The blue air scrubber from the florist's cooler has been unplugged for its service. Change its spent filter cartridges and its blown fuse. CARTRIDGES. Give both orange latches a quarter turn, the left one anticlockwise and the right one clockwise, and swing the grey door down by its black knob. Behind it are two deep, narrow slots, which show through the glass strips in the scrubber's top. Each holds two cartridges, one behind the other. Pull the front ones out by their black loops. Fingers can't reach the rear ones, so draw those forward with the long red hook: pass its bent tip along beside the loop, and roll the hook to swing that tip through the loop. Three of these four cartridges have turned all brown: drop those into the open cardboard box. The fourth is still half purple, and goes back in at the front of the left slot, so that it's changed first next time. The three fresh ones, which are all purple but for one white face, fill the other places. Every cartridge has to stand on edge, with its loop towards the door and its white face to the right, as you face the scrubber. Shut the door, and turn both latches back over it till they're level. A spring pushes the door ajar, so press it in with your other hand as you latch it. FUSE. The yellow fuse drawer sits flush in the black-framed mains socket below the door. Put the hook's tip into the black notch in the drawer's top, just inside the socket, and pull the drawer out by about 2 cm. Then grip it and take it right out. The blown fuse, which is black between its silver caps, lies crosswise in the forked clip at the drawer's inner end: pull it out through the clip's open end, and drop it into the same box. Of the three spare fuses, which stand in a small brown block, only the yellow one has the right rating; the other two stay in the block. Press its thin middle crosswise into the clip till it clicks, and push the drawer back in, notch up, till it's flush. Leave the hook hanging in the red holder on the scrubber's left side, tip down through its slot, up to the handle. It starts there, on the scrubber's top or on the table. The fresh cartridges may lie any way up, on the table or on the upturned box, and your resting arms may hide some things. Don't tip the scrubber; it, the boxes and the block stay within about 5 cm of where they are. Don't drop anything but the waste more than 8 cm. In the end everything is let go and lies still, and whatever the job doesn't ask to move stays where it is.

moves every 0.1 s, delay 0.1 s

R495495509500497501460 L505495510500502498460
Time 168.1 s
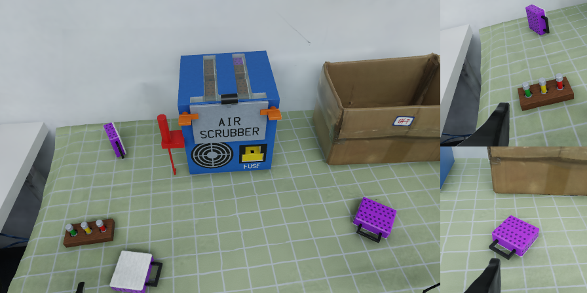C547 R588610289499539592600497503101 L436610288491535593597523501100

R491490519501495502460 L510491520501505496460
R485485529502493502460 L515485531503507494460
R482480536504492502473 L518480537505507493473
R481478537505493502485 L518478538505506493486
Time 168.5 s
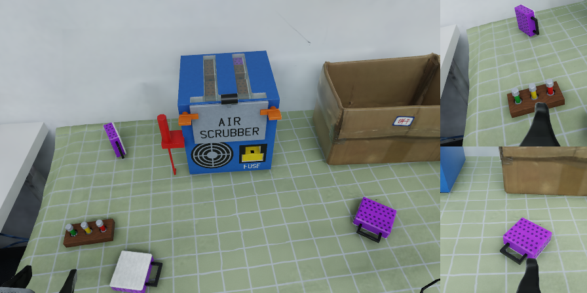C547 R585610295492541591600500509050 L438610293497538593598520495049

R479477538507494501495 L520477540506505493500
R477478538507495501500 L522479541507505493500
R475479539507495501500 L523480541507504493500
R483483529506497501500 L515483530506502496500
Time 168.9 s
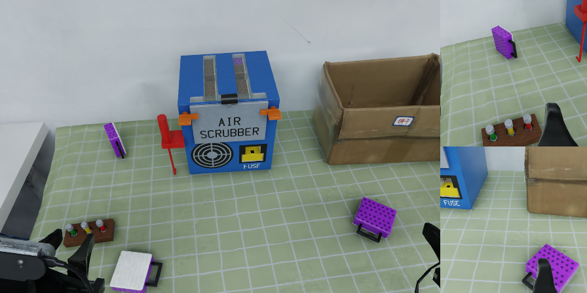C547 R577605306483538591598502517041 L445606305507535593598513488041

R481486528506498501500 L517485530506501496500
R475489530505497501500 L521489533505502496500
R470488534506497500500 L525489538505502495500
R480489527505499501500 L518489529505501496500
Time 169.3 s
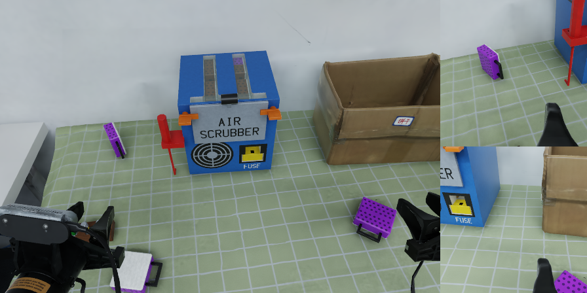C547 R570603314480535591598503521041 L451604315511531594598510485041

R478490526505499500500 L521490528505501496500
R473493527505498500500 L524494530505500495500
R468491532506498501500 L528492535506500494500
R477493524505499501500 L520493526505500495500
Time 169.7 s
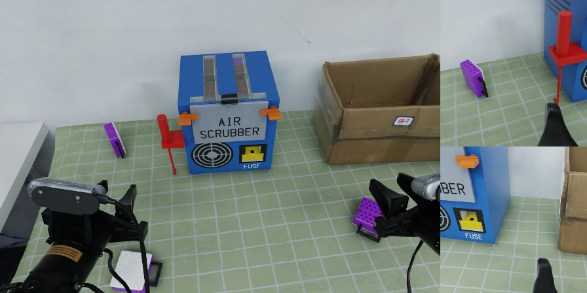C547 R562602323478533592597502523041 L459603324514529595598508483041

R476492524505500501500 L522493526505500495500
R472494525505500501500 L526495528505500495500
R466495530506500501500 L531495533506499495500
R476495522506500501500 L522494525505499495500
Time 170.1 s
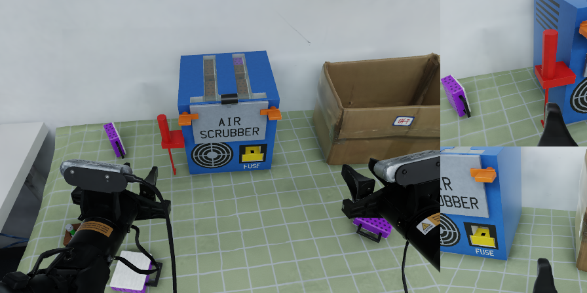C547 R553602330476529593597502524041 L466603333516525596598505482041

R475495522506500500500 L521495523505499495500
R472496524506500500500 L523497524505499495500
R469496526506500501500 L526497525505499496500
R474496521505500500500 L521496521505499496500
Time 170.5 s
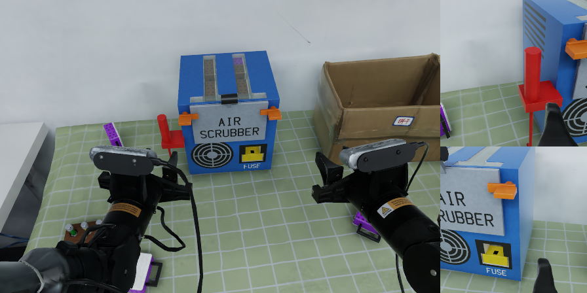C547 R544602337476525594597502524041 L474603341516520597598503483041

R478497517505500500500 L512496513504499497500
R481497515505500500500 L506496506503500498500
R483497514504500500500 L503496503
R486496512504500500500 L503496503
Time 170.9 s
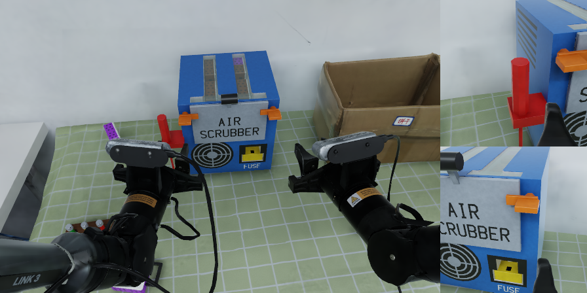C547 R538602342476522594597502525041 L477604344516518597599502483041

R488496510503500500500 L503497503
R490497509503500500500 L503496503
R490497508503500500500 L502497502
R490497508503500500500 L502498501
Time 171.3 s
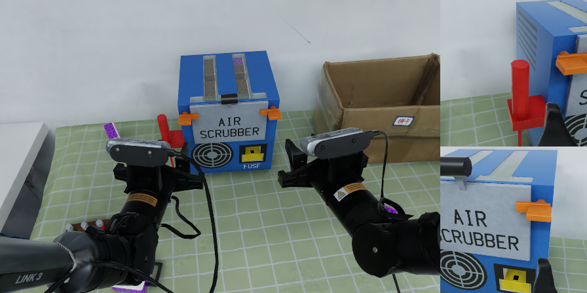C547 R534602345475520595597502525041 L477603345516517597599501484041

R490497508503500499500
R492496506503500499500
R495496505
R497496503
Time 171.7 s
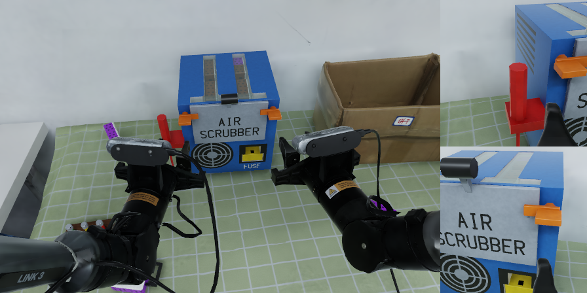C547 R532603346475519595597501525041 L478603345516516597599501484041

R497496503
R497497503
R497497503
R498497502
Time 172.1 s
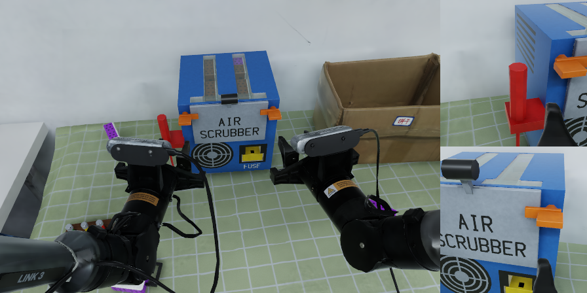C547 R531602347475519595597501525041 L478603345516516597599501484041

R499498501
hold
hold
hold
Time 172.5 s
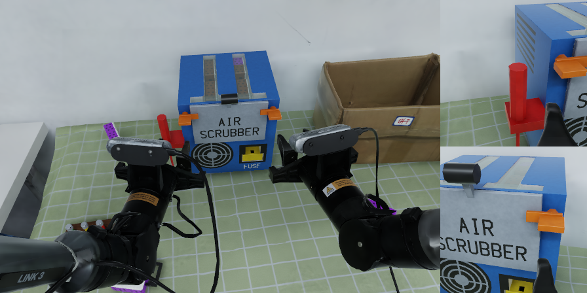C547 R531602347476518595597500525041 L478603345516516597599501484041

hold
R495500510503502501500 L503500510503497499500
R490500519506505502500 L507500521506494499500
R487500525507506502500 L508499526507493499500
R489500523507506501500 L505499525506494499500
R492500519505505501500 L503499521505495500500
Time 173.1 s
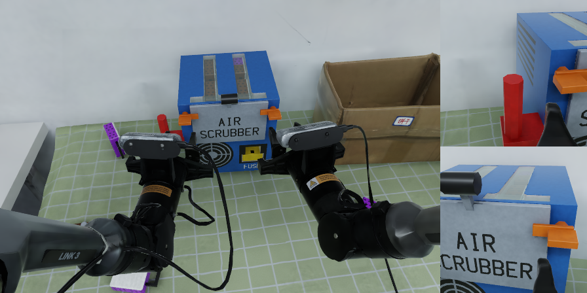C547 R527602353480511597598501520041 L480603352511510599599499489041

R496500512503503501500 L502499513503497500500
R498500510 L500500511502498501500
R498500510 L499500510
R499500511 L499500510
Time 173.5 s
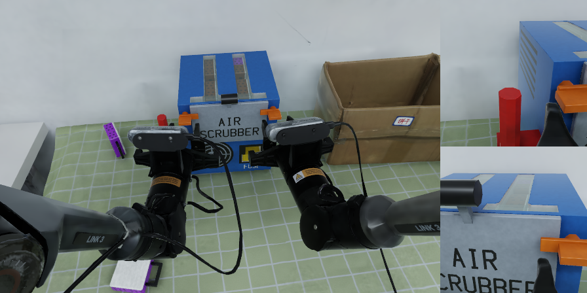C547 R525603357483508598598501517041 L482603356509507599600499491041

R499501510 L498500510
R501503510 L498501510
R500503510499500499500 L499502510
R500503510 L500503509
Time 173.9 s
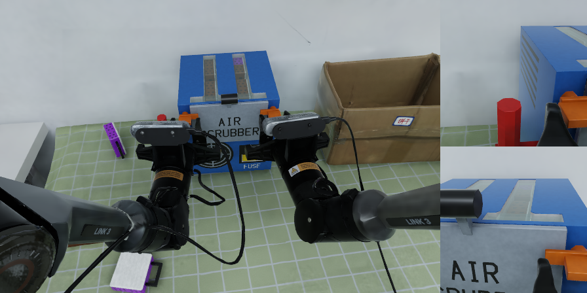C547 R524602360483506598599502517041 L482603359508505600600498492041

R500503507499500499495 L500503506499500502495
R500503504499499499495 L500503503499500502495
R501503502499499499492 L499503502499500502492
R501503502499499499492 L499502501499500502492
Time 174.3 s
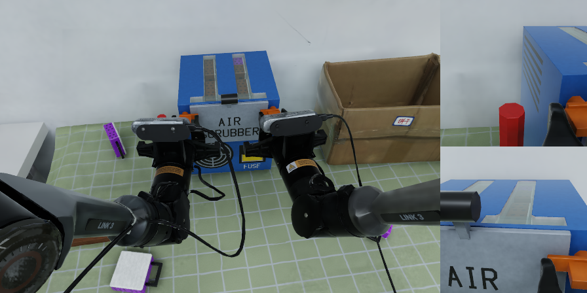C547 R523602362484506598599501516035 L482603361507505600600498493035

R500503501499499499492 L499502501499500502492
R499502500499499500492 L499502501499500502492
R499502500499499500492 L499502500499500501492
R499502500499499500493 L500501500500501500493
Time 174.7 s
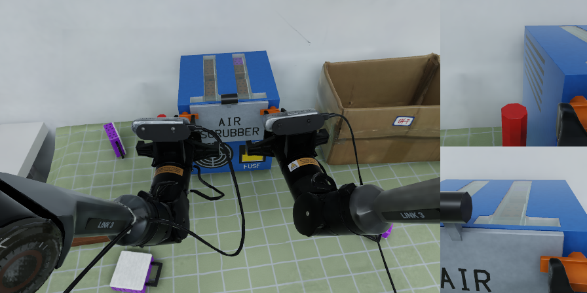C547 R525602363484506599599501516026 L481603362507506600600500493025

R498502500499499500495 L501501500500501500495
R498502499499499500495 L500501500499501500495
R498502499499499500506 L501501500500501501506
R498502500
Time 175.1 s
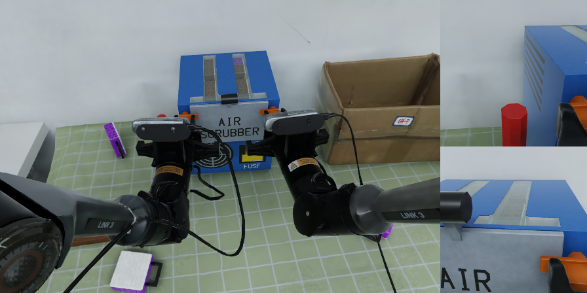C547 R525602363484506599599501516026 L481603362507506600600500493025

R499502500
R499502500
R498502499
R498502499
R499502500
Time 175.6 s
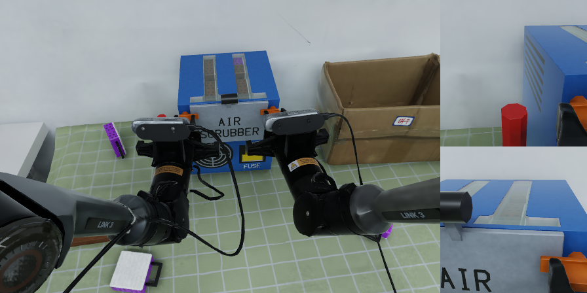C547 R524602363484506599599501516026 L481603362507506600600500493026

hold
R500501500498500510500 L500501500498499489500
R500501500496501521500 L500501500497499478500
R500500500494502536500 L500501500496498463500
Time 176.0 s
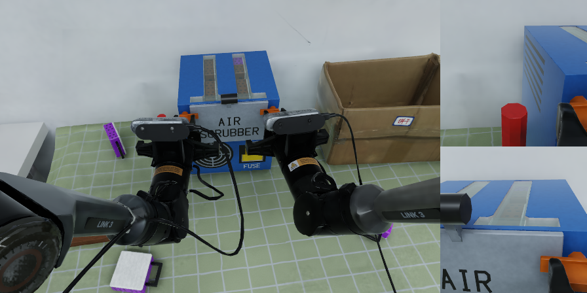C547 R524602363484506599599506516026 L481603362507505600600496493026

R500500500492502546500 L500501499495498453500
R500500500491502552500 L500501499495497446500
R499501499490503555500 L500501499494497443500
R499500499490503556500 L500501499494497442500
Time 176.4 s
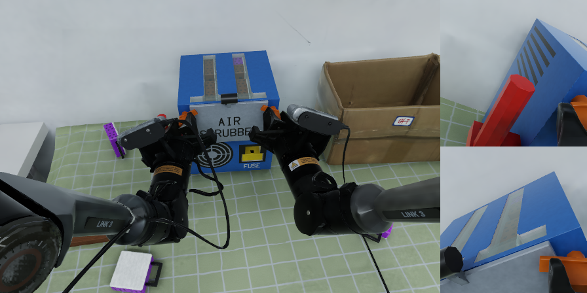C547 R524603363483507598584553511025 L481603362507505600586449497025

R499500499490503557500 L500501499494497442500
R499499499490503556500 L501501499494497443500
R499499499491503555500 L501501499494497444500
R499499499492503548500 L501500499495497451500
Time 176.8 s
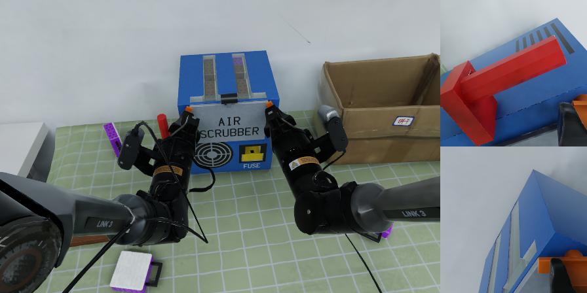C547 R523603363482508598538592500024 L482602362506505600539408503024

R499499498493502542500 L500500499495498457500
R499499498496502526500 L500500499497498473500
R499499498498501514500 L500500499498499486500
R499499498499501505516 L500500499498499494515
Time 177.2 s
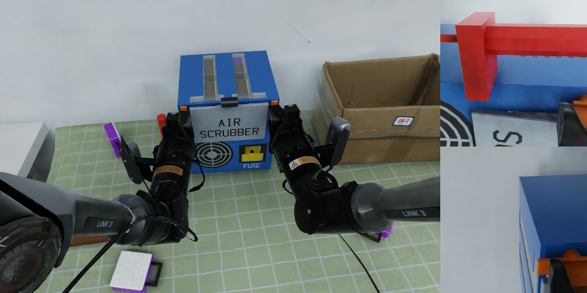C547 R523603363481508598500600492025 L481602362506506600499400506025

R499499498499501504516 L500500499498499496515
R500497499500501503509 L500499499499499497509
R503493500502502502500 L499496500
R504493501503503502500 L499495500
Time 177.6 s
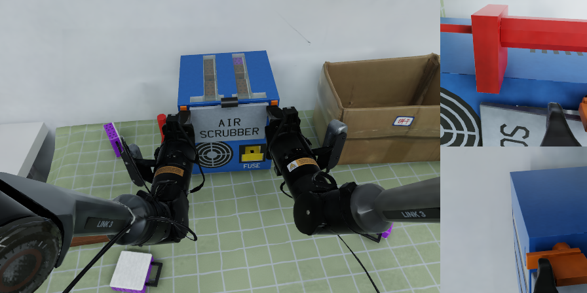C547 R521604362479511597497599489040 L482603362507508599497400509038

R504493501503503501500 L498495500
R503494501502502501500 L498495500
R502496501 L498496500
R502497495 L499496494
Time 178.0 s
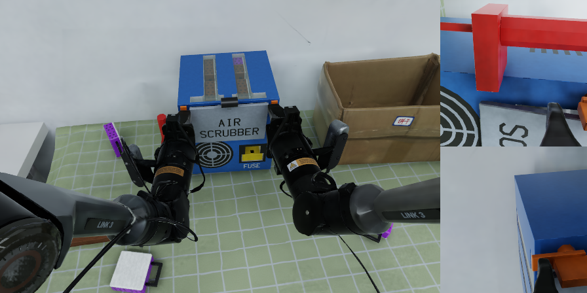C547 R522603362481509598496599490040 L482603362506508599496400509039

R503497490 L499497490
R503498487 L498498487
R503500487 L497502487
R503501488 L497503488
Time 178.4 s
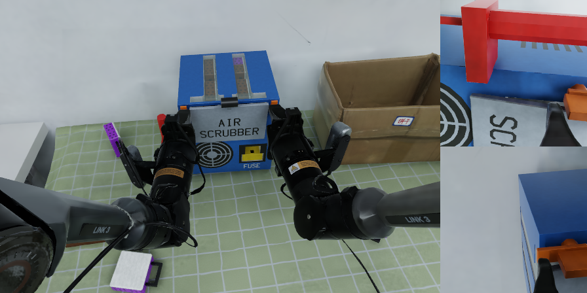C547 R522602360481508598495599491040 L482601359506507600494400507039

R504501489 L497503488
R504501489 L497503488
R504501489 L496503489
R503501491 L497503491
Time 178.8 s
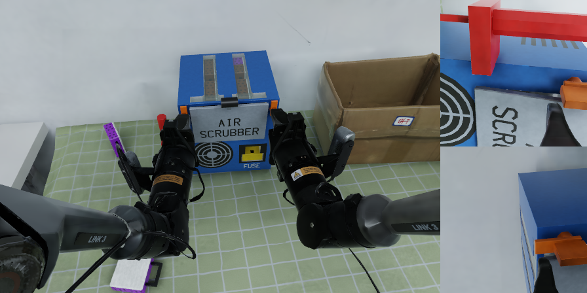C547 R523602357481508598496600491040 L482601356506507600494400507039

R503501494 L497503494
R502501496 L497503496
R502502497 L497503497
R502502497 L498504497
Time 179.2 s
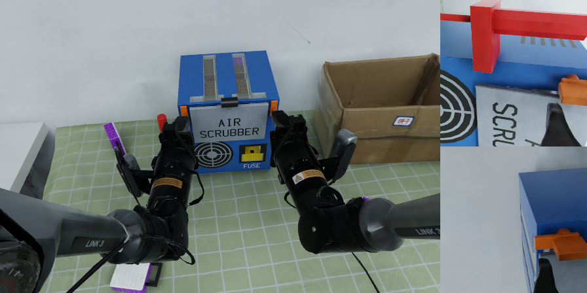C547 R523602356481508598495600491040 L482601355506507600494400507039

R502502497 L498504497
R502501498 L498503498
L499502499
hold
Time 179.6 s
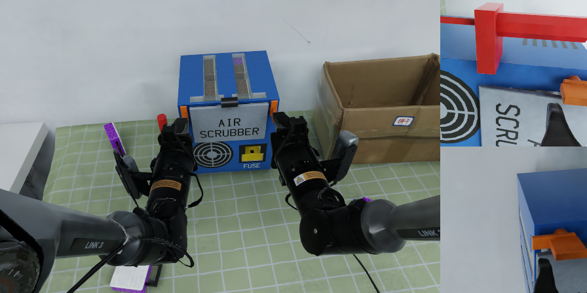C547 R523602355481508598496599491040 L481601354506507600495400507039

hold
hold
R495503492500496498494 L490507498496499499489
R490507484499491497494 L481513495491497498489
R483511473499485495500 L472521497486496496494
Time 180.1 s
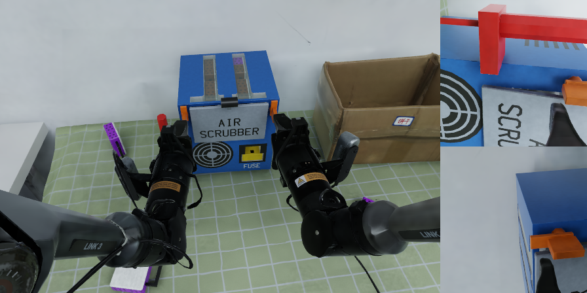C547 R523603354480509598496599490036 L480602354506509599494401509032

R477512467499481494500 L466526499481495494500
R482508475500485495500 L476521501486496495500
R481507474500485495500 L478520502485496495500
R480508471499483494500 L478521504484497495500
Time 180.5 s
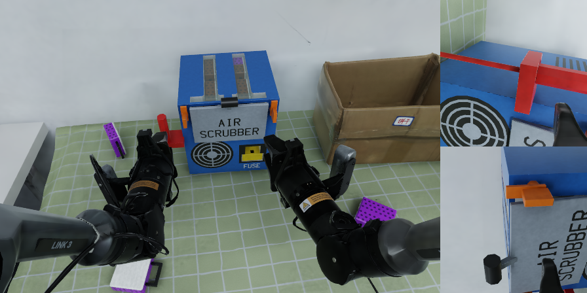C547 R519607345464512593504599488035 L471608353500524597488404524029

R484507476499486496500 L482517504486498495500
R483509474499485495500 L483515508486497494500
R482512470499483494500 L486512511486497494500
R486509477499487496500 L490513515484498493500
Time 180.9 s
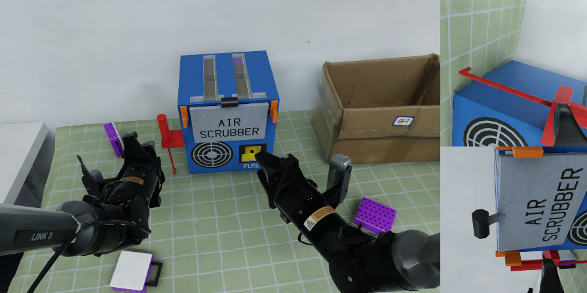C547 R514609336451515586511599489035 L464615354498540592481410539029

R490505487500492498500 L491514517482498492500
R495500496 L495515516482499491500
R497499498 L498517514481499490500
R498500499 L501519510481500488500
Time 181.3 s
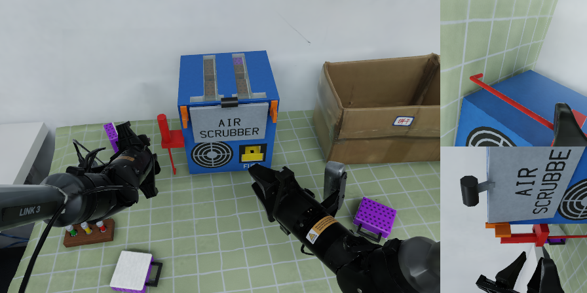C547 R512611332444517581514598489035 L460618359500555583471420553029

R498500499 L503518508481501486500
L504515505482503483500
L504511503483504481500
L504506499485504479500
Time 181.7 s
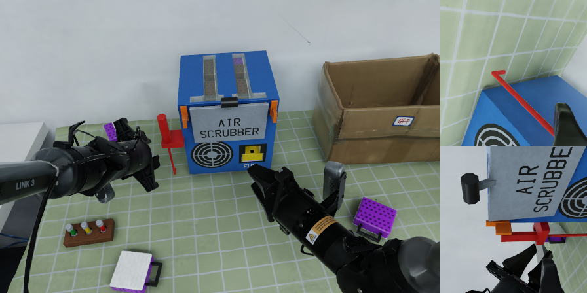C547 R512611332444517581514598489035 L460623361510570571458438566029

L504502497487505478500
L504496497490506477500
L503491497492506476500
L504486498495507476500
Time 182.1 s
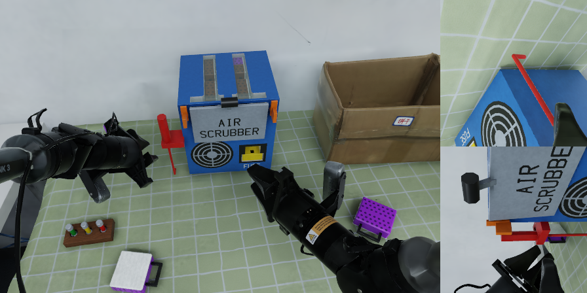C547 R512610332444517581514598490035 L460623360526574562448457574029

L504482499496507475500
L504478499497508475500
L503477498498507475500
L503482498499506482500
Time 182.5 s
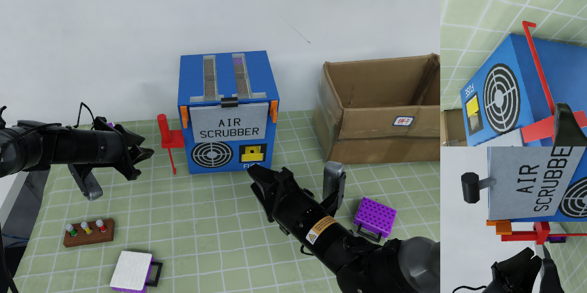C547 R512610331444517581514598490035 L459618360550566556442477578029

L503484498500505484500
L503485499500505486500
L503484499500505485500
L502486500500505488500
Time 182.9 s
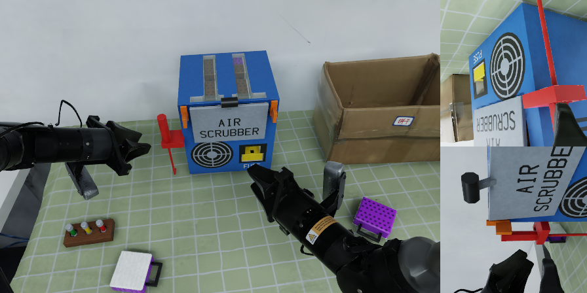C547 R512610331444517581514598490035 L459613359562558554442488580029

L504488501501504488500
L507489502501504488500
L509489503500504487500
L509489504501504487500
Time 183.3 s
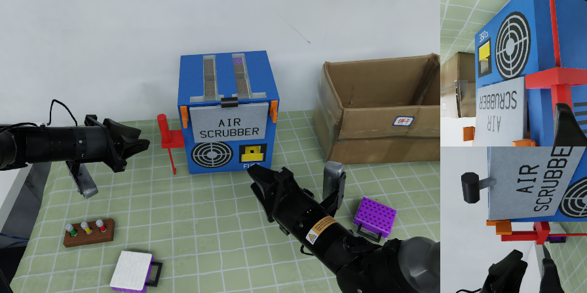C547 R512610331444517581514598490035 L459611359569551552443495582029

L506491503501503491500
L503493502501503494500
L502494502501502496500
L501495501501502497500
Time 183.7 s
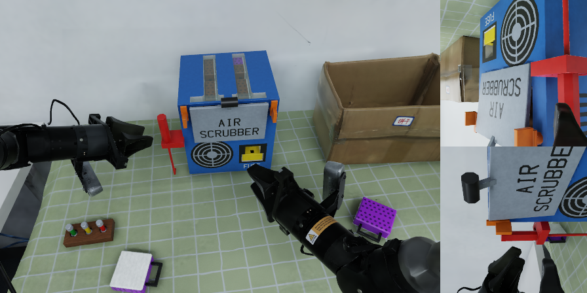C547 R512610331444517581514598490035 L461609360573546551444499583029

L501496501501502497500
L501496501501502497500
L501496500
L501497500
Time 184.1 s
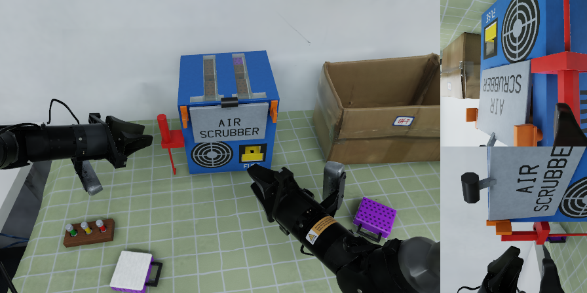C547 R512610331444517581514598490035 L461609360575544550445500583029

hold
hold
hold
hold
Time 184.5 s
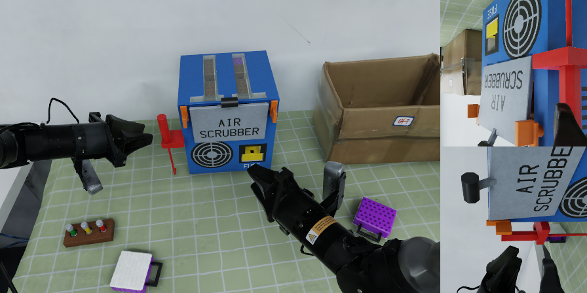C547 R512610331444517581514598490035 L461608360575543550445500584029

L508505504
L514508508
L513508508
L513508508
L512507508
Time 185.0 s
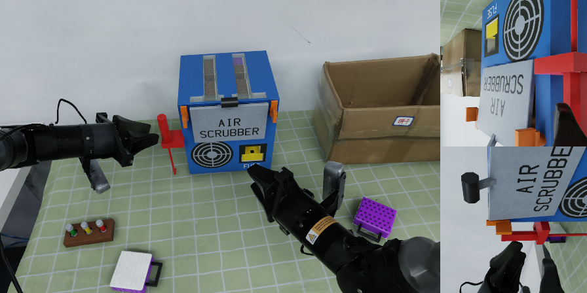C547 R512610331444517581514598490035 L464610361576542549445501584029

L511506508
L510506507
L507504505
L506504505
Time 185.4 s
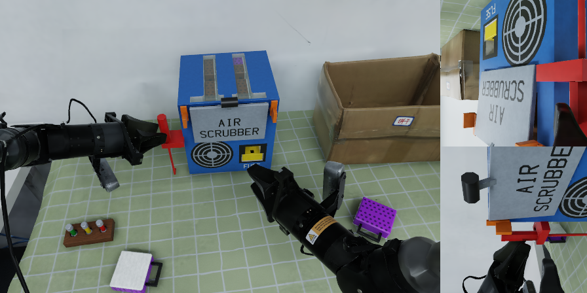C547 R512610331444517581514598490035 L467612364576542549445501584029

L506504505
L507505505
L508505505
L506504504500499501471
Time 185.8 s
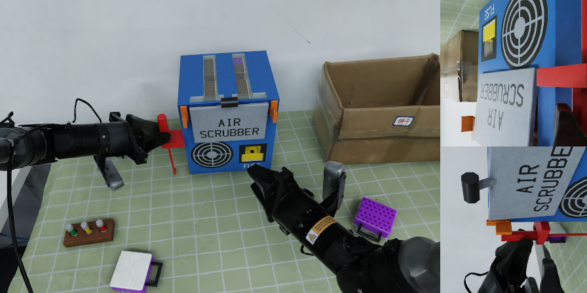C547 R512610331444517581514598490035 L469613365576542550445501584029

L504503503500499501471
L502502502500500501483
L501502501500500501483
L501502501500500501483
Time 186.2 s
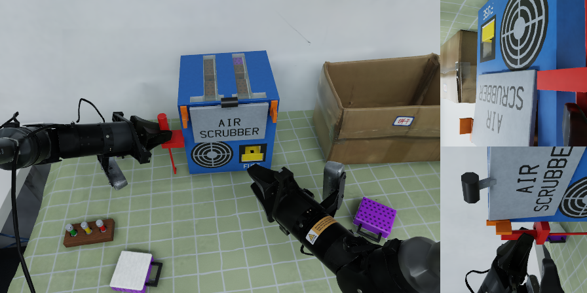C547 R512610331444517581514598490035 L470613366576542550445501583017

L501502500
L501502500
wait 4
L500490499500498501490
L500479499500497500490
L500470498500496499490
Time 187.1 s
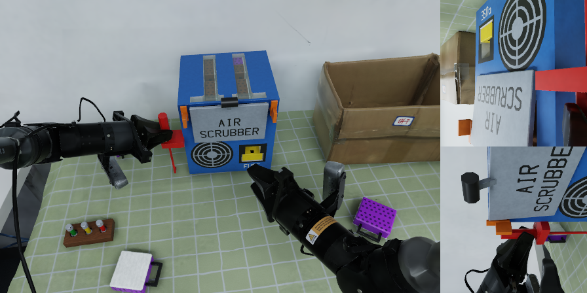C547 R512610331444517581514598490035 L470613366575543551444500583017

L500462496500496498490
L500461495500496498490
L500461495499496499490
L500461495499496499490
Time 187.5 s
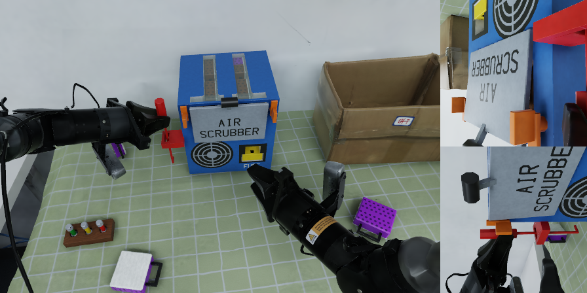C547 R512610331444517581514598490035 L470604366573542554441499580018

L500460496500496499490
L500469497501497499490
L500480498
L500488499
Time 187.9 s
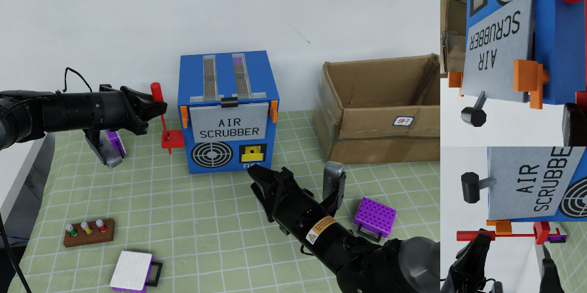C547 R512610331444517581514598490035 L470595365570543557437500578018

L499491499
L499491499
L500490499
L500491499
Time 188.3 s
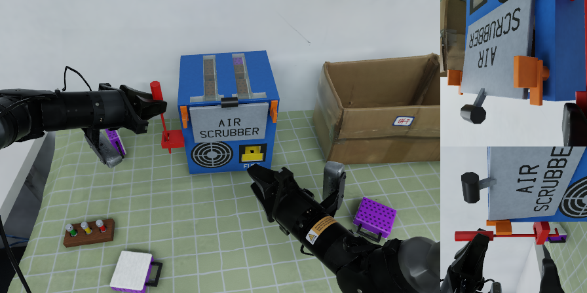C547 R512610331444517581514598490035 L470594365570543557437501577018

L500494499
L500497499
hold
hold
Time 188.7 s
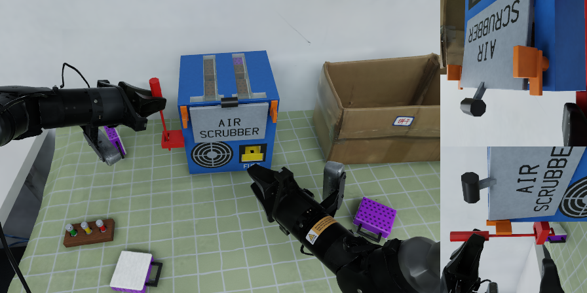C547 R512610331444517581514598490035 L470592365570542558436500577018

hold
L500497499500502500490
L499495499500505500490
L499493499501506500490
L500495499500507500490
L500502500499504500490
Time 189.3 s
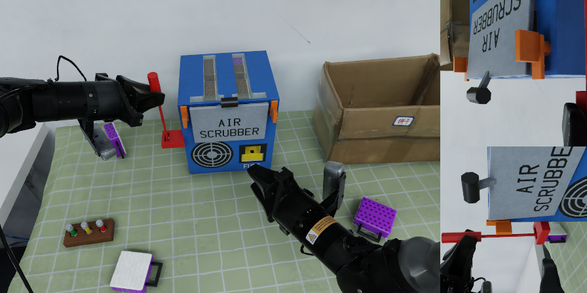C547 R512610331444517581514598490035 L470588365573541555441498580018

L500506501
L499506501
L499504501
L499502501
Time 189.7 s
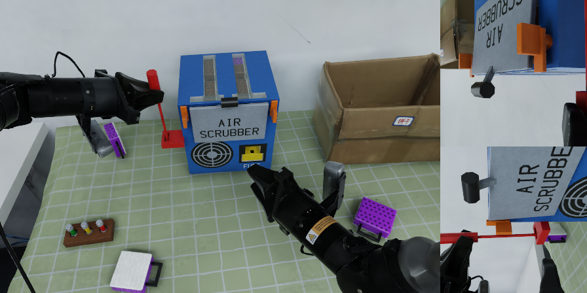C547 R512610331444517581514598490035 L470587365574541553443498582018

L499501501
L499500501
L499499501
L499494501
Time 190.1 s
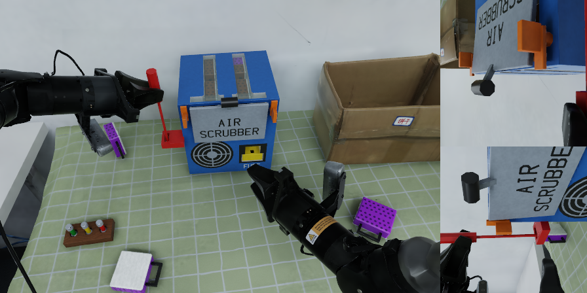C547 R512610331444517581514598490035 L470586365574542553443499582018

L499489501
L500484501
L500480500
L500486500
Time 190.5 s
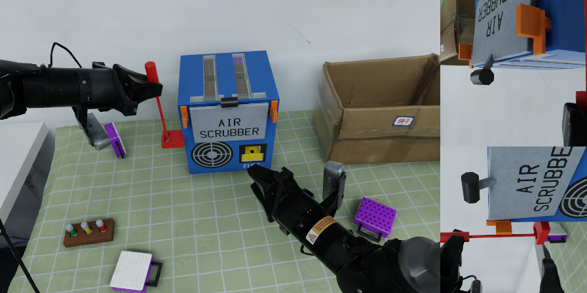C547 R512610331444517581514598490035 L470583365574542552443499582018

L499494500
hold
L499502501
L499502501
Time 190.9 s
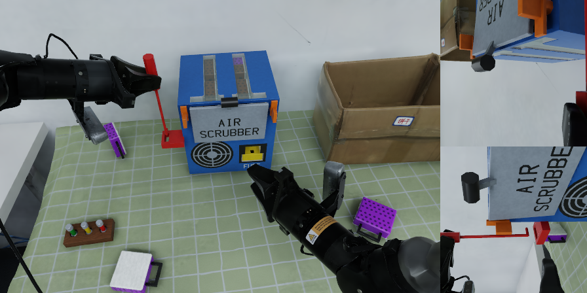C547 R512610331444517581514598490035 L470580365574542552443499582018

L499501501
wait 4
L499497496501502504490
L500494492502505507490
R497501499502500496500 L500495487504509512490
R493502497504499492500 L501497482505511516490
R489503495507498486500 L501505481505513518490
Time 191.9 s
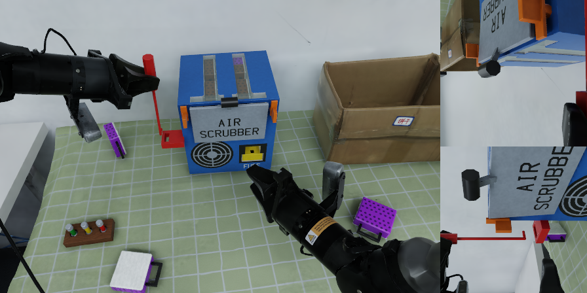C547 R511611331443517581517598491035 L470579363573547549448493585018

R487504495509498483500 L502512481506514520490
R485505495510498480500 L503517482506515520490
R484506495510498479500 L503519483506516520490
R484507494510498478500 L502521484506516520490
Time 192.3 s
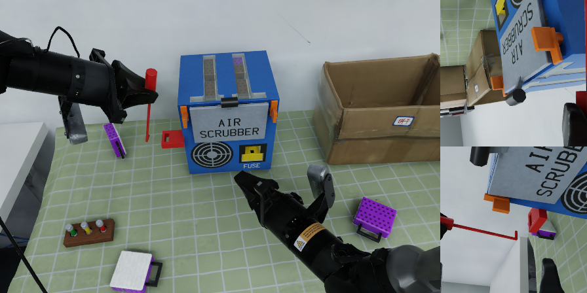C547 R507611329443518580532595502035 L470582358569558543460481590018

R484507494510498478500 L501522484505516521490
R484507494510498478500 L501522485505515521490
R484507494510498478500 L500522484505515520490
R484507493510497478500 L500523484505516520490
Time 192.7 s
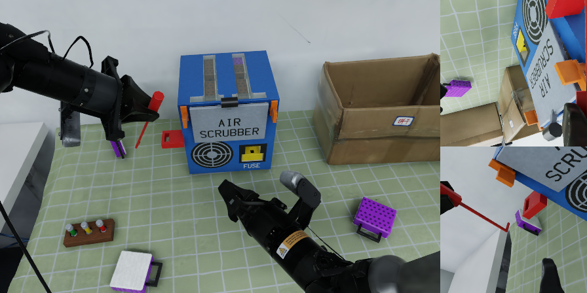C547 R501613326445520581556581517035 L470589352560572535484469594018

R484507493510497478500 L499525484505516520490
R484507493510497479500 L498526485505516521490
R484506493510498479500 L497525487505515521490
R484506493510498479500 L497525488505515521490
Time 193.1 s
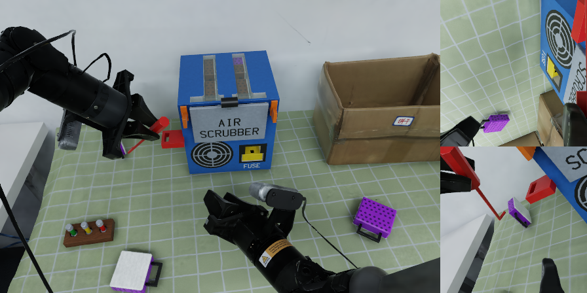C547 R496614324446522581570565529035 L470595347550582529505464593018

R484506493510497478500 L496524489505515520490
R485506493510497478500 L496524489505516520490
R484506493509497478500 L495524489505516520490
R484506493509497478500 L495523489505516521490
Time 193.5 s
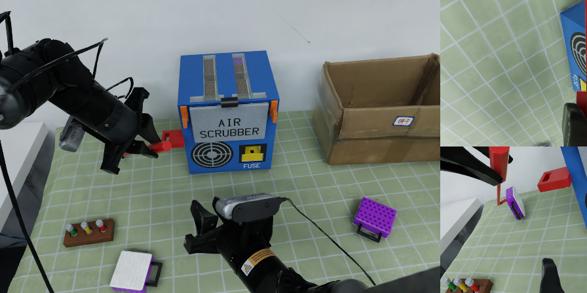C547 R491615321449524582583539541035 L469603343534591525530465588018

R484506492509497478500 L494523489505516521490
R484506492510497479500 L494523490506517521490
R484506492510497479500 L493522491506517520490
R483505493510497479500 L493522491505517520490
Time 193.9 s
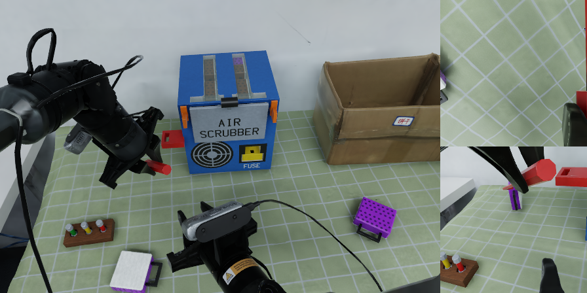C547 R485616319451525583587512548035 L468611338518596524552470580018

R483504494510497479500 L493521492505517520490
R483504495509497479500 L493520492505518520490
R484505496508497481500 L494519493505516518490
R488505497505498486500 L495514495504512514490
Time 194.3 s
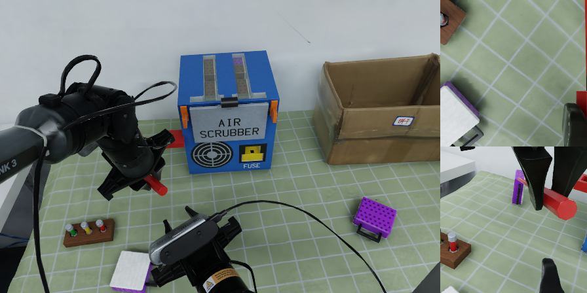C547 R480617317453525585584484551035 L466618335501597526571481567018

R490505500503498490500 L497510496503509510490
R491505502502499493500 L498507497502507507490
R491505504501499494500 L498507497502506506490
R491505504501499494500 L499507497502506505490
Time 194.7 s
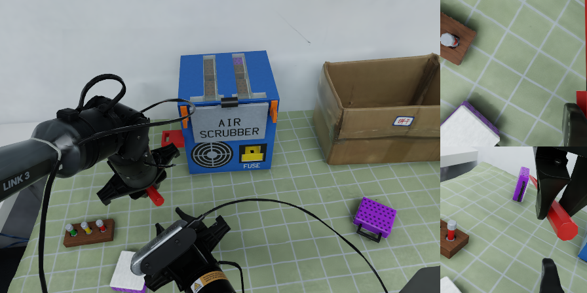C547 R477618317455526585580471552035 L464621334493596528579488560018

R491505504501499495500 L499507497502506505490
R492504505501500495500 L499506498501506505490
R494504504500500496500 L499505498501504504490
R497503503 L500504499501503503490
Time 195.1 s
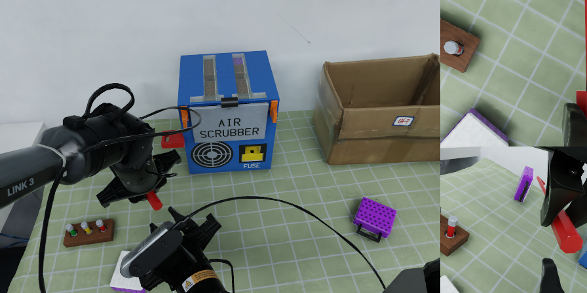C547 R474619318455526586577463551035 L464622333490595530582491556018

R499502502 L500504498
R499502501 L501504499
R499502501 L501503499
R499501502 L501503499
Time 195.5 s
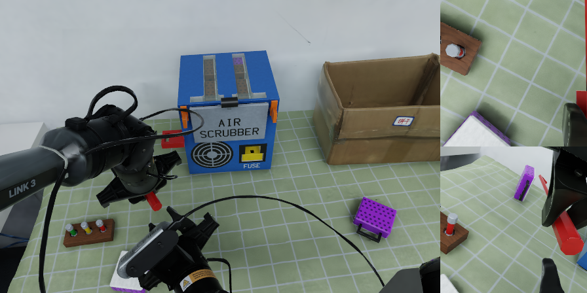C547 R474619318456526586577461551035 L464622333489595530583492555018

R500501501 L500503499
L500502499
hold
hold
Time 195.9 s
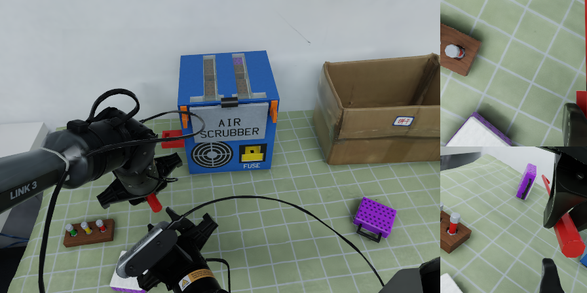C547 R473619318455527585577462552035 L464623333489595531584492554018

hold
R496500508498501500500
R493500514497501499500
R493500515497501499500
R495502514
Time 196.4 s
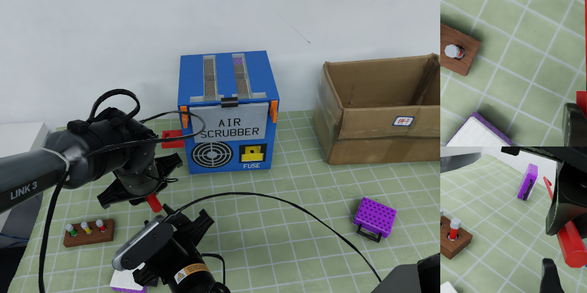C547 R471619320456529585577464552035 L464623333489595531584492554018

R496504513499501498500
R495504511
R497503508
R498503508
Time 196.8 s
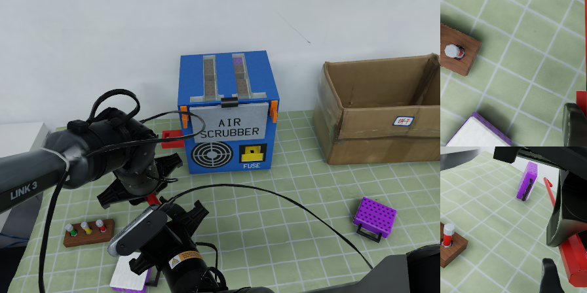C547 R469619324457531585577464552035 L464623333489595531584492554018

R498503508
R497504509
R497504509
R497503506
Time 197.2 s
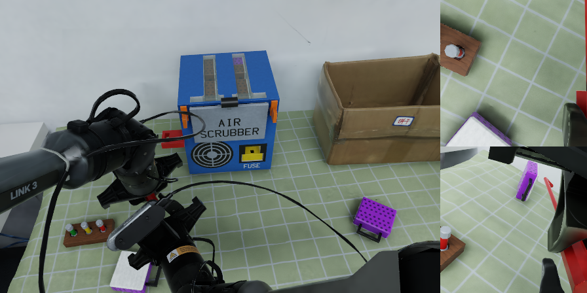C547 R469620326457531585578464552035 L464623333489595531584492554018

R499501504500500499466
R499500502500500499466
R500500501500500499481
R500500501500499499484
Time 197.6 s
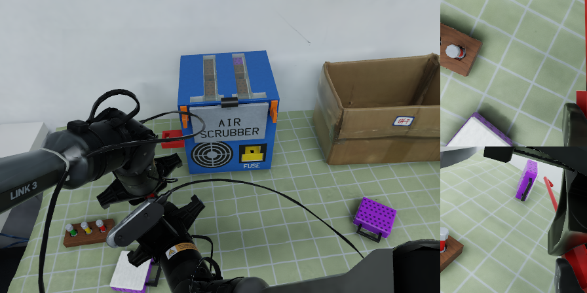C547 R468621327458531585578464552017 L464623333489595531584492554018

R500500501500499499484
R500500500500499499484
hold
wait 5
L501500500500500500518
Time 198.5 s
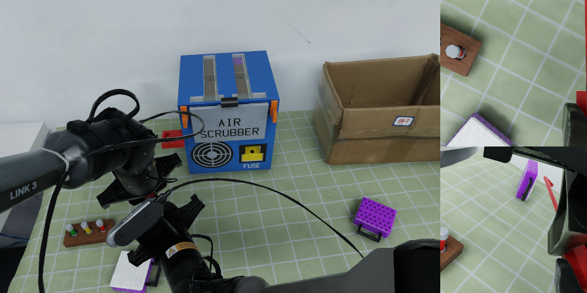C547 R468621327457532585577464552017 L463623333489594531584492554018

L501500500500501500518
L501500500500501500514
R501498500
R501498500
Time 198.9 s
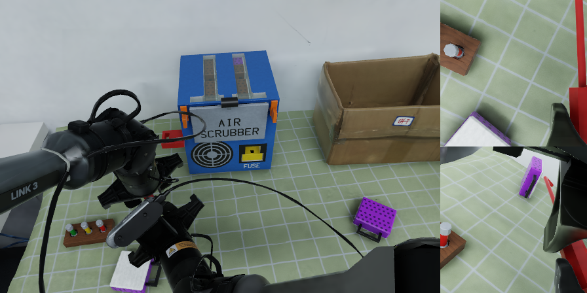C547 R468622327457533584576463554017 L464623333489594531584492554034

R501497501
R501497501
R501498501
hold
L500489496
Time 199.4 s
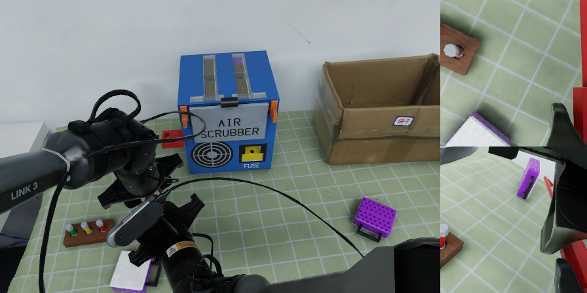C547 R468621327457532584576463553017 L464623333489594531584492554034

L501478493
L502468489
L504463487
R505503497498503504490 L511466490503501495500
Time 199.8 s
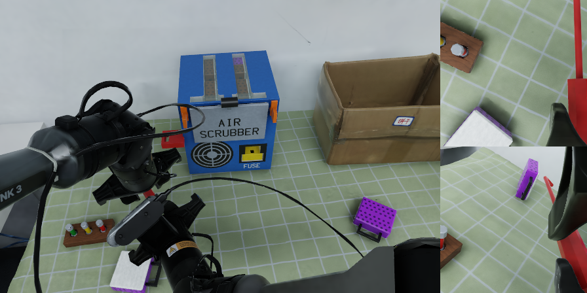C547 R468621328457532585577463553017 L464617331489594532584492553034

R511506494496505508490 L517470493506503490500
R518506493493507513490 L523479498509504485500
R521503491491508517490 L527487501511505483500
R522497491490509520490 L529494503512505482500
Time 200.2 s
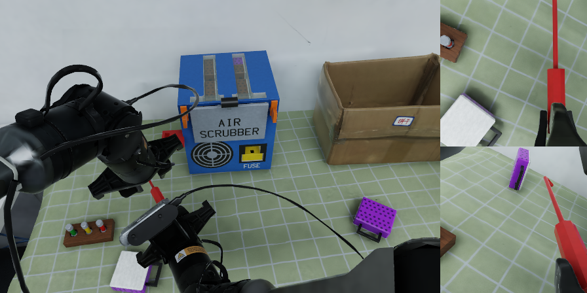C547 R473624327460533586583473549017 L469607329500592539584479550034

R522493492490510521490 L529497505512505482500
R523493492490511521490 L530497506513505482500
R525494492491511521490 L531496506514504482500
R527495492491512521490 L532495505515503482500
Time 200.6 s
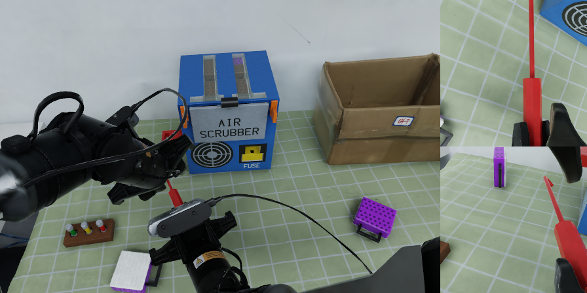C547 R481624325463535586591497540017 L478607331520584550580457541034

R529496493491512521490 L534493505515503482500
R530496494492512521490 L538491503516502483500
R532496495492512521490 L541490502517501483500
R533497497493513522490 L543487500517499485500
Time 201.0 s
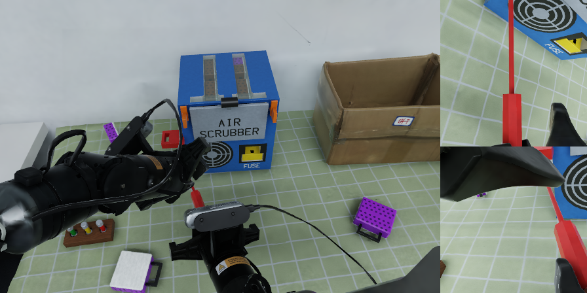C547 R491624322467536587594521526017 L490606332536569562571436529034

R534497498493513522490 L544486498517498486500
R534498498494513521490 L529492499511497491500
R535498497494513521490 L512499500505497497500
R524498499497509514490 L502503501
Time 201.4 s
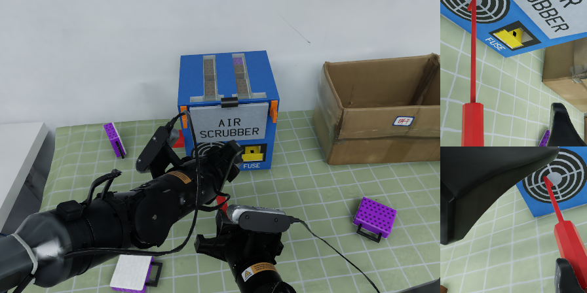C547 R501624321472536589589545510017 L503601331545552573560422518034

R522498498497508512490 L500505501
R521499497497507511490 L500505500
R522499496497508511490 L500504500
R518499498498506509490 L500503500
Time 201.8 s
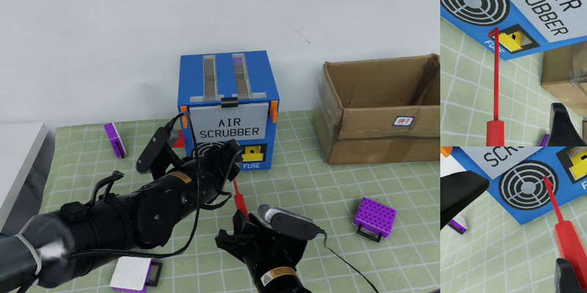C547 R507624320474536590583556501017 L503601332544551574560422518034

R515499501498505507490 L500503500
R514499503498505506490
R512499504498505506490
R511499504499504505490
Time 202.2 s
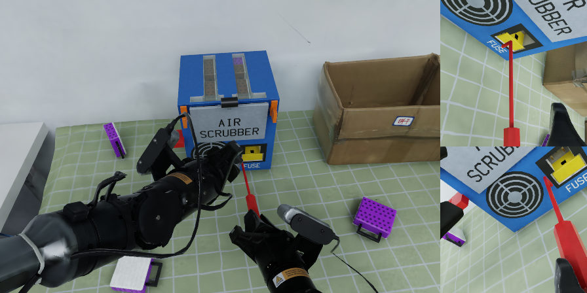C547 R512624320477537590576564493017 L503602332544552573561423518034

R511500504499503505490
R511500504499503504490
R510499504499503504490
R506498503499502502490
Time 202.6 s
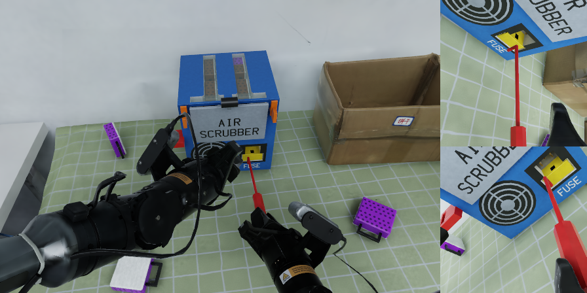C547 R515624321478537590572568489017 L503602332544552573560422519034

R504498501
R502499500
R502500500
R502501500
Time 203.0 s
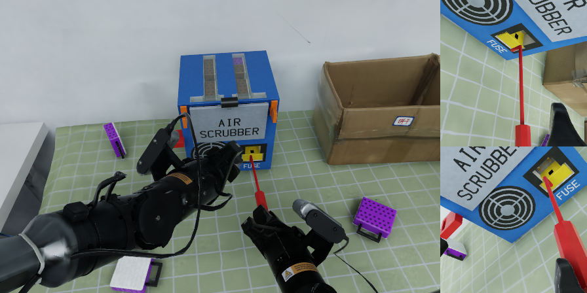C547 R516624321479537590571570488017 L503602332544552573560422518034

R502501500
R502501500
hold
hold
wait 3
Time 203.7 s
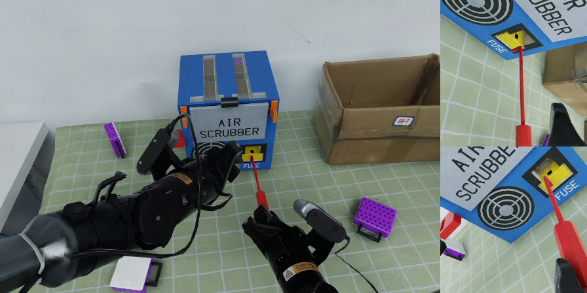C547 R516624321479537590571569488017 L503602332544552573560422518034

hold
R501499503500500496490
R502497505500499492490
R502496509500499491490
R500495511500499492490
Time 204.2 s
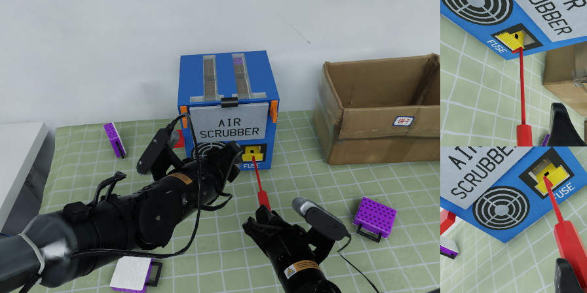C547 R517624322480539590576564489017 L503602332544552573560422518034

R497495513501500496490
R496496513
R496496512
R496498509
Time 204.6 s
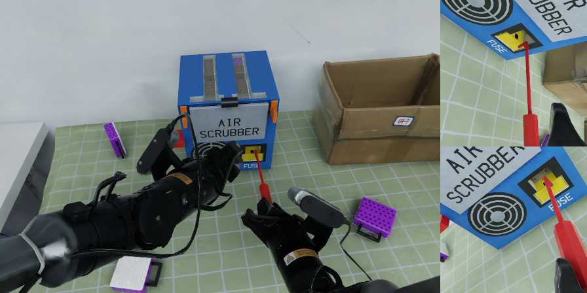C547 R518623325483540590579560489017 L503602332544552573560422518034

R494499508
R493499509
R494500510
R494501510
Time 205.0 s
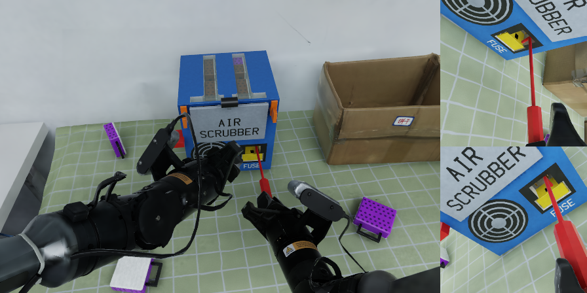C547 R518622328483540590579561488017 L503602332544552573560422518034

R494502506
R494501504
R494501502
R495501502
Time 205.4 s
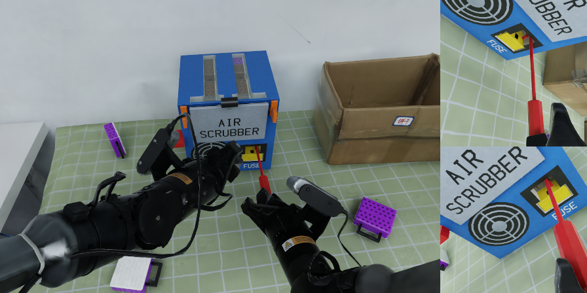C547 R518622329483540590579561488017 L503602332544552573560422518034

R495501502
R495501502
R496501502
R497501501
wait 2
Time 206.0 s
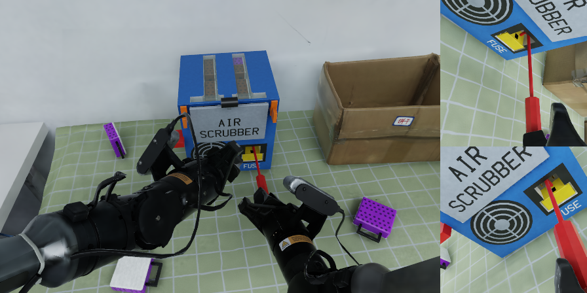C547 R517623330482539590579561489017 L503602332544552573560422518034

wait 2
R499501499
R499503498
R499504498
R500504499
R500504500
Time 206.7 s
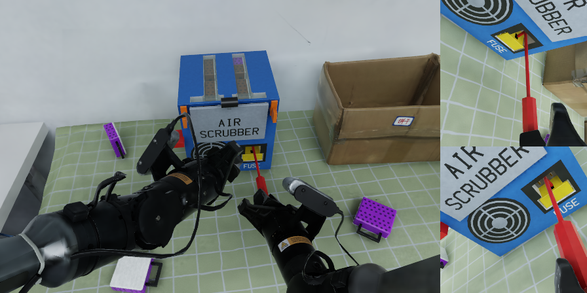C547 R517624330482540590579560489017 L503602332544552573560422518034

R500505500
R501502500
hold
R501499496
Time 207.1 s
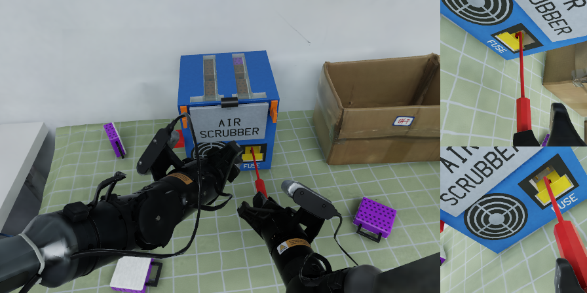C547 R517626330482540590579560488017 L503602332544552573560422518034

R501499491
R502499487
R504500485
R504500484
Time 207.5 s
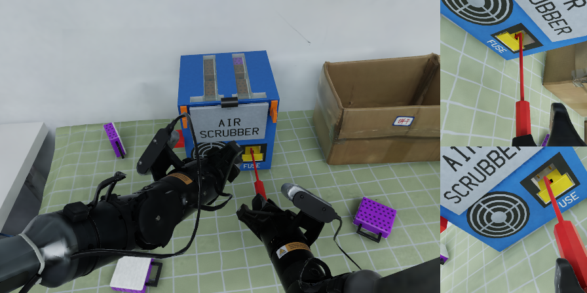C547 R516625328482539590579561489017 L503602332544552573560422518034

R504500482
R504499487
R503498492
R504494496
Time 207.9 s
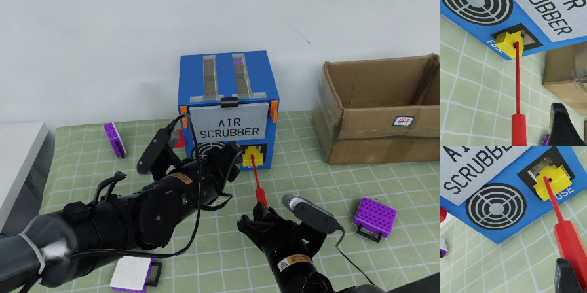C547 R516626324482540590579560489017 L503602332544552573560422518034

R504490497
R504487497
R503486498
R503489492
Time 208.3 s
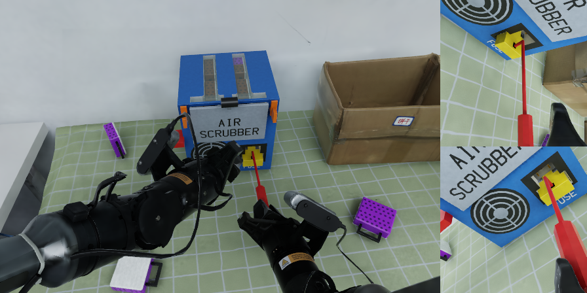C547 R516623324482539590578561489017 L503602332544552573560422518034

R503491487
R503493484
R504496488
R505496490
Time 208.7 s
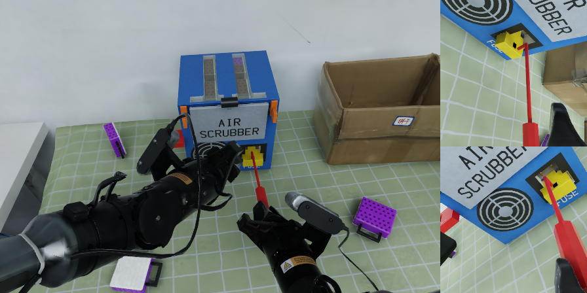C547 R516621321482539590578561489017 L503602332544552573560422518034

R505495491
R505494490
R506493489
R506493489
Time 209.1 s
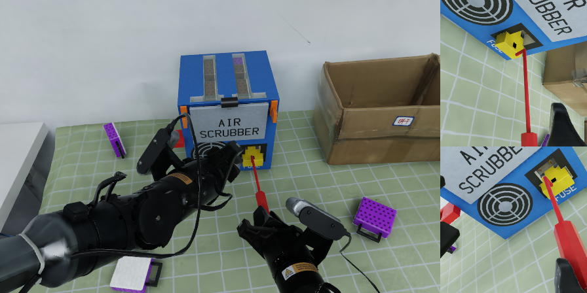C547 R516621319481540590578561489017 L503602332544552573560422518034

R506494492
R506495495
R506496497
R506496498
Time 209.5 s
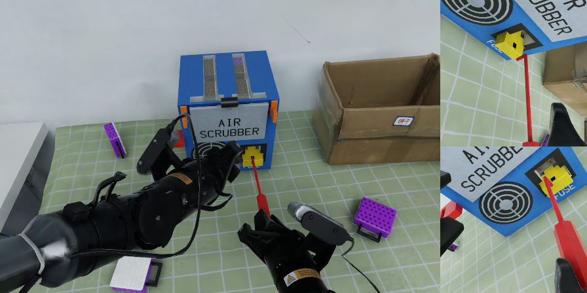C547 R516620317482540590578561489017 L503602332544552573560422518034

R505496498
R505496498
R504497499
R503498499
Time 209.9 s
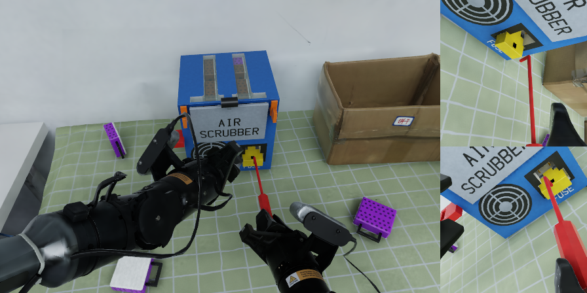C547 R517619317482539590579561489017 L503602332544552573560422518034

hold
hold
hold
hold
R512499500499501498490 L499500503503500504516
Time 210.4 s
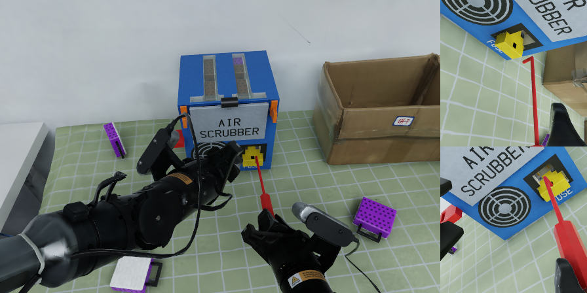C547 R518619317482539590579561489017 L503602332544552573560422518034

R524498500498502497490 L498500506507500508516
R537497500497504495490 L497499509510500512508
R543498500496505495490 L497497511511499513500
R538500500496504496490 L498496511509499512500
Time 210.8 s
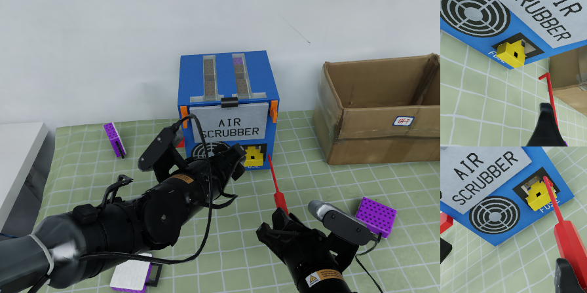C547 R525617316486540591581558487017 L502603333540550577567427512049

R538501499495504496490 L499493511509499512500
R540501499495504495490 L500490512510499513500
R539501499495504495490 L500490511510499513500
R541501498496504495490 L501489511509498514500
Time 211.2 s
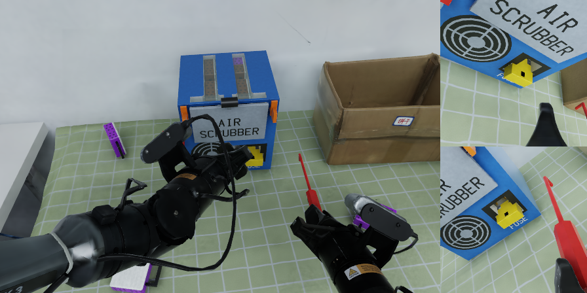C547 R538615316492543590583553481017 L502602336533548581578437506049

R542501498496504495490 L501487510509498514500
R540502497496504495490 L501487510508498514500
R540502497496504495490 L501486510508498514500
R541502496496505495490 L502485510507498515500
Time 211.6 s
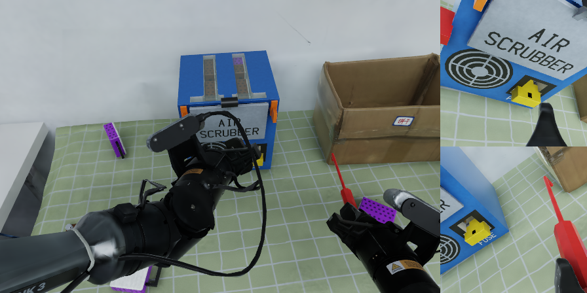C547 R552614315499546589585548476017 L502600339524545586587450502049

R539502496496504496490 L502485509507497514500
R540502495496504496490 L502484509507497515500
R538502495496504496490 L502484509507497515500
R532502495497503496490 L502484508506497514500
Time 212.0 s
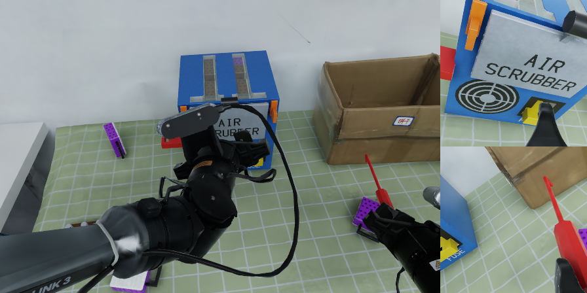C547 R566613314507548588585543470017 L502596342514541590594466501049

R518503497497502497490 L502482510506497516500
R507503499 L503481511506496517500
R500503500 L503484509504497514500
R499503500 L502489510503498510500
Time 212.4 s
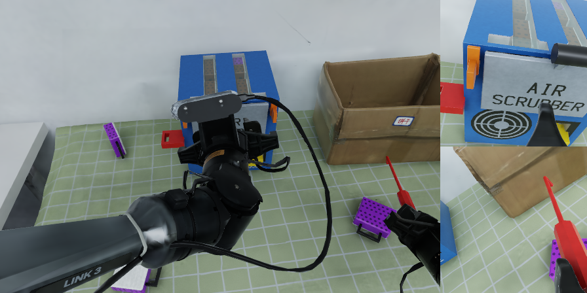C547 R573613313511549587586539467017 L503592345504537593599484502049

R499503500 L501492511502499507500
R498502500 L502494512502499505500
R499502500 L501494512502499505500
L500494512501498504500
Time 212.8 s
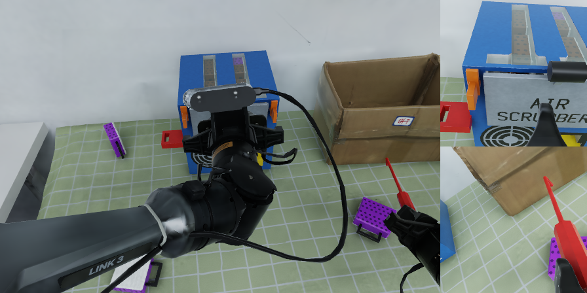C547 R573614313511550586586539467017 L503590348500535594600494502049

L499494511501498504500
L499493511502498504500
L499494509
L499495506
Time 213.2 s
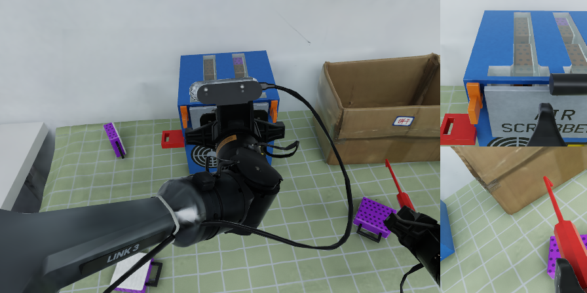C547 R573614313511550586586539467017 L503590351496533594600500504049

L500495504
L500495504
L500495504
L500496503
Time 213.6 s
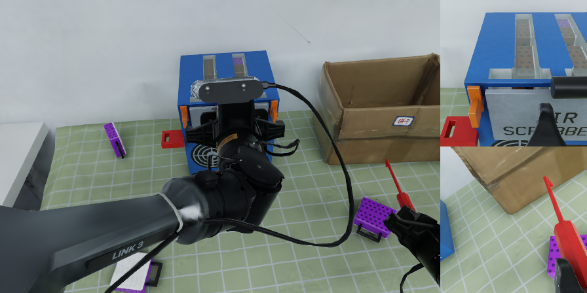C547 R573614313511550586586539467017 L503590351496533594600500504049

L500497502
L500498501
hold
hold
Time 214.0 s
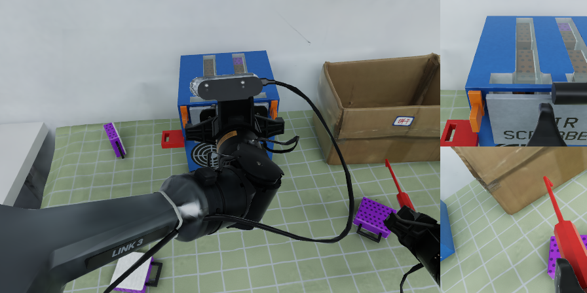C547 R573614313511550586586539467017 L503589352495532594600500505049

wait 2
L499504510
L498509520499501501500
L499512527
L500512529
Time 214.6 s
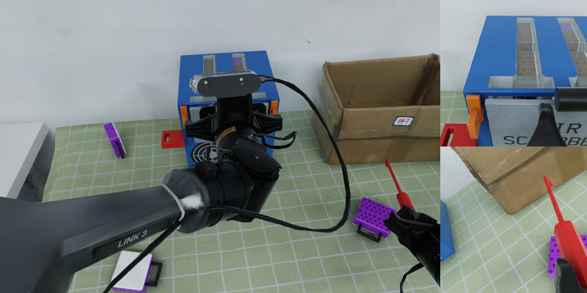C547 R573614313511550586586539466017 L502590356495533594600500505049

L502507519500502501495
L503503509500502500495
L503500502500501500492
L503499501500501500492
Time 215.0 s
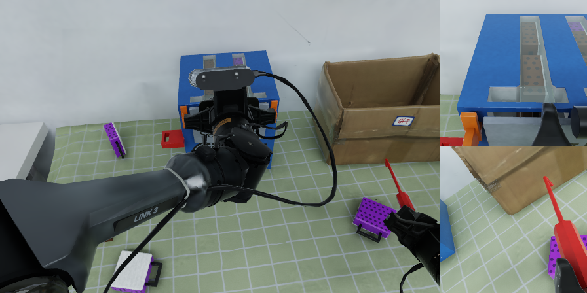C547 R573614313511550586586539466017 L501593362495534594600500505045

L502500500500501501492
L502501500500501501492
L502501500500501500492
L501501500500500500492
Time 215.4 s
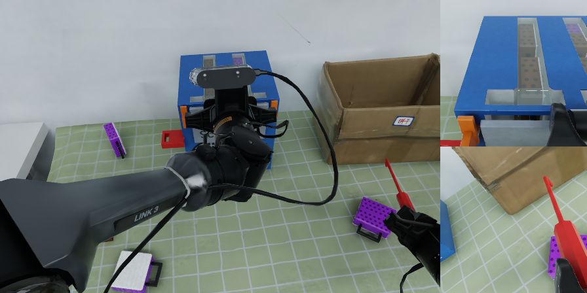C547 R573614313511550586586539467017 L502593362496534594600500504033

L499501500500500500492
L499501500500500500492
L499501500500499500495
L499501500500500501495
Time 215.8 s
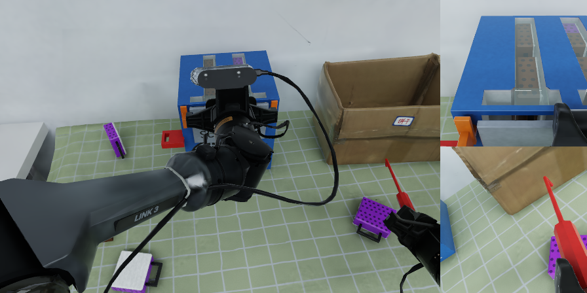C547 R573614313511550586586539467017 L502593362496534594600500504030

L499504491500500501506
L500507482499500500500
L500509478
L500511477498500500500
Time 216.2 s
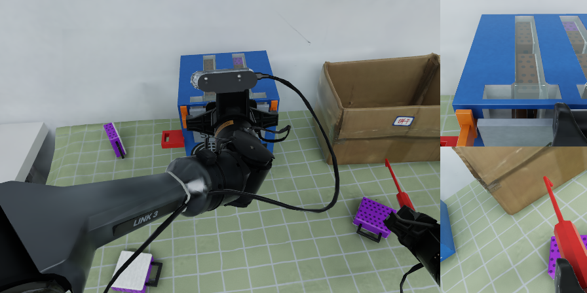C547 R573614313511550586586539467017 L502593360496534594600500504030

L500512479497500500500
L500513480
L500514480
L500515480497500500500
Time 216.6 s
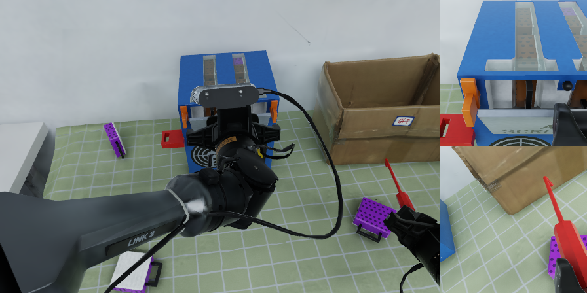C547 R573614313511550586586539467017 L503596354496535594600500504030

L500517482
L500517483
L500519484497500500500
L500520484497500500500
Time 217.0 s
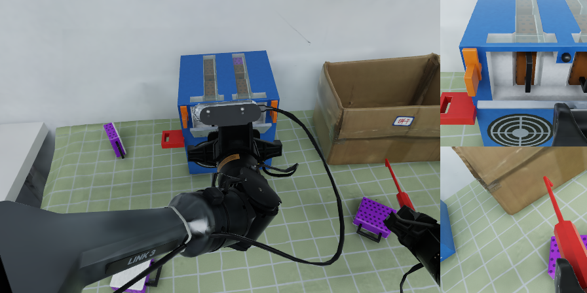C547 R573614313511550586586539467017 L503600349496536593600500504030

L500520485
L500521486
L500521488498500500500
L499521490
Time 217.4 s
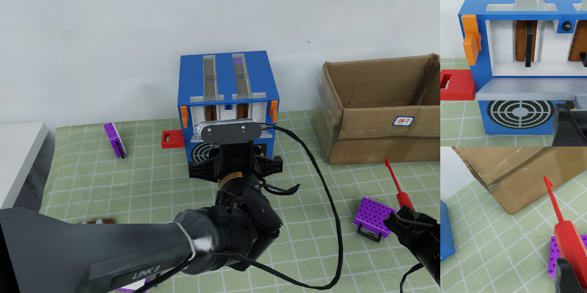C547 R573614313511550586586539467017 L503604345496538593600500504030

L499522491498500500500
L499523492
L499522494497500500500
L499521495
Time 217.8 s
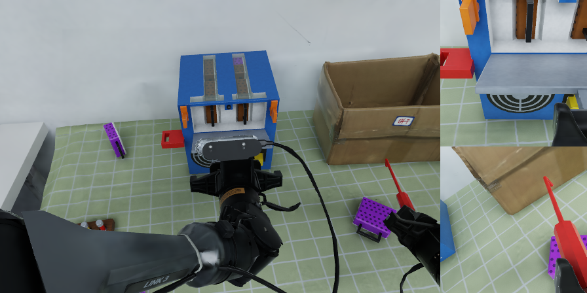C547 R573614313511550586586539467017 L503611342496539592600500504030

L499515497
L499514498
L499512499
L499512499
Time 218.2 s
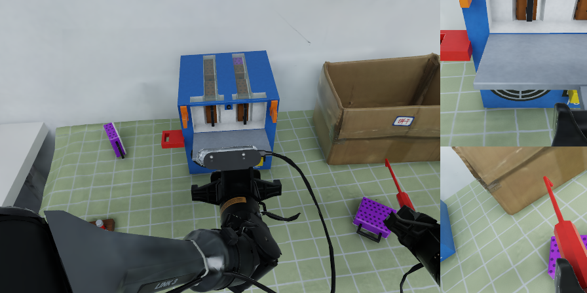C547 R573614313511550586586539467017 L503616341496541591600500504030

L499511499
L499510499499500500500
L499508499
L499505499
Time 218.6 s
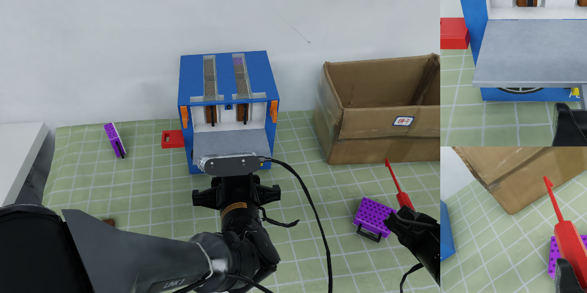C547 R573614313511550586586539467017 L503619341496542591600500504030

L499504499
L498503499
L499502499
L499502499
L499502499
L498502499
L499501499
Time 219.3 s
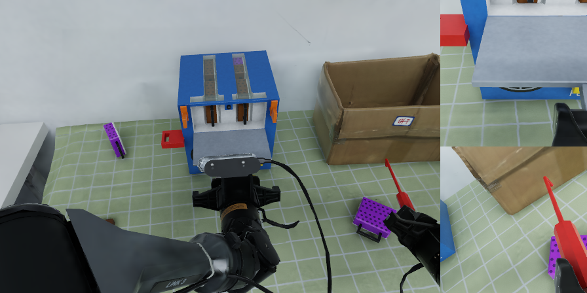C547 R573614313511550586586539467017 L503620341496542591600500504030

hold
hold
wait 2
L499501500500500501520
L499501500500500501520
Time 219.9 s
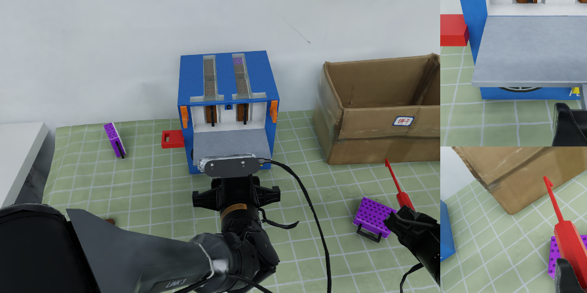C547 R573614313511550586586539467017 L503620341496542591600500504034

L500500500500500500512
hold
hold
hold
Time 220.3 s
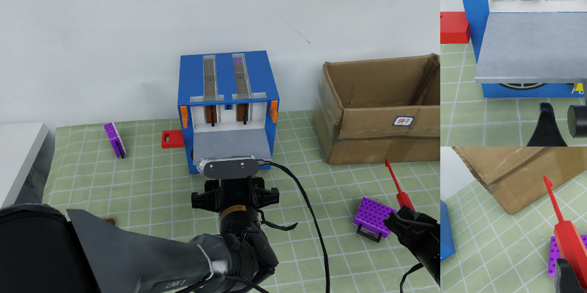C547 R573614313511550586586539467017 L503620340496542591600501504049

hold
L501494490
L501490479
L501487475500500500474
L499485476500499500474
L496483487501499500486
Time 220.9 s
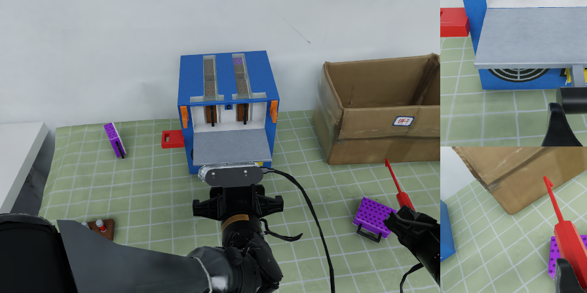C547 R573614313511550586586539467017 L504619335497542590600501503031

L493482496
L491482504503499500500
L491483509503499500500
L490484512503499500500
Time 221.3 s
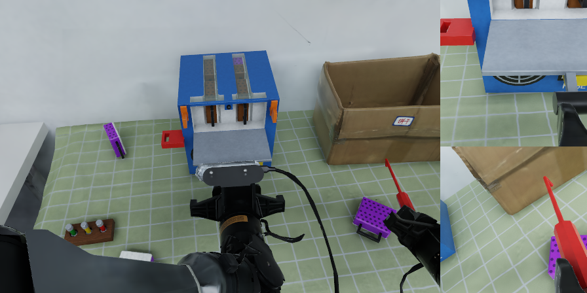C547 R573614313511550586586539467017 L503614333497541591600501503024

L491484514503499500500
L493483517503500499500
L495482519503501499500
L495479525504501498500
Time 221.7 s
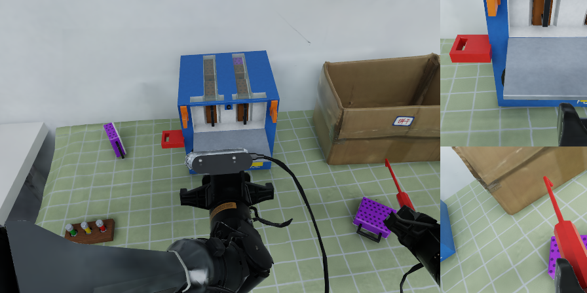C547 R573614313511550586586539467017 L499611338494539592600502506024

L495478527505501498500
L496481522504501498500
L497484520503501499500
L499487519503501499500
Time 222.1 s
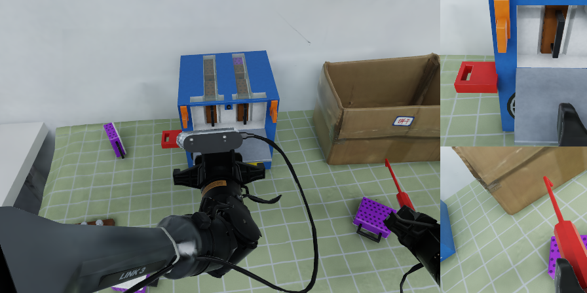C547 R573614313511550586586539467017 L496608345494537593600501506024

L500488517503502499500
L500490515
L501493513
L501494512
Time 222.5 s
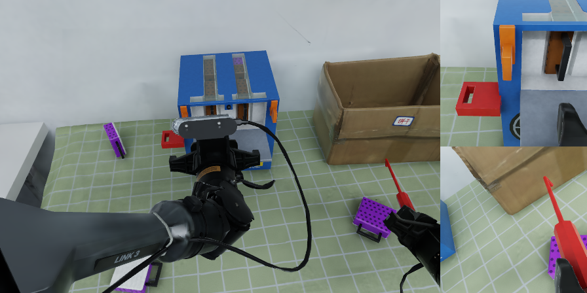C547 R573614313511550586586539467017 L495605350495534594600500505024

L501495511
L501495510
L501495510502501500500
L502495508
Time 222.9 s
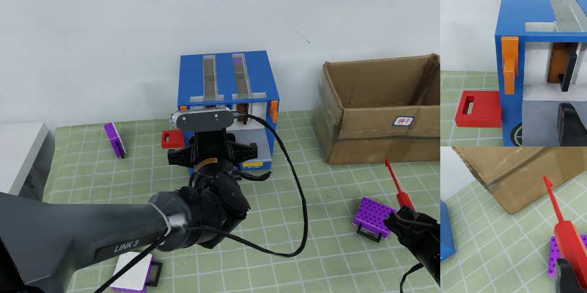C547 R573614313511550586586539467017 L494604353495534594600500505024

L503496505
L503496503
L503496503
L503496503
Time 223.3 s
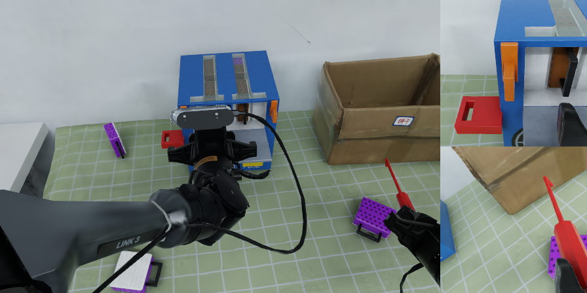C547 R573614313511550586586539467017 L494604354495534594600501505024

L503496503
L502497502
hold
hold
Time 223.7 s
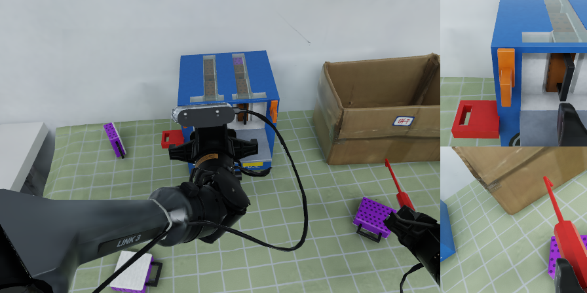C547 R573614313511550586586539467017 L495603355496533594600500504024

hold
L499502512
L498503522
L499503520
L498503519
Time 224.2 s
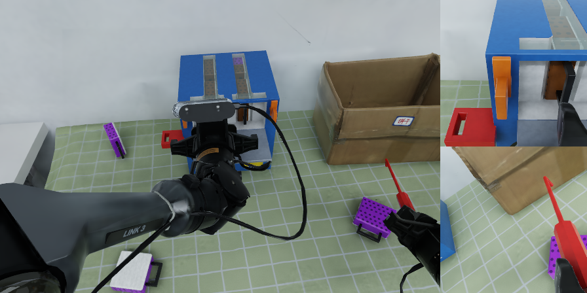C547 R573614313511550586586539467017 L495604358496533594600500504024

L499503517
L500502516500500501500
L500502513
L500501508
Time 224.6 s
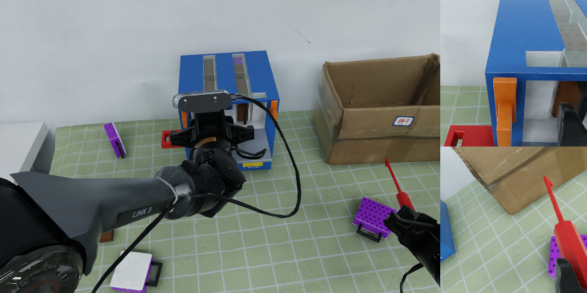C547 R573614313511550586586539467017 L494605365496533594600499505024

L500501506
L499502506
L499502508
L500503508
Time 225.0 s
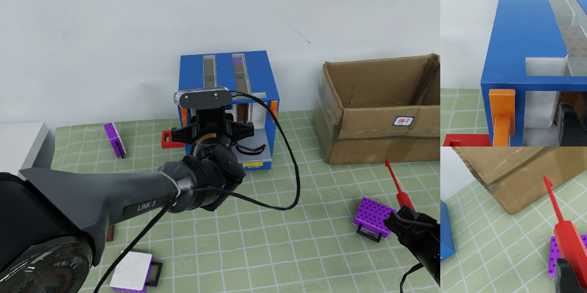C547 R573614313511550586586539467017 L494606367496533594600500505024

L500502508
L500501505
L500500503500500501476
L500500501500500501476
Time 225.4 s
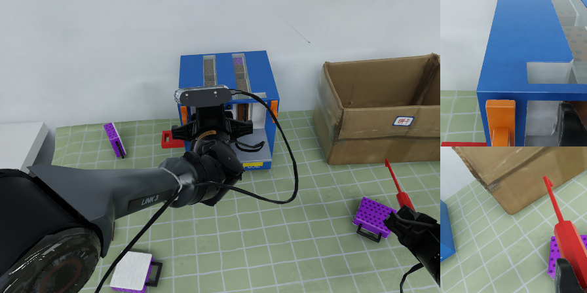C547 R573614313511550586586539467017 L494606370495533594600500505017

L500500500500501501490
L500500500500500500495
L500500500500500500495
L500500499500500500495
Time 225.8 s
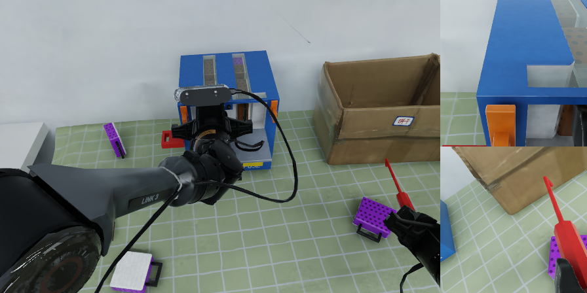C547 R573614313511550586586539467017 L494606370496533594600501505005

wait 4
L500500486
L501500473
L501501462
L501501458
L501500462
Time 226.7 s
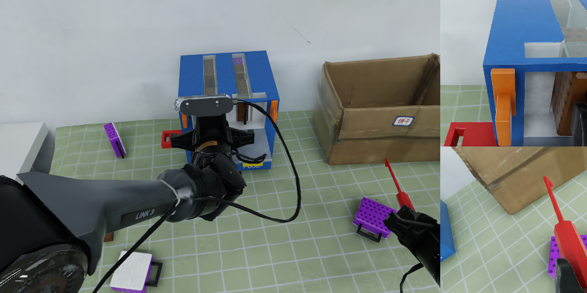C547 R573614313511550586586539467017 L494606362496533594600502504005

L501500466
L501500472
L500499476
L498497480
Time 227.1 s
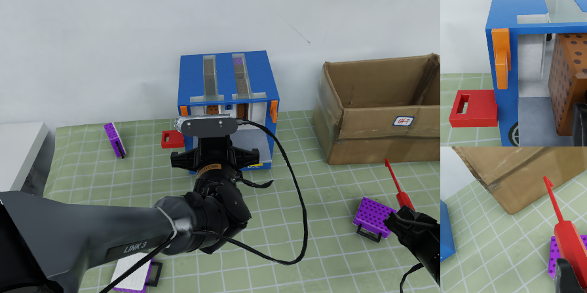C547 R573614313511550586586539467017 L495606352497533594600502503005

L497496482
L497494484
L497493485
L499489488501500498495
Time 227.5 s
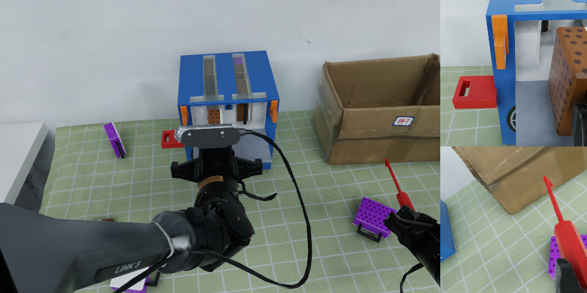C547 R573614313511550586586539467017 L496606347497534594600502503005

L500487490
L503485492502502498495
L505486492503502498495
L506485493503503498495
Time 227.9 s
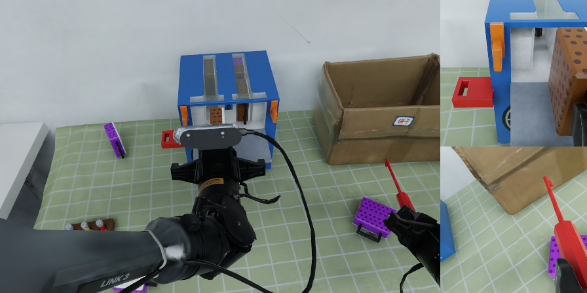C547 R573614313511550586586539467017 L497603344499532595600499501005

L508484495503504498495
L510479497504505497495
L514477498505507496495
L518474500505508495495
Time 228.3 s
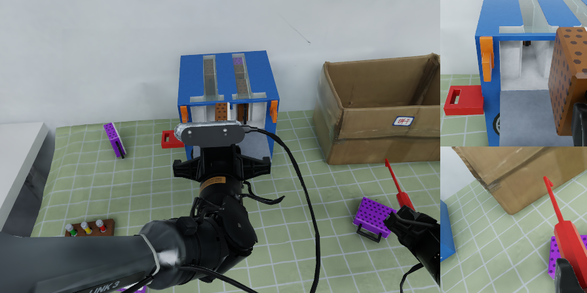C547 R573614313511550586586539467017 L500599343503530595600498497005

L521471502506509495495
L522470504506509494495
L522471506506508494495
L521472509506508494495
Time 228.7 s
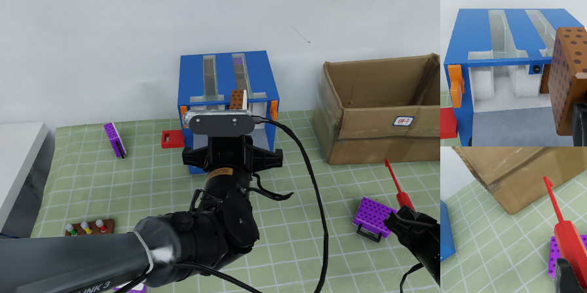C547 R573614313511550586586539467017 L506592344514525596599495487005

L520474511506508494495
L520477514505508494495
L520481516504507494495
L523485518504508495495
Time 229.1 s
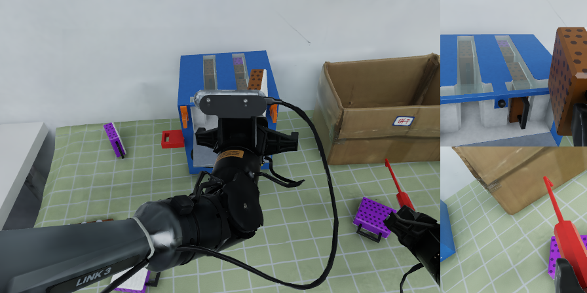C547 R573614313511550586586539467017 L513585347524519595597490478005

L525487520504508495495
L529488523504509495495
L532489525504510495495
L534491527504511495495
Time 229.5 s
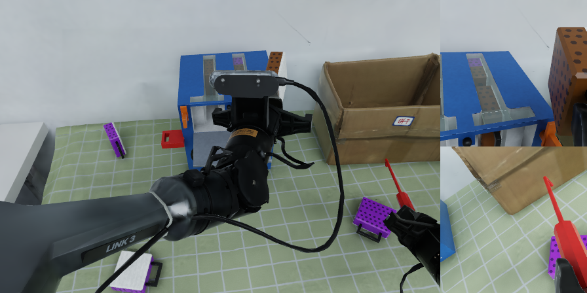C547 R573614313511550586586539467017 L521582354533514593594486469006

L535492528504511495495
L526493521503509496495
L527493520502509496495
L530493521502509496495
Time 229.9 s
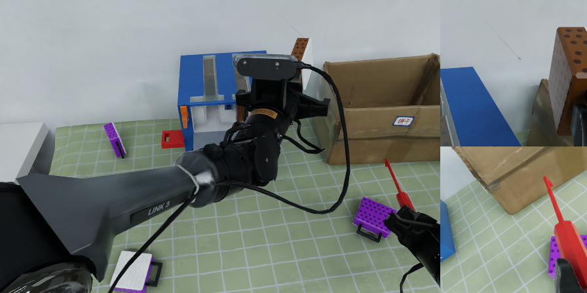C547 R573614313511550586586539467017 L532581363544510589589484457006

L535492524503510495495
L524494517502507496495
L525496516502507496495
L530495517502508496495
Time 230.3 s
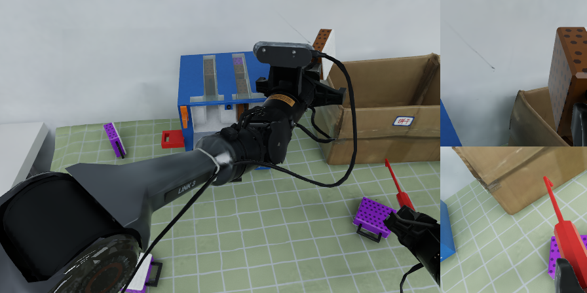C547 R573614313511550586586539467017 L542582369553507584584482448006

L536494520503509495495
L526496514502507497495
L526502512502507497495
L528506512502507496495
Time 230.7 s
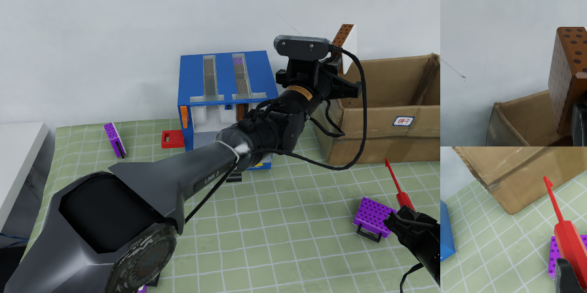C547 R573614313511550586586539467017 L552583375561504579578481441006

L530508513502507495495
L524507510501505496495
L519507506501504496495
L515505503502504496495
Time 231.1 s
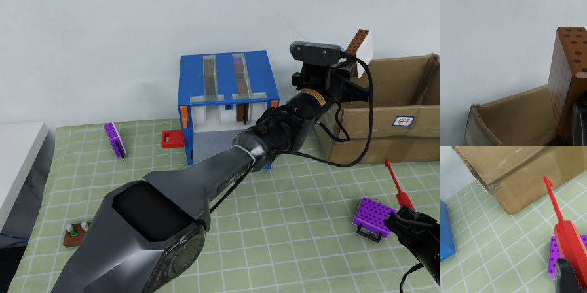C547 R573614313511550586586539467017 L561588379566501575573480435006

L514503502502504496495
L512501501502503496495
L510499500502502497495
L508497499501502497495
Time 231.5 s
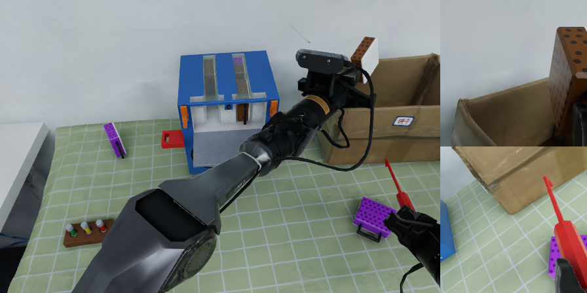C547 R573614313511550586586539467017 L565593380569499573571479433006

L508497499501502497495
L509497499501502497495
L509497498501502497495
L507496498501502497495
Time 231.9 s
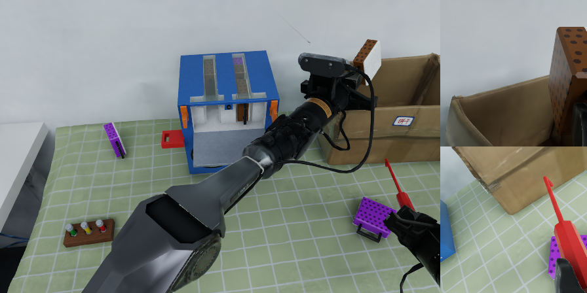C547 R573614313511550586586539467017 L567595381570498572570479432006

L505494498501502497495
L503492498501501497495
L502491498
L501490498
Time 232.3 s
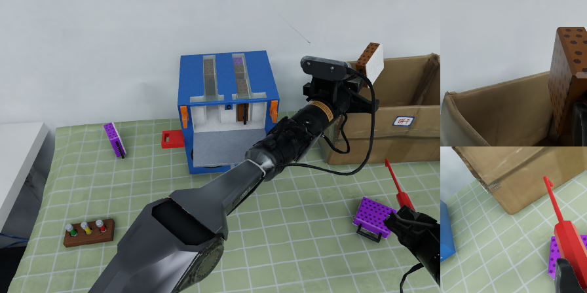C547 R573614313511550586586539467017 L568596381571498571569479431006

L501490498
L501490498
L501491498
L501491498
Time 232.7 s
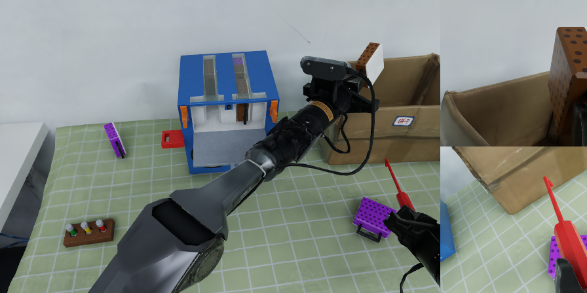C547 R573614313511550586586539467017 L568596381571498571569478431006

L501492499
L500493499
L500494500
L500497500
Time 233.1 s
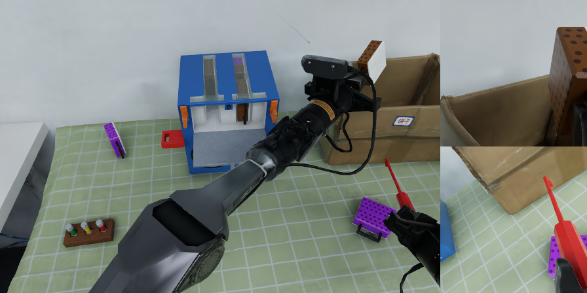C547 R573614313511550586586539467017 L569595381571496571568477431006

hold
hold
hold
L500501500500500500519
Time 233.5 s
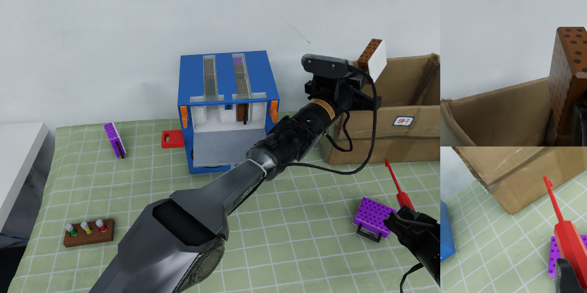C547 R573614313511550586586539467017 L569594381571496571568477430006

L500500500500500500519
L500500500500500500513
hold
hold
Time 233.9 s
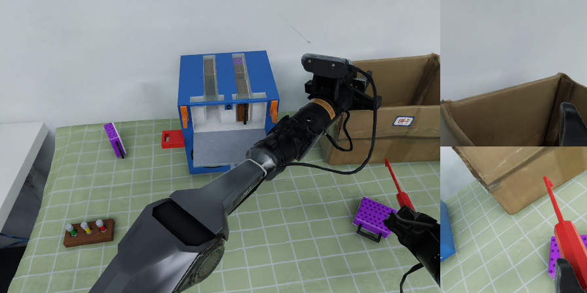C547 R573614313511550586586539467017 L569594381571496571568477430023

hold
hold
hold
hold
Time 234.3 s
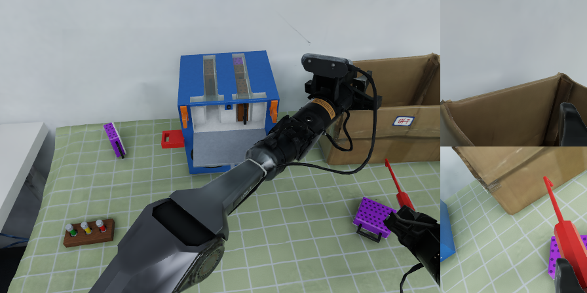C547 R573614313511550586586539467017 L569594381571496571568477430023

L496501497499498502500
L491501493498495502500
L485504485496491504500
L481507480495487505500
L476510474494484506500
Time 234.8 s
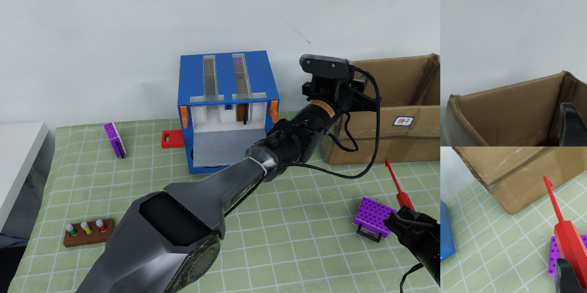C547 R573614313511550586586539467017 L566593377567499575573477435023

L472511471494481507500
L478510479496486506500
L472510483496486507500
L466510484494486507500
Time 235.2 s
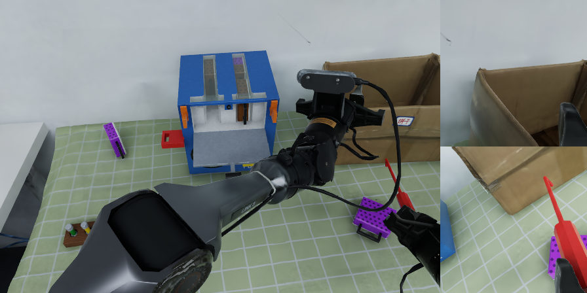C547 R573614313511550586586539467017 L559593368553506585583479449023

L466510485495487508500
L464510485494487507500
L462510484495488508500
L459511483494487509500
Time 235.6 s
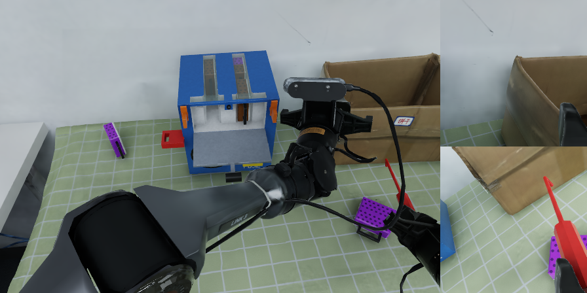C547 R573614313511550586586539467017 L548594363539513591591482463023

L458512483494487509500
L457512482493487509500
L466512486494490507500
L466513488494490507500
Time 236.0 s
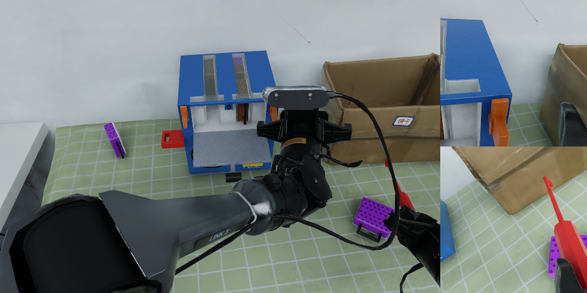C547 R573614313511550586586539467017 L535594357524521595597487478023

L463515488494489508500
L461518490494489508500
L464518493494489507500
L470517495495491506500
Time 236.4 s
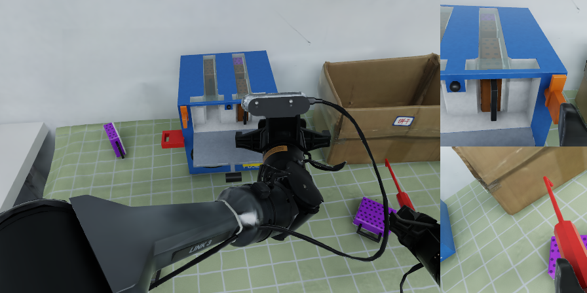C547 R573614313511550586586539467017 L524596354511527596599492491023

L476515499496493506500
L480514503497495505500
L484513505497496504500
L486513505497496504500
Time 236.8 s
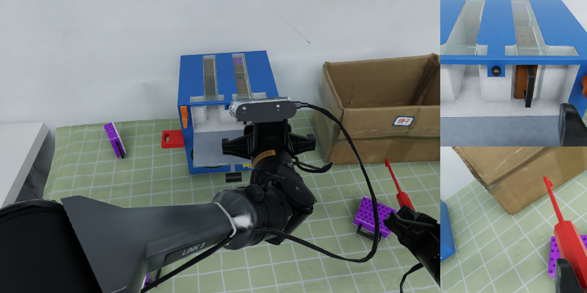C547 R573614313511550586586539467017 L517599353503530595600496498023

L487513505497497504500
L488513505498497503500
L489513505498498503500
L490514504498497503500
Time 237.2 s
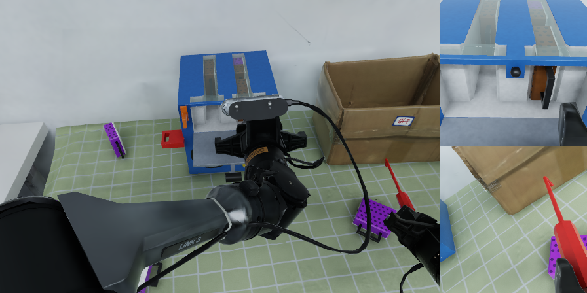C547 R573614313511550586586539467017 L514599355499531595600497502023

L492514503498498503500
L494514502498499503500
L496513501498500503500
L497513501497500503500
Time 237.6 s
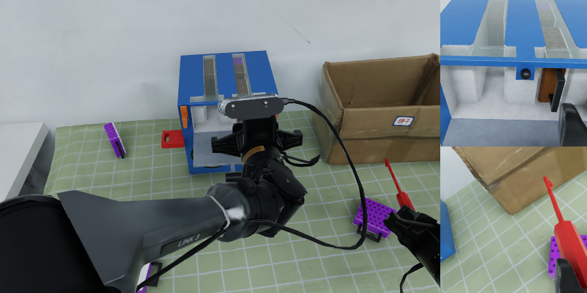C547 R573614313511550586586539467017 L512600356497531595600497504023

L497513501497500503500
L497513501498500503500
L498511500
L499508500
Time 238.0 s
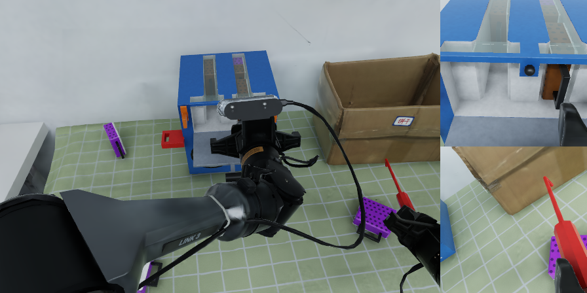C547 R573614313511550586586539467017 L511601356496532595600499505023

L500504500
hold
hold
hold
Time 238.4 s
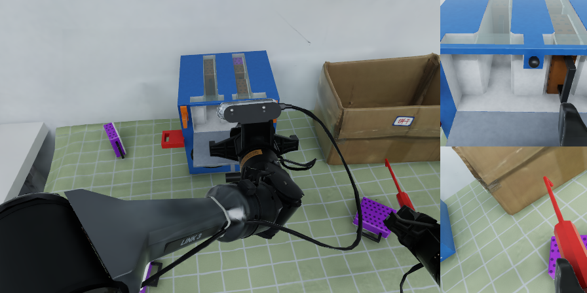C547 R573614313511550586586539467017 L511603356495533594600500505023

hold
L500502512
L499503521
L500502521
L500499521
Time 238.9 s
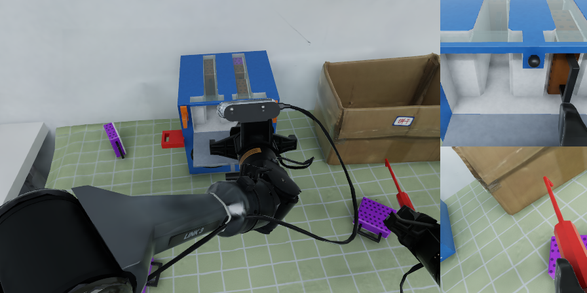C547 R573614313511550586586539467017 L510605359496534594600500504023

L501497519
L503497518501501500500
L502496515
L502497513
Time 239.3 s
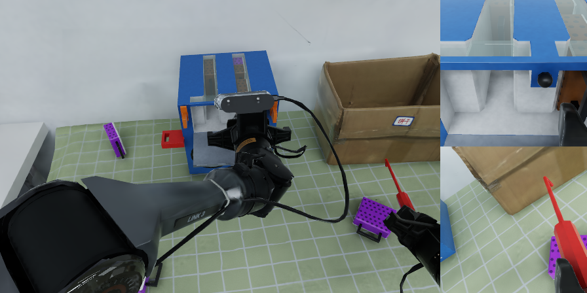C547 R573614313511550586586539467017 L510606364495534594600501505023

L502496511
L502497511
L502497511
L502496511
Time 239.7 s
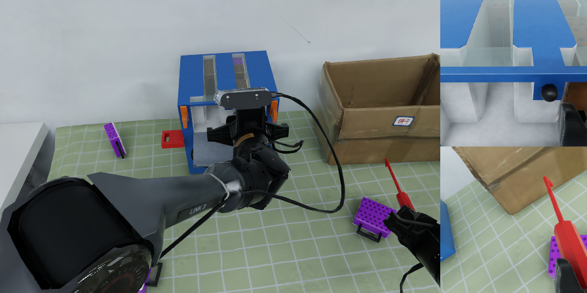C547 R573614313511550586586539467017 L509608368496534594600501504023

L502495508501500499477
L503494505501500499477
L503494502501500499490
L501494502502500499495
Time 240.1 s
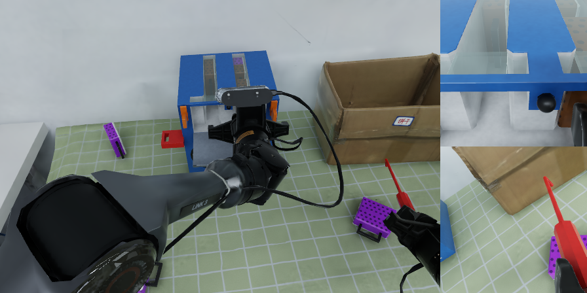C547 R573614313511550586586539467017 L510608370496534594600501503006

L500494502502499499495
L500494502501499499495
L500494502
L500494502
L500495501
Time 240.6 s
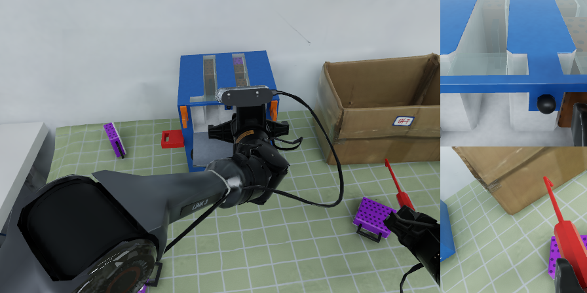C547 R573614313511550586586539467017 L510608370496534594600501504005

L500495501
L500496501
L500496501
L500496501
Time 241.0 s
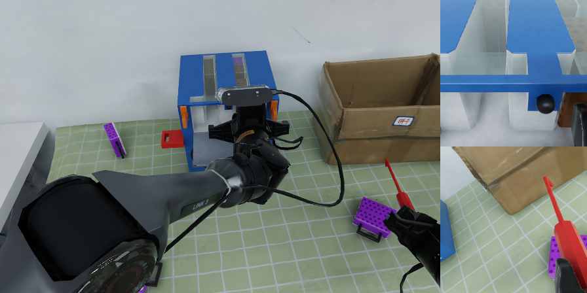C547 R573614313511550586586539467017 L510608370496535594600501504005

L500496501
L500497501
L500497501
L500497501
L500497501
L500497500
L501498500
L501498500
L500498500
L500498500
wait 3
L500499494
L500499488
L500499480
L500501472
L501501463
L501501457
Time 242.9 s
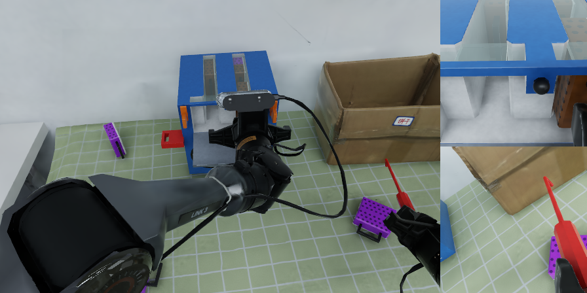C547 R573614313511550586586539467017 L510607367496534594600502504005

L500501459
L500501463
L500500469
L499500472
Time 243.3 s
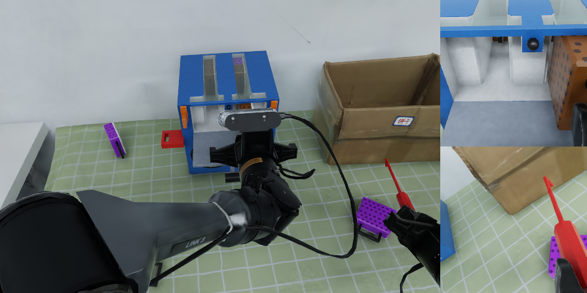C547 R573614313511550586586539467017 L511607354496533594600502503006

L498499475
L496498477
L498498479
L500498480499499499495
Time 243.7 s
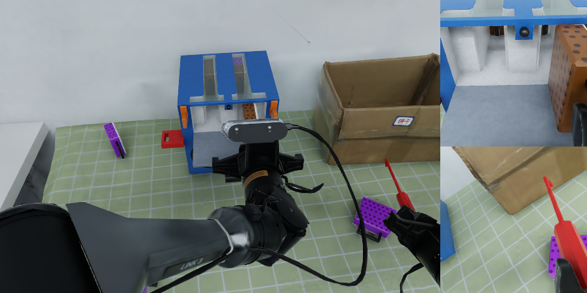C547 R573614313511550586586539467017 L512606349497533594600502502006

L503504481498500500495
L505512481496501500495
L506515482496501501495
L506514482496501501495
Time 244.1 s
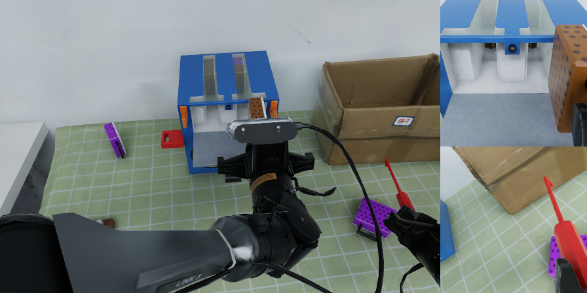C547 R573614313511550586586539467017 L515600345499529596600499501006

L508514483496501500495
L510513483496501500495
L512512485496502500495
L514511486496502500495
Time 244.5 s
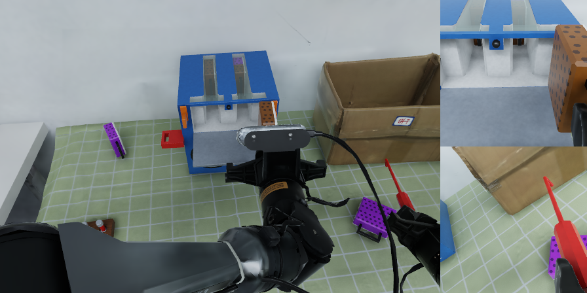C547 R573614313511550586586539467017 L519599341501529596600499499006

L515512489496502500495
L516513492497502500495
L516515495497503501495
L516516498497503501495
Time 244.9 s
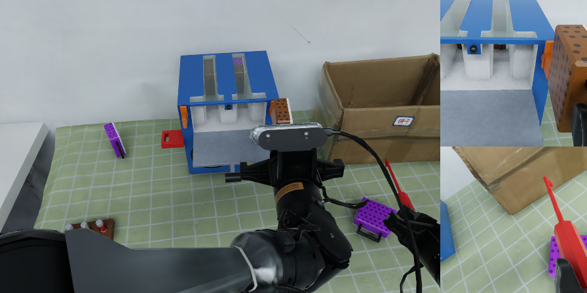C547 R573614313511550586586539467017 L525596339505527596600495496006

L518515501497504501495
L521514503497505501495
L522514505498506501495
L521515507498506501495
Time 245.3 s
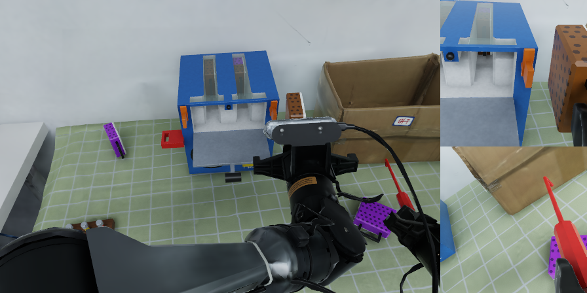C547 R573614313511550586586539467017 L530595341508525596600493494006

L522515512499507500495
L525514515499508500495
L528511520500510499495
L530509524501511498495
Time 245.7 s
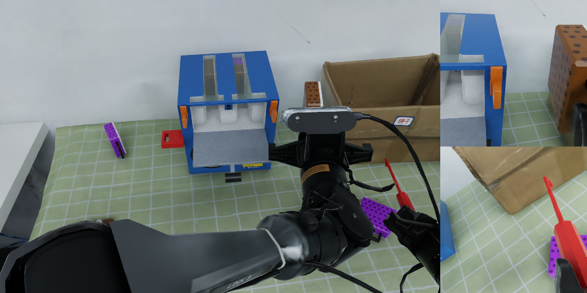C547 R573614313511550586586539467017 L537593345515522597599491487006

L524512519500510498495
L524511520500511497495
L526510524501513496495
L527508525501514495495
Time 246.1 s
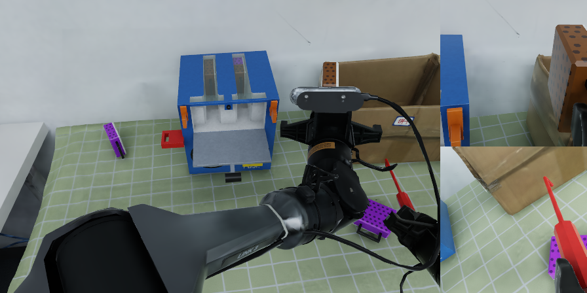C547 R573614313511550586586539467017 L546589355527514595596488475006

L529509527502516495495
L529511528502518495495
L524515521500515496495
L525519521499516496495
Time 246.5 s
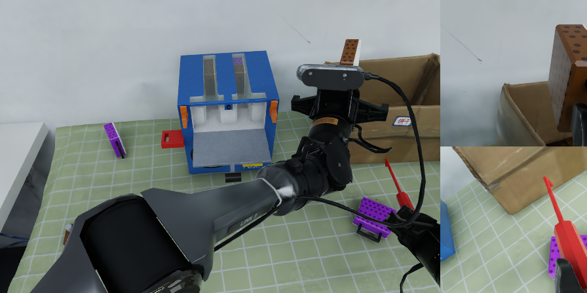C547 R573614313511550586586539467017 L554585365543504590589484458006

L525520522499517496495
L523521517497515497495
L520523515496514498495
L517523514496512498495
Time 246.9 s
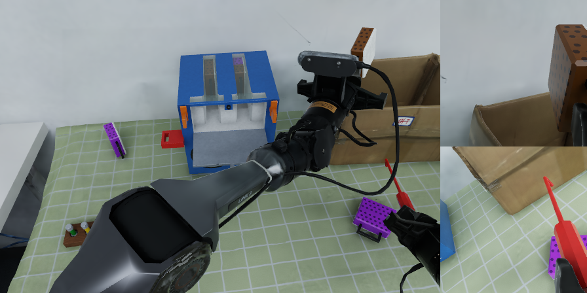C547 R573614313511550586586539467017 L561585373558497582580482443006

L516522512496510498495
L513523510495508499495
L511524508495506500495
L509525506494505500495
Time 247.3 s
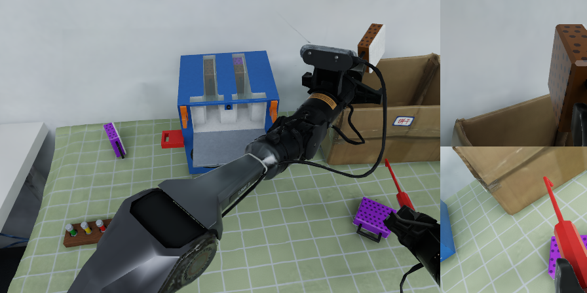C547 R573614313511550586586539467017 L565586378566493575573482434006

L508526506494504500495
L507526506494504500495
L507526506494503500495
L506526505494503500495
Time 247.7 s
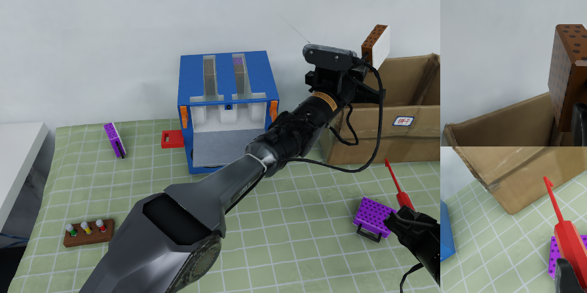C547 R573614313511550586586539467017 L568588379570492571570482430006

L504524504493502500495
L503522503493501500495
L501520502493500500495
L501520502493500500495
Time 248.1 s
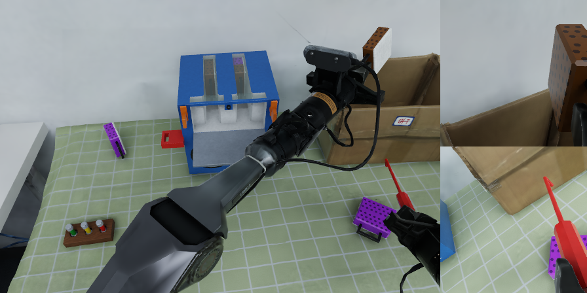C547 R573614313511550586586539467017 L569589380571492570568482429006

L501520501494500500495
L500520502493499500495
L500518501495499500495
L500515501496500501495
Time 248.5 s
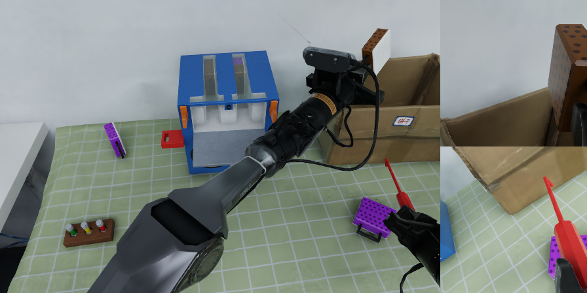C547 R573614313511550586586539467017 L569590381571493570568479429006

L501511500
L501505499
hold
hold
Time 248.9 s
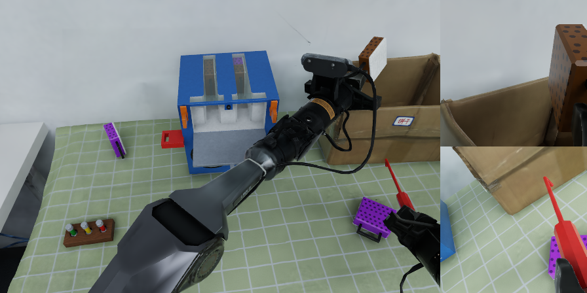C547 R573614313511550586586539467017 L569594381571496570568478430006

L500497500
L500496500
L500496500
L500496500
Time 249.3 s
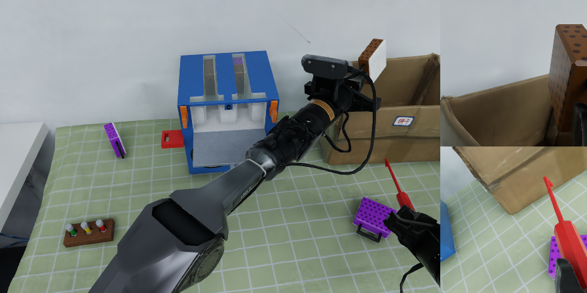C547 R573614313511550586586539467017 L569595381571497570568478430006

L500496500
L500496500
L500497500
L500497500
hold
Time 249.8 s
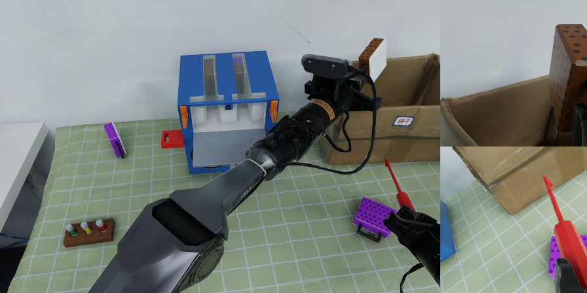C547 R573614313511550586586539467017 L569595381571497570568478430006

hold
hold
hold
hold
R487496502501498502490 L500500500500500500519
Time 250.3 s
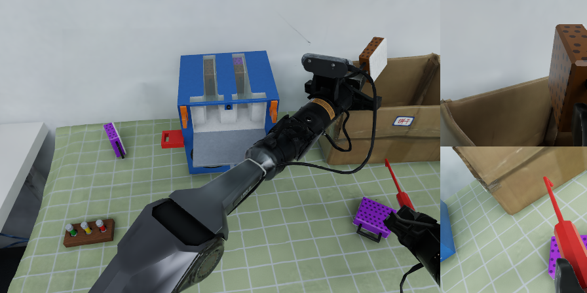C547 R573614313511550586586539467017 L569594381571496570568478430006

R474493504501497503490 L500500500500500500519
R463490505502496505490 L500500500500500500513
R459489504502496505490
R463490503502497504490
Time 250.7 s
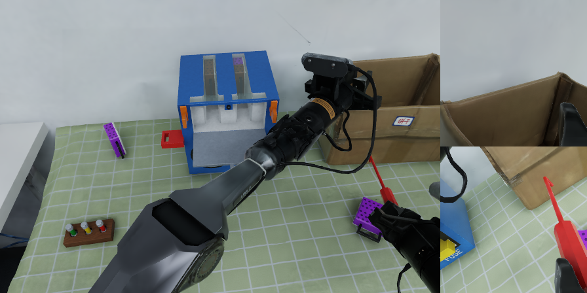C547 R564612315505549587585543471017 L569594381571496570568478430023

R463490503502497504490 L495498503501498503511
R461490503502497504490 L491495507502497505511
R460489502502497504490 L487493509503497507506
R459489501502497504490 L481490512503496510500
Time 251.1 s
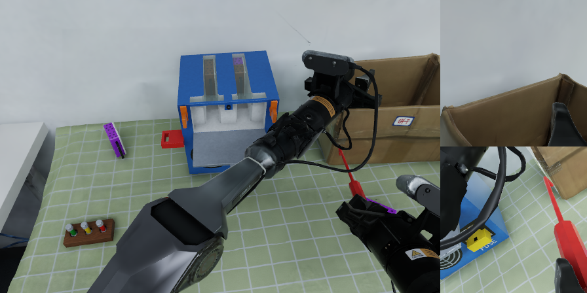C547 R551608316498547588584549476017 L568592381571496571569481430033

R459488501502497504490 L476487513504495513500
R464490501501497503490 L475489513503495513500
R466490501501497503490 L470491511502495514500
R467491501501497502490 L464493510502495515500
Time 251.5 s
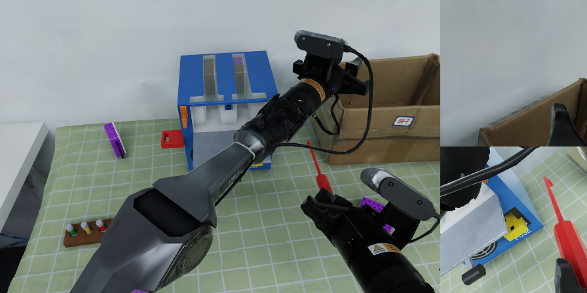C547 R538604316492545589582554480017 L561586385567501574574492433033

R473493500501498502490 L468497507501495513500
R475493500501498501490 L465500507501496511500
R475493501502498501490 L461504506501497511500
R477494501502498501490 L464506506501498510500
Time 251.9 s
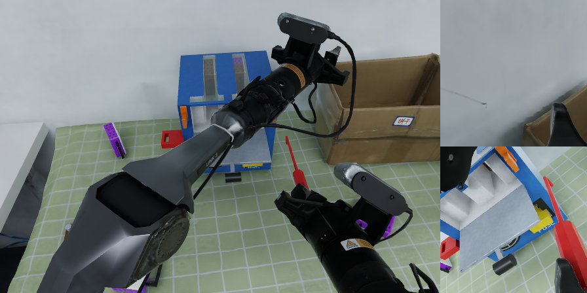C547 R528602317488544589580557482017 L550583387563508577577504436033

R477494502501498501490 L462505504502500509500
R477493503501498502490 L460504503502501508500
R476493503501497502490 L458505501502502507500
R477494507501497501490 L458505498502502507500
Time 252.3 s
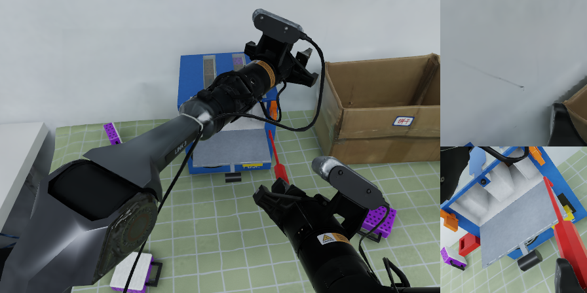C547 R521599318486542590579559485017 L536584389562513578576514437033

R477495510501497501490 L457506496502502507500
R477496513501497501490 L456507495502502507500
R484497510500497500490 L470506495501502505500
R491499506 L471506492501502505500
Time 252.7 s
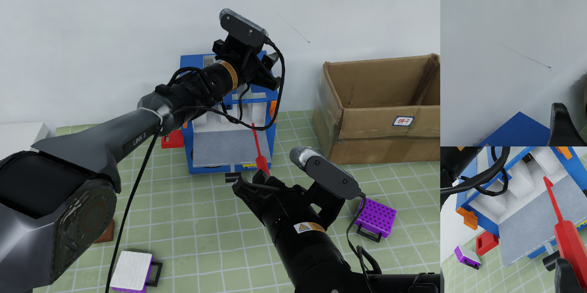C547 R515598321484541590578561486017 L523584389562515577574521437033

R496500502 L469507489501502506500
R497501500 L462507487502502507500
R497501500 L471506491502501505500
R497501500 L471506489503501506500
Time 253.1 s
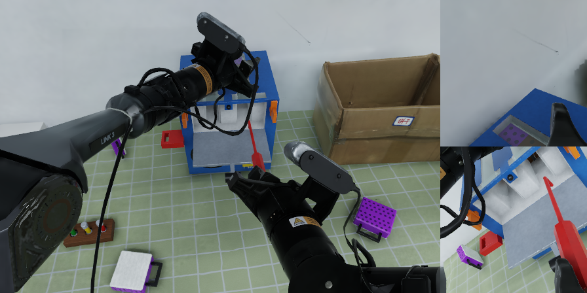C547 R513597322483541590578561487017 L513585385563517576572526435033

R498501500 L468507485503501506500
L464507481503502507500
L474505486503501505500
L473505485503501505500
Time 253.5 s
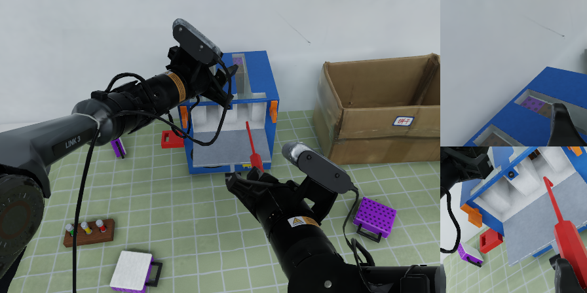C547 R513597322482541589579561488017 L500585381562519576569533436033

L470506481503502506500
L465506476504502507500
L474505483503502505500
L475506481503502506500
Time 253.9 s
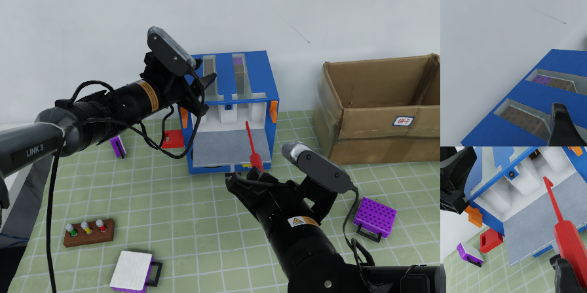C547 R513597322482541589579561488017 L490585375562519576566540436033

L474507476503503506500
L470508470503503507500
L478507479503502505500
L480510477503503506500
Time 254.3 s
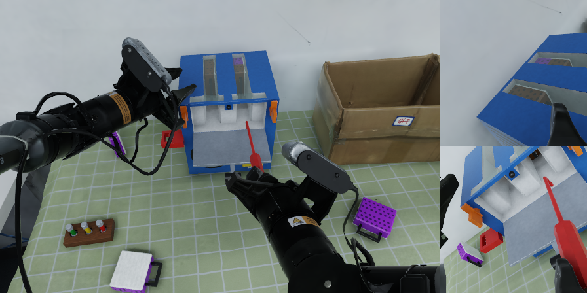C547 R513597322482541589579561488017 L481586368563520575562546436033

L481514471503504507500
L478517464503505508500
L484513474502503505500
L487515473502504505500
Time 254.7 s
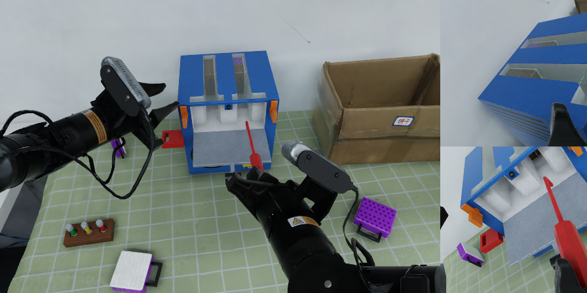C547 R513597322482541589579561488017 L474588359564522574555553436033

L488517470502504506500
L488519466502505507500
L490517472501505506500
L492515476501504504500
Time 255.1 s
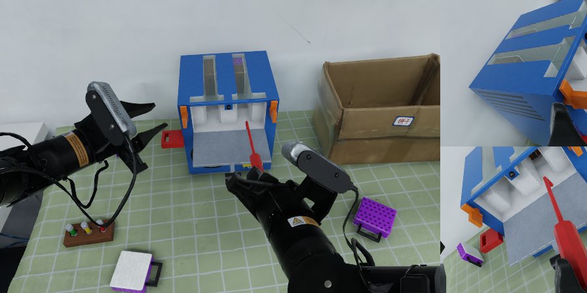C547 R513597322482541589579561488017 L470592350566524571549559435033

L494513479500503503500
L495512481500503503500
L496511483500503502500
L497510485500502502500
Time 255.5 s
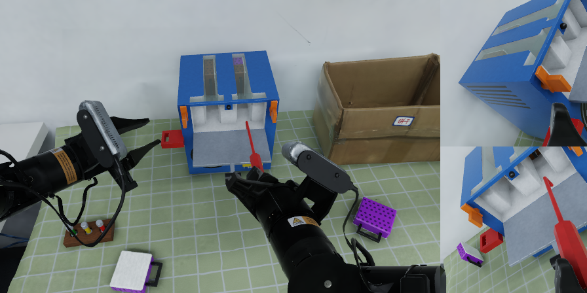C547 R513597322482541589579561488017 L468595345567526569544561434033

L498509487
L498509489499501501500
L498509489499502501500
L497508489
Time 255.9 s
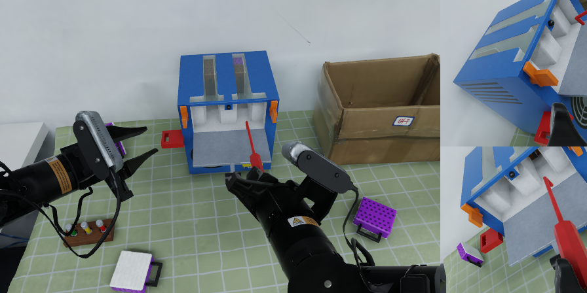C547 R513597322482541589579561488017 L467596342568527568541563434033

L498507490499501501500
L499506493
L500505495
L500505496
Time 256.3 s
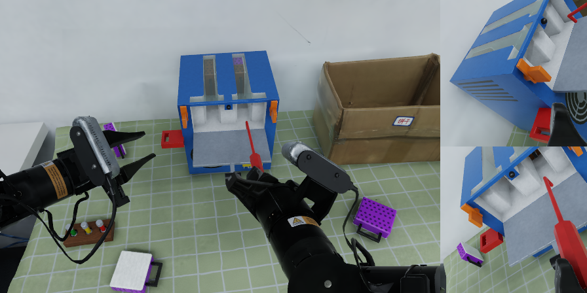C547 R513597322482541589579561488017 L467597340569528567540563433033

L500505496
L500505496
L500504497
L500502498
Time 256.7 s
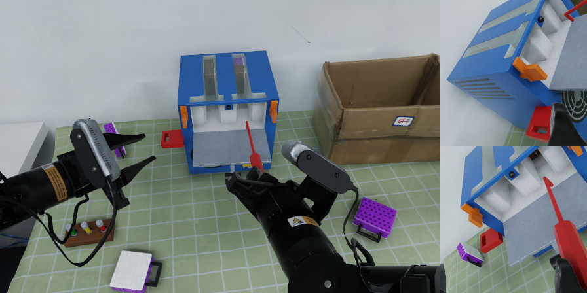C547 R513597322482541589579561488017 L467598339569528567539563433033

hold
hold
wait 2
R500500510501501501490
R500500520
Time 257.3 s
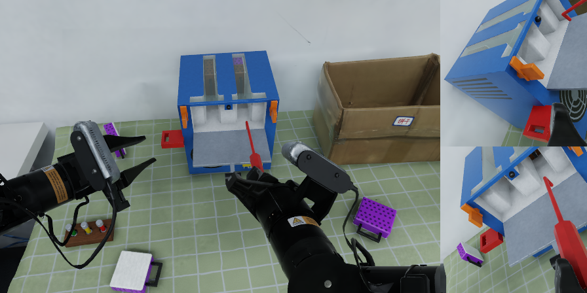C547 R513597322482541589579561488017 L467598338569529567539563433033

R500499528
R499498530
R498498520
R499498518
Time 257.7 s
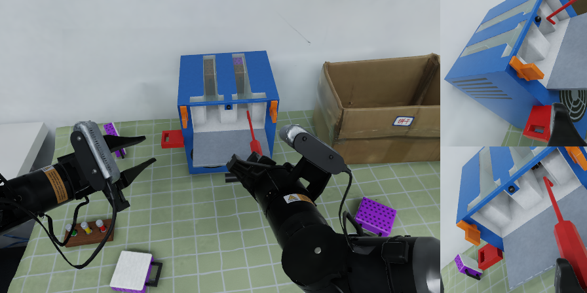C547 R513598331483541590578561487017 L467598338569529567539563433033

R501498517
R502498518
R501498513
R500498510
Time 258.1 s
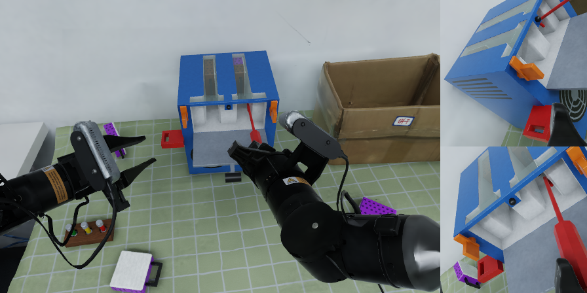C547 R514598336483541590578561487017 L467598338569529567539563433033

R500498509
R500498510
R501497510
R501497510
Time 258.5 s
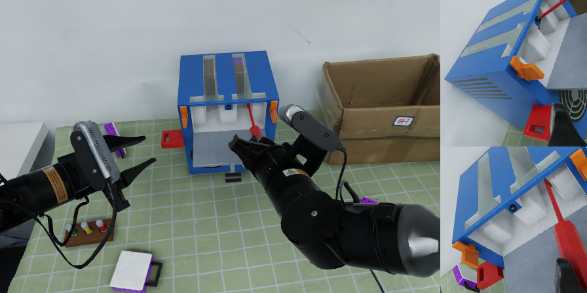C547 R514598339482541590578561487017 L467598338569529567539563433033

R502497510
R502498508
R502498505
R501498503
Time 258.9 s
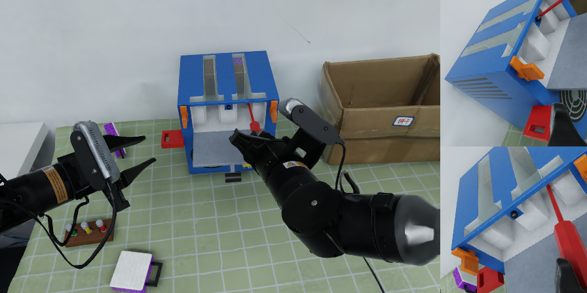C547 R514598342482541589578561488017 L467598338569529567539563433033

R501497502
R501497502
R501497502
R501498502
hold
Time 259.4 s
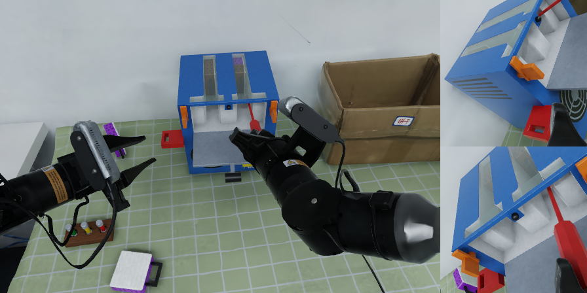C547 R514597342482541589578561488017 L467598338569529567539563433033

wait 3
R501500507
R500499514501501500490
R500499518
R501499520
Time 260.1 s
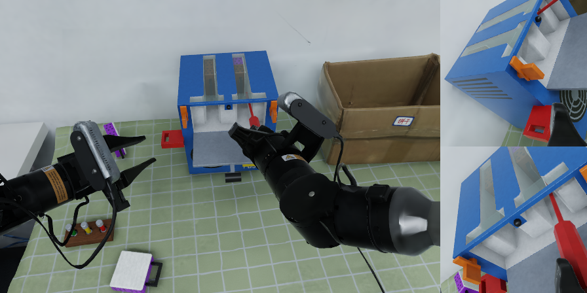C547 R514597345482540590578562488017 L467598338569529567539563433033

R501499520
R500499520
R500500514
R501500507
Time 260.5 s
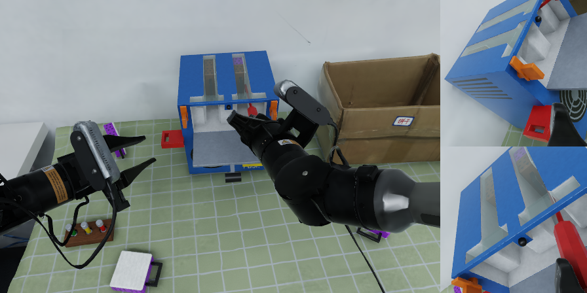C547 R513597351483540590578562488017 L467598338569529567539563433033

R500500502500500504490
R500500501500501508490
R500500500500503515490
R500501500499504519490
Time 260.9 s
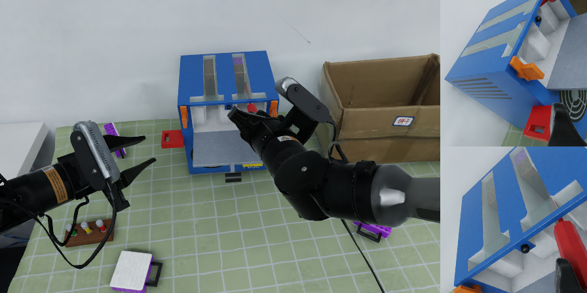C547 R513597353482539590574566487017 L467598338569528567539563433033

R499501500499504521490
R499500500499504522490
R500500499499504523490
R500500500500504524490
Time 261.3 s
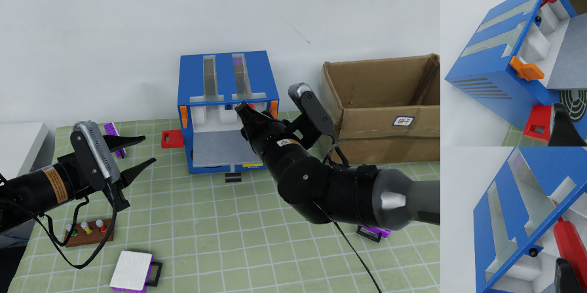C547 R512597353478536591556581482017 L467598338569528567539563433033

R500500500500504524490
R500499499500505524490
R500499499500505524490
R500499500500505524490
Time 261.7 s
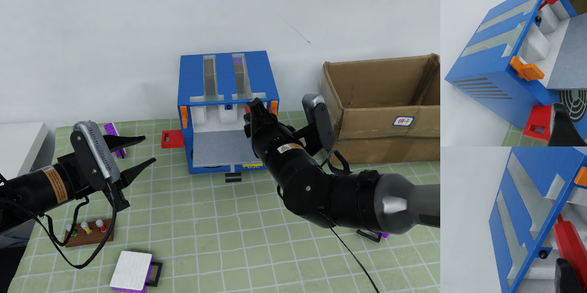C547 R512597353474532591534591478017 L467598338569528567539563433033

R500499499500505523490
R500500499500505522490
R500500499500504519490
R500500499501503516490
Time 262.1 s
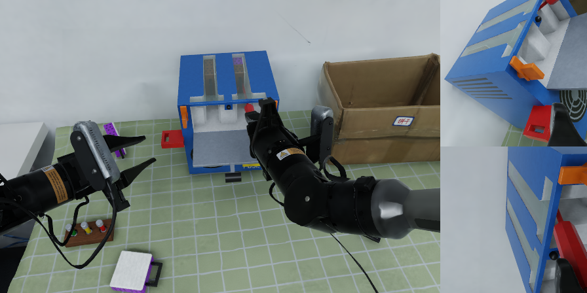C547 R511596353472526593505597475017 L467598338569528567539563433033

R500500494501502510490
R500500490501501505490
R500500488
R499500489
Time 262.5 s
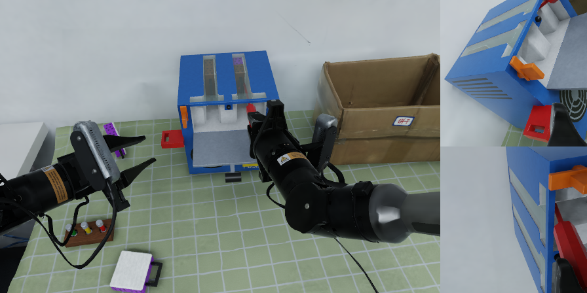C547 R512597352473522593494597475017 L467598338569528567539563433033

R499499488
R500498487
R500497486
R500496486
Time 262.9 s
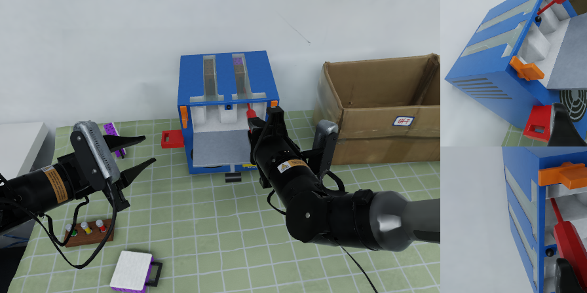C547 R512598350472523593495597475017 L467598338569528567539563433033

R500496488
R500496491
R500497493
R500497494
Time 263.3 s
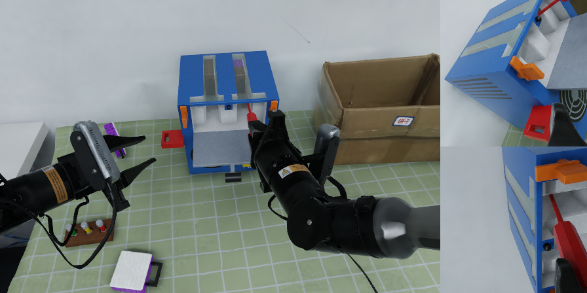C547 R512598348472523593495597475017 L467598338569528567539563433033

R500497494
R500497494
R499497495
R500498498
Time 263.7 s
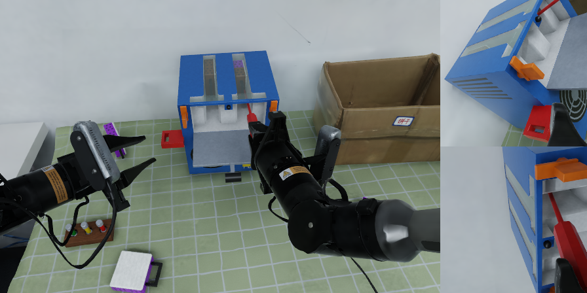C547 R512597347472522593494597475017 L467598338569528567539563433033

R500499499
hold
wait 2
R500500488
R500501476
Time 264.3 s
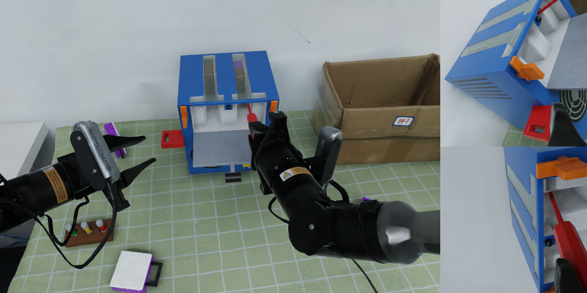C547 R512597346472522594494597476017 L467598338569528567539563433033

R500502467
R501503464
R501502464
R502502466
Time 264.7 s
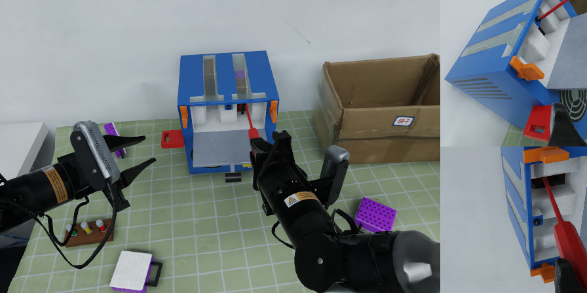C547 R512597337472522593494597476017 L467598338569528567539563433033

R501501478
R504501490500500495490
R506501499500499490490
R509502502500497484490
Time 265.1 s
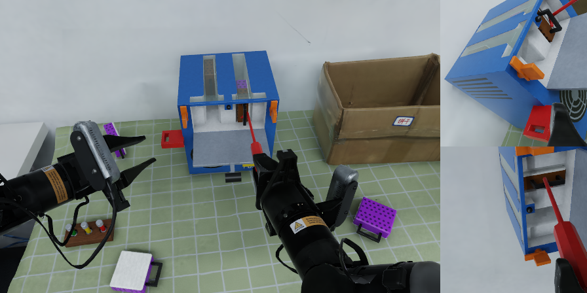C547 R513597328472521594495597476017 L467598338569528567539563433033

R511504504500496480490
R509506497499495479490
R506506491499496481490
R503506488499497484490
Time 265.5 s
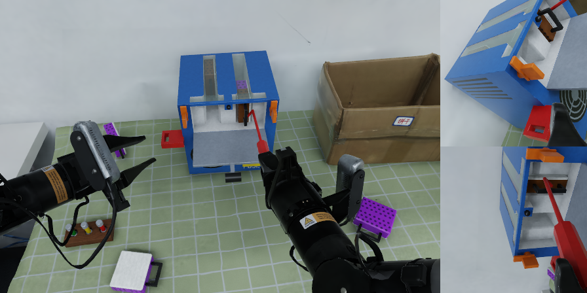C547 R516596328473525593514597478017 L467598338569528567539563433033

R501505490499498489490
R500505491499497491490
R500504492499498492490
R500503491499498491490
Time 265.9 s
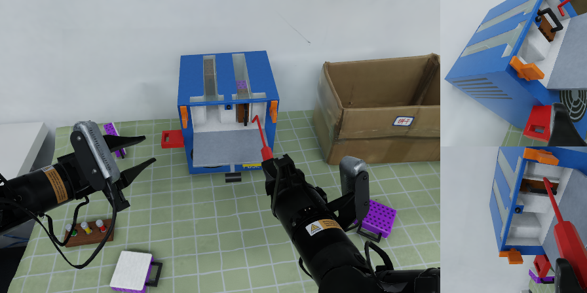C547 R517597325474528592524595478017 L467598338569528567539563433033

R499503490499498491490
R500503491500498491490
R500503493500498493490
R501502496500499495490
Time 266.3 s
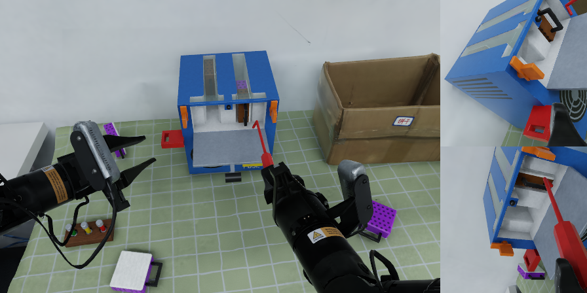C547 R517597322475531592533592478017 L467598338569528567539563433033

R500502499500499497490
hold
hold
hold
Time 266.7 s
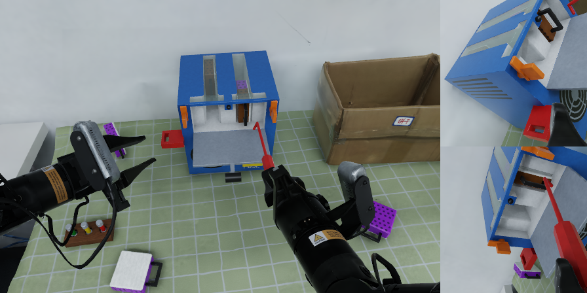C547 R517598321475531592535591479017 L467598338569528567539563433033

R495501498500498494490
R490501497501496491490
R482501495501495486490
R476500494501493484490
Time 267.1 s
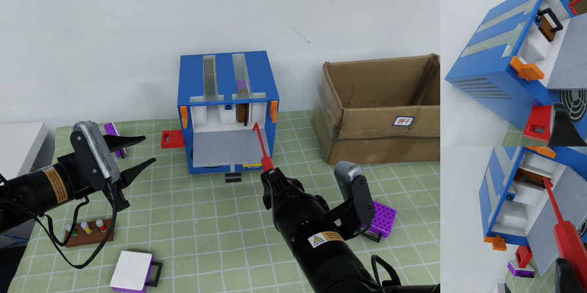C547 R516598320475532591542589481017 L467598338569528567539563433033

R472501494501492481490
R472502494500492480490
R471503495500492480490
R472504496500492481490
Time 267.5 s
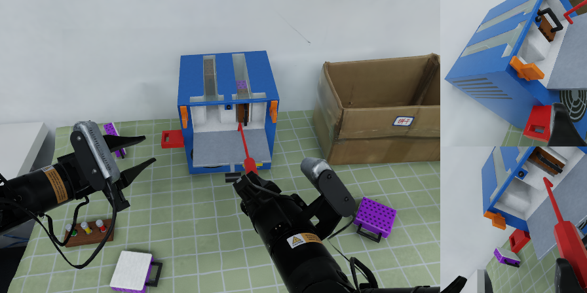C547 R509597319475535590560579487017 L467598338569528567539563433033

R477504498499494485490
R482504502499495490490
R486504505499496493490
R487504507499497495490
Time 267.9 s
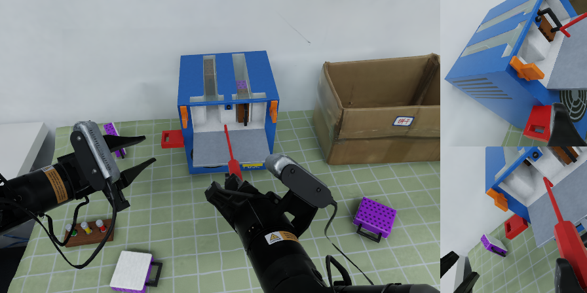C547 R504597318475538589573568491017 L467598338569528567539563433033

R488504507499498495490
R489503509499498496490
R490503509499498496490
R491503509499498497490
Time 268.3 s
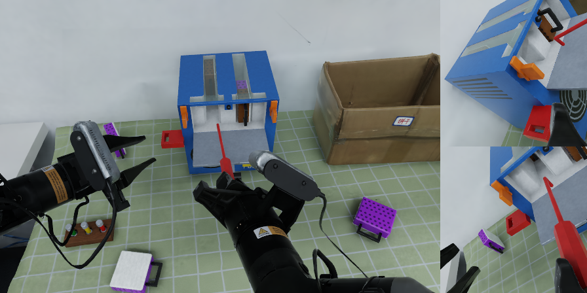C547 R501597320475539589577564494017 L467598338569528567539563433033

R492503506
R494503504
R495503503
R495503503
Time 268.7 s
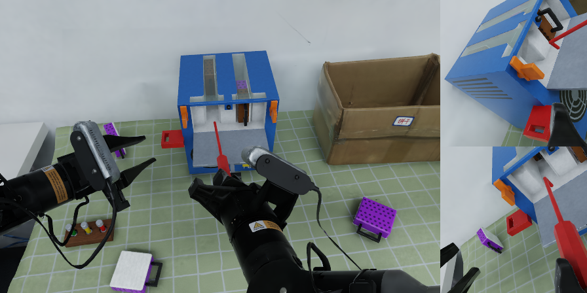C547 R500597321476539589579561495017 L467598338569528567539563433033

R496503503
R497502502
R498502501
hold
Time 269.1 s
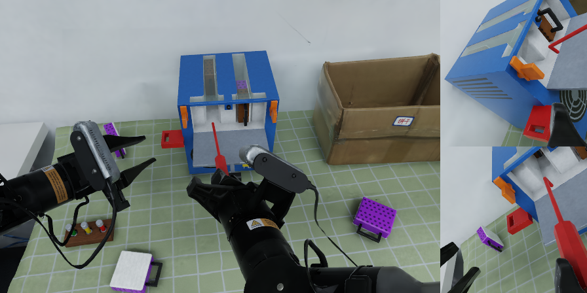C547 R499597322475540588579562494017 L467598338569528567539563433033

hold
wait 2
R500499513500502501490
R499499526501503501490
R499499533501503501490
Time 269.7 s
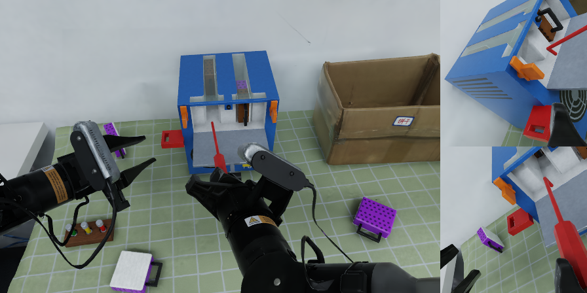C547 R499598324476540588578562493017 L467598338569528567539563433033

R499499532
R498498526501501499490
R498498516
R499498512
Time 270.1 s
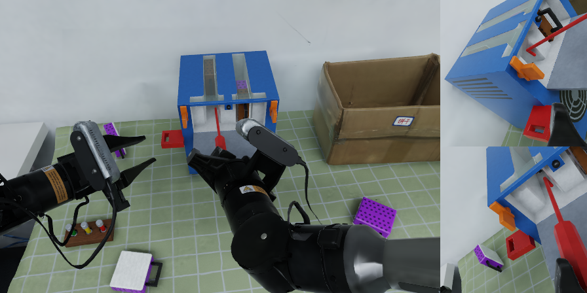C547 R499598334479540589577563490017 L467598338569528567539563433033

R500498511
R501498512
R501498511
R500498510
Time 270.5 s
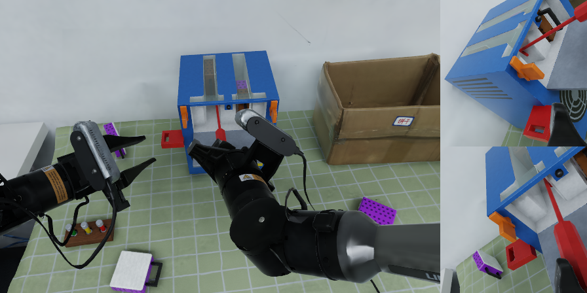C547 R499598338479540589577563490017 L467598338569528567539563433033

R500498509501500499490
R500498509
R500498508
R501498506
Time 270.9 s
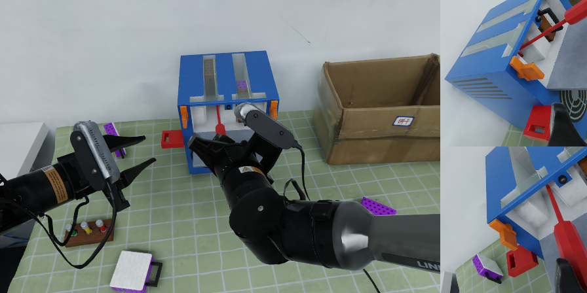C547 R499598341479540589577563490017 L467598338569528567539563433033

R501498503
R501498502
R501498501
R501498501
R501498501
R501498501
hold
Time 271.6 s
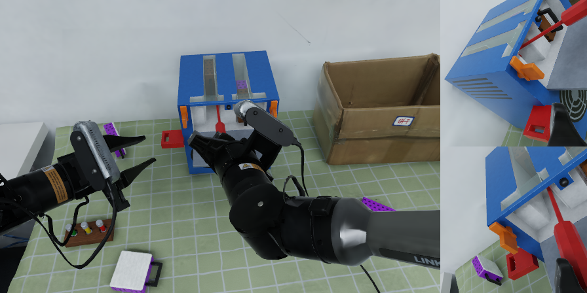C547 R499598342479540589577563490017 L467598338569528567539563433033

hold
hold
R499499507501501500490
R498499513
R498499518500502500490
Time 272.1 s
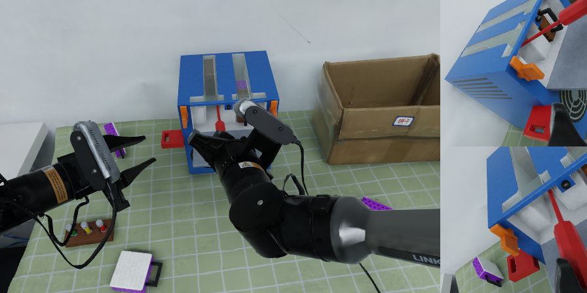C547 R499597343479539590577562490017 L467598338569528567539563433033

R498499519
R497500519499502500490
R497502519
R498503512
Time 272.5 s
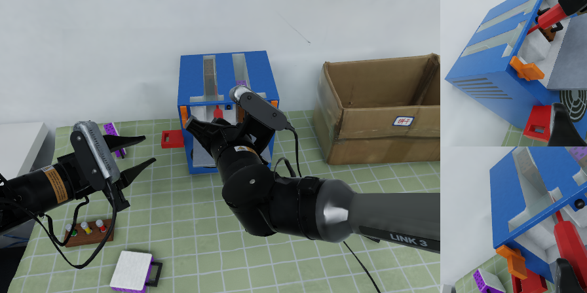C547 R498596349481538590578562490017 L467598338569528567539563433033

R499503505
R499503501499501506490
R499503500499502510490
R499503499498503516490
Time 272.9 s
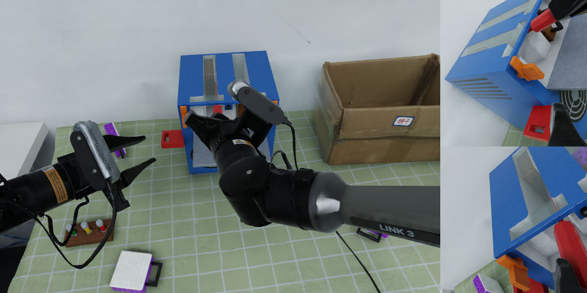C547 R497596352481538591576564489017 L467598338569528567539563433033

R499503499498504519490
R499503499498504522490
R499503499498504524490
R499503499498504525490
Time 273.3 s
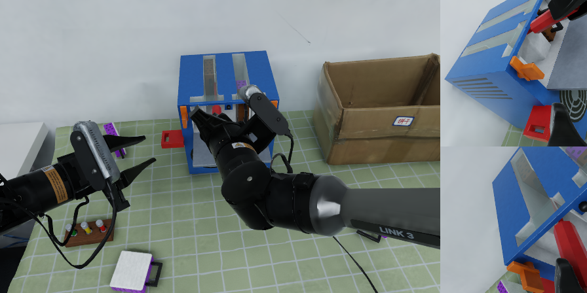C547 R496597352478535591561578484017 L467598338569528567539563433033

R499502499498504525490
R499501499498504525490
R500501499498504525490
R500501499498505524490
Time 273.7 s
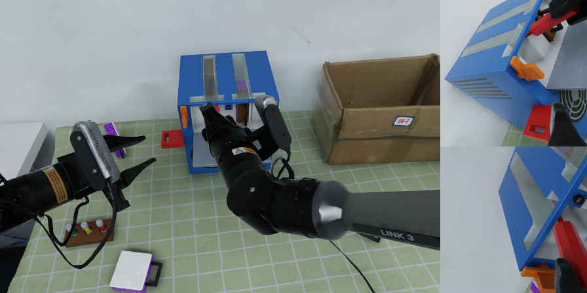C547 R495597352474530592537591480017 L467598338569528567539563433033

R500501499498505524490
R500501499499505524490
R500502499499505523490
R500502499499504519490
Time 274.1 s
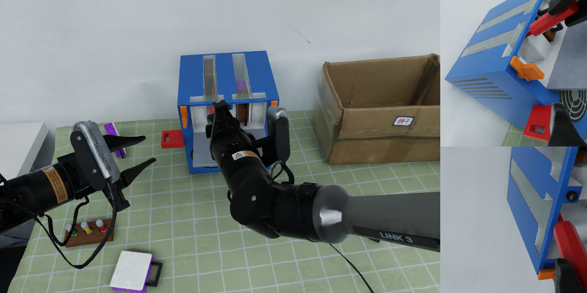C547 R495596352472525593510597477017 L467598338569528567539563433033

R500502499499504516490
R500503494500502510490
R501503490500501505490
R502503488
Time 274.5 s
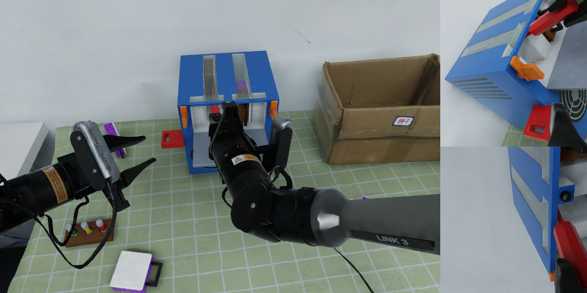C547 R495596352472522593493597475017 L467598338569528567539563433033

R501502489
R500499488500499501490
R500497488
R501496487
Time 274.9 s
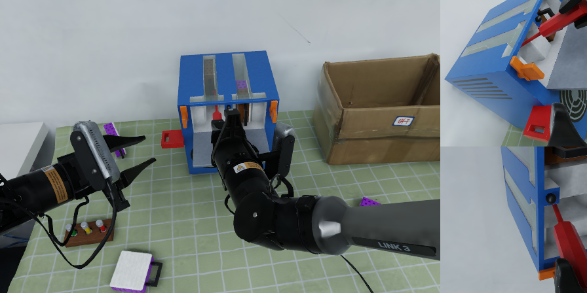C547 R496598350472523593494597475017 L467598338569528567539563433033

R500496486
R500497488
R500497491
R500497494
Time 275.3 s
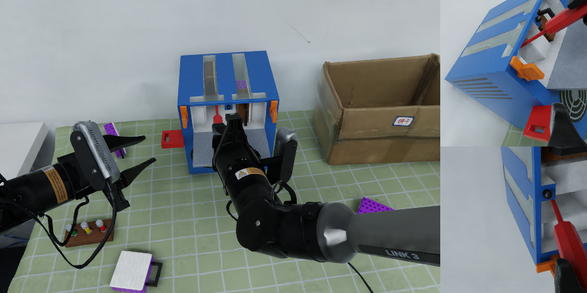C547 R496598347471522593494597475017 L467598338569528567539563433033

R500496495
R499496495
R499497496
R500498497
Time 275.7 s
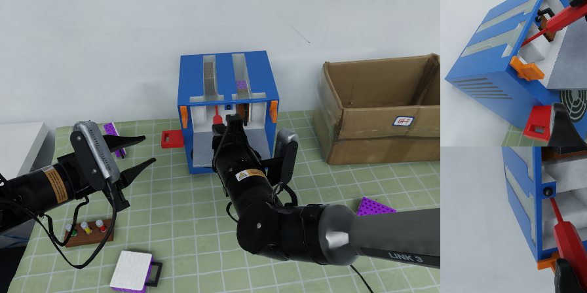C547 R496597346471522593493597475017 L467598338569528567539563433033

hold
hold
hold
hold
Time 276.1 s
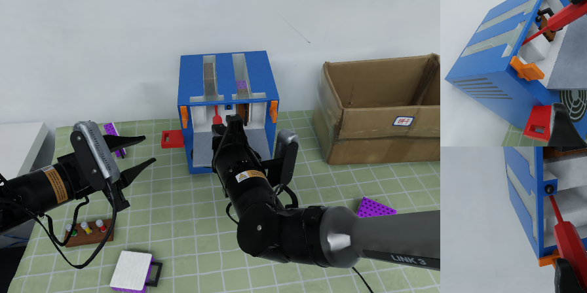C547 R496597346471521593493597475017 L467598338569528567539563433033

R502501489500498500490
R503502478
R504503468500497500490
R503502464501496500490
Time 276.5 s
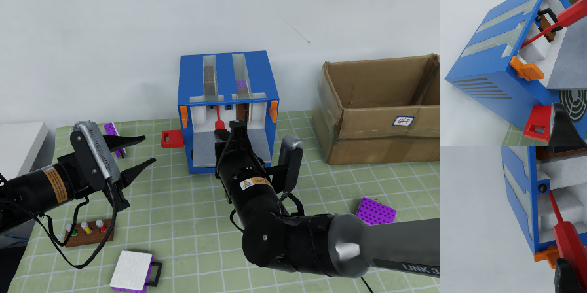C547 R497597343470522593493597475017 L467598338569528567539563433033

R503502464500496500490
R503501465500496500490
R502500477
R504500490501498496490
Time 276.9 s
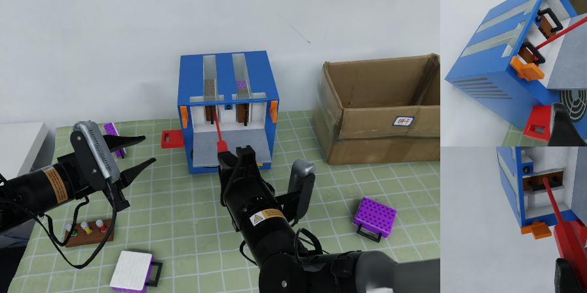C547 R499598329466522591494597475017 L467598338569528567539563433033

R506501499501499492490
R509501503502498486490
R511502504502497481490
R509504497502496479490
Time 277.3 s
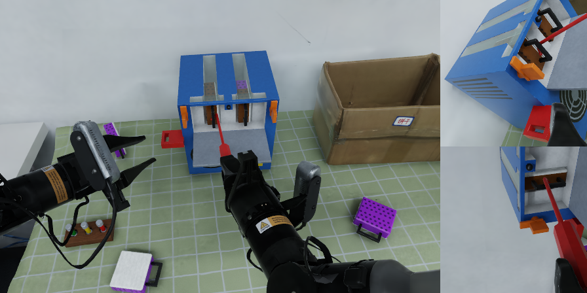C547 R500597328466522591503597477017 L467598338569528567539563433033

R507505492501496481490
R504506488500496483490
R501506491499497489490
R499505491499497491490
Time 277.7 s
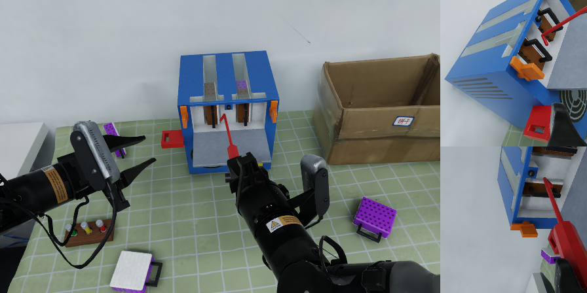C547 R503597326468526591520596480017 L467598338569528567539563433033

R499505491500497492490
R499505490500497491490
R499504490500497491490
R499503490500498491490
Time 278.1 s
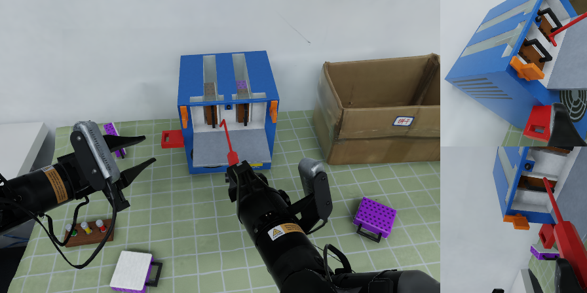C547 R503598323467528590529594481017 L467598338569528567539563433033

R500503493500499493490
R500502496500499495490
hold
hold
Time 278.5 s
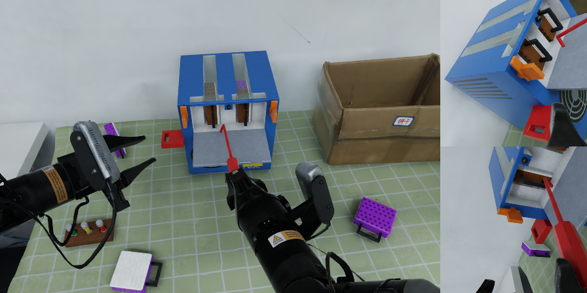C547 R503598321468530590535592481017 L467598338569528567539563433033

hold
hold
hold
hold
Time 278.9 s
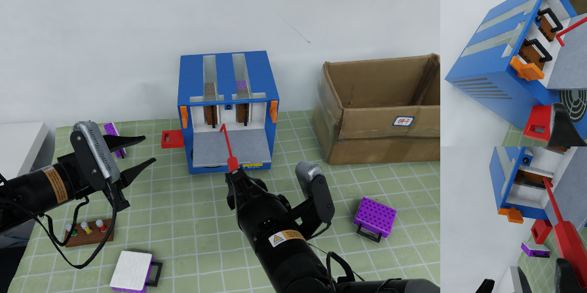C547 R503598321468530590536592482017 L467598338569528567539563433033

hold
R489503493500498504490
R478505485501496508490
R468509480501494512490
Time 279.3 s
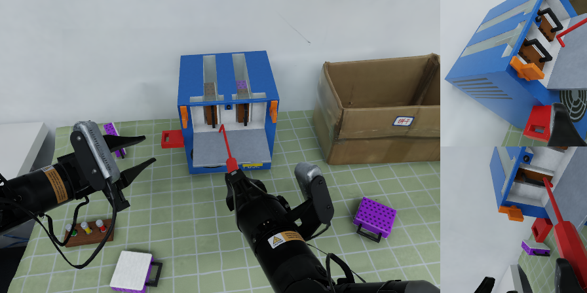C547 R502598320467530589535592482017 L467598338569528567539563433033

R462512479501493513490
R471508486501495510490
R471510489501495511490
R469513491501495513490
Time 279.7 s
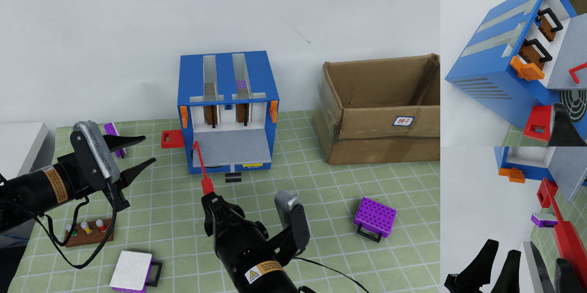C547 R493602313458526587525595484017 L467598338569528567539563433033

R469521491499494516490
R472525492498493516490
R480527494496492517490
R486528495494491517490
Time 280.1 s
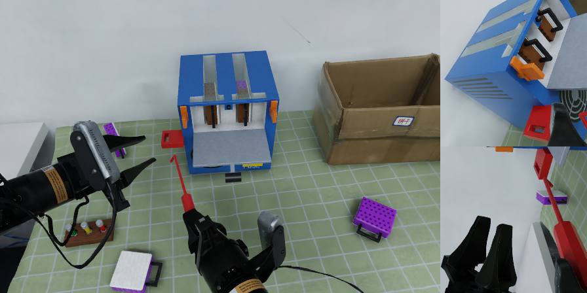C547 R485609310450521584512598483017 L467598338569528567539563433033

R493524500489489513490
R498520506486488509490
R498509513483488503490
R495499516481488498490
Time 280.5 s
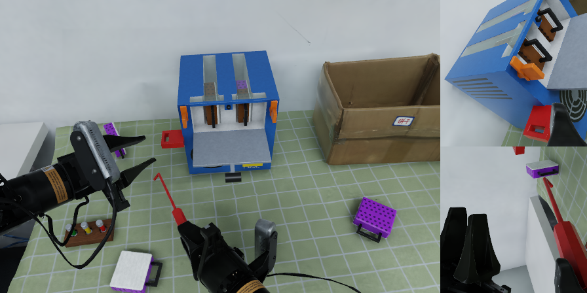C547 R482616309439521576502597475017 L467598338569528567539563433033

R494488518481489494490
R493481520481489492490
R493476520481490491490 L499501485500501503500
R495475519482491490490 L497501471500502505500
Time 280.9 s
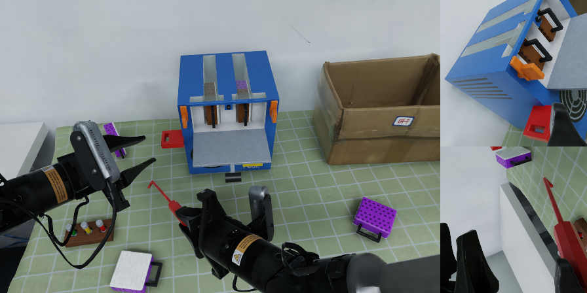C547 R481613315431542560513588453017 L467598338569528567540563433033

R498482512488494492490 L497502475499503505500
R500485509490494493490 L507506478499504504500
R501486508491496494490 L514509481498504503500
R500485508491496495490 L517510481498503503500
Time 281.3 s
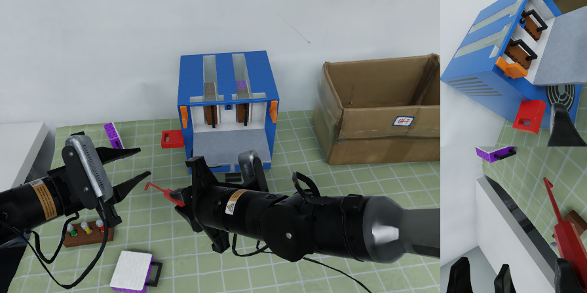C547 R480607319432556547525578443017 L466598330569531565535564432033

R500484509493498495490 L515510485498503504500
R501487508494499496490 L511508490499501504500
R502488508494499496490 L505505495
R502490507495499496490 L502504498
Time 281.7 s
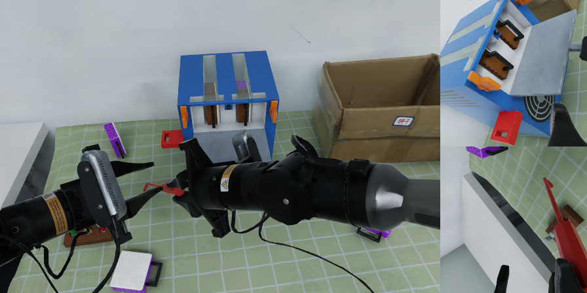C547 R480603321433563540532572439017 L471601325570534563531564430033

R502491507494499496490 L500503500
R501493506494499497490 L500502500
R502495507494499496490
R502495507494499496490
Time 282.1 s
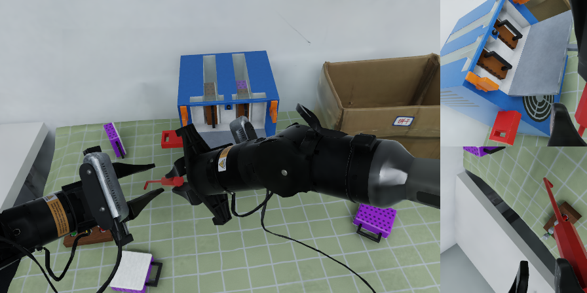C547 R480599322435567535536568436017 L471601325570535563531565430033

R502497505495499497490
R501500504497500498490
R501502503
R501503503
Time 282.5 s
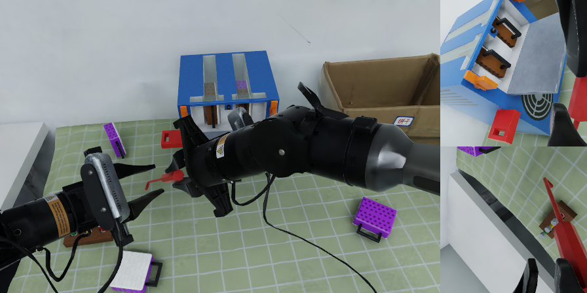C547 R480597323436570532539565435017 L471601325569536563531564430033

R501502503
R500502503
R500501503
R501500503
hold
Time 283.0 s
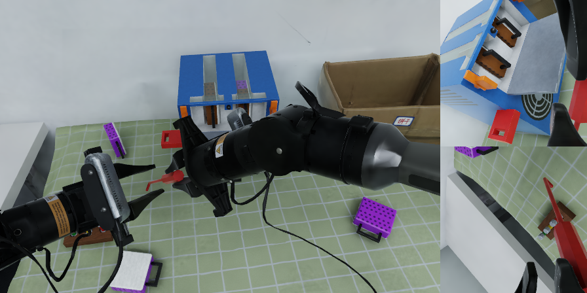C547 R480598323437571532539564434017 L471601325569536563530565430033

hold
hold
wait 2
L506503503
L511506506
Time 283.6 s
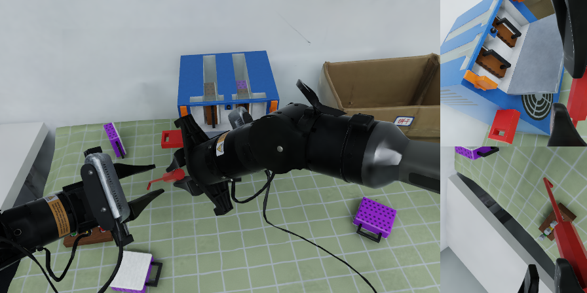C547 R480598324437571532538564434017 L471601325569536563530565430033

L512507507
L509509507
L506508507
L506507508
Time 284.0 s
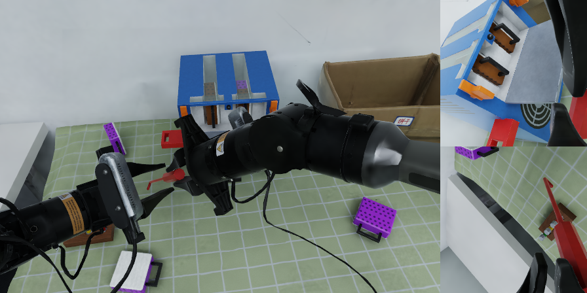C547 R480598324437571532538564434017 L475603327569535563530565430033

L506506508
L506504509
L506503510
L504502509
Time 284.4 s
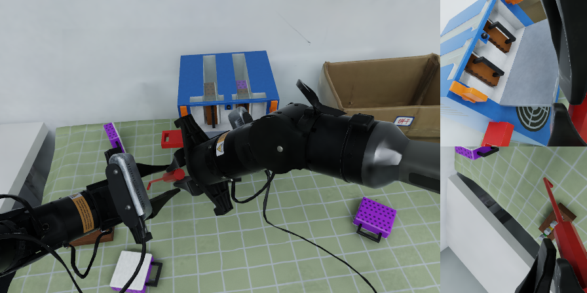C547 R480598324437571532538564434017 L477605327569536563530564430033

L502501507501499499466
L500500505501499499466
L500500504501500500481
L501501503500501500484
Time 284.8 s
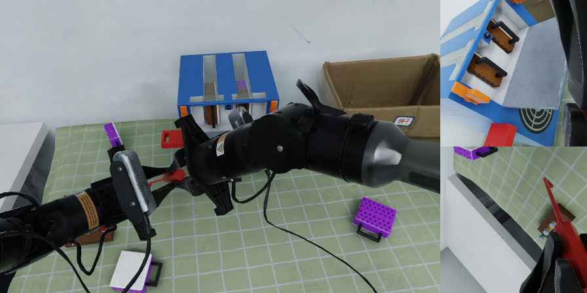C547 R480598324437571532539564434017 L478605329569535564532564430017

L500501503500500500484
L500500502500500500484
R499499499 L500500502
R499499499
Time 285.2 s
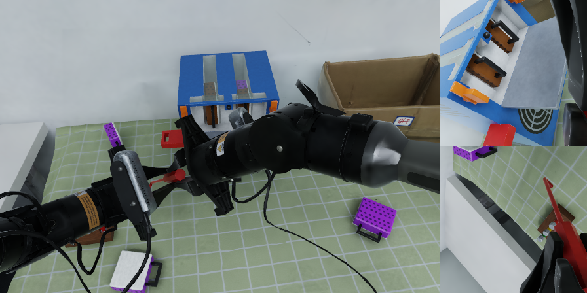C547 R480598324437571532539564433017 L478605329569535563532564430017

hold
hold
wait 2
R499499499500500500518
R500499500500500500518
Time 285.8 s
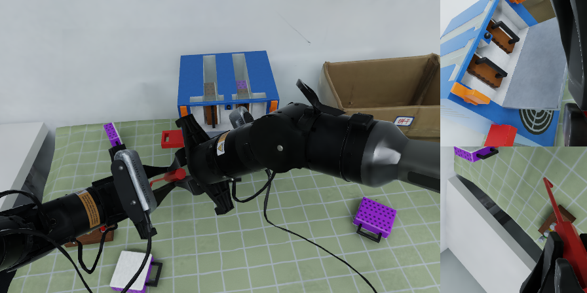C547 R480598324437571532538564433018 L478605330569535563531564430017

R499499499500500500513
hold
hold
hold
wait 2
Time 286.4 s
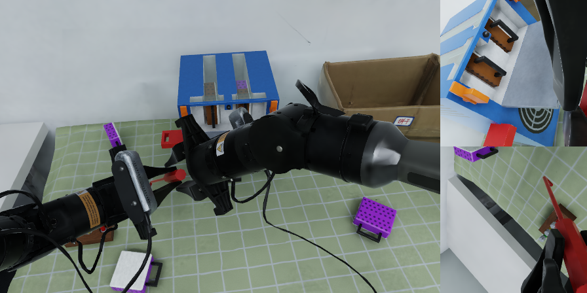C547 R480598324437571532538564433033 L478606330569536563531565430017

hold
R509491495
R517483491
R526479487
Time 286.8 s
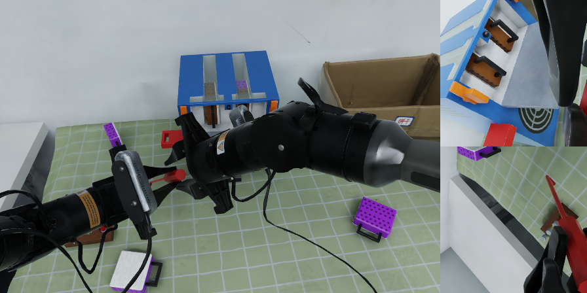C547 R481596324436570533537565434033 L478606330569536563531565430017

R531481485
R536498489502501500500 L498494506498499497490
R541515494505502500500 L495490512497497494490
R539524498506503501500 L495488514496497493490
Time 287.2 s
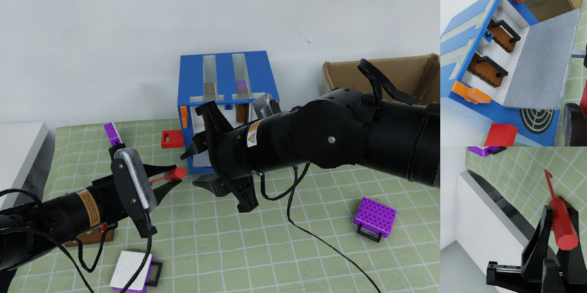C547 R490589319435568534537567436033 L478604331569535564533563430017

R535528501508505501500 L494486517495497491490
R533530502510507500500 L493484520493496490490
R533532502511508499500 L492482522492496488490
R524523503508506499500 L495489515494497492490
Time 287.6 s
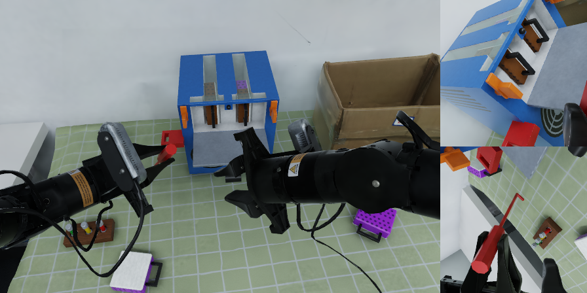C547 R501598318437564543533573440033 L475599337568531567544556429017

R522520500508506498500 L494486517493497490490
R515512500505504499500 L496492511495498493490
R511508500503503499500 L499495506497500496490
R505505499
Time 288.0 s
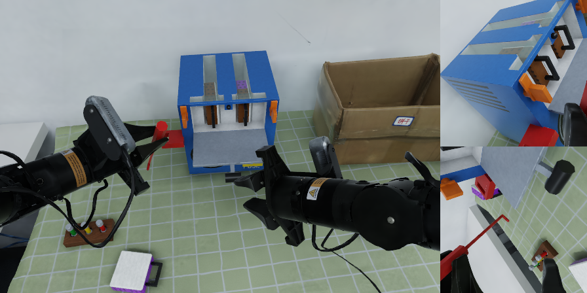C547 R507604319440561552530577444033 L473594343567528568553547429017

R503504499 L501502499
R503504498 L502502499
R503505498 L502502499
R502504498 L502501500
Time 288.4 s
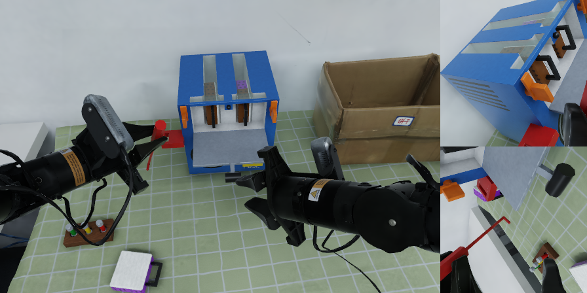C547 R507604319440561553530578445033 L472594343567528568553546429017

R501503499
hold
hold
hold
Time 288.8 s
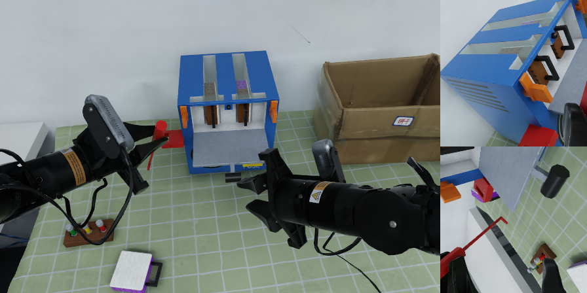C547 R508604319441561553530577444033 L473595343568528567552546428017

L496493507497498496490
L492486514494496493490
L490478522491494488490
L487474527489492486490
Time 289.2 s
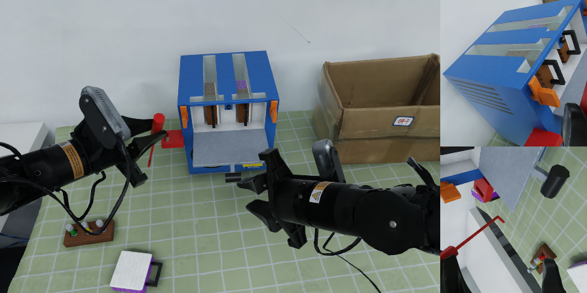C547 R508604319441561553530577444033 L472593345568528568554543428017

L488475527488492486490
L490477526488493487490
L493483524489494489490
L495487522491494491490
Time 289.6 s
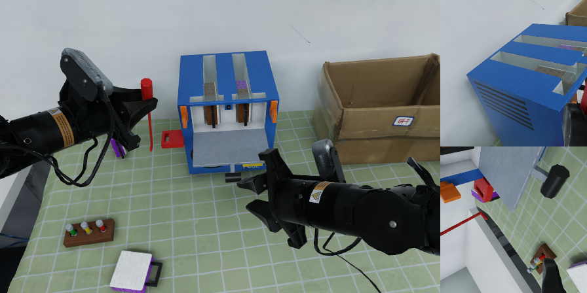C547 R508605319441561553530577444033 L469583354568524570566523428017

L496491520492495493490
L497493519493495494490
L499495517495496495490
L501497516495496495490
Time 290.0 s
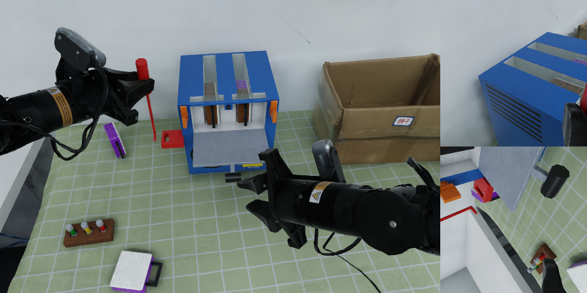C547 R508605319441561553530577444033 L468579360567524571571511430017

L502500516496496496490
L503501515496497496490
L502501512497497497490
L502502510498497498490
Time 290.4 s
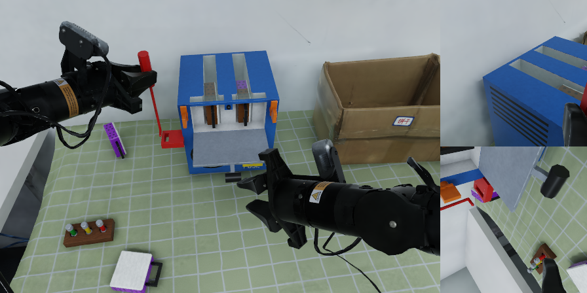C547 R508605319441561553530577444033 L469579365566523571573504431017

L502504508499497499490
L502505508499498498490
L501505509499498498490
L500503508
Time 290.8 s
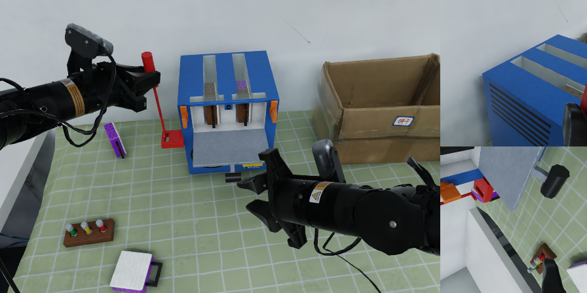C547 R508605319441561553530577444033 L469581367566524571573501432017

L501500505
L501498503
L501497503
L500497503
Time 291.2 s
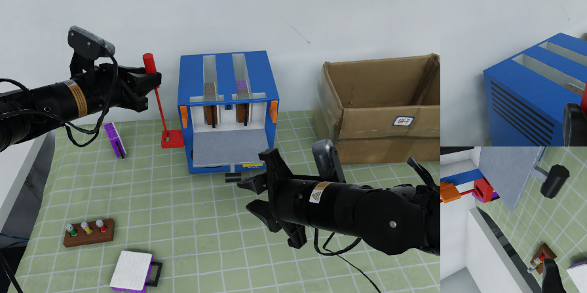C547 R508605319441561553530577444033 L469582368566524571573499432017

L500497503
L499498502
hold
hold
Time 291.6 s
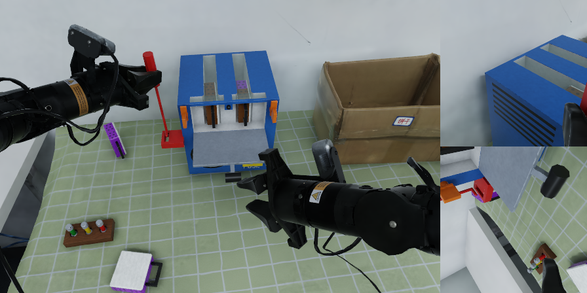C547 R508605319441561553530577444033 L470582369565524572574499433017

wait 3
L501500498499500500490
L502500496
L502500496
L501500496
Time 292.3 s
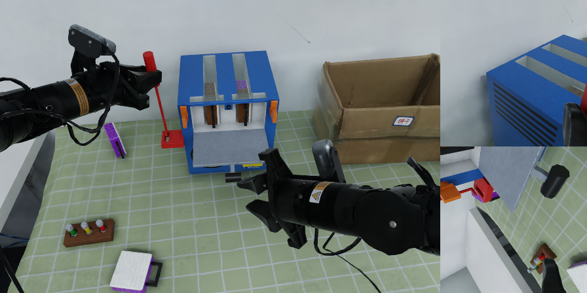C547 R508605319441561553530577444033 L470582369565524572574500433017

L501500496
L501501496
L501501496
L500501496
L500500498
hold
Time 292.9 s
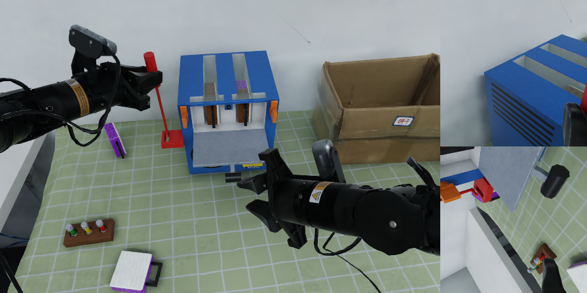C547 R508605319441561553530577444033 L470582368565524572574500433017

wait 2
L499502498499503500490
L499504498499506500490
L499503498499506500490
L499501500500504500490
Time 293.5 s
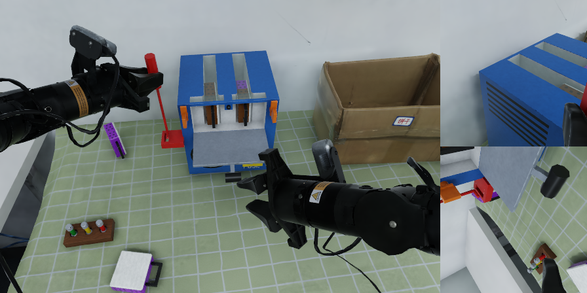C547 R508605319441561553530577444033 L470582367567524570572499431017

L499504502
L499506502
L500508503
L500509503
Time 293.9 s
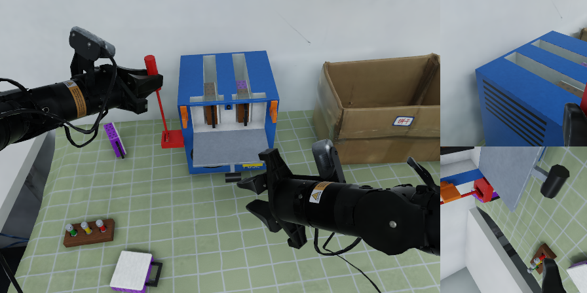C547 R508605319441561553530577444033 L470583367568525569571499430017

L499510502
L499510501
L499511501
L499512501
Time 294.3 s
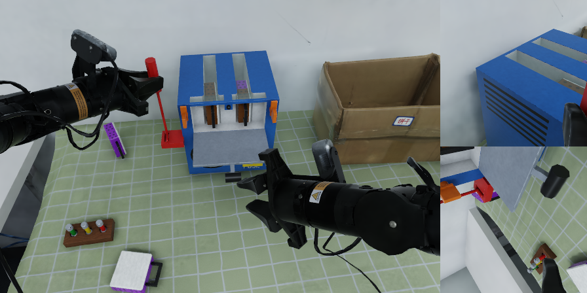C547 R508605319441561553530577444033 L470584367568524569571500430017

L499512501
L499511501
L500510501
L500509500
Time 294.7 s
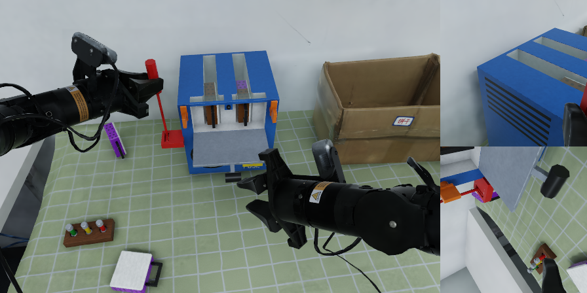C547 R508605319441561553530577444033 L470585367568524569571501430017

L499507500
L499507500
L500506500
L501504500
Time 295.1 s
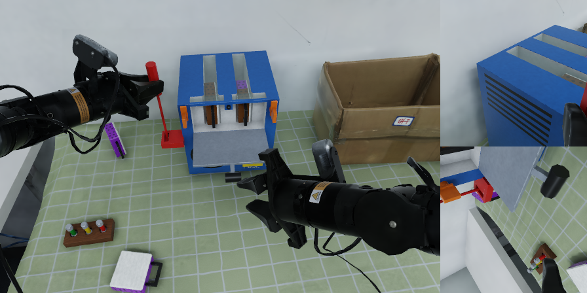C547 R508605319441561553530577444033 L470586367568524569571500429017

L500502500
hold
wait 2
L501506500499502500490
L502512501498503500490
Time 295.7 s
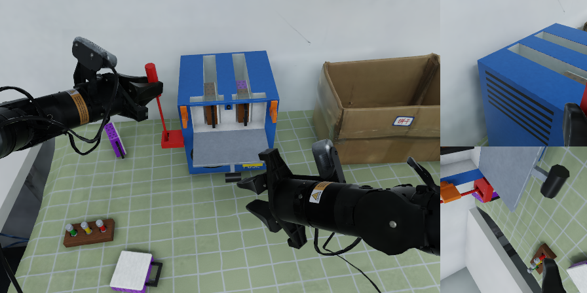C547 R508605319441561553530577444033 L469587368569524569571500429017

L502522501499503500490
L502528499
L500533498
L500532498
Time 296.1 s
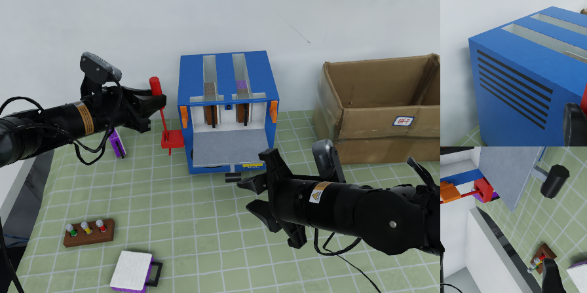C547 R508605319441561553530577444033 L470596367571526566569496427017

L499522500
L499517500
L499514501503499501490
L499513501
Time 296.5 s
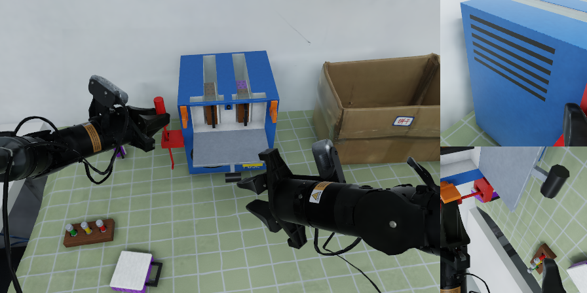C547 R508605319441561553530577444033 L470605366571526565569496427017

L500512502
L500509502
L501507502
L501503501
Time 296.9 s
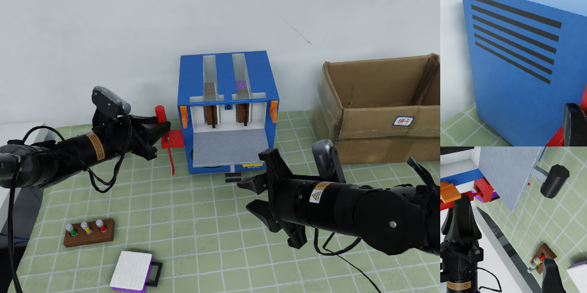C547 R508605319441561553530577444033 L470610366570526566569496428017

L501503501
L501504501
L501505501
L501506501
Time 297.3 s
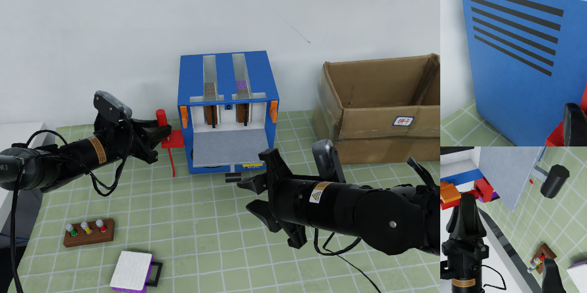C547 R508605319441561553530577444033 L470612366570526566569496428017

L501503502
L501499502
L501499501
hold
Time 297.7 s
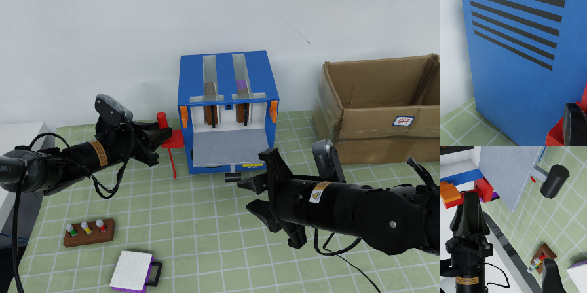C547 R508605319441561553530577444033 L470614366570526566569496428017

L501499501
L501499501
hold
hold
R500501506504499497490 L500499501500500501514
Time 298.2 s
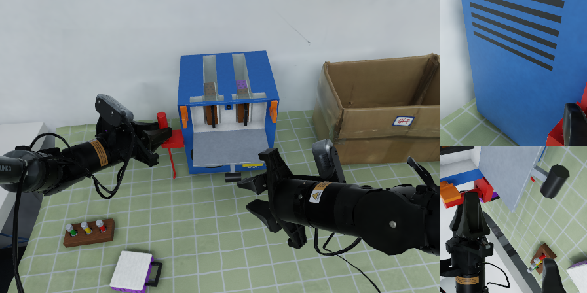C547 R508605319441561553530577444033 L470614366570525566569498428017

R499502511508498495490 L500499501500500501514
R498503518514496491495 L500499501500500500511
R498503524517496489500
R496500526519496487500 L493497495
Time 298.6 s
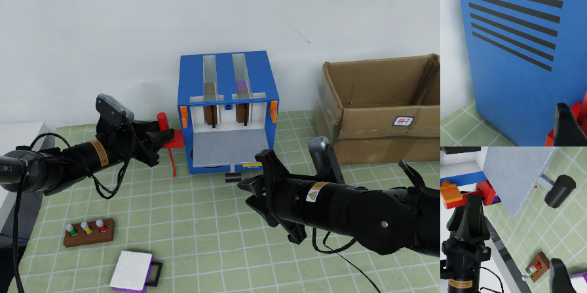C547 R508606321442560555536579451024 L470614366571525566569498428029

R494497527521496486500 L485495489
R493495526521496485500 L480494482
R493495526520497485500 L477492478
R493493524520497484500 L485493483
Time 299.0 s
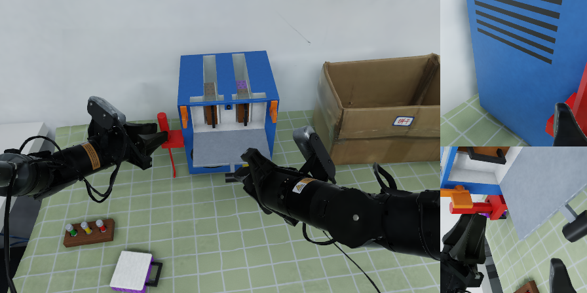C547 R507608329449556566552581472024 L466613363570526567569498428029

R493493523519498483500 L493495490
R492493521518499482500 L498497495
R492493519517500482500 L501498496
R492493518517500481500 L500498496
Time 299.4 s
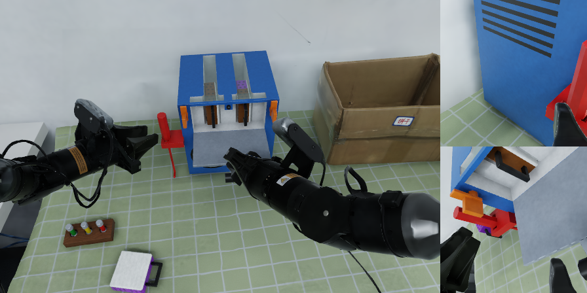C547 R505608336457550575568573490024 L463612360570526567570498428029

R492493517516501481500 L500498496
R491493515515501480500 L500498497
R491493514514501480500 L500499498
R491492513514502479500
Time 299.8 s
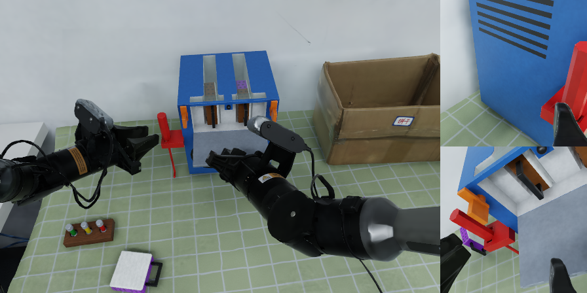C547 R502607341468545583582557501024 L463611360571525566569498427029

R490492513513503479500
R490491512513503478500
R490490511512503478500
R490489512511503478500
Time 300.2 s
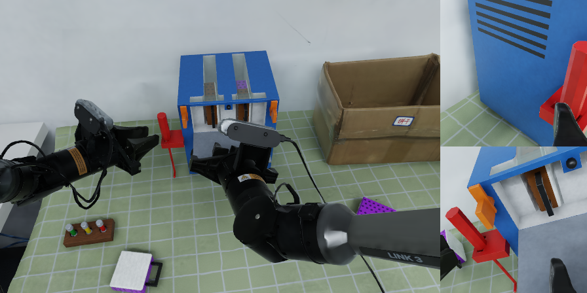C547 R499606345480539590594534506024 L463611359571525566569498427029

R490489513511504478500
R493491509507503485500
R496493509505502490500
R496494510504501494500
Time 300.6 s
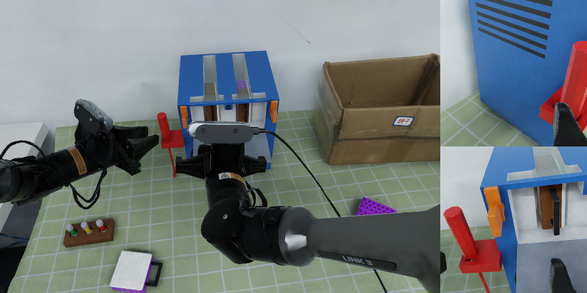C547 R497604348490533594599513506024 L463611359571525566569498427029

R496494511504501495500
R496494512503501495500
R497494512503502495500
R497494512503502495500
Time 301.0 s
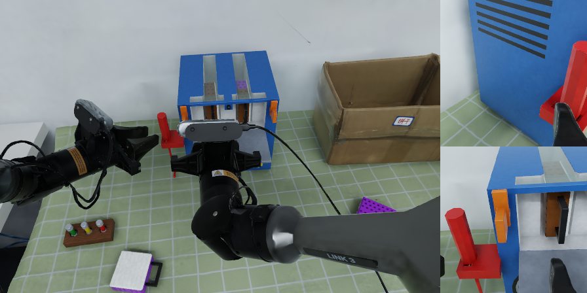C547 R495604350493530595600505506024 L463611359571525566569498427029

R498495511503502496500
R500495508502501498500
R501495506
R502495505
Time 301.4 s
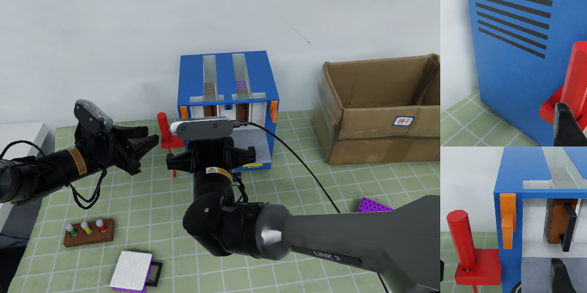C547 R494604352495529596600500505024 L463611359571525566569498427029

R502495505
R501495505
R501495505
R501496504
R501498502
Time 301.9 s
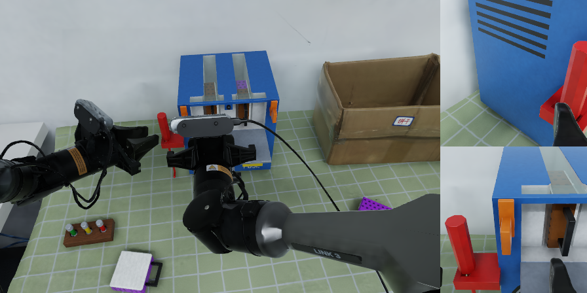C547 R494603353495528596600500505024 L463611359571525566569498427029

hold
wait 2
R500501512
R500501522
R500502521
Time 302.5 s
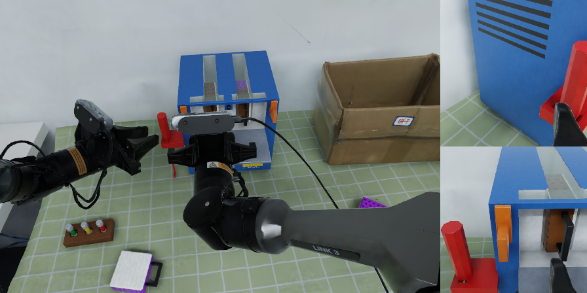C547 R495603354496528596600501504024 L463611359571525566569498427029

R498503520
R496503517
R495503515500498499500
R496503513
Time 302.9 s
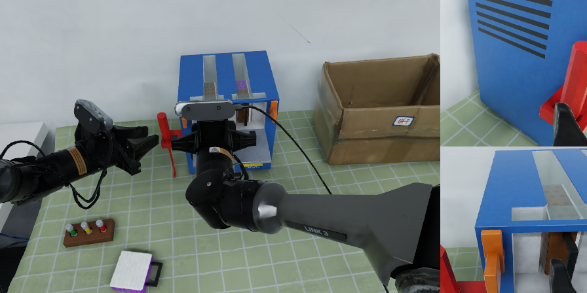C547 R495603362497527596600501502024 L463611359571525566569498427029

R497503507
R496503506
R496503506
R496503507
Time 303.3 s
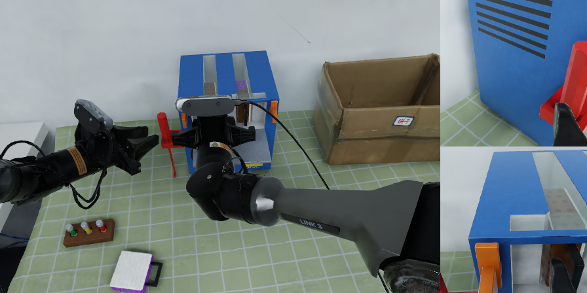C547 R495604365498527596600500502024 L463611359571525566569498427029

R496503508
R496503508
R496503505500498500476
R496503502500498500476
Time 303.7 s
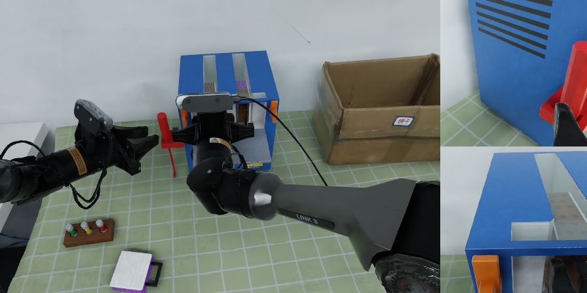C547 R495604368498527596600500502024 L463611359571525566569498427029

R496502500499498500490
R499502500499499500495
R499502500499499500495
R499502500499499500495
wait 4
R500501487 L494503503500495501494
R501501473 L488506506500491501494
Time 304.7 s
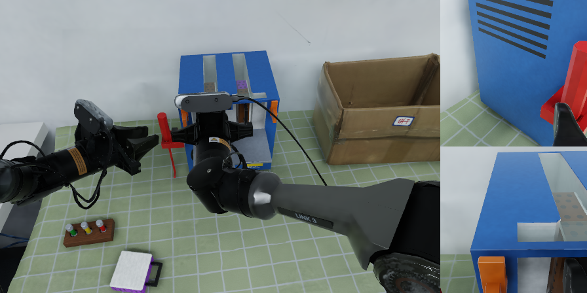C547 R494604368496527596600500504006 L463611359571525566569498427029

R501502461 L482512511500484501500
R501502455 L477515516500479501500
R500501456 L477519520499476502500
R500501460 L481521521498475502500
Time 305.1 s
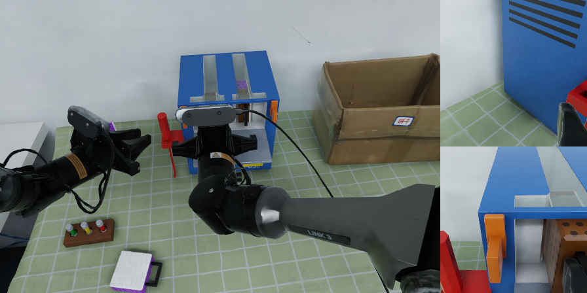C547 R495605360496528596600500505006 L459614361561525575578498437024

R500499467 L485525519497475502500
R500497471 L487528518496475501500
R502495476 L486529515496475501500
R503494479 L484528512496475501500
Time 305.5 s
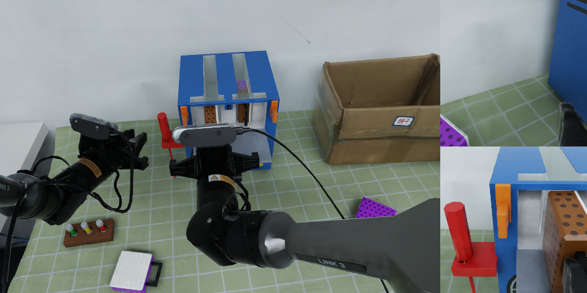C547 R495605350495528596600499505006 L454619367539527588592499460024

R506493482 L482528507496476501500
R508491484501503501495 L481527504495476501500
R510490486501503501495 L481527500495476500500
R511488487501503501495 L481526498496476500500
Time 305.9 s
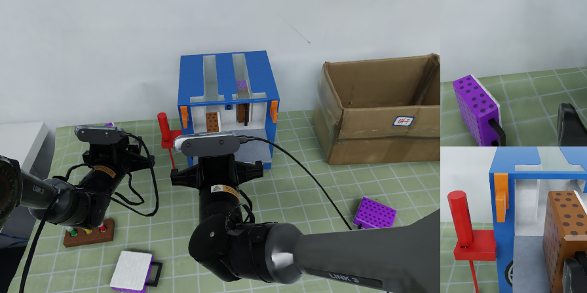C547 R497604344496529596600499505006 L448627371510530595599499489024

R514487487502504500495 L482525494496476500500
R516486487502504500495 L483523493497477500500
R522484486502505500495 L486519492498480501500
R526483486501505500495 L488516493499482501500
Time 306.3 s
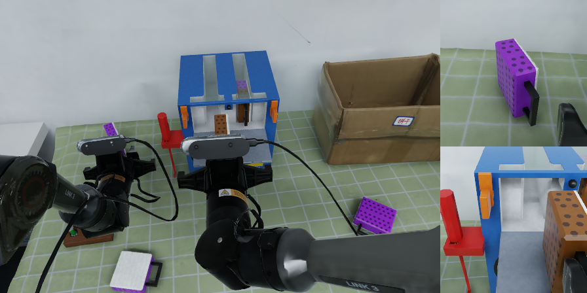C547 R501603341498530595600498502006 L443634369486533593599500515024

R534481486501506500495 L491512495500485500500
R540480486501507499495 L493510498500487500500
R531484490502506499495 L497506500500491500500
R529485493502506499495 L498506501500491500500
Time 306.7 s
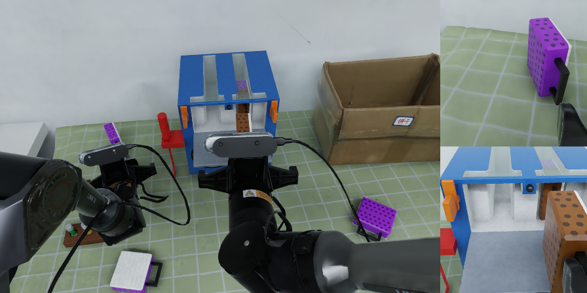C547 R510599337503531595600498498006 L440638366470534589595500532024

R531486495502506499495 L499506501501490500500
R533486497502506498495 L500505508501489500500
R534486501502506498495 L501504514501488500500
R531487504502506498495 L502503512501492500500
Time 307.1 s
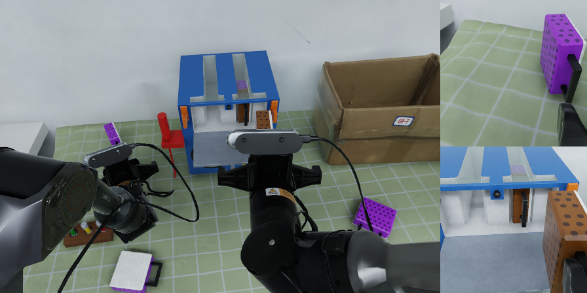C547 R518596336507532595600497494006 L439639367460534585591500542024

R529488505502506498495 L502503507500496500500
R527489506502505498495 L503504503
R526490507502505499495 L503503502
R525490509502504499495 L504503502
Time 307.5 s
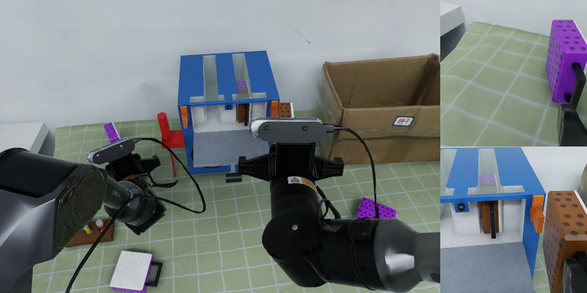C547 R527594339513531594599495488006 L438639369456533583588500547024

R523490510502504499495 L504503502
R524490513502503498495 L503503502
R526490515502504498495 L502502501
R530489519502504497495
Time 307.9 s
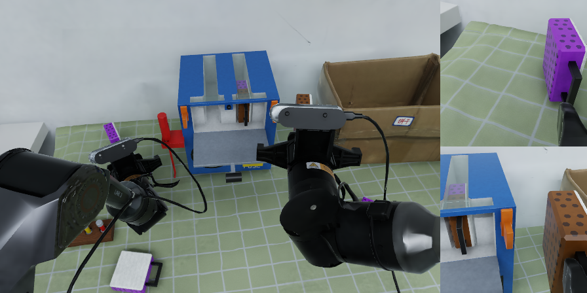C547 R535593343518532593598495483006 L439639370456533583588500547024

R533489523503504497495
R524490517503503498495
R524490517503503498495
R527490520503503498495
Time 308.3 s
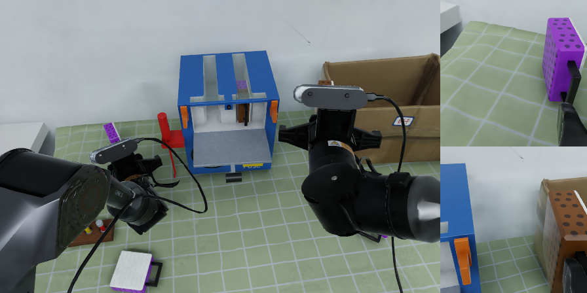C547 R544592350523531592597493478006 L439639370456533583588500547024

R531489524503504498495
R523489518503503499495
R522489519504502499495
R524490522504502498495
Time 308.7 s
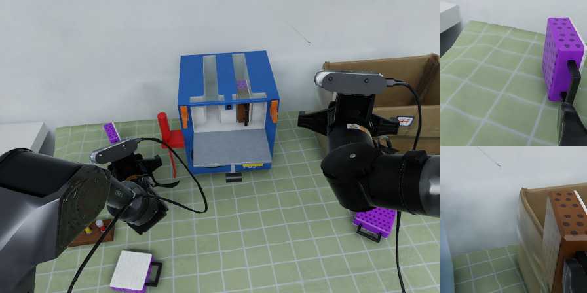C547 R554591357527530591596492474006 L439639370456533583588500547024

R529489526505503498495
R522491520504503499495
R522493520504503499495
R525494523504503499495
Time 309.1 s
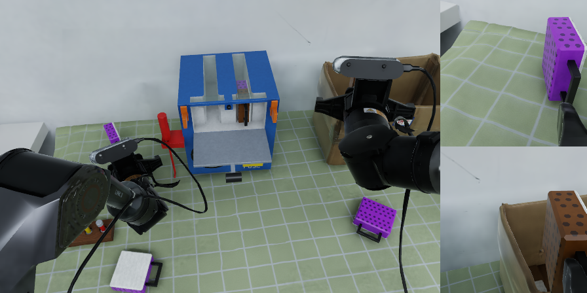C547 R562590363531528591595491471006 L439639370456533583588500547024

R531494527505504499495
R523493520504503499495
R523494520504503499495
R525494522504502499495
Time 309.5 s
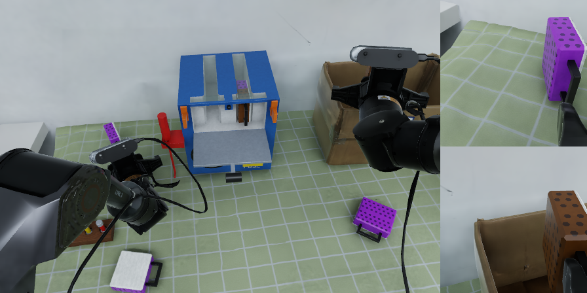C547 R572590371535525590594491466006 L439639370456533583588500547024

R528495524505502499495
R524495520505502500495
R519496516504502500495
R514496514504502500495
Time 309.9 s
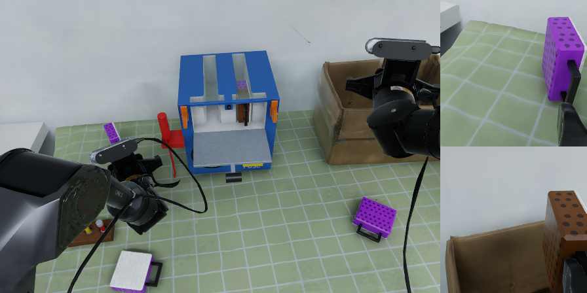C547 R581591378537523590593491464006 L439639370456533583588500547024

R512496512503502499495
R511496511503501499495
R509496509503501499495
R507495508504501500495
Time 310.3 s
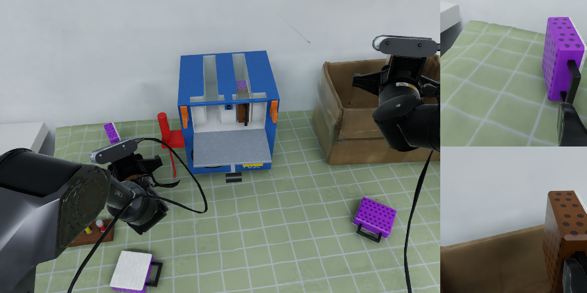C547 R585592381539523589592491462006 L439639370456533583588500547024

R506495507504501500495
R506494507503501500495
R506494507503501499495
R504494506503501499495
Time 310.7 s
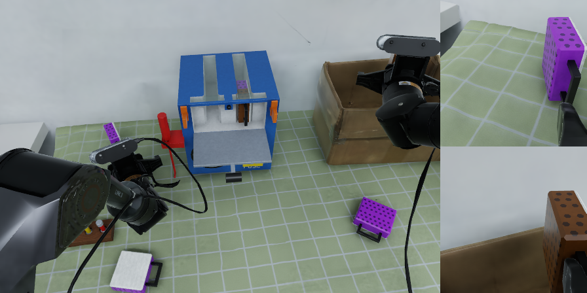C547 R588592383539522589592492461006 L439639370456533583588500547024

R502494504503500499495
R500493503
R499493502
R499493501
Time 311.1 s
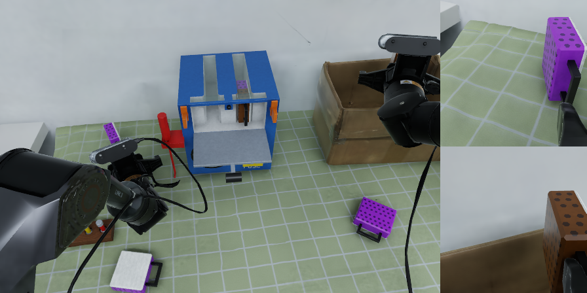C547 R589592384540522589592491461006 L439639370456533583588500547024

R499493501
R499494501
R500495501
R500496500
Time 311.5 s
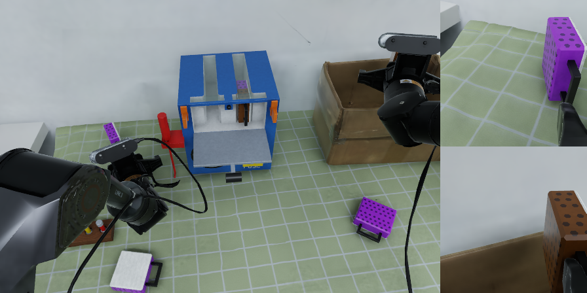C547 R588592385539521590592492462006 L439639370456533583588500547024

R500497500
hold
hold
hold
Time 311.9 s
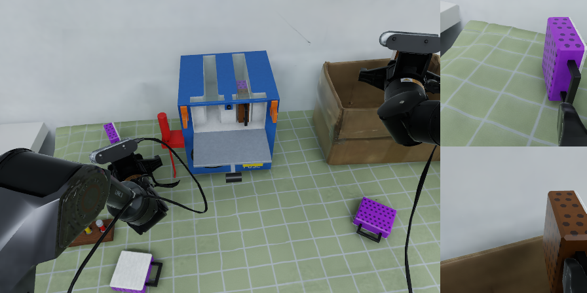C547 R589591385540520590592492461006 L439639370456533583588500547024

hold
R500501500500500500519 L496505508
R500501500500500500519 L493510514499499501500
R500501500500500500514 L492509513
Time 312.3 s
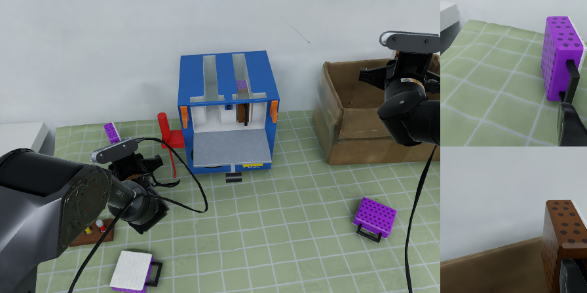C547 R589591385540519590592492461010 L439640370456533583588500547024

L490507513
L490505512
L490504512
L492503511
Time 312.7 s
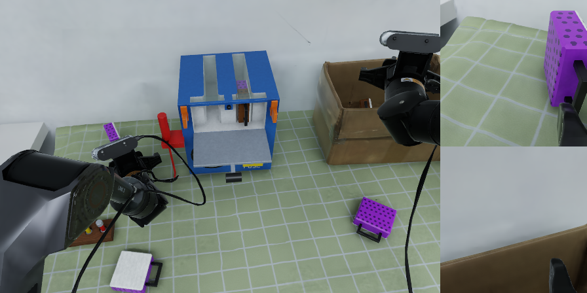C547 R589590385540519590592492461024 L437643375455534583588500548024

L495501508
L496501507
L496501508
L495502509
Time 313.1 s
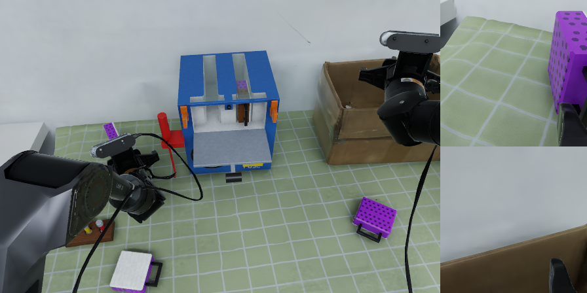C547 R589590385540519590592492461024 L436644377455534582588500548024

L494502509
L495501507
L496499504501500501476
L498498503501500501476
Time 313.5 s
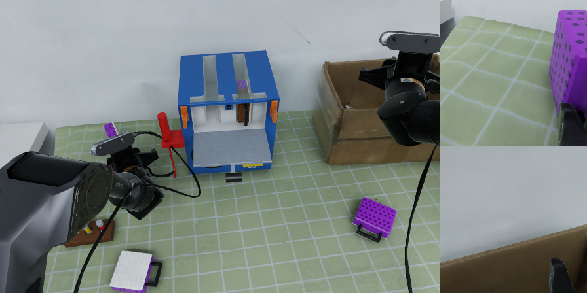C547 R589591385540519590592492461024 L434645379455534582588500548017

L498498502501500501490
L498498501500500501495
L497498501500500501495
L498498501500500501495
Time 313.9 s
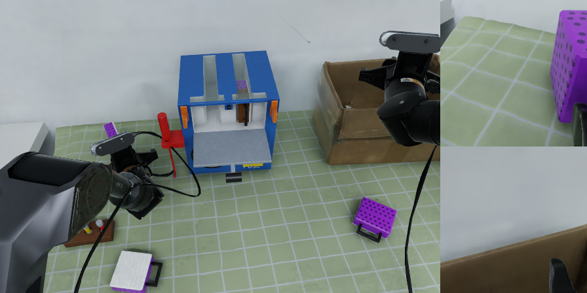C547 R589591385540519590592492461024 L434645380455534582588500548005

L499498501
L499498501
hold
hold
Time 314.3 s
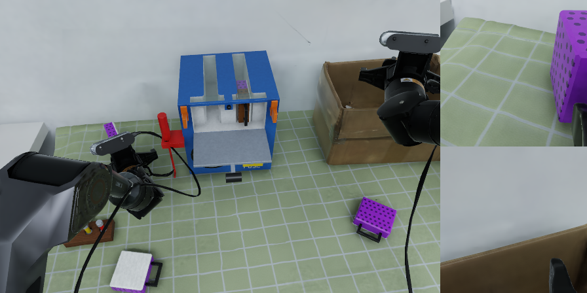C547 R589591385540519590592492461024 L434645380454534582588501548005

hold
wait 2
L501486500
L501472500
L499461492500501500495
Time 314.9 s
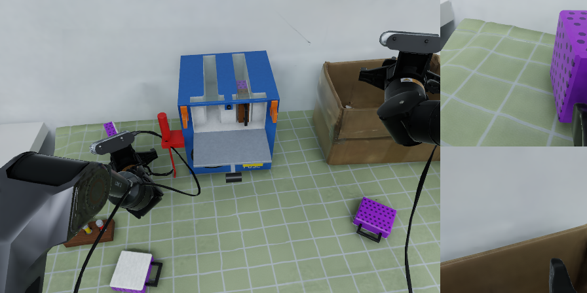C547 R589591385540519590592492461024 L434644380455534582588502548005

L497457483
L498466474499502500495
L499474470498503500495
L504481469498503500495
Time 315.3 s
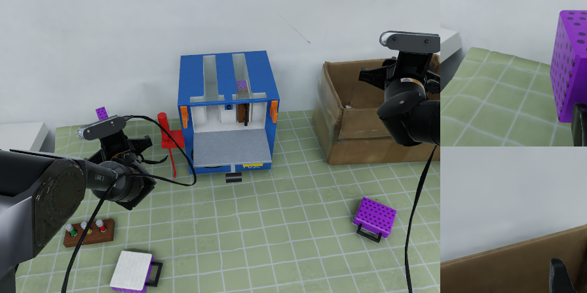C547 R589591385540519590592492461024 L434630376456533584589501546005

L509484471498504500495
L514486473499504500495
L519486474499504500495
L522487474500504500495
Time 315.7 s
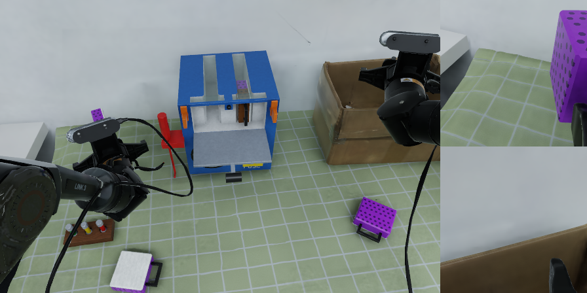C547 R589591385540519590592492461024 L436624367459534585591503542005

L523486473500504500495
L525486471500504500495
L527484469500504500495
L521487475
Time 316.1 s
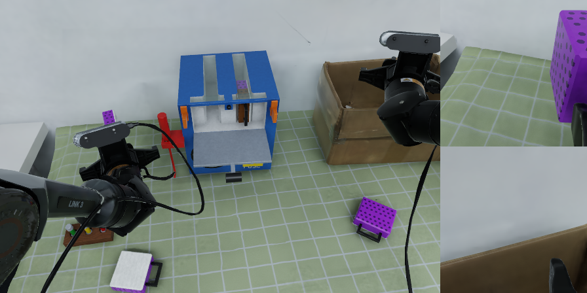C547 R589591385540519590592492461024 L444620361464535587593502537005

L522488474500502501495
L523488472500503501495
L527487469501504501495
L517491478
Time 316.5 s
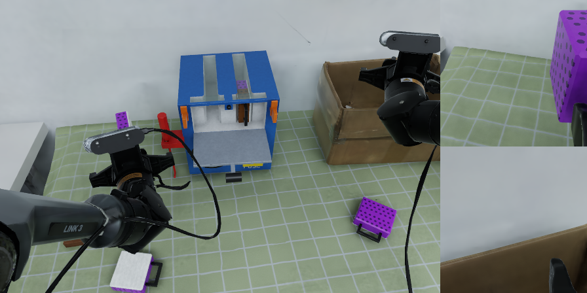C547 R589591385540519590592492461024 L455614352469534589595502532005

L518491478500502500495
L521490475500503500495
L523490475500504500495
L525490474500504500495
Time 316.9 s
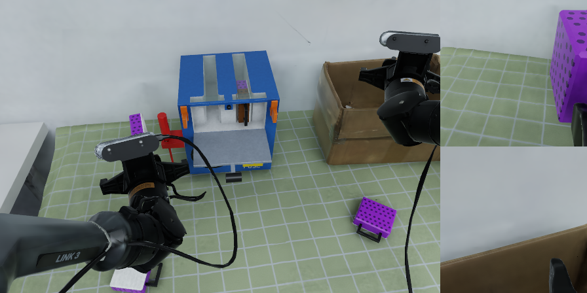C547 R589591385540519590592492461024 L462611347473534590596501528005

L526490473500505501495
L524492475500504501495
L525492475500504501495
L527492474500505500495
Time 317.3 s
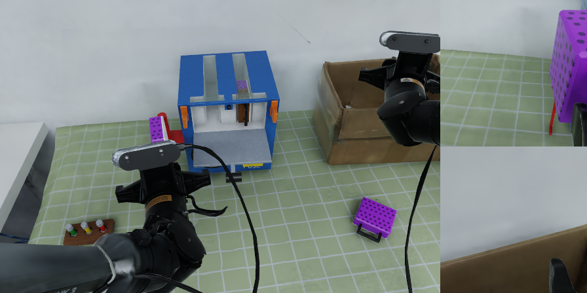C547 R589591385540519590592492461024 L472607340480533592598501521005

L525492477500504500495
L527491478500505500495
L530490478500505500495
L531488479500506499495
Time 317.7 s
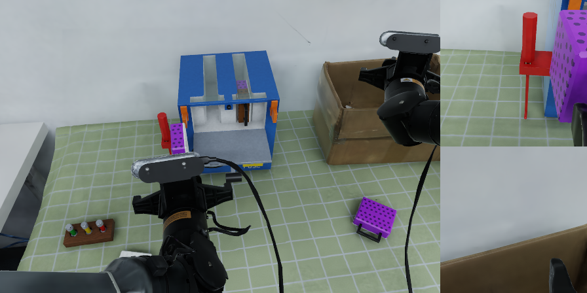C547 R589591385540519590592492461024 L483605332487533593599501513005

L533490484500506499495
L534492489500506499495
L523499504501504499495
L511507517
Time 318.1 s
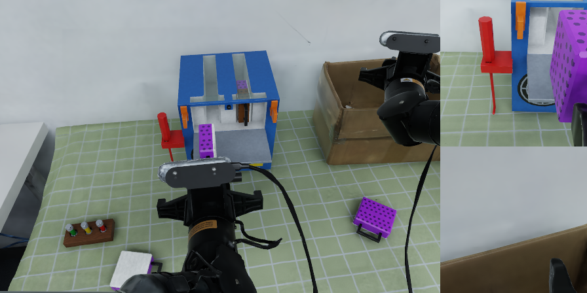C547 R589591385540519590592492461024 L494601327494533594600499506005

L503513524
L501513524
L502511520
L502509516
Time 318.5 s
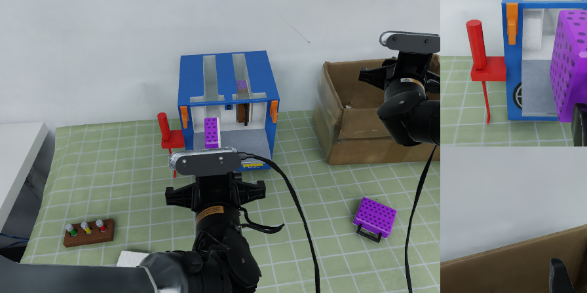C547 R589591385540519590592492461024 L495604335494533594600501506005

L503508513
L502507511
L502506510
L502506509
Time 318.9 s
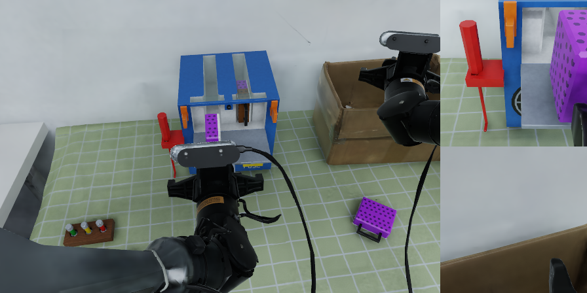C547 R589591385540519590592492461024 L495606339495533594600501505005

L502506508
L502506508
L501505506
L501504503
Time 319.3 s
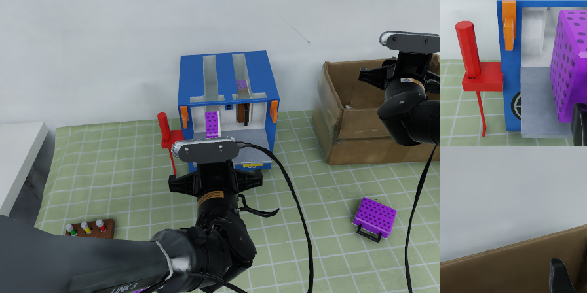C547 R589591385540519590592492461024 L495607342495533594600501505005

L502503501
L502503500
L502503500
L502503500
L501502500
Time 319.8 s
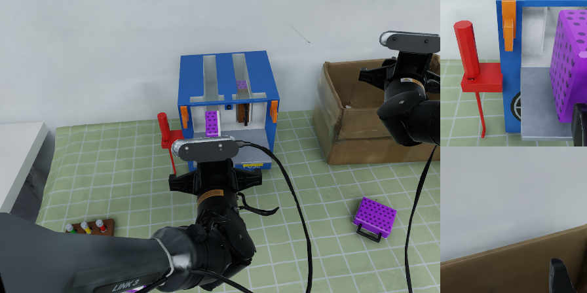C547 R589591385540519590592492461024 L495608342495533594600501505005

hold
hold
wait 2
L500504502
L499508503498500500495
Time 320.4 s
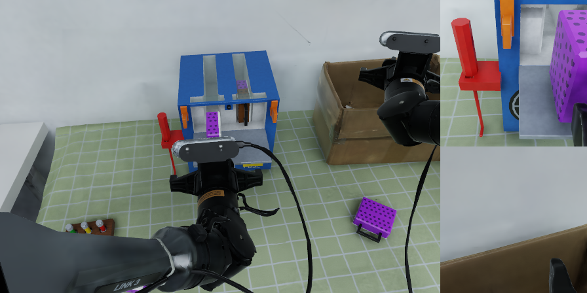C547 R589591385540519590592492461024 L496608342495533594600500505005

L499511504
L499511504497500500495
L499508511
L499507516
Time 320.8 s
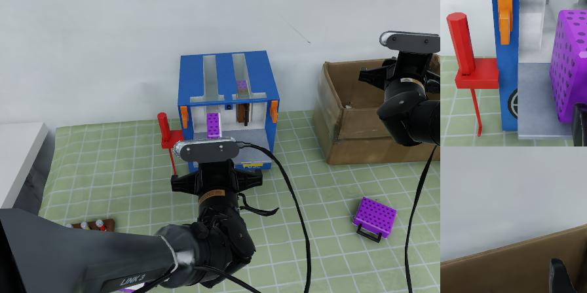C547 R589591385540519590592492461024 L496610344496534594600500505005

L499507520
L499507520
L499506522498501502495
L498506524
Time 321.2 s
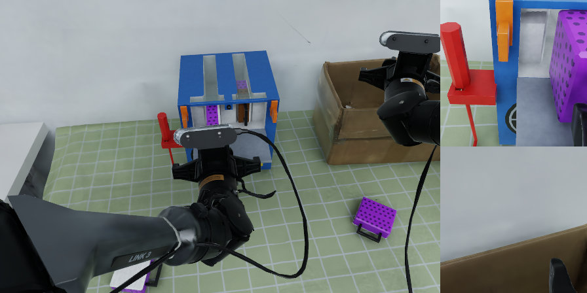C547 R589591385540519590592492461024 L495609351496534594600498505005

L498504526499501502495
L499503526500501502495
L500503520
L500502517
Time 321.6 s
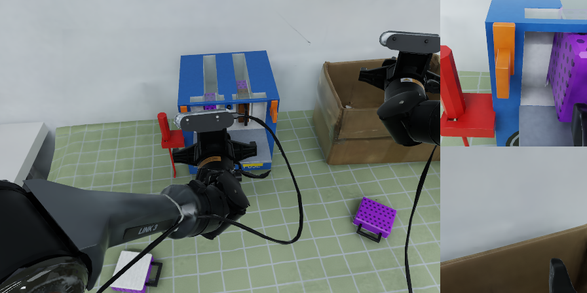C547 R589591385540519590592492461024 L495610359495533594600498506006

L499502515
L499502513500501502495
L500502511
L500502508
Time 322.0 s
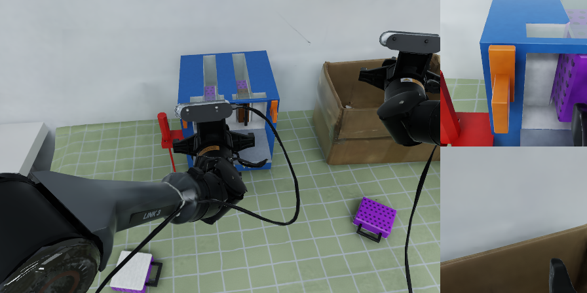C547 R589591385540519590592492461024 L494610365495533594600499505006

L500501507
L500501507
L499501508
L499500508
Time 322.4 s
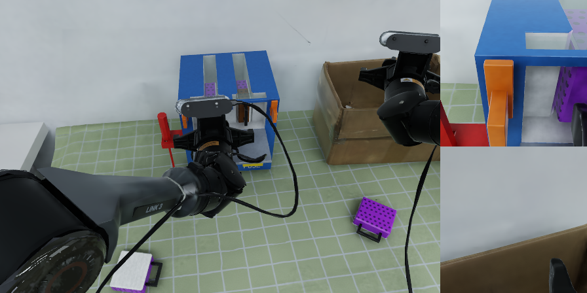C547 R589591385540519590592492461024 L494610367496533594600499505006

L500501505
L500501502
hold
hold
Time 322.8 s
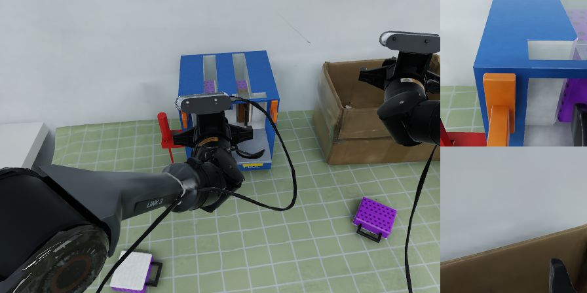C547 R589591385540519590592492461024 L494610369496533594600499505006

hold
L500501500500500501518
L500501500500500501518
L500501500500500500513
hold
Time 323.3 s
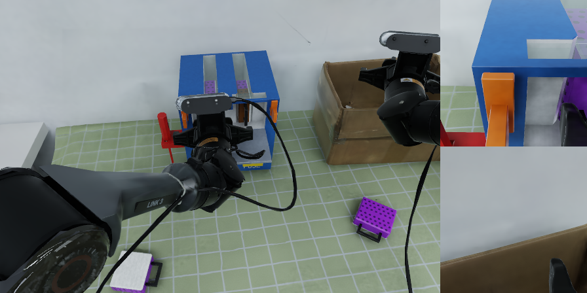C547 R589591385540519590592492461024 L494610369496533594600500505021

hold
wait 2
L500499489
L500498478
L504496468
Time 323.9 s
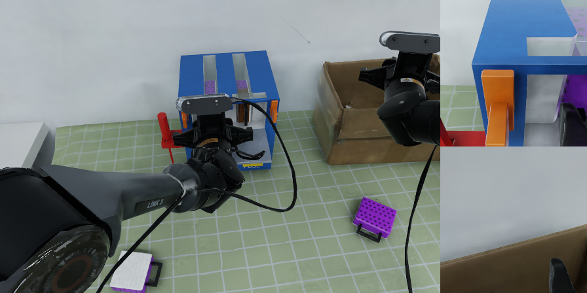C547 R589591385540519590592492461024 L494610368496533594600501504022

L507492464
L516488469
L521488476
L522488482
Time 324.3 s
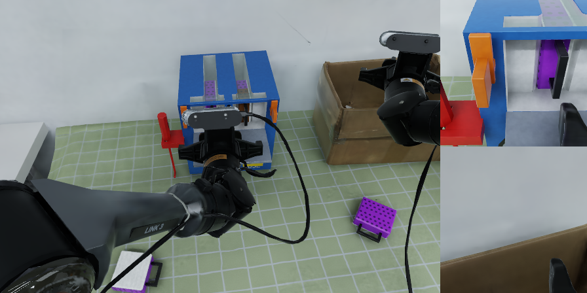C547 R589591385540519590592492461024 L498609358497533594600501503022

L516489488
L514490494
L512492498
L512493500
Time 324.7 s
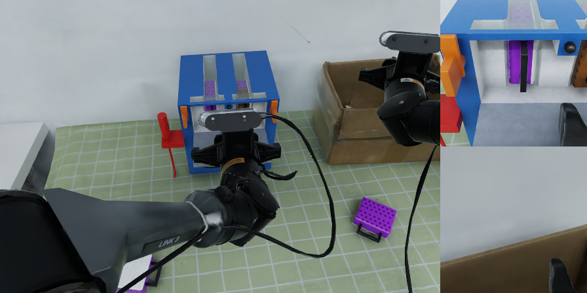C547 R589591385540519590592492461024 L505605355497532595600500504022

L511496500
L510497500
L509498499
L508498499
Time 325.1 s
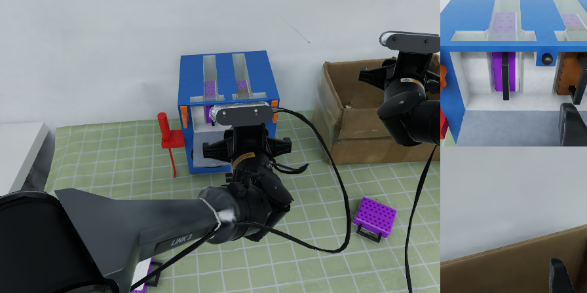C547 R589591385540519590592492461024 L508604356497532595600500504022

L508498499
L506499499
L504499499
L501500498
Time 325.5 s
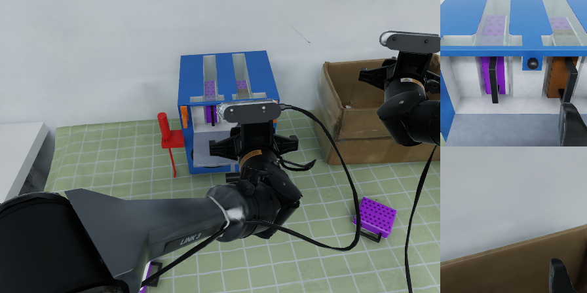C547 R589591385540519590592492461024 L511603356496532595600500504022

hold
hold
hold
hold
hold
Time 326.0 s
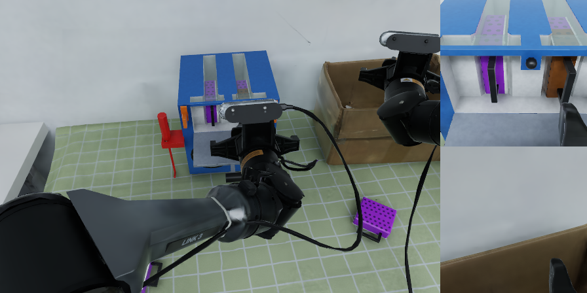C547 R589591385540519590592492461024 L511603356496532595600500504022

hold
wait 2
L499502511
L499504520
L499504521
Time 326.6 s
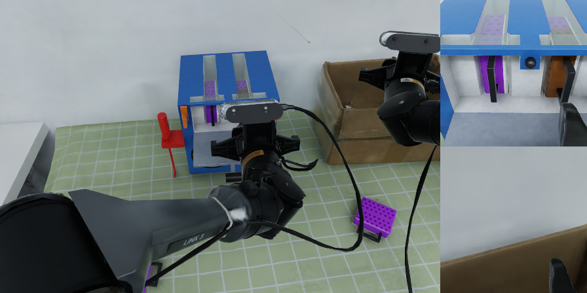C547 R589591385540519590592492461024 L512603356496532595600500505022

L498504521
L499503519
L501502517
L502502514
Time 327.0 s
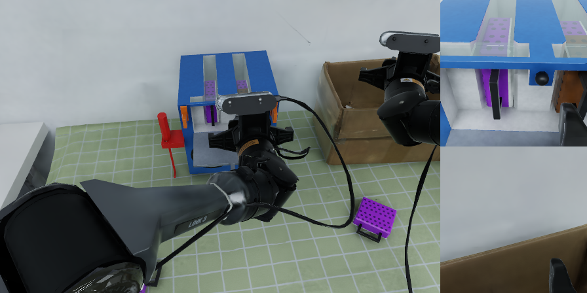C547 R589591385540519590592492461024 L510605362494533594600500506022

L502502512
L502502511
L502502511
L501502511
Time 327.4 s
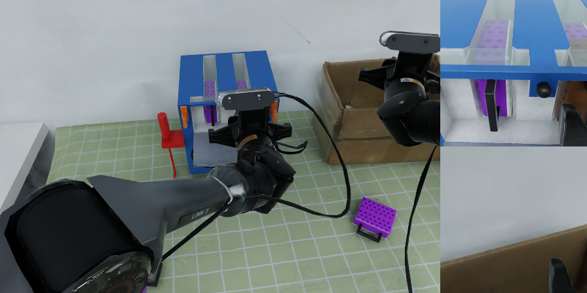C547 R589591385540519590592492461024 L510606366494533594600500506022

L501502511
L501501508500502501478
L502500505500502501478
L502499503500502501491
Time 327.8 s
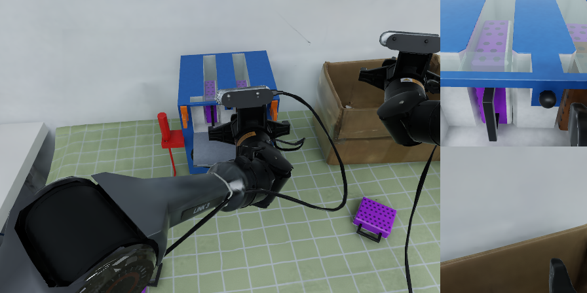C547 R589591385540519590592492461024 L510607369494533594600500506008

L501499503500501500495
L501499503500501500495
L501499503500501500495
L501499502
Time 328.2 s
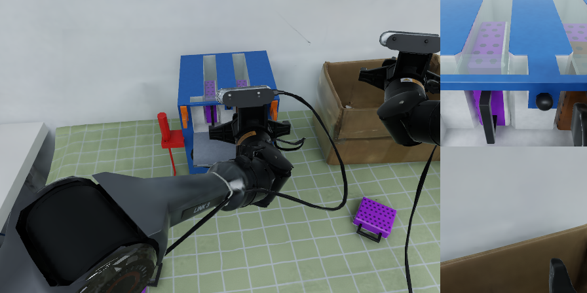C547 R589591385540519590592492461024 L510607369495533594600501505006

hold
hold
hold
hold
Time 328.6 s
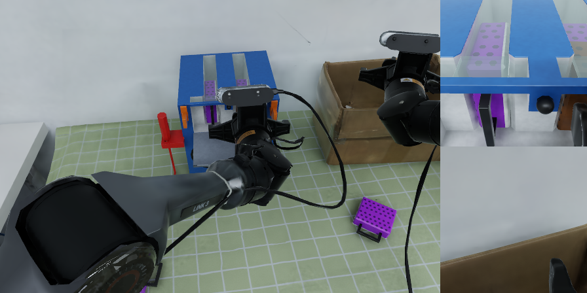C547 R589591385540519590592492461024 L510607369495533594600501505006

L501499487
L501499473
L502501460
L501500454
L501500457
L500499460
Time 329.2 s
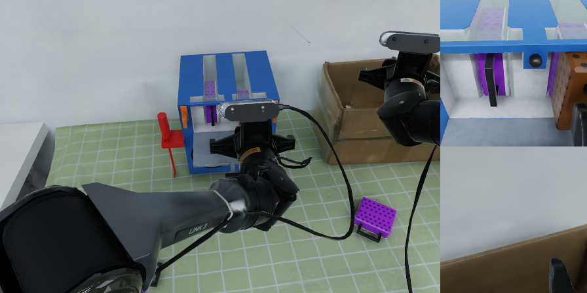C547 R589591385540519590592492461024 L511607358496533594600502504006

L500497467
L498495472
L494494478500498498495
L491494481500497498495
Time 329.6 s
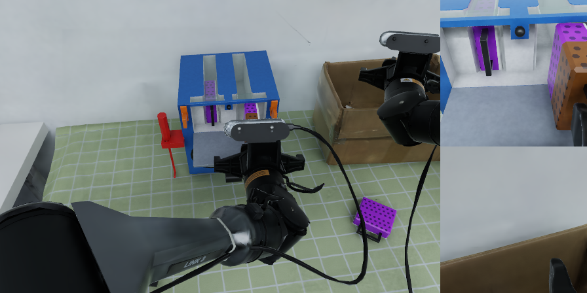C547 R589591385540519590592492461024 L513606348498533594600503501006

L488494484500497498495
L485494485500497498495
L482494487500497499495
L480495488501497499495
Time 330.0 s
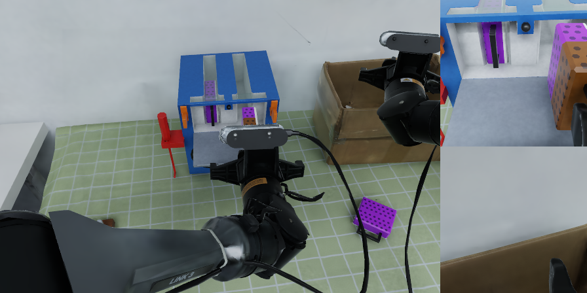C547 R589591385540519590592492461024 L511604344498534594600502501006

L479495489501497499495
L478495489501497498495
L477495491501498499495
L476495492
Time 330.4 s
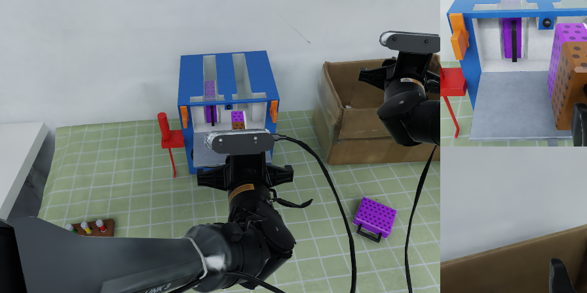C547 R589591385540519590592492461024 L506604341497535594600501503006

L476496494
L477498496
L479500499
L482502501501498498495
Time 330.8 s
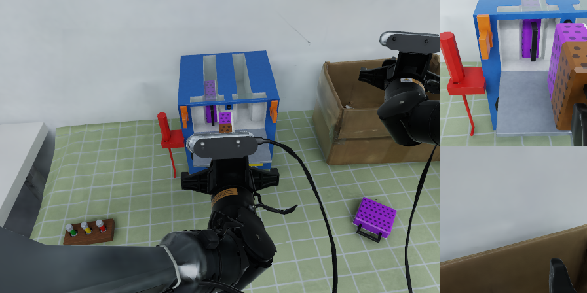C547 R589591385540519590592492461024 L500603339497534594600502503006

L487502501
L490503502
L494503503
L494504505
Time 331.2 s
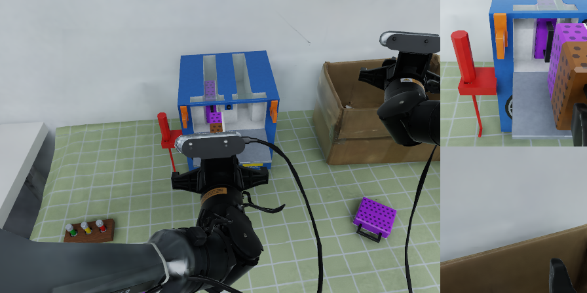C547 R589591385540519590592492461024 L497603340496534594600501504006

L495506506
L496507507
L497506504
L497503502
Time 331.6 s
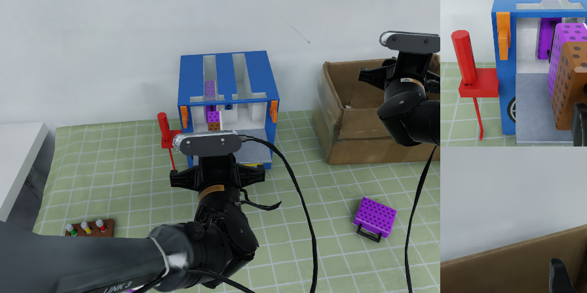C547 R589591385540519590592492461024 L496605342496534594600501504006

L498501501
L498500501
L498500500
L497500500
L498500500
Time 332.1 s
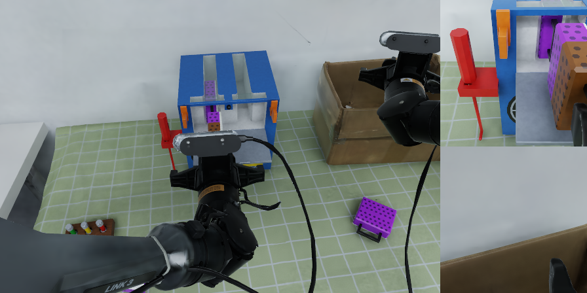C547 R589591385540519590592492461024 L496605342496534594600501504006

L498500500
L498500500
L498500500
hold
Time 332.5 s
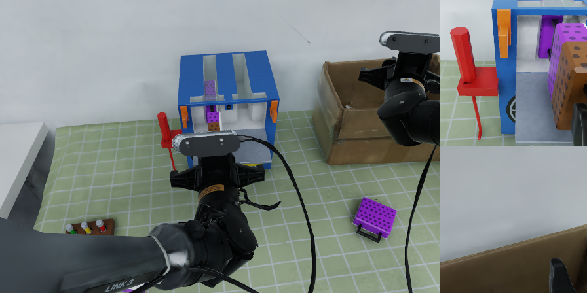C547 R589591385540519590592492461024 L496605342496534594600499504006

hold
hold
hold
hold
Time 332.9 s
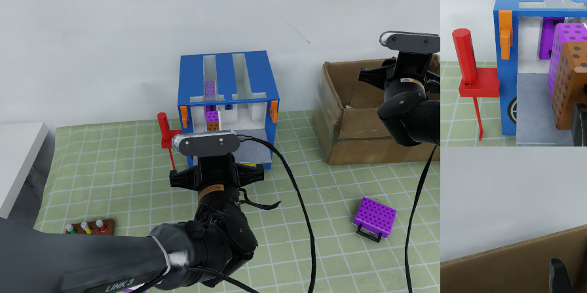C547 R589591385540519590592492461024 L496605343496533594600500505006

L499505501
L498509503498501501495
L497511504
L497513504
L499510509
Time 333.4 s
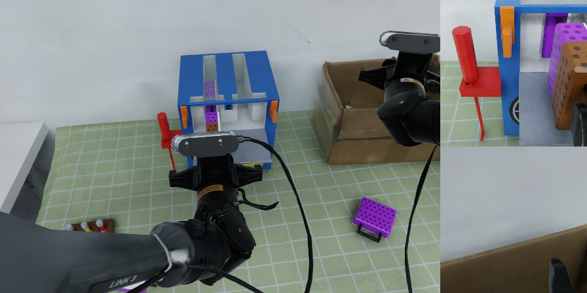C547 R589591385540519590592492461024 L495607344495533594600500505006

L500507515
L501506519497501500495
L502506521496501500495
L503505523497502500495
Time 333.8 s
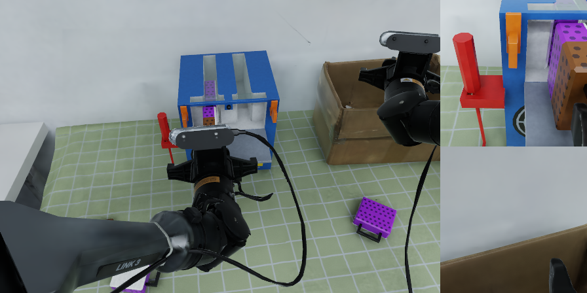C547 R589591385540519590592492461024 L494607349495532594600500506006

L504505524498502500495
L504503526
L504502526499502500495
L500503522
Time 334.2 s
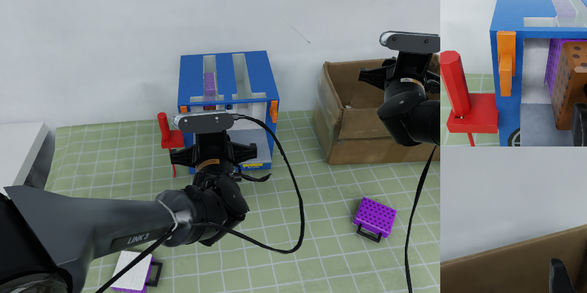C547 R589591385540519590592492461024 L494607357496533594600499505006

L500502519
L501501517
L501501515499501501495
L501501513
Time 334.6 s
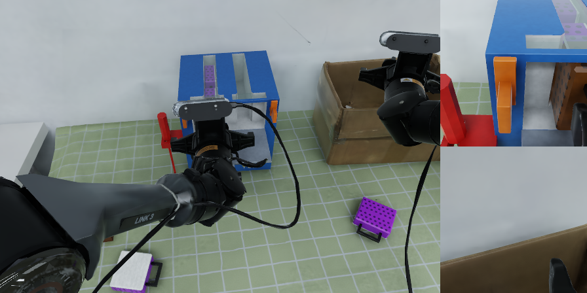C547 R589591385540519590592492461024 L494607363496532595600500505006

L501501509
L501501509
L501501509
L501500510
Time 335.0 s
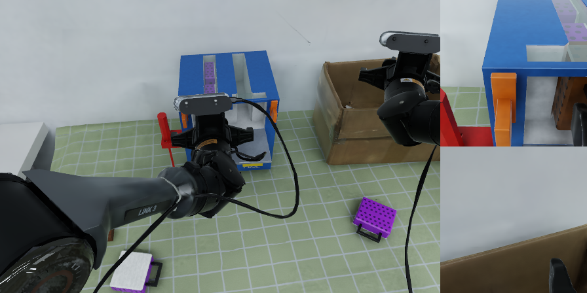C547 R589591385540519590592492461024 L494607366496532595600500505006

L501500509
L502500506
L502500504
L502500502
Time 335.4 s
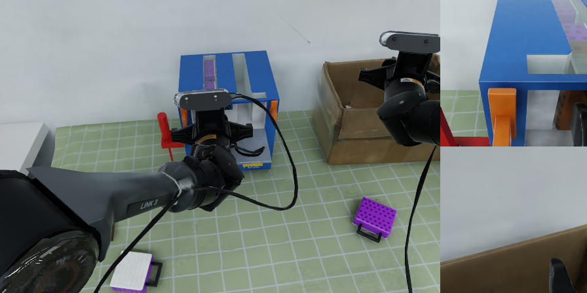C547 R589591385540519590592492461024 L494607368496532595600501504006

L502500501
L501500501
L501500501
L501501501
hold
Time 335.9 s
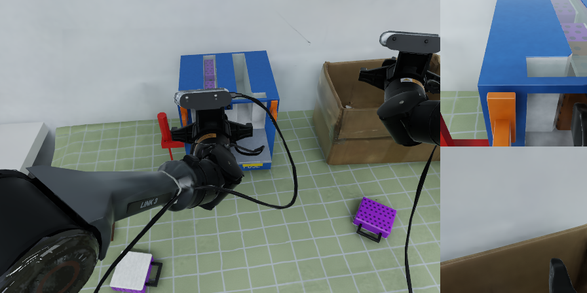C547 R589591385540519590592492461024 L494607369496533594600501504006

hold
hold
hold
R488492498501497501540 L501500500500500500518
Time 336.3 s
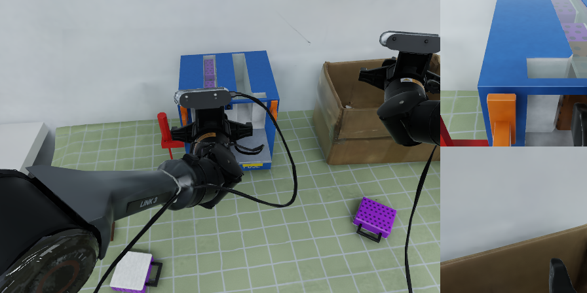C547 R589591385540519590592492461024 L494607369496533594600501504006

R477485496502493501540 L501500500500500500518
R466478494503490502540 L500500500500500500513
R460472493504488503529
R460470493504487503516
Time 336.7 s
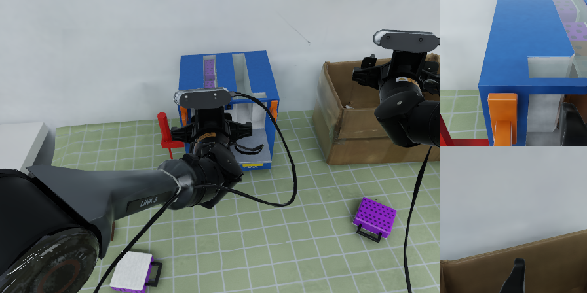C547 R582588384534519592594493467076 L493607369496533594600500504022

R460470492504487502505 L501499492
R460470492504487502500 L501499485
R459470491504487502500 L501498478
R471477493504491502500 L500496481
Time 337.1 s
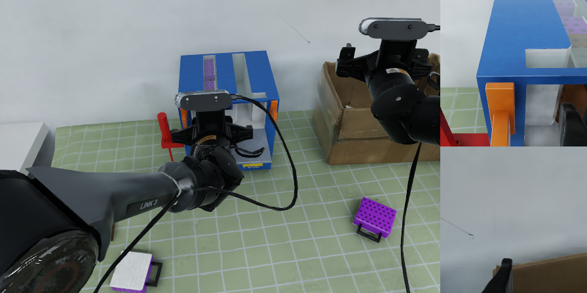C547 R570580381520516597598496480086 L494608367496534594600502503022

R470476493504491503500 L498492481502500498500
R468474492504490503500 L497490480
R462470490505488503500 L497489476
R470473492505490502500 L499489482
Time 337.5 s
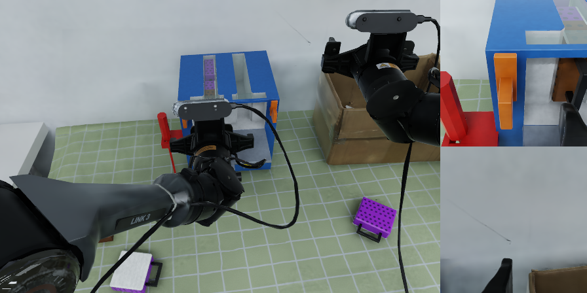C547 R562576380511515598599498489086 L494607362497534594600501503022

R470472492505490503500 L497486486501501498500
R468470491505490503500 L494484490501502497500
R462466490506489504500 L493481490500502496500
R470470492505491503500 L494486492500502497500
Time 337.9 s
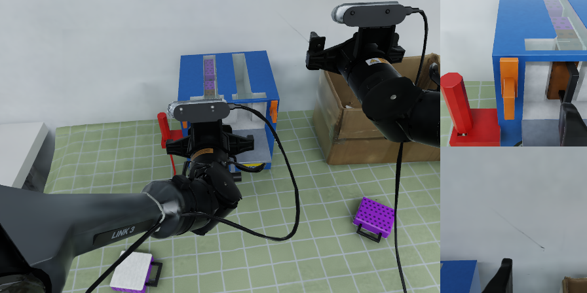C547 R550570377498512599600500502086 L494602357499533594600499501022

R470470491505491503500 L494488495500502498500
R468469489506490503500 L492489497500502498500
R462466487507489504500 L491487497500503498500
R471470490506491504500 L493489497500503498500
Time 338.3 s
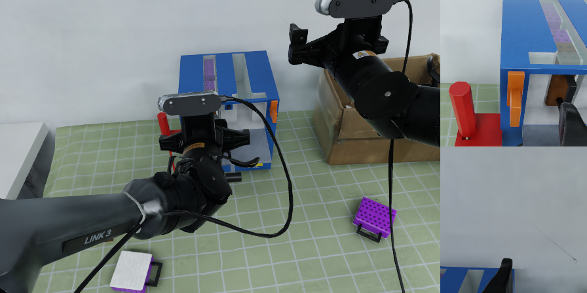C547 R540564374488509599599502512086 L492598356502533594600494500022

R471470489505492504500 L494489498500503499500
R468469488505491504500 L492488500500503499500
R462467486506490504500 L491487501500503498500
R471472488505492504500 L493490500501503499500
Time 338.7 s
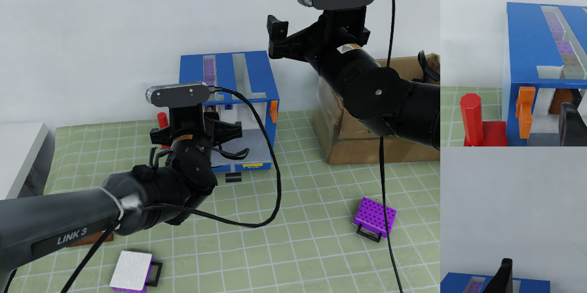C547 R531560372479505598598504521086 L490595356504533594600492498022

R471472488506492504500 L493490500501503499500
R468472487506491504500 L491490501500503499500
R463470484506490505500 L490488502500503498500
R471477488505492504500 L493491501
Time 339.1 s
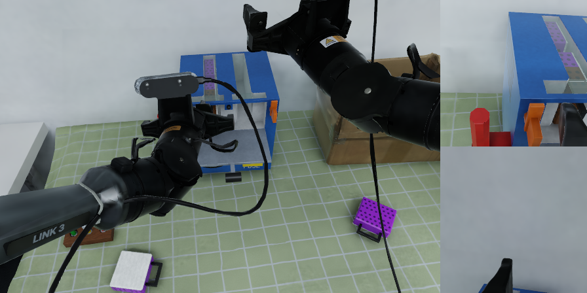C547 R520552367469499595595506531086 L487592358508533594599490495022

R471480486504492503500 L491489502501503499500
R468480484503491503500 L488485504500503498500
R462478480504489503500 L486482505500504497500
R471482485503491503500 L490485504501503497500
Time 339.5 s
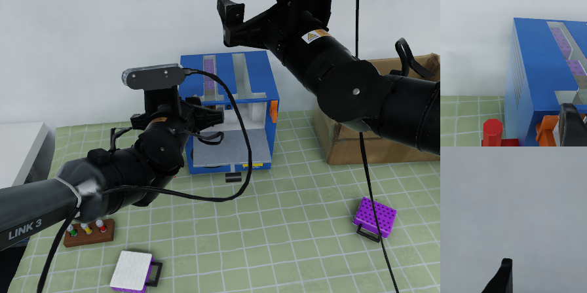C547 R510547363460494592591507540086 L483589359511534593599488493022

R476487478501490501500 L488481506501503497500
R479490470499488499500 L484477509501504496500
R478490462498486499500 L481473510500505495500
R484499459497487497500 L486478507501503496500
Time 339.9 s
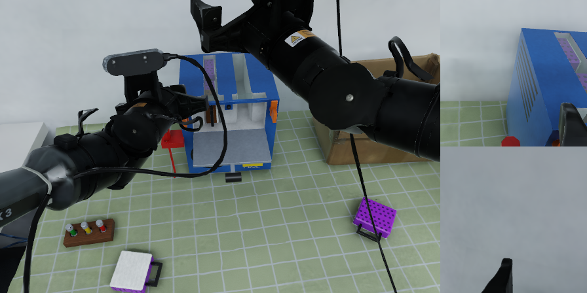C547 R501545356450495586586507551086 L478585362515535593598485490022

R490509460496488495500 L495486502501502498500
R493518461495489493500 L501492499
R496513473496492496500 L502494498
R495516476497494496500 L501493498
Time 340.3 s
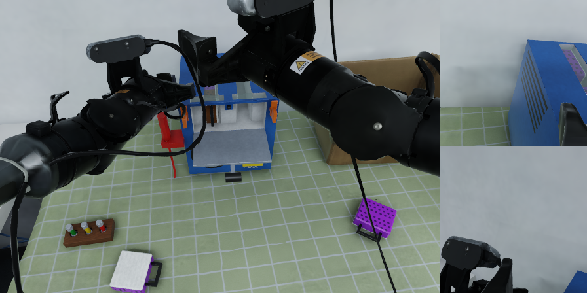C547 R498549343439503579579505561086 L475582363517535592598482489022

R494521477497494495500 L501493499
R493528475497494494500 L501494499
R494519481498495496500 L501496499
R494520482498495496500 L501498499
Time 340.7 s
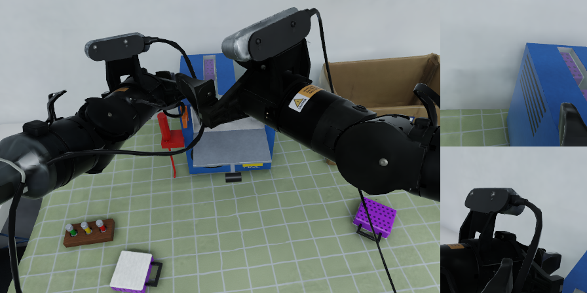C547 R496559336434512574575502566086 L475581363517534592598482488022

R493522482498495496500
R491528479497494494500
R493518484499496496500
R491519486499496496500
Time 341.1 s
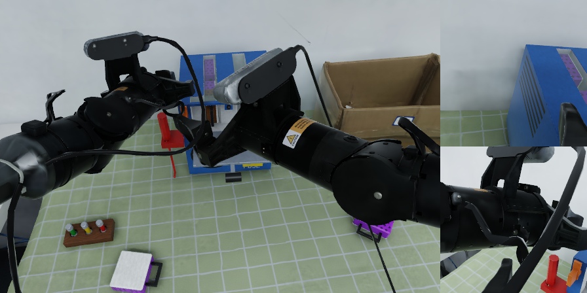C547 R495568331431519570571499570086 L475580363517534593598482488022

R487525486498495495500
R484532485497494494500
R487526489498495495500
R485526489497495495500
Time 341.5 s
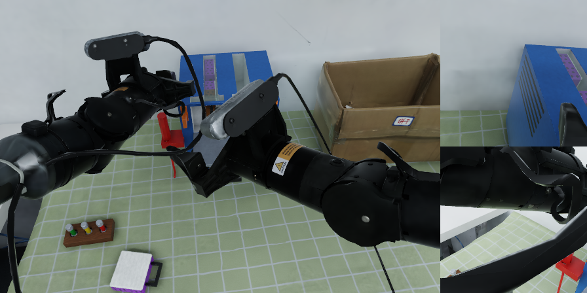C547 R491577326429526565567496575086 L475580363517534593598482488022

R483528488497494494500
R480534486496493492500
R484526489497495494500
R483525489496494493500
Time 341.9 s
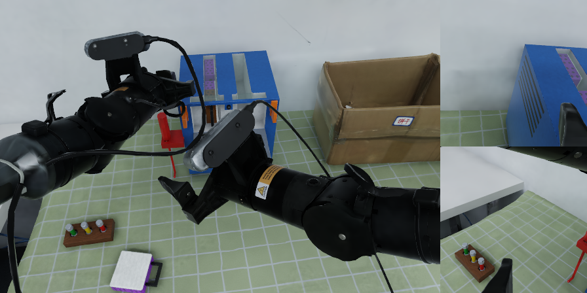C547 R486588322427535559561494579086 L475580363517534593598482488022

R480526489496494493500
R477530488495493491500
R482521490496494494500
R481520491496494492500
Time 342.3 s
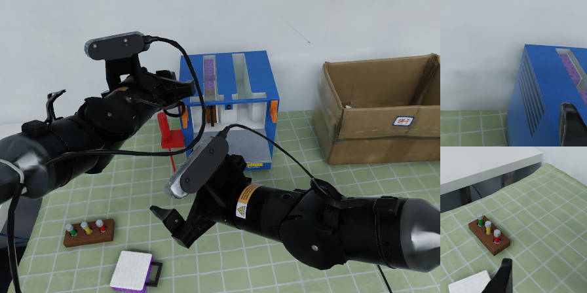C547 R481599318428545552555492583086 L475580363517534593598482488022

R478522491495493491500
R476525490496492490500
R475529488494491489500
R474531488494491487500
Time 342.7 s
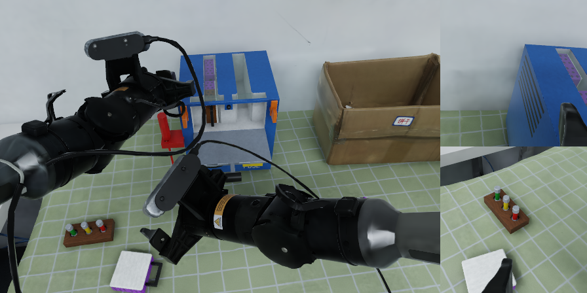C547 R476608315430556544548491587086 L475580363517534593598482488022

R478524490494492489500
R478525490493490489500
R477527489493490488500
R480522491494491491500
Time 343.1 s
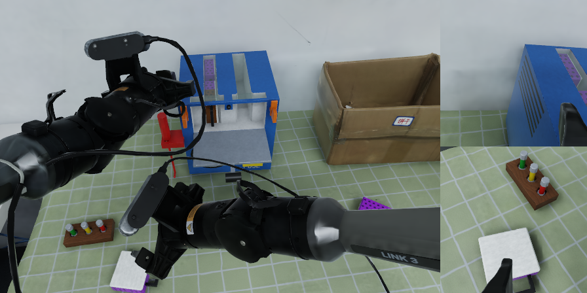C547 R469618312436569533537491592086 L475580363517534593598482488022

R482523490494491490500
R483522491494491490500
R483521492494491491500
R488513493496493494500
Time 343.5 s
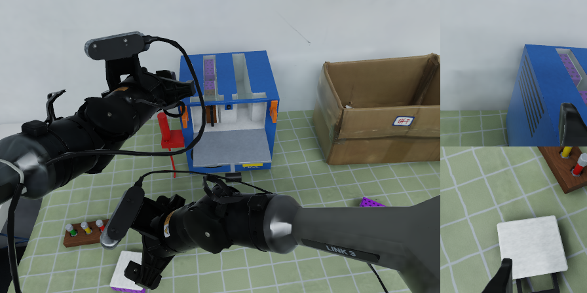C547 R464627310443579521527494596086 L475580363517534593598482488022

R490510495497494496500
R489508495497495497500
R489507496497496498500
R490506496497496498500
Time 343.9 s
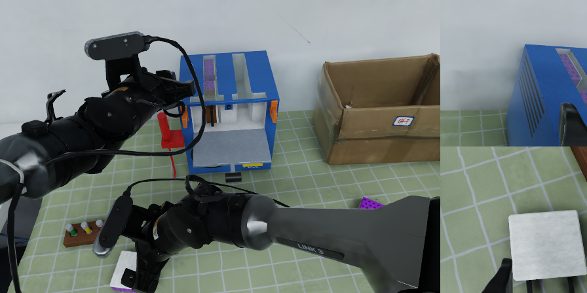C547 R462633309447584515521496598086 L475580363517534593598482488022

R491505496498497499500
R492503496498497499500
R492503497498497499500
R491502496498497499500
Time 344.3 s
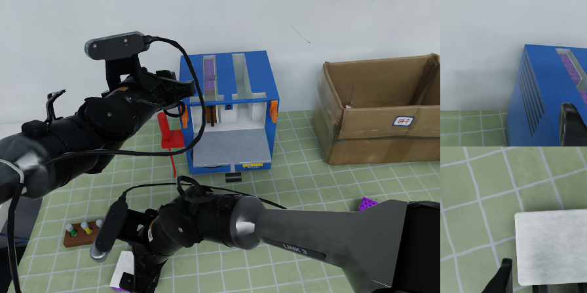C547 R460636308450586511518498598086 L475580363517534593598482488022

R492501497499497500500
R493499497
R494497497
R495495497
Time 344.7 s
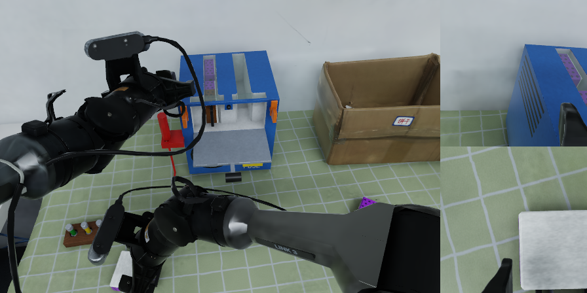C547 R459639308452587509515498599086 L475580363517534593598482488022

R495494498
R495494498
R495494498
R495495498
R497496499
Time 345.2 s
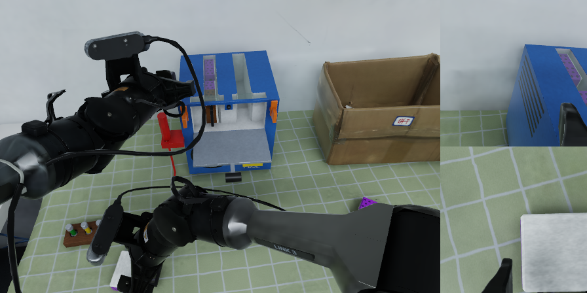C547 R459638307451587509515499599086 L475580363517534593598482488022

R498498499
hold
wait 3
R496508501
R492516501499499500500
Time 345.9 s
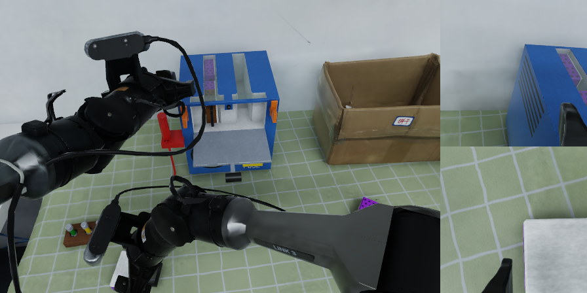C547 R458637307450586508515499599086 L475580363517534593598482488022

R493516501
R493516500
R493514500
R493512501
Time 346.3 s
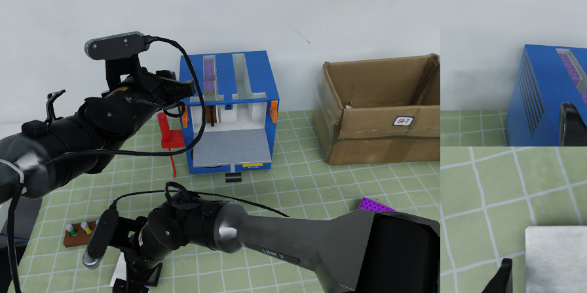C547 R455642307450586507514500599086 L475580363517534593598482488022

R494511500
R496508501
R497507501
R496507501
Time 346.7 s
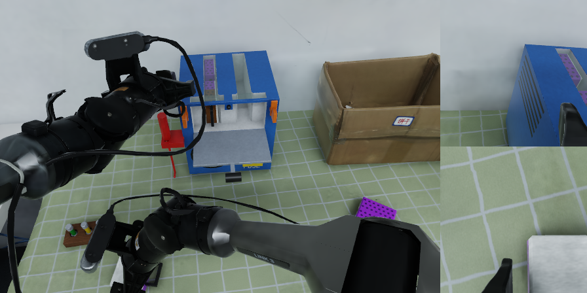C547 R454645307450586507513500599086 L475580363517534593598482488022

R496508501
R495509501
R497507501
R499504501500500500460
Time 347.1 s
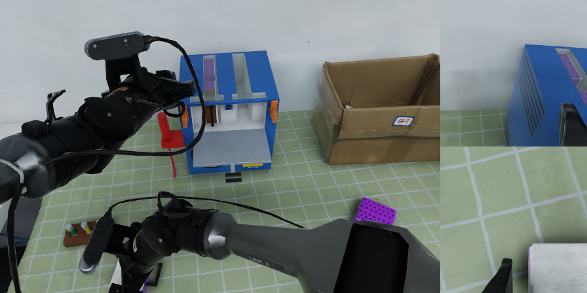C547 R452647307450586507513500599086 L475580363517534593598482488022

R501502500500500500460
R501501500500500500460
R501501500500500500460
R501501501500500500460
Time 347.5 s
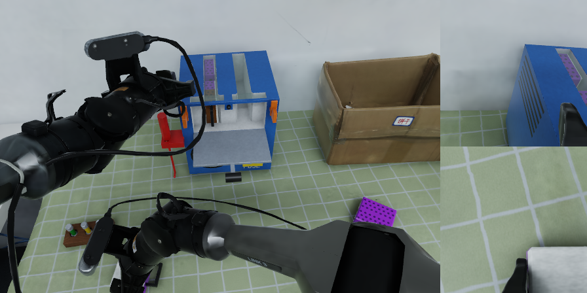C547 R452648308450586507513500599068 L475580363517534593598482488022

R501501501500500500460
hold
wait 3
R501489500 L497498488500498497500
R501476500 L495497475500496494500
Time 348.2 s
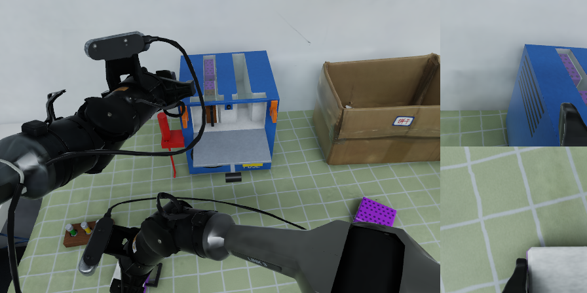C547 R452648307450586507512500599068 L475580363517534593598482488022

R502474502499501500490 L493496464499494490500
R501474504 L491497459499493488500
R500478506 L490498463499493489500
R500483514500503503490 L489500463499493489500
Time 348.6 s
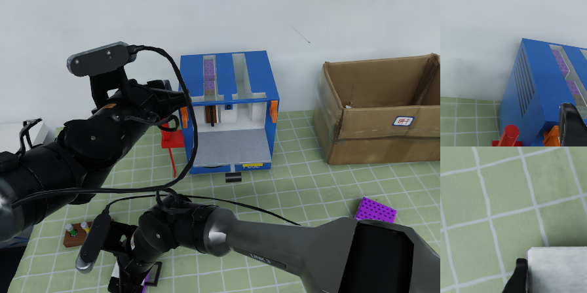C547 R452644306451587505512501599068 L475578353517532593596474491022

R502486522499505504490 L489501461499492488500
R503488527498506505490 L489501461499492488500
R502486534496508507490 L488502460499492487500
R501485538495509508490 L488504459499493487500
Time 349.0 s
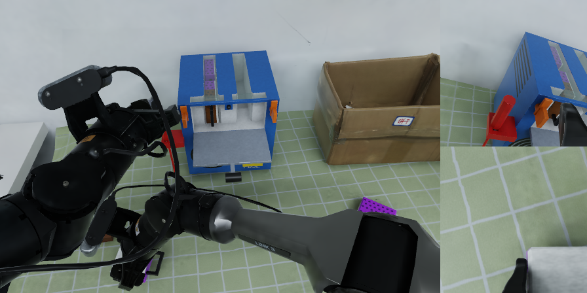C547 R453642311449586506516503599068 L473576340514529595593463497022

R501486539494510508490 L488505460499493488500
R501480538494511508490 L490512460498493487500
R500473536494513508490 L492517461498493486500
R499471531494513508490 L494520464497493486500
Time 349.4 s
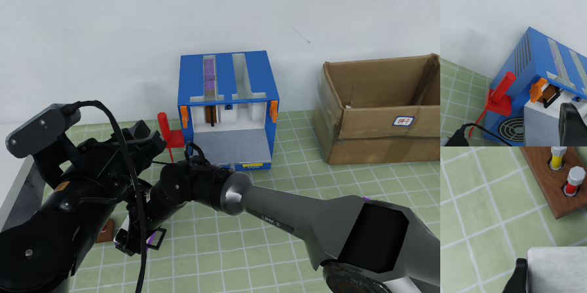C547 R454638325442581507527511596068 L471576325512526596586449503022

R498465527494514509490 L500527473497493487500
R498462525494515509490 L506534480497494489500
R498466519495513508490 L507531487497495491500
R500466517494516508490 L504520493498497496500
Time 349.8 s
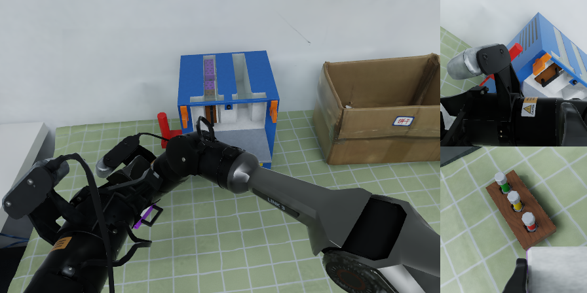C547 R452628333436576512541520589068 L472582315511526596576435509022

R502465517494518508490 L502511498
R506462517494521509490 L500507500
R508459519495523510490 L499507500
R513463519495523511490 L499507500
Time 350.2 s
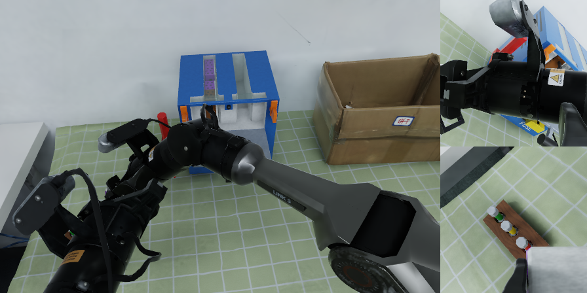C547 R453622336435574517553529580068 L473585314510527596573432511022

R516468518494523510490 L499507501
R519470514493522510490 L499505501
R520469511492521511490 L499503500
R521467508491520512490
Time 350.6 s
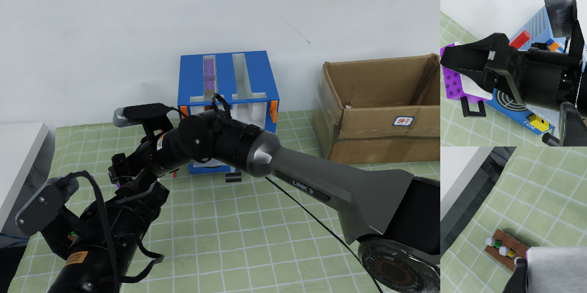C547 R458613339434570528569543558068 L473586314510527596574434511022

R522465507491520513490
R522464504490519514490
R521464501489518514490
R513472501493512511490
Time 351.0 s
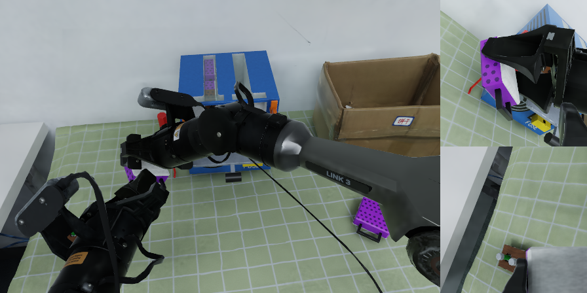C547 R464607340433567533574554540068 L472586314509527596574434512022

R511474499493511510490
R510476497493510510490
R511477496493510510490
R508480498495508508490
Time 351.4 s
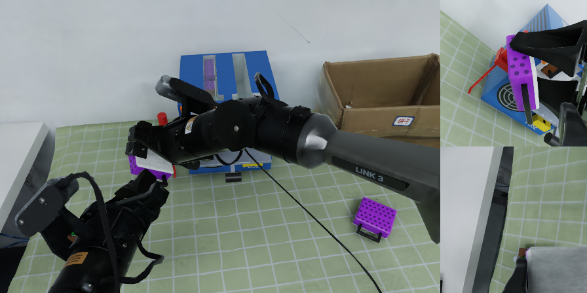C547 R468600338431564535572566522068 L472586314509527596574434512022

R506481499497506507490
R506482499497506506490
R505483498497505506490
R505483498497505506490
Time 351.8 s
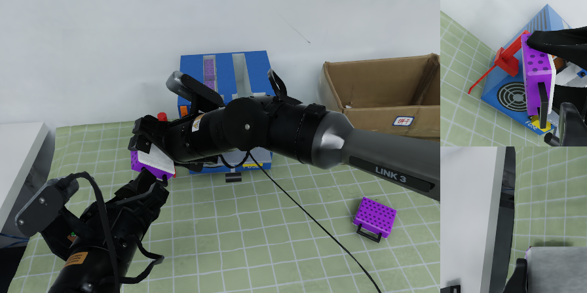C547 R470597336430562536570570514068 L472586314509527596574434512022

R505483498498505505490
R505483497498505505490
R503485498499504505490
R502487500501502504490
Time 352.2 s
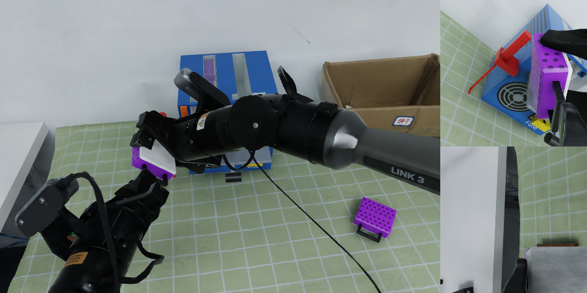C547 R472595335430561536567574506068 L472586314509527596574434512022

R501489502501502503490
R501490502
R500490502
R500490502
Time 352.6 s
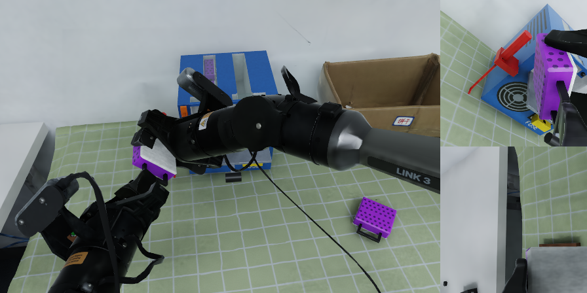C547 R472594334429561537566575504068 L472586314509527596574434512022

R500491502
R500493502
R500496501
R500497501
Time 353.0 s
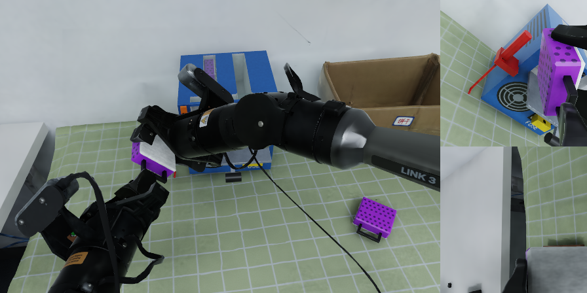C547 R472592335429559538565576504068 L472586314509527596574434512022

R500498501
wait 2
L501504507499499500500
L501507512498499501500
L502508513497499501500
L505505511
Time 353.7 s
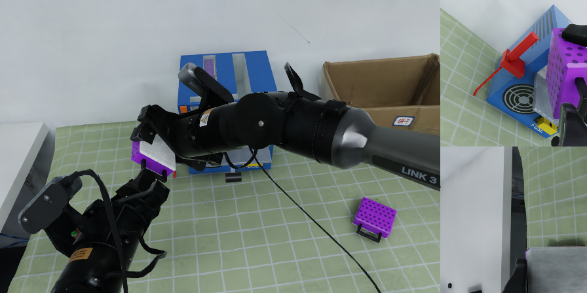C547 R472592335429559538565576505068 L471589316507529595576436514022

L506501510
L506499510
L506499510
R498501497 L505500510
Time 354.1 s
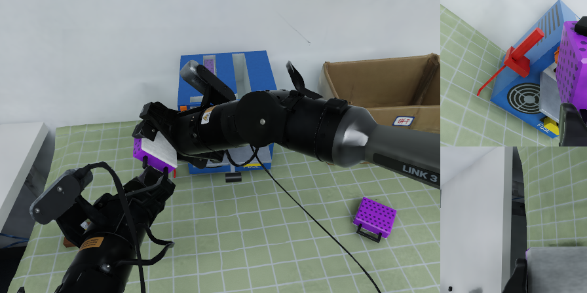C547 R473592336429558539565576504068 L472591319507531595577438515022

R497501494 L504501510
R497501495 L503501508
R500501498 L504499505500501499477
L504497503500501499477
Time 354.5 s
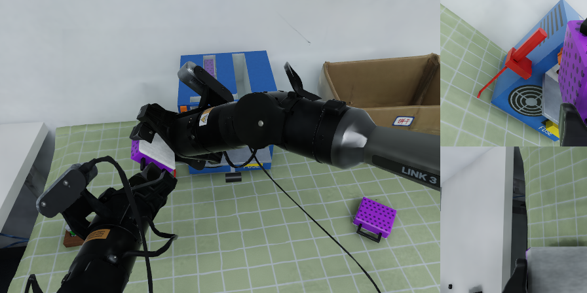C547 R472592335429559538565576505068 L473592322507531595577437515016

L501499502499500499490
L499501501499499500495
L499501501499499500495
L499501501499499500495
hold
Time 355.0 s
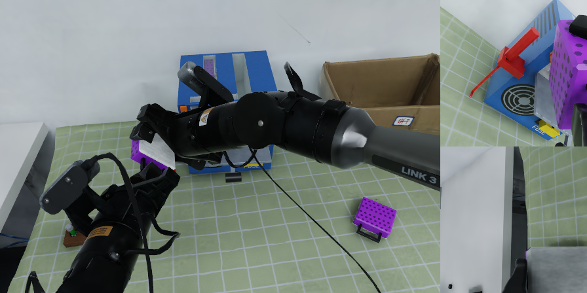C547 R472592335429559538565576505068 L474591322508530595576436514005

hold
hold
hold
hold
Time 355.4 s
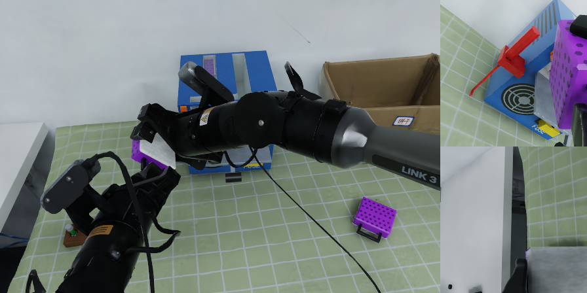C547 R472592335429559538565576505068 L474591322508531595575436514005

hold
R500500500501499499518
R500500500501499499518
R500500500500500500515
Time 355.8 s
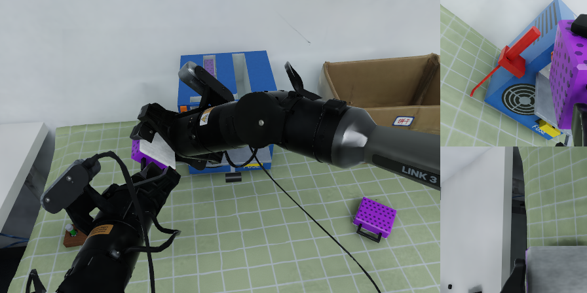C547 R472592335429559538565576505076 L473591322507532595576437515005

L502497499
R499501501 L503497499
R499502501 L503497499
L503497499
L502497499
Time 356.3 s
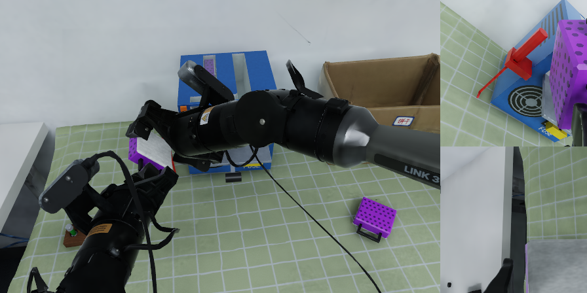C547 R472591335429559538565575506084 L473592323506532594576438516005

L502498499
R509495496 L501498499
R518488491 L501498500
R523484488
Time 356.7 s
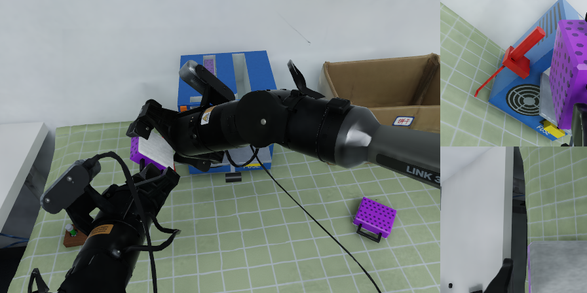C547 R473591334429559538565576505084 L473592322507532595576437516005

R524483487
R518490497500499498500
R512497505
R511500517499498497500 L506511496499501504495
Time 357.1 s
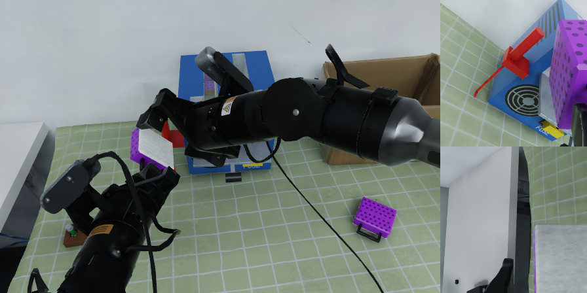C547 R479584332428557539564576506084 L473592322507532595576437516005

R512497526499498497500 L513523492497502508495
R520498529497497495500 L520532489496503511495
R527500528496497493500 L524537487495503513495
R530500524495496492500 L523537487495502512495
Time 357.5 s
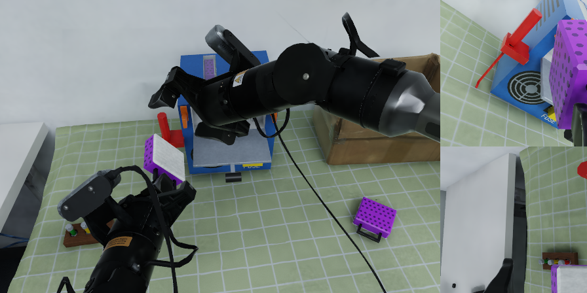C547 R484581340429559538566575506084 L479597320508534594582444513005

R535502519495496492500 L527530488497501513495
R539504513494496491500 L532522489498501513495
R542506510493496491500 L537516490500502513495
R529507506494497494500 L525510494500501510495
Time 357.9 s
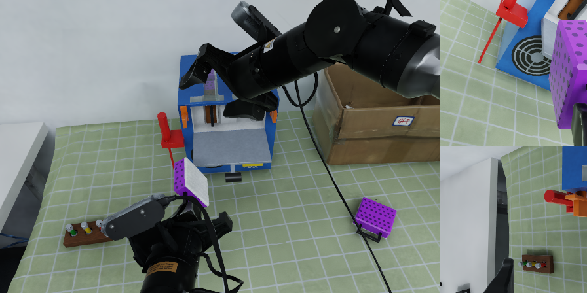C547 R495579348433566534571570505084 L489606316507538592589456512005

R529512504495498494500 L526503497501501510495
R533516504494498493500 L531497500502501511495
R538519503493498492500 L539493500503502513495
R530516502494498494500 L528496500502502510495
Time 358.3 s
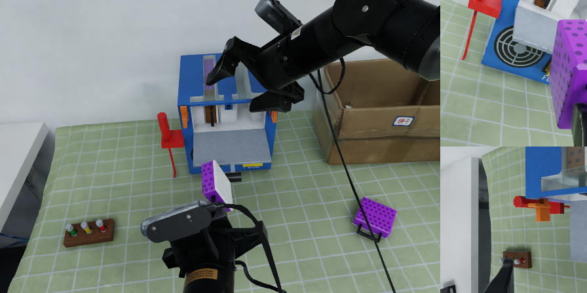C547 R506580351437571531576565503084 L499607315505536593594466508005

R530519500495499494500 L526495505502501511495
R532524499494500494500 L528493511502501512495
R537529497493500493500 L534491515503501514495
R529521497495500494500 L524494511502501511495
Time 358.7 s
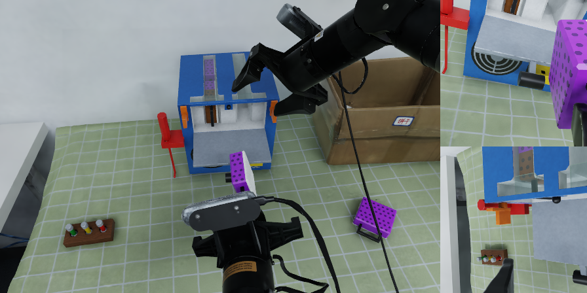C547 R514584352441576528579561500084 L508604316504534594597474505005

R528520495495501494500 L517497515501500510495
R531523493495502493500 L512497520501499510495
R536529491495503492500 L514496525501499510495
R529523494496502493500 L509499519501499508495
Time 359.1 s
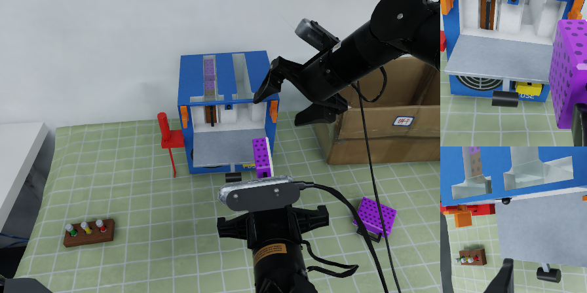C547 R525592352447581525583556494084 L516601322503531595599486502005

R528523493497504492500 L504502519500499507495
R530524492497506491500 L501504521499499506495
R535529490496508490500 L501503525499499506495
R528522493497506492500 L502503519499500504495
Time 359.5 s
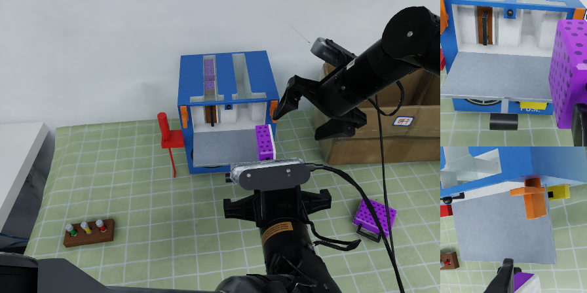C547 R534599350456586525587548488084 L517601328499530595600493504005

R528523491497507491500 L499505519499500504495
R529525489497509489500 L496506521498501504495
R532527487497510488500 L494507523498501504495
R533529486497511487500 L493509525498501503495
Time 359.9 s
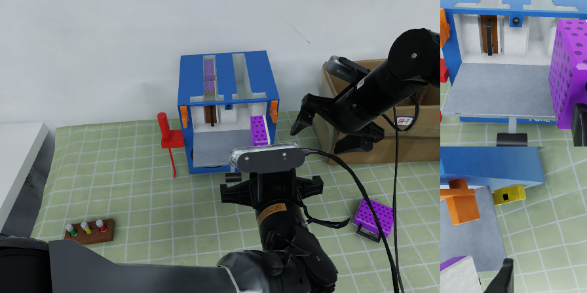C547 R543606347467591526590538479084 L515601335496531595600497505005

R534529484497511486500 L494511526
R531526485498510487500 L496512524
R530526483499510487500 L500509515
R530527482499510487500 L502506508
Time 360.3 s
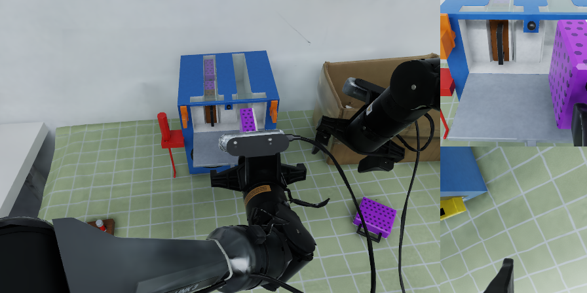C547 R554615343484595527591524467084 L511604342495532595600500505005

R529527481499510488500 L504503504
R530528481500510488500 L504503503
R530528481500509488500 L503503503
R528526481501508489500 L503503503
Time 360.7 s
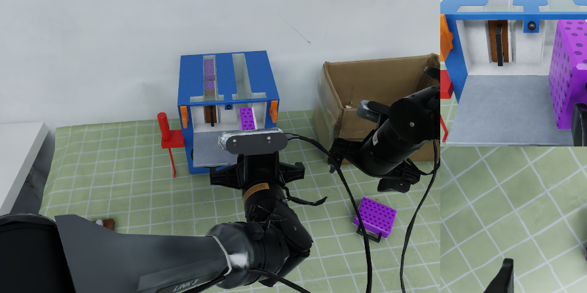C547 R563623338501596528589512457084 L511604343495532595600500505005

R522521485500506491500 L502502502
R518518488500504493500 L502501501
R515517491500503495500
R513517491499503495500
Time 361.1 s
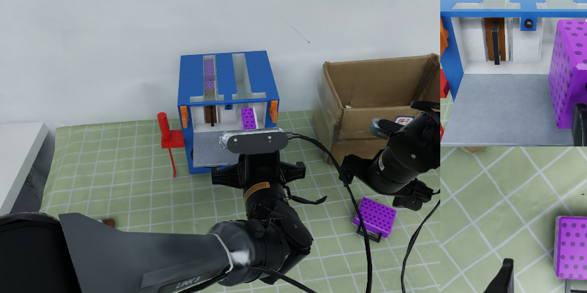C547 R570629334511595529587505451084 L512605343496533594600500504005

R512517491499503496500
R511516491498502496500
R510516491498501497500
R509515491497501497500
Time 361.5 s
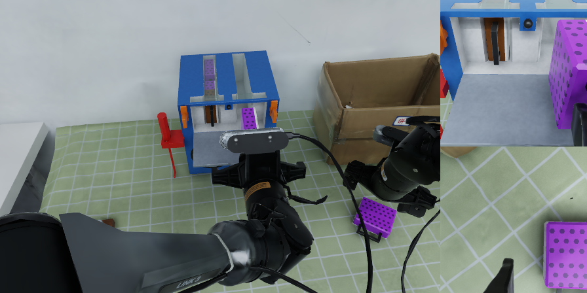C547 R573632334515594531586503449084 L512605344496533594600500504005

R509515491497502497500
R509515491497502496500
R509514491497502497500
R507511492497501497500
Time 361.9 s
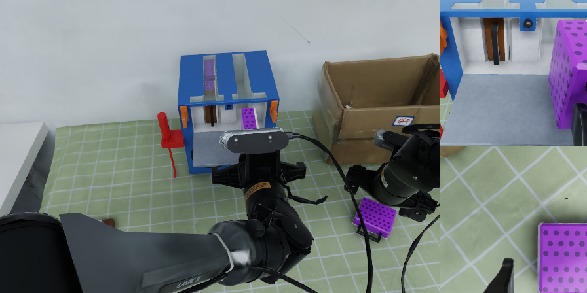C547 R574635333517594531585502447084 L512605344496533594600500504005

R505509493497500498500
R505508493497500498500
R504508493497500498500
R505508492497500498500
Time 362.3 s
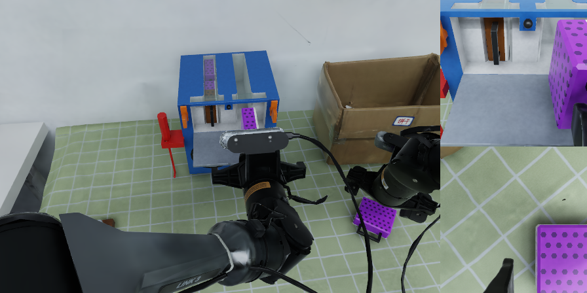C547 R574635333517594531585502447084 L512605344496533594600500504005

R504507494497500498500
R503504496
R502502498
hold
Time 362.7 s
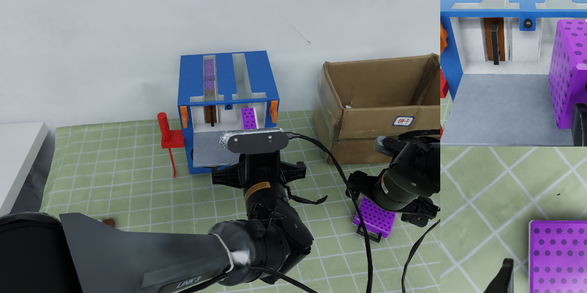C547 R575637331518594529585499447084 L512605344496533594600500504005

hold
R503509500 L499505502498500500495
R505519501500501500500 L499510503
R506525503 L498513504497500500495
R505525507 L498515504497500500495
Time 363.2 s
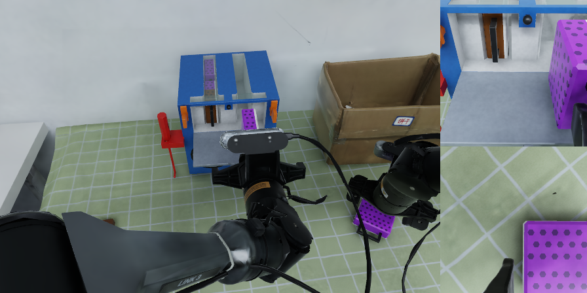C547 R576641331520594527585498447084 L512607344496534594600500504005

R504521508 L498510511
R503518508 L499507516
R501511506501501501460 L499507520
R500505504501501501460 L499507521
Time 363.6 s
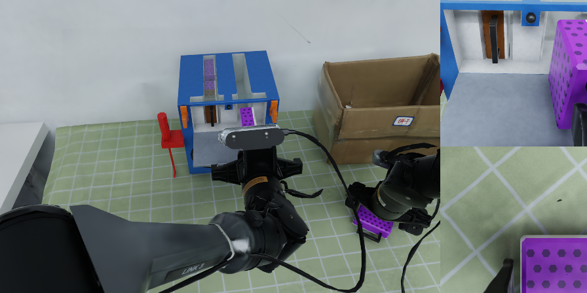C547 R578648333520594527585498447077 L512608348496534594600498505005

R499500503501501501460 L499506523
R499500503501501501460 L498506525498501503495
R499500503501500501460 L498504527499501503495
R499500503501500501460 L499503526
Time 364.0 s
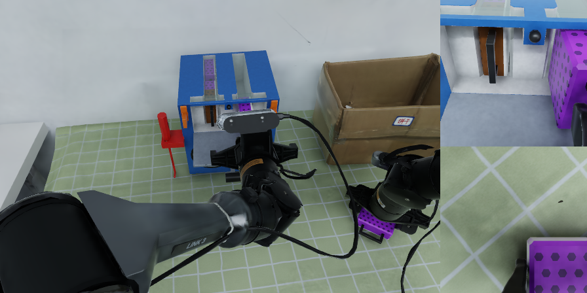C547 R578649333520594527584498446068 L511608356496534594600498505006

R499500503 L499503520
R499500503 L500503517500501502495
R499500502 L500502515
R499500502 L499502514
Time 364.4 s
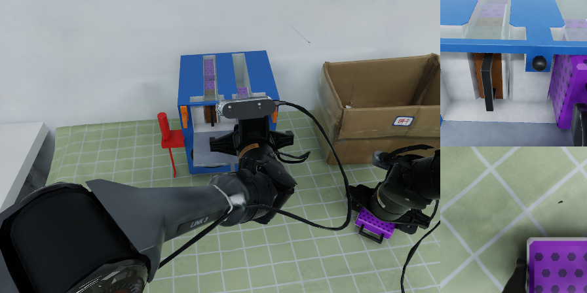C547 R578649333520594528584498446068 L511608363496534594600498505006

R499500502 L500502511
R499500502 L500502508
L500501507
L500501508
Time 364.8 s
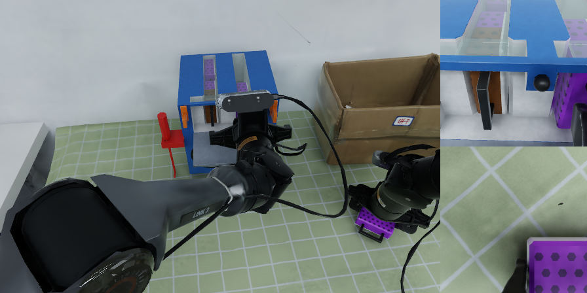C547 R578649333520594528584498446068 L510608367496534594600498505006

L500501508
L500501508
L499501505
L499501502
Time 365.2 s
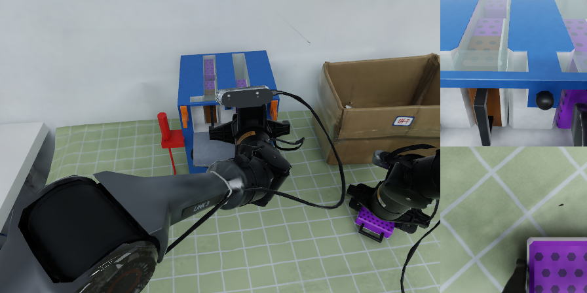C547 R578649333520594528584499446068 L510608370496534594600499505006

hold
hold
hold
R499487500 L500501500500500500518
R499474499 L500501500500500500518
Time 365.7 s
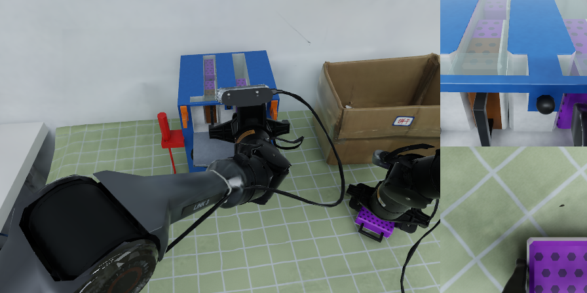C547 R578649333519594528584499446068 L510608370496534594600500505008

R498463497499504501490 L500501499500500500513
R498455495499507502490 L500501499
R495463490497513505490 L500500487
R492473486496517507490 L501499474
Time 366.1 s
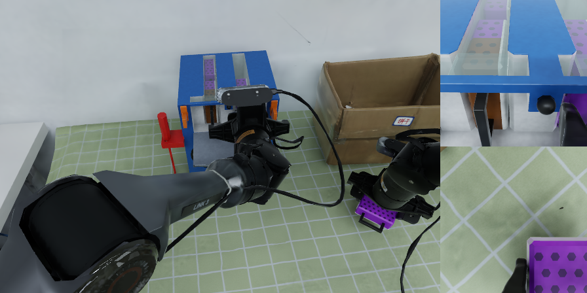C547 R577640334517595528582502442068 L510608370496534594600500505022

R489483484495520508490 L503498463501502503500
R487487483495521509490 L506493459503503504500
R486489484495522510490 L509492464506507509500
R486489484496522510490 L511493469509510513500
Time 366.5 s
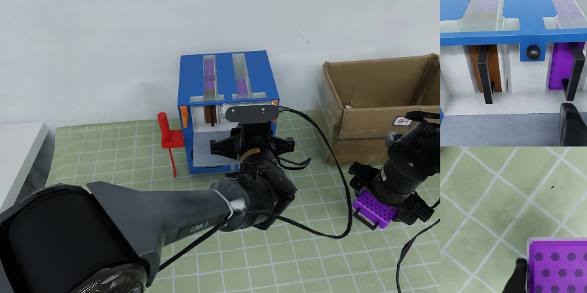C547 R573636331513597520568506427068 L511609359497534594600504502022

R485489485496522510490 L512494474510512516500
R484490485495521510490 L512495477510513517500
R484490485495521510490 L513495480510514518500
R484490484495521510490 L513495481511514518500
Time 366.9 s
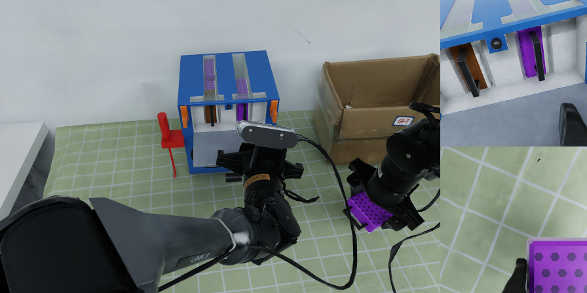C547 R569635329507599515550509414068 L515609352504528596598519491022

R484490485495521509490 L513496482511514518500
R484490486495520509490 L513496481511514518500
R489490489496513506490 L513497481511514518500
R494491491498506503490 L513498481511515518500
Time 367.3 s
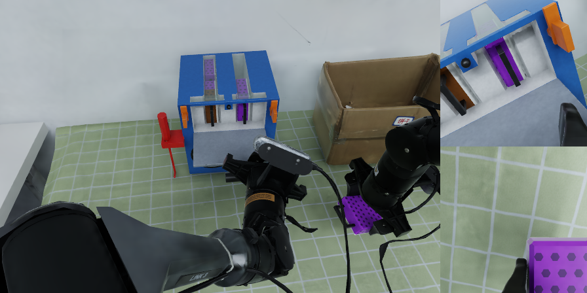C547 R563634326499600509526509404068 L519610346516521597588542477022

R497491492 L514498481511515518500
R498492493 L514499481511515518500
R499493493 L514500481511515518500
R499493493 L513501481511515518500
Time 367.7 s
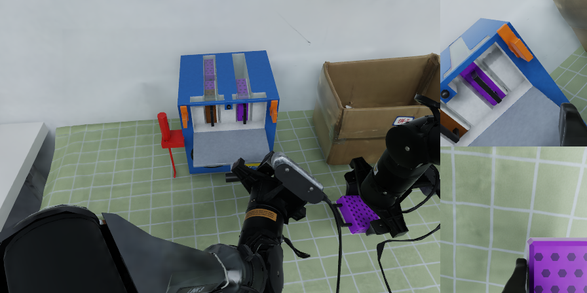C547 R562634325498600509523509403068 L522611342526517595575559469022

R499495493 L513502480511515518500
R500498494 L513503479511515517500
R500500496 L513503479511515517500
R501501497 L513504479511515517500
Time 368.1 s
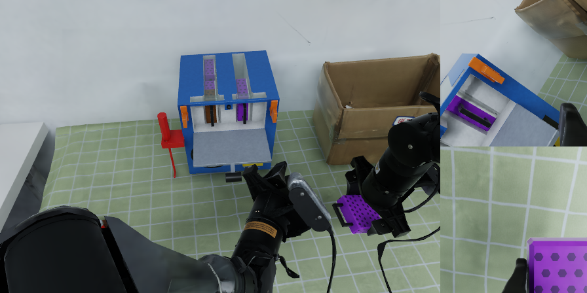C547 R562632324498600509523509403068 L526613337539514591556575465022

R501501498 L513505479511515517500
L512505479511515517500
L512506479511515517500
L511507479511515517500
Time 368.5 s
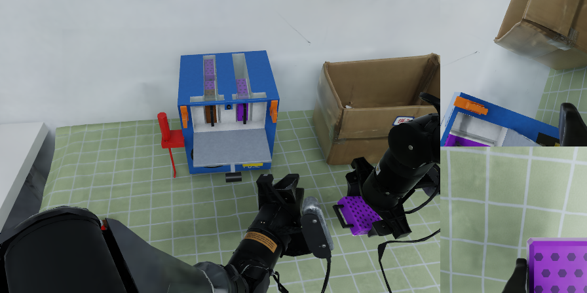C547 R562632324498600508523508403068 L530614331551514585534587465022

L511507479511515517500
L510508479511515517500
L509508480511515517500
L509509480510516517500
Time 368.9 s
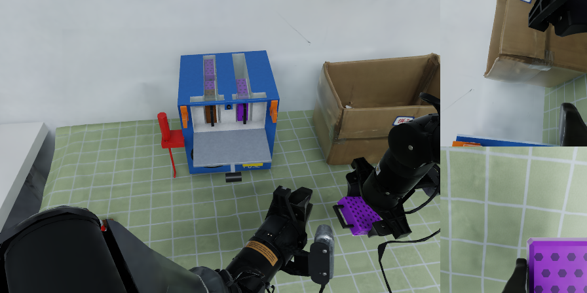C547 R562632324498600508523508403068 L534617325563516576508596473022

L509510480510516518500
L509511479510515517500
L509510480510515517500
L509509482509514515500
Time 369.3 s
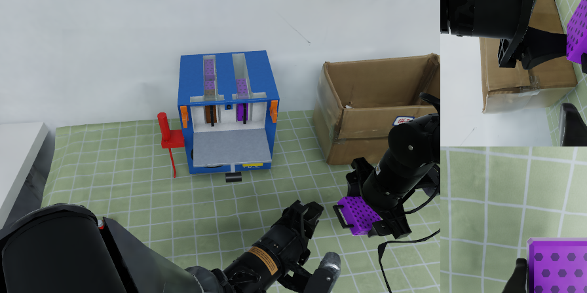C547 R562632324498600508523508403068 L537620320570522568488598482022

L507507486507511511500
L507505491505508508500
L507503495504506506500
L508502497504505505500
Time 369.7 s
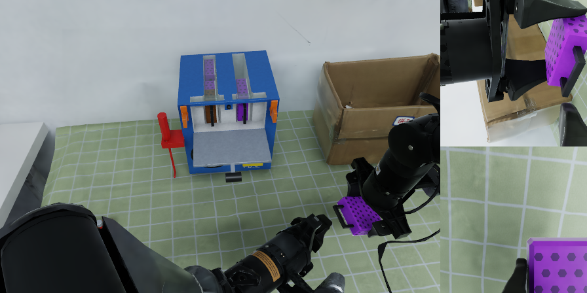C547 R562632324498600508523508403068 L540623316575527560472596492022

L509502498504505504500
L509503498503505504500
L509505498503505504500
L507505498502504503500
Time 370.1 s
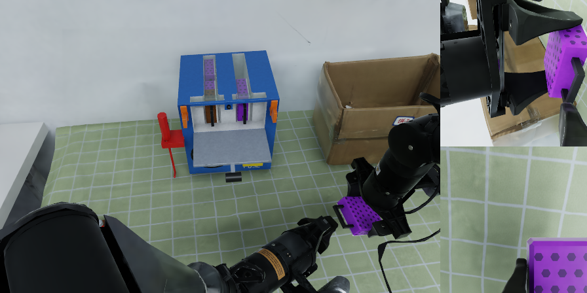C547 R562632324498600508523508403068 L542624316577529557466594498022

L504503499501502502500
L502501499
hold
hold
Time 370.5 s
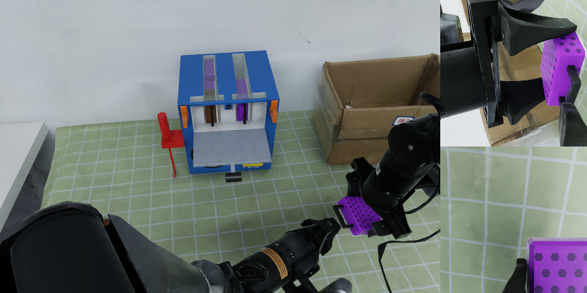C547 R562632324498600508523508403068 L543625316577531555464593499022

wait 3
L508501503501501500500
L513503506502502500500
L512504506
L510505505
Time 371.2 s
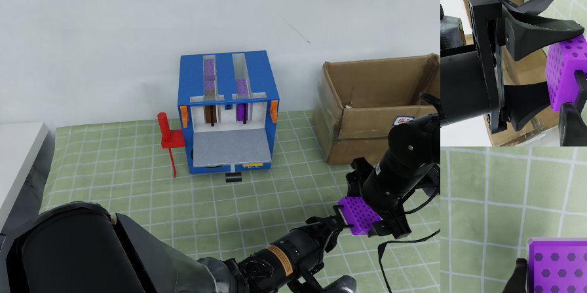C547 R562632324498600508523508403068 L546625317578530555464593501022

L509505506
L508504506501501501500
L505503504
L504503504
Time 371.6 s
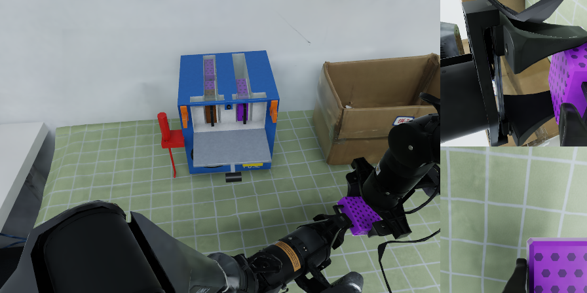C547 R562632324498600508523508403068 L549626319579529554464593502022

L505504504
L506504505
L506504505
L503503504499500501478
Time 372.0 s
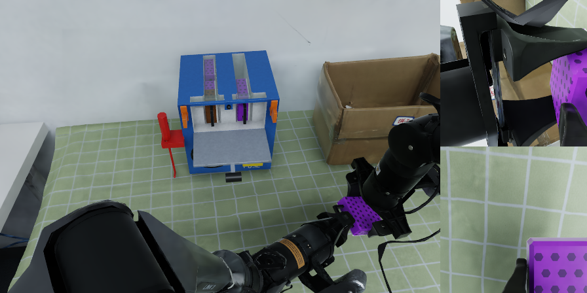C547 R562632324498600508523508403068 L551627320579529554464593503022

L501502502499500500478
L500501501499500500491
L500499501500500500495
L500499501500500500495
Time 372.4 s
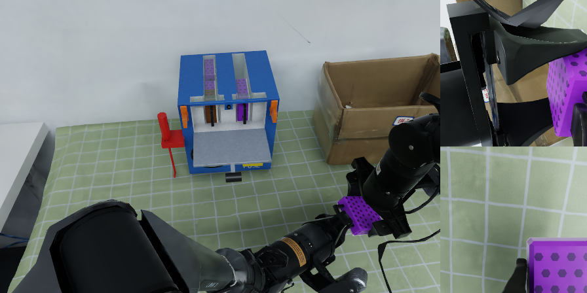C547 R562632324498600508523508403068 L552628321579530554463593502006

L500499501500500499495
hold
hold
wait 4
R500500500499500500518
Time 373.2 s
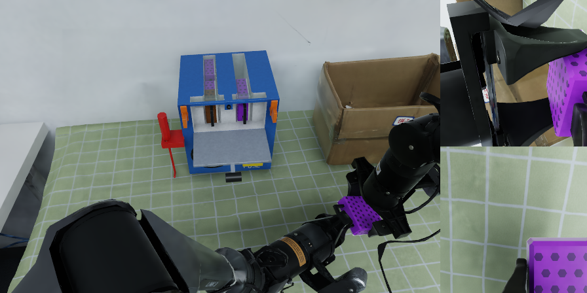C547 R562632324498600508522508403068 L552628321579530554463593502006

R500500500499500500518
R500500500500500500514
hold
hold
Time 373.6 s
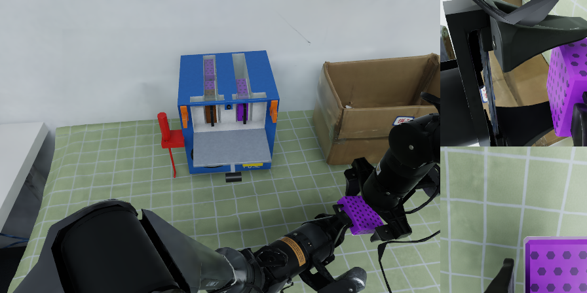C547 R562632323498600508522508403084 L552628321579530554463593502006

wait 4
R500489500
R500478499
R501468498
R500464497
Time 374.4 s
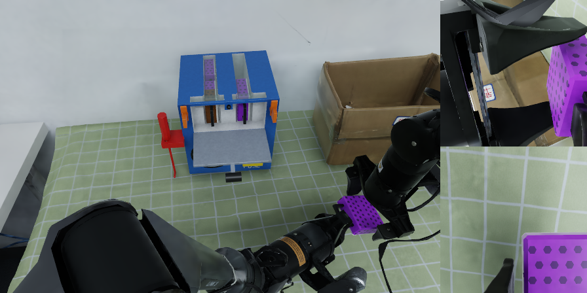C547 R562629323498600507522508403084 L552628321579530554463593502006

R500474498 L487501503503498501495
R500486498 L474503507505496502495
R499494499 L462498506508495503495
R499496500 L456490506509493503495
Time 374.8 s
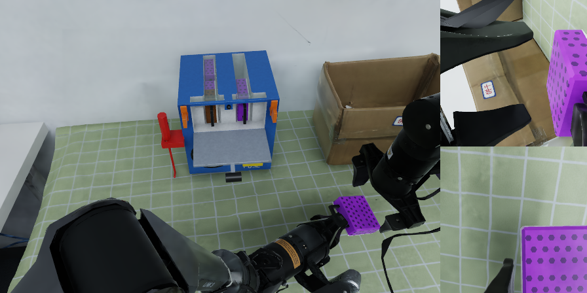C547 R563622323498600508522508403084 L548628321578529555463593504006

R499496500 L457483505509493501495
R499496500 L461477502508492500495
R499497500 L463473498507492499495
R499498500 L463471496506492498495
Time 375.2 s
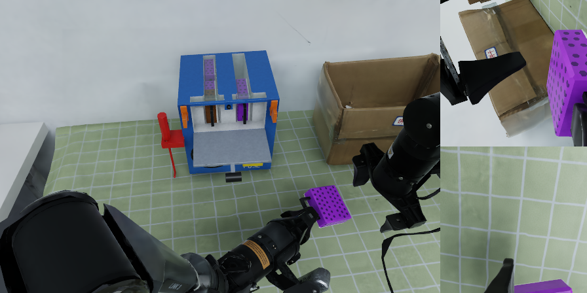C547 R563621323498600508522508403084 L535623322574524563462592510006

L473480498504494499495
L474479499502494497495
L472476498501492495495
L467470497501491494495
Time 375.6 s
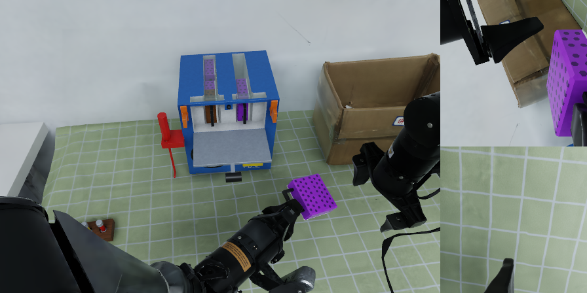C547 R563621323498600508522508403084 L527614321570519569464593511006

L475479499500493495495
L478477500497491491495
L478474502495489487495
L480473503492487484495
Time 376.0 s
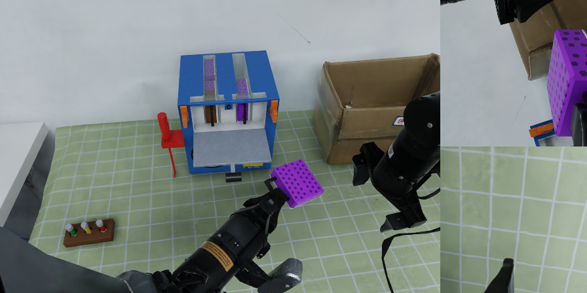C547 R563621323498600508522508403084 L519605321565512575472596509006

L484478503491487482495
L489485503490488482495
L492489503489488482495
L495489504490489480495
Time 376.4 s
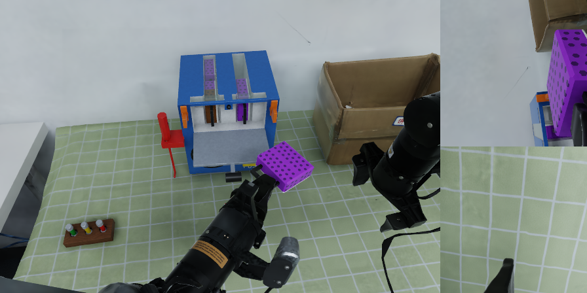C547 R563621323498600508522508403084 L515598321556507583490600497006

L497488505490489479495
L497489505490489479495
L498492505489489480495
L498494505489489480495
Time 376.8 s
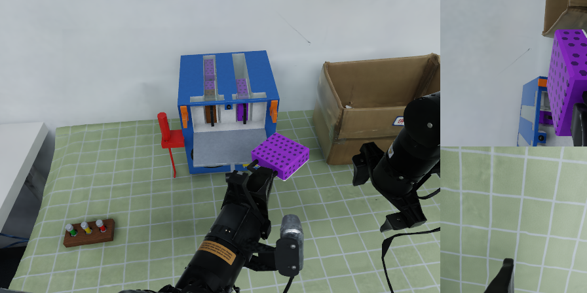C547 R563621323498600508522508403084 L514595322547505588511599488006

L499496505489490480495
L499499504489490480495
L500501504489491481495
L500503503489490481495
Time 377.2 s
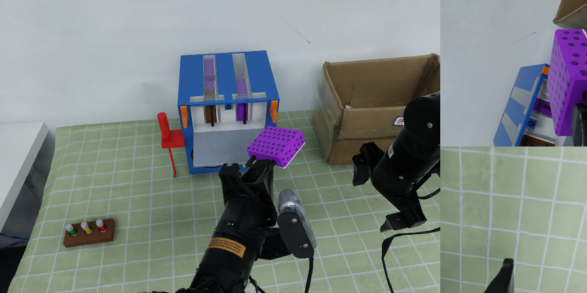C547 R563621323498600508522508403084 L514592324536505593538590480006

L500504503489490481495
L499505502489490480495
L499505502489490480495
L499506502489490481495
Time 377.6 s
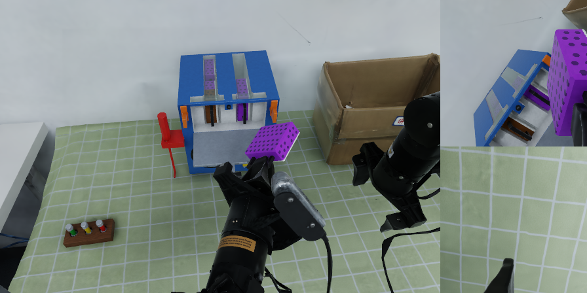C547 R563621323498600508522508403084 L514592325527508596560577477006

L499506502489490481495
L499507501489490481495
L500508500490490481495
L500508499490490481495
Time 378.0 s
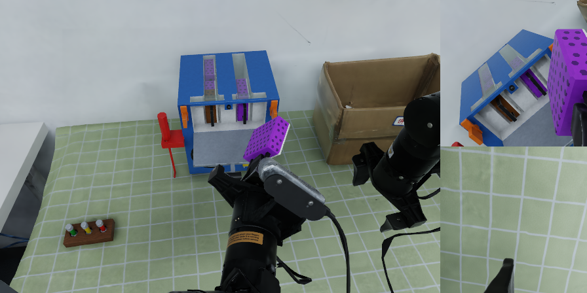C547 R563621323498600508522508403084 L513593326517513598578558478006

L500508499490490481495
L500508499490490481495
L500508499491490481495
L500509499491490481495
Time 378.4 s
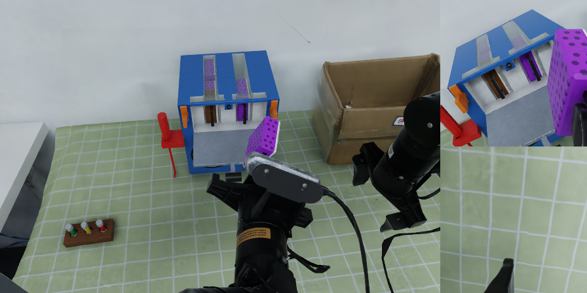C547 R563621323498600508522508403084 L513594326509520598591537484006

L500509499491489481495
L500509500491489481495
L500510501492489482495
L500511504493491485495
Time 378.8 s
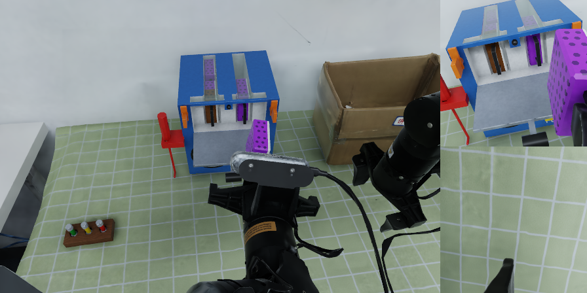C547 R563621323498600508522508403084 L513595326501527596599514495006

L500512507494492487495
L500512511496495492495
L501512514497497496495
L502514521
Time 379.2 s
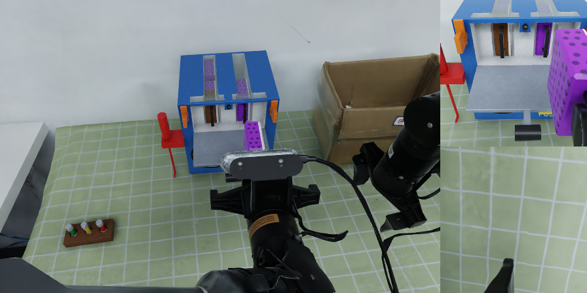C547 R563621323498600508522508403084 L512597328496531595600501504006

L503515525
L505514523
L506511520499503501495
L506509517499503501495
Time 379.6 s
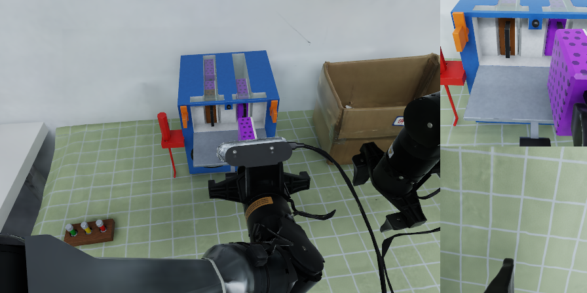C547 R563621323498600508522508403084 L511601336493533594600500507006

L506508514499504500495
L506508512499503500495
L506507511500503500495
L506507510500503501495
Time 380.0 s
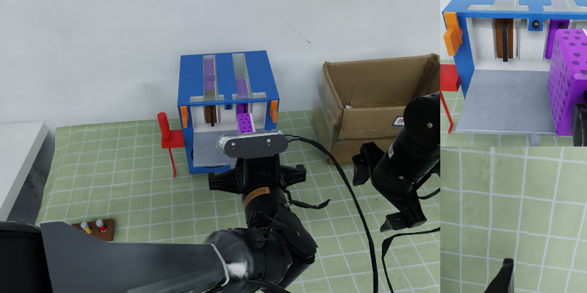C547 R563621323498600508522508403084 L511603340494533594600499507006

L505507509500503501495
L505507509499503501495
L505505507
L505504504
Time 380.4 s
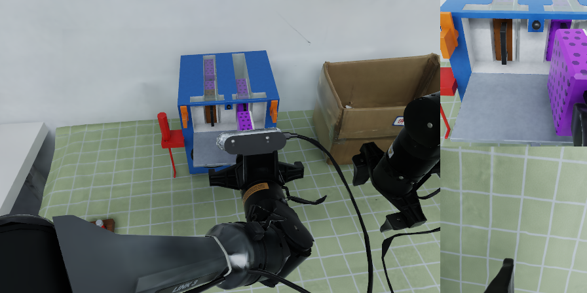C547 R563621323498600508522508403084 L511604343494532594600499507006

L505504502
L505503501
L505503501
L505504501
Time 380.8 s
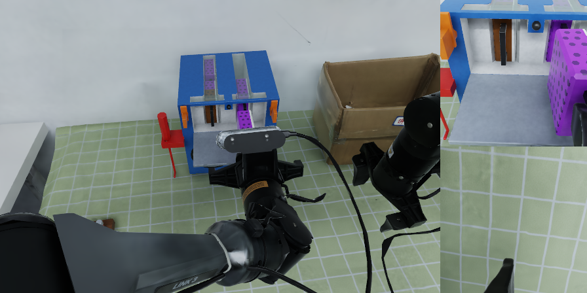C547 R563621323498600508522508403084 L511604343494533594600499506006

L504503501
L503502501
hold
hold
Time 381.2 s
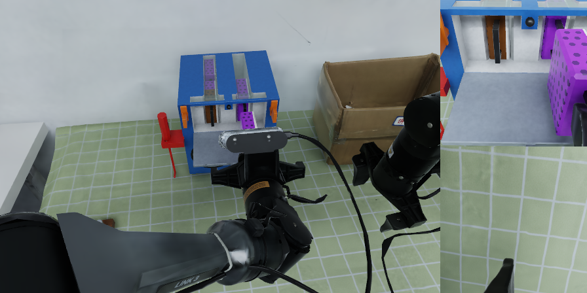C547 R563621323498600508522508403084 L512605343496533594600499505006

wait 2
L499503501
L498506503
L498508504499501500495
L498509504
L498508510
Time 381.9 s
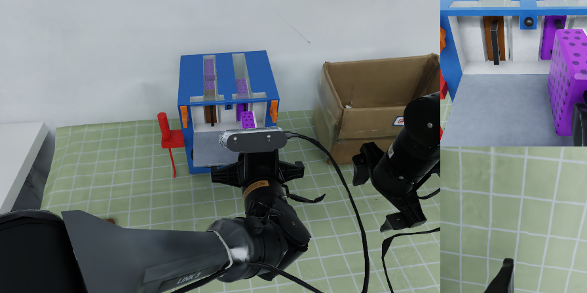C547 R563621323498600508522508403084 L512606345497533594600500503006

L498507515
L499506519
L499506521
L499506522
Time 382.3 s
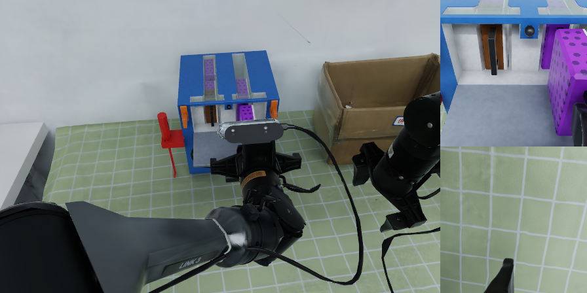C547 R563621323498600508522508403084 L512606350497533595600499503006

L498505524
L498504527500500501495
L499503526
L500503521
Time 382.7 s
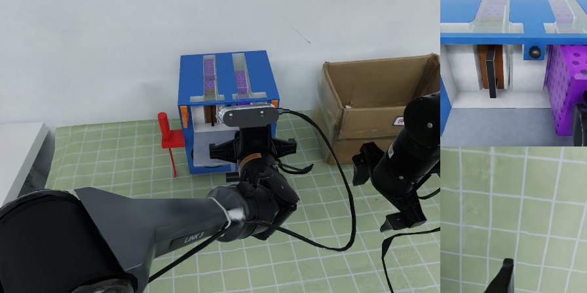C547 R563621323498600508522508403084 L511606357497532595600499504006

L500502517
L500501515500501500495
L500501513
L500501511
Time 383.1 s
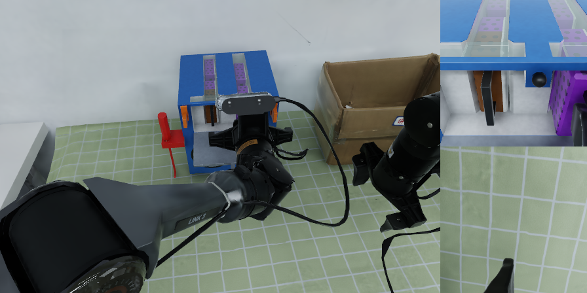C547 R563621323498600508522508403084 L511606365497532595600500503006

L500501508
L500501507
L500501507
L500500508
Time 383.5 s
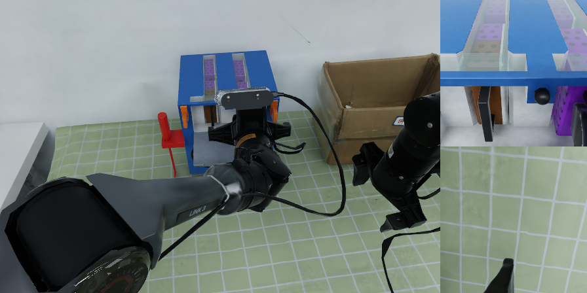C547 R563621323498600508522508403084 L510606368497532595600500503006

L500500508
L500500505
L499500502
hold
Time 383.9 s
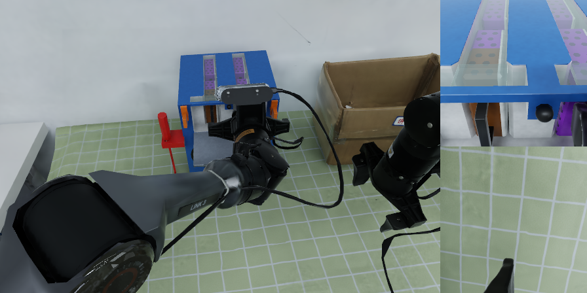C547 R563621323498600508522508403084 L510606370497531595600500503006

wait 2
R498500503503500503495 L500501500500499499518
R495500507507500505495 L500500500500499499518
R493500510513499508492 L499500500500499500513
R491501513516499509492
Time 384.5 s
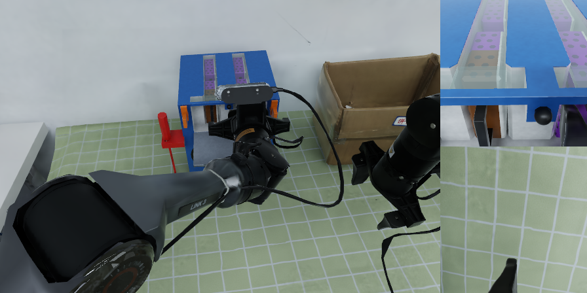C547 R561620323494599512523513403079 L510606370498531595600500503021

R491501515519499510492 L500501486
R491500516520500511492 L500499474
R490498517521500511492 L498500461500502500495
R489497517522501511492 L495498456500503499495
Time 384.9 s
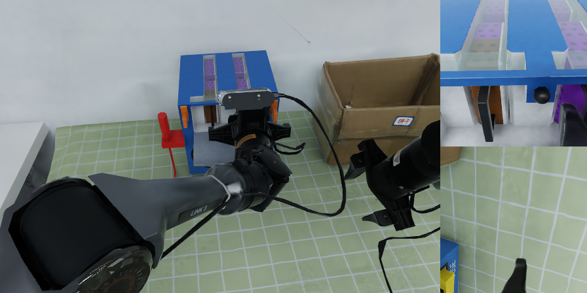C547 R557620327483594531521534408067 L510607366497532595600501503021

R493497513516501507492 L495496469501503499492
R494497511514501505492 L488498473502506499492
R493496510513501504492 L480501472503510500493
R491496509515501504492 L475504468503513500495
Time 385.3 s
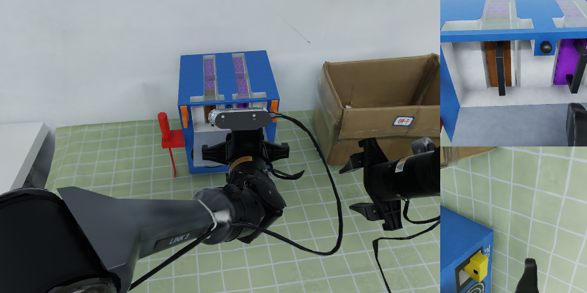C547 R555620330475586545517550415057 L508607356500533594600501500012

R487494509517502504492 L474507469502516499495
R485491510518503504492 L473508470501518499495
R487491509516503503492 L478507475500516499500
R483487509518505503495 L482508479500514499500
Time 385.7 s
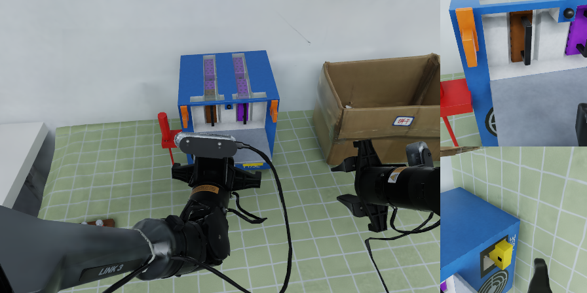C547 R550618333471574561513566426044 L498609345517531594598502482000

R480485508520507502500 L484509481500513500500
R477481508522509500500 L487510484500511500500
R477481507522510498500 L490509487500509500500
R477480506521511497500 L492507490500508499500
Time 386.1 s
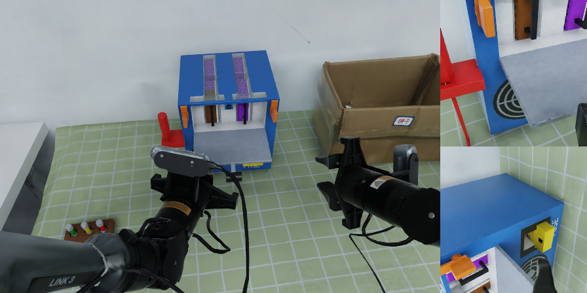C547 R542613335471559575505579439041 L493613340527532591596502470000

R477478505521512497500 L493507491501507499500
R475474506522513497500 L494507491501507499500
R474471506522513497500 L494508492500507499500
R485480505515510497500 L496507494500505499500
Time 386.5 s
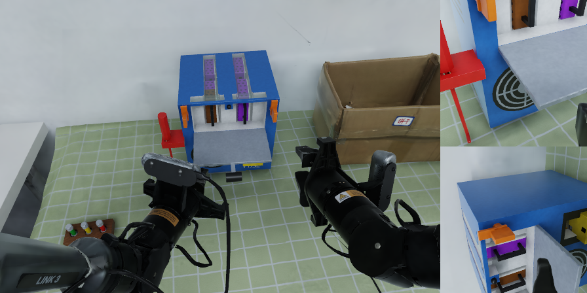C547 R532606336480541589501591459041 L490615338534532588593502463000

R488484510514509497500 L497510494499505500500
R488488513514508497500 L496511495499505500500
R490490513513506497500 L497511495499505500500
R494494508508504498500 L497511496499505500500
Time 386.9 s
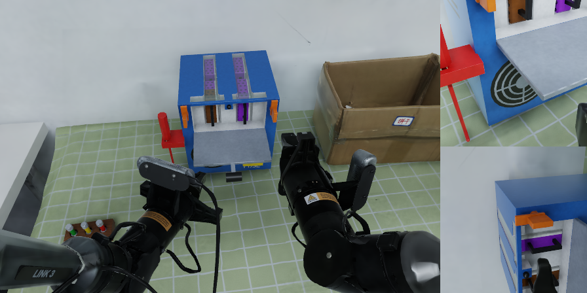C547 R525600339490525596499597474041 L489617337539532586591501458000

R499497504504502499500 L497512498499505500500
R500499502503501499500 L498513500498506500500
L499513502498506500500
L500509502499504499500
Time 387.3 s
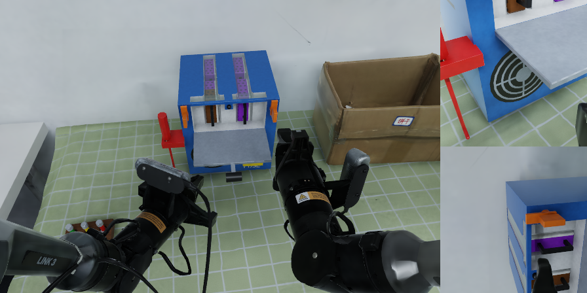C547 R524599341493520598499598480041 L487621337544533583588501453000

L502504504500503499500
L504501506501503498500
L504501508
L504501508
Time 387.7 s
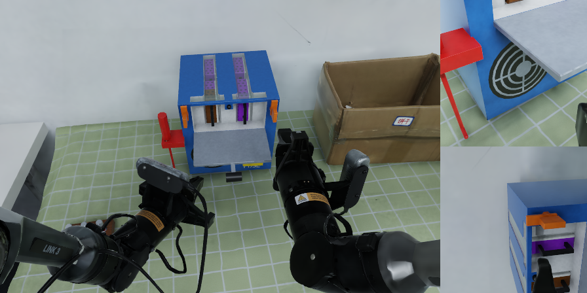C547 R524599341494519598500598481041 L487623339546534582587501450000

L503501507500502499500
L502501504
L502501501
L501502499
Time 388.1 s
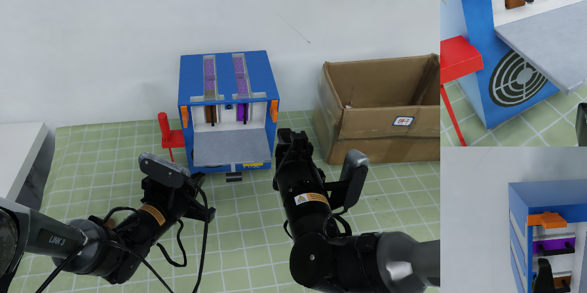C547 R524599341494518598500598482041 L488623341548533581586501449000

L501502499
L501502499
L501502499
hold
hold
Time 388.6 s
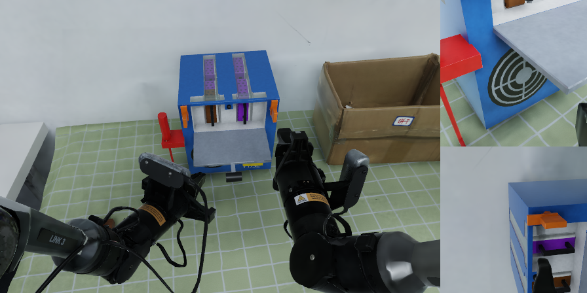C547 R524599341494518598500598482041 L488623341548533581586501449000

hold
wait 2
L507503511
L513506521
L513496520
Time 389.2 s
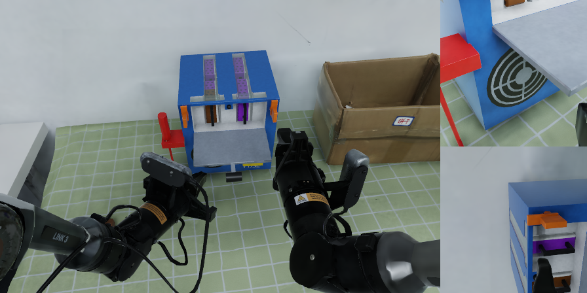C547 R524599341494518598500598482041 L489624343548533581586501449000

L512485513
L507479506
L504475503
L502469504503499498500
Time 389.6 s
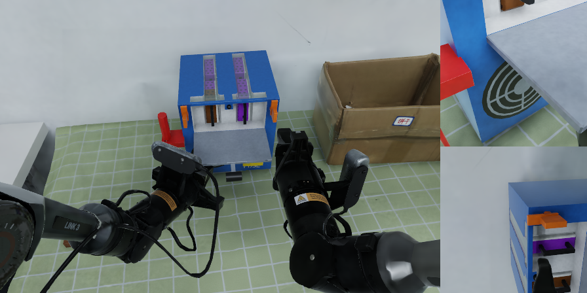C547 R524599341494518598500598482041 L492624347548538579586500448000

L502466505504499497500
L502467507504500497500
L502468508504500497500
L502469509504500498500
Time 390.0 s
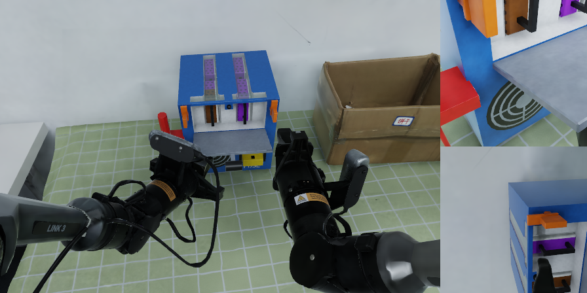C547 R524599341494518598500598482041 L492618348547537580586499449000

L502470510504500498500
L501470512504500498500
L500471513503500498500
L500472514503500498500
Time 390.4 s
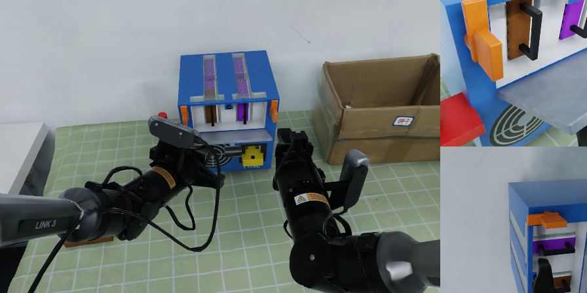C547 R524599341494518598500598482041 L492612350548537580586499449000

L500474515503500499500
L500476515503500499500
L500475517504500498500
L499477517504500498500
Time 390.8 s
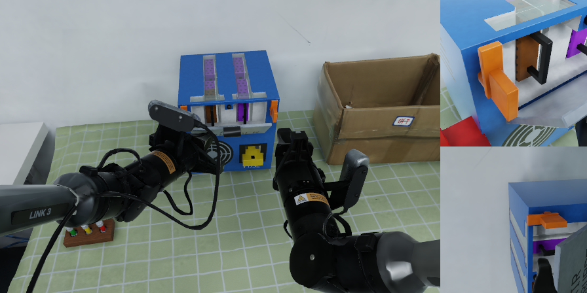C547 R524599341494518598500598482041 L492608354548538579586500448000

L500480516504500498500
L500484514503500498500
L500489511
L499491510
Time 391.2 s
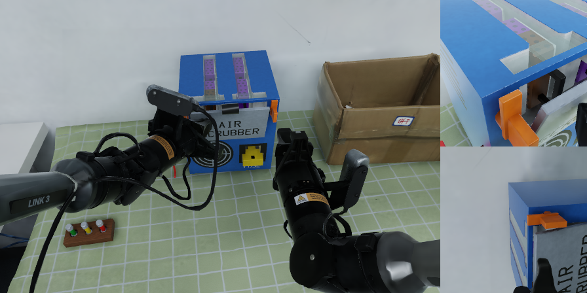C547 R524599341494518598500598482041 L492604359548535580586500448000

L499492510
L499493511
L499493510
L499493508
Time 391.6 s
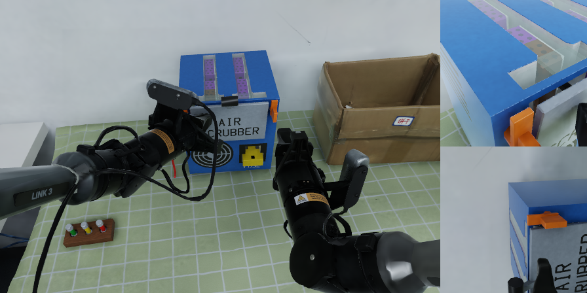C547 R524599341494518598500598482041 L492603362549535580585500448000

L499494506
L499494505
L499494504
L499494504
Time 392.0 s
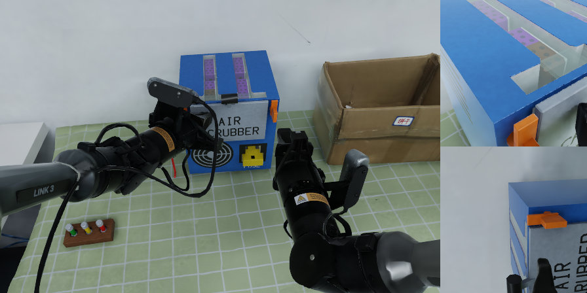C547 R524599341494518598500598482041 L492603362549535580585500448000

L499494504
L499494504
L499494503
L499495503
L499495502
L499495502
L499496502
L499496502
L499496502
L499496502
L499496502
L499496501
L500496501
L500496501
L499496501
L499497501
L499497501
L500497501
L500498501
hold
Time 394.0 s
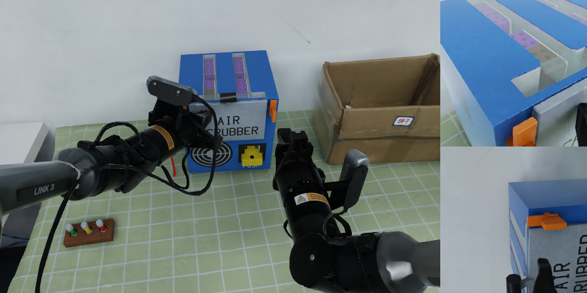C547 R524599341494518598500598482041 L492603363549535580585501448000

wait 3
R499501511502499500500
R499503522504498500500
R499505530505497500500
R500505534506497501500
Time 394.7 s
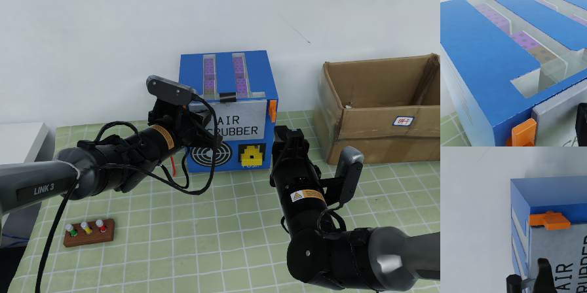C547 R523600344492516598500599484041 L492603363548535580586501448000

R500503523504498501500
R499503521503498501500
R500502521503498500500
R501502522503498500500
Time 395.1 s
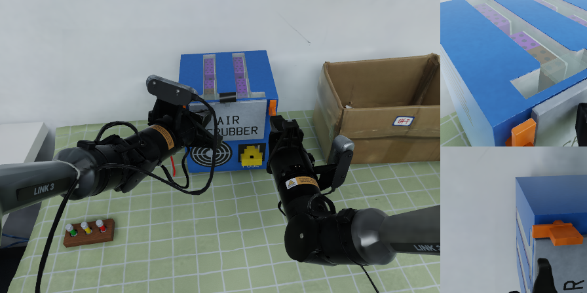C547 R522601353489511599500599489041 L492602363549534580586500448000

R502502515
R501501512
R500501511
R501502512
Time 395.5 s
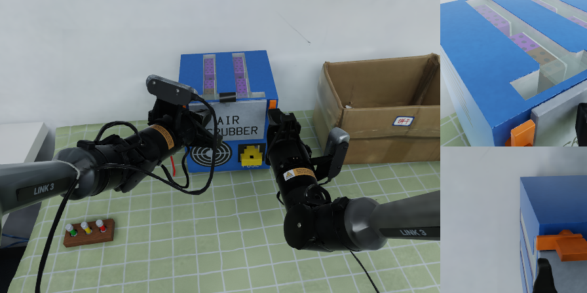C547 R521602357488508599500600492041 L492602363549534580585500448000

R501502512
R502502511
R501502511
R501502510
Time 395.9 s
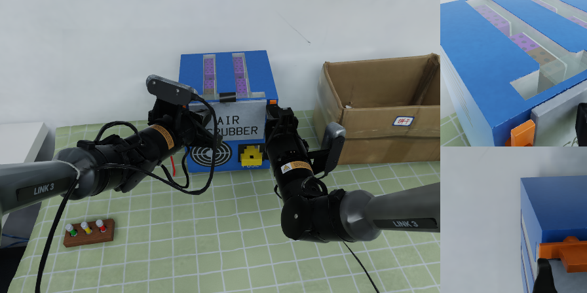C547 R521602360487508599499600492041 L492602363549534580585500448000

R502502507500500499495
R502502504500500499495
R502501502500500499492
R503500502500501500492
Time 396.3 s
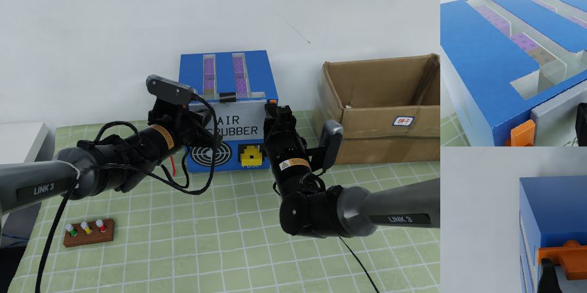C547 R521602362487508599500600492035 L492602363549534580585500448000

R503499502500501500492
R503499502500501500492
R503500502500501500492
R503499502500501500494
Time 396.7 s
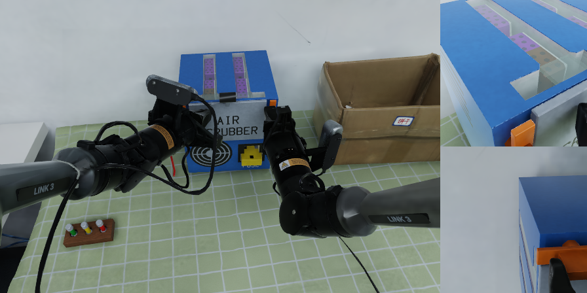C547 R521602362487508599500600492025 L492602363549534580585500448000

R503499501500501500495
R503499501500500500495
R503499501500500500506
R503500501
R502500501
R502499501
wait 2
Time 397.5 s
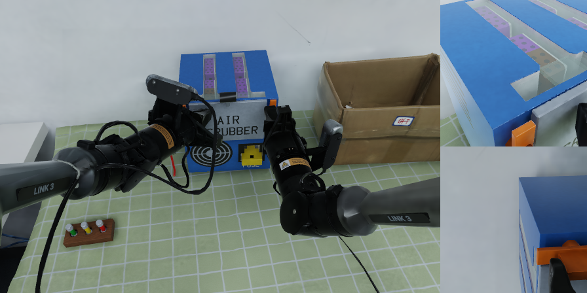C547 R521603363487508599500600492025 L492602363549534581585500448000

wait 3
R501500500501500489500
R501500500502500478500
R501500500504499462500
R501499500505498453500
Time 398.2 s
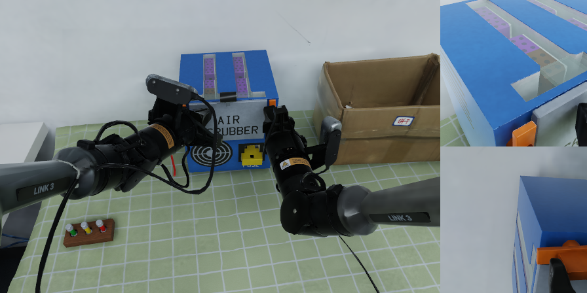C547 R521603363487508599509599493025 L492602363549534581585500448000

R501499500506498446500
R500498500507498443500
R500498499507498442500
R499497499508497442500
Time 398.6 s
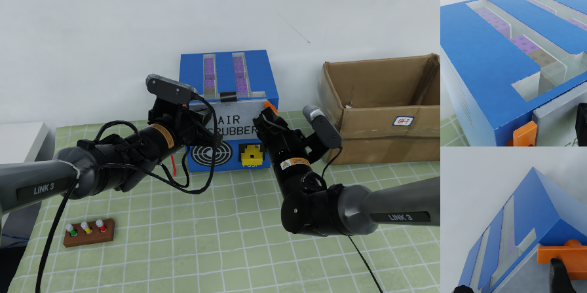C547 R522604363488510599560580499024 L492602364549534581586500448000

R499496499508497443500
R498496499508497443500
R497496499508497450500
R496495498507497457500
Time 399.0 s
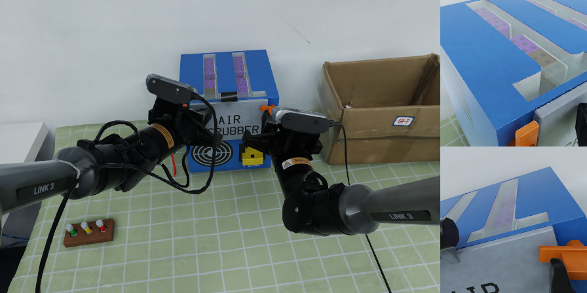C547 R524604363490510599597523507025 L492602364549533581586500448000

R495495498505497473500
R494495497504498485500
R494495497503498493516
R494496497503498494516
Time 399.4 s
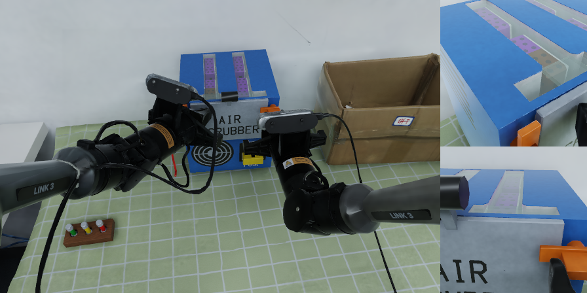C547 R525604364491510599600497509028 L492602364549533581586500448000

R493496497503498496510
R492496496502498498500
R493498496
R495499497
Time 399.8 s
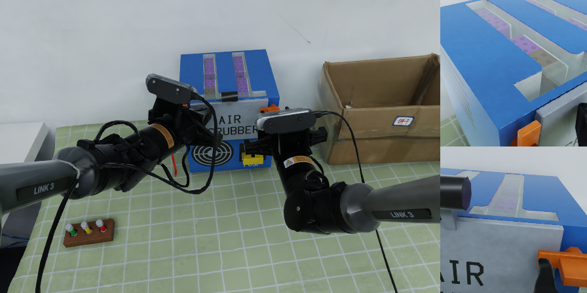C547 R525603364491508599599492510040 L492602364549533581586500448000

R496500491
R497500487
R499500486
R501500488
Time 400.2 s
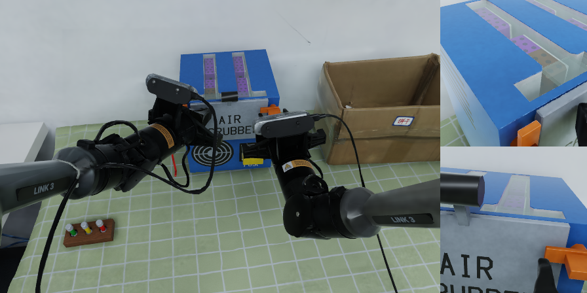C547 R524602362489507599599491511040 L492602364549533581586500448000

R503501489
R504501490
R504501490
R504501490
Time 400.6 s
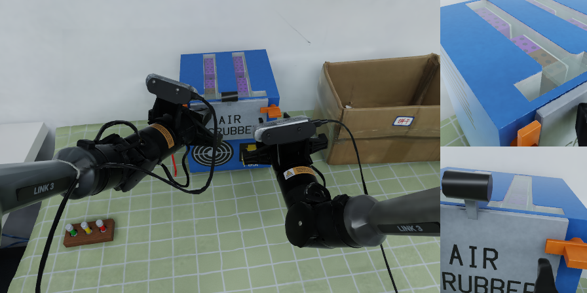C547 R524602359489507599599490512040 L492602364549533581586500448000

R503501492
R503502495
R503502497
R503502498
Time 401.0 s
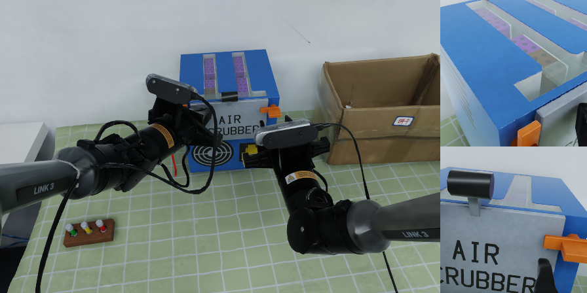C547 R524602356489506599599490512040 L492602364549533581586500448000

R502502499
R502502499
R502502499
hold
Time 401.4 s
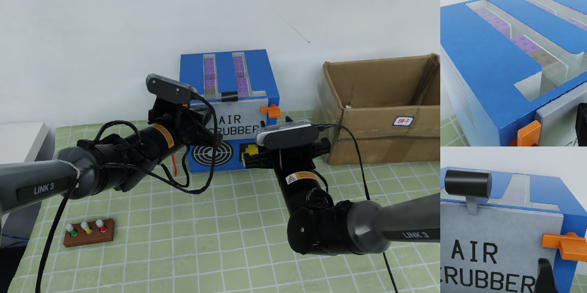C547 R524602356490507599599491511040 L492602364549533581586500448000

hold
hold
hold
R497500500499496501495 L501501486500500500540
R493500499497491501495 L501501474500500500540
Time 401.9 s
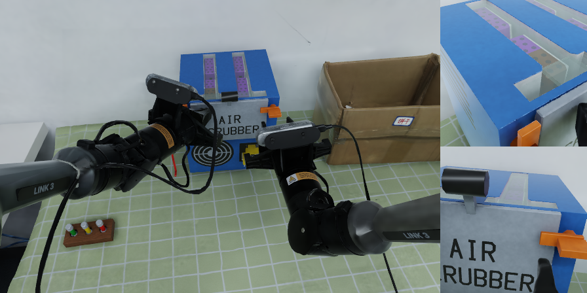C547 R525602356490507599599492511039 L492602363549534581586500448006

R488500499495486501492 L500500470499497494527
R485501500494482500492 L502497471499495488508
R484501500493479499492 L503495478499493483500
R483501499492478499492 L502494484498492480500
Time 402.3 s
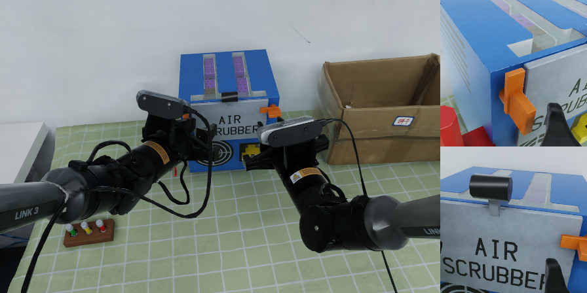C547 R521601355475511596596495526029 L490603355546533583588491454039

R482501499492478499492 L501494489498491479500
R482501499491478499492 L501494491498491478500
R486501504492481498492 L501494492498490478500
R489499510493483498492 L501495492498490477500
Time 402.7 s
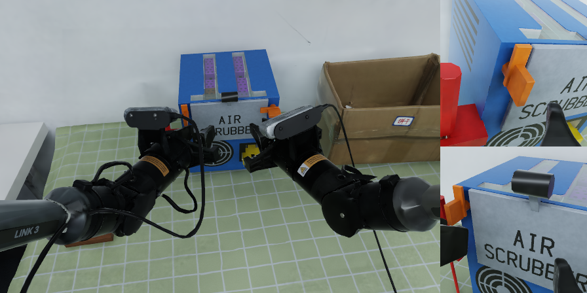C547 R516601355453519586587498549017 L490602352542525587589470466039

R494497517496489499494 L500496493498490478500
R499497521497493499495 L500497493498491478500
R501501521499497499495 L500499493497491478500
R502505520499499498495 L499502493497491478500
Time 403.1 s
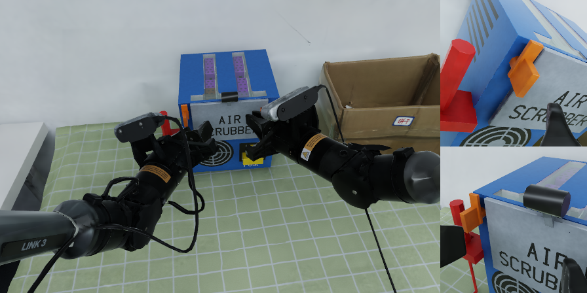C547 R513599359442522578581501559006 L489599351535517592582448478039

R501506519 L499503493497490478500
R501505519 L499503493497490479500
R501505514 L499503493497490479500
R502505509 L499504493497490479500
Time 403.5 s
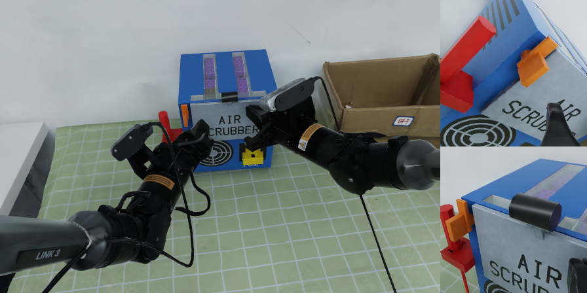C547 R513599363441522578580501560000 L488598350527512596569428490039

R503506506 L498504492497490479500
R503505506 L498505492497490479500
R503505506 L497505492497490479500
R503505506 L497505492497490479500
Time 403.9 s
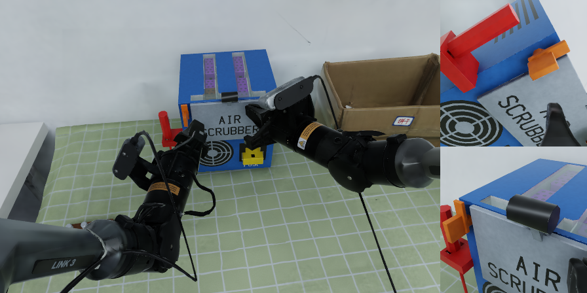C547 R513599364441523578580501560000 L486598349516509598549413500039

R502504504 L498505492497490480500
R501502502 L498505493498490480500
R501501502 L498504495498490480500
R501501502 L499503497499490479500
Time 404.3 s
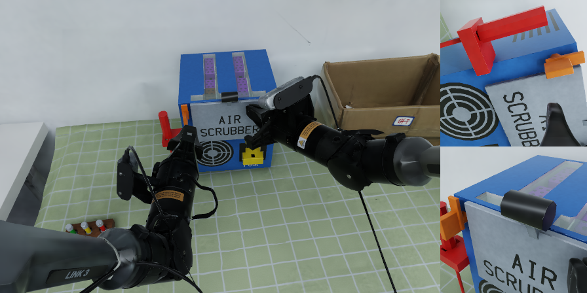C547 R513600365442524578580500560000 L484599347506510599529405508039

R501501502 L501502501500492483500
R501501501 L502502504501494487500
R502500501 L503502506501495491500
L503502507501496492500
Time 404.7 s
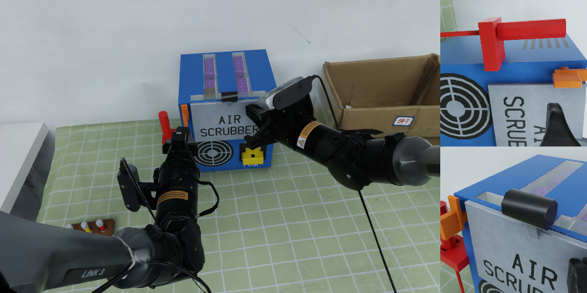C547 R513600365442524578580500560000 L482600348496511599506401511039

L504501505501498494500
L505500503501500497500
L504500501
L504500500
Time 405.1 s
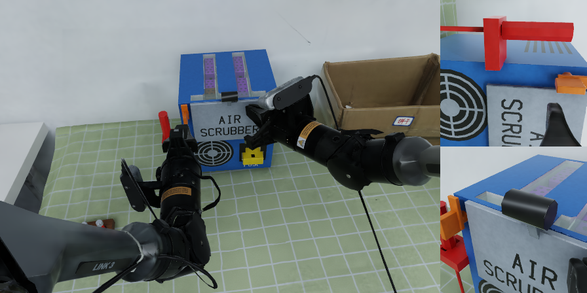C547 R513600365442524578580500560000 L482600349493511599498401511039

L504500500
L504500500
L504500500
L504499500
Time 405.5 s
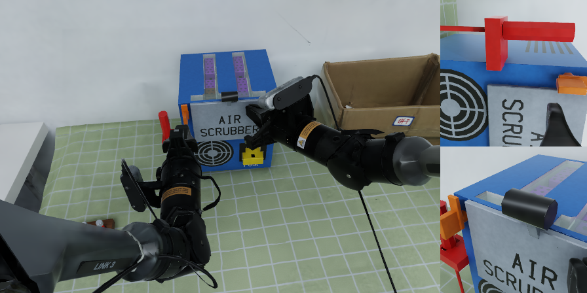C547 R513600365441524577580500560000 L482601349493511599498401511039

L503499500
L503499500
L503499499
L502499499
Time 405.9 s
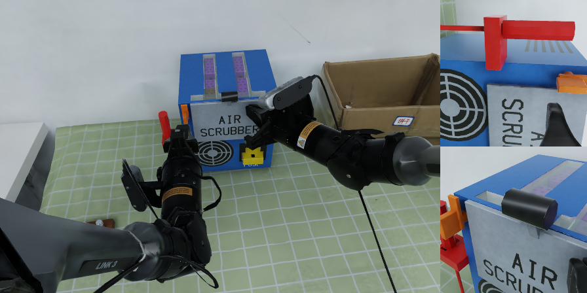C547 R513600365441524577580500560000 L482601350493511599499401511039

hold
hold
hold
L499500509501502501500
L498501517502504501500
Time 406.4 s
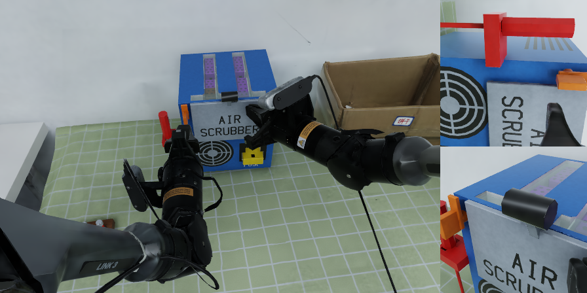C547 R513600365441524577580500560000 L483601349493511599499401511039

L498501522503505500500
L498503522502504499500
L499504519501504499500
L500504513
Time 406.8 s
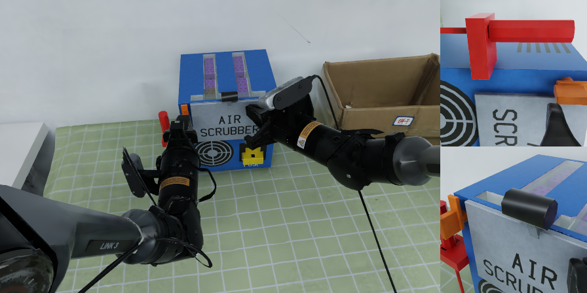C547 R513600365441524577580500560000 L482600356498506600501400506039

L499504510
L499504509
L498504510
L498504510
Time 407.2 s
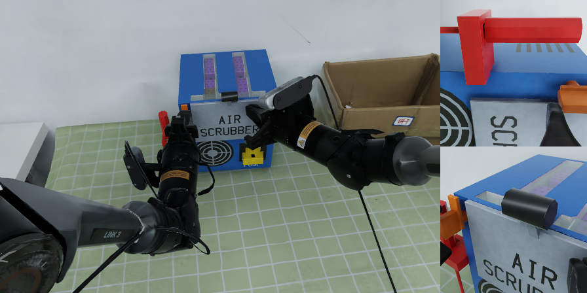C547 R513600365441524577580500560000 L483600359500505600501400505039

L498504510
L498504510
L498504507498500499495
L499504504498500499495
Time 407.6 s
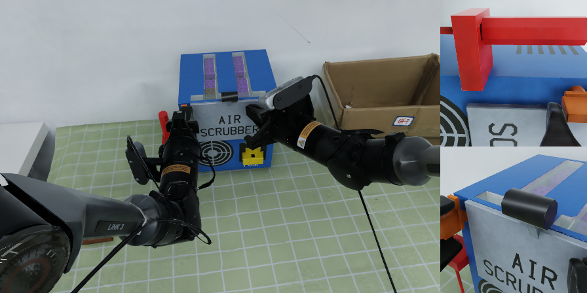C547 R513600365441524577580500560000 L483601362501505600501400505038

L498504502498500499492
L498503502498500499492
L498503501498500499492
L498502501499499499492
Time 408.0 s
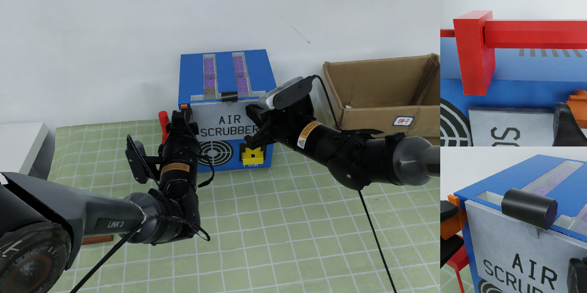C547 R513600365441524577580500560000 L482601363501506600501400506028

L498501501500499499492
L498500501500499499493
L498500501500499499495
L499500501500500499495
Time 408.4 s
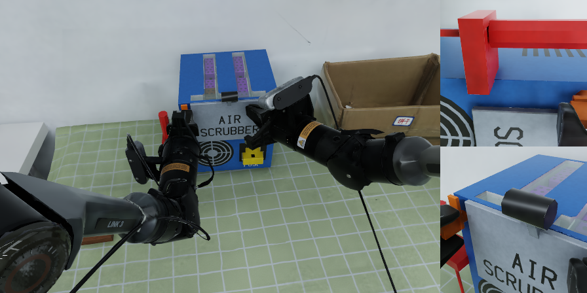C547 R513600365441524577580500560000 L482602363501507600501400507025

L499500501500500499506
hold
hold
hold
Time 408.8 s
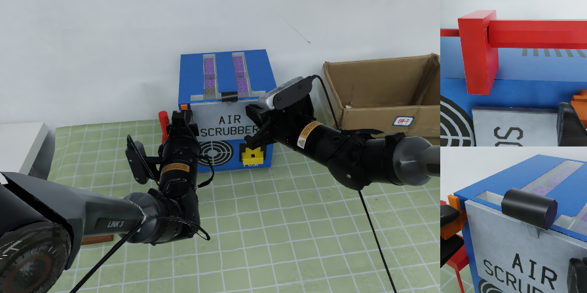C547 R513600365441524577580500560000 L482602363501507600501400507025

L500500500500500511500
L500500500501501522500
L500500500501502538500
L500500500502502549500
L500500500502502556500
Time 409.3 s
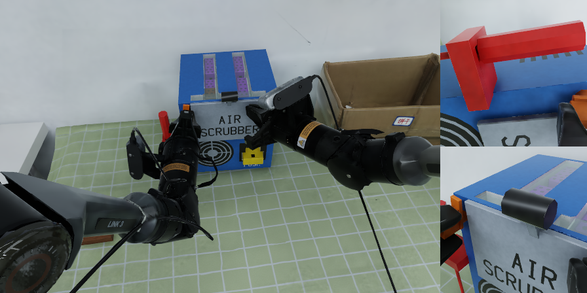C547 R513601365442524578580500560000 L483602363501507600524403507024

L500499500502502559500
L500499500502503560500
L500498500503503560500
L500498500503503559500
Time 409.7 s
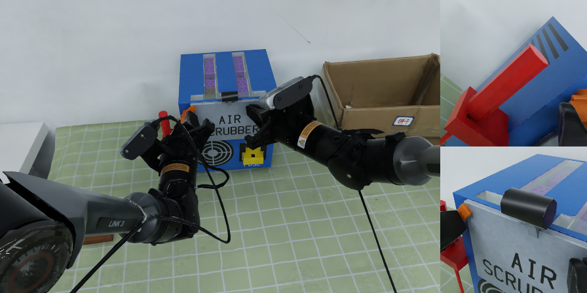C547 R513601365442524578580500560000 L482603363501507600571430504024

L501498499503503558500
L501497499503503552500
L502497499503503545500
L502497499502502529500
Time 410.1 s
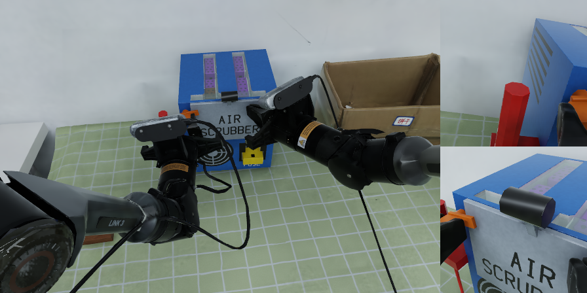C547 R513601365442524578580500560000 L481604363501508600599489500025

L502497499502502516500
L502497499502501508515
L502497499501501507515
L502498498501501505509
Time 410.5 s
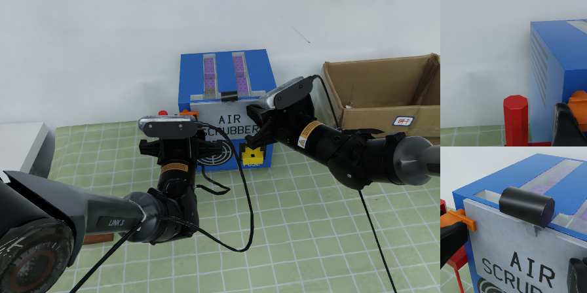C547 R513601365442524578580500560000 L481604363501507600600504499030

L501499498501501503500
L501499499
hold
L499500493
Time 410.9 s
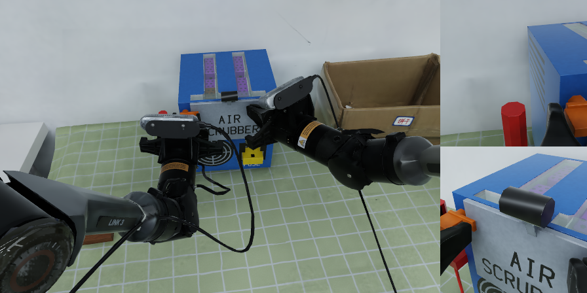C547 R513601365442524578580500560000 L482603363502506600600508498038

L499500488
L499501486
L500499486
L499498488
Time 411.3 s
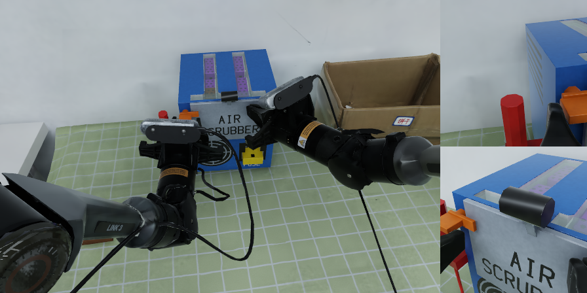C547 R513601365442524578580500560000 L482604361503506600599510497038

L498498488
L498498488
L498498488
L498498491
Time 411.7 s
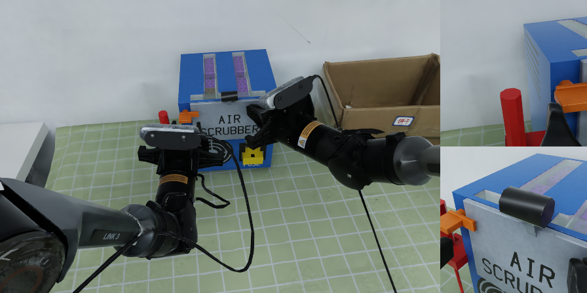C547 R513601365442524578580500560000 L482603357503506600599510496038

L498498494
L498499496
L498499497
L498499497
L498499497
L499499498
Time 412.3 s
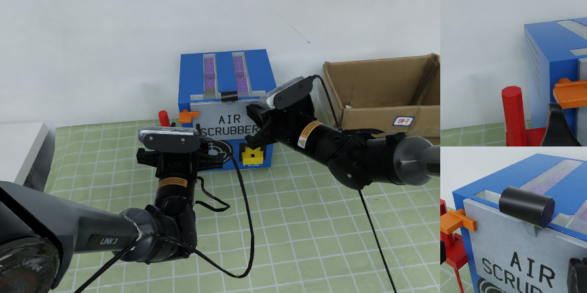C547 R513601365442524578580500560000 L482603356503506600599510497038

hold
hold
hold
hold
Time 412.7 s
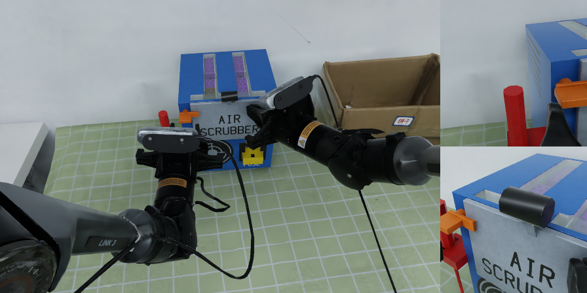C547 R513601365442524578580500560000 L481603356502506600600509497038

R500501490 L491498497497499499500
R500501481 L482496495494499499500
R498500475500500500540 L470495498490498498500
R494496472501499499540 L462497502488497499500
R489495472501499499540 L460498506487497499500
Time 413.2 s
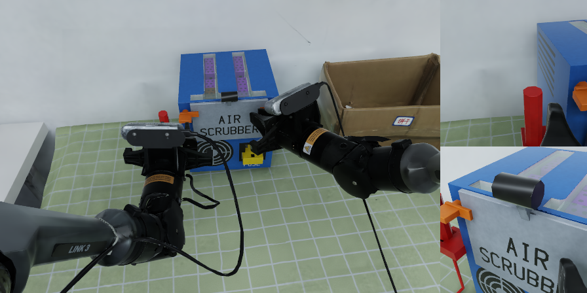C547 R516602362444525579582502557022 L475600354501511599600505499038

R489497475501500499532 L462498508487497500500
R490500479501501499519 L476500506491499501500
R492503481501502499507 L490500504495501501500
R493505483500502499500 L500498504
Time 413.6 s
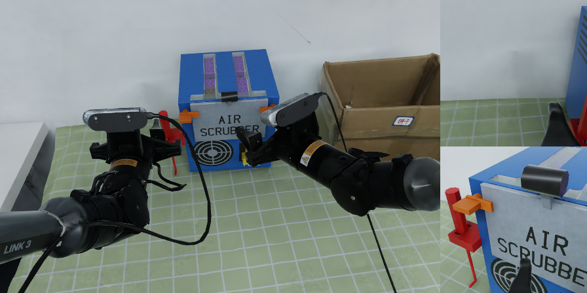C547 R514602356446526580583503555063 L463600355496524597600503504038

R493506485500503499500 L502497504
R494509486499504498500 L502496504
R495512487499505498500 L502496504
R496516489499506498500 L502497503
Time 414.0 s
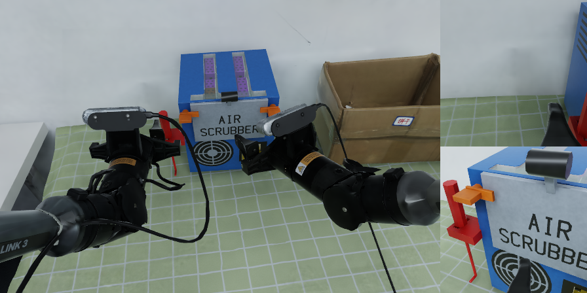C547 R514605353452527583587504549063 L463600355497525597600503502038

R496519490498506497500 L501498502
R497524491497507496500
R497527492497508496500
R498532493496511496500
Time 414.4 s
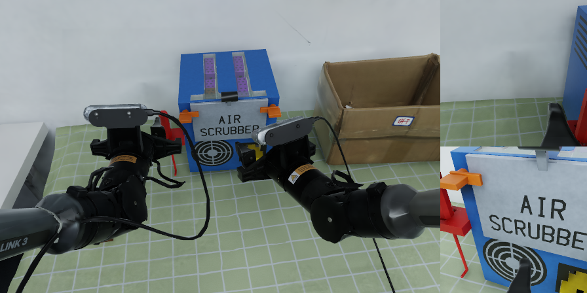C547 R515610352461531587592505540063 L464599356498524597600504501038

R499535495495514496500
R499536497495516496500
R499533499496515496500
R498527499497512496500
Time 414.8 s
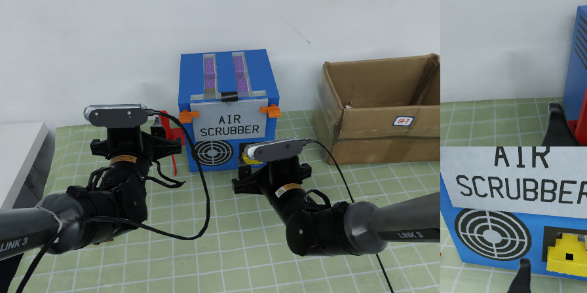C547 R516622351478538590598504522063 L464599356498524597600504501038

R497521501498508497500
R495516503499505497500
R494512504500503498500
R493510503500502498500
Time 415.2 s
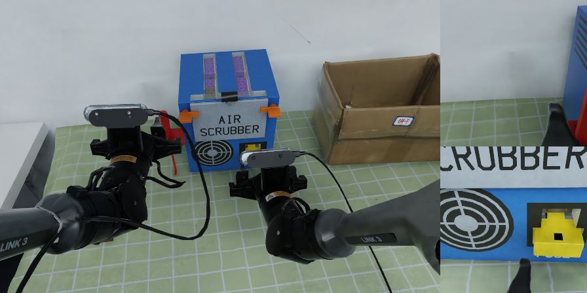C547 R518630353491541591600503509063 L464599356498524597600504501038

R493508502
R493507501500500497500
R493506501500500497500
R494506501500500497500
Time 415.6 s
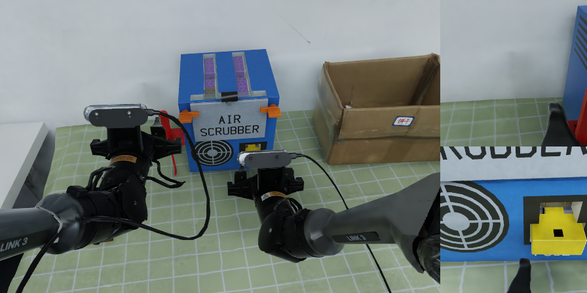C547 R518633354495542590600503505063 L464599356498524597600504501038

R494506501
R493504499
R493501498
R493499497
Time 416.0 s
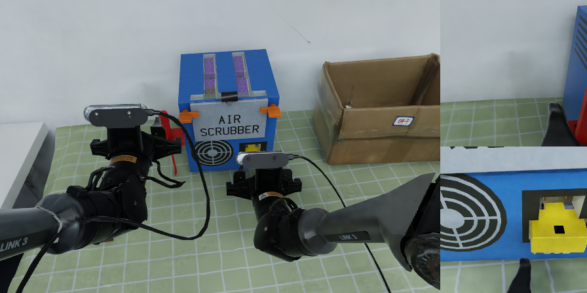C547 R518635355496543590600502503063 L464599356498524597600504501038

R494499498
R493499498
R493499497
R494499498
R495499498
R496500498
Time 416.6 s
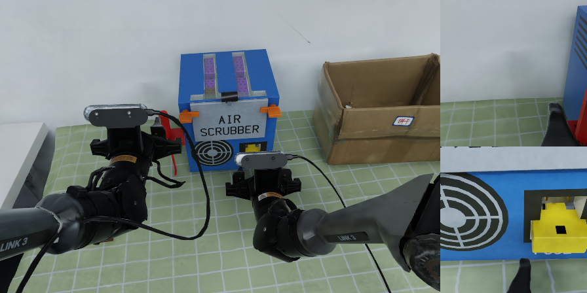C547 R517635355496543590600501504063 L464599356498524597600504501038

R497500499
hold
hold
hold
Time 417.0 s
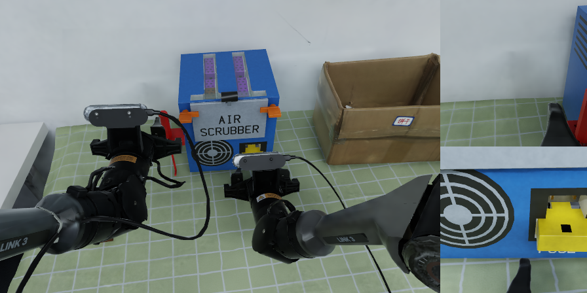C547 R516635355495542590600500505063 L464599356498524597600504501038

hold
R500503509500501500500
R500507516
R501507516
R503508516
R502508514
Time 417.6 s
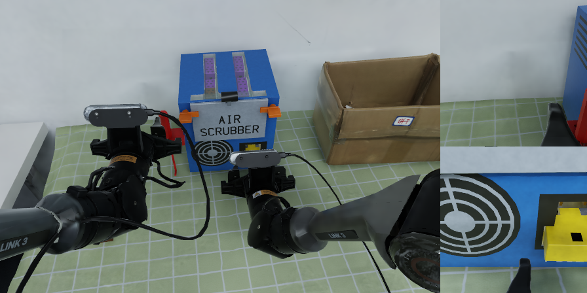C547 R515635358495541591600500505063 L464599356498524597600504501038

R502508513
R502506509
R502505508
R501505508
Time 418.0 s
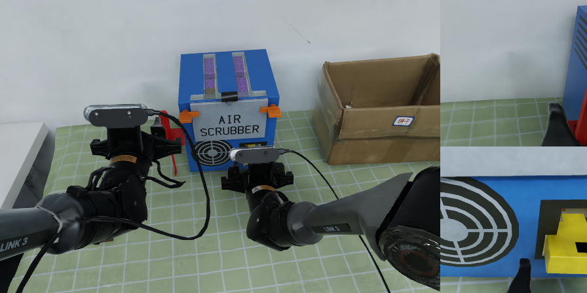C547 R515637362496541591600500505063 L464599356498524597600504501038

R501506509
R502507509
R502506508
R502504506498500500460
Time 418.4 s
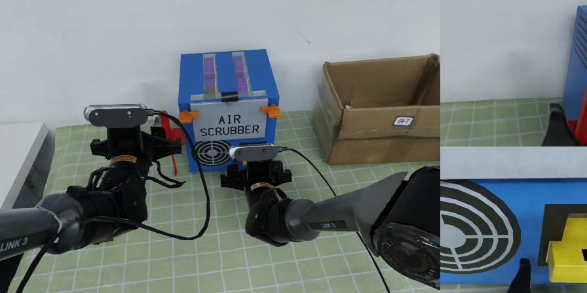C547 R515638364496541591600500505063 L464599356498524597600504501038

R502503503498500500460
R501502502498500500460
R499502500498500500460
R499503500498500501460
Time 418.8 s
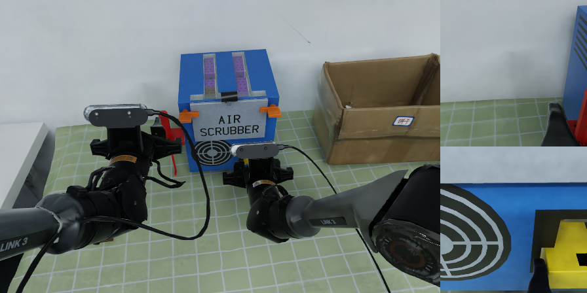C547 R516639366497541591600499504046 L464599356498524597600504501038

R500502500499500501460
R500502500
R500502499
R500502499
R499502499
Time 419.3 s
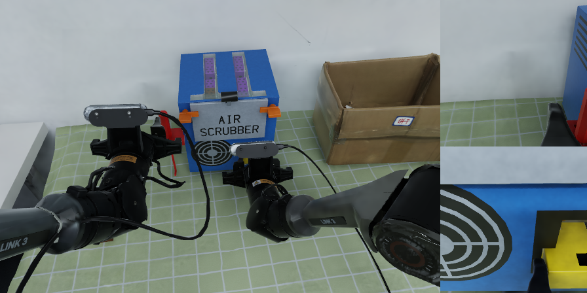C547 R516639366497542591600499504046 L464599356498524597600504501038

hold
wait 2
R500501493
R501501486
R501502480 L507502498501503503487
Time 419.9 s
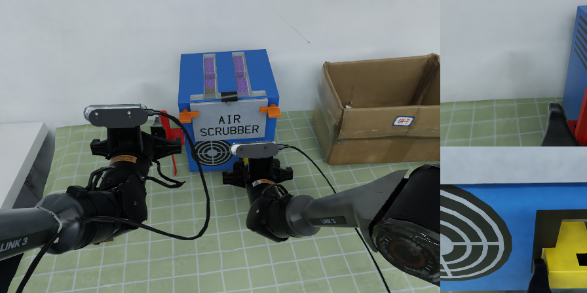C547 R516639365497542591600500504046 L464599356498524597600504501038

R501502476 L514503497502507506487
R501501472 L522506494503512509493
R501500468 L530511491503515512500
R504497465497498500490 L535515489503517514500
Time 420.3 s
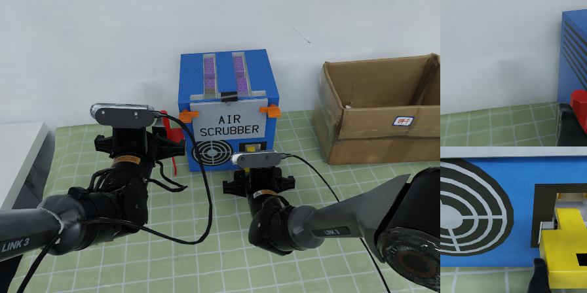C547 R516639359496542591600500505046 L468598356504521598599511494027

R508495463494496500490 L536516488503518514500
R511490473492494500490 L536516487504519514500
R511482485492492501490 L536516486504519514500
R511479494491491501490 L536516486504519514500
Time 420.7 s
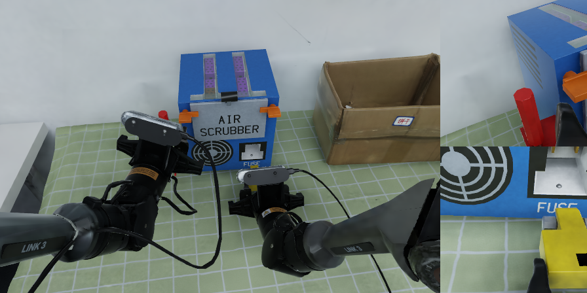C547 R518640347491551586599500511046 L479602353520519596593526475027

R515481499491490501490 L535516486504519514500
R518481500489488500490 L535517485505520514500
R519481500488487500490 L535518485505520514500
R520480500487485500490 L535518484504520513500
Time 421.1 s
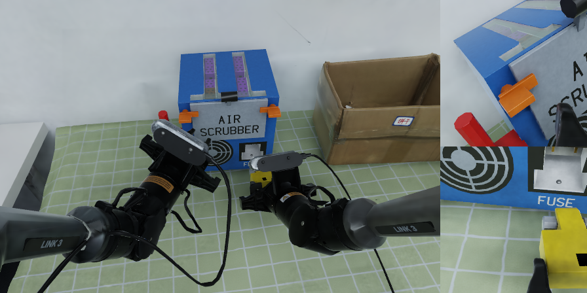C547 R521635346479562576597505522046 L489605350538518591581540458027

R521480499486485500490 L535518484504519513500
R522480497485484500490 L535516485505519513500
R520477497485484501490 L535514486506519513500
R519473498486484501490 L536513486506520512500
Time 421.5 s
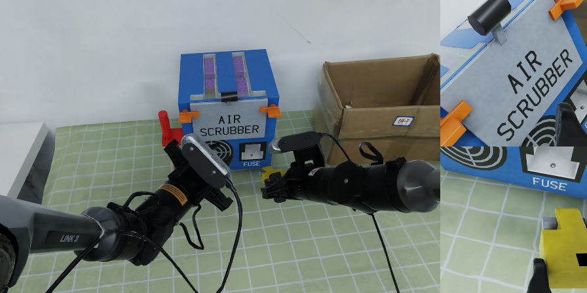C547 R528631345468576557592512537046 L500611346553522582563554444027

R519471498487484501490 L536514486506520512500
R519471497487484501490 L536516487505519512500
R517474497488486500490 L533517488505517511500
R513477498491489500490 L526515490503514509500
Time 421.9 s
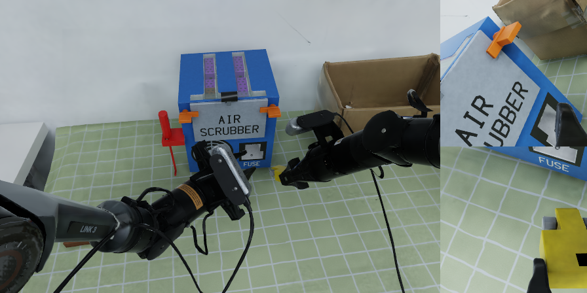C547 R534625343458584535585522549046 L511614343567524570542565437027

R510481499494492500490 L521513494502510507500
R508486499496494501490 L518511497501507505500
R506488501497496501490 L517511498500505504500
R505491502498496501490 L514510499500504503500
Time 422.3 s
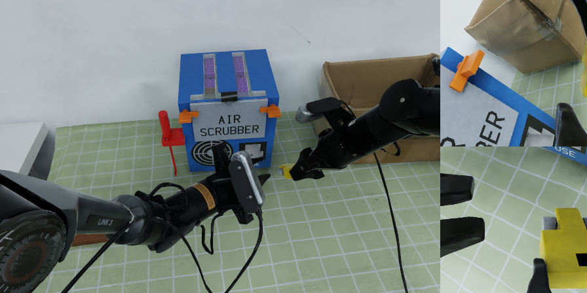C547 R538620342456587522579527555046 L517617342573527563531570435027

R504492503499497500490 L512509499500504503500
R504493503499497500490 L511509498500504503500
R504493503 L510509498500504503500
R504493503499498501490 L511509498500503503500
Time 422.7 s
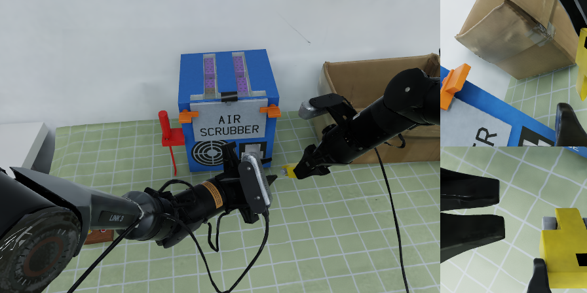C547 R539618342455588517578528556046 L520618343574528561527571435027

R503493503 L509508498499503502500
R502494504 L506506498
R501496504 L503505498
R501496505 L502505498
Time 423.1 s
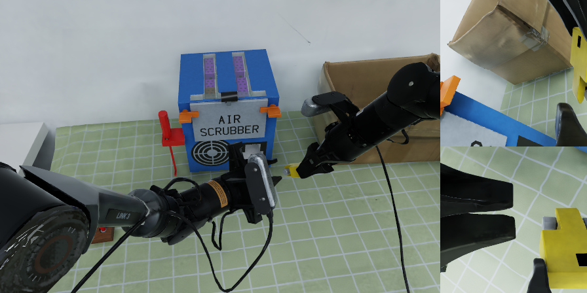C547 R540617341455588514577530557046 L523619343576529559523573435027

R501496505 L501505498
R500496505 L501505498
R500497505 L501504498
R499497503 L501503499
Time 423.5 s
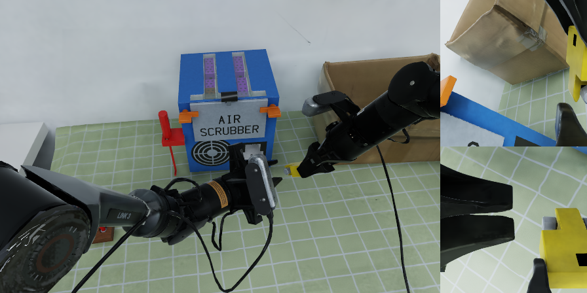C547 R540617342455588515576530557046 L523620342576529558522572435027

R499498502
R499499501
R499499501
hold
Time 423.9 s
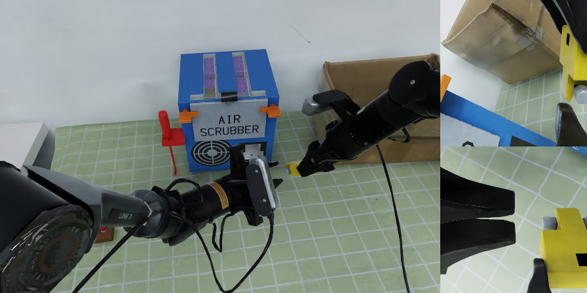C547 R540617342455588515576530558046 L523620342576530558522572434027

hold
hold
L505503502499499501500
L511507505498499502500
L513507507
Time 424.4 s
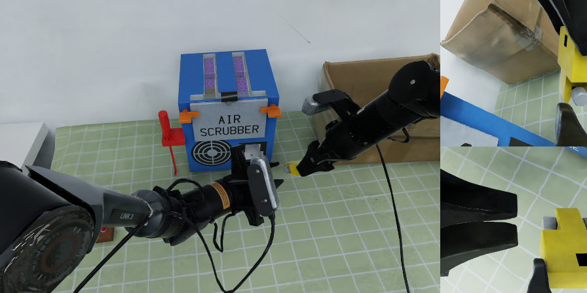C547 R540617342454588515576530558046 L524621342576531558522571433027

L512506508
L510504509
L509503509
L506502506500499500473
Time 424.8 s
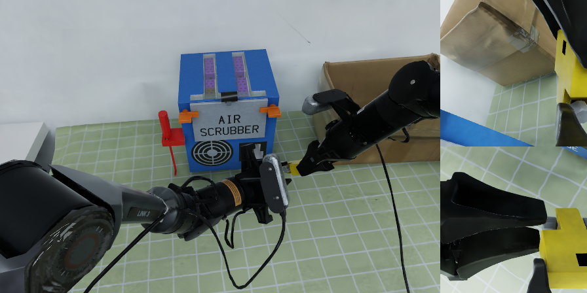C547 R540617342454588515576530558046 L528623344575532557521571433027

L502501504500499500473
L500500502500499500488
L500501501500500500490
L500501500500500500490
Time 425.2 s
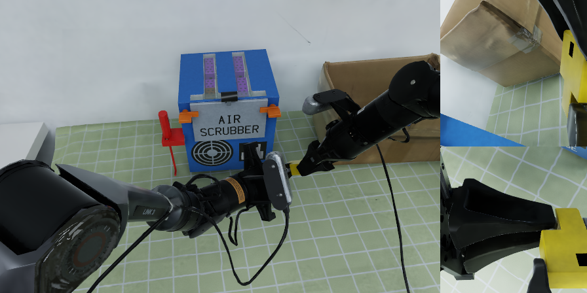C547 R540617342454588516576529557046 L529624346575532558521571433011

L500500500500500500490
L498503502
L495506504
L492508506
L490510507
L491510505
L489512506
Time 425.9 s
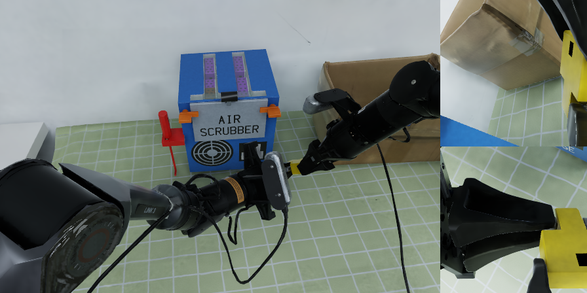C547 R541617343455588516577529557046 L530624346576530557522572434011

L487514507499498502490
L486515508498498502490
L485516509498498503490
L487514508499499502490
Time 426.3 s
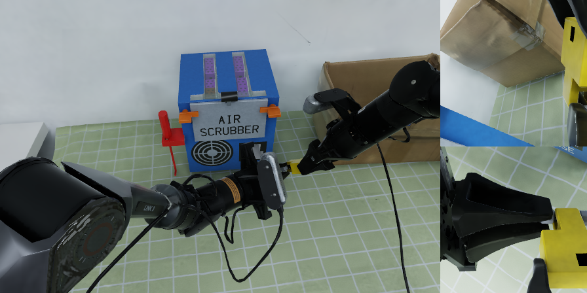C547 R541617343455588516577529557046 L527626348576531558522571433011

L491508505
L495502503
L498497502
L499495501
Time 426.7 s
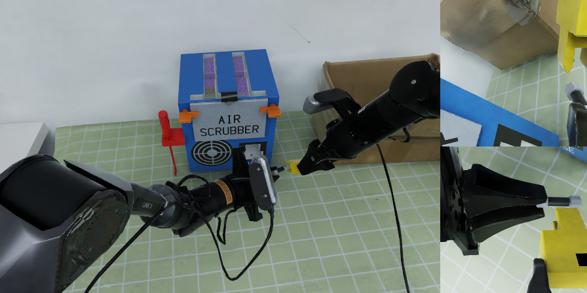C547 R541617343454587516577529557046 L524631350574534558521570432011

L500495501
L500495501
L500495501
L499496501
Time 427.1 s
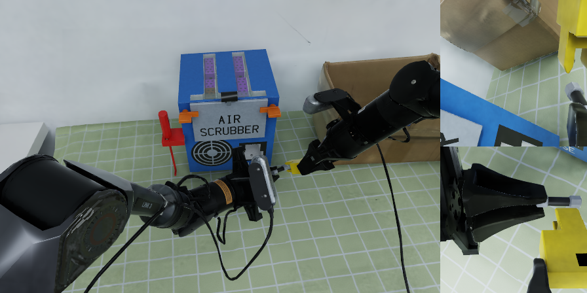C547 R541617343454588516577529557046 L524630350575533558521570432011

L499497501
L500498500
hold
hold
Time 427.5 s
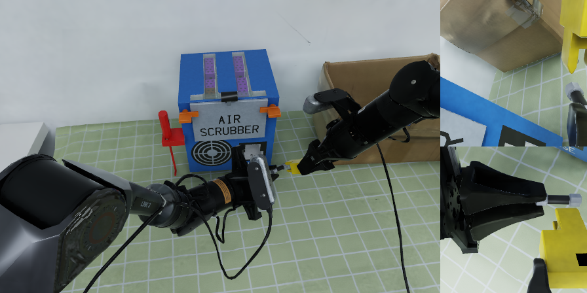C547 R541617343454588516577529557046 L524630350575532558521571433011

hold
R509491496502502500490 L508488504499498498490
R518483491504504500490 L515477507498496495490
R529474485507507499490 L525462512496493491490
R538469481509509499490 L530452515494491488490
R543467480511511499490 L531448517493490487490
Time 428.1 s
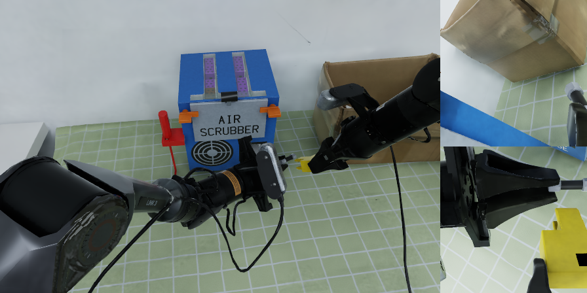C547 R544611340454587520578528556046 L528625352575530559526570433011

R546465480512511499490 L530448517492490486490
R544467480512511498490 L524456516492492487490
R542469481512511498490 L520463515493493489490
R528481488508507498490 L515471514494495491490
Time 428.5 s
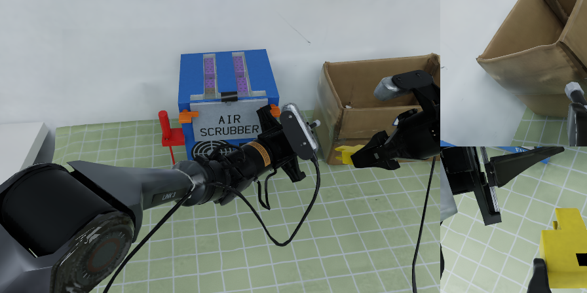C547 R559597331458582538585521548046 L540607359572521566544560433011

R515493495504504498490 L512476514494495492490
R507501500 L511482514494496492490
R505504500 L510487515494496492490
R504504501 L511490516493497492490
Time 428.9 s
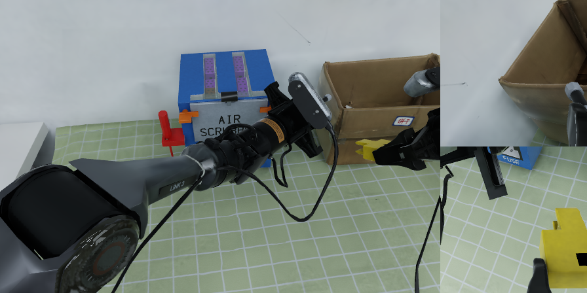C547 R564593329460581544587518546046 L544597364571516569553553434011

R504503501 L511491517493497492490
R503502501 L513491517493497492490
R502501502 L514492517494497492490
R501501502 L518494516494498490490
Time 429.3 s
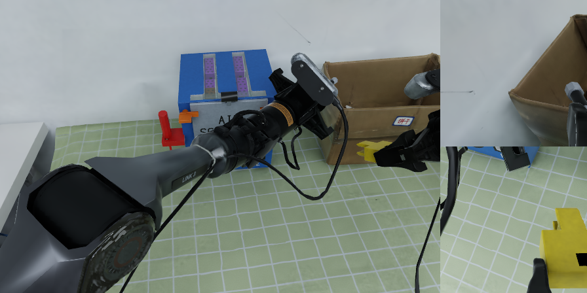C547 R564594329461581543587518546046 L547593370570513570559545433011

L522496515493498489490
L524498514492498488490
L524500512492498488490
L523503510492499488490
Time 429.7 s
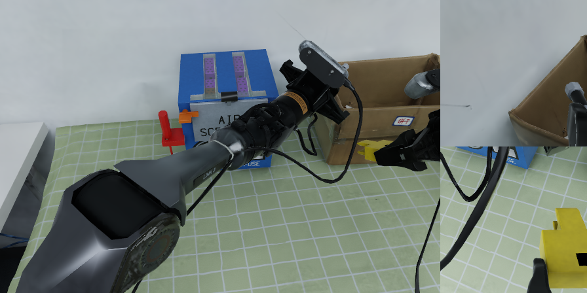C547 R565594329461581544587517545046 L553590376569507572566535433011

L522504509493499488490
L521506507493500488490
L518507505493500489490
L516506503494500490490
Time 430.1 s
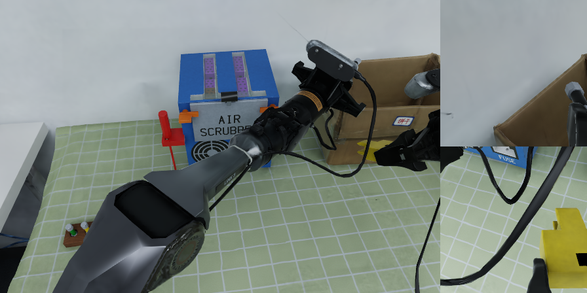C547 R565594329461581544587517545046 L561590379569501573571522433011

L511505502495500493490
L509504501496500494490
L509505500496500494490
L510505500495501494490
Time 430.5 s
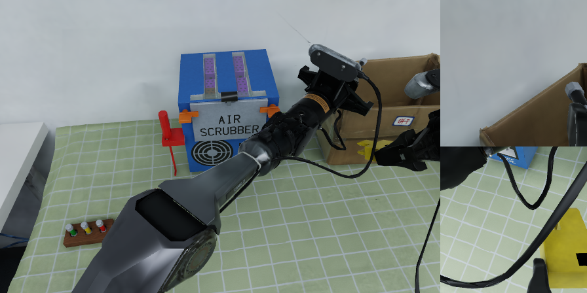C547 R565594329461581544587517545046 L565591381568497573573512432011

L511505499495501493490
L511506500495501493490
L508505499497501496490
L505504498497500498490
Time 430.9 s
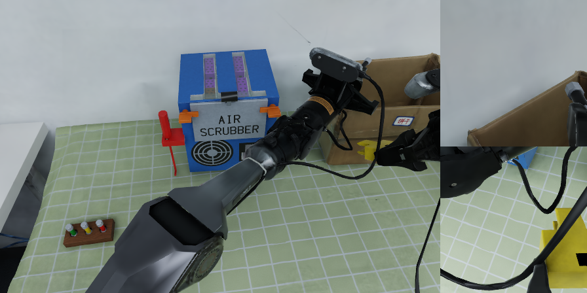C547 R565594329461581544587517545046 L567592382568494573573506432011

L503503498
L503502498
L503502498
L503502498
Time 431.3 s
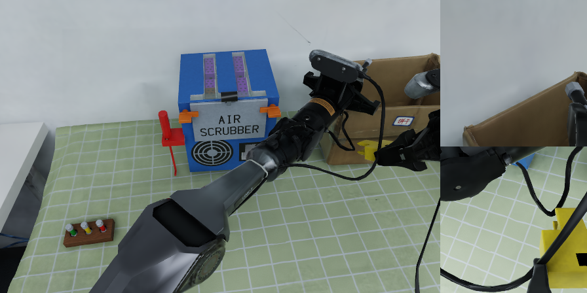C547 R565594329461581544587517545046 L568593382568494573573502432011

L503502498
L502502499
hold
hold
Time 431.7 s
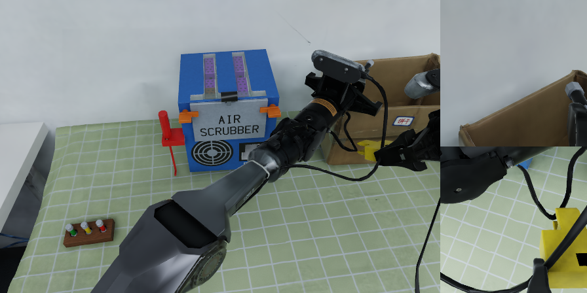C547 R565594329461581544587517545046 L568593381568495573573502432011

hold
hold
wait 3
L499500500500500500516
L499500500500500500516
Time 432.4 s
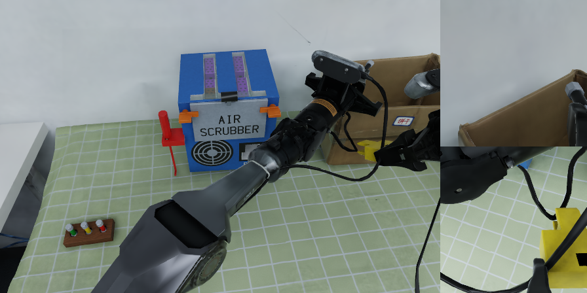C547 R565594329461581544587517545046 L568593381568495573573502432013

L500500500500500500511
hold
hold
hold
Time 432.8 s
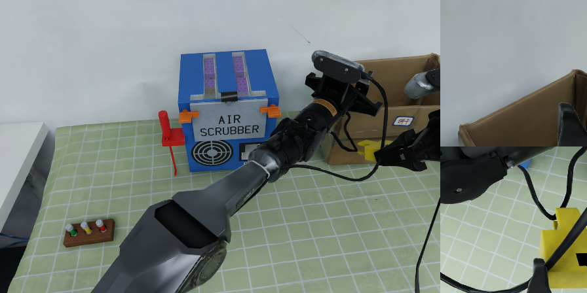C547 R565594329461581544587517545046 L568593381568495573573502432025

hold
hold
L492497505500499504500
L484494509499497509500
L472489514499496514500
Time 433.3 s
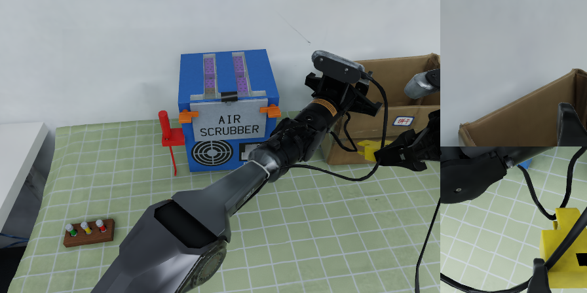C547 R565594329461581544587517545046 L568593381568496573573503432025

L463485517500494518500
L468486515500495514500
L466488512500496515500
L463491511498496516500
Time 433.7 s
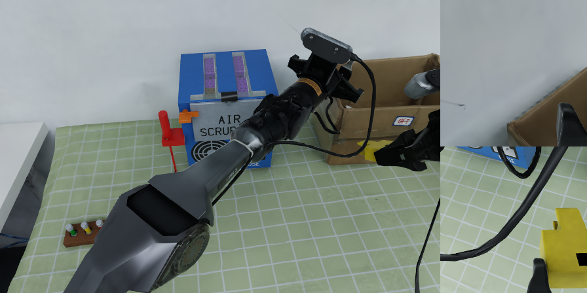C547 R565594329461581544587517545046 L558589386564507577575515436025

L466494508498497516500
L461492507498497516500
L458492506498497517500
L459493504497498516500
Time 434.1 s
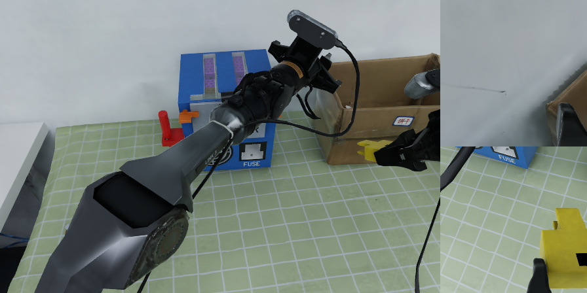C547 R565594329461581544587517545046 L547586388559520579574527438025

L457493502496498515500
L455495500497498516500
L454497499496498515500
L454498497496498515500
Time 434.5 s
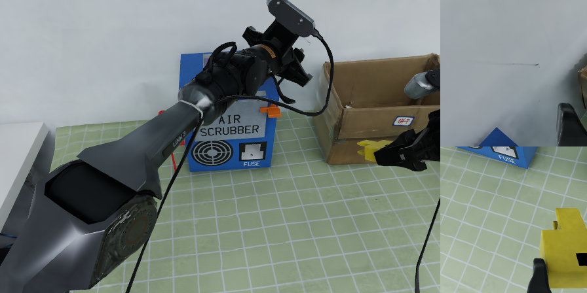C547 R565594329461581544587517545046 L534584389553531579570536438025

L454499494496499515500
L454500493495499515500
L468500495497499511500
L467502493496499510500
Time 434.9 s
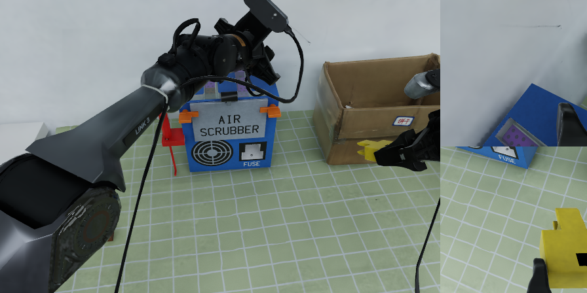C547 R565594329461581544587517545046 L518582387546543578564545437025

L464504491495500511500
L456506490495500514500
L467503493496500510500
L467504492496500509500
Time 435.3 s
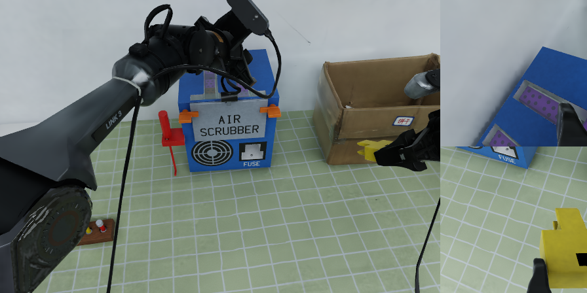C547 R565594329461581544587517545046 L507583384540552575558550435025

L464507489495500510500
L459509486493500512500
L470507490495500509500
L469507489495500508500
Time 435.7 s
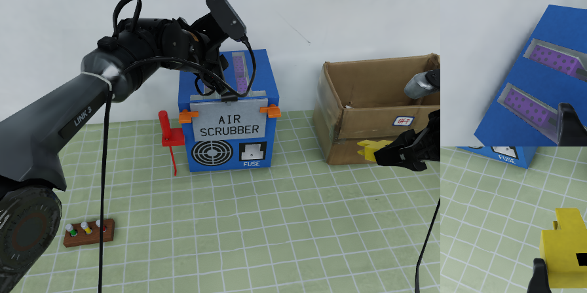C547 R565594329461581544587517545046 L496584380534560572552552432025

L464509486494500509500
L461511483493501511500
L459511481492501511500
L458512479491501510500
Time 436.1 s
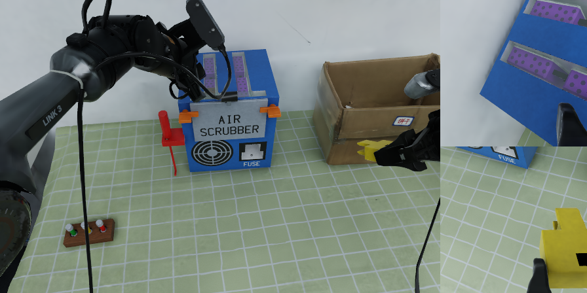C547 R565594329461581544587517545046 L485586376528567568546553429025

L471509484493501507500
L475511485493501506500
L476513484493501506500
L475517482492502506500
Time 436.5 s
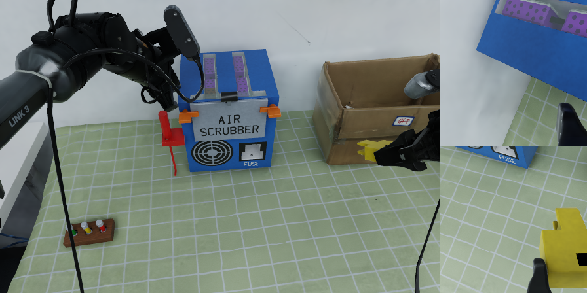C547 R565594329461581544587517545046 L474589371523574563541551425025

L475519482491502506500
L475521482491502506500
L476522481490501506500
L475524478489502506500
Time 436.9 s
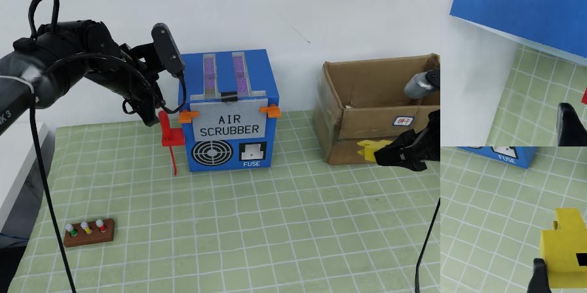C547 R565594329461581544587517545046 L467594366519581556536547420025

L472526476488502507500
L479519481491502505500
L478519480491502505500
L475521478490503505500
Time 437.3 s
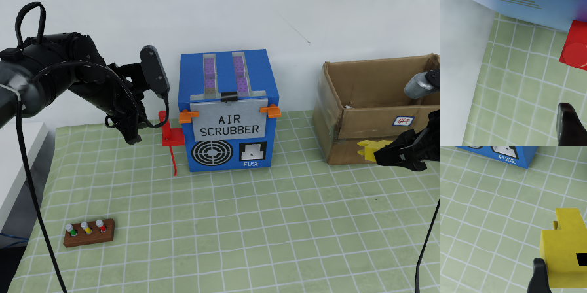C547 R565594329461581544587517545046 L460601360515587547532541415025

L476521477490503505500
L474523475489503505500
L473523473488503505500
L472524472487503505500
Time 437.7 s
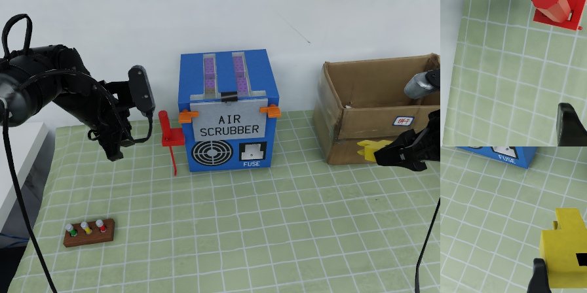C547 R565594329461581544587517545046 L453606354512591539527535410025

L472524470487504505500
L471524469487504505500
L470524468486505506500
L478517476490504504500
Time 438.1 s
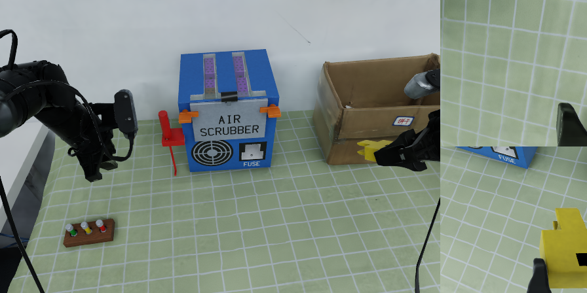C547 R565594329461581544587517545046 L443614345509596525523523405025

L477517475489503504500
L475520473489503504500
L474522471488504504500
L478520474489504504500
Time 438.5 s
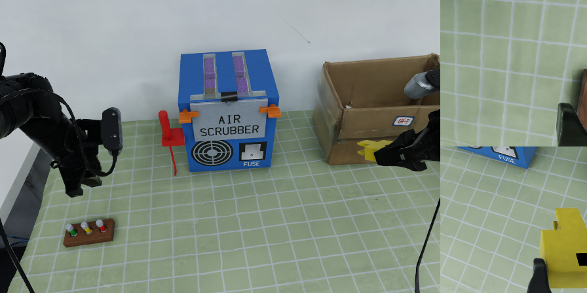C547 R565594329461581544587517545046 L436619338506599516519515403025

L483519478490503503500
L486519482491502502500
L488519483492502502500
L490517484492502502500
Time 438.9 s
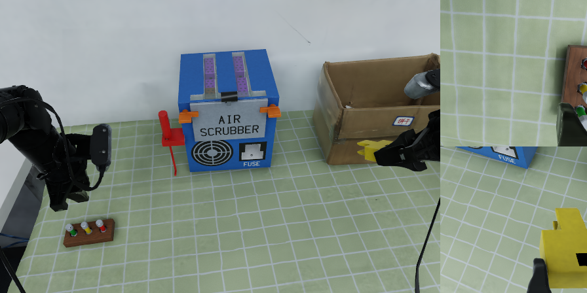C547 R565594329461581544587517545046 L431623333503599509516509402025

L490515486493502501500
L491514488494501501500
L492513488494501501500
L493513489494501501500
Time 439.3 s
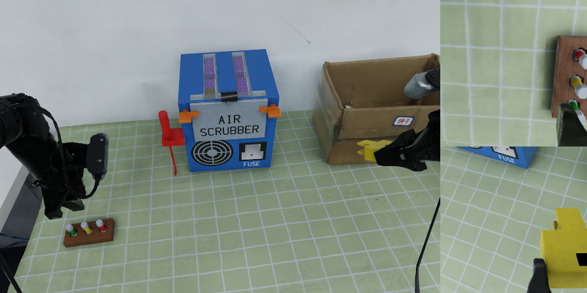C547 R565594329461581544587517545046 L429626331503600505515505401025

L493513489495501501500
L494511490495501501500
L495509492496501501500
L497507493496501501500
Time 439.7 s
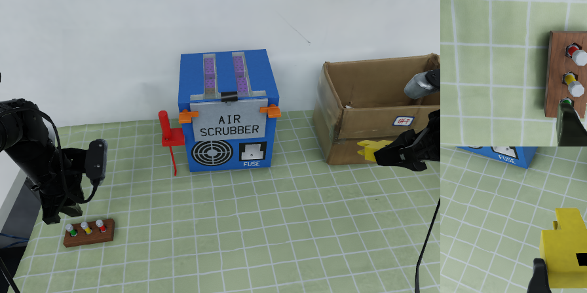C547 R565594329461581544587517545046 L428628329502600503515502401025

L497507494497501501500
L497506494497501500500
L497506494497500500500
L498505495
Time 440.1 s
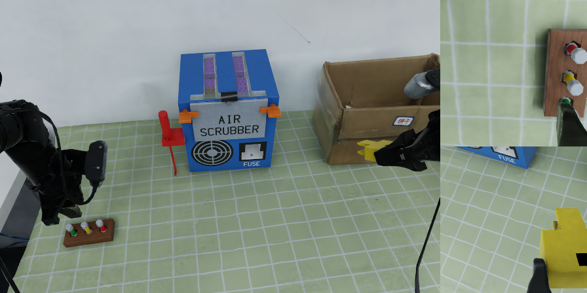C547 R565594329461581544587517545046 L427629328502600502514502401025

L499503496
L499502498
hold
hold
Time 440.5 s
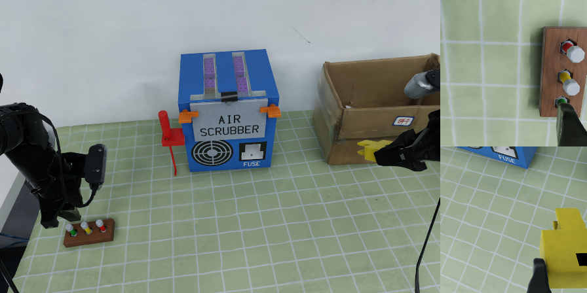C547 R565594329461581544587517545046 L427630327502600500514500401025

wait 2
L499510499500501500500
L498518499
L498519499
L499518500
L499515501
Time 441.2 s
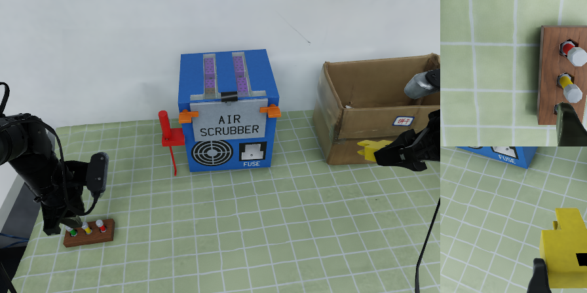C547 R565594329461581544587517545046 L426635326502600499513499401025

L499513502
L500512502501501501500
L500508501
L500507501
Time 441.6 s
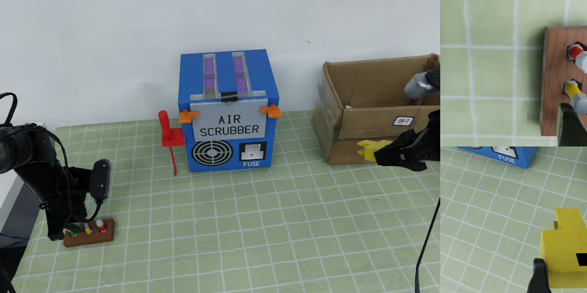C547 R565594329461581544587517545046 L426639326501600500513499401025

L500507501
L500509501
L500508501
L500505501
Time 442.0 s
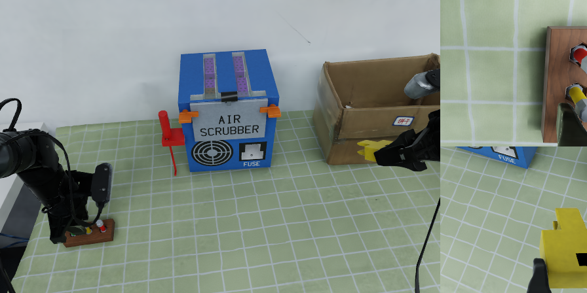C547 R565594329461581544587517545046 L426641326501600500513500401025

L500502501
L501501501500500500475
L501501501500500500475
L500500501500500500488
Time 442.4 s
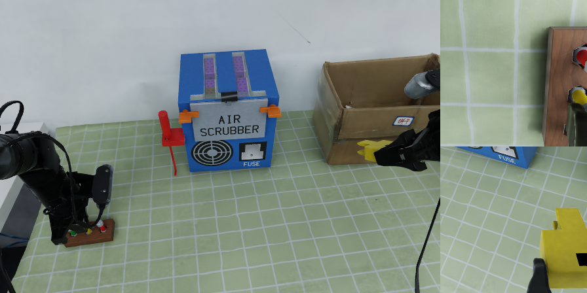C547 R565594329461581544587517545046 L425642327501600500513500401011

L500500501500500500490
L501500500500500500490
L501500500500500500490
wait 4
L500494500
L500489500
L500483500
L500477501
L500474502
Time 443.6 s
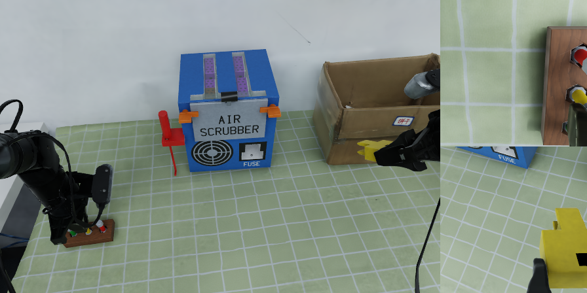C547 R565594329461581544587517545046 L426641326501600499513499401011

L500475502
L501477502
L502478502
L505480503503500500490
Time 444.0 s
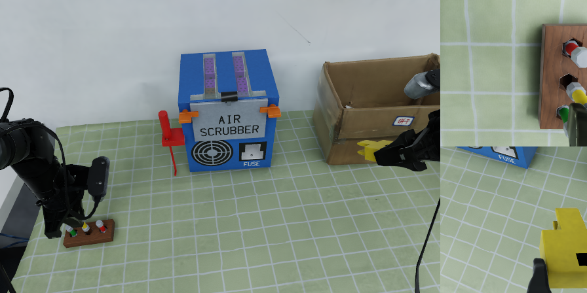C547 R565594329461581544587517545046 L426636326501600499513499401011

L508481503503500499490
L510482504504500499490
L511483504504500499490
L514484504505500498490
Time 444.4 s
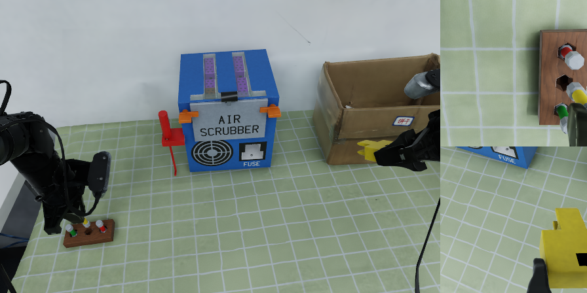C547 R565594329461581544587517545046 L428632327501600501511501401011

L516485504505500498490
L520486504506500497490
L523487503506499496490
L525489503507499496490
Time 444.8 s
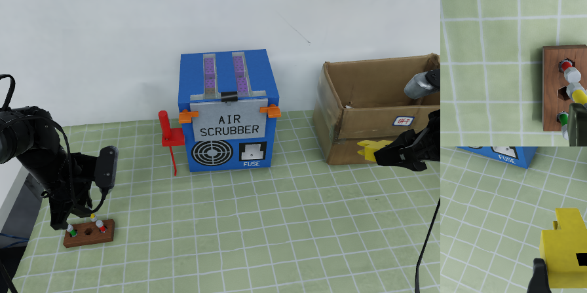C547 R565594329461581544587517545046 L432629328502600504508504400011

L526489504507500496490
L528489505508500496490
L531489505509500495490
L537488505510500494490
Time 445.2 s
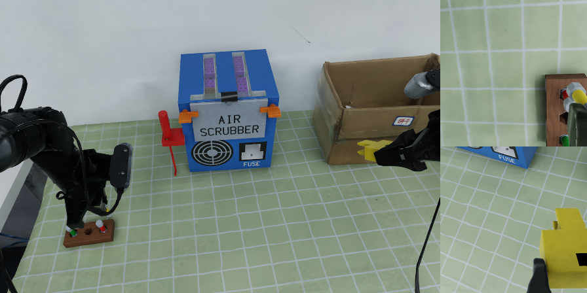C547 R565594329461581544587517545046 L441627329505599510506510401011

L542488506512501494490
L536489506510500495490
L537488506511500494490
L539488506511501493490
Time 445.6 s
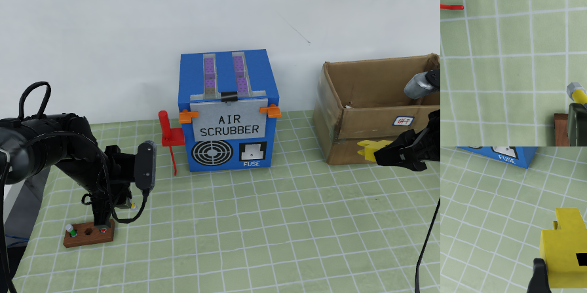C547 R565594329461581544587517545046 L453626330510597520504520402011

L544487506512501493490
L532488505510500494490
L532488505510500493490
L536487505511501493490
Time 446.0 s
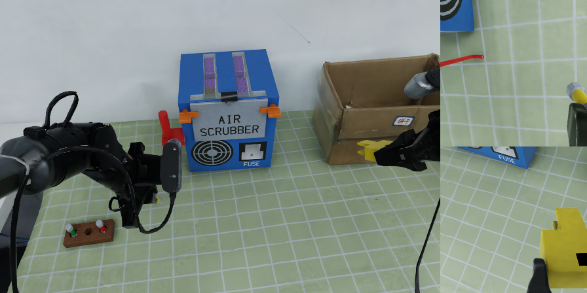C547 R565594329461581544587517545046 L464624332515594529501530404011

L543486505512502492490
L532488504509500493490
L532487505510500493490
L536487505511501492490
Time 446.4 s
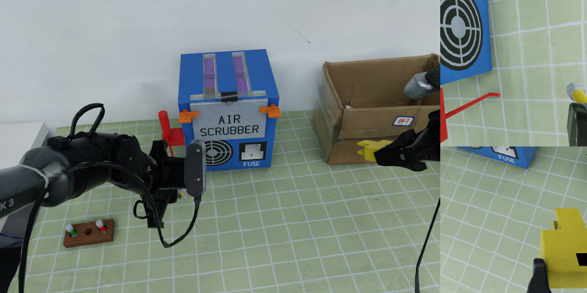C547 R565594329461581544587517545046 L475623333521591537499538408011

L543485506513502491490
L531487505510502493490
L531488505510502493490
L535489505511503492490
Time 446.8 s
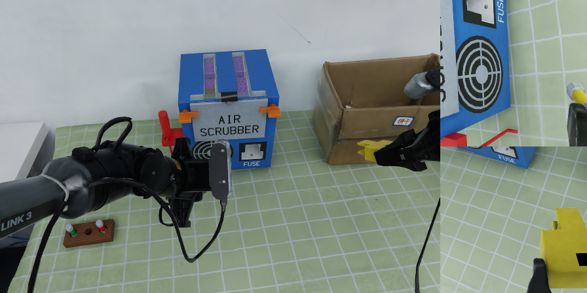C547 R565594329461581544587517545046 L488620334529584547500549413011

L542488505512504491490
L530491505509502493490
L530490505509503492490
L535489506510504490490
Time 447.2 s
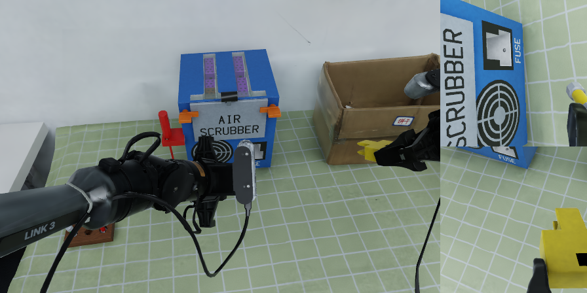C547 R565594329461581544587517545046 L498618335536577553499557418011

L539488506511505489490
L542486507512505489490
L528487507508505490490
L531484509508506488490
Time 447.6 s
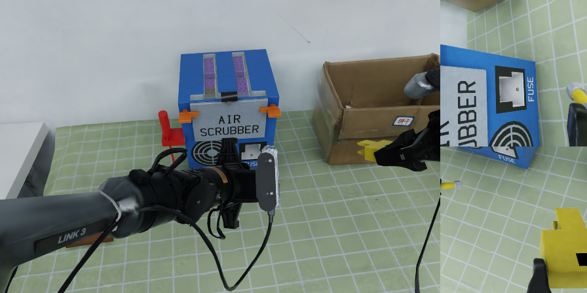C547 R565594329461581544587517545046 L510618336545568558499565424011

L530482509508507488490
L538480509510509486490
L542478510511510485490
L537479509509508486490
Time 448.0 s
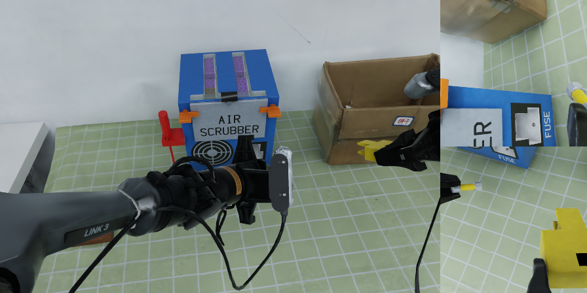C547 R565594329461581544587517545046 L518616338555559559499571430011

L538477509509509486490
L541475509510511485490
L533478507509509487490
L533476505509510486490
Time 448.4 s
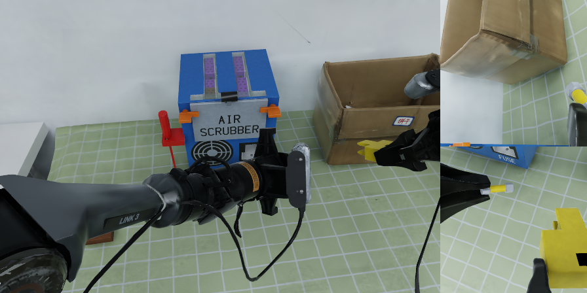C547 R565594329461581544587517545046 L532613342569544557501578438011

L533476505508509486490
L532476505507509486490
L528476501506508489490
L523477499505506491490
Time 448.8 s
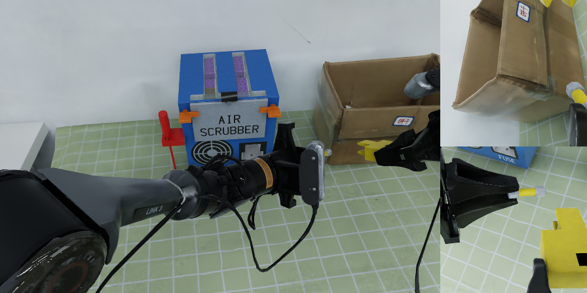C547 R565594329461581544587517545046 L541611343578533553504582443011

L519479497504505492490
L515480498503504493490
L513482498503503493490
L511483499503502494490
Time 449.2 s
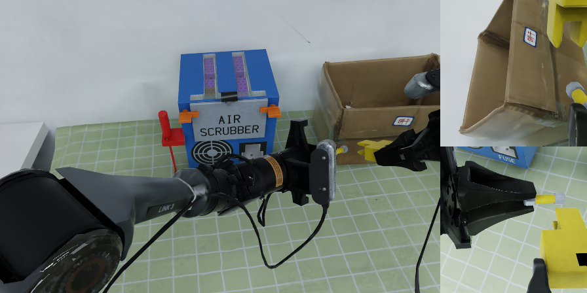C547 R565594329461581544587517545046 L547608343583527549505584446011

L511483499503502494490
L511482500503502494490
L510482500503502494490
L507484501502501495490
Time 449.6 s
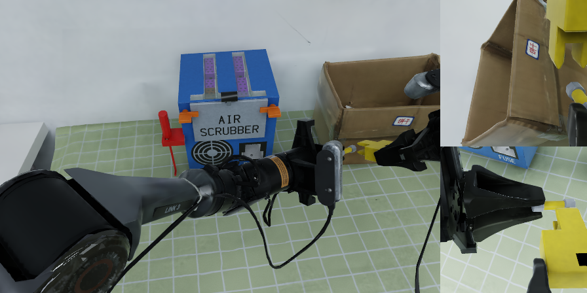C547 R565594329461581544587517545046 L550606342585524547506585447011

L504485501501501496490
L503486502501500496490
L503487502501500496490
L502487502501500496490
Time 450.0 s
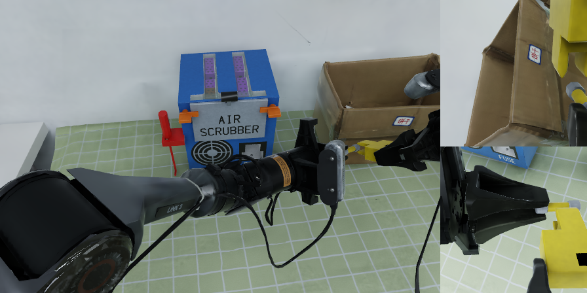C547 R565594329461581544587517545046 L551606342586523546506585448011

L502487502501500496490
L502489502501500497490
L501492501
L500494501
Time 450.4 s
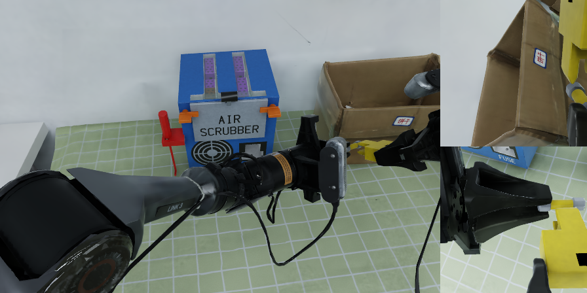C547 R565594329461581544587517545046 L552604342586520546507585449011

L500497500
L500497500
L500497500
L500498500
L500498500
L500498500
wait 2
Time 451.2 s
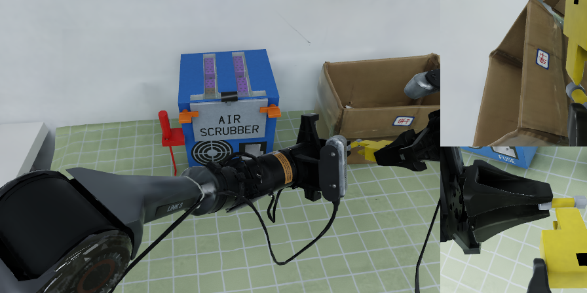C547 R565594329461581544587517545046 L552603342586520547508585449011

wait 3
L501498498
L502497496500499499490
L503496495
L503498494501499499490
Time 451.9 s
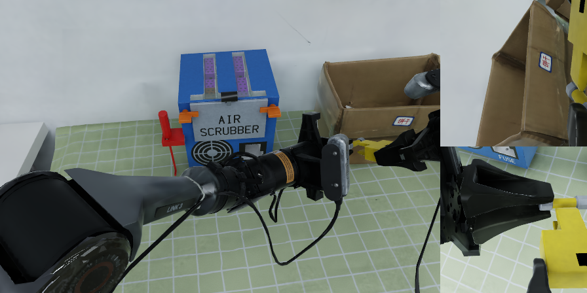C547 R565594329461581544587517545046 L552602341586519547510585449011

L501501495
L499505497
L499505497
L499505497
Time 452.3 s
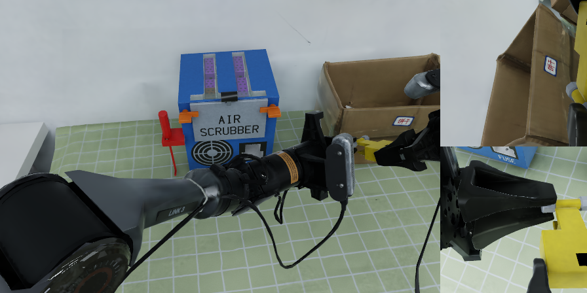C547 R565594329461581544588517545046 L553600341586517548511586450011

L499505497
L499505497
L499504497
L500503498
hold
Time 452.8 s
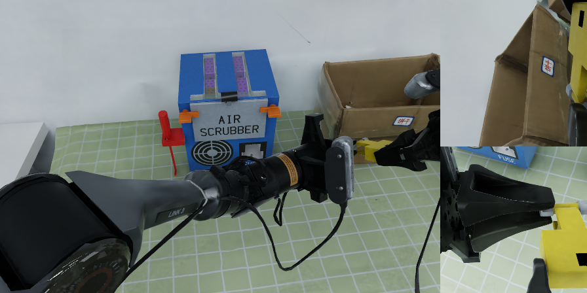C547 R565594329461581544588517545046 L553601340586517548511586450011

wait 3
L500500498
L501499496499500501490
L503497494
L504497494
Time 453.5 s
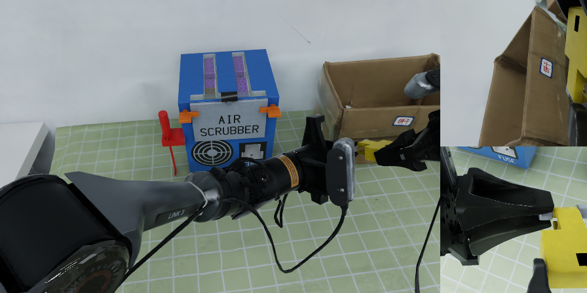C547 R565594329461581544588517545046 L553601339586518548510586450011

L504497494
L503496495
L504495494
L505494492
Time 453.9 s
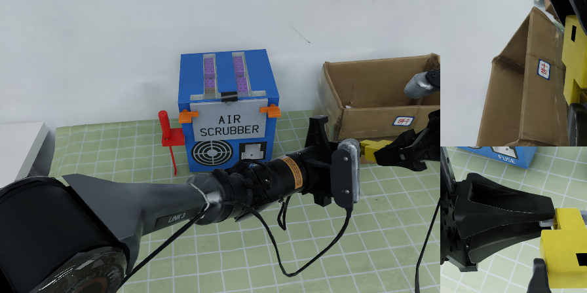C547 R565594329461581544588517545046 L554601338586519548510585449011

L505494493
L505494493
L505494493
L505494494
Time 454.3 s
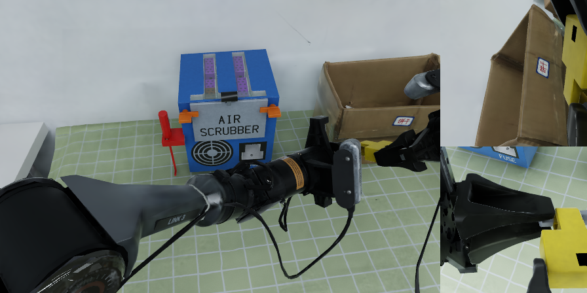C547 R565594329461581544587517545046 L554601338585520549510585448011

L505494494
L506494493
L505494494
L505495495
L503497498
L501498499
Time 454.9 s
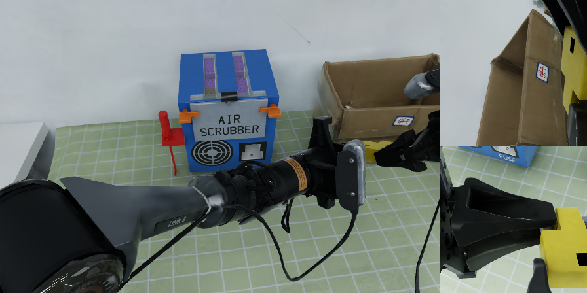C547 R565594329461581544587517545046 L555600337585520548509585448011

L501498499
L501498499
L501498499
L501498500
L501498500
L501498500
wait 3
L501499500500501499514
L501499500500501499514
L500499500500500499510
L498501502
L499501502
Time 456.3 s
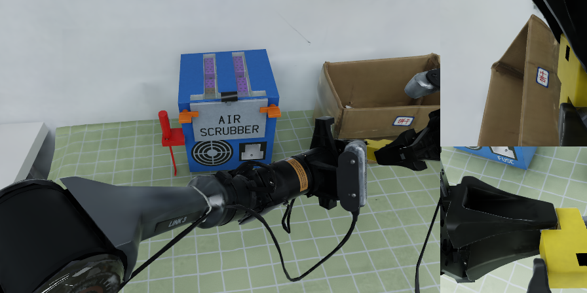C547 R565594329462581545588517545046 L555599336586519547509585449023

L499501502
L499501502
L499501502
L489500496
L479498491
L468499489499498502500
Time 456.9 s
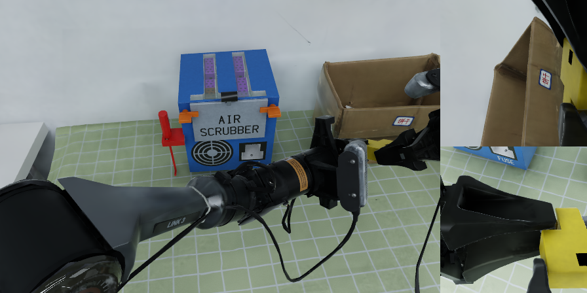C547 R565594329462581545588517545046 L555598335587517547510586450023

L460500492498496502500
R494507501502501501490 L454504502496492504500
R487514504504503501490 L450507512494489504500
R486516506505504501490 L454509515493488504500
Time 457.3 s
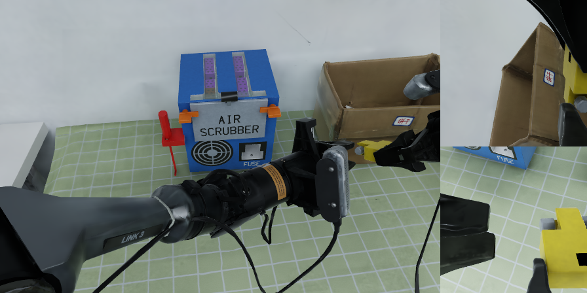C547 R564595329462581545588517545046 L545592330586515548513586451023

R481520509507505501490 L454510519491486504500
R477524511509507502490 L452512523490484505500
R475525511509507502490 L453513523489484505500
R474526511510509501490 L452513523489483505500
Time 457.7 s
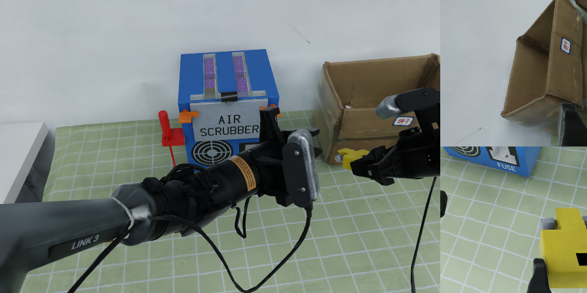C547 R557603331463577552590514542046 L533589334580517558519584450023

R473526512511509501490 L451513523489483504500
R473525512512509500490 L451513523489483504500
R472524510512510499490 L451513522489483504500
R471523509512510499490 L451514522488483504500
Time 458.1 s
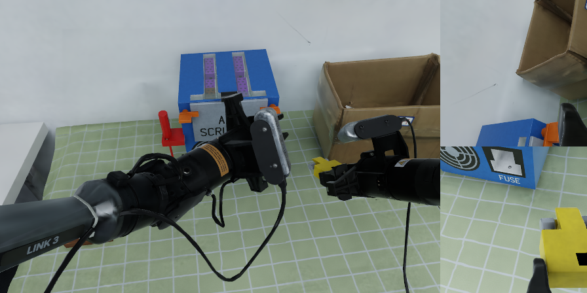C547 R547613334468571563593512534046 L520587341570520569526582449023

R471522508512510499490 L451514521488484503500
R470522507512511500490 L451514520488484503500
R470522505513512499490 L451513520488483503500
R470521504513512499490 L451513520488483503500
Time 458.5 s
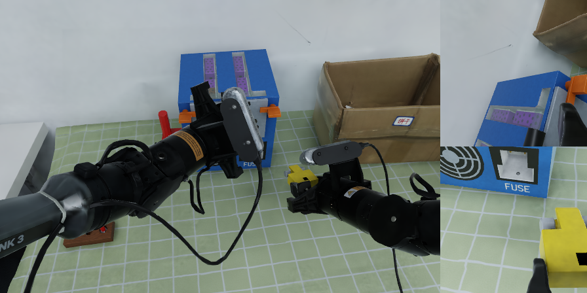C547 R537623335476564573596506526046 L507586346559526577534578448023

R470518506513512500490 L452511519489484503500
R468516508514512500490 L453508519490485502500
R469515507514511501490 L456507517491486502500
R470515511514511501490 L469509511492490501500
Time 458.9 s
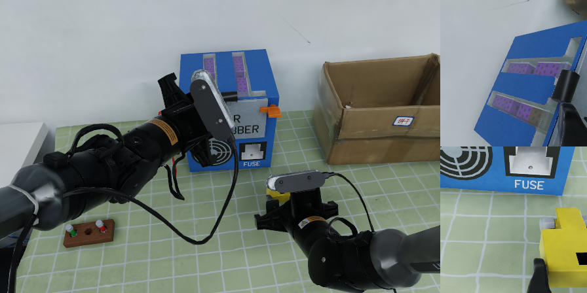C547 R526633335488556582599501515046 L494585352547532583541575448023

R471515516514511501490 L480511506494493502500
R480507514511508501490 L488511502495496501500
R489499518507505501490 L489511502495497502500
R494494523505503501490 L490511501495497502500
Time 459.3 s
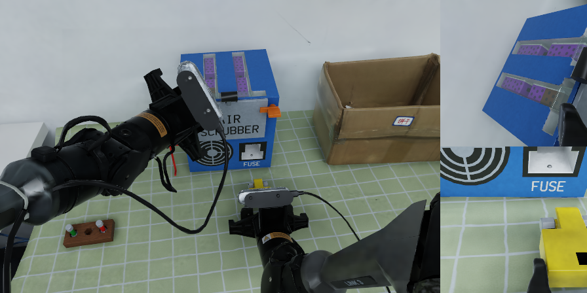C547 R518641338496546589600499505046 L490585354542533584545573449023

R496492520504501500490 L490511501495497502500
R499493520503501499490 L492509501497498502500
R499494519 L494506501
R498494520 L497504501
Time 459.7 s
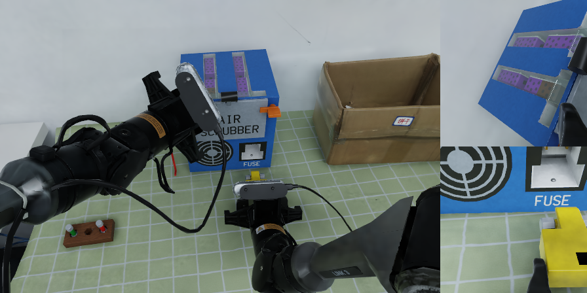C547 R517640344498544590600500502046 L489587354541536584544573447023

R498495514 L499504500
R497495512 L500503499
R497495511 L500503499
R496495513 L500503499
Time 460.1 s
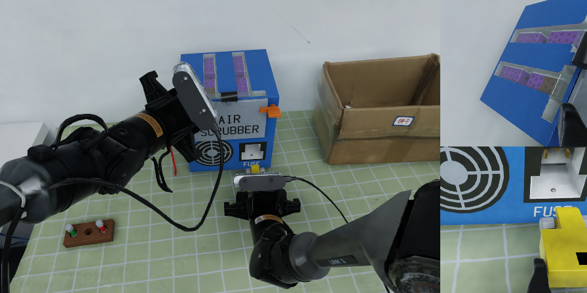C547 R517640347499544590600500501046 L488587354540536584545573448023

R497495513 L500502499
R497495513 L500502499
R497494512 L500502500
R497494509
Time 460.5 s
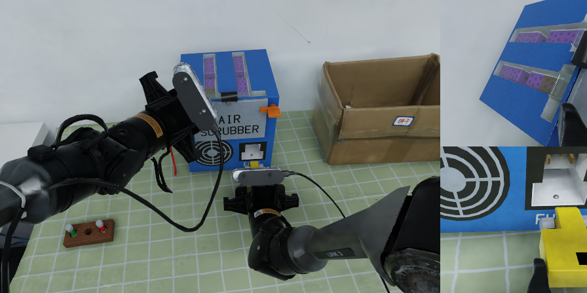C547 R517640350499544590600500501046 L488587354540536584544573448023

R497494506
R497495505
R497494504
R497494504
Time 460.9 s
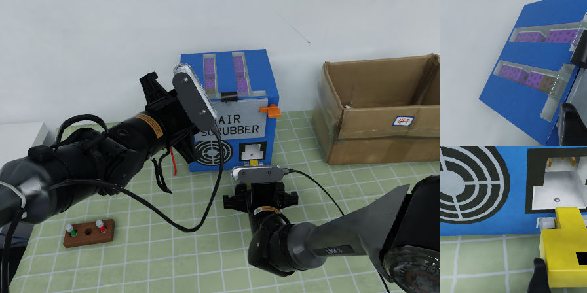C547 R517640351499544590600500502046 L488587354540536584544573447023

R498495503
R498496502
R499497502
R499498501
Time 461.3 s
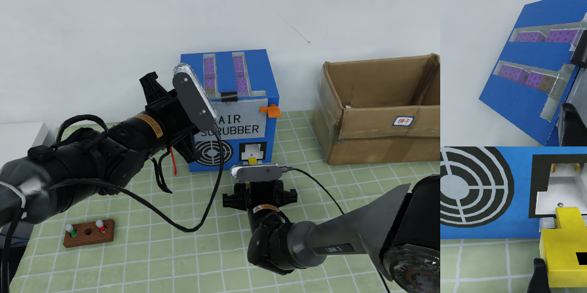C547 R516640352498543590600499503046 L488587354540536584544573447023

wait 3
R502498503
R504497506
R504497510
R502497512
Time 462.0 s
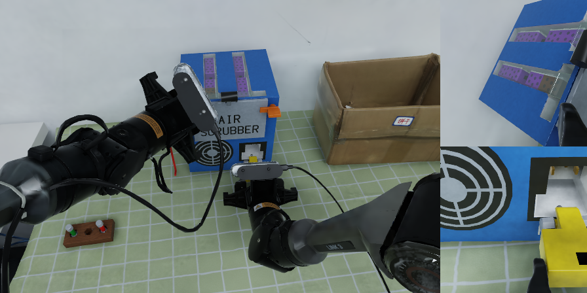C547 R517639353498543590600499503046 L488587354540537584544573447023

R500497512
R499499510
R500501507
R500503507
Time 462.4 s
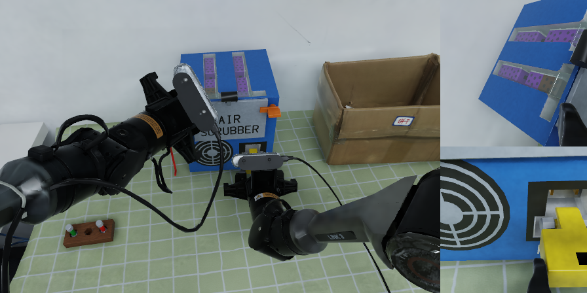C547 R517638357498543590600500503046 L488587354540537584544573447023

R499504507
R499504507
R499504504
R501504502
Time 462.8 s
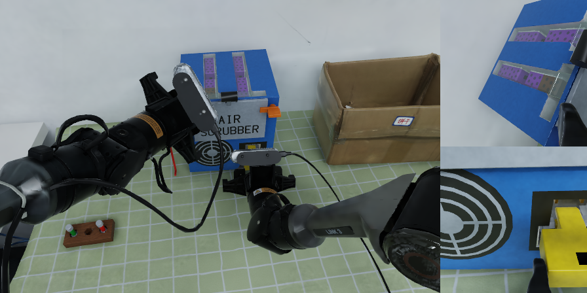C547 R516637360497542590600500503046 L488587354540537584544572447023

R501504500
R501504500
R501504499
R501504499
R501503499
R501502500
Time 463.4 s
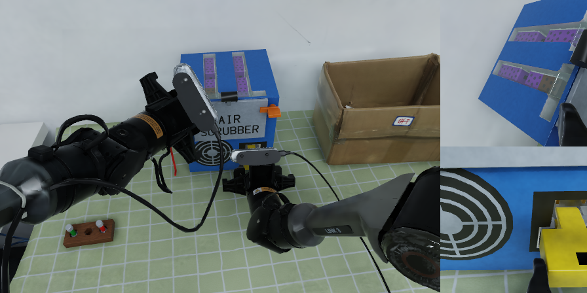C547 R516638360497543590600500503046 L488587354540537584545572447023

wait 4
R500500502501501501490
R500499504501500502490
R500499505
R500498506
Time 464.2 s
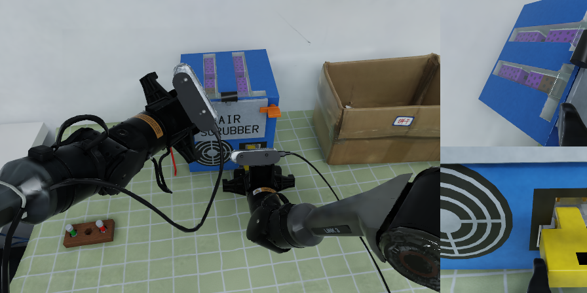C547 R516638361498543590600499503046 L488587354540537584545572447023

R499498507
R498498507
R499498506
R499497504
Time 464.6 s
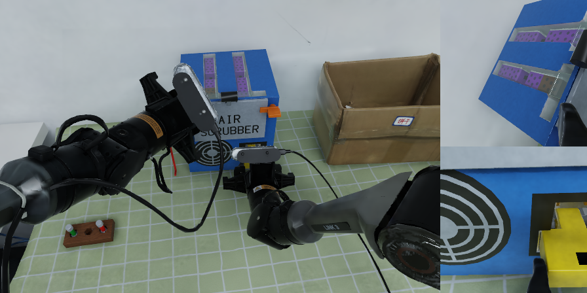C547 R516639362497543590600501503046 L488587354540537584545572447023

R499497503
R500497502
R500497502
R499497502
R500498501
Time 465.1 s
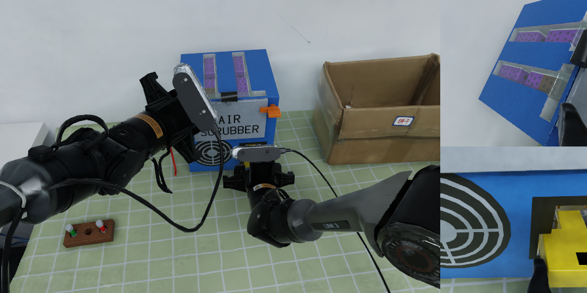C547 R516639363497543590600501503046 L488587354540537584545572447023

R500498501
R500498501
R500498501
R500498500
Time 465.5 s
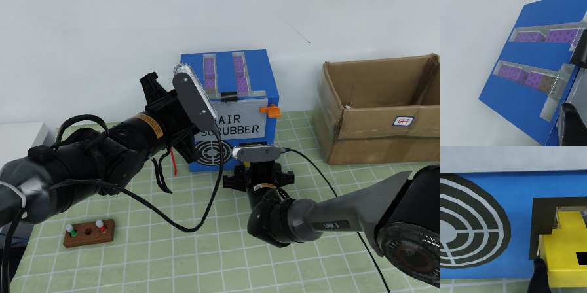C547 R516639363497543590600500503046 L488587354540537584545572447023

R500498500
R500498500
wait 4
R500499503
R499499506
R500499509
R500499510
R500499507500500500515
R500499505500500500515
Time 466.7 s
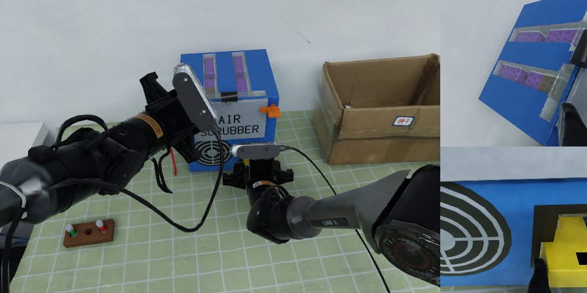C547 R516639365497543590600501503046 L488587354540537584545572447023

R500499503500500500513
R500502500
R500504498
R500504498
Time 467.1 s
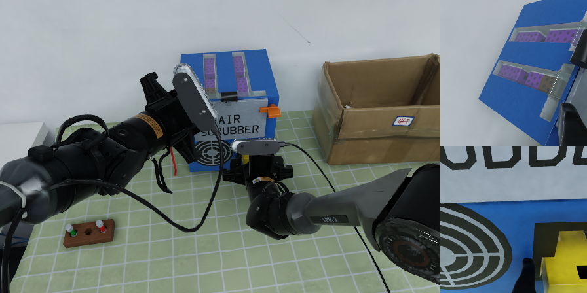C547 R516637366497541591600502503059 L488587354540537584545572447023

R500504498
R501505487
R501505479
R502504477
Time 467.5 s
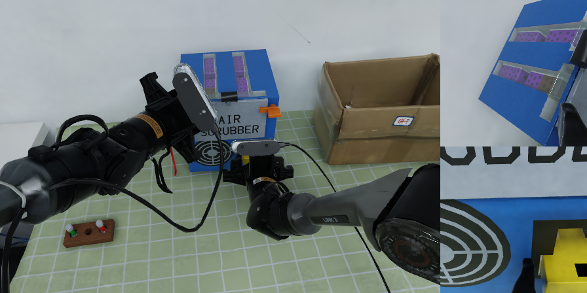C547 R516638365497542591600501503059 L488587354540537584545572447023

R499502483500500500460
R499500490500500500460
R500500495500500501460
R501501496500500501474
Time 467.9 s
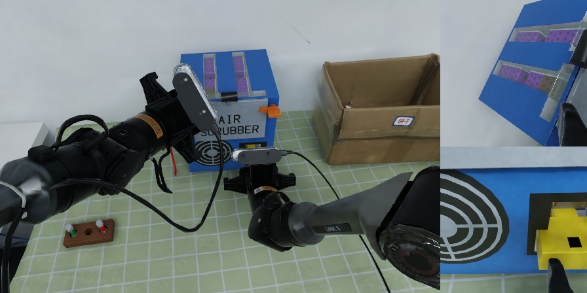C547 R517638361497542591600500503019 L488587354540537584545572447023

R500501496500501501489
R500501496
R499501496
R500501497
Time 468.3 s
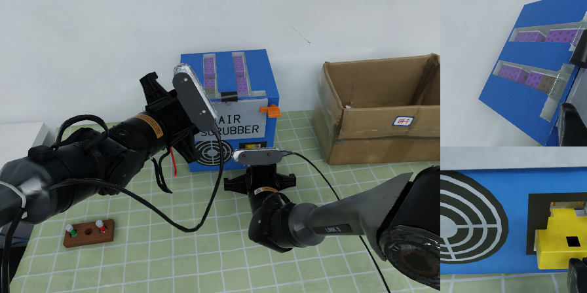C547 R517638361497542591600500503000 L488587354540537584545572447023

R501501504
R501500510
R500499513
R499500511
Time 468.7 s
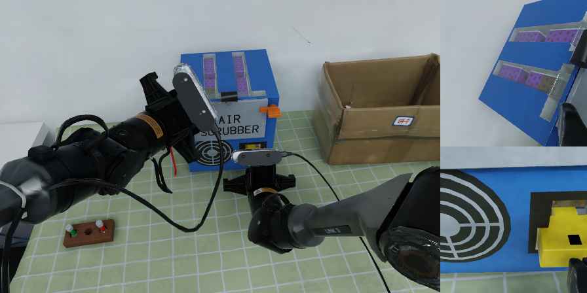C547 R516638361497541591600501503000 L488587354540537584545572447023

R500504510
R500506510
R500507510
R501507511
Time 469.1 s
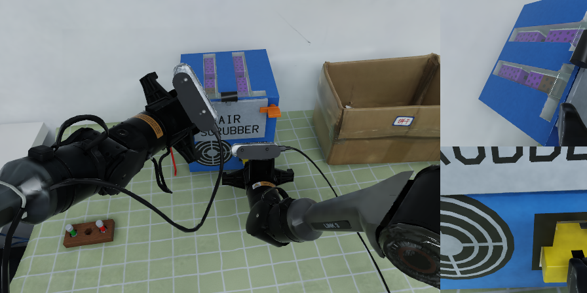C547 R516636364497540591600502502000 L488587354540537584545572447023

R501507511
R501507510
R501507508
R501507506
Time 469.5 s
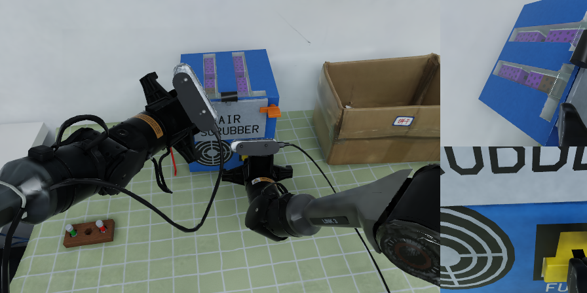C547 R515636366497541591600502503000 L488587354540537584545572447023

R501506505
R501506504
R502506504
R501506503
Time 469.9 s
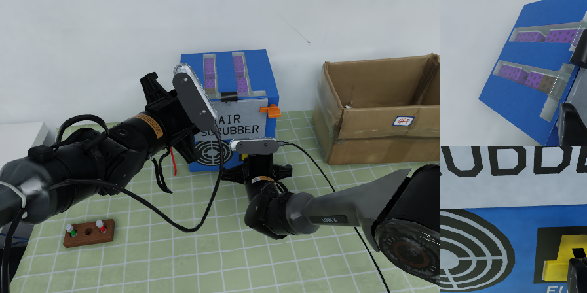C547 R515637366497541591600502503000 L488587354540537584545572447023

R501504501
R500502501
R500502501
R500502500
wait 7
R500502489499499499530 L489494500501498499507
R501502477499499499530 L478487501503495499507
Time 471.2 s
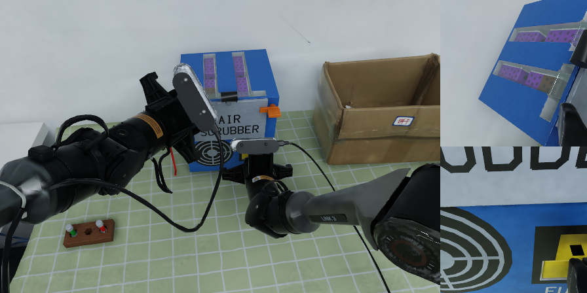C547 R516638367497542591600501502005 L488587354540537584545572447024

R502498465499500499521 L468480500505493498500
R501488458 L463473500508492498500
R498480463503500502500 L468474499507493497500
R500477465503501503500 L468475499507493498500
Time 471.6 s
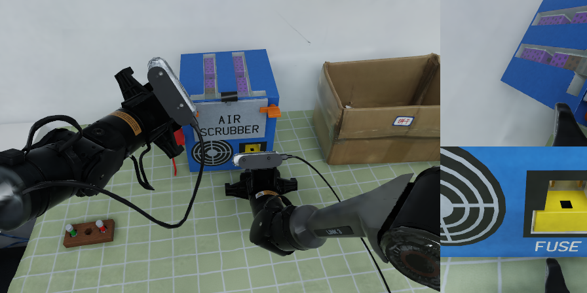C547 R517640357498545589600498504030 L478583354534532588549574454029

R502478466503501502500 L468476499507493498500
R502479468503501502500 L470477498507493498500
R502482475503501502500 L477481498506495498500
R502486485503501502500 L481483498505496499500
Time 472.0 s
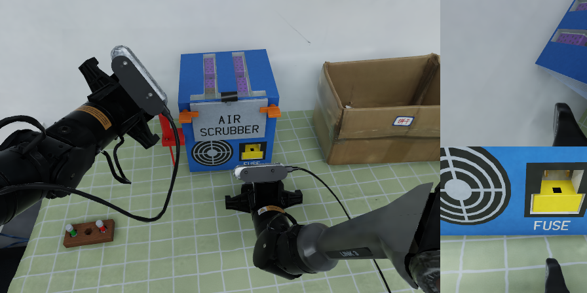C547 R517636348497544590600499504030 L467577355527526593554576463029

R502488492502501501500 L484485498504497499500
R502490495 L486486497504497499500
R501490495 L488488497504497499500
R501491495 L490489497503498499500
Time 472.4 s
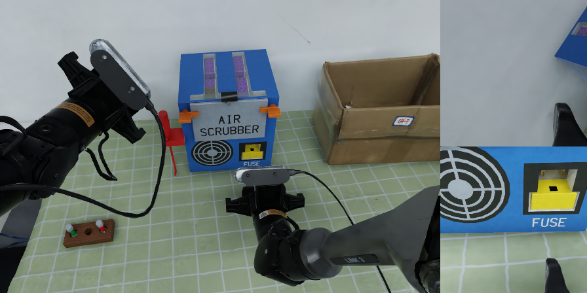C547 R517635346497544590600500503030 L463574355524523594556576468029

R501491495 L491489498503498499500
R501492497 L492490498503498499500
R501495498 L492490498503498499500
R500498499 L492490497503498499500
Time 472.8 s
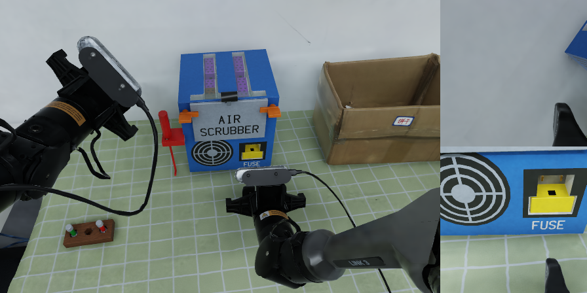C547 R518633345497543590600500503030 L459572355521520596557577471029

L494491497
L497493498
L499494498
L499494498
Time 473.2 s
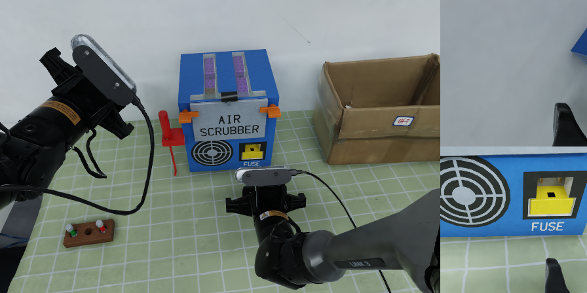C547 R518632345497543590600500503030 L458571354520519596558577472029

L499494498
L499494498
L500496498
L500497499
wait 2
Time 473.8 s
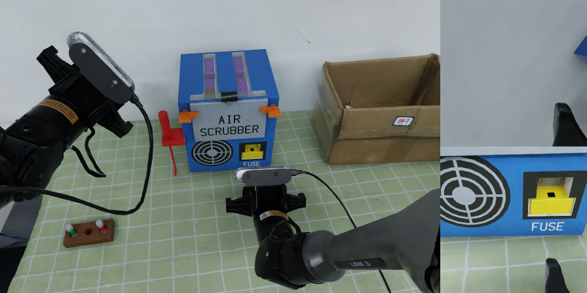C547 R518632345497543590600500503030 L458569354520518596559576474029

hold
hold
hold
hold
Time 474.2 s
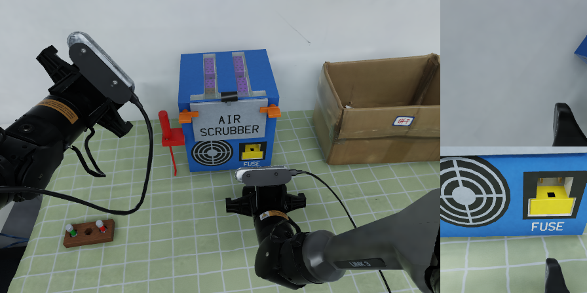C547 R518632345497543590600500503030 L458569354520518596559577474029

hold
hold
hold
hold
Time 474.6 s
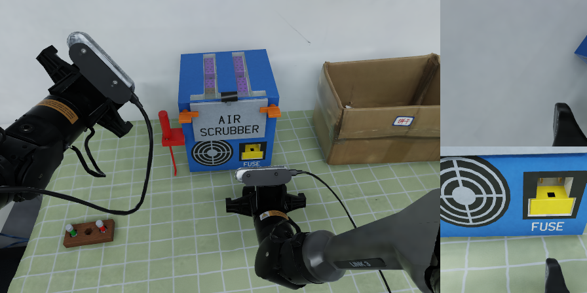C547 R518632345497543590600500503030 L458569354520518596558577474029

hold
hold
hold
hold
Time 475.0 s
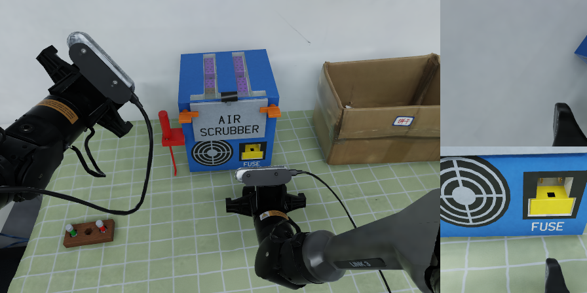C547 R518632345497543590600500503030 L458569354520518596558577474029

done
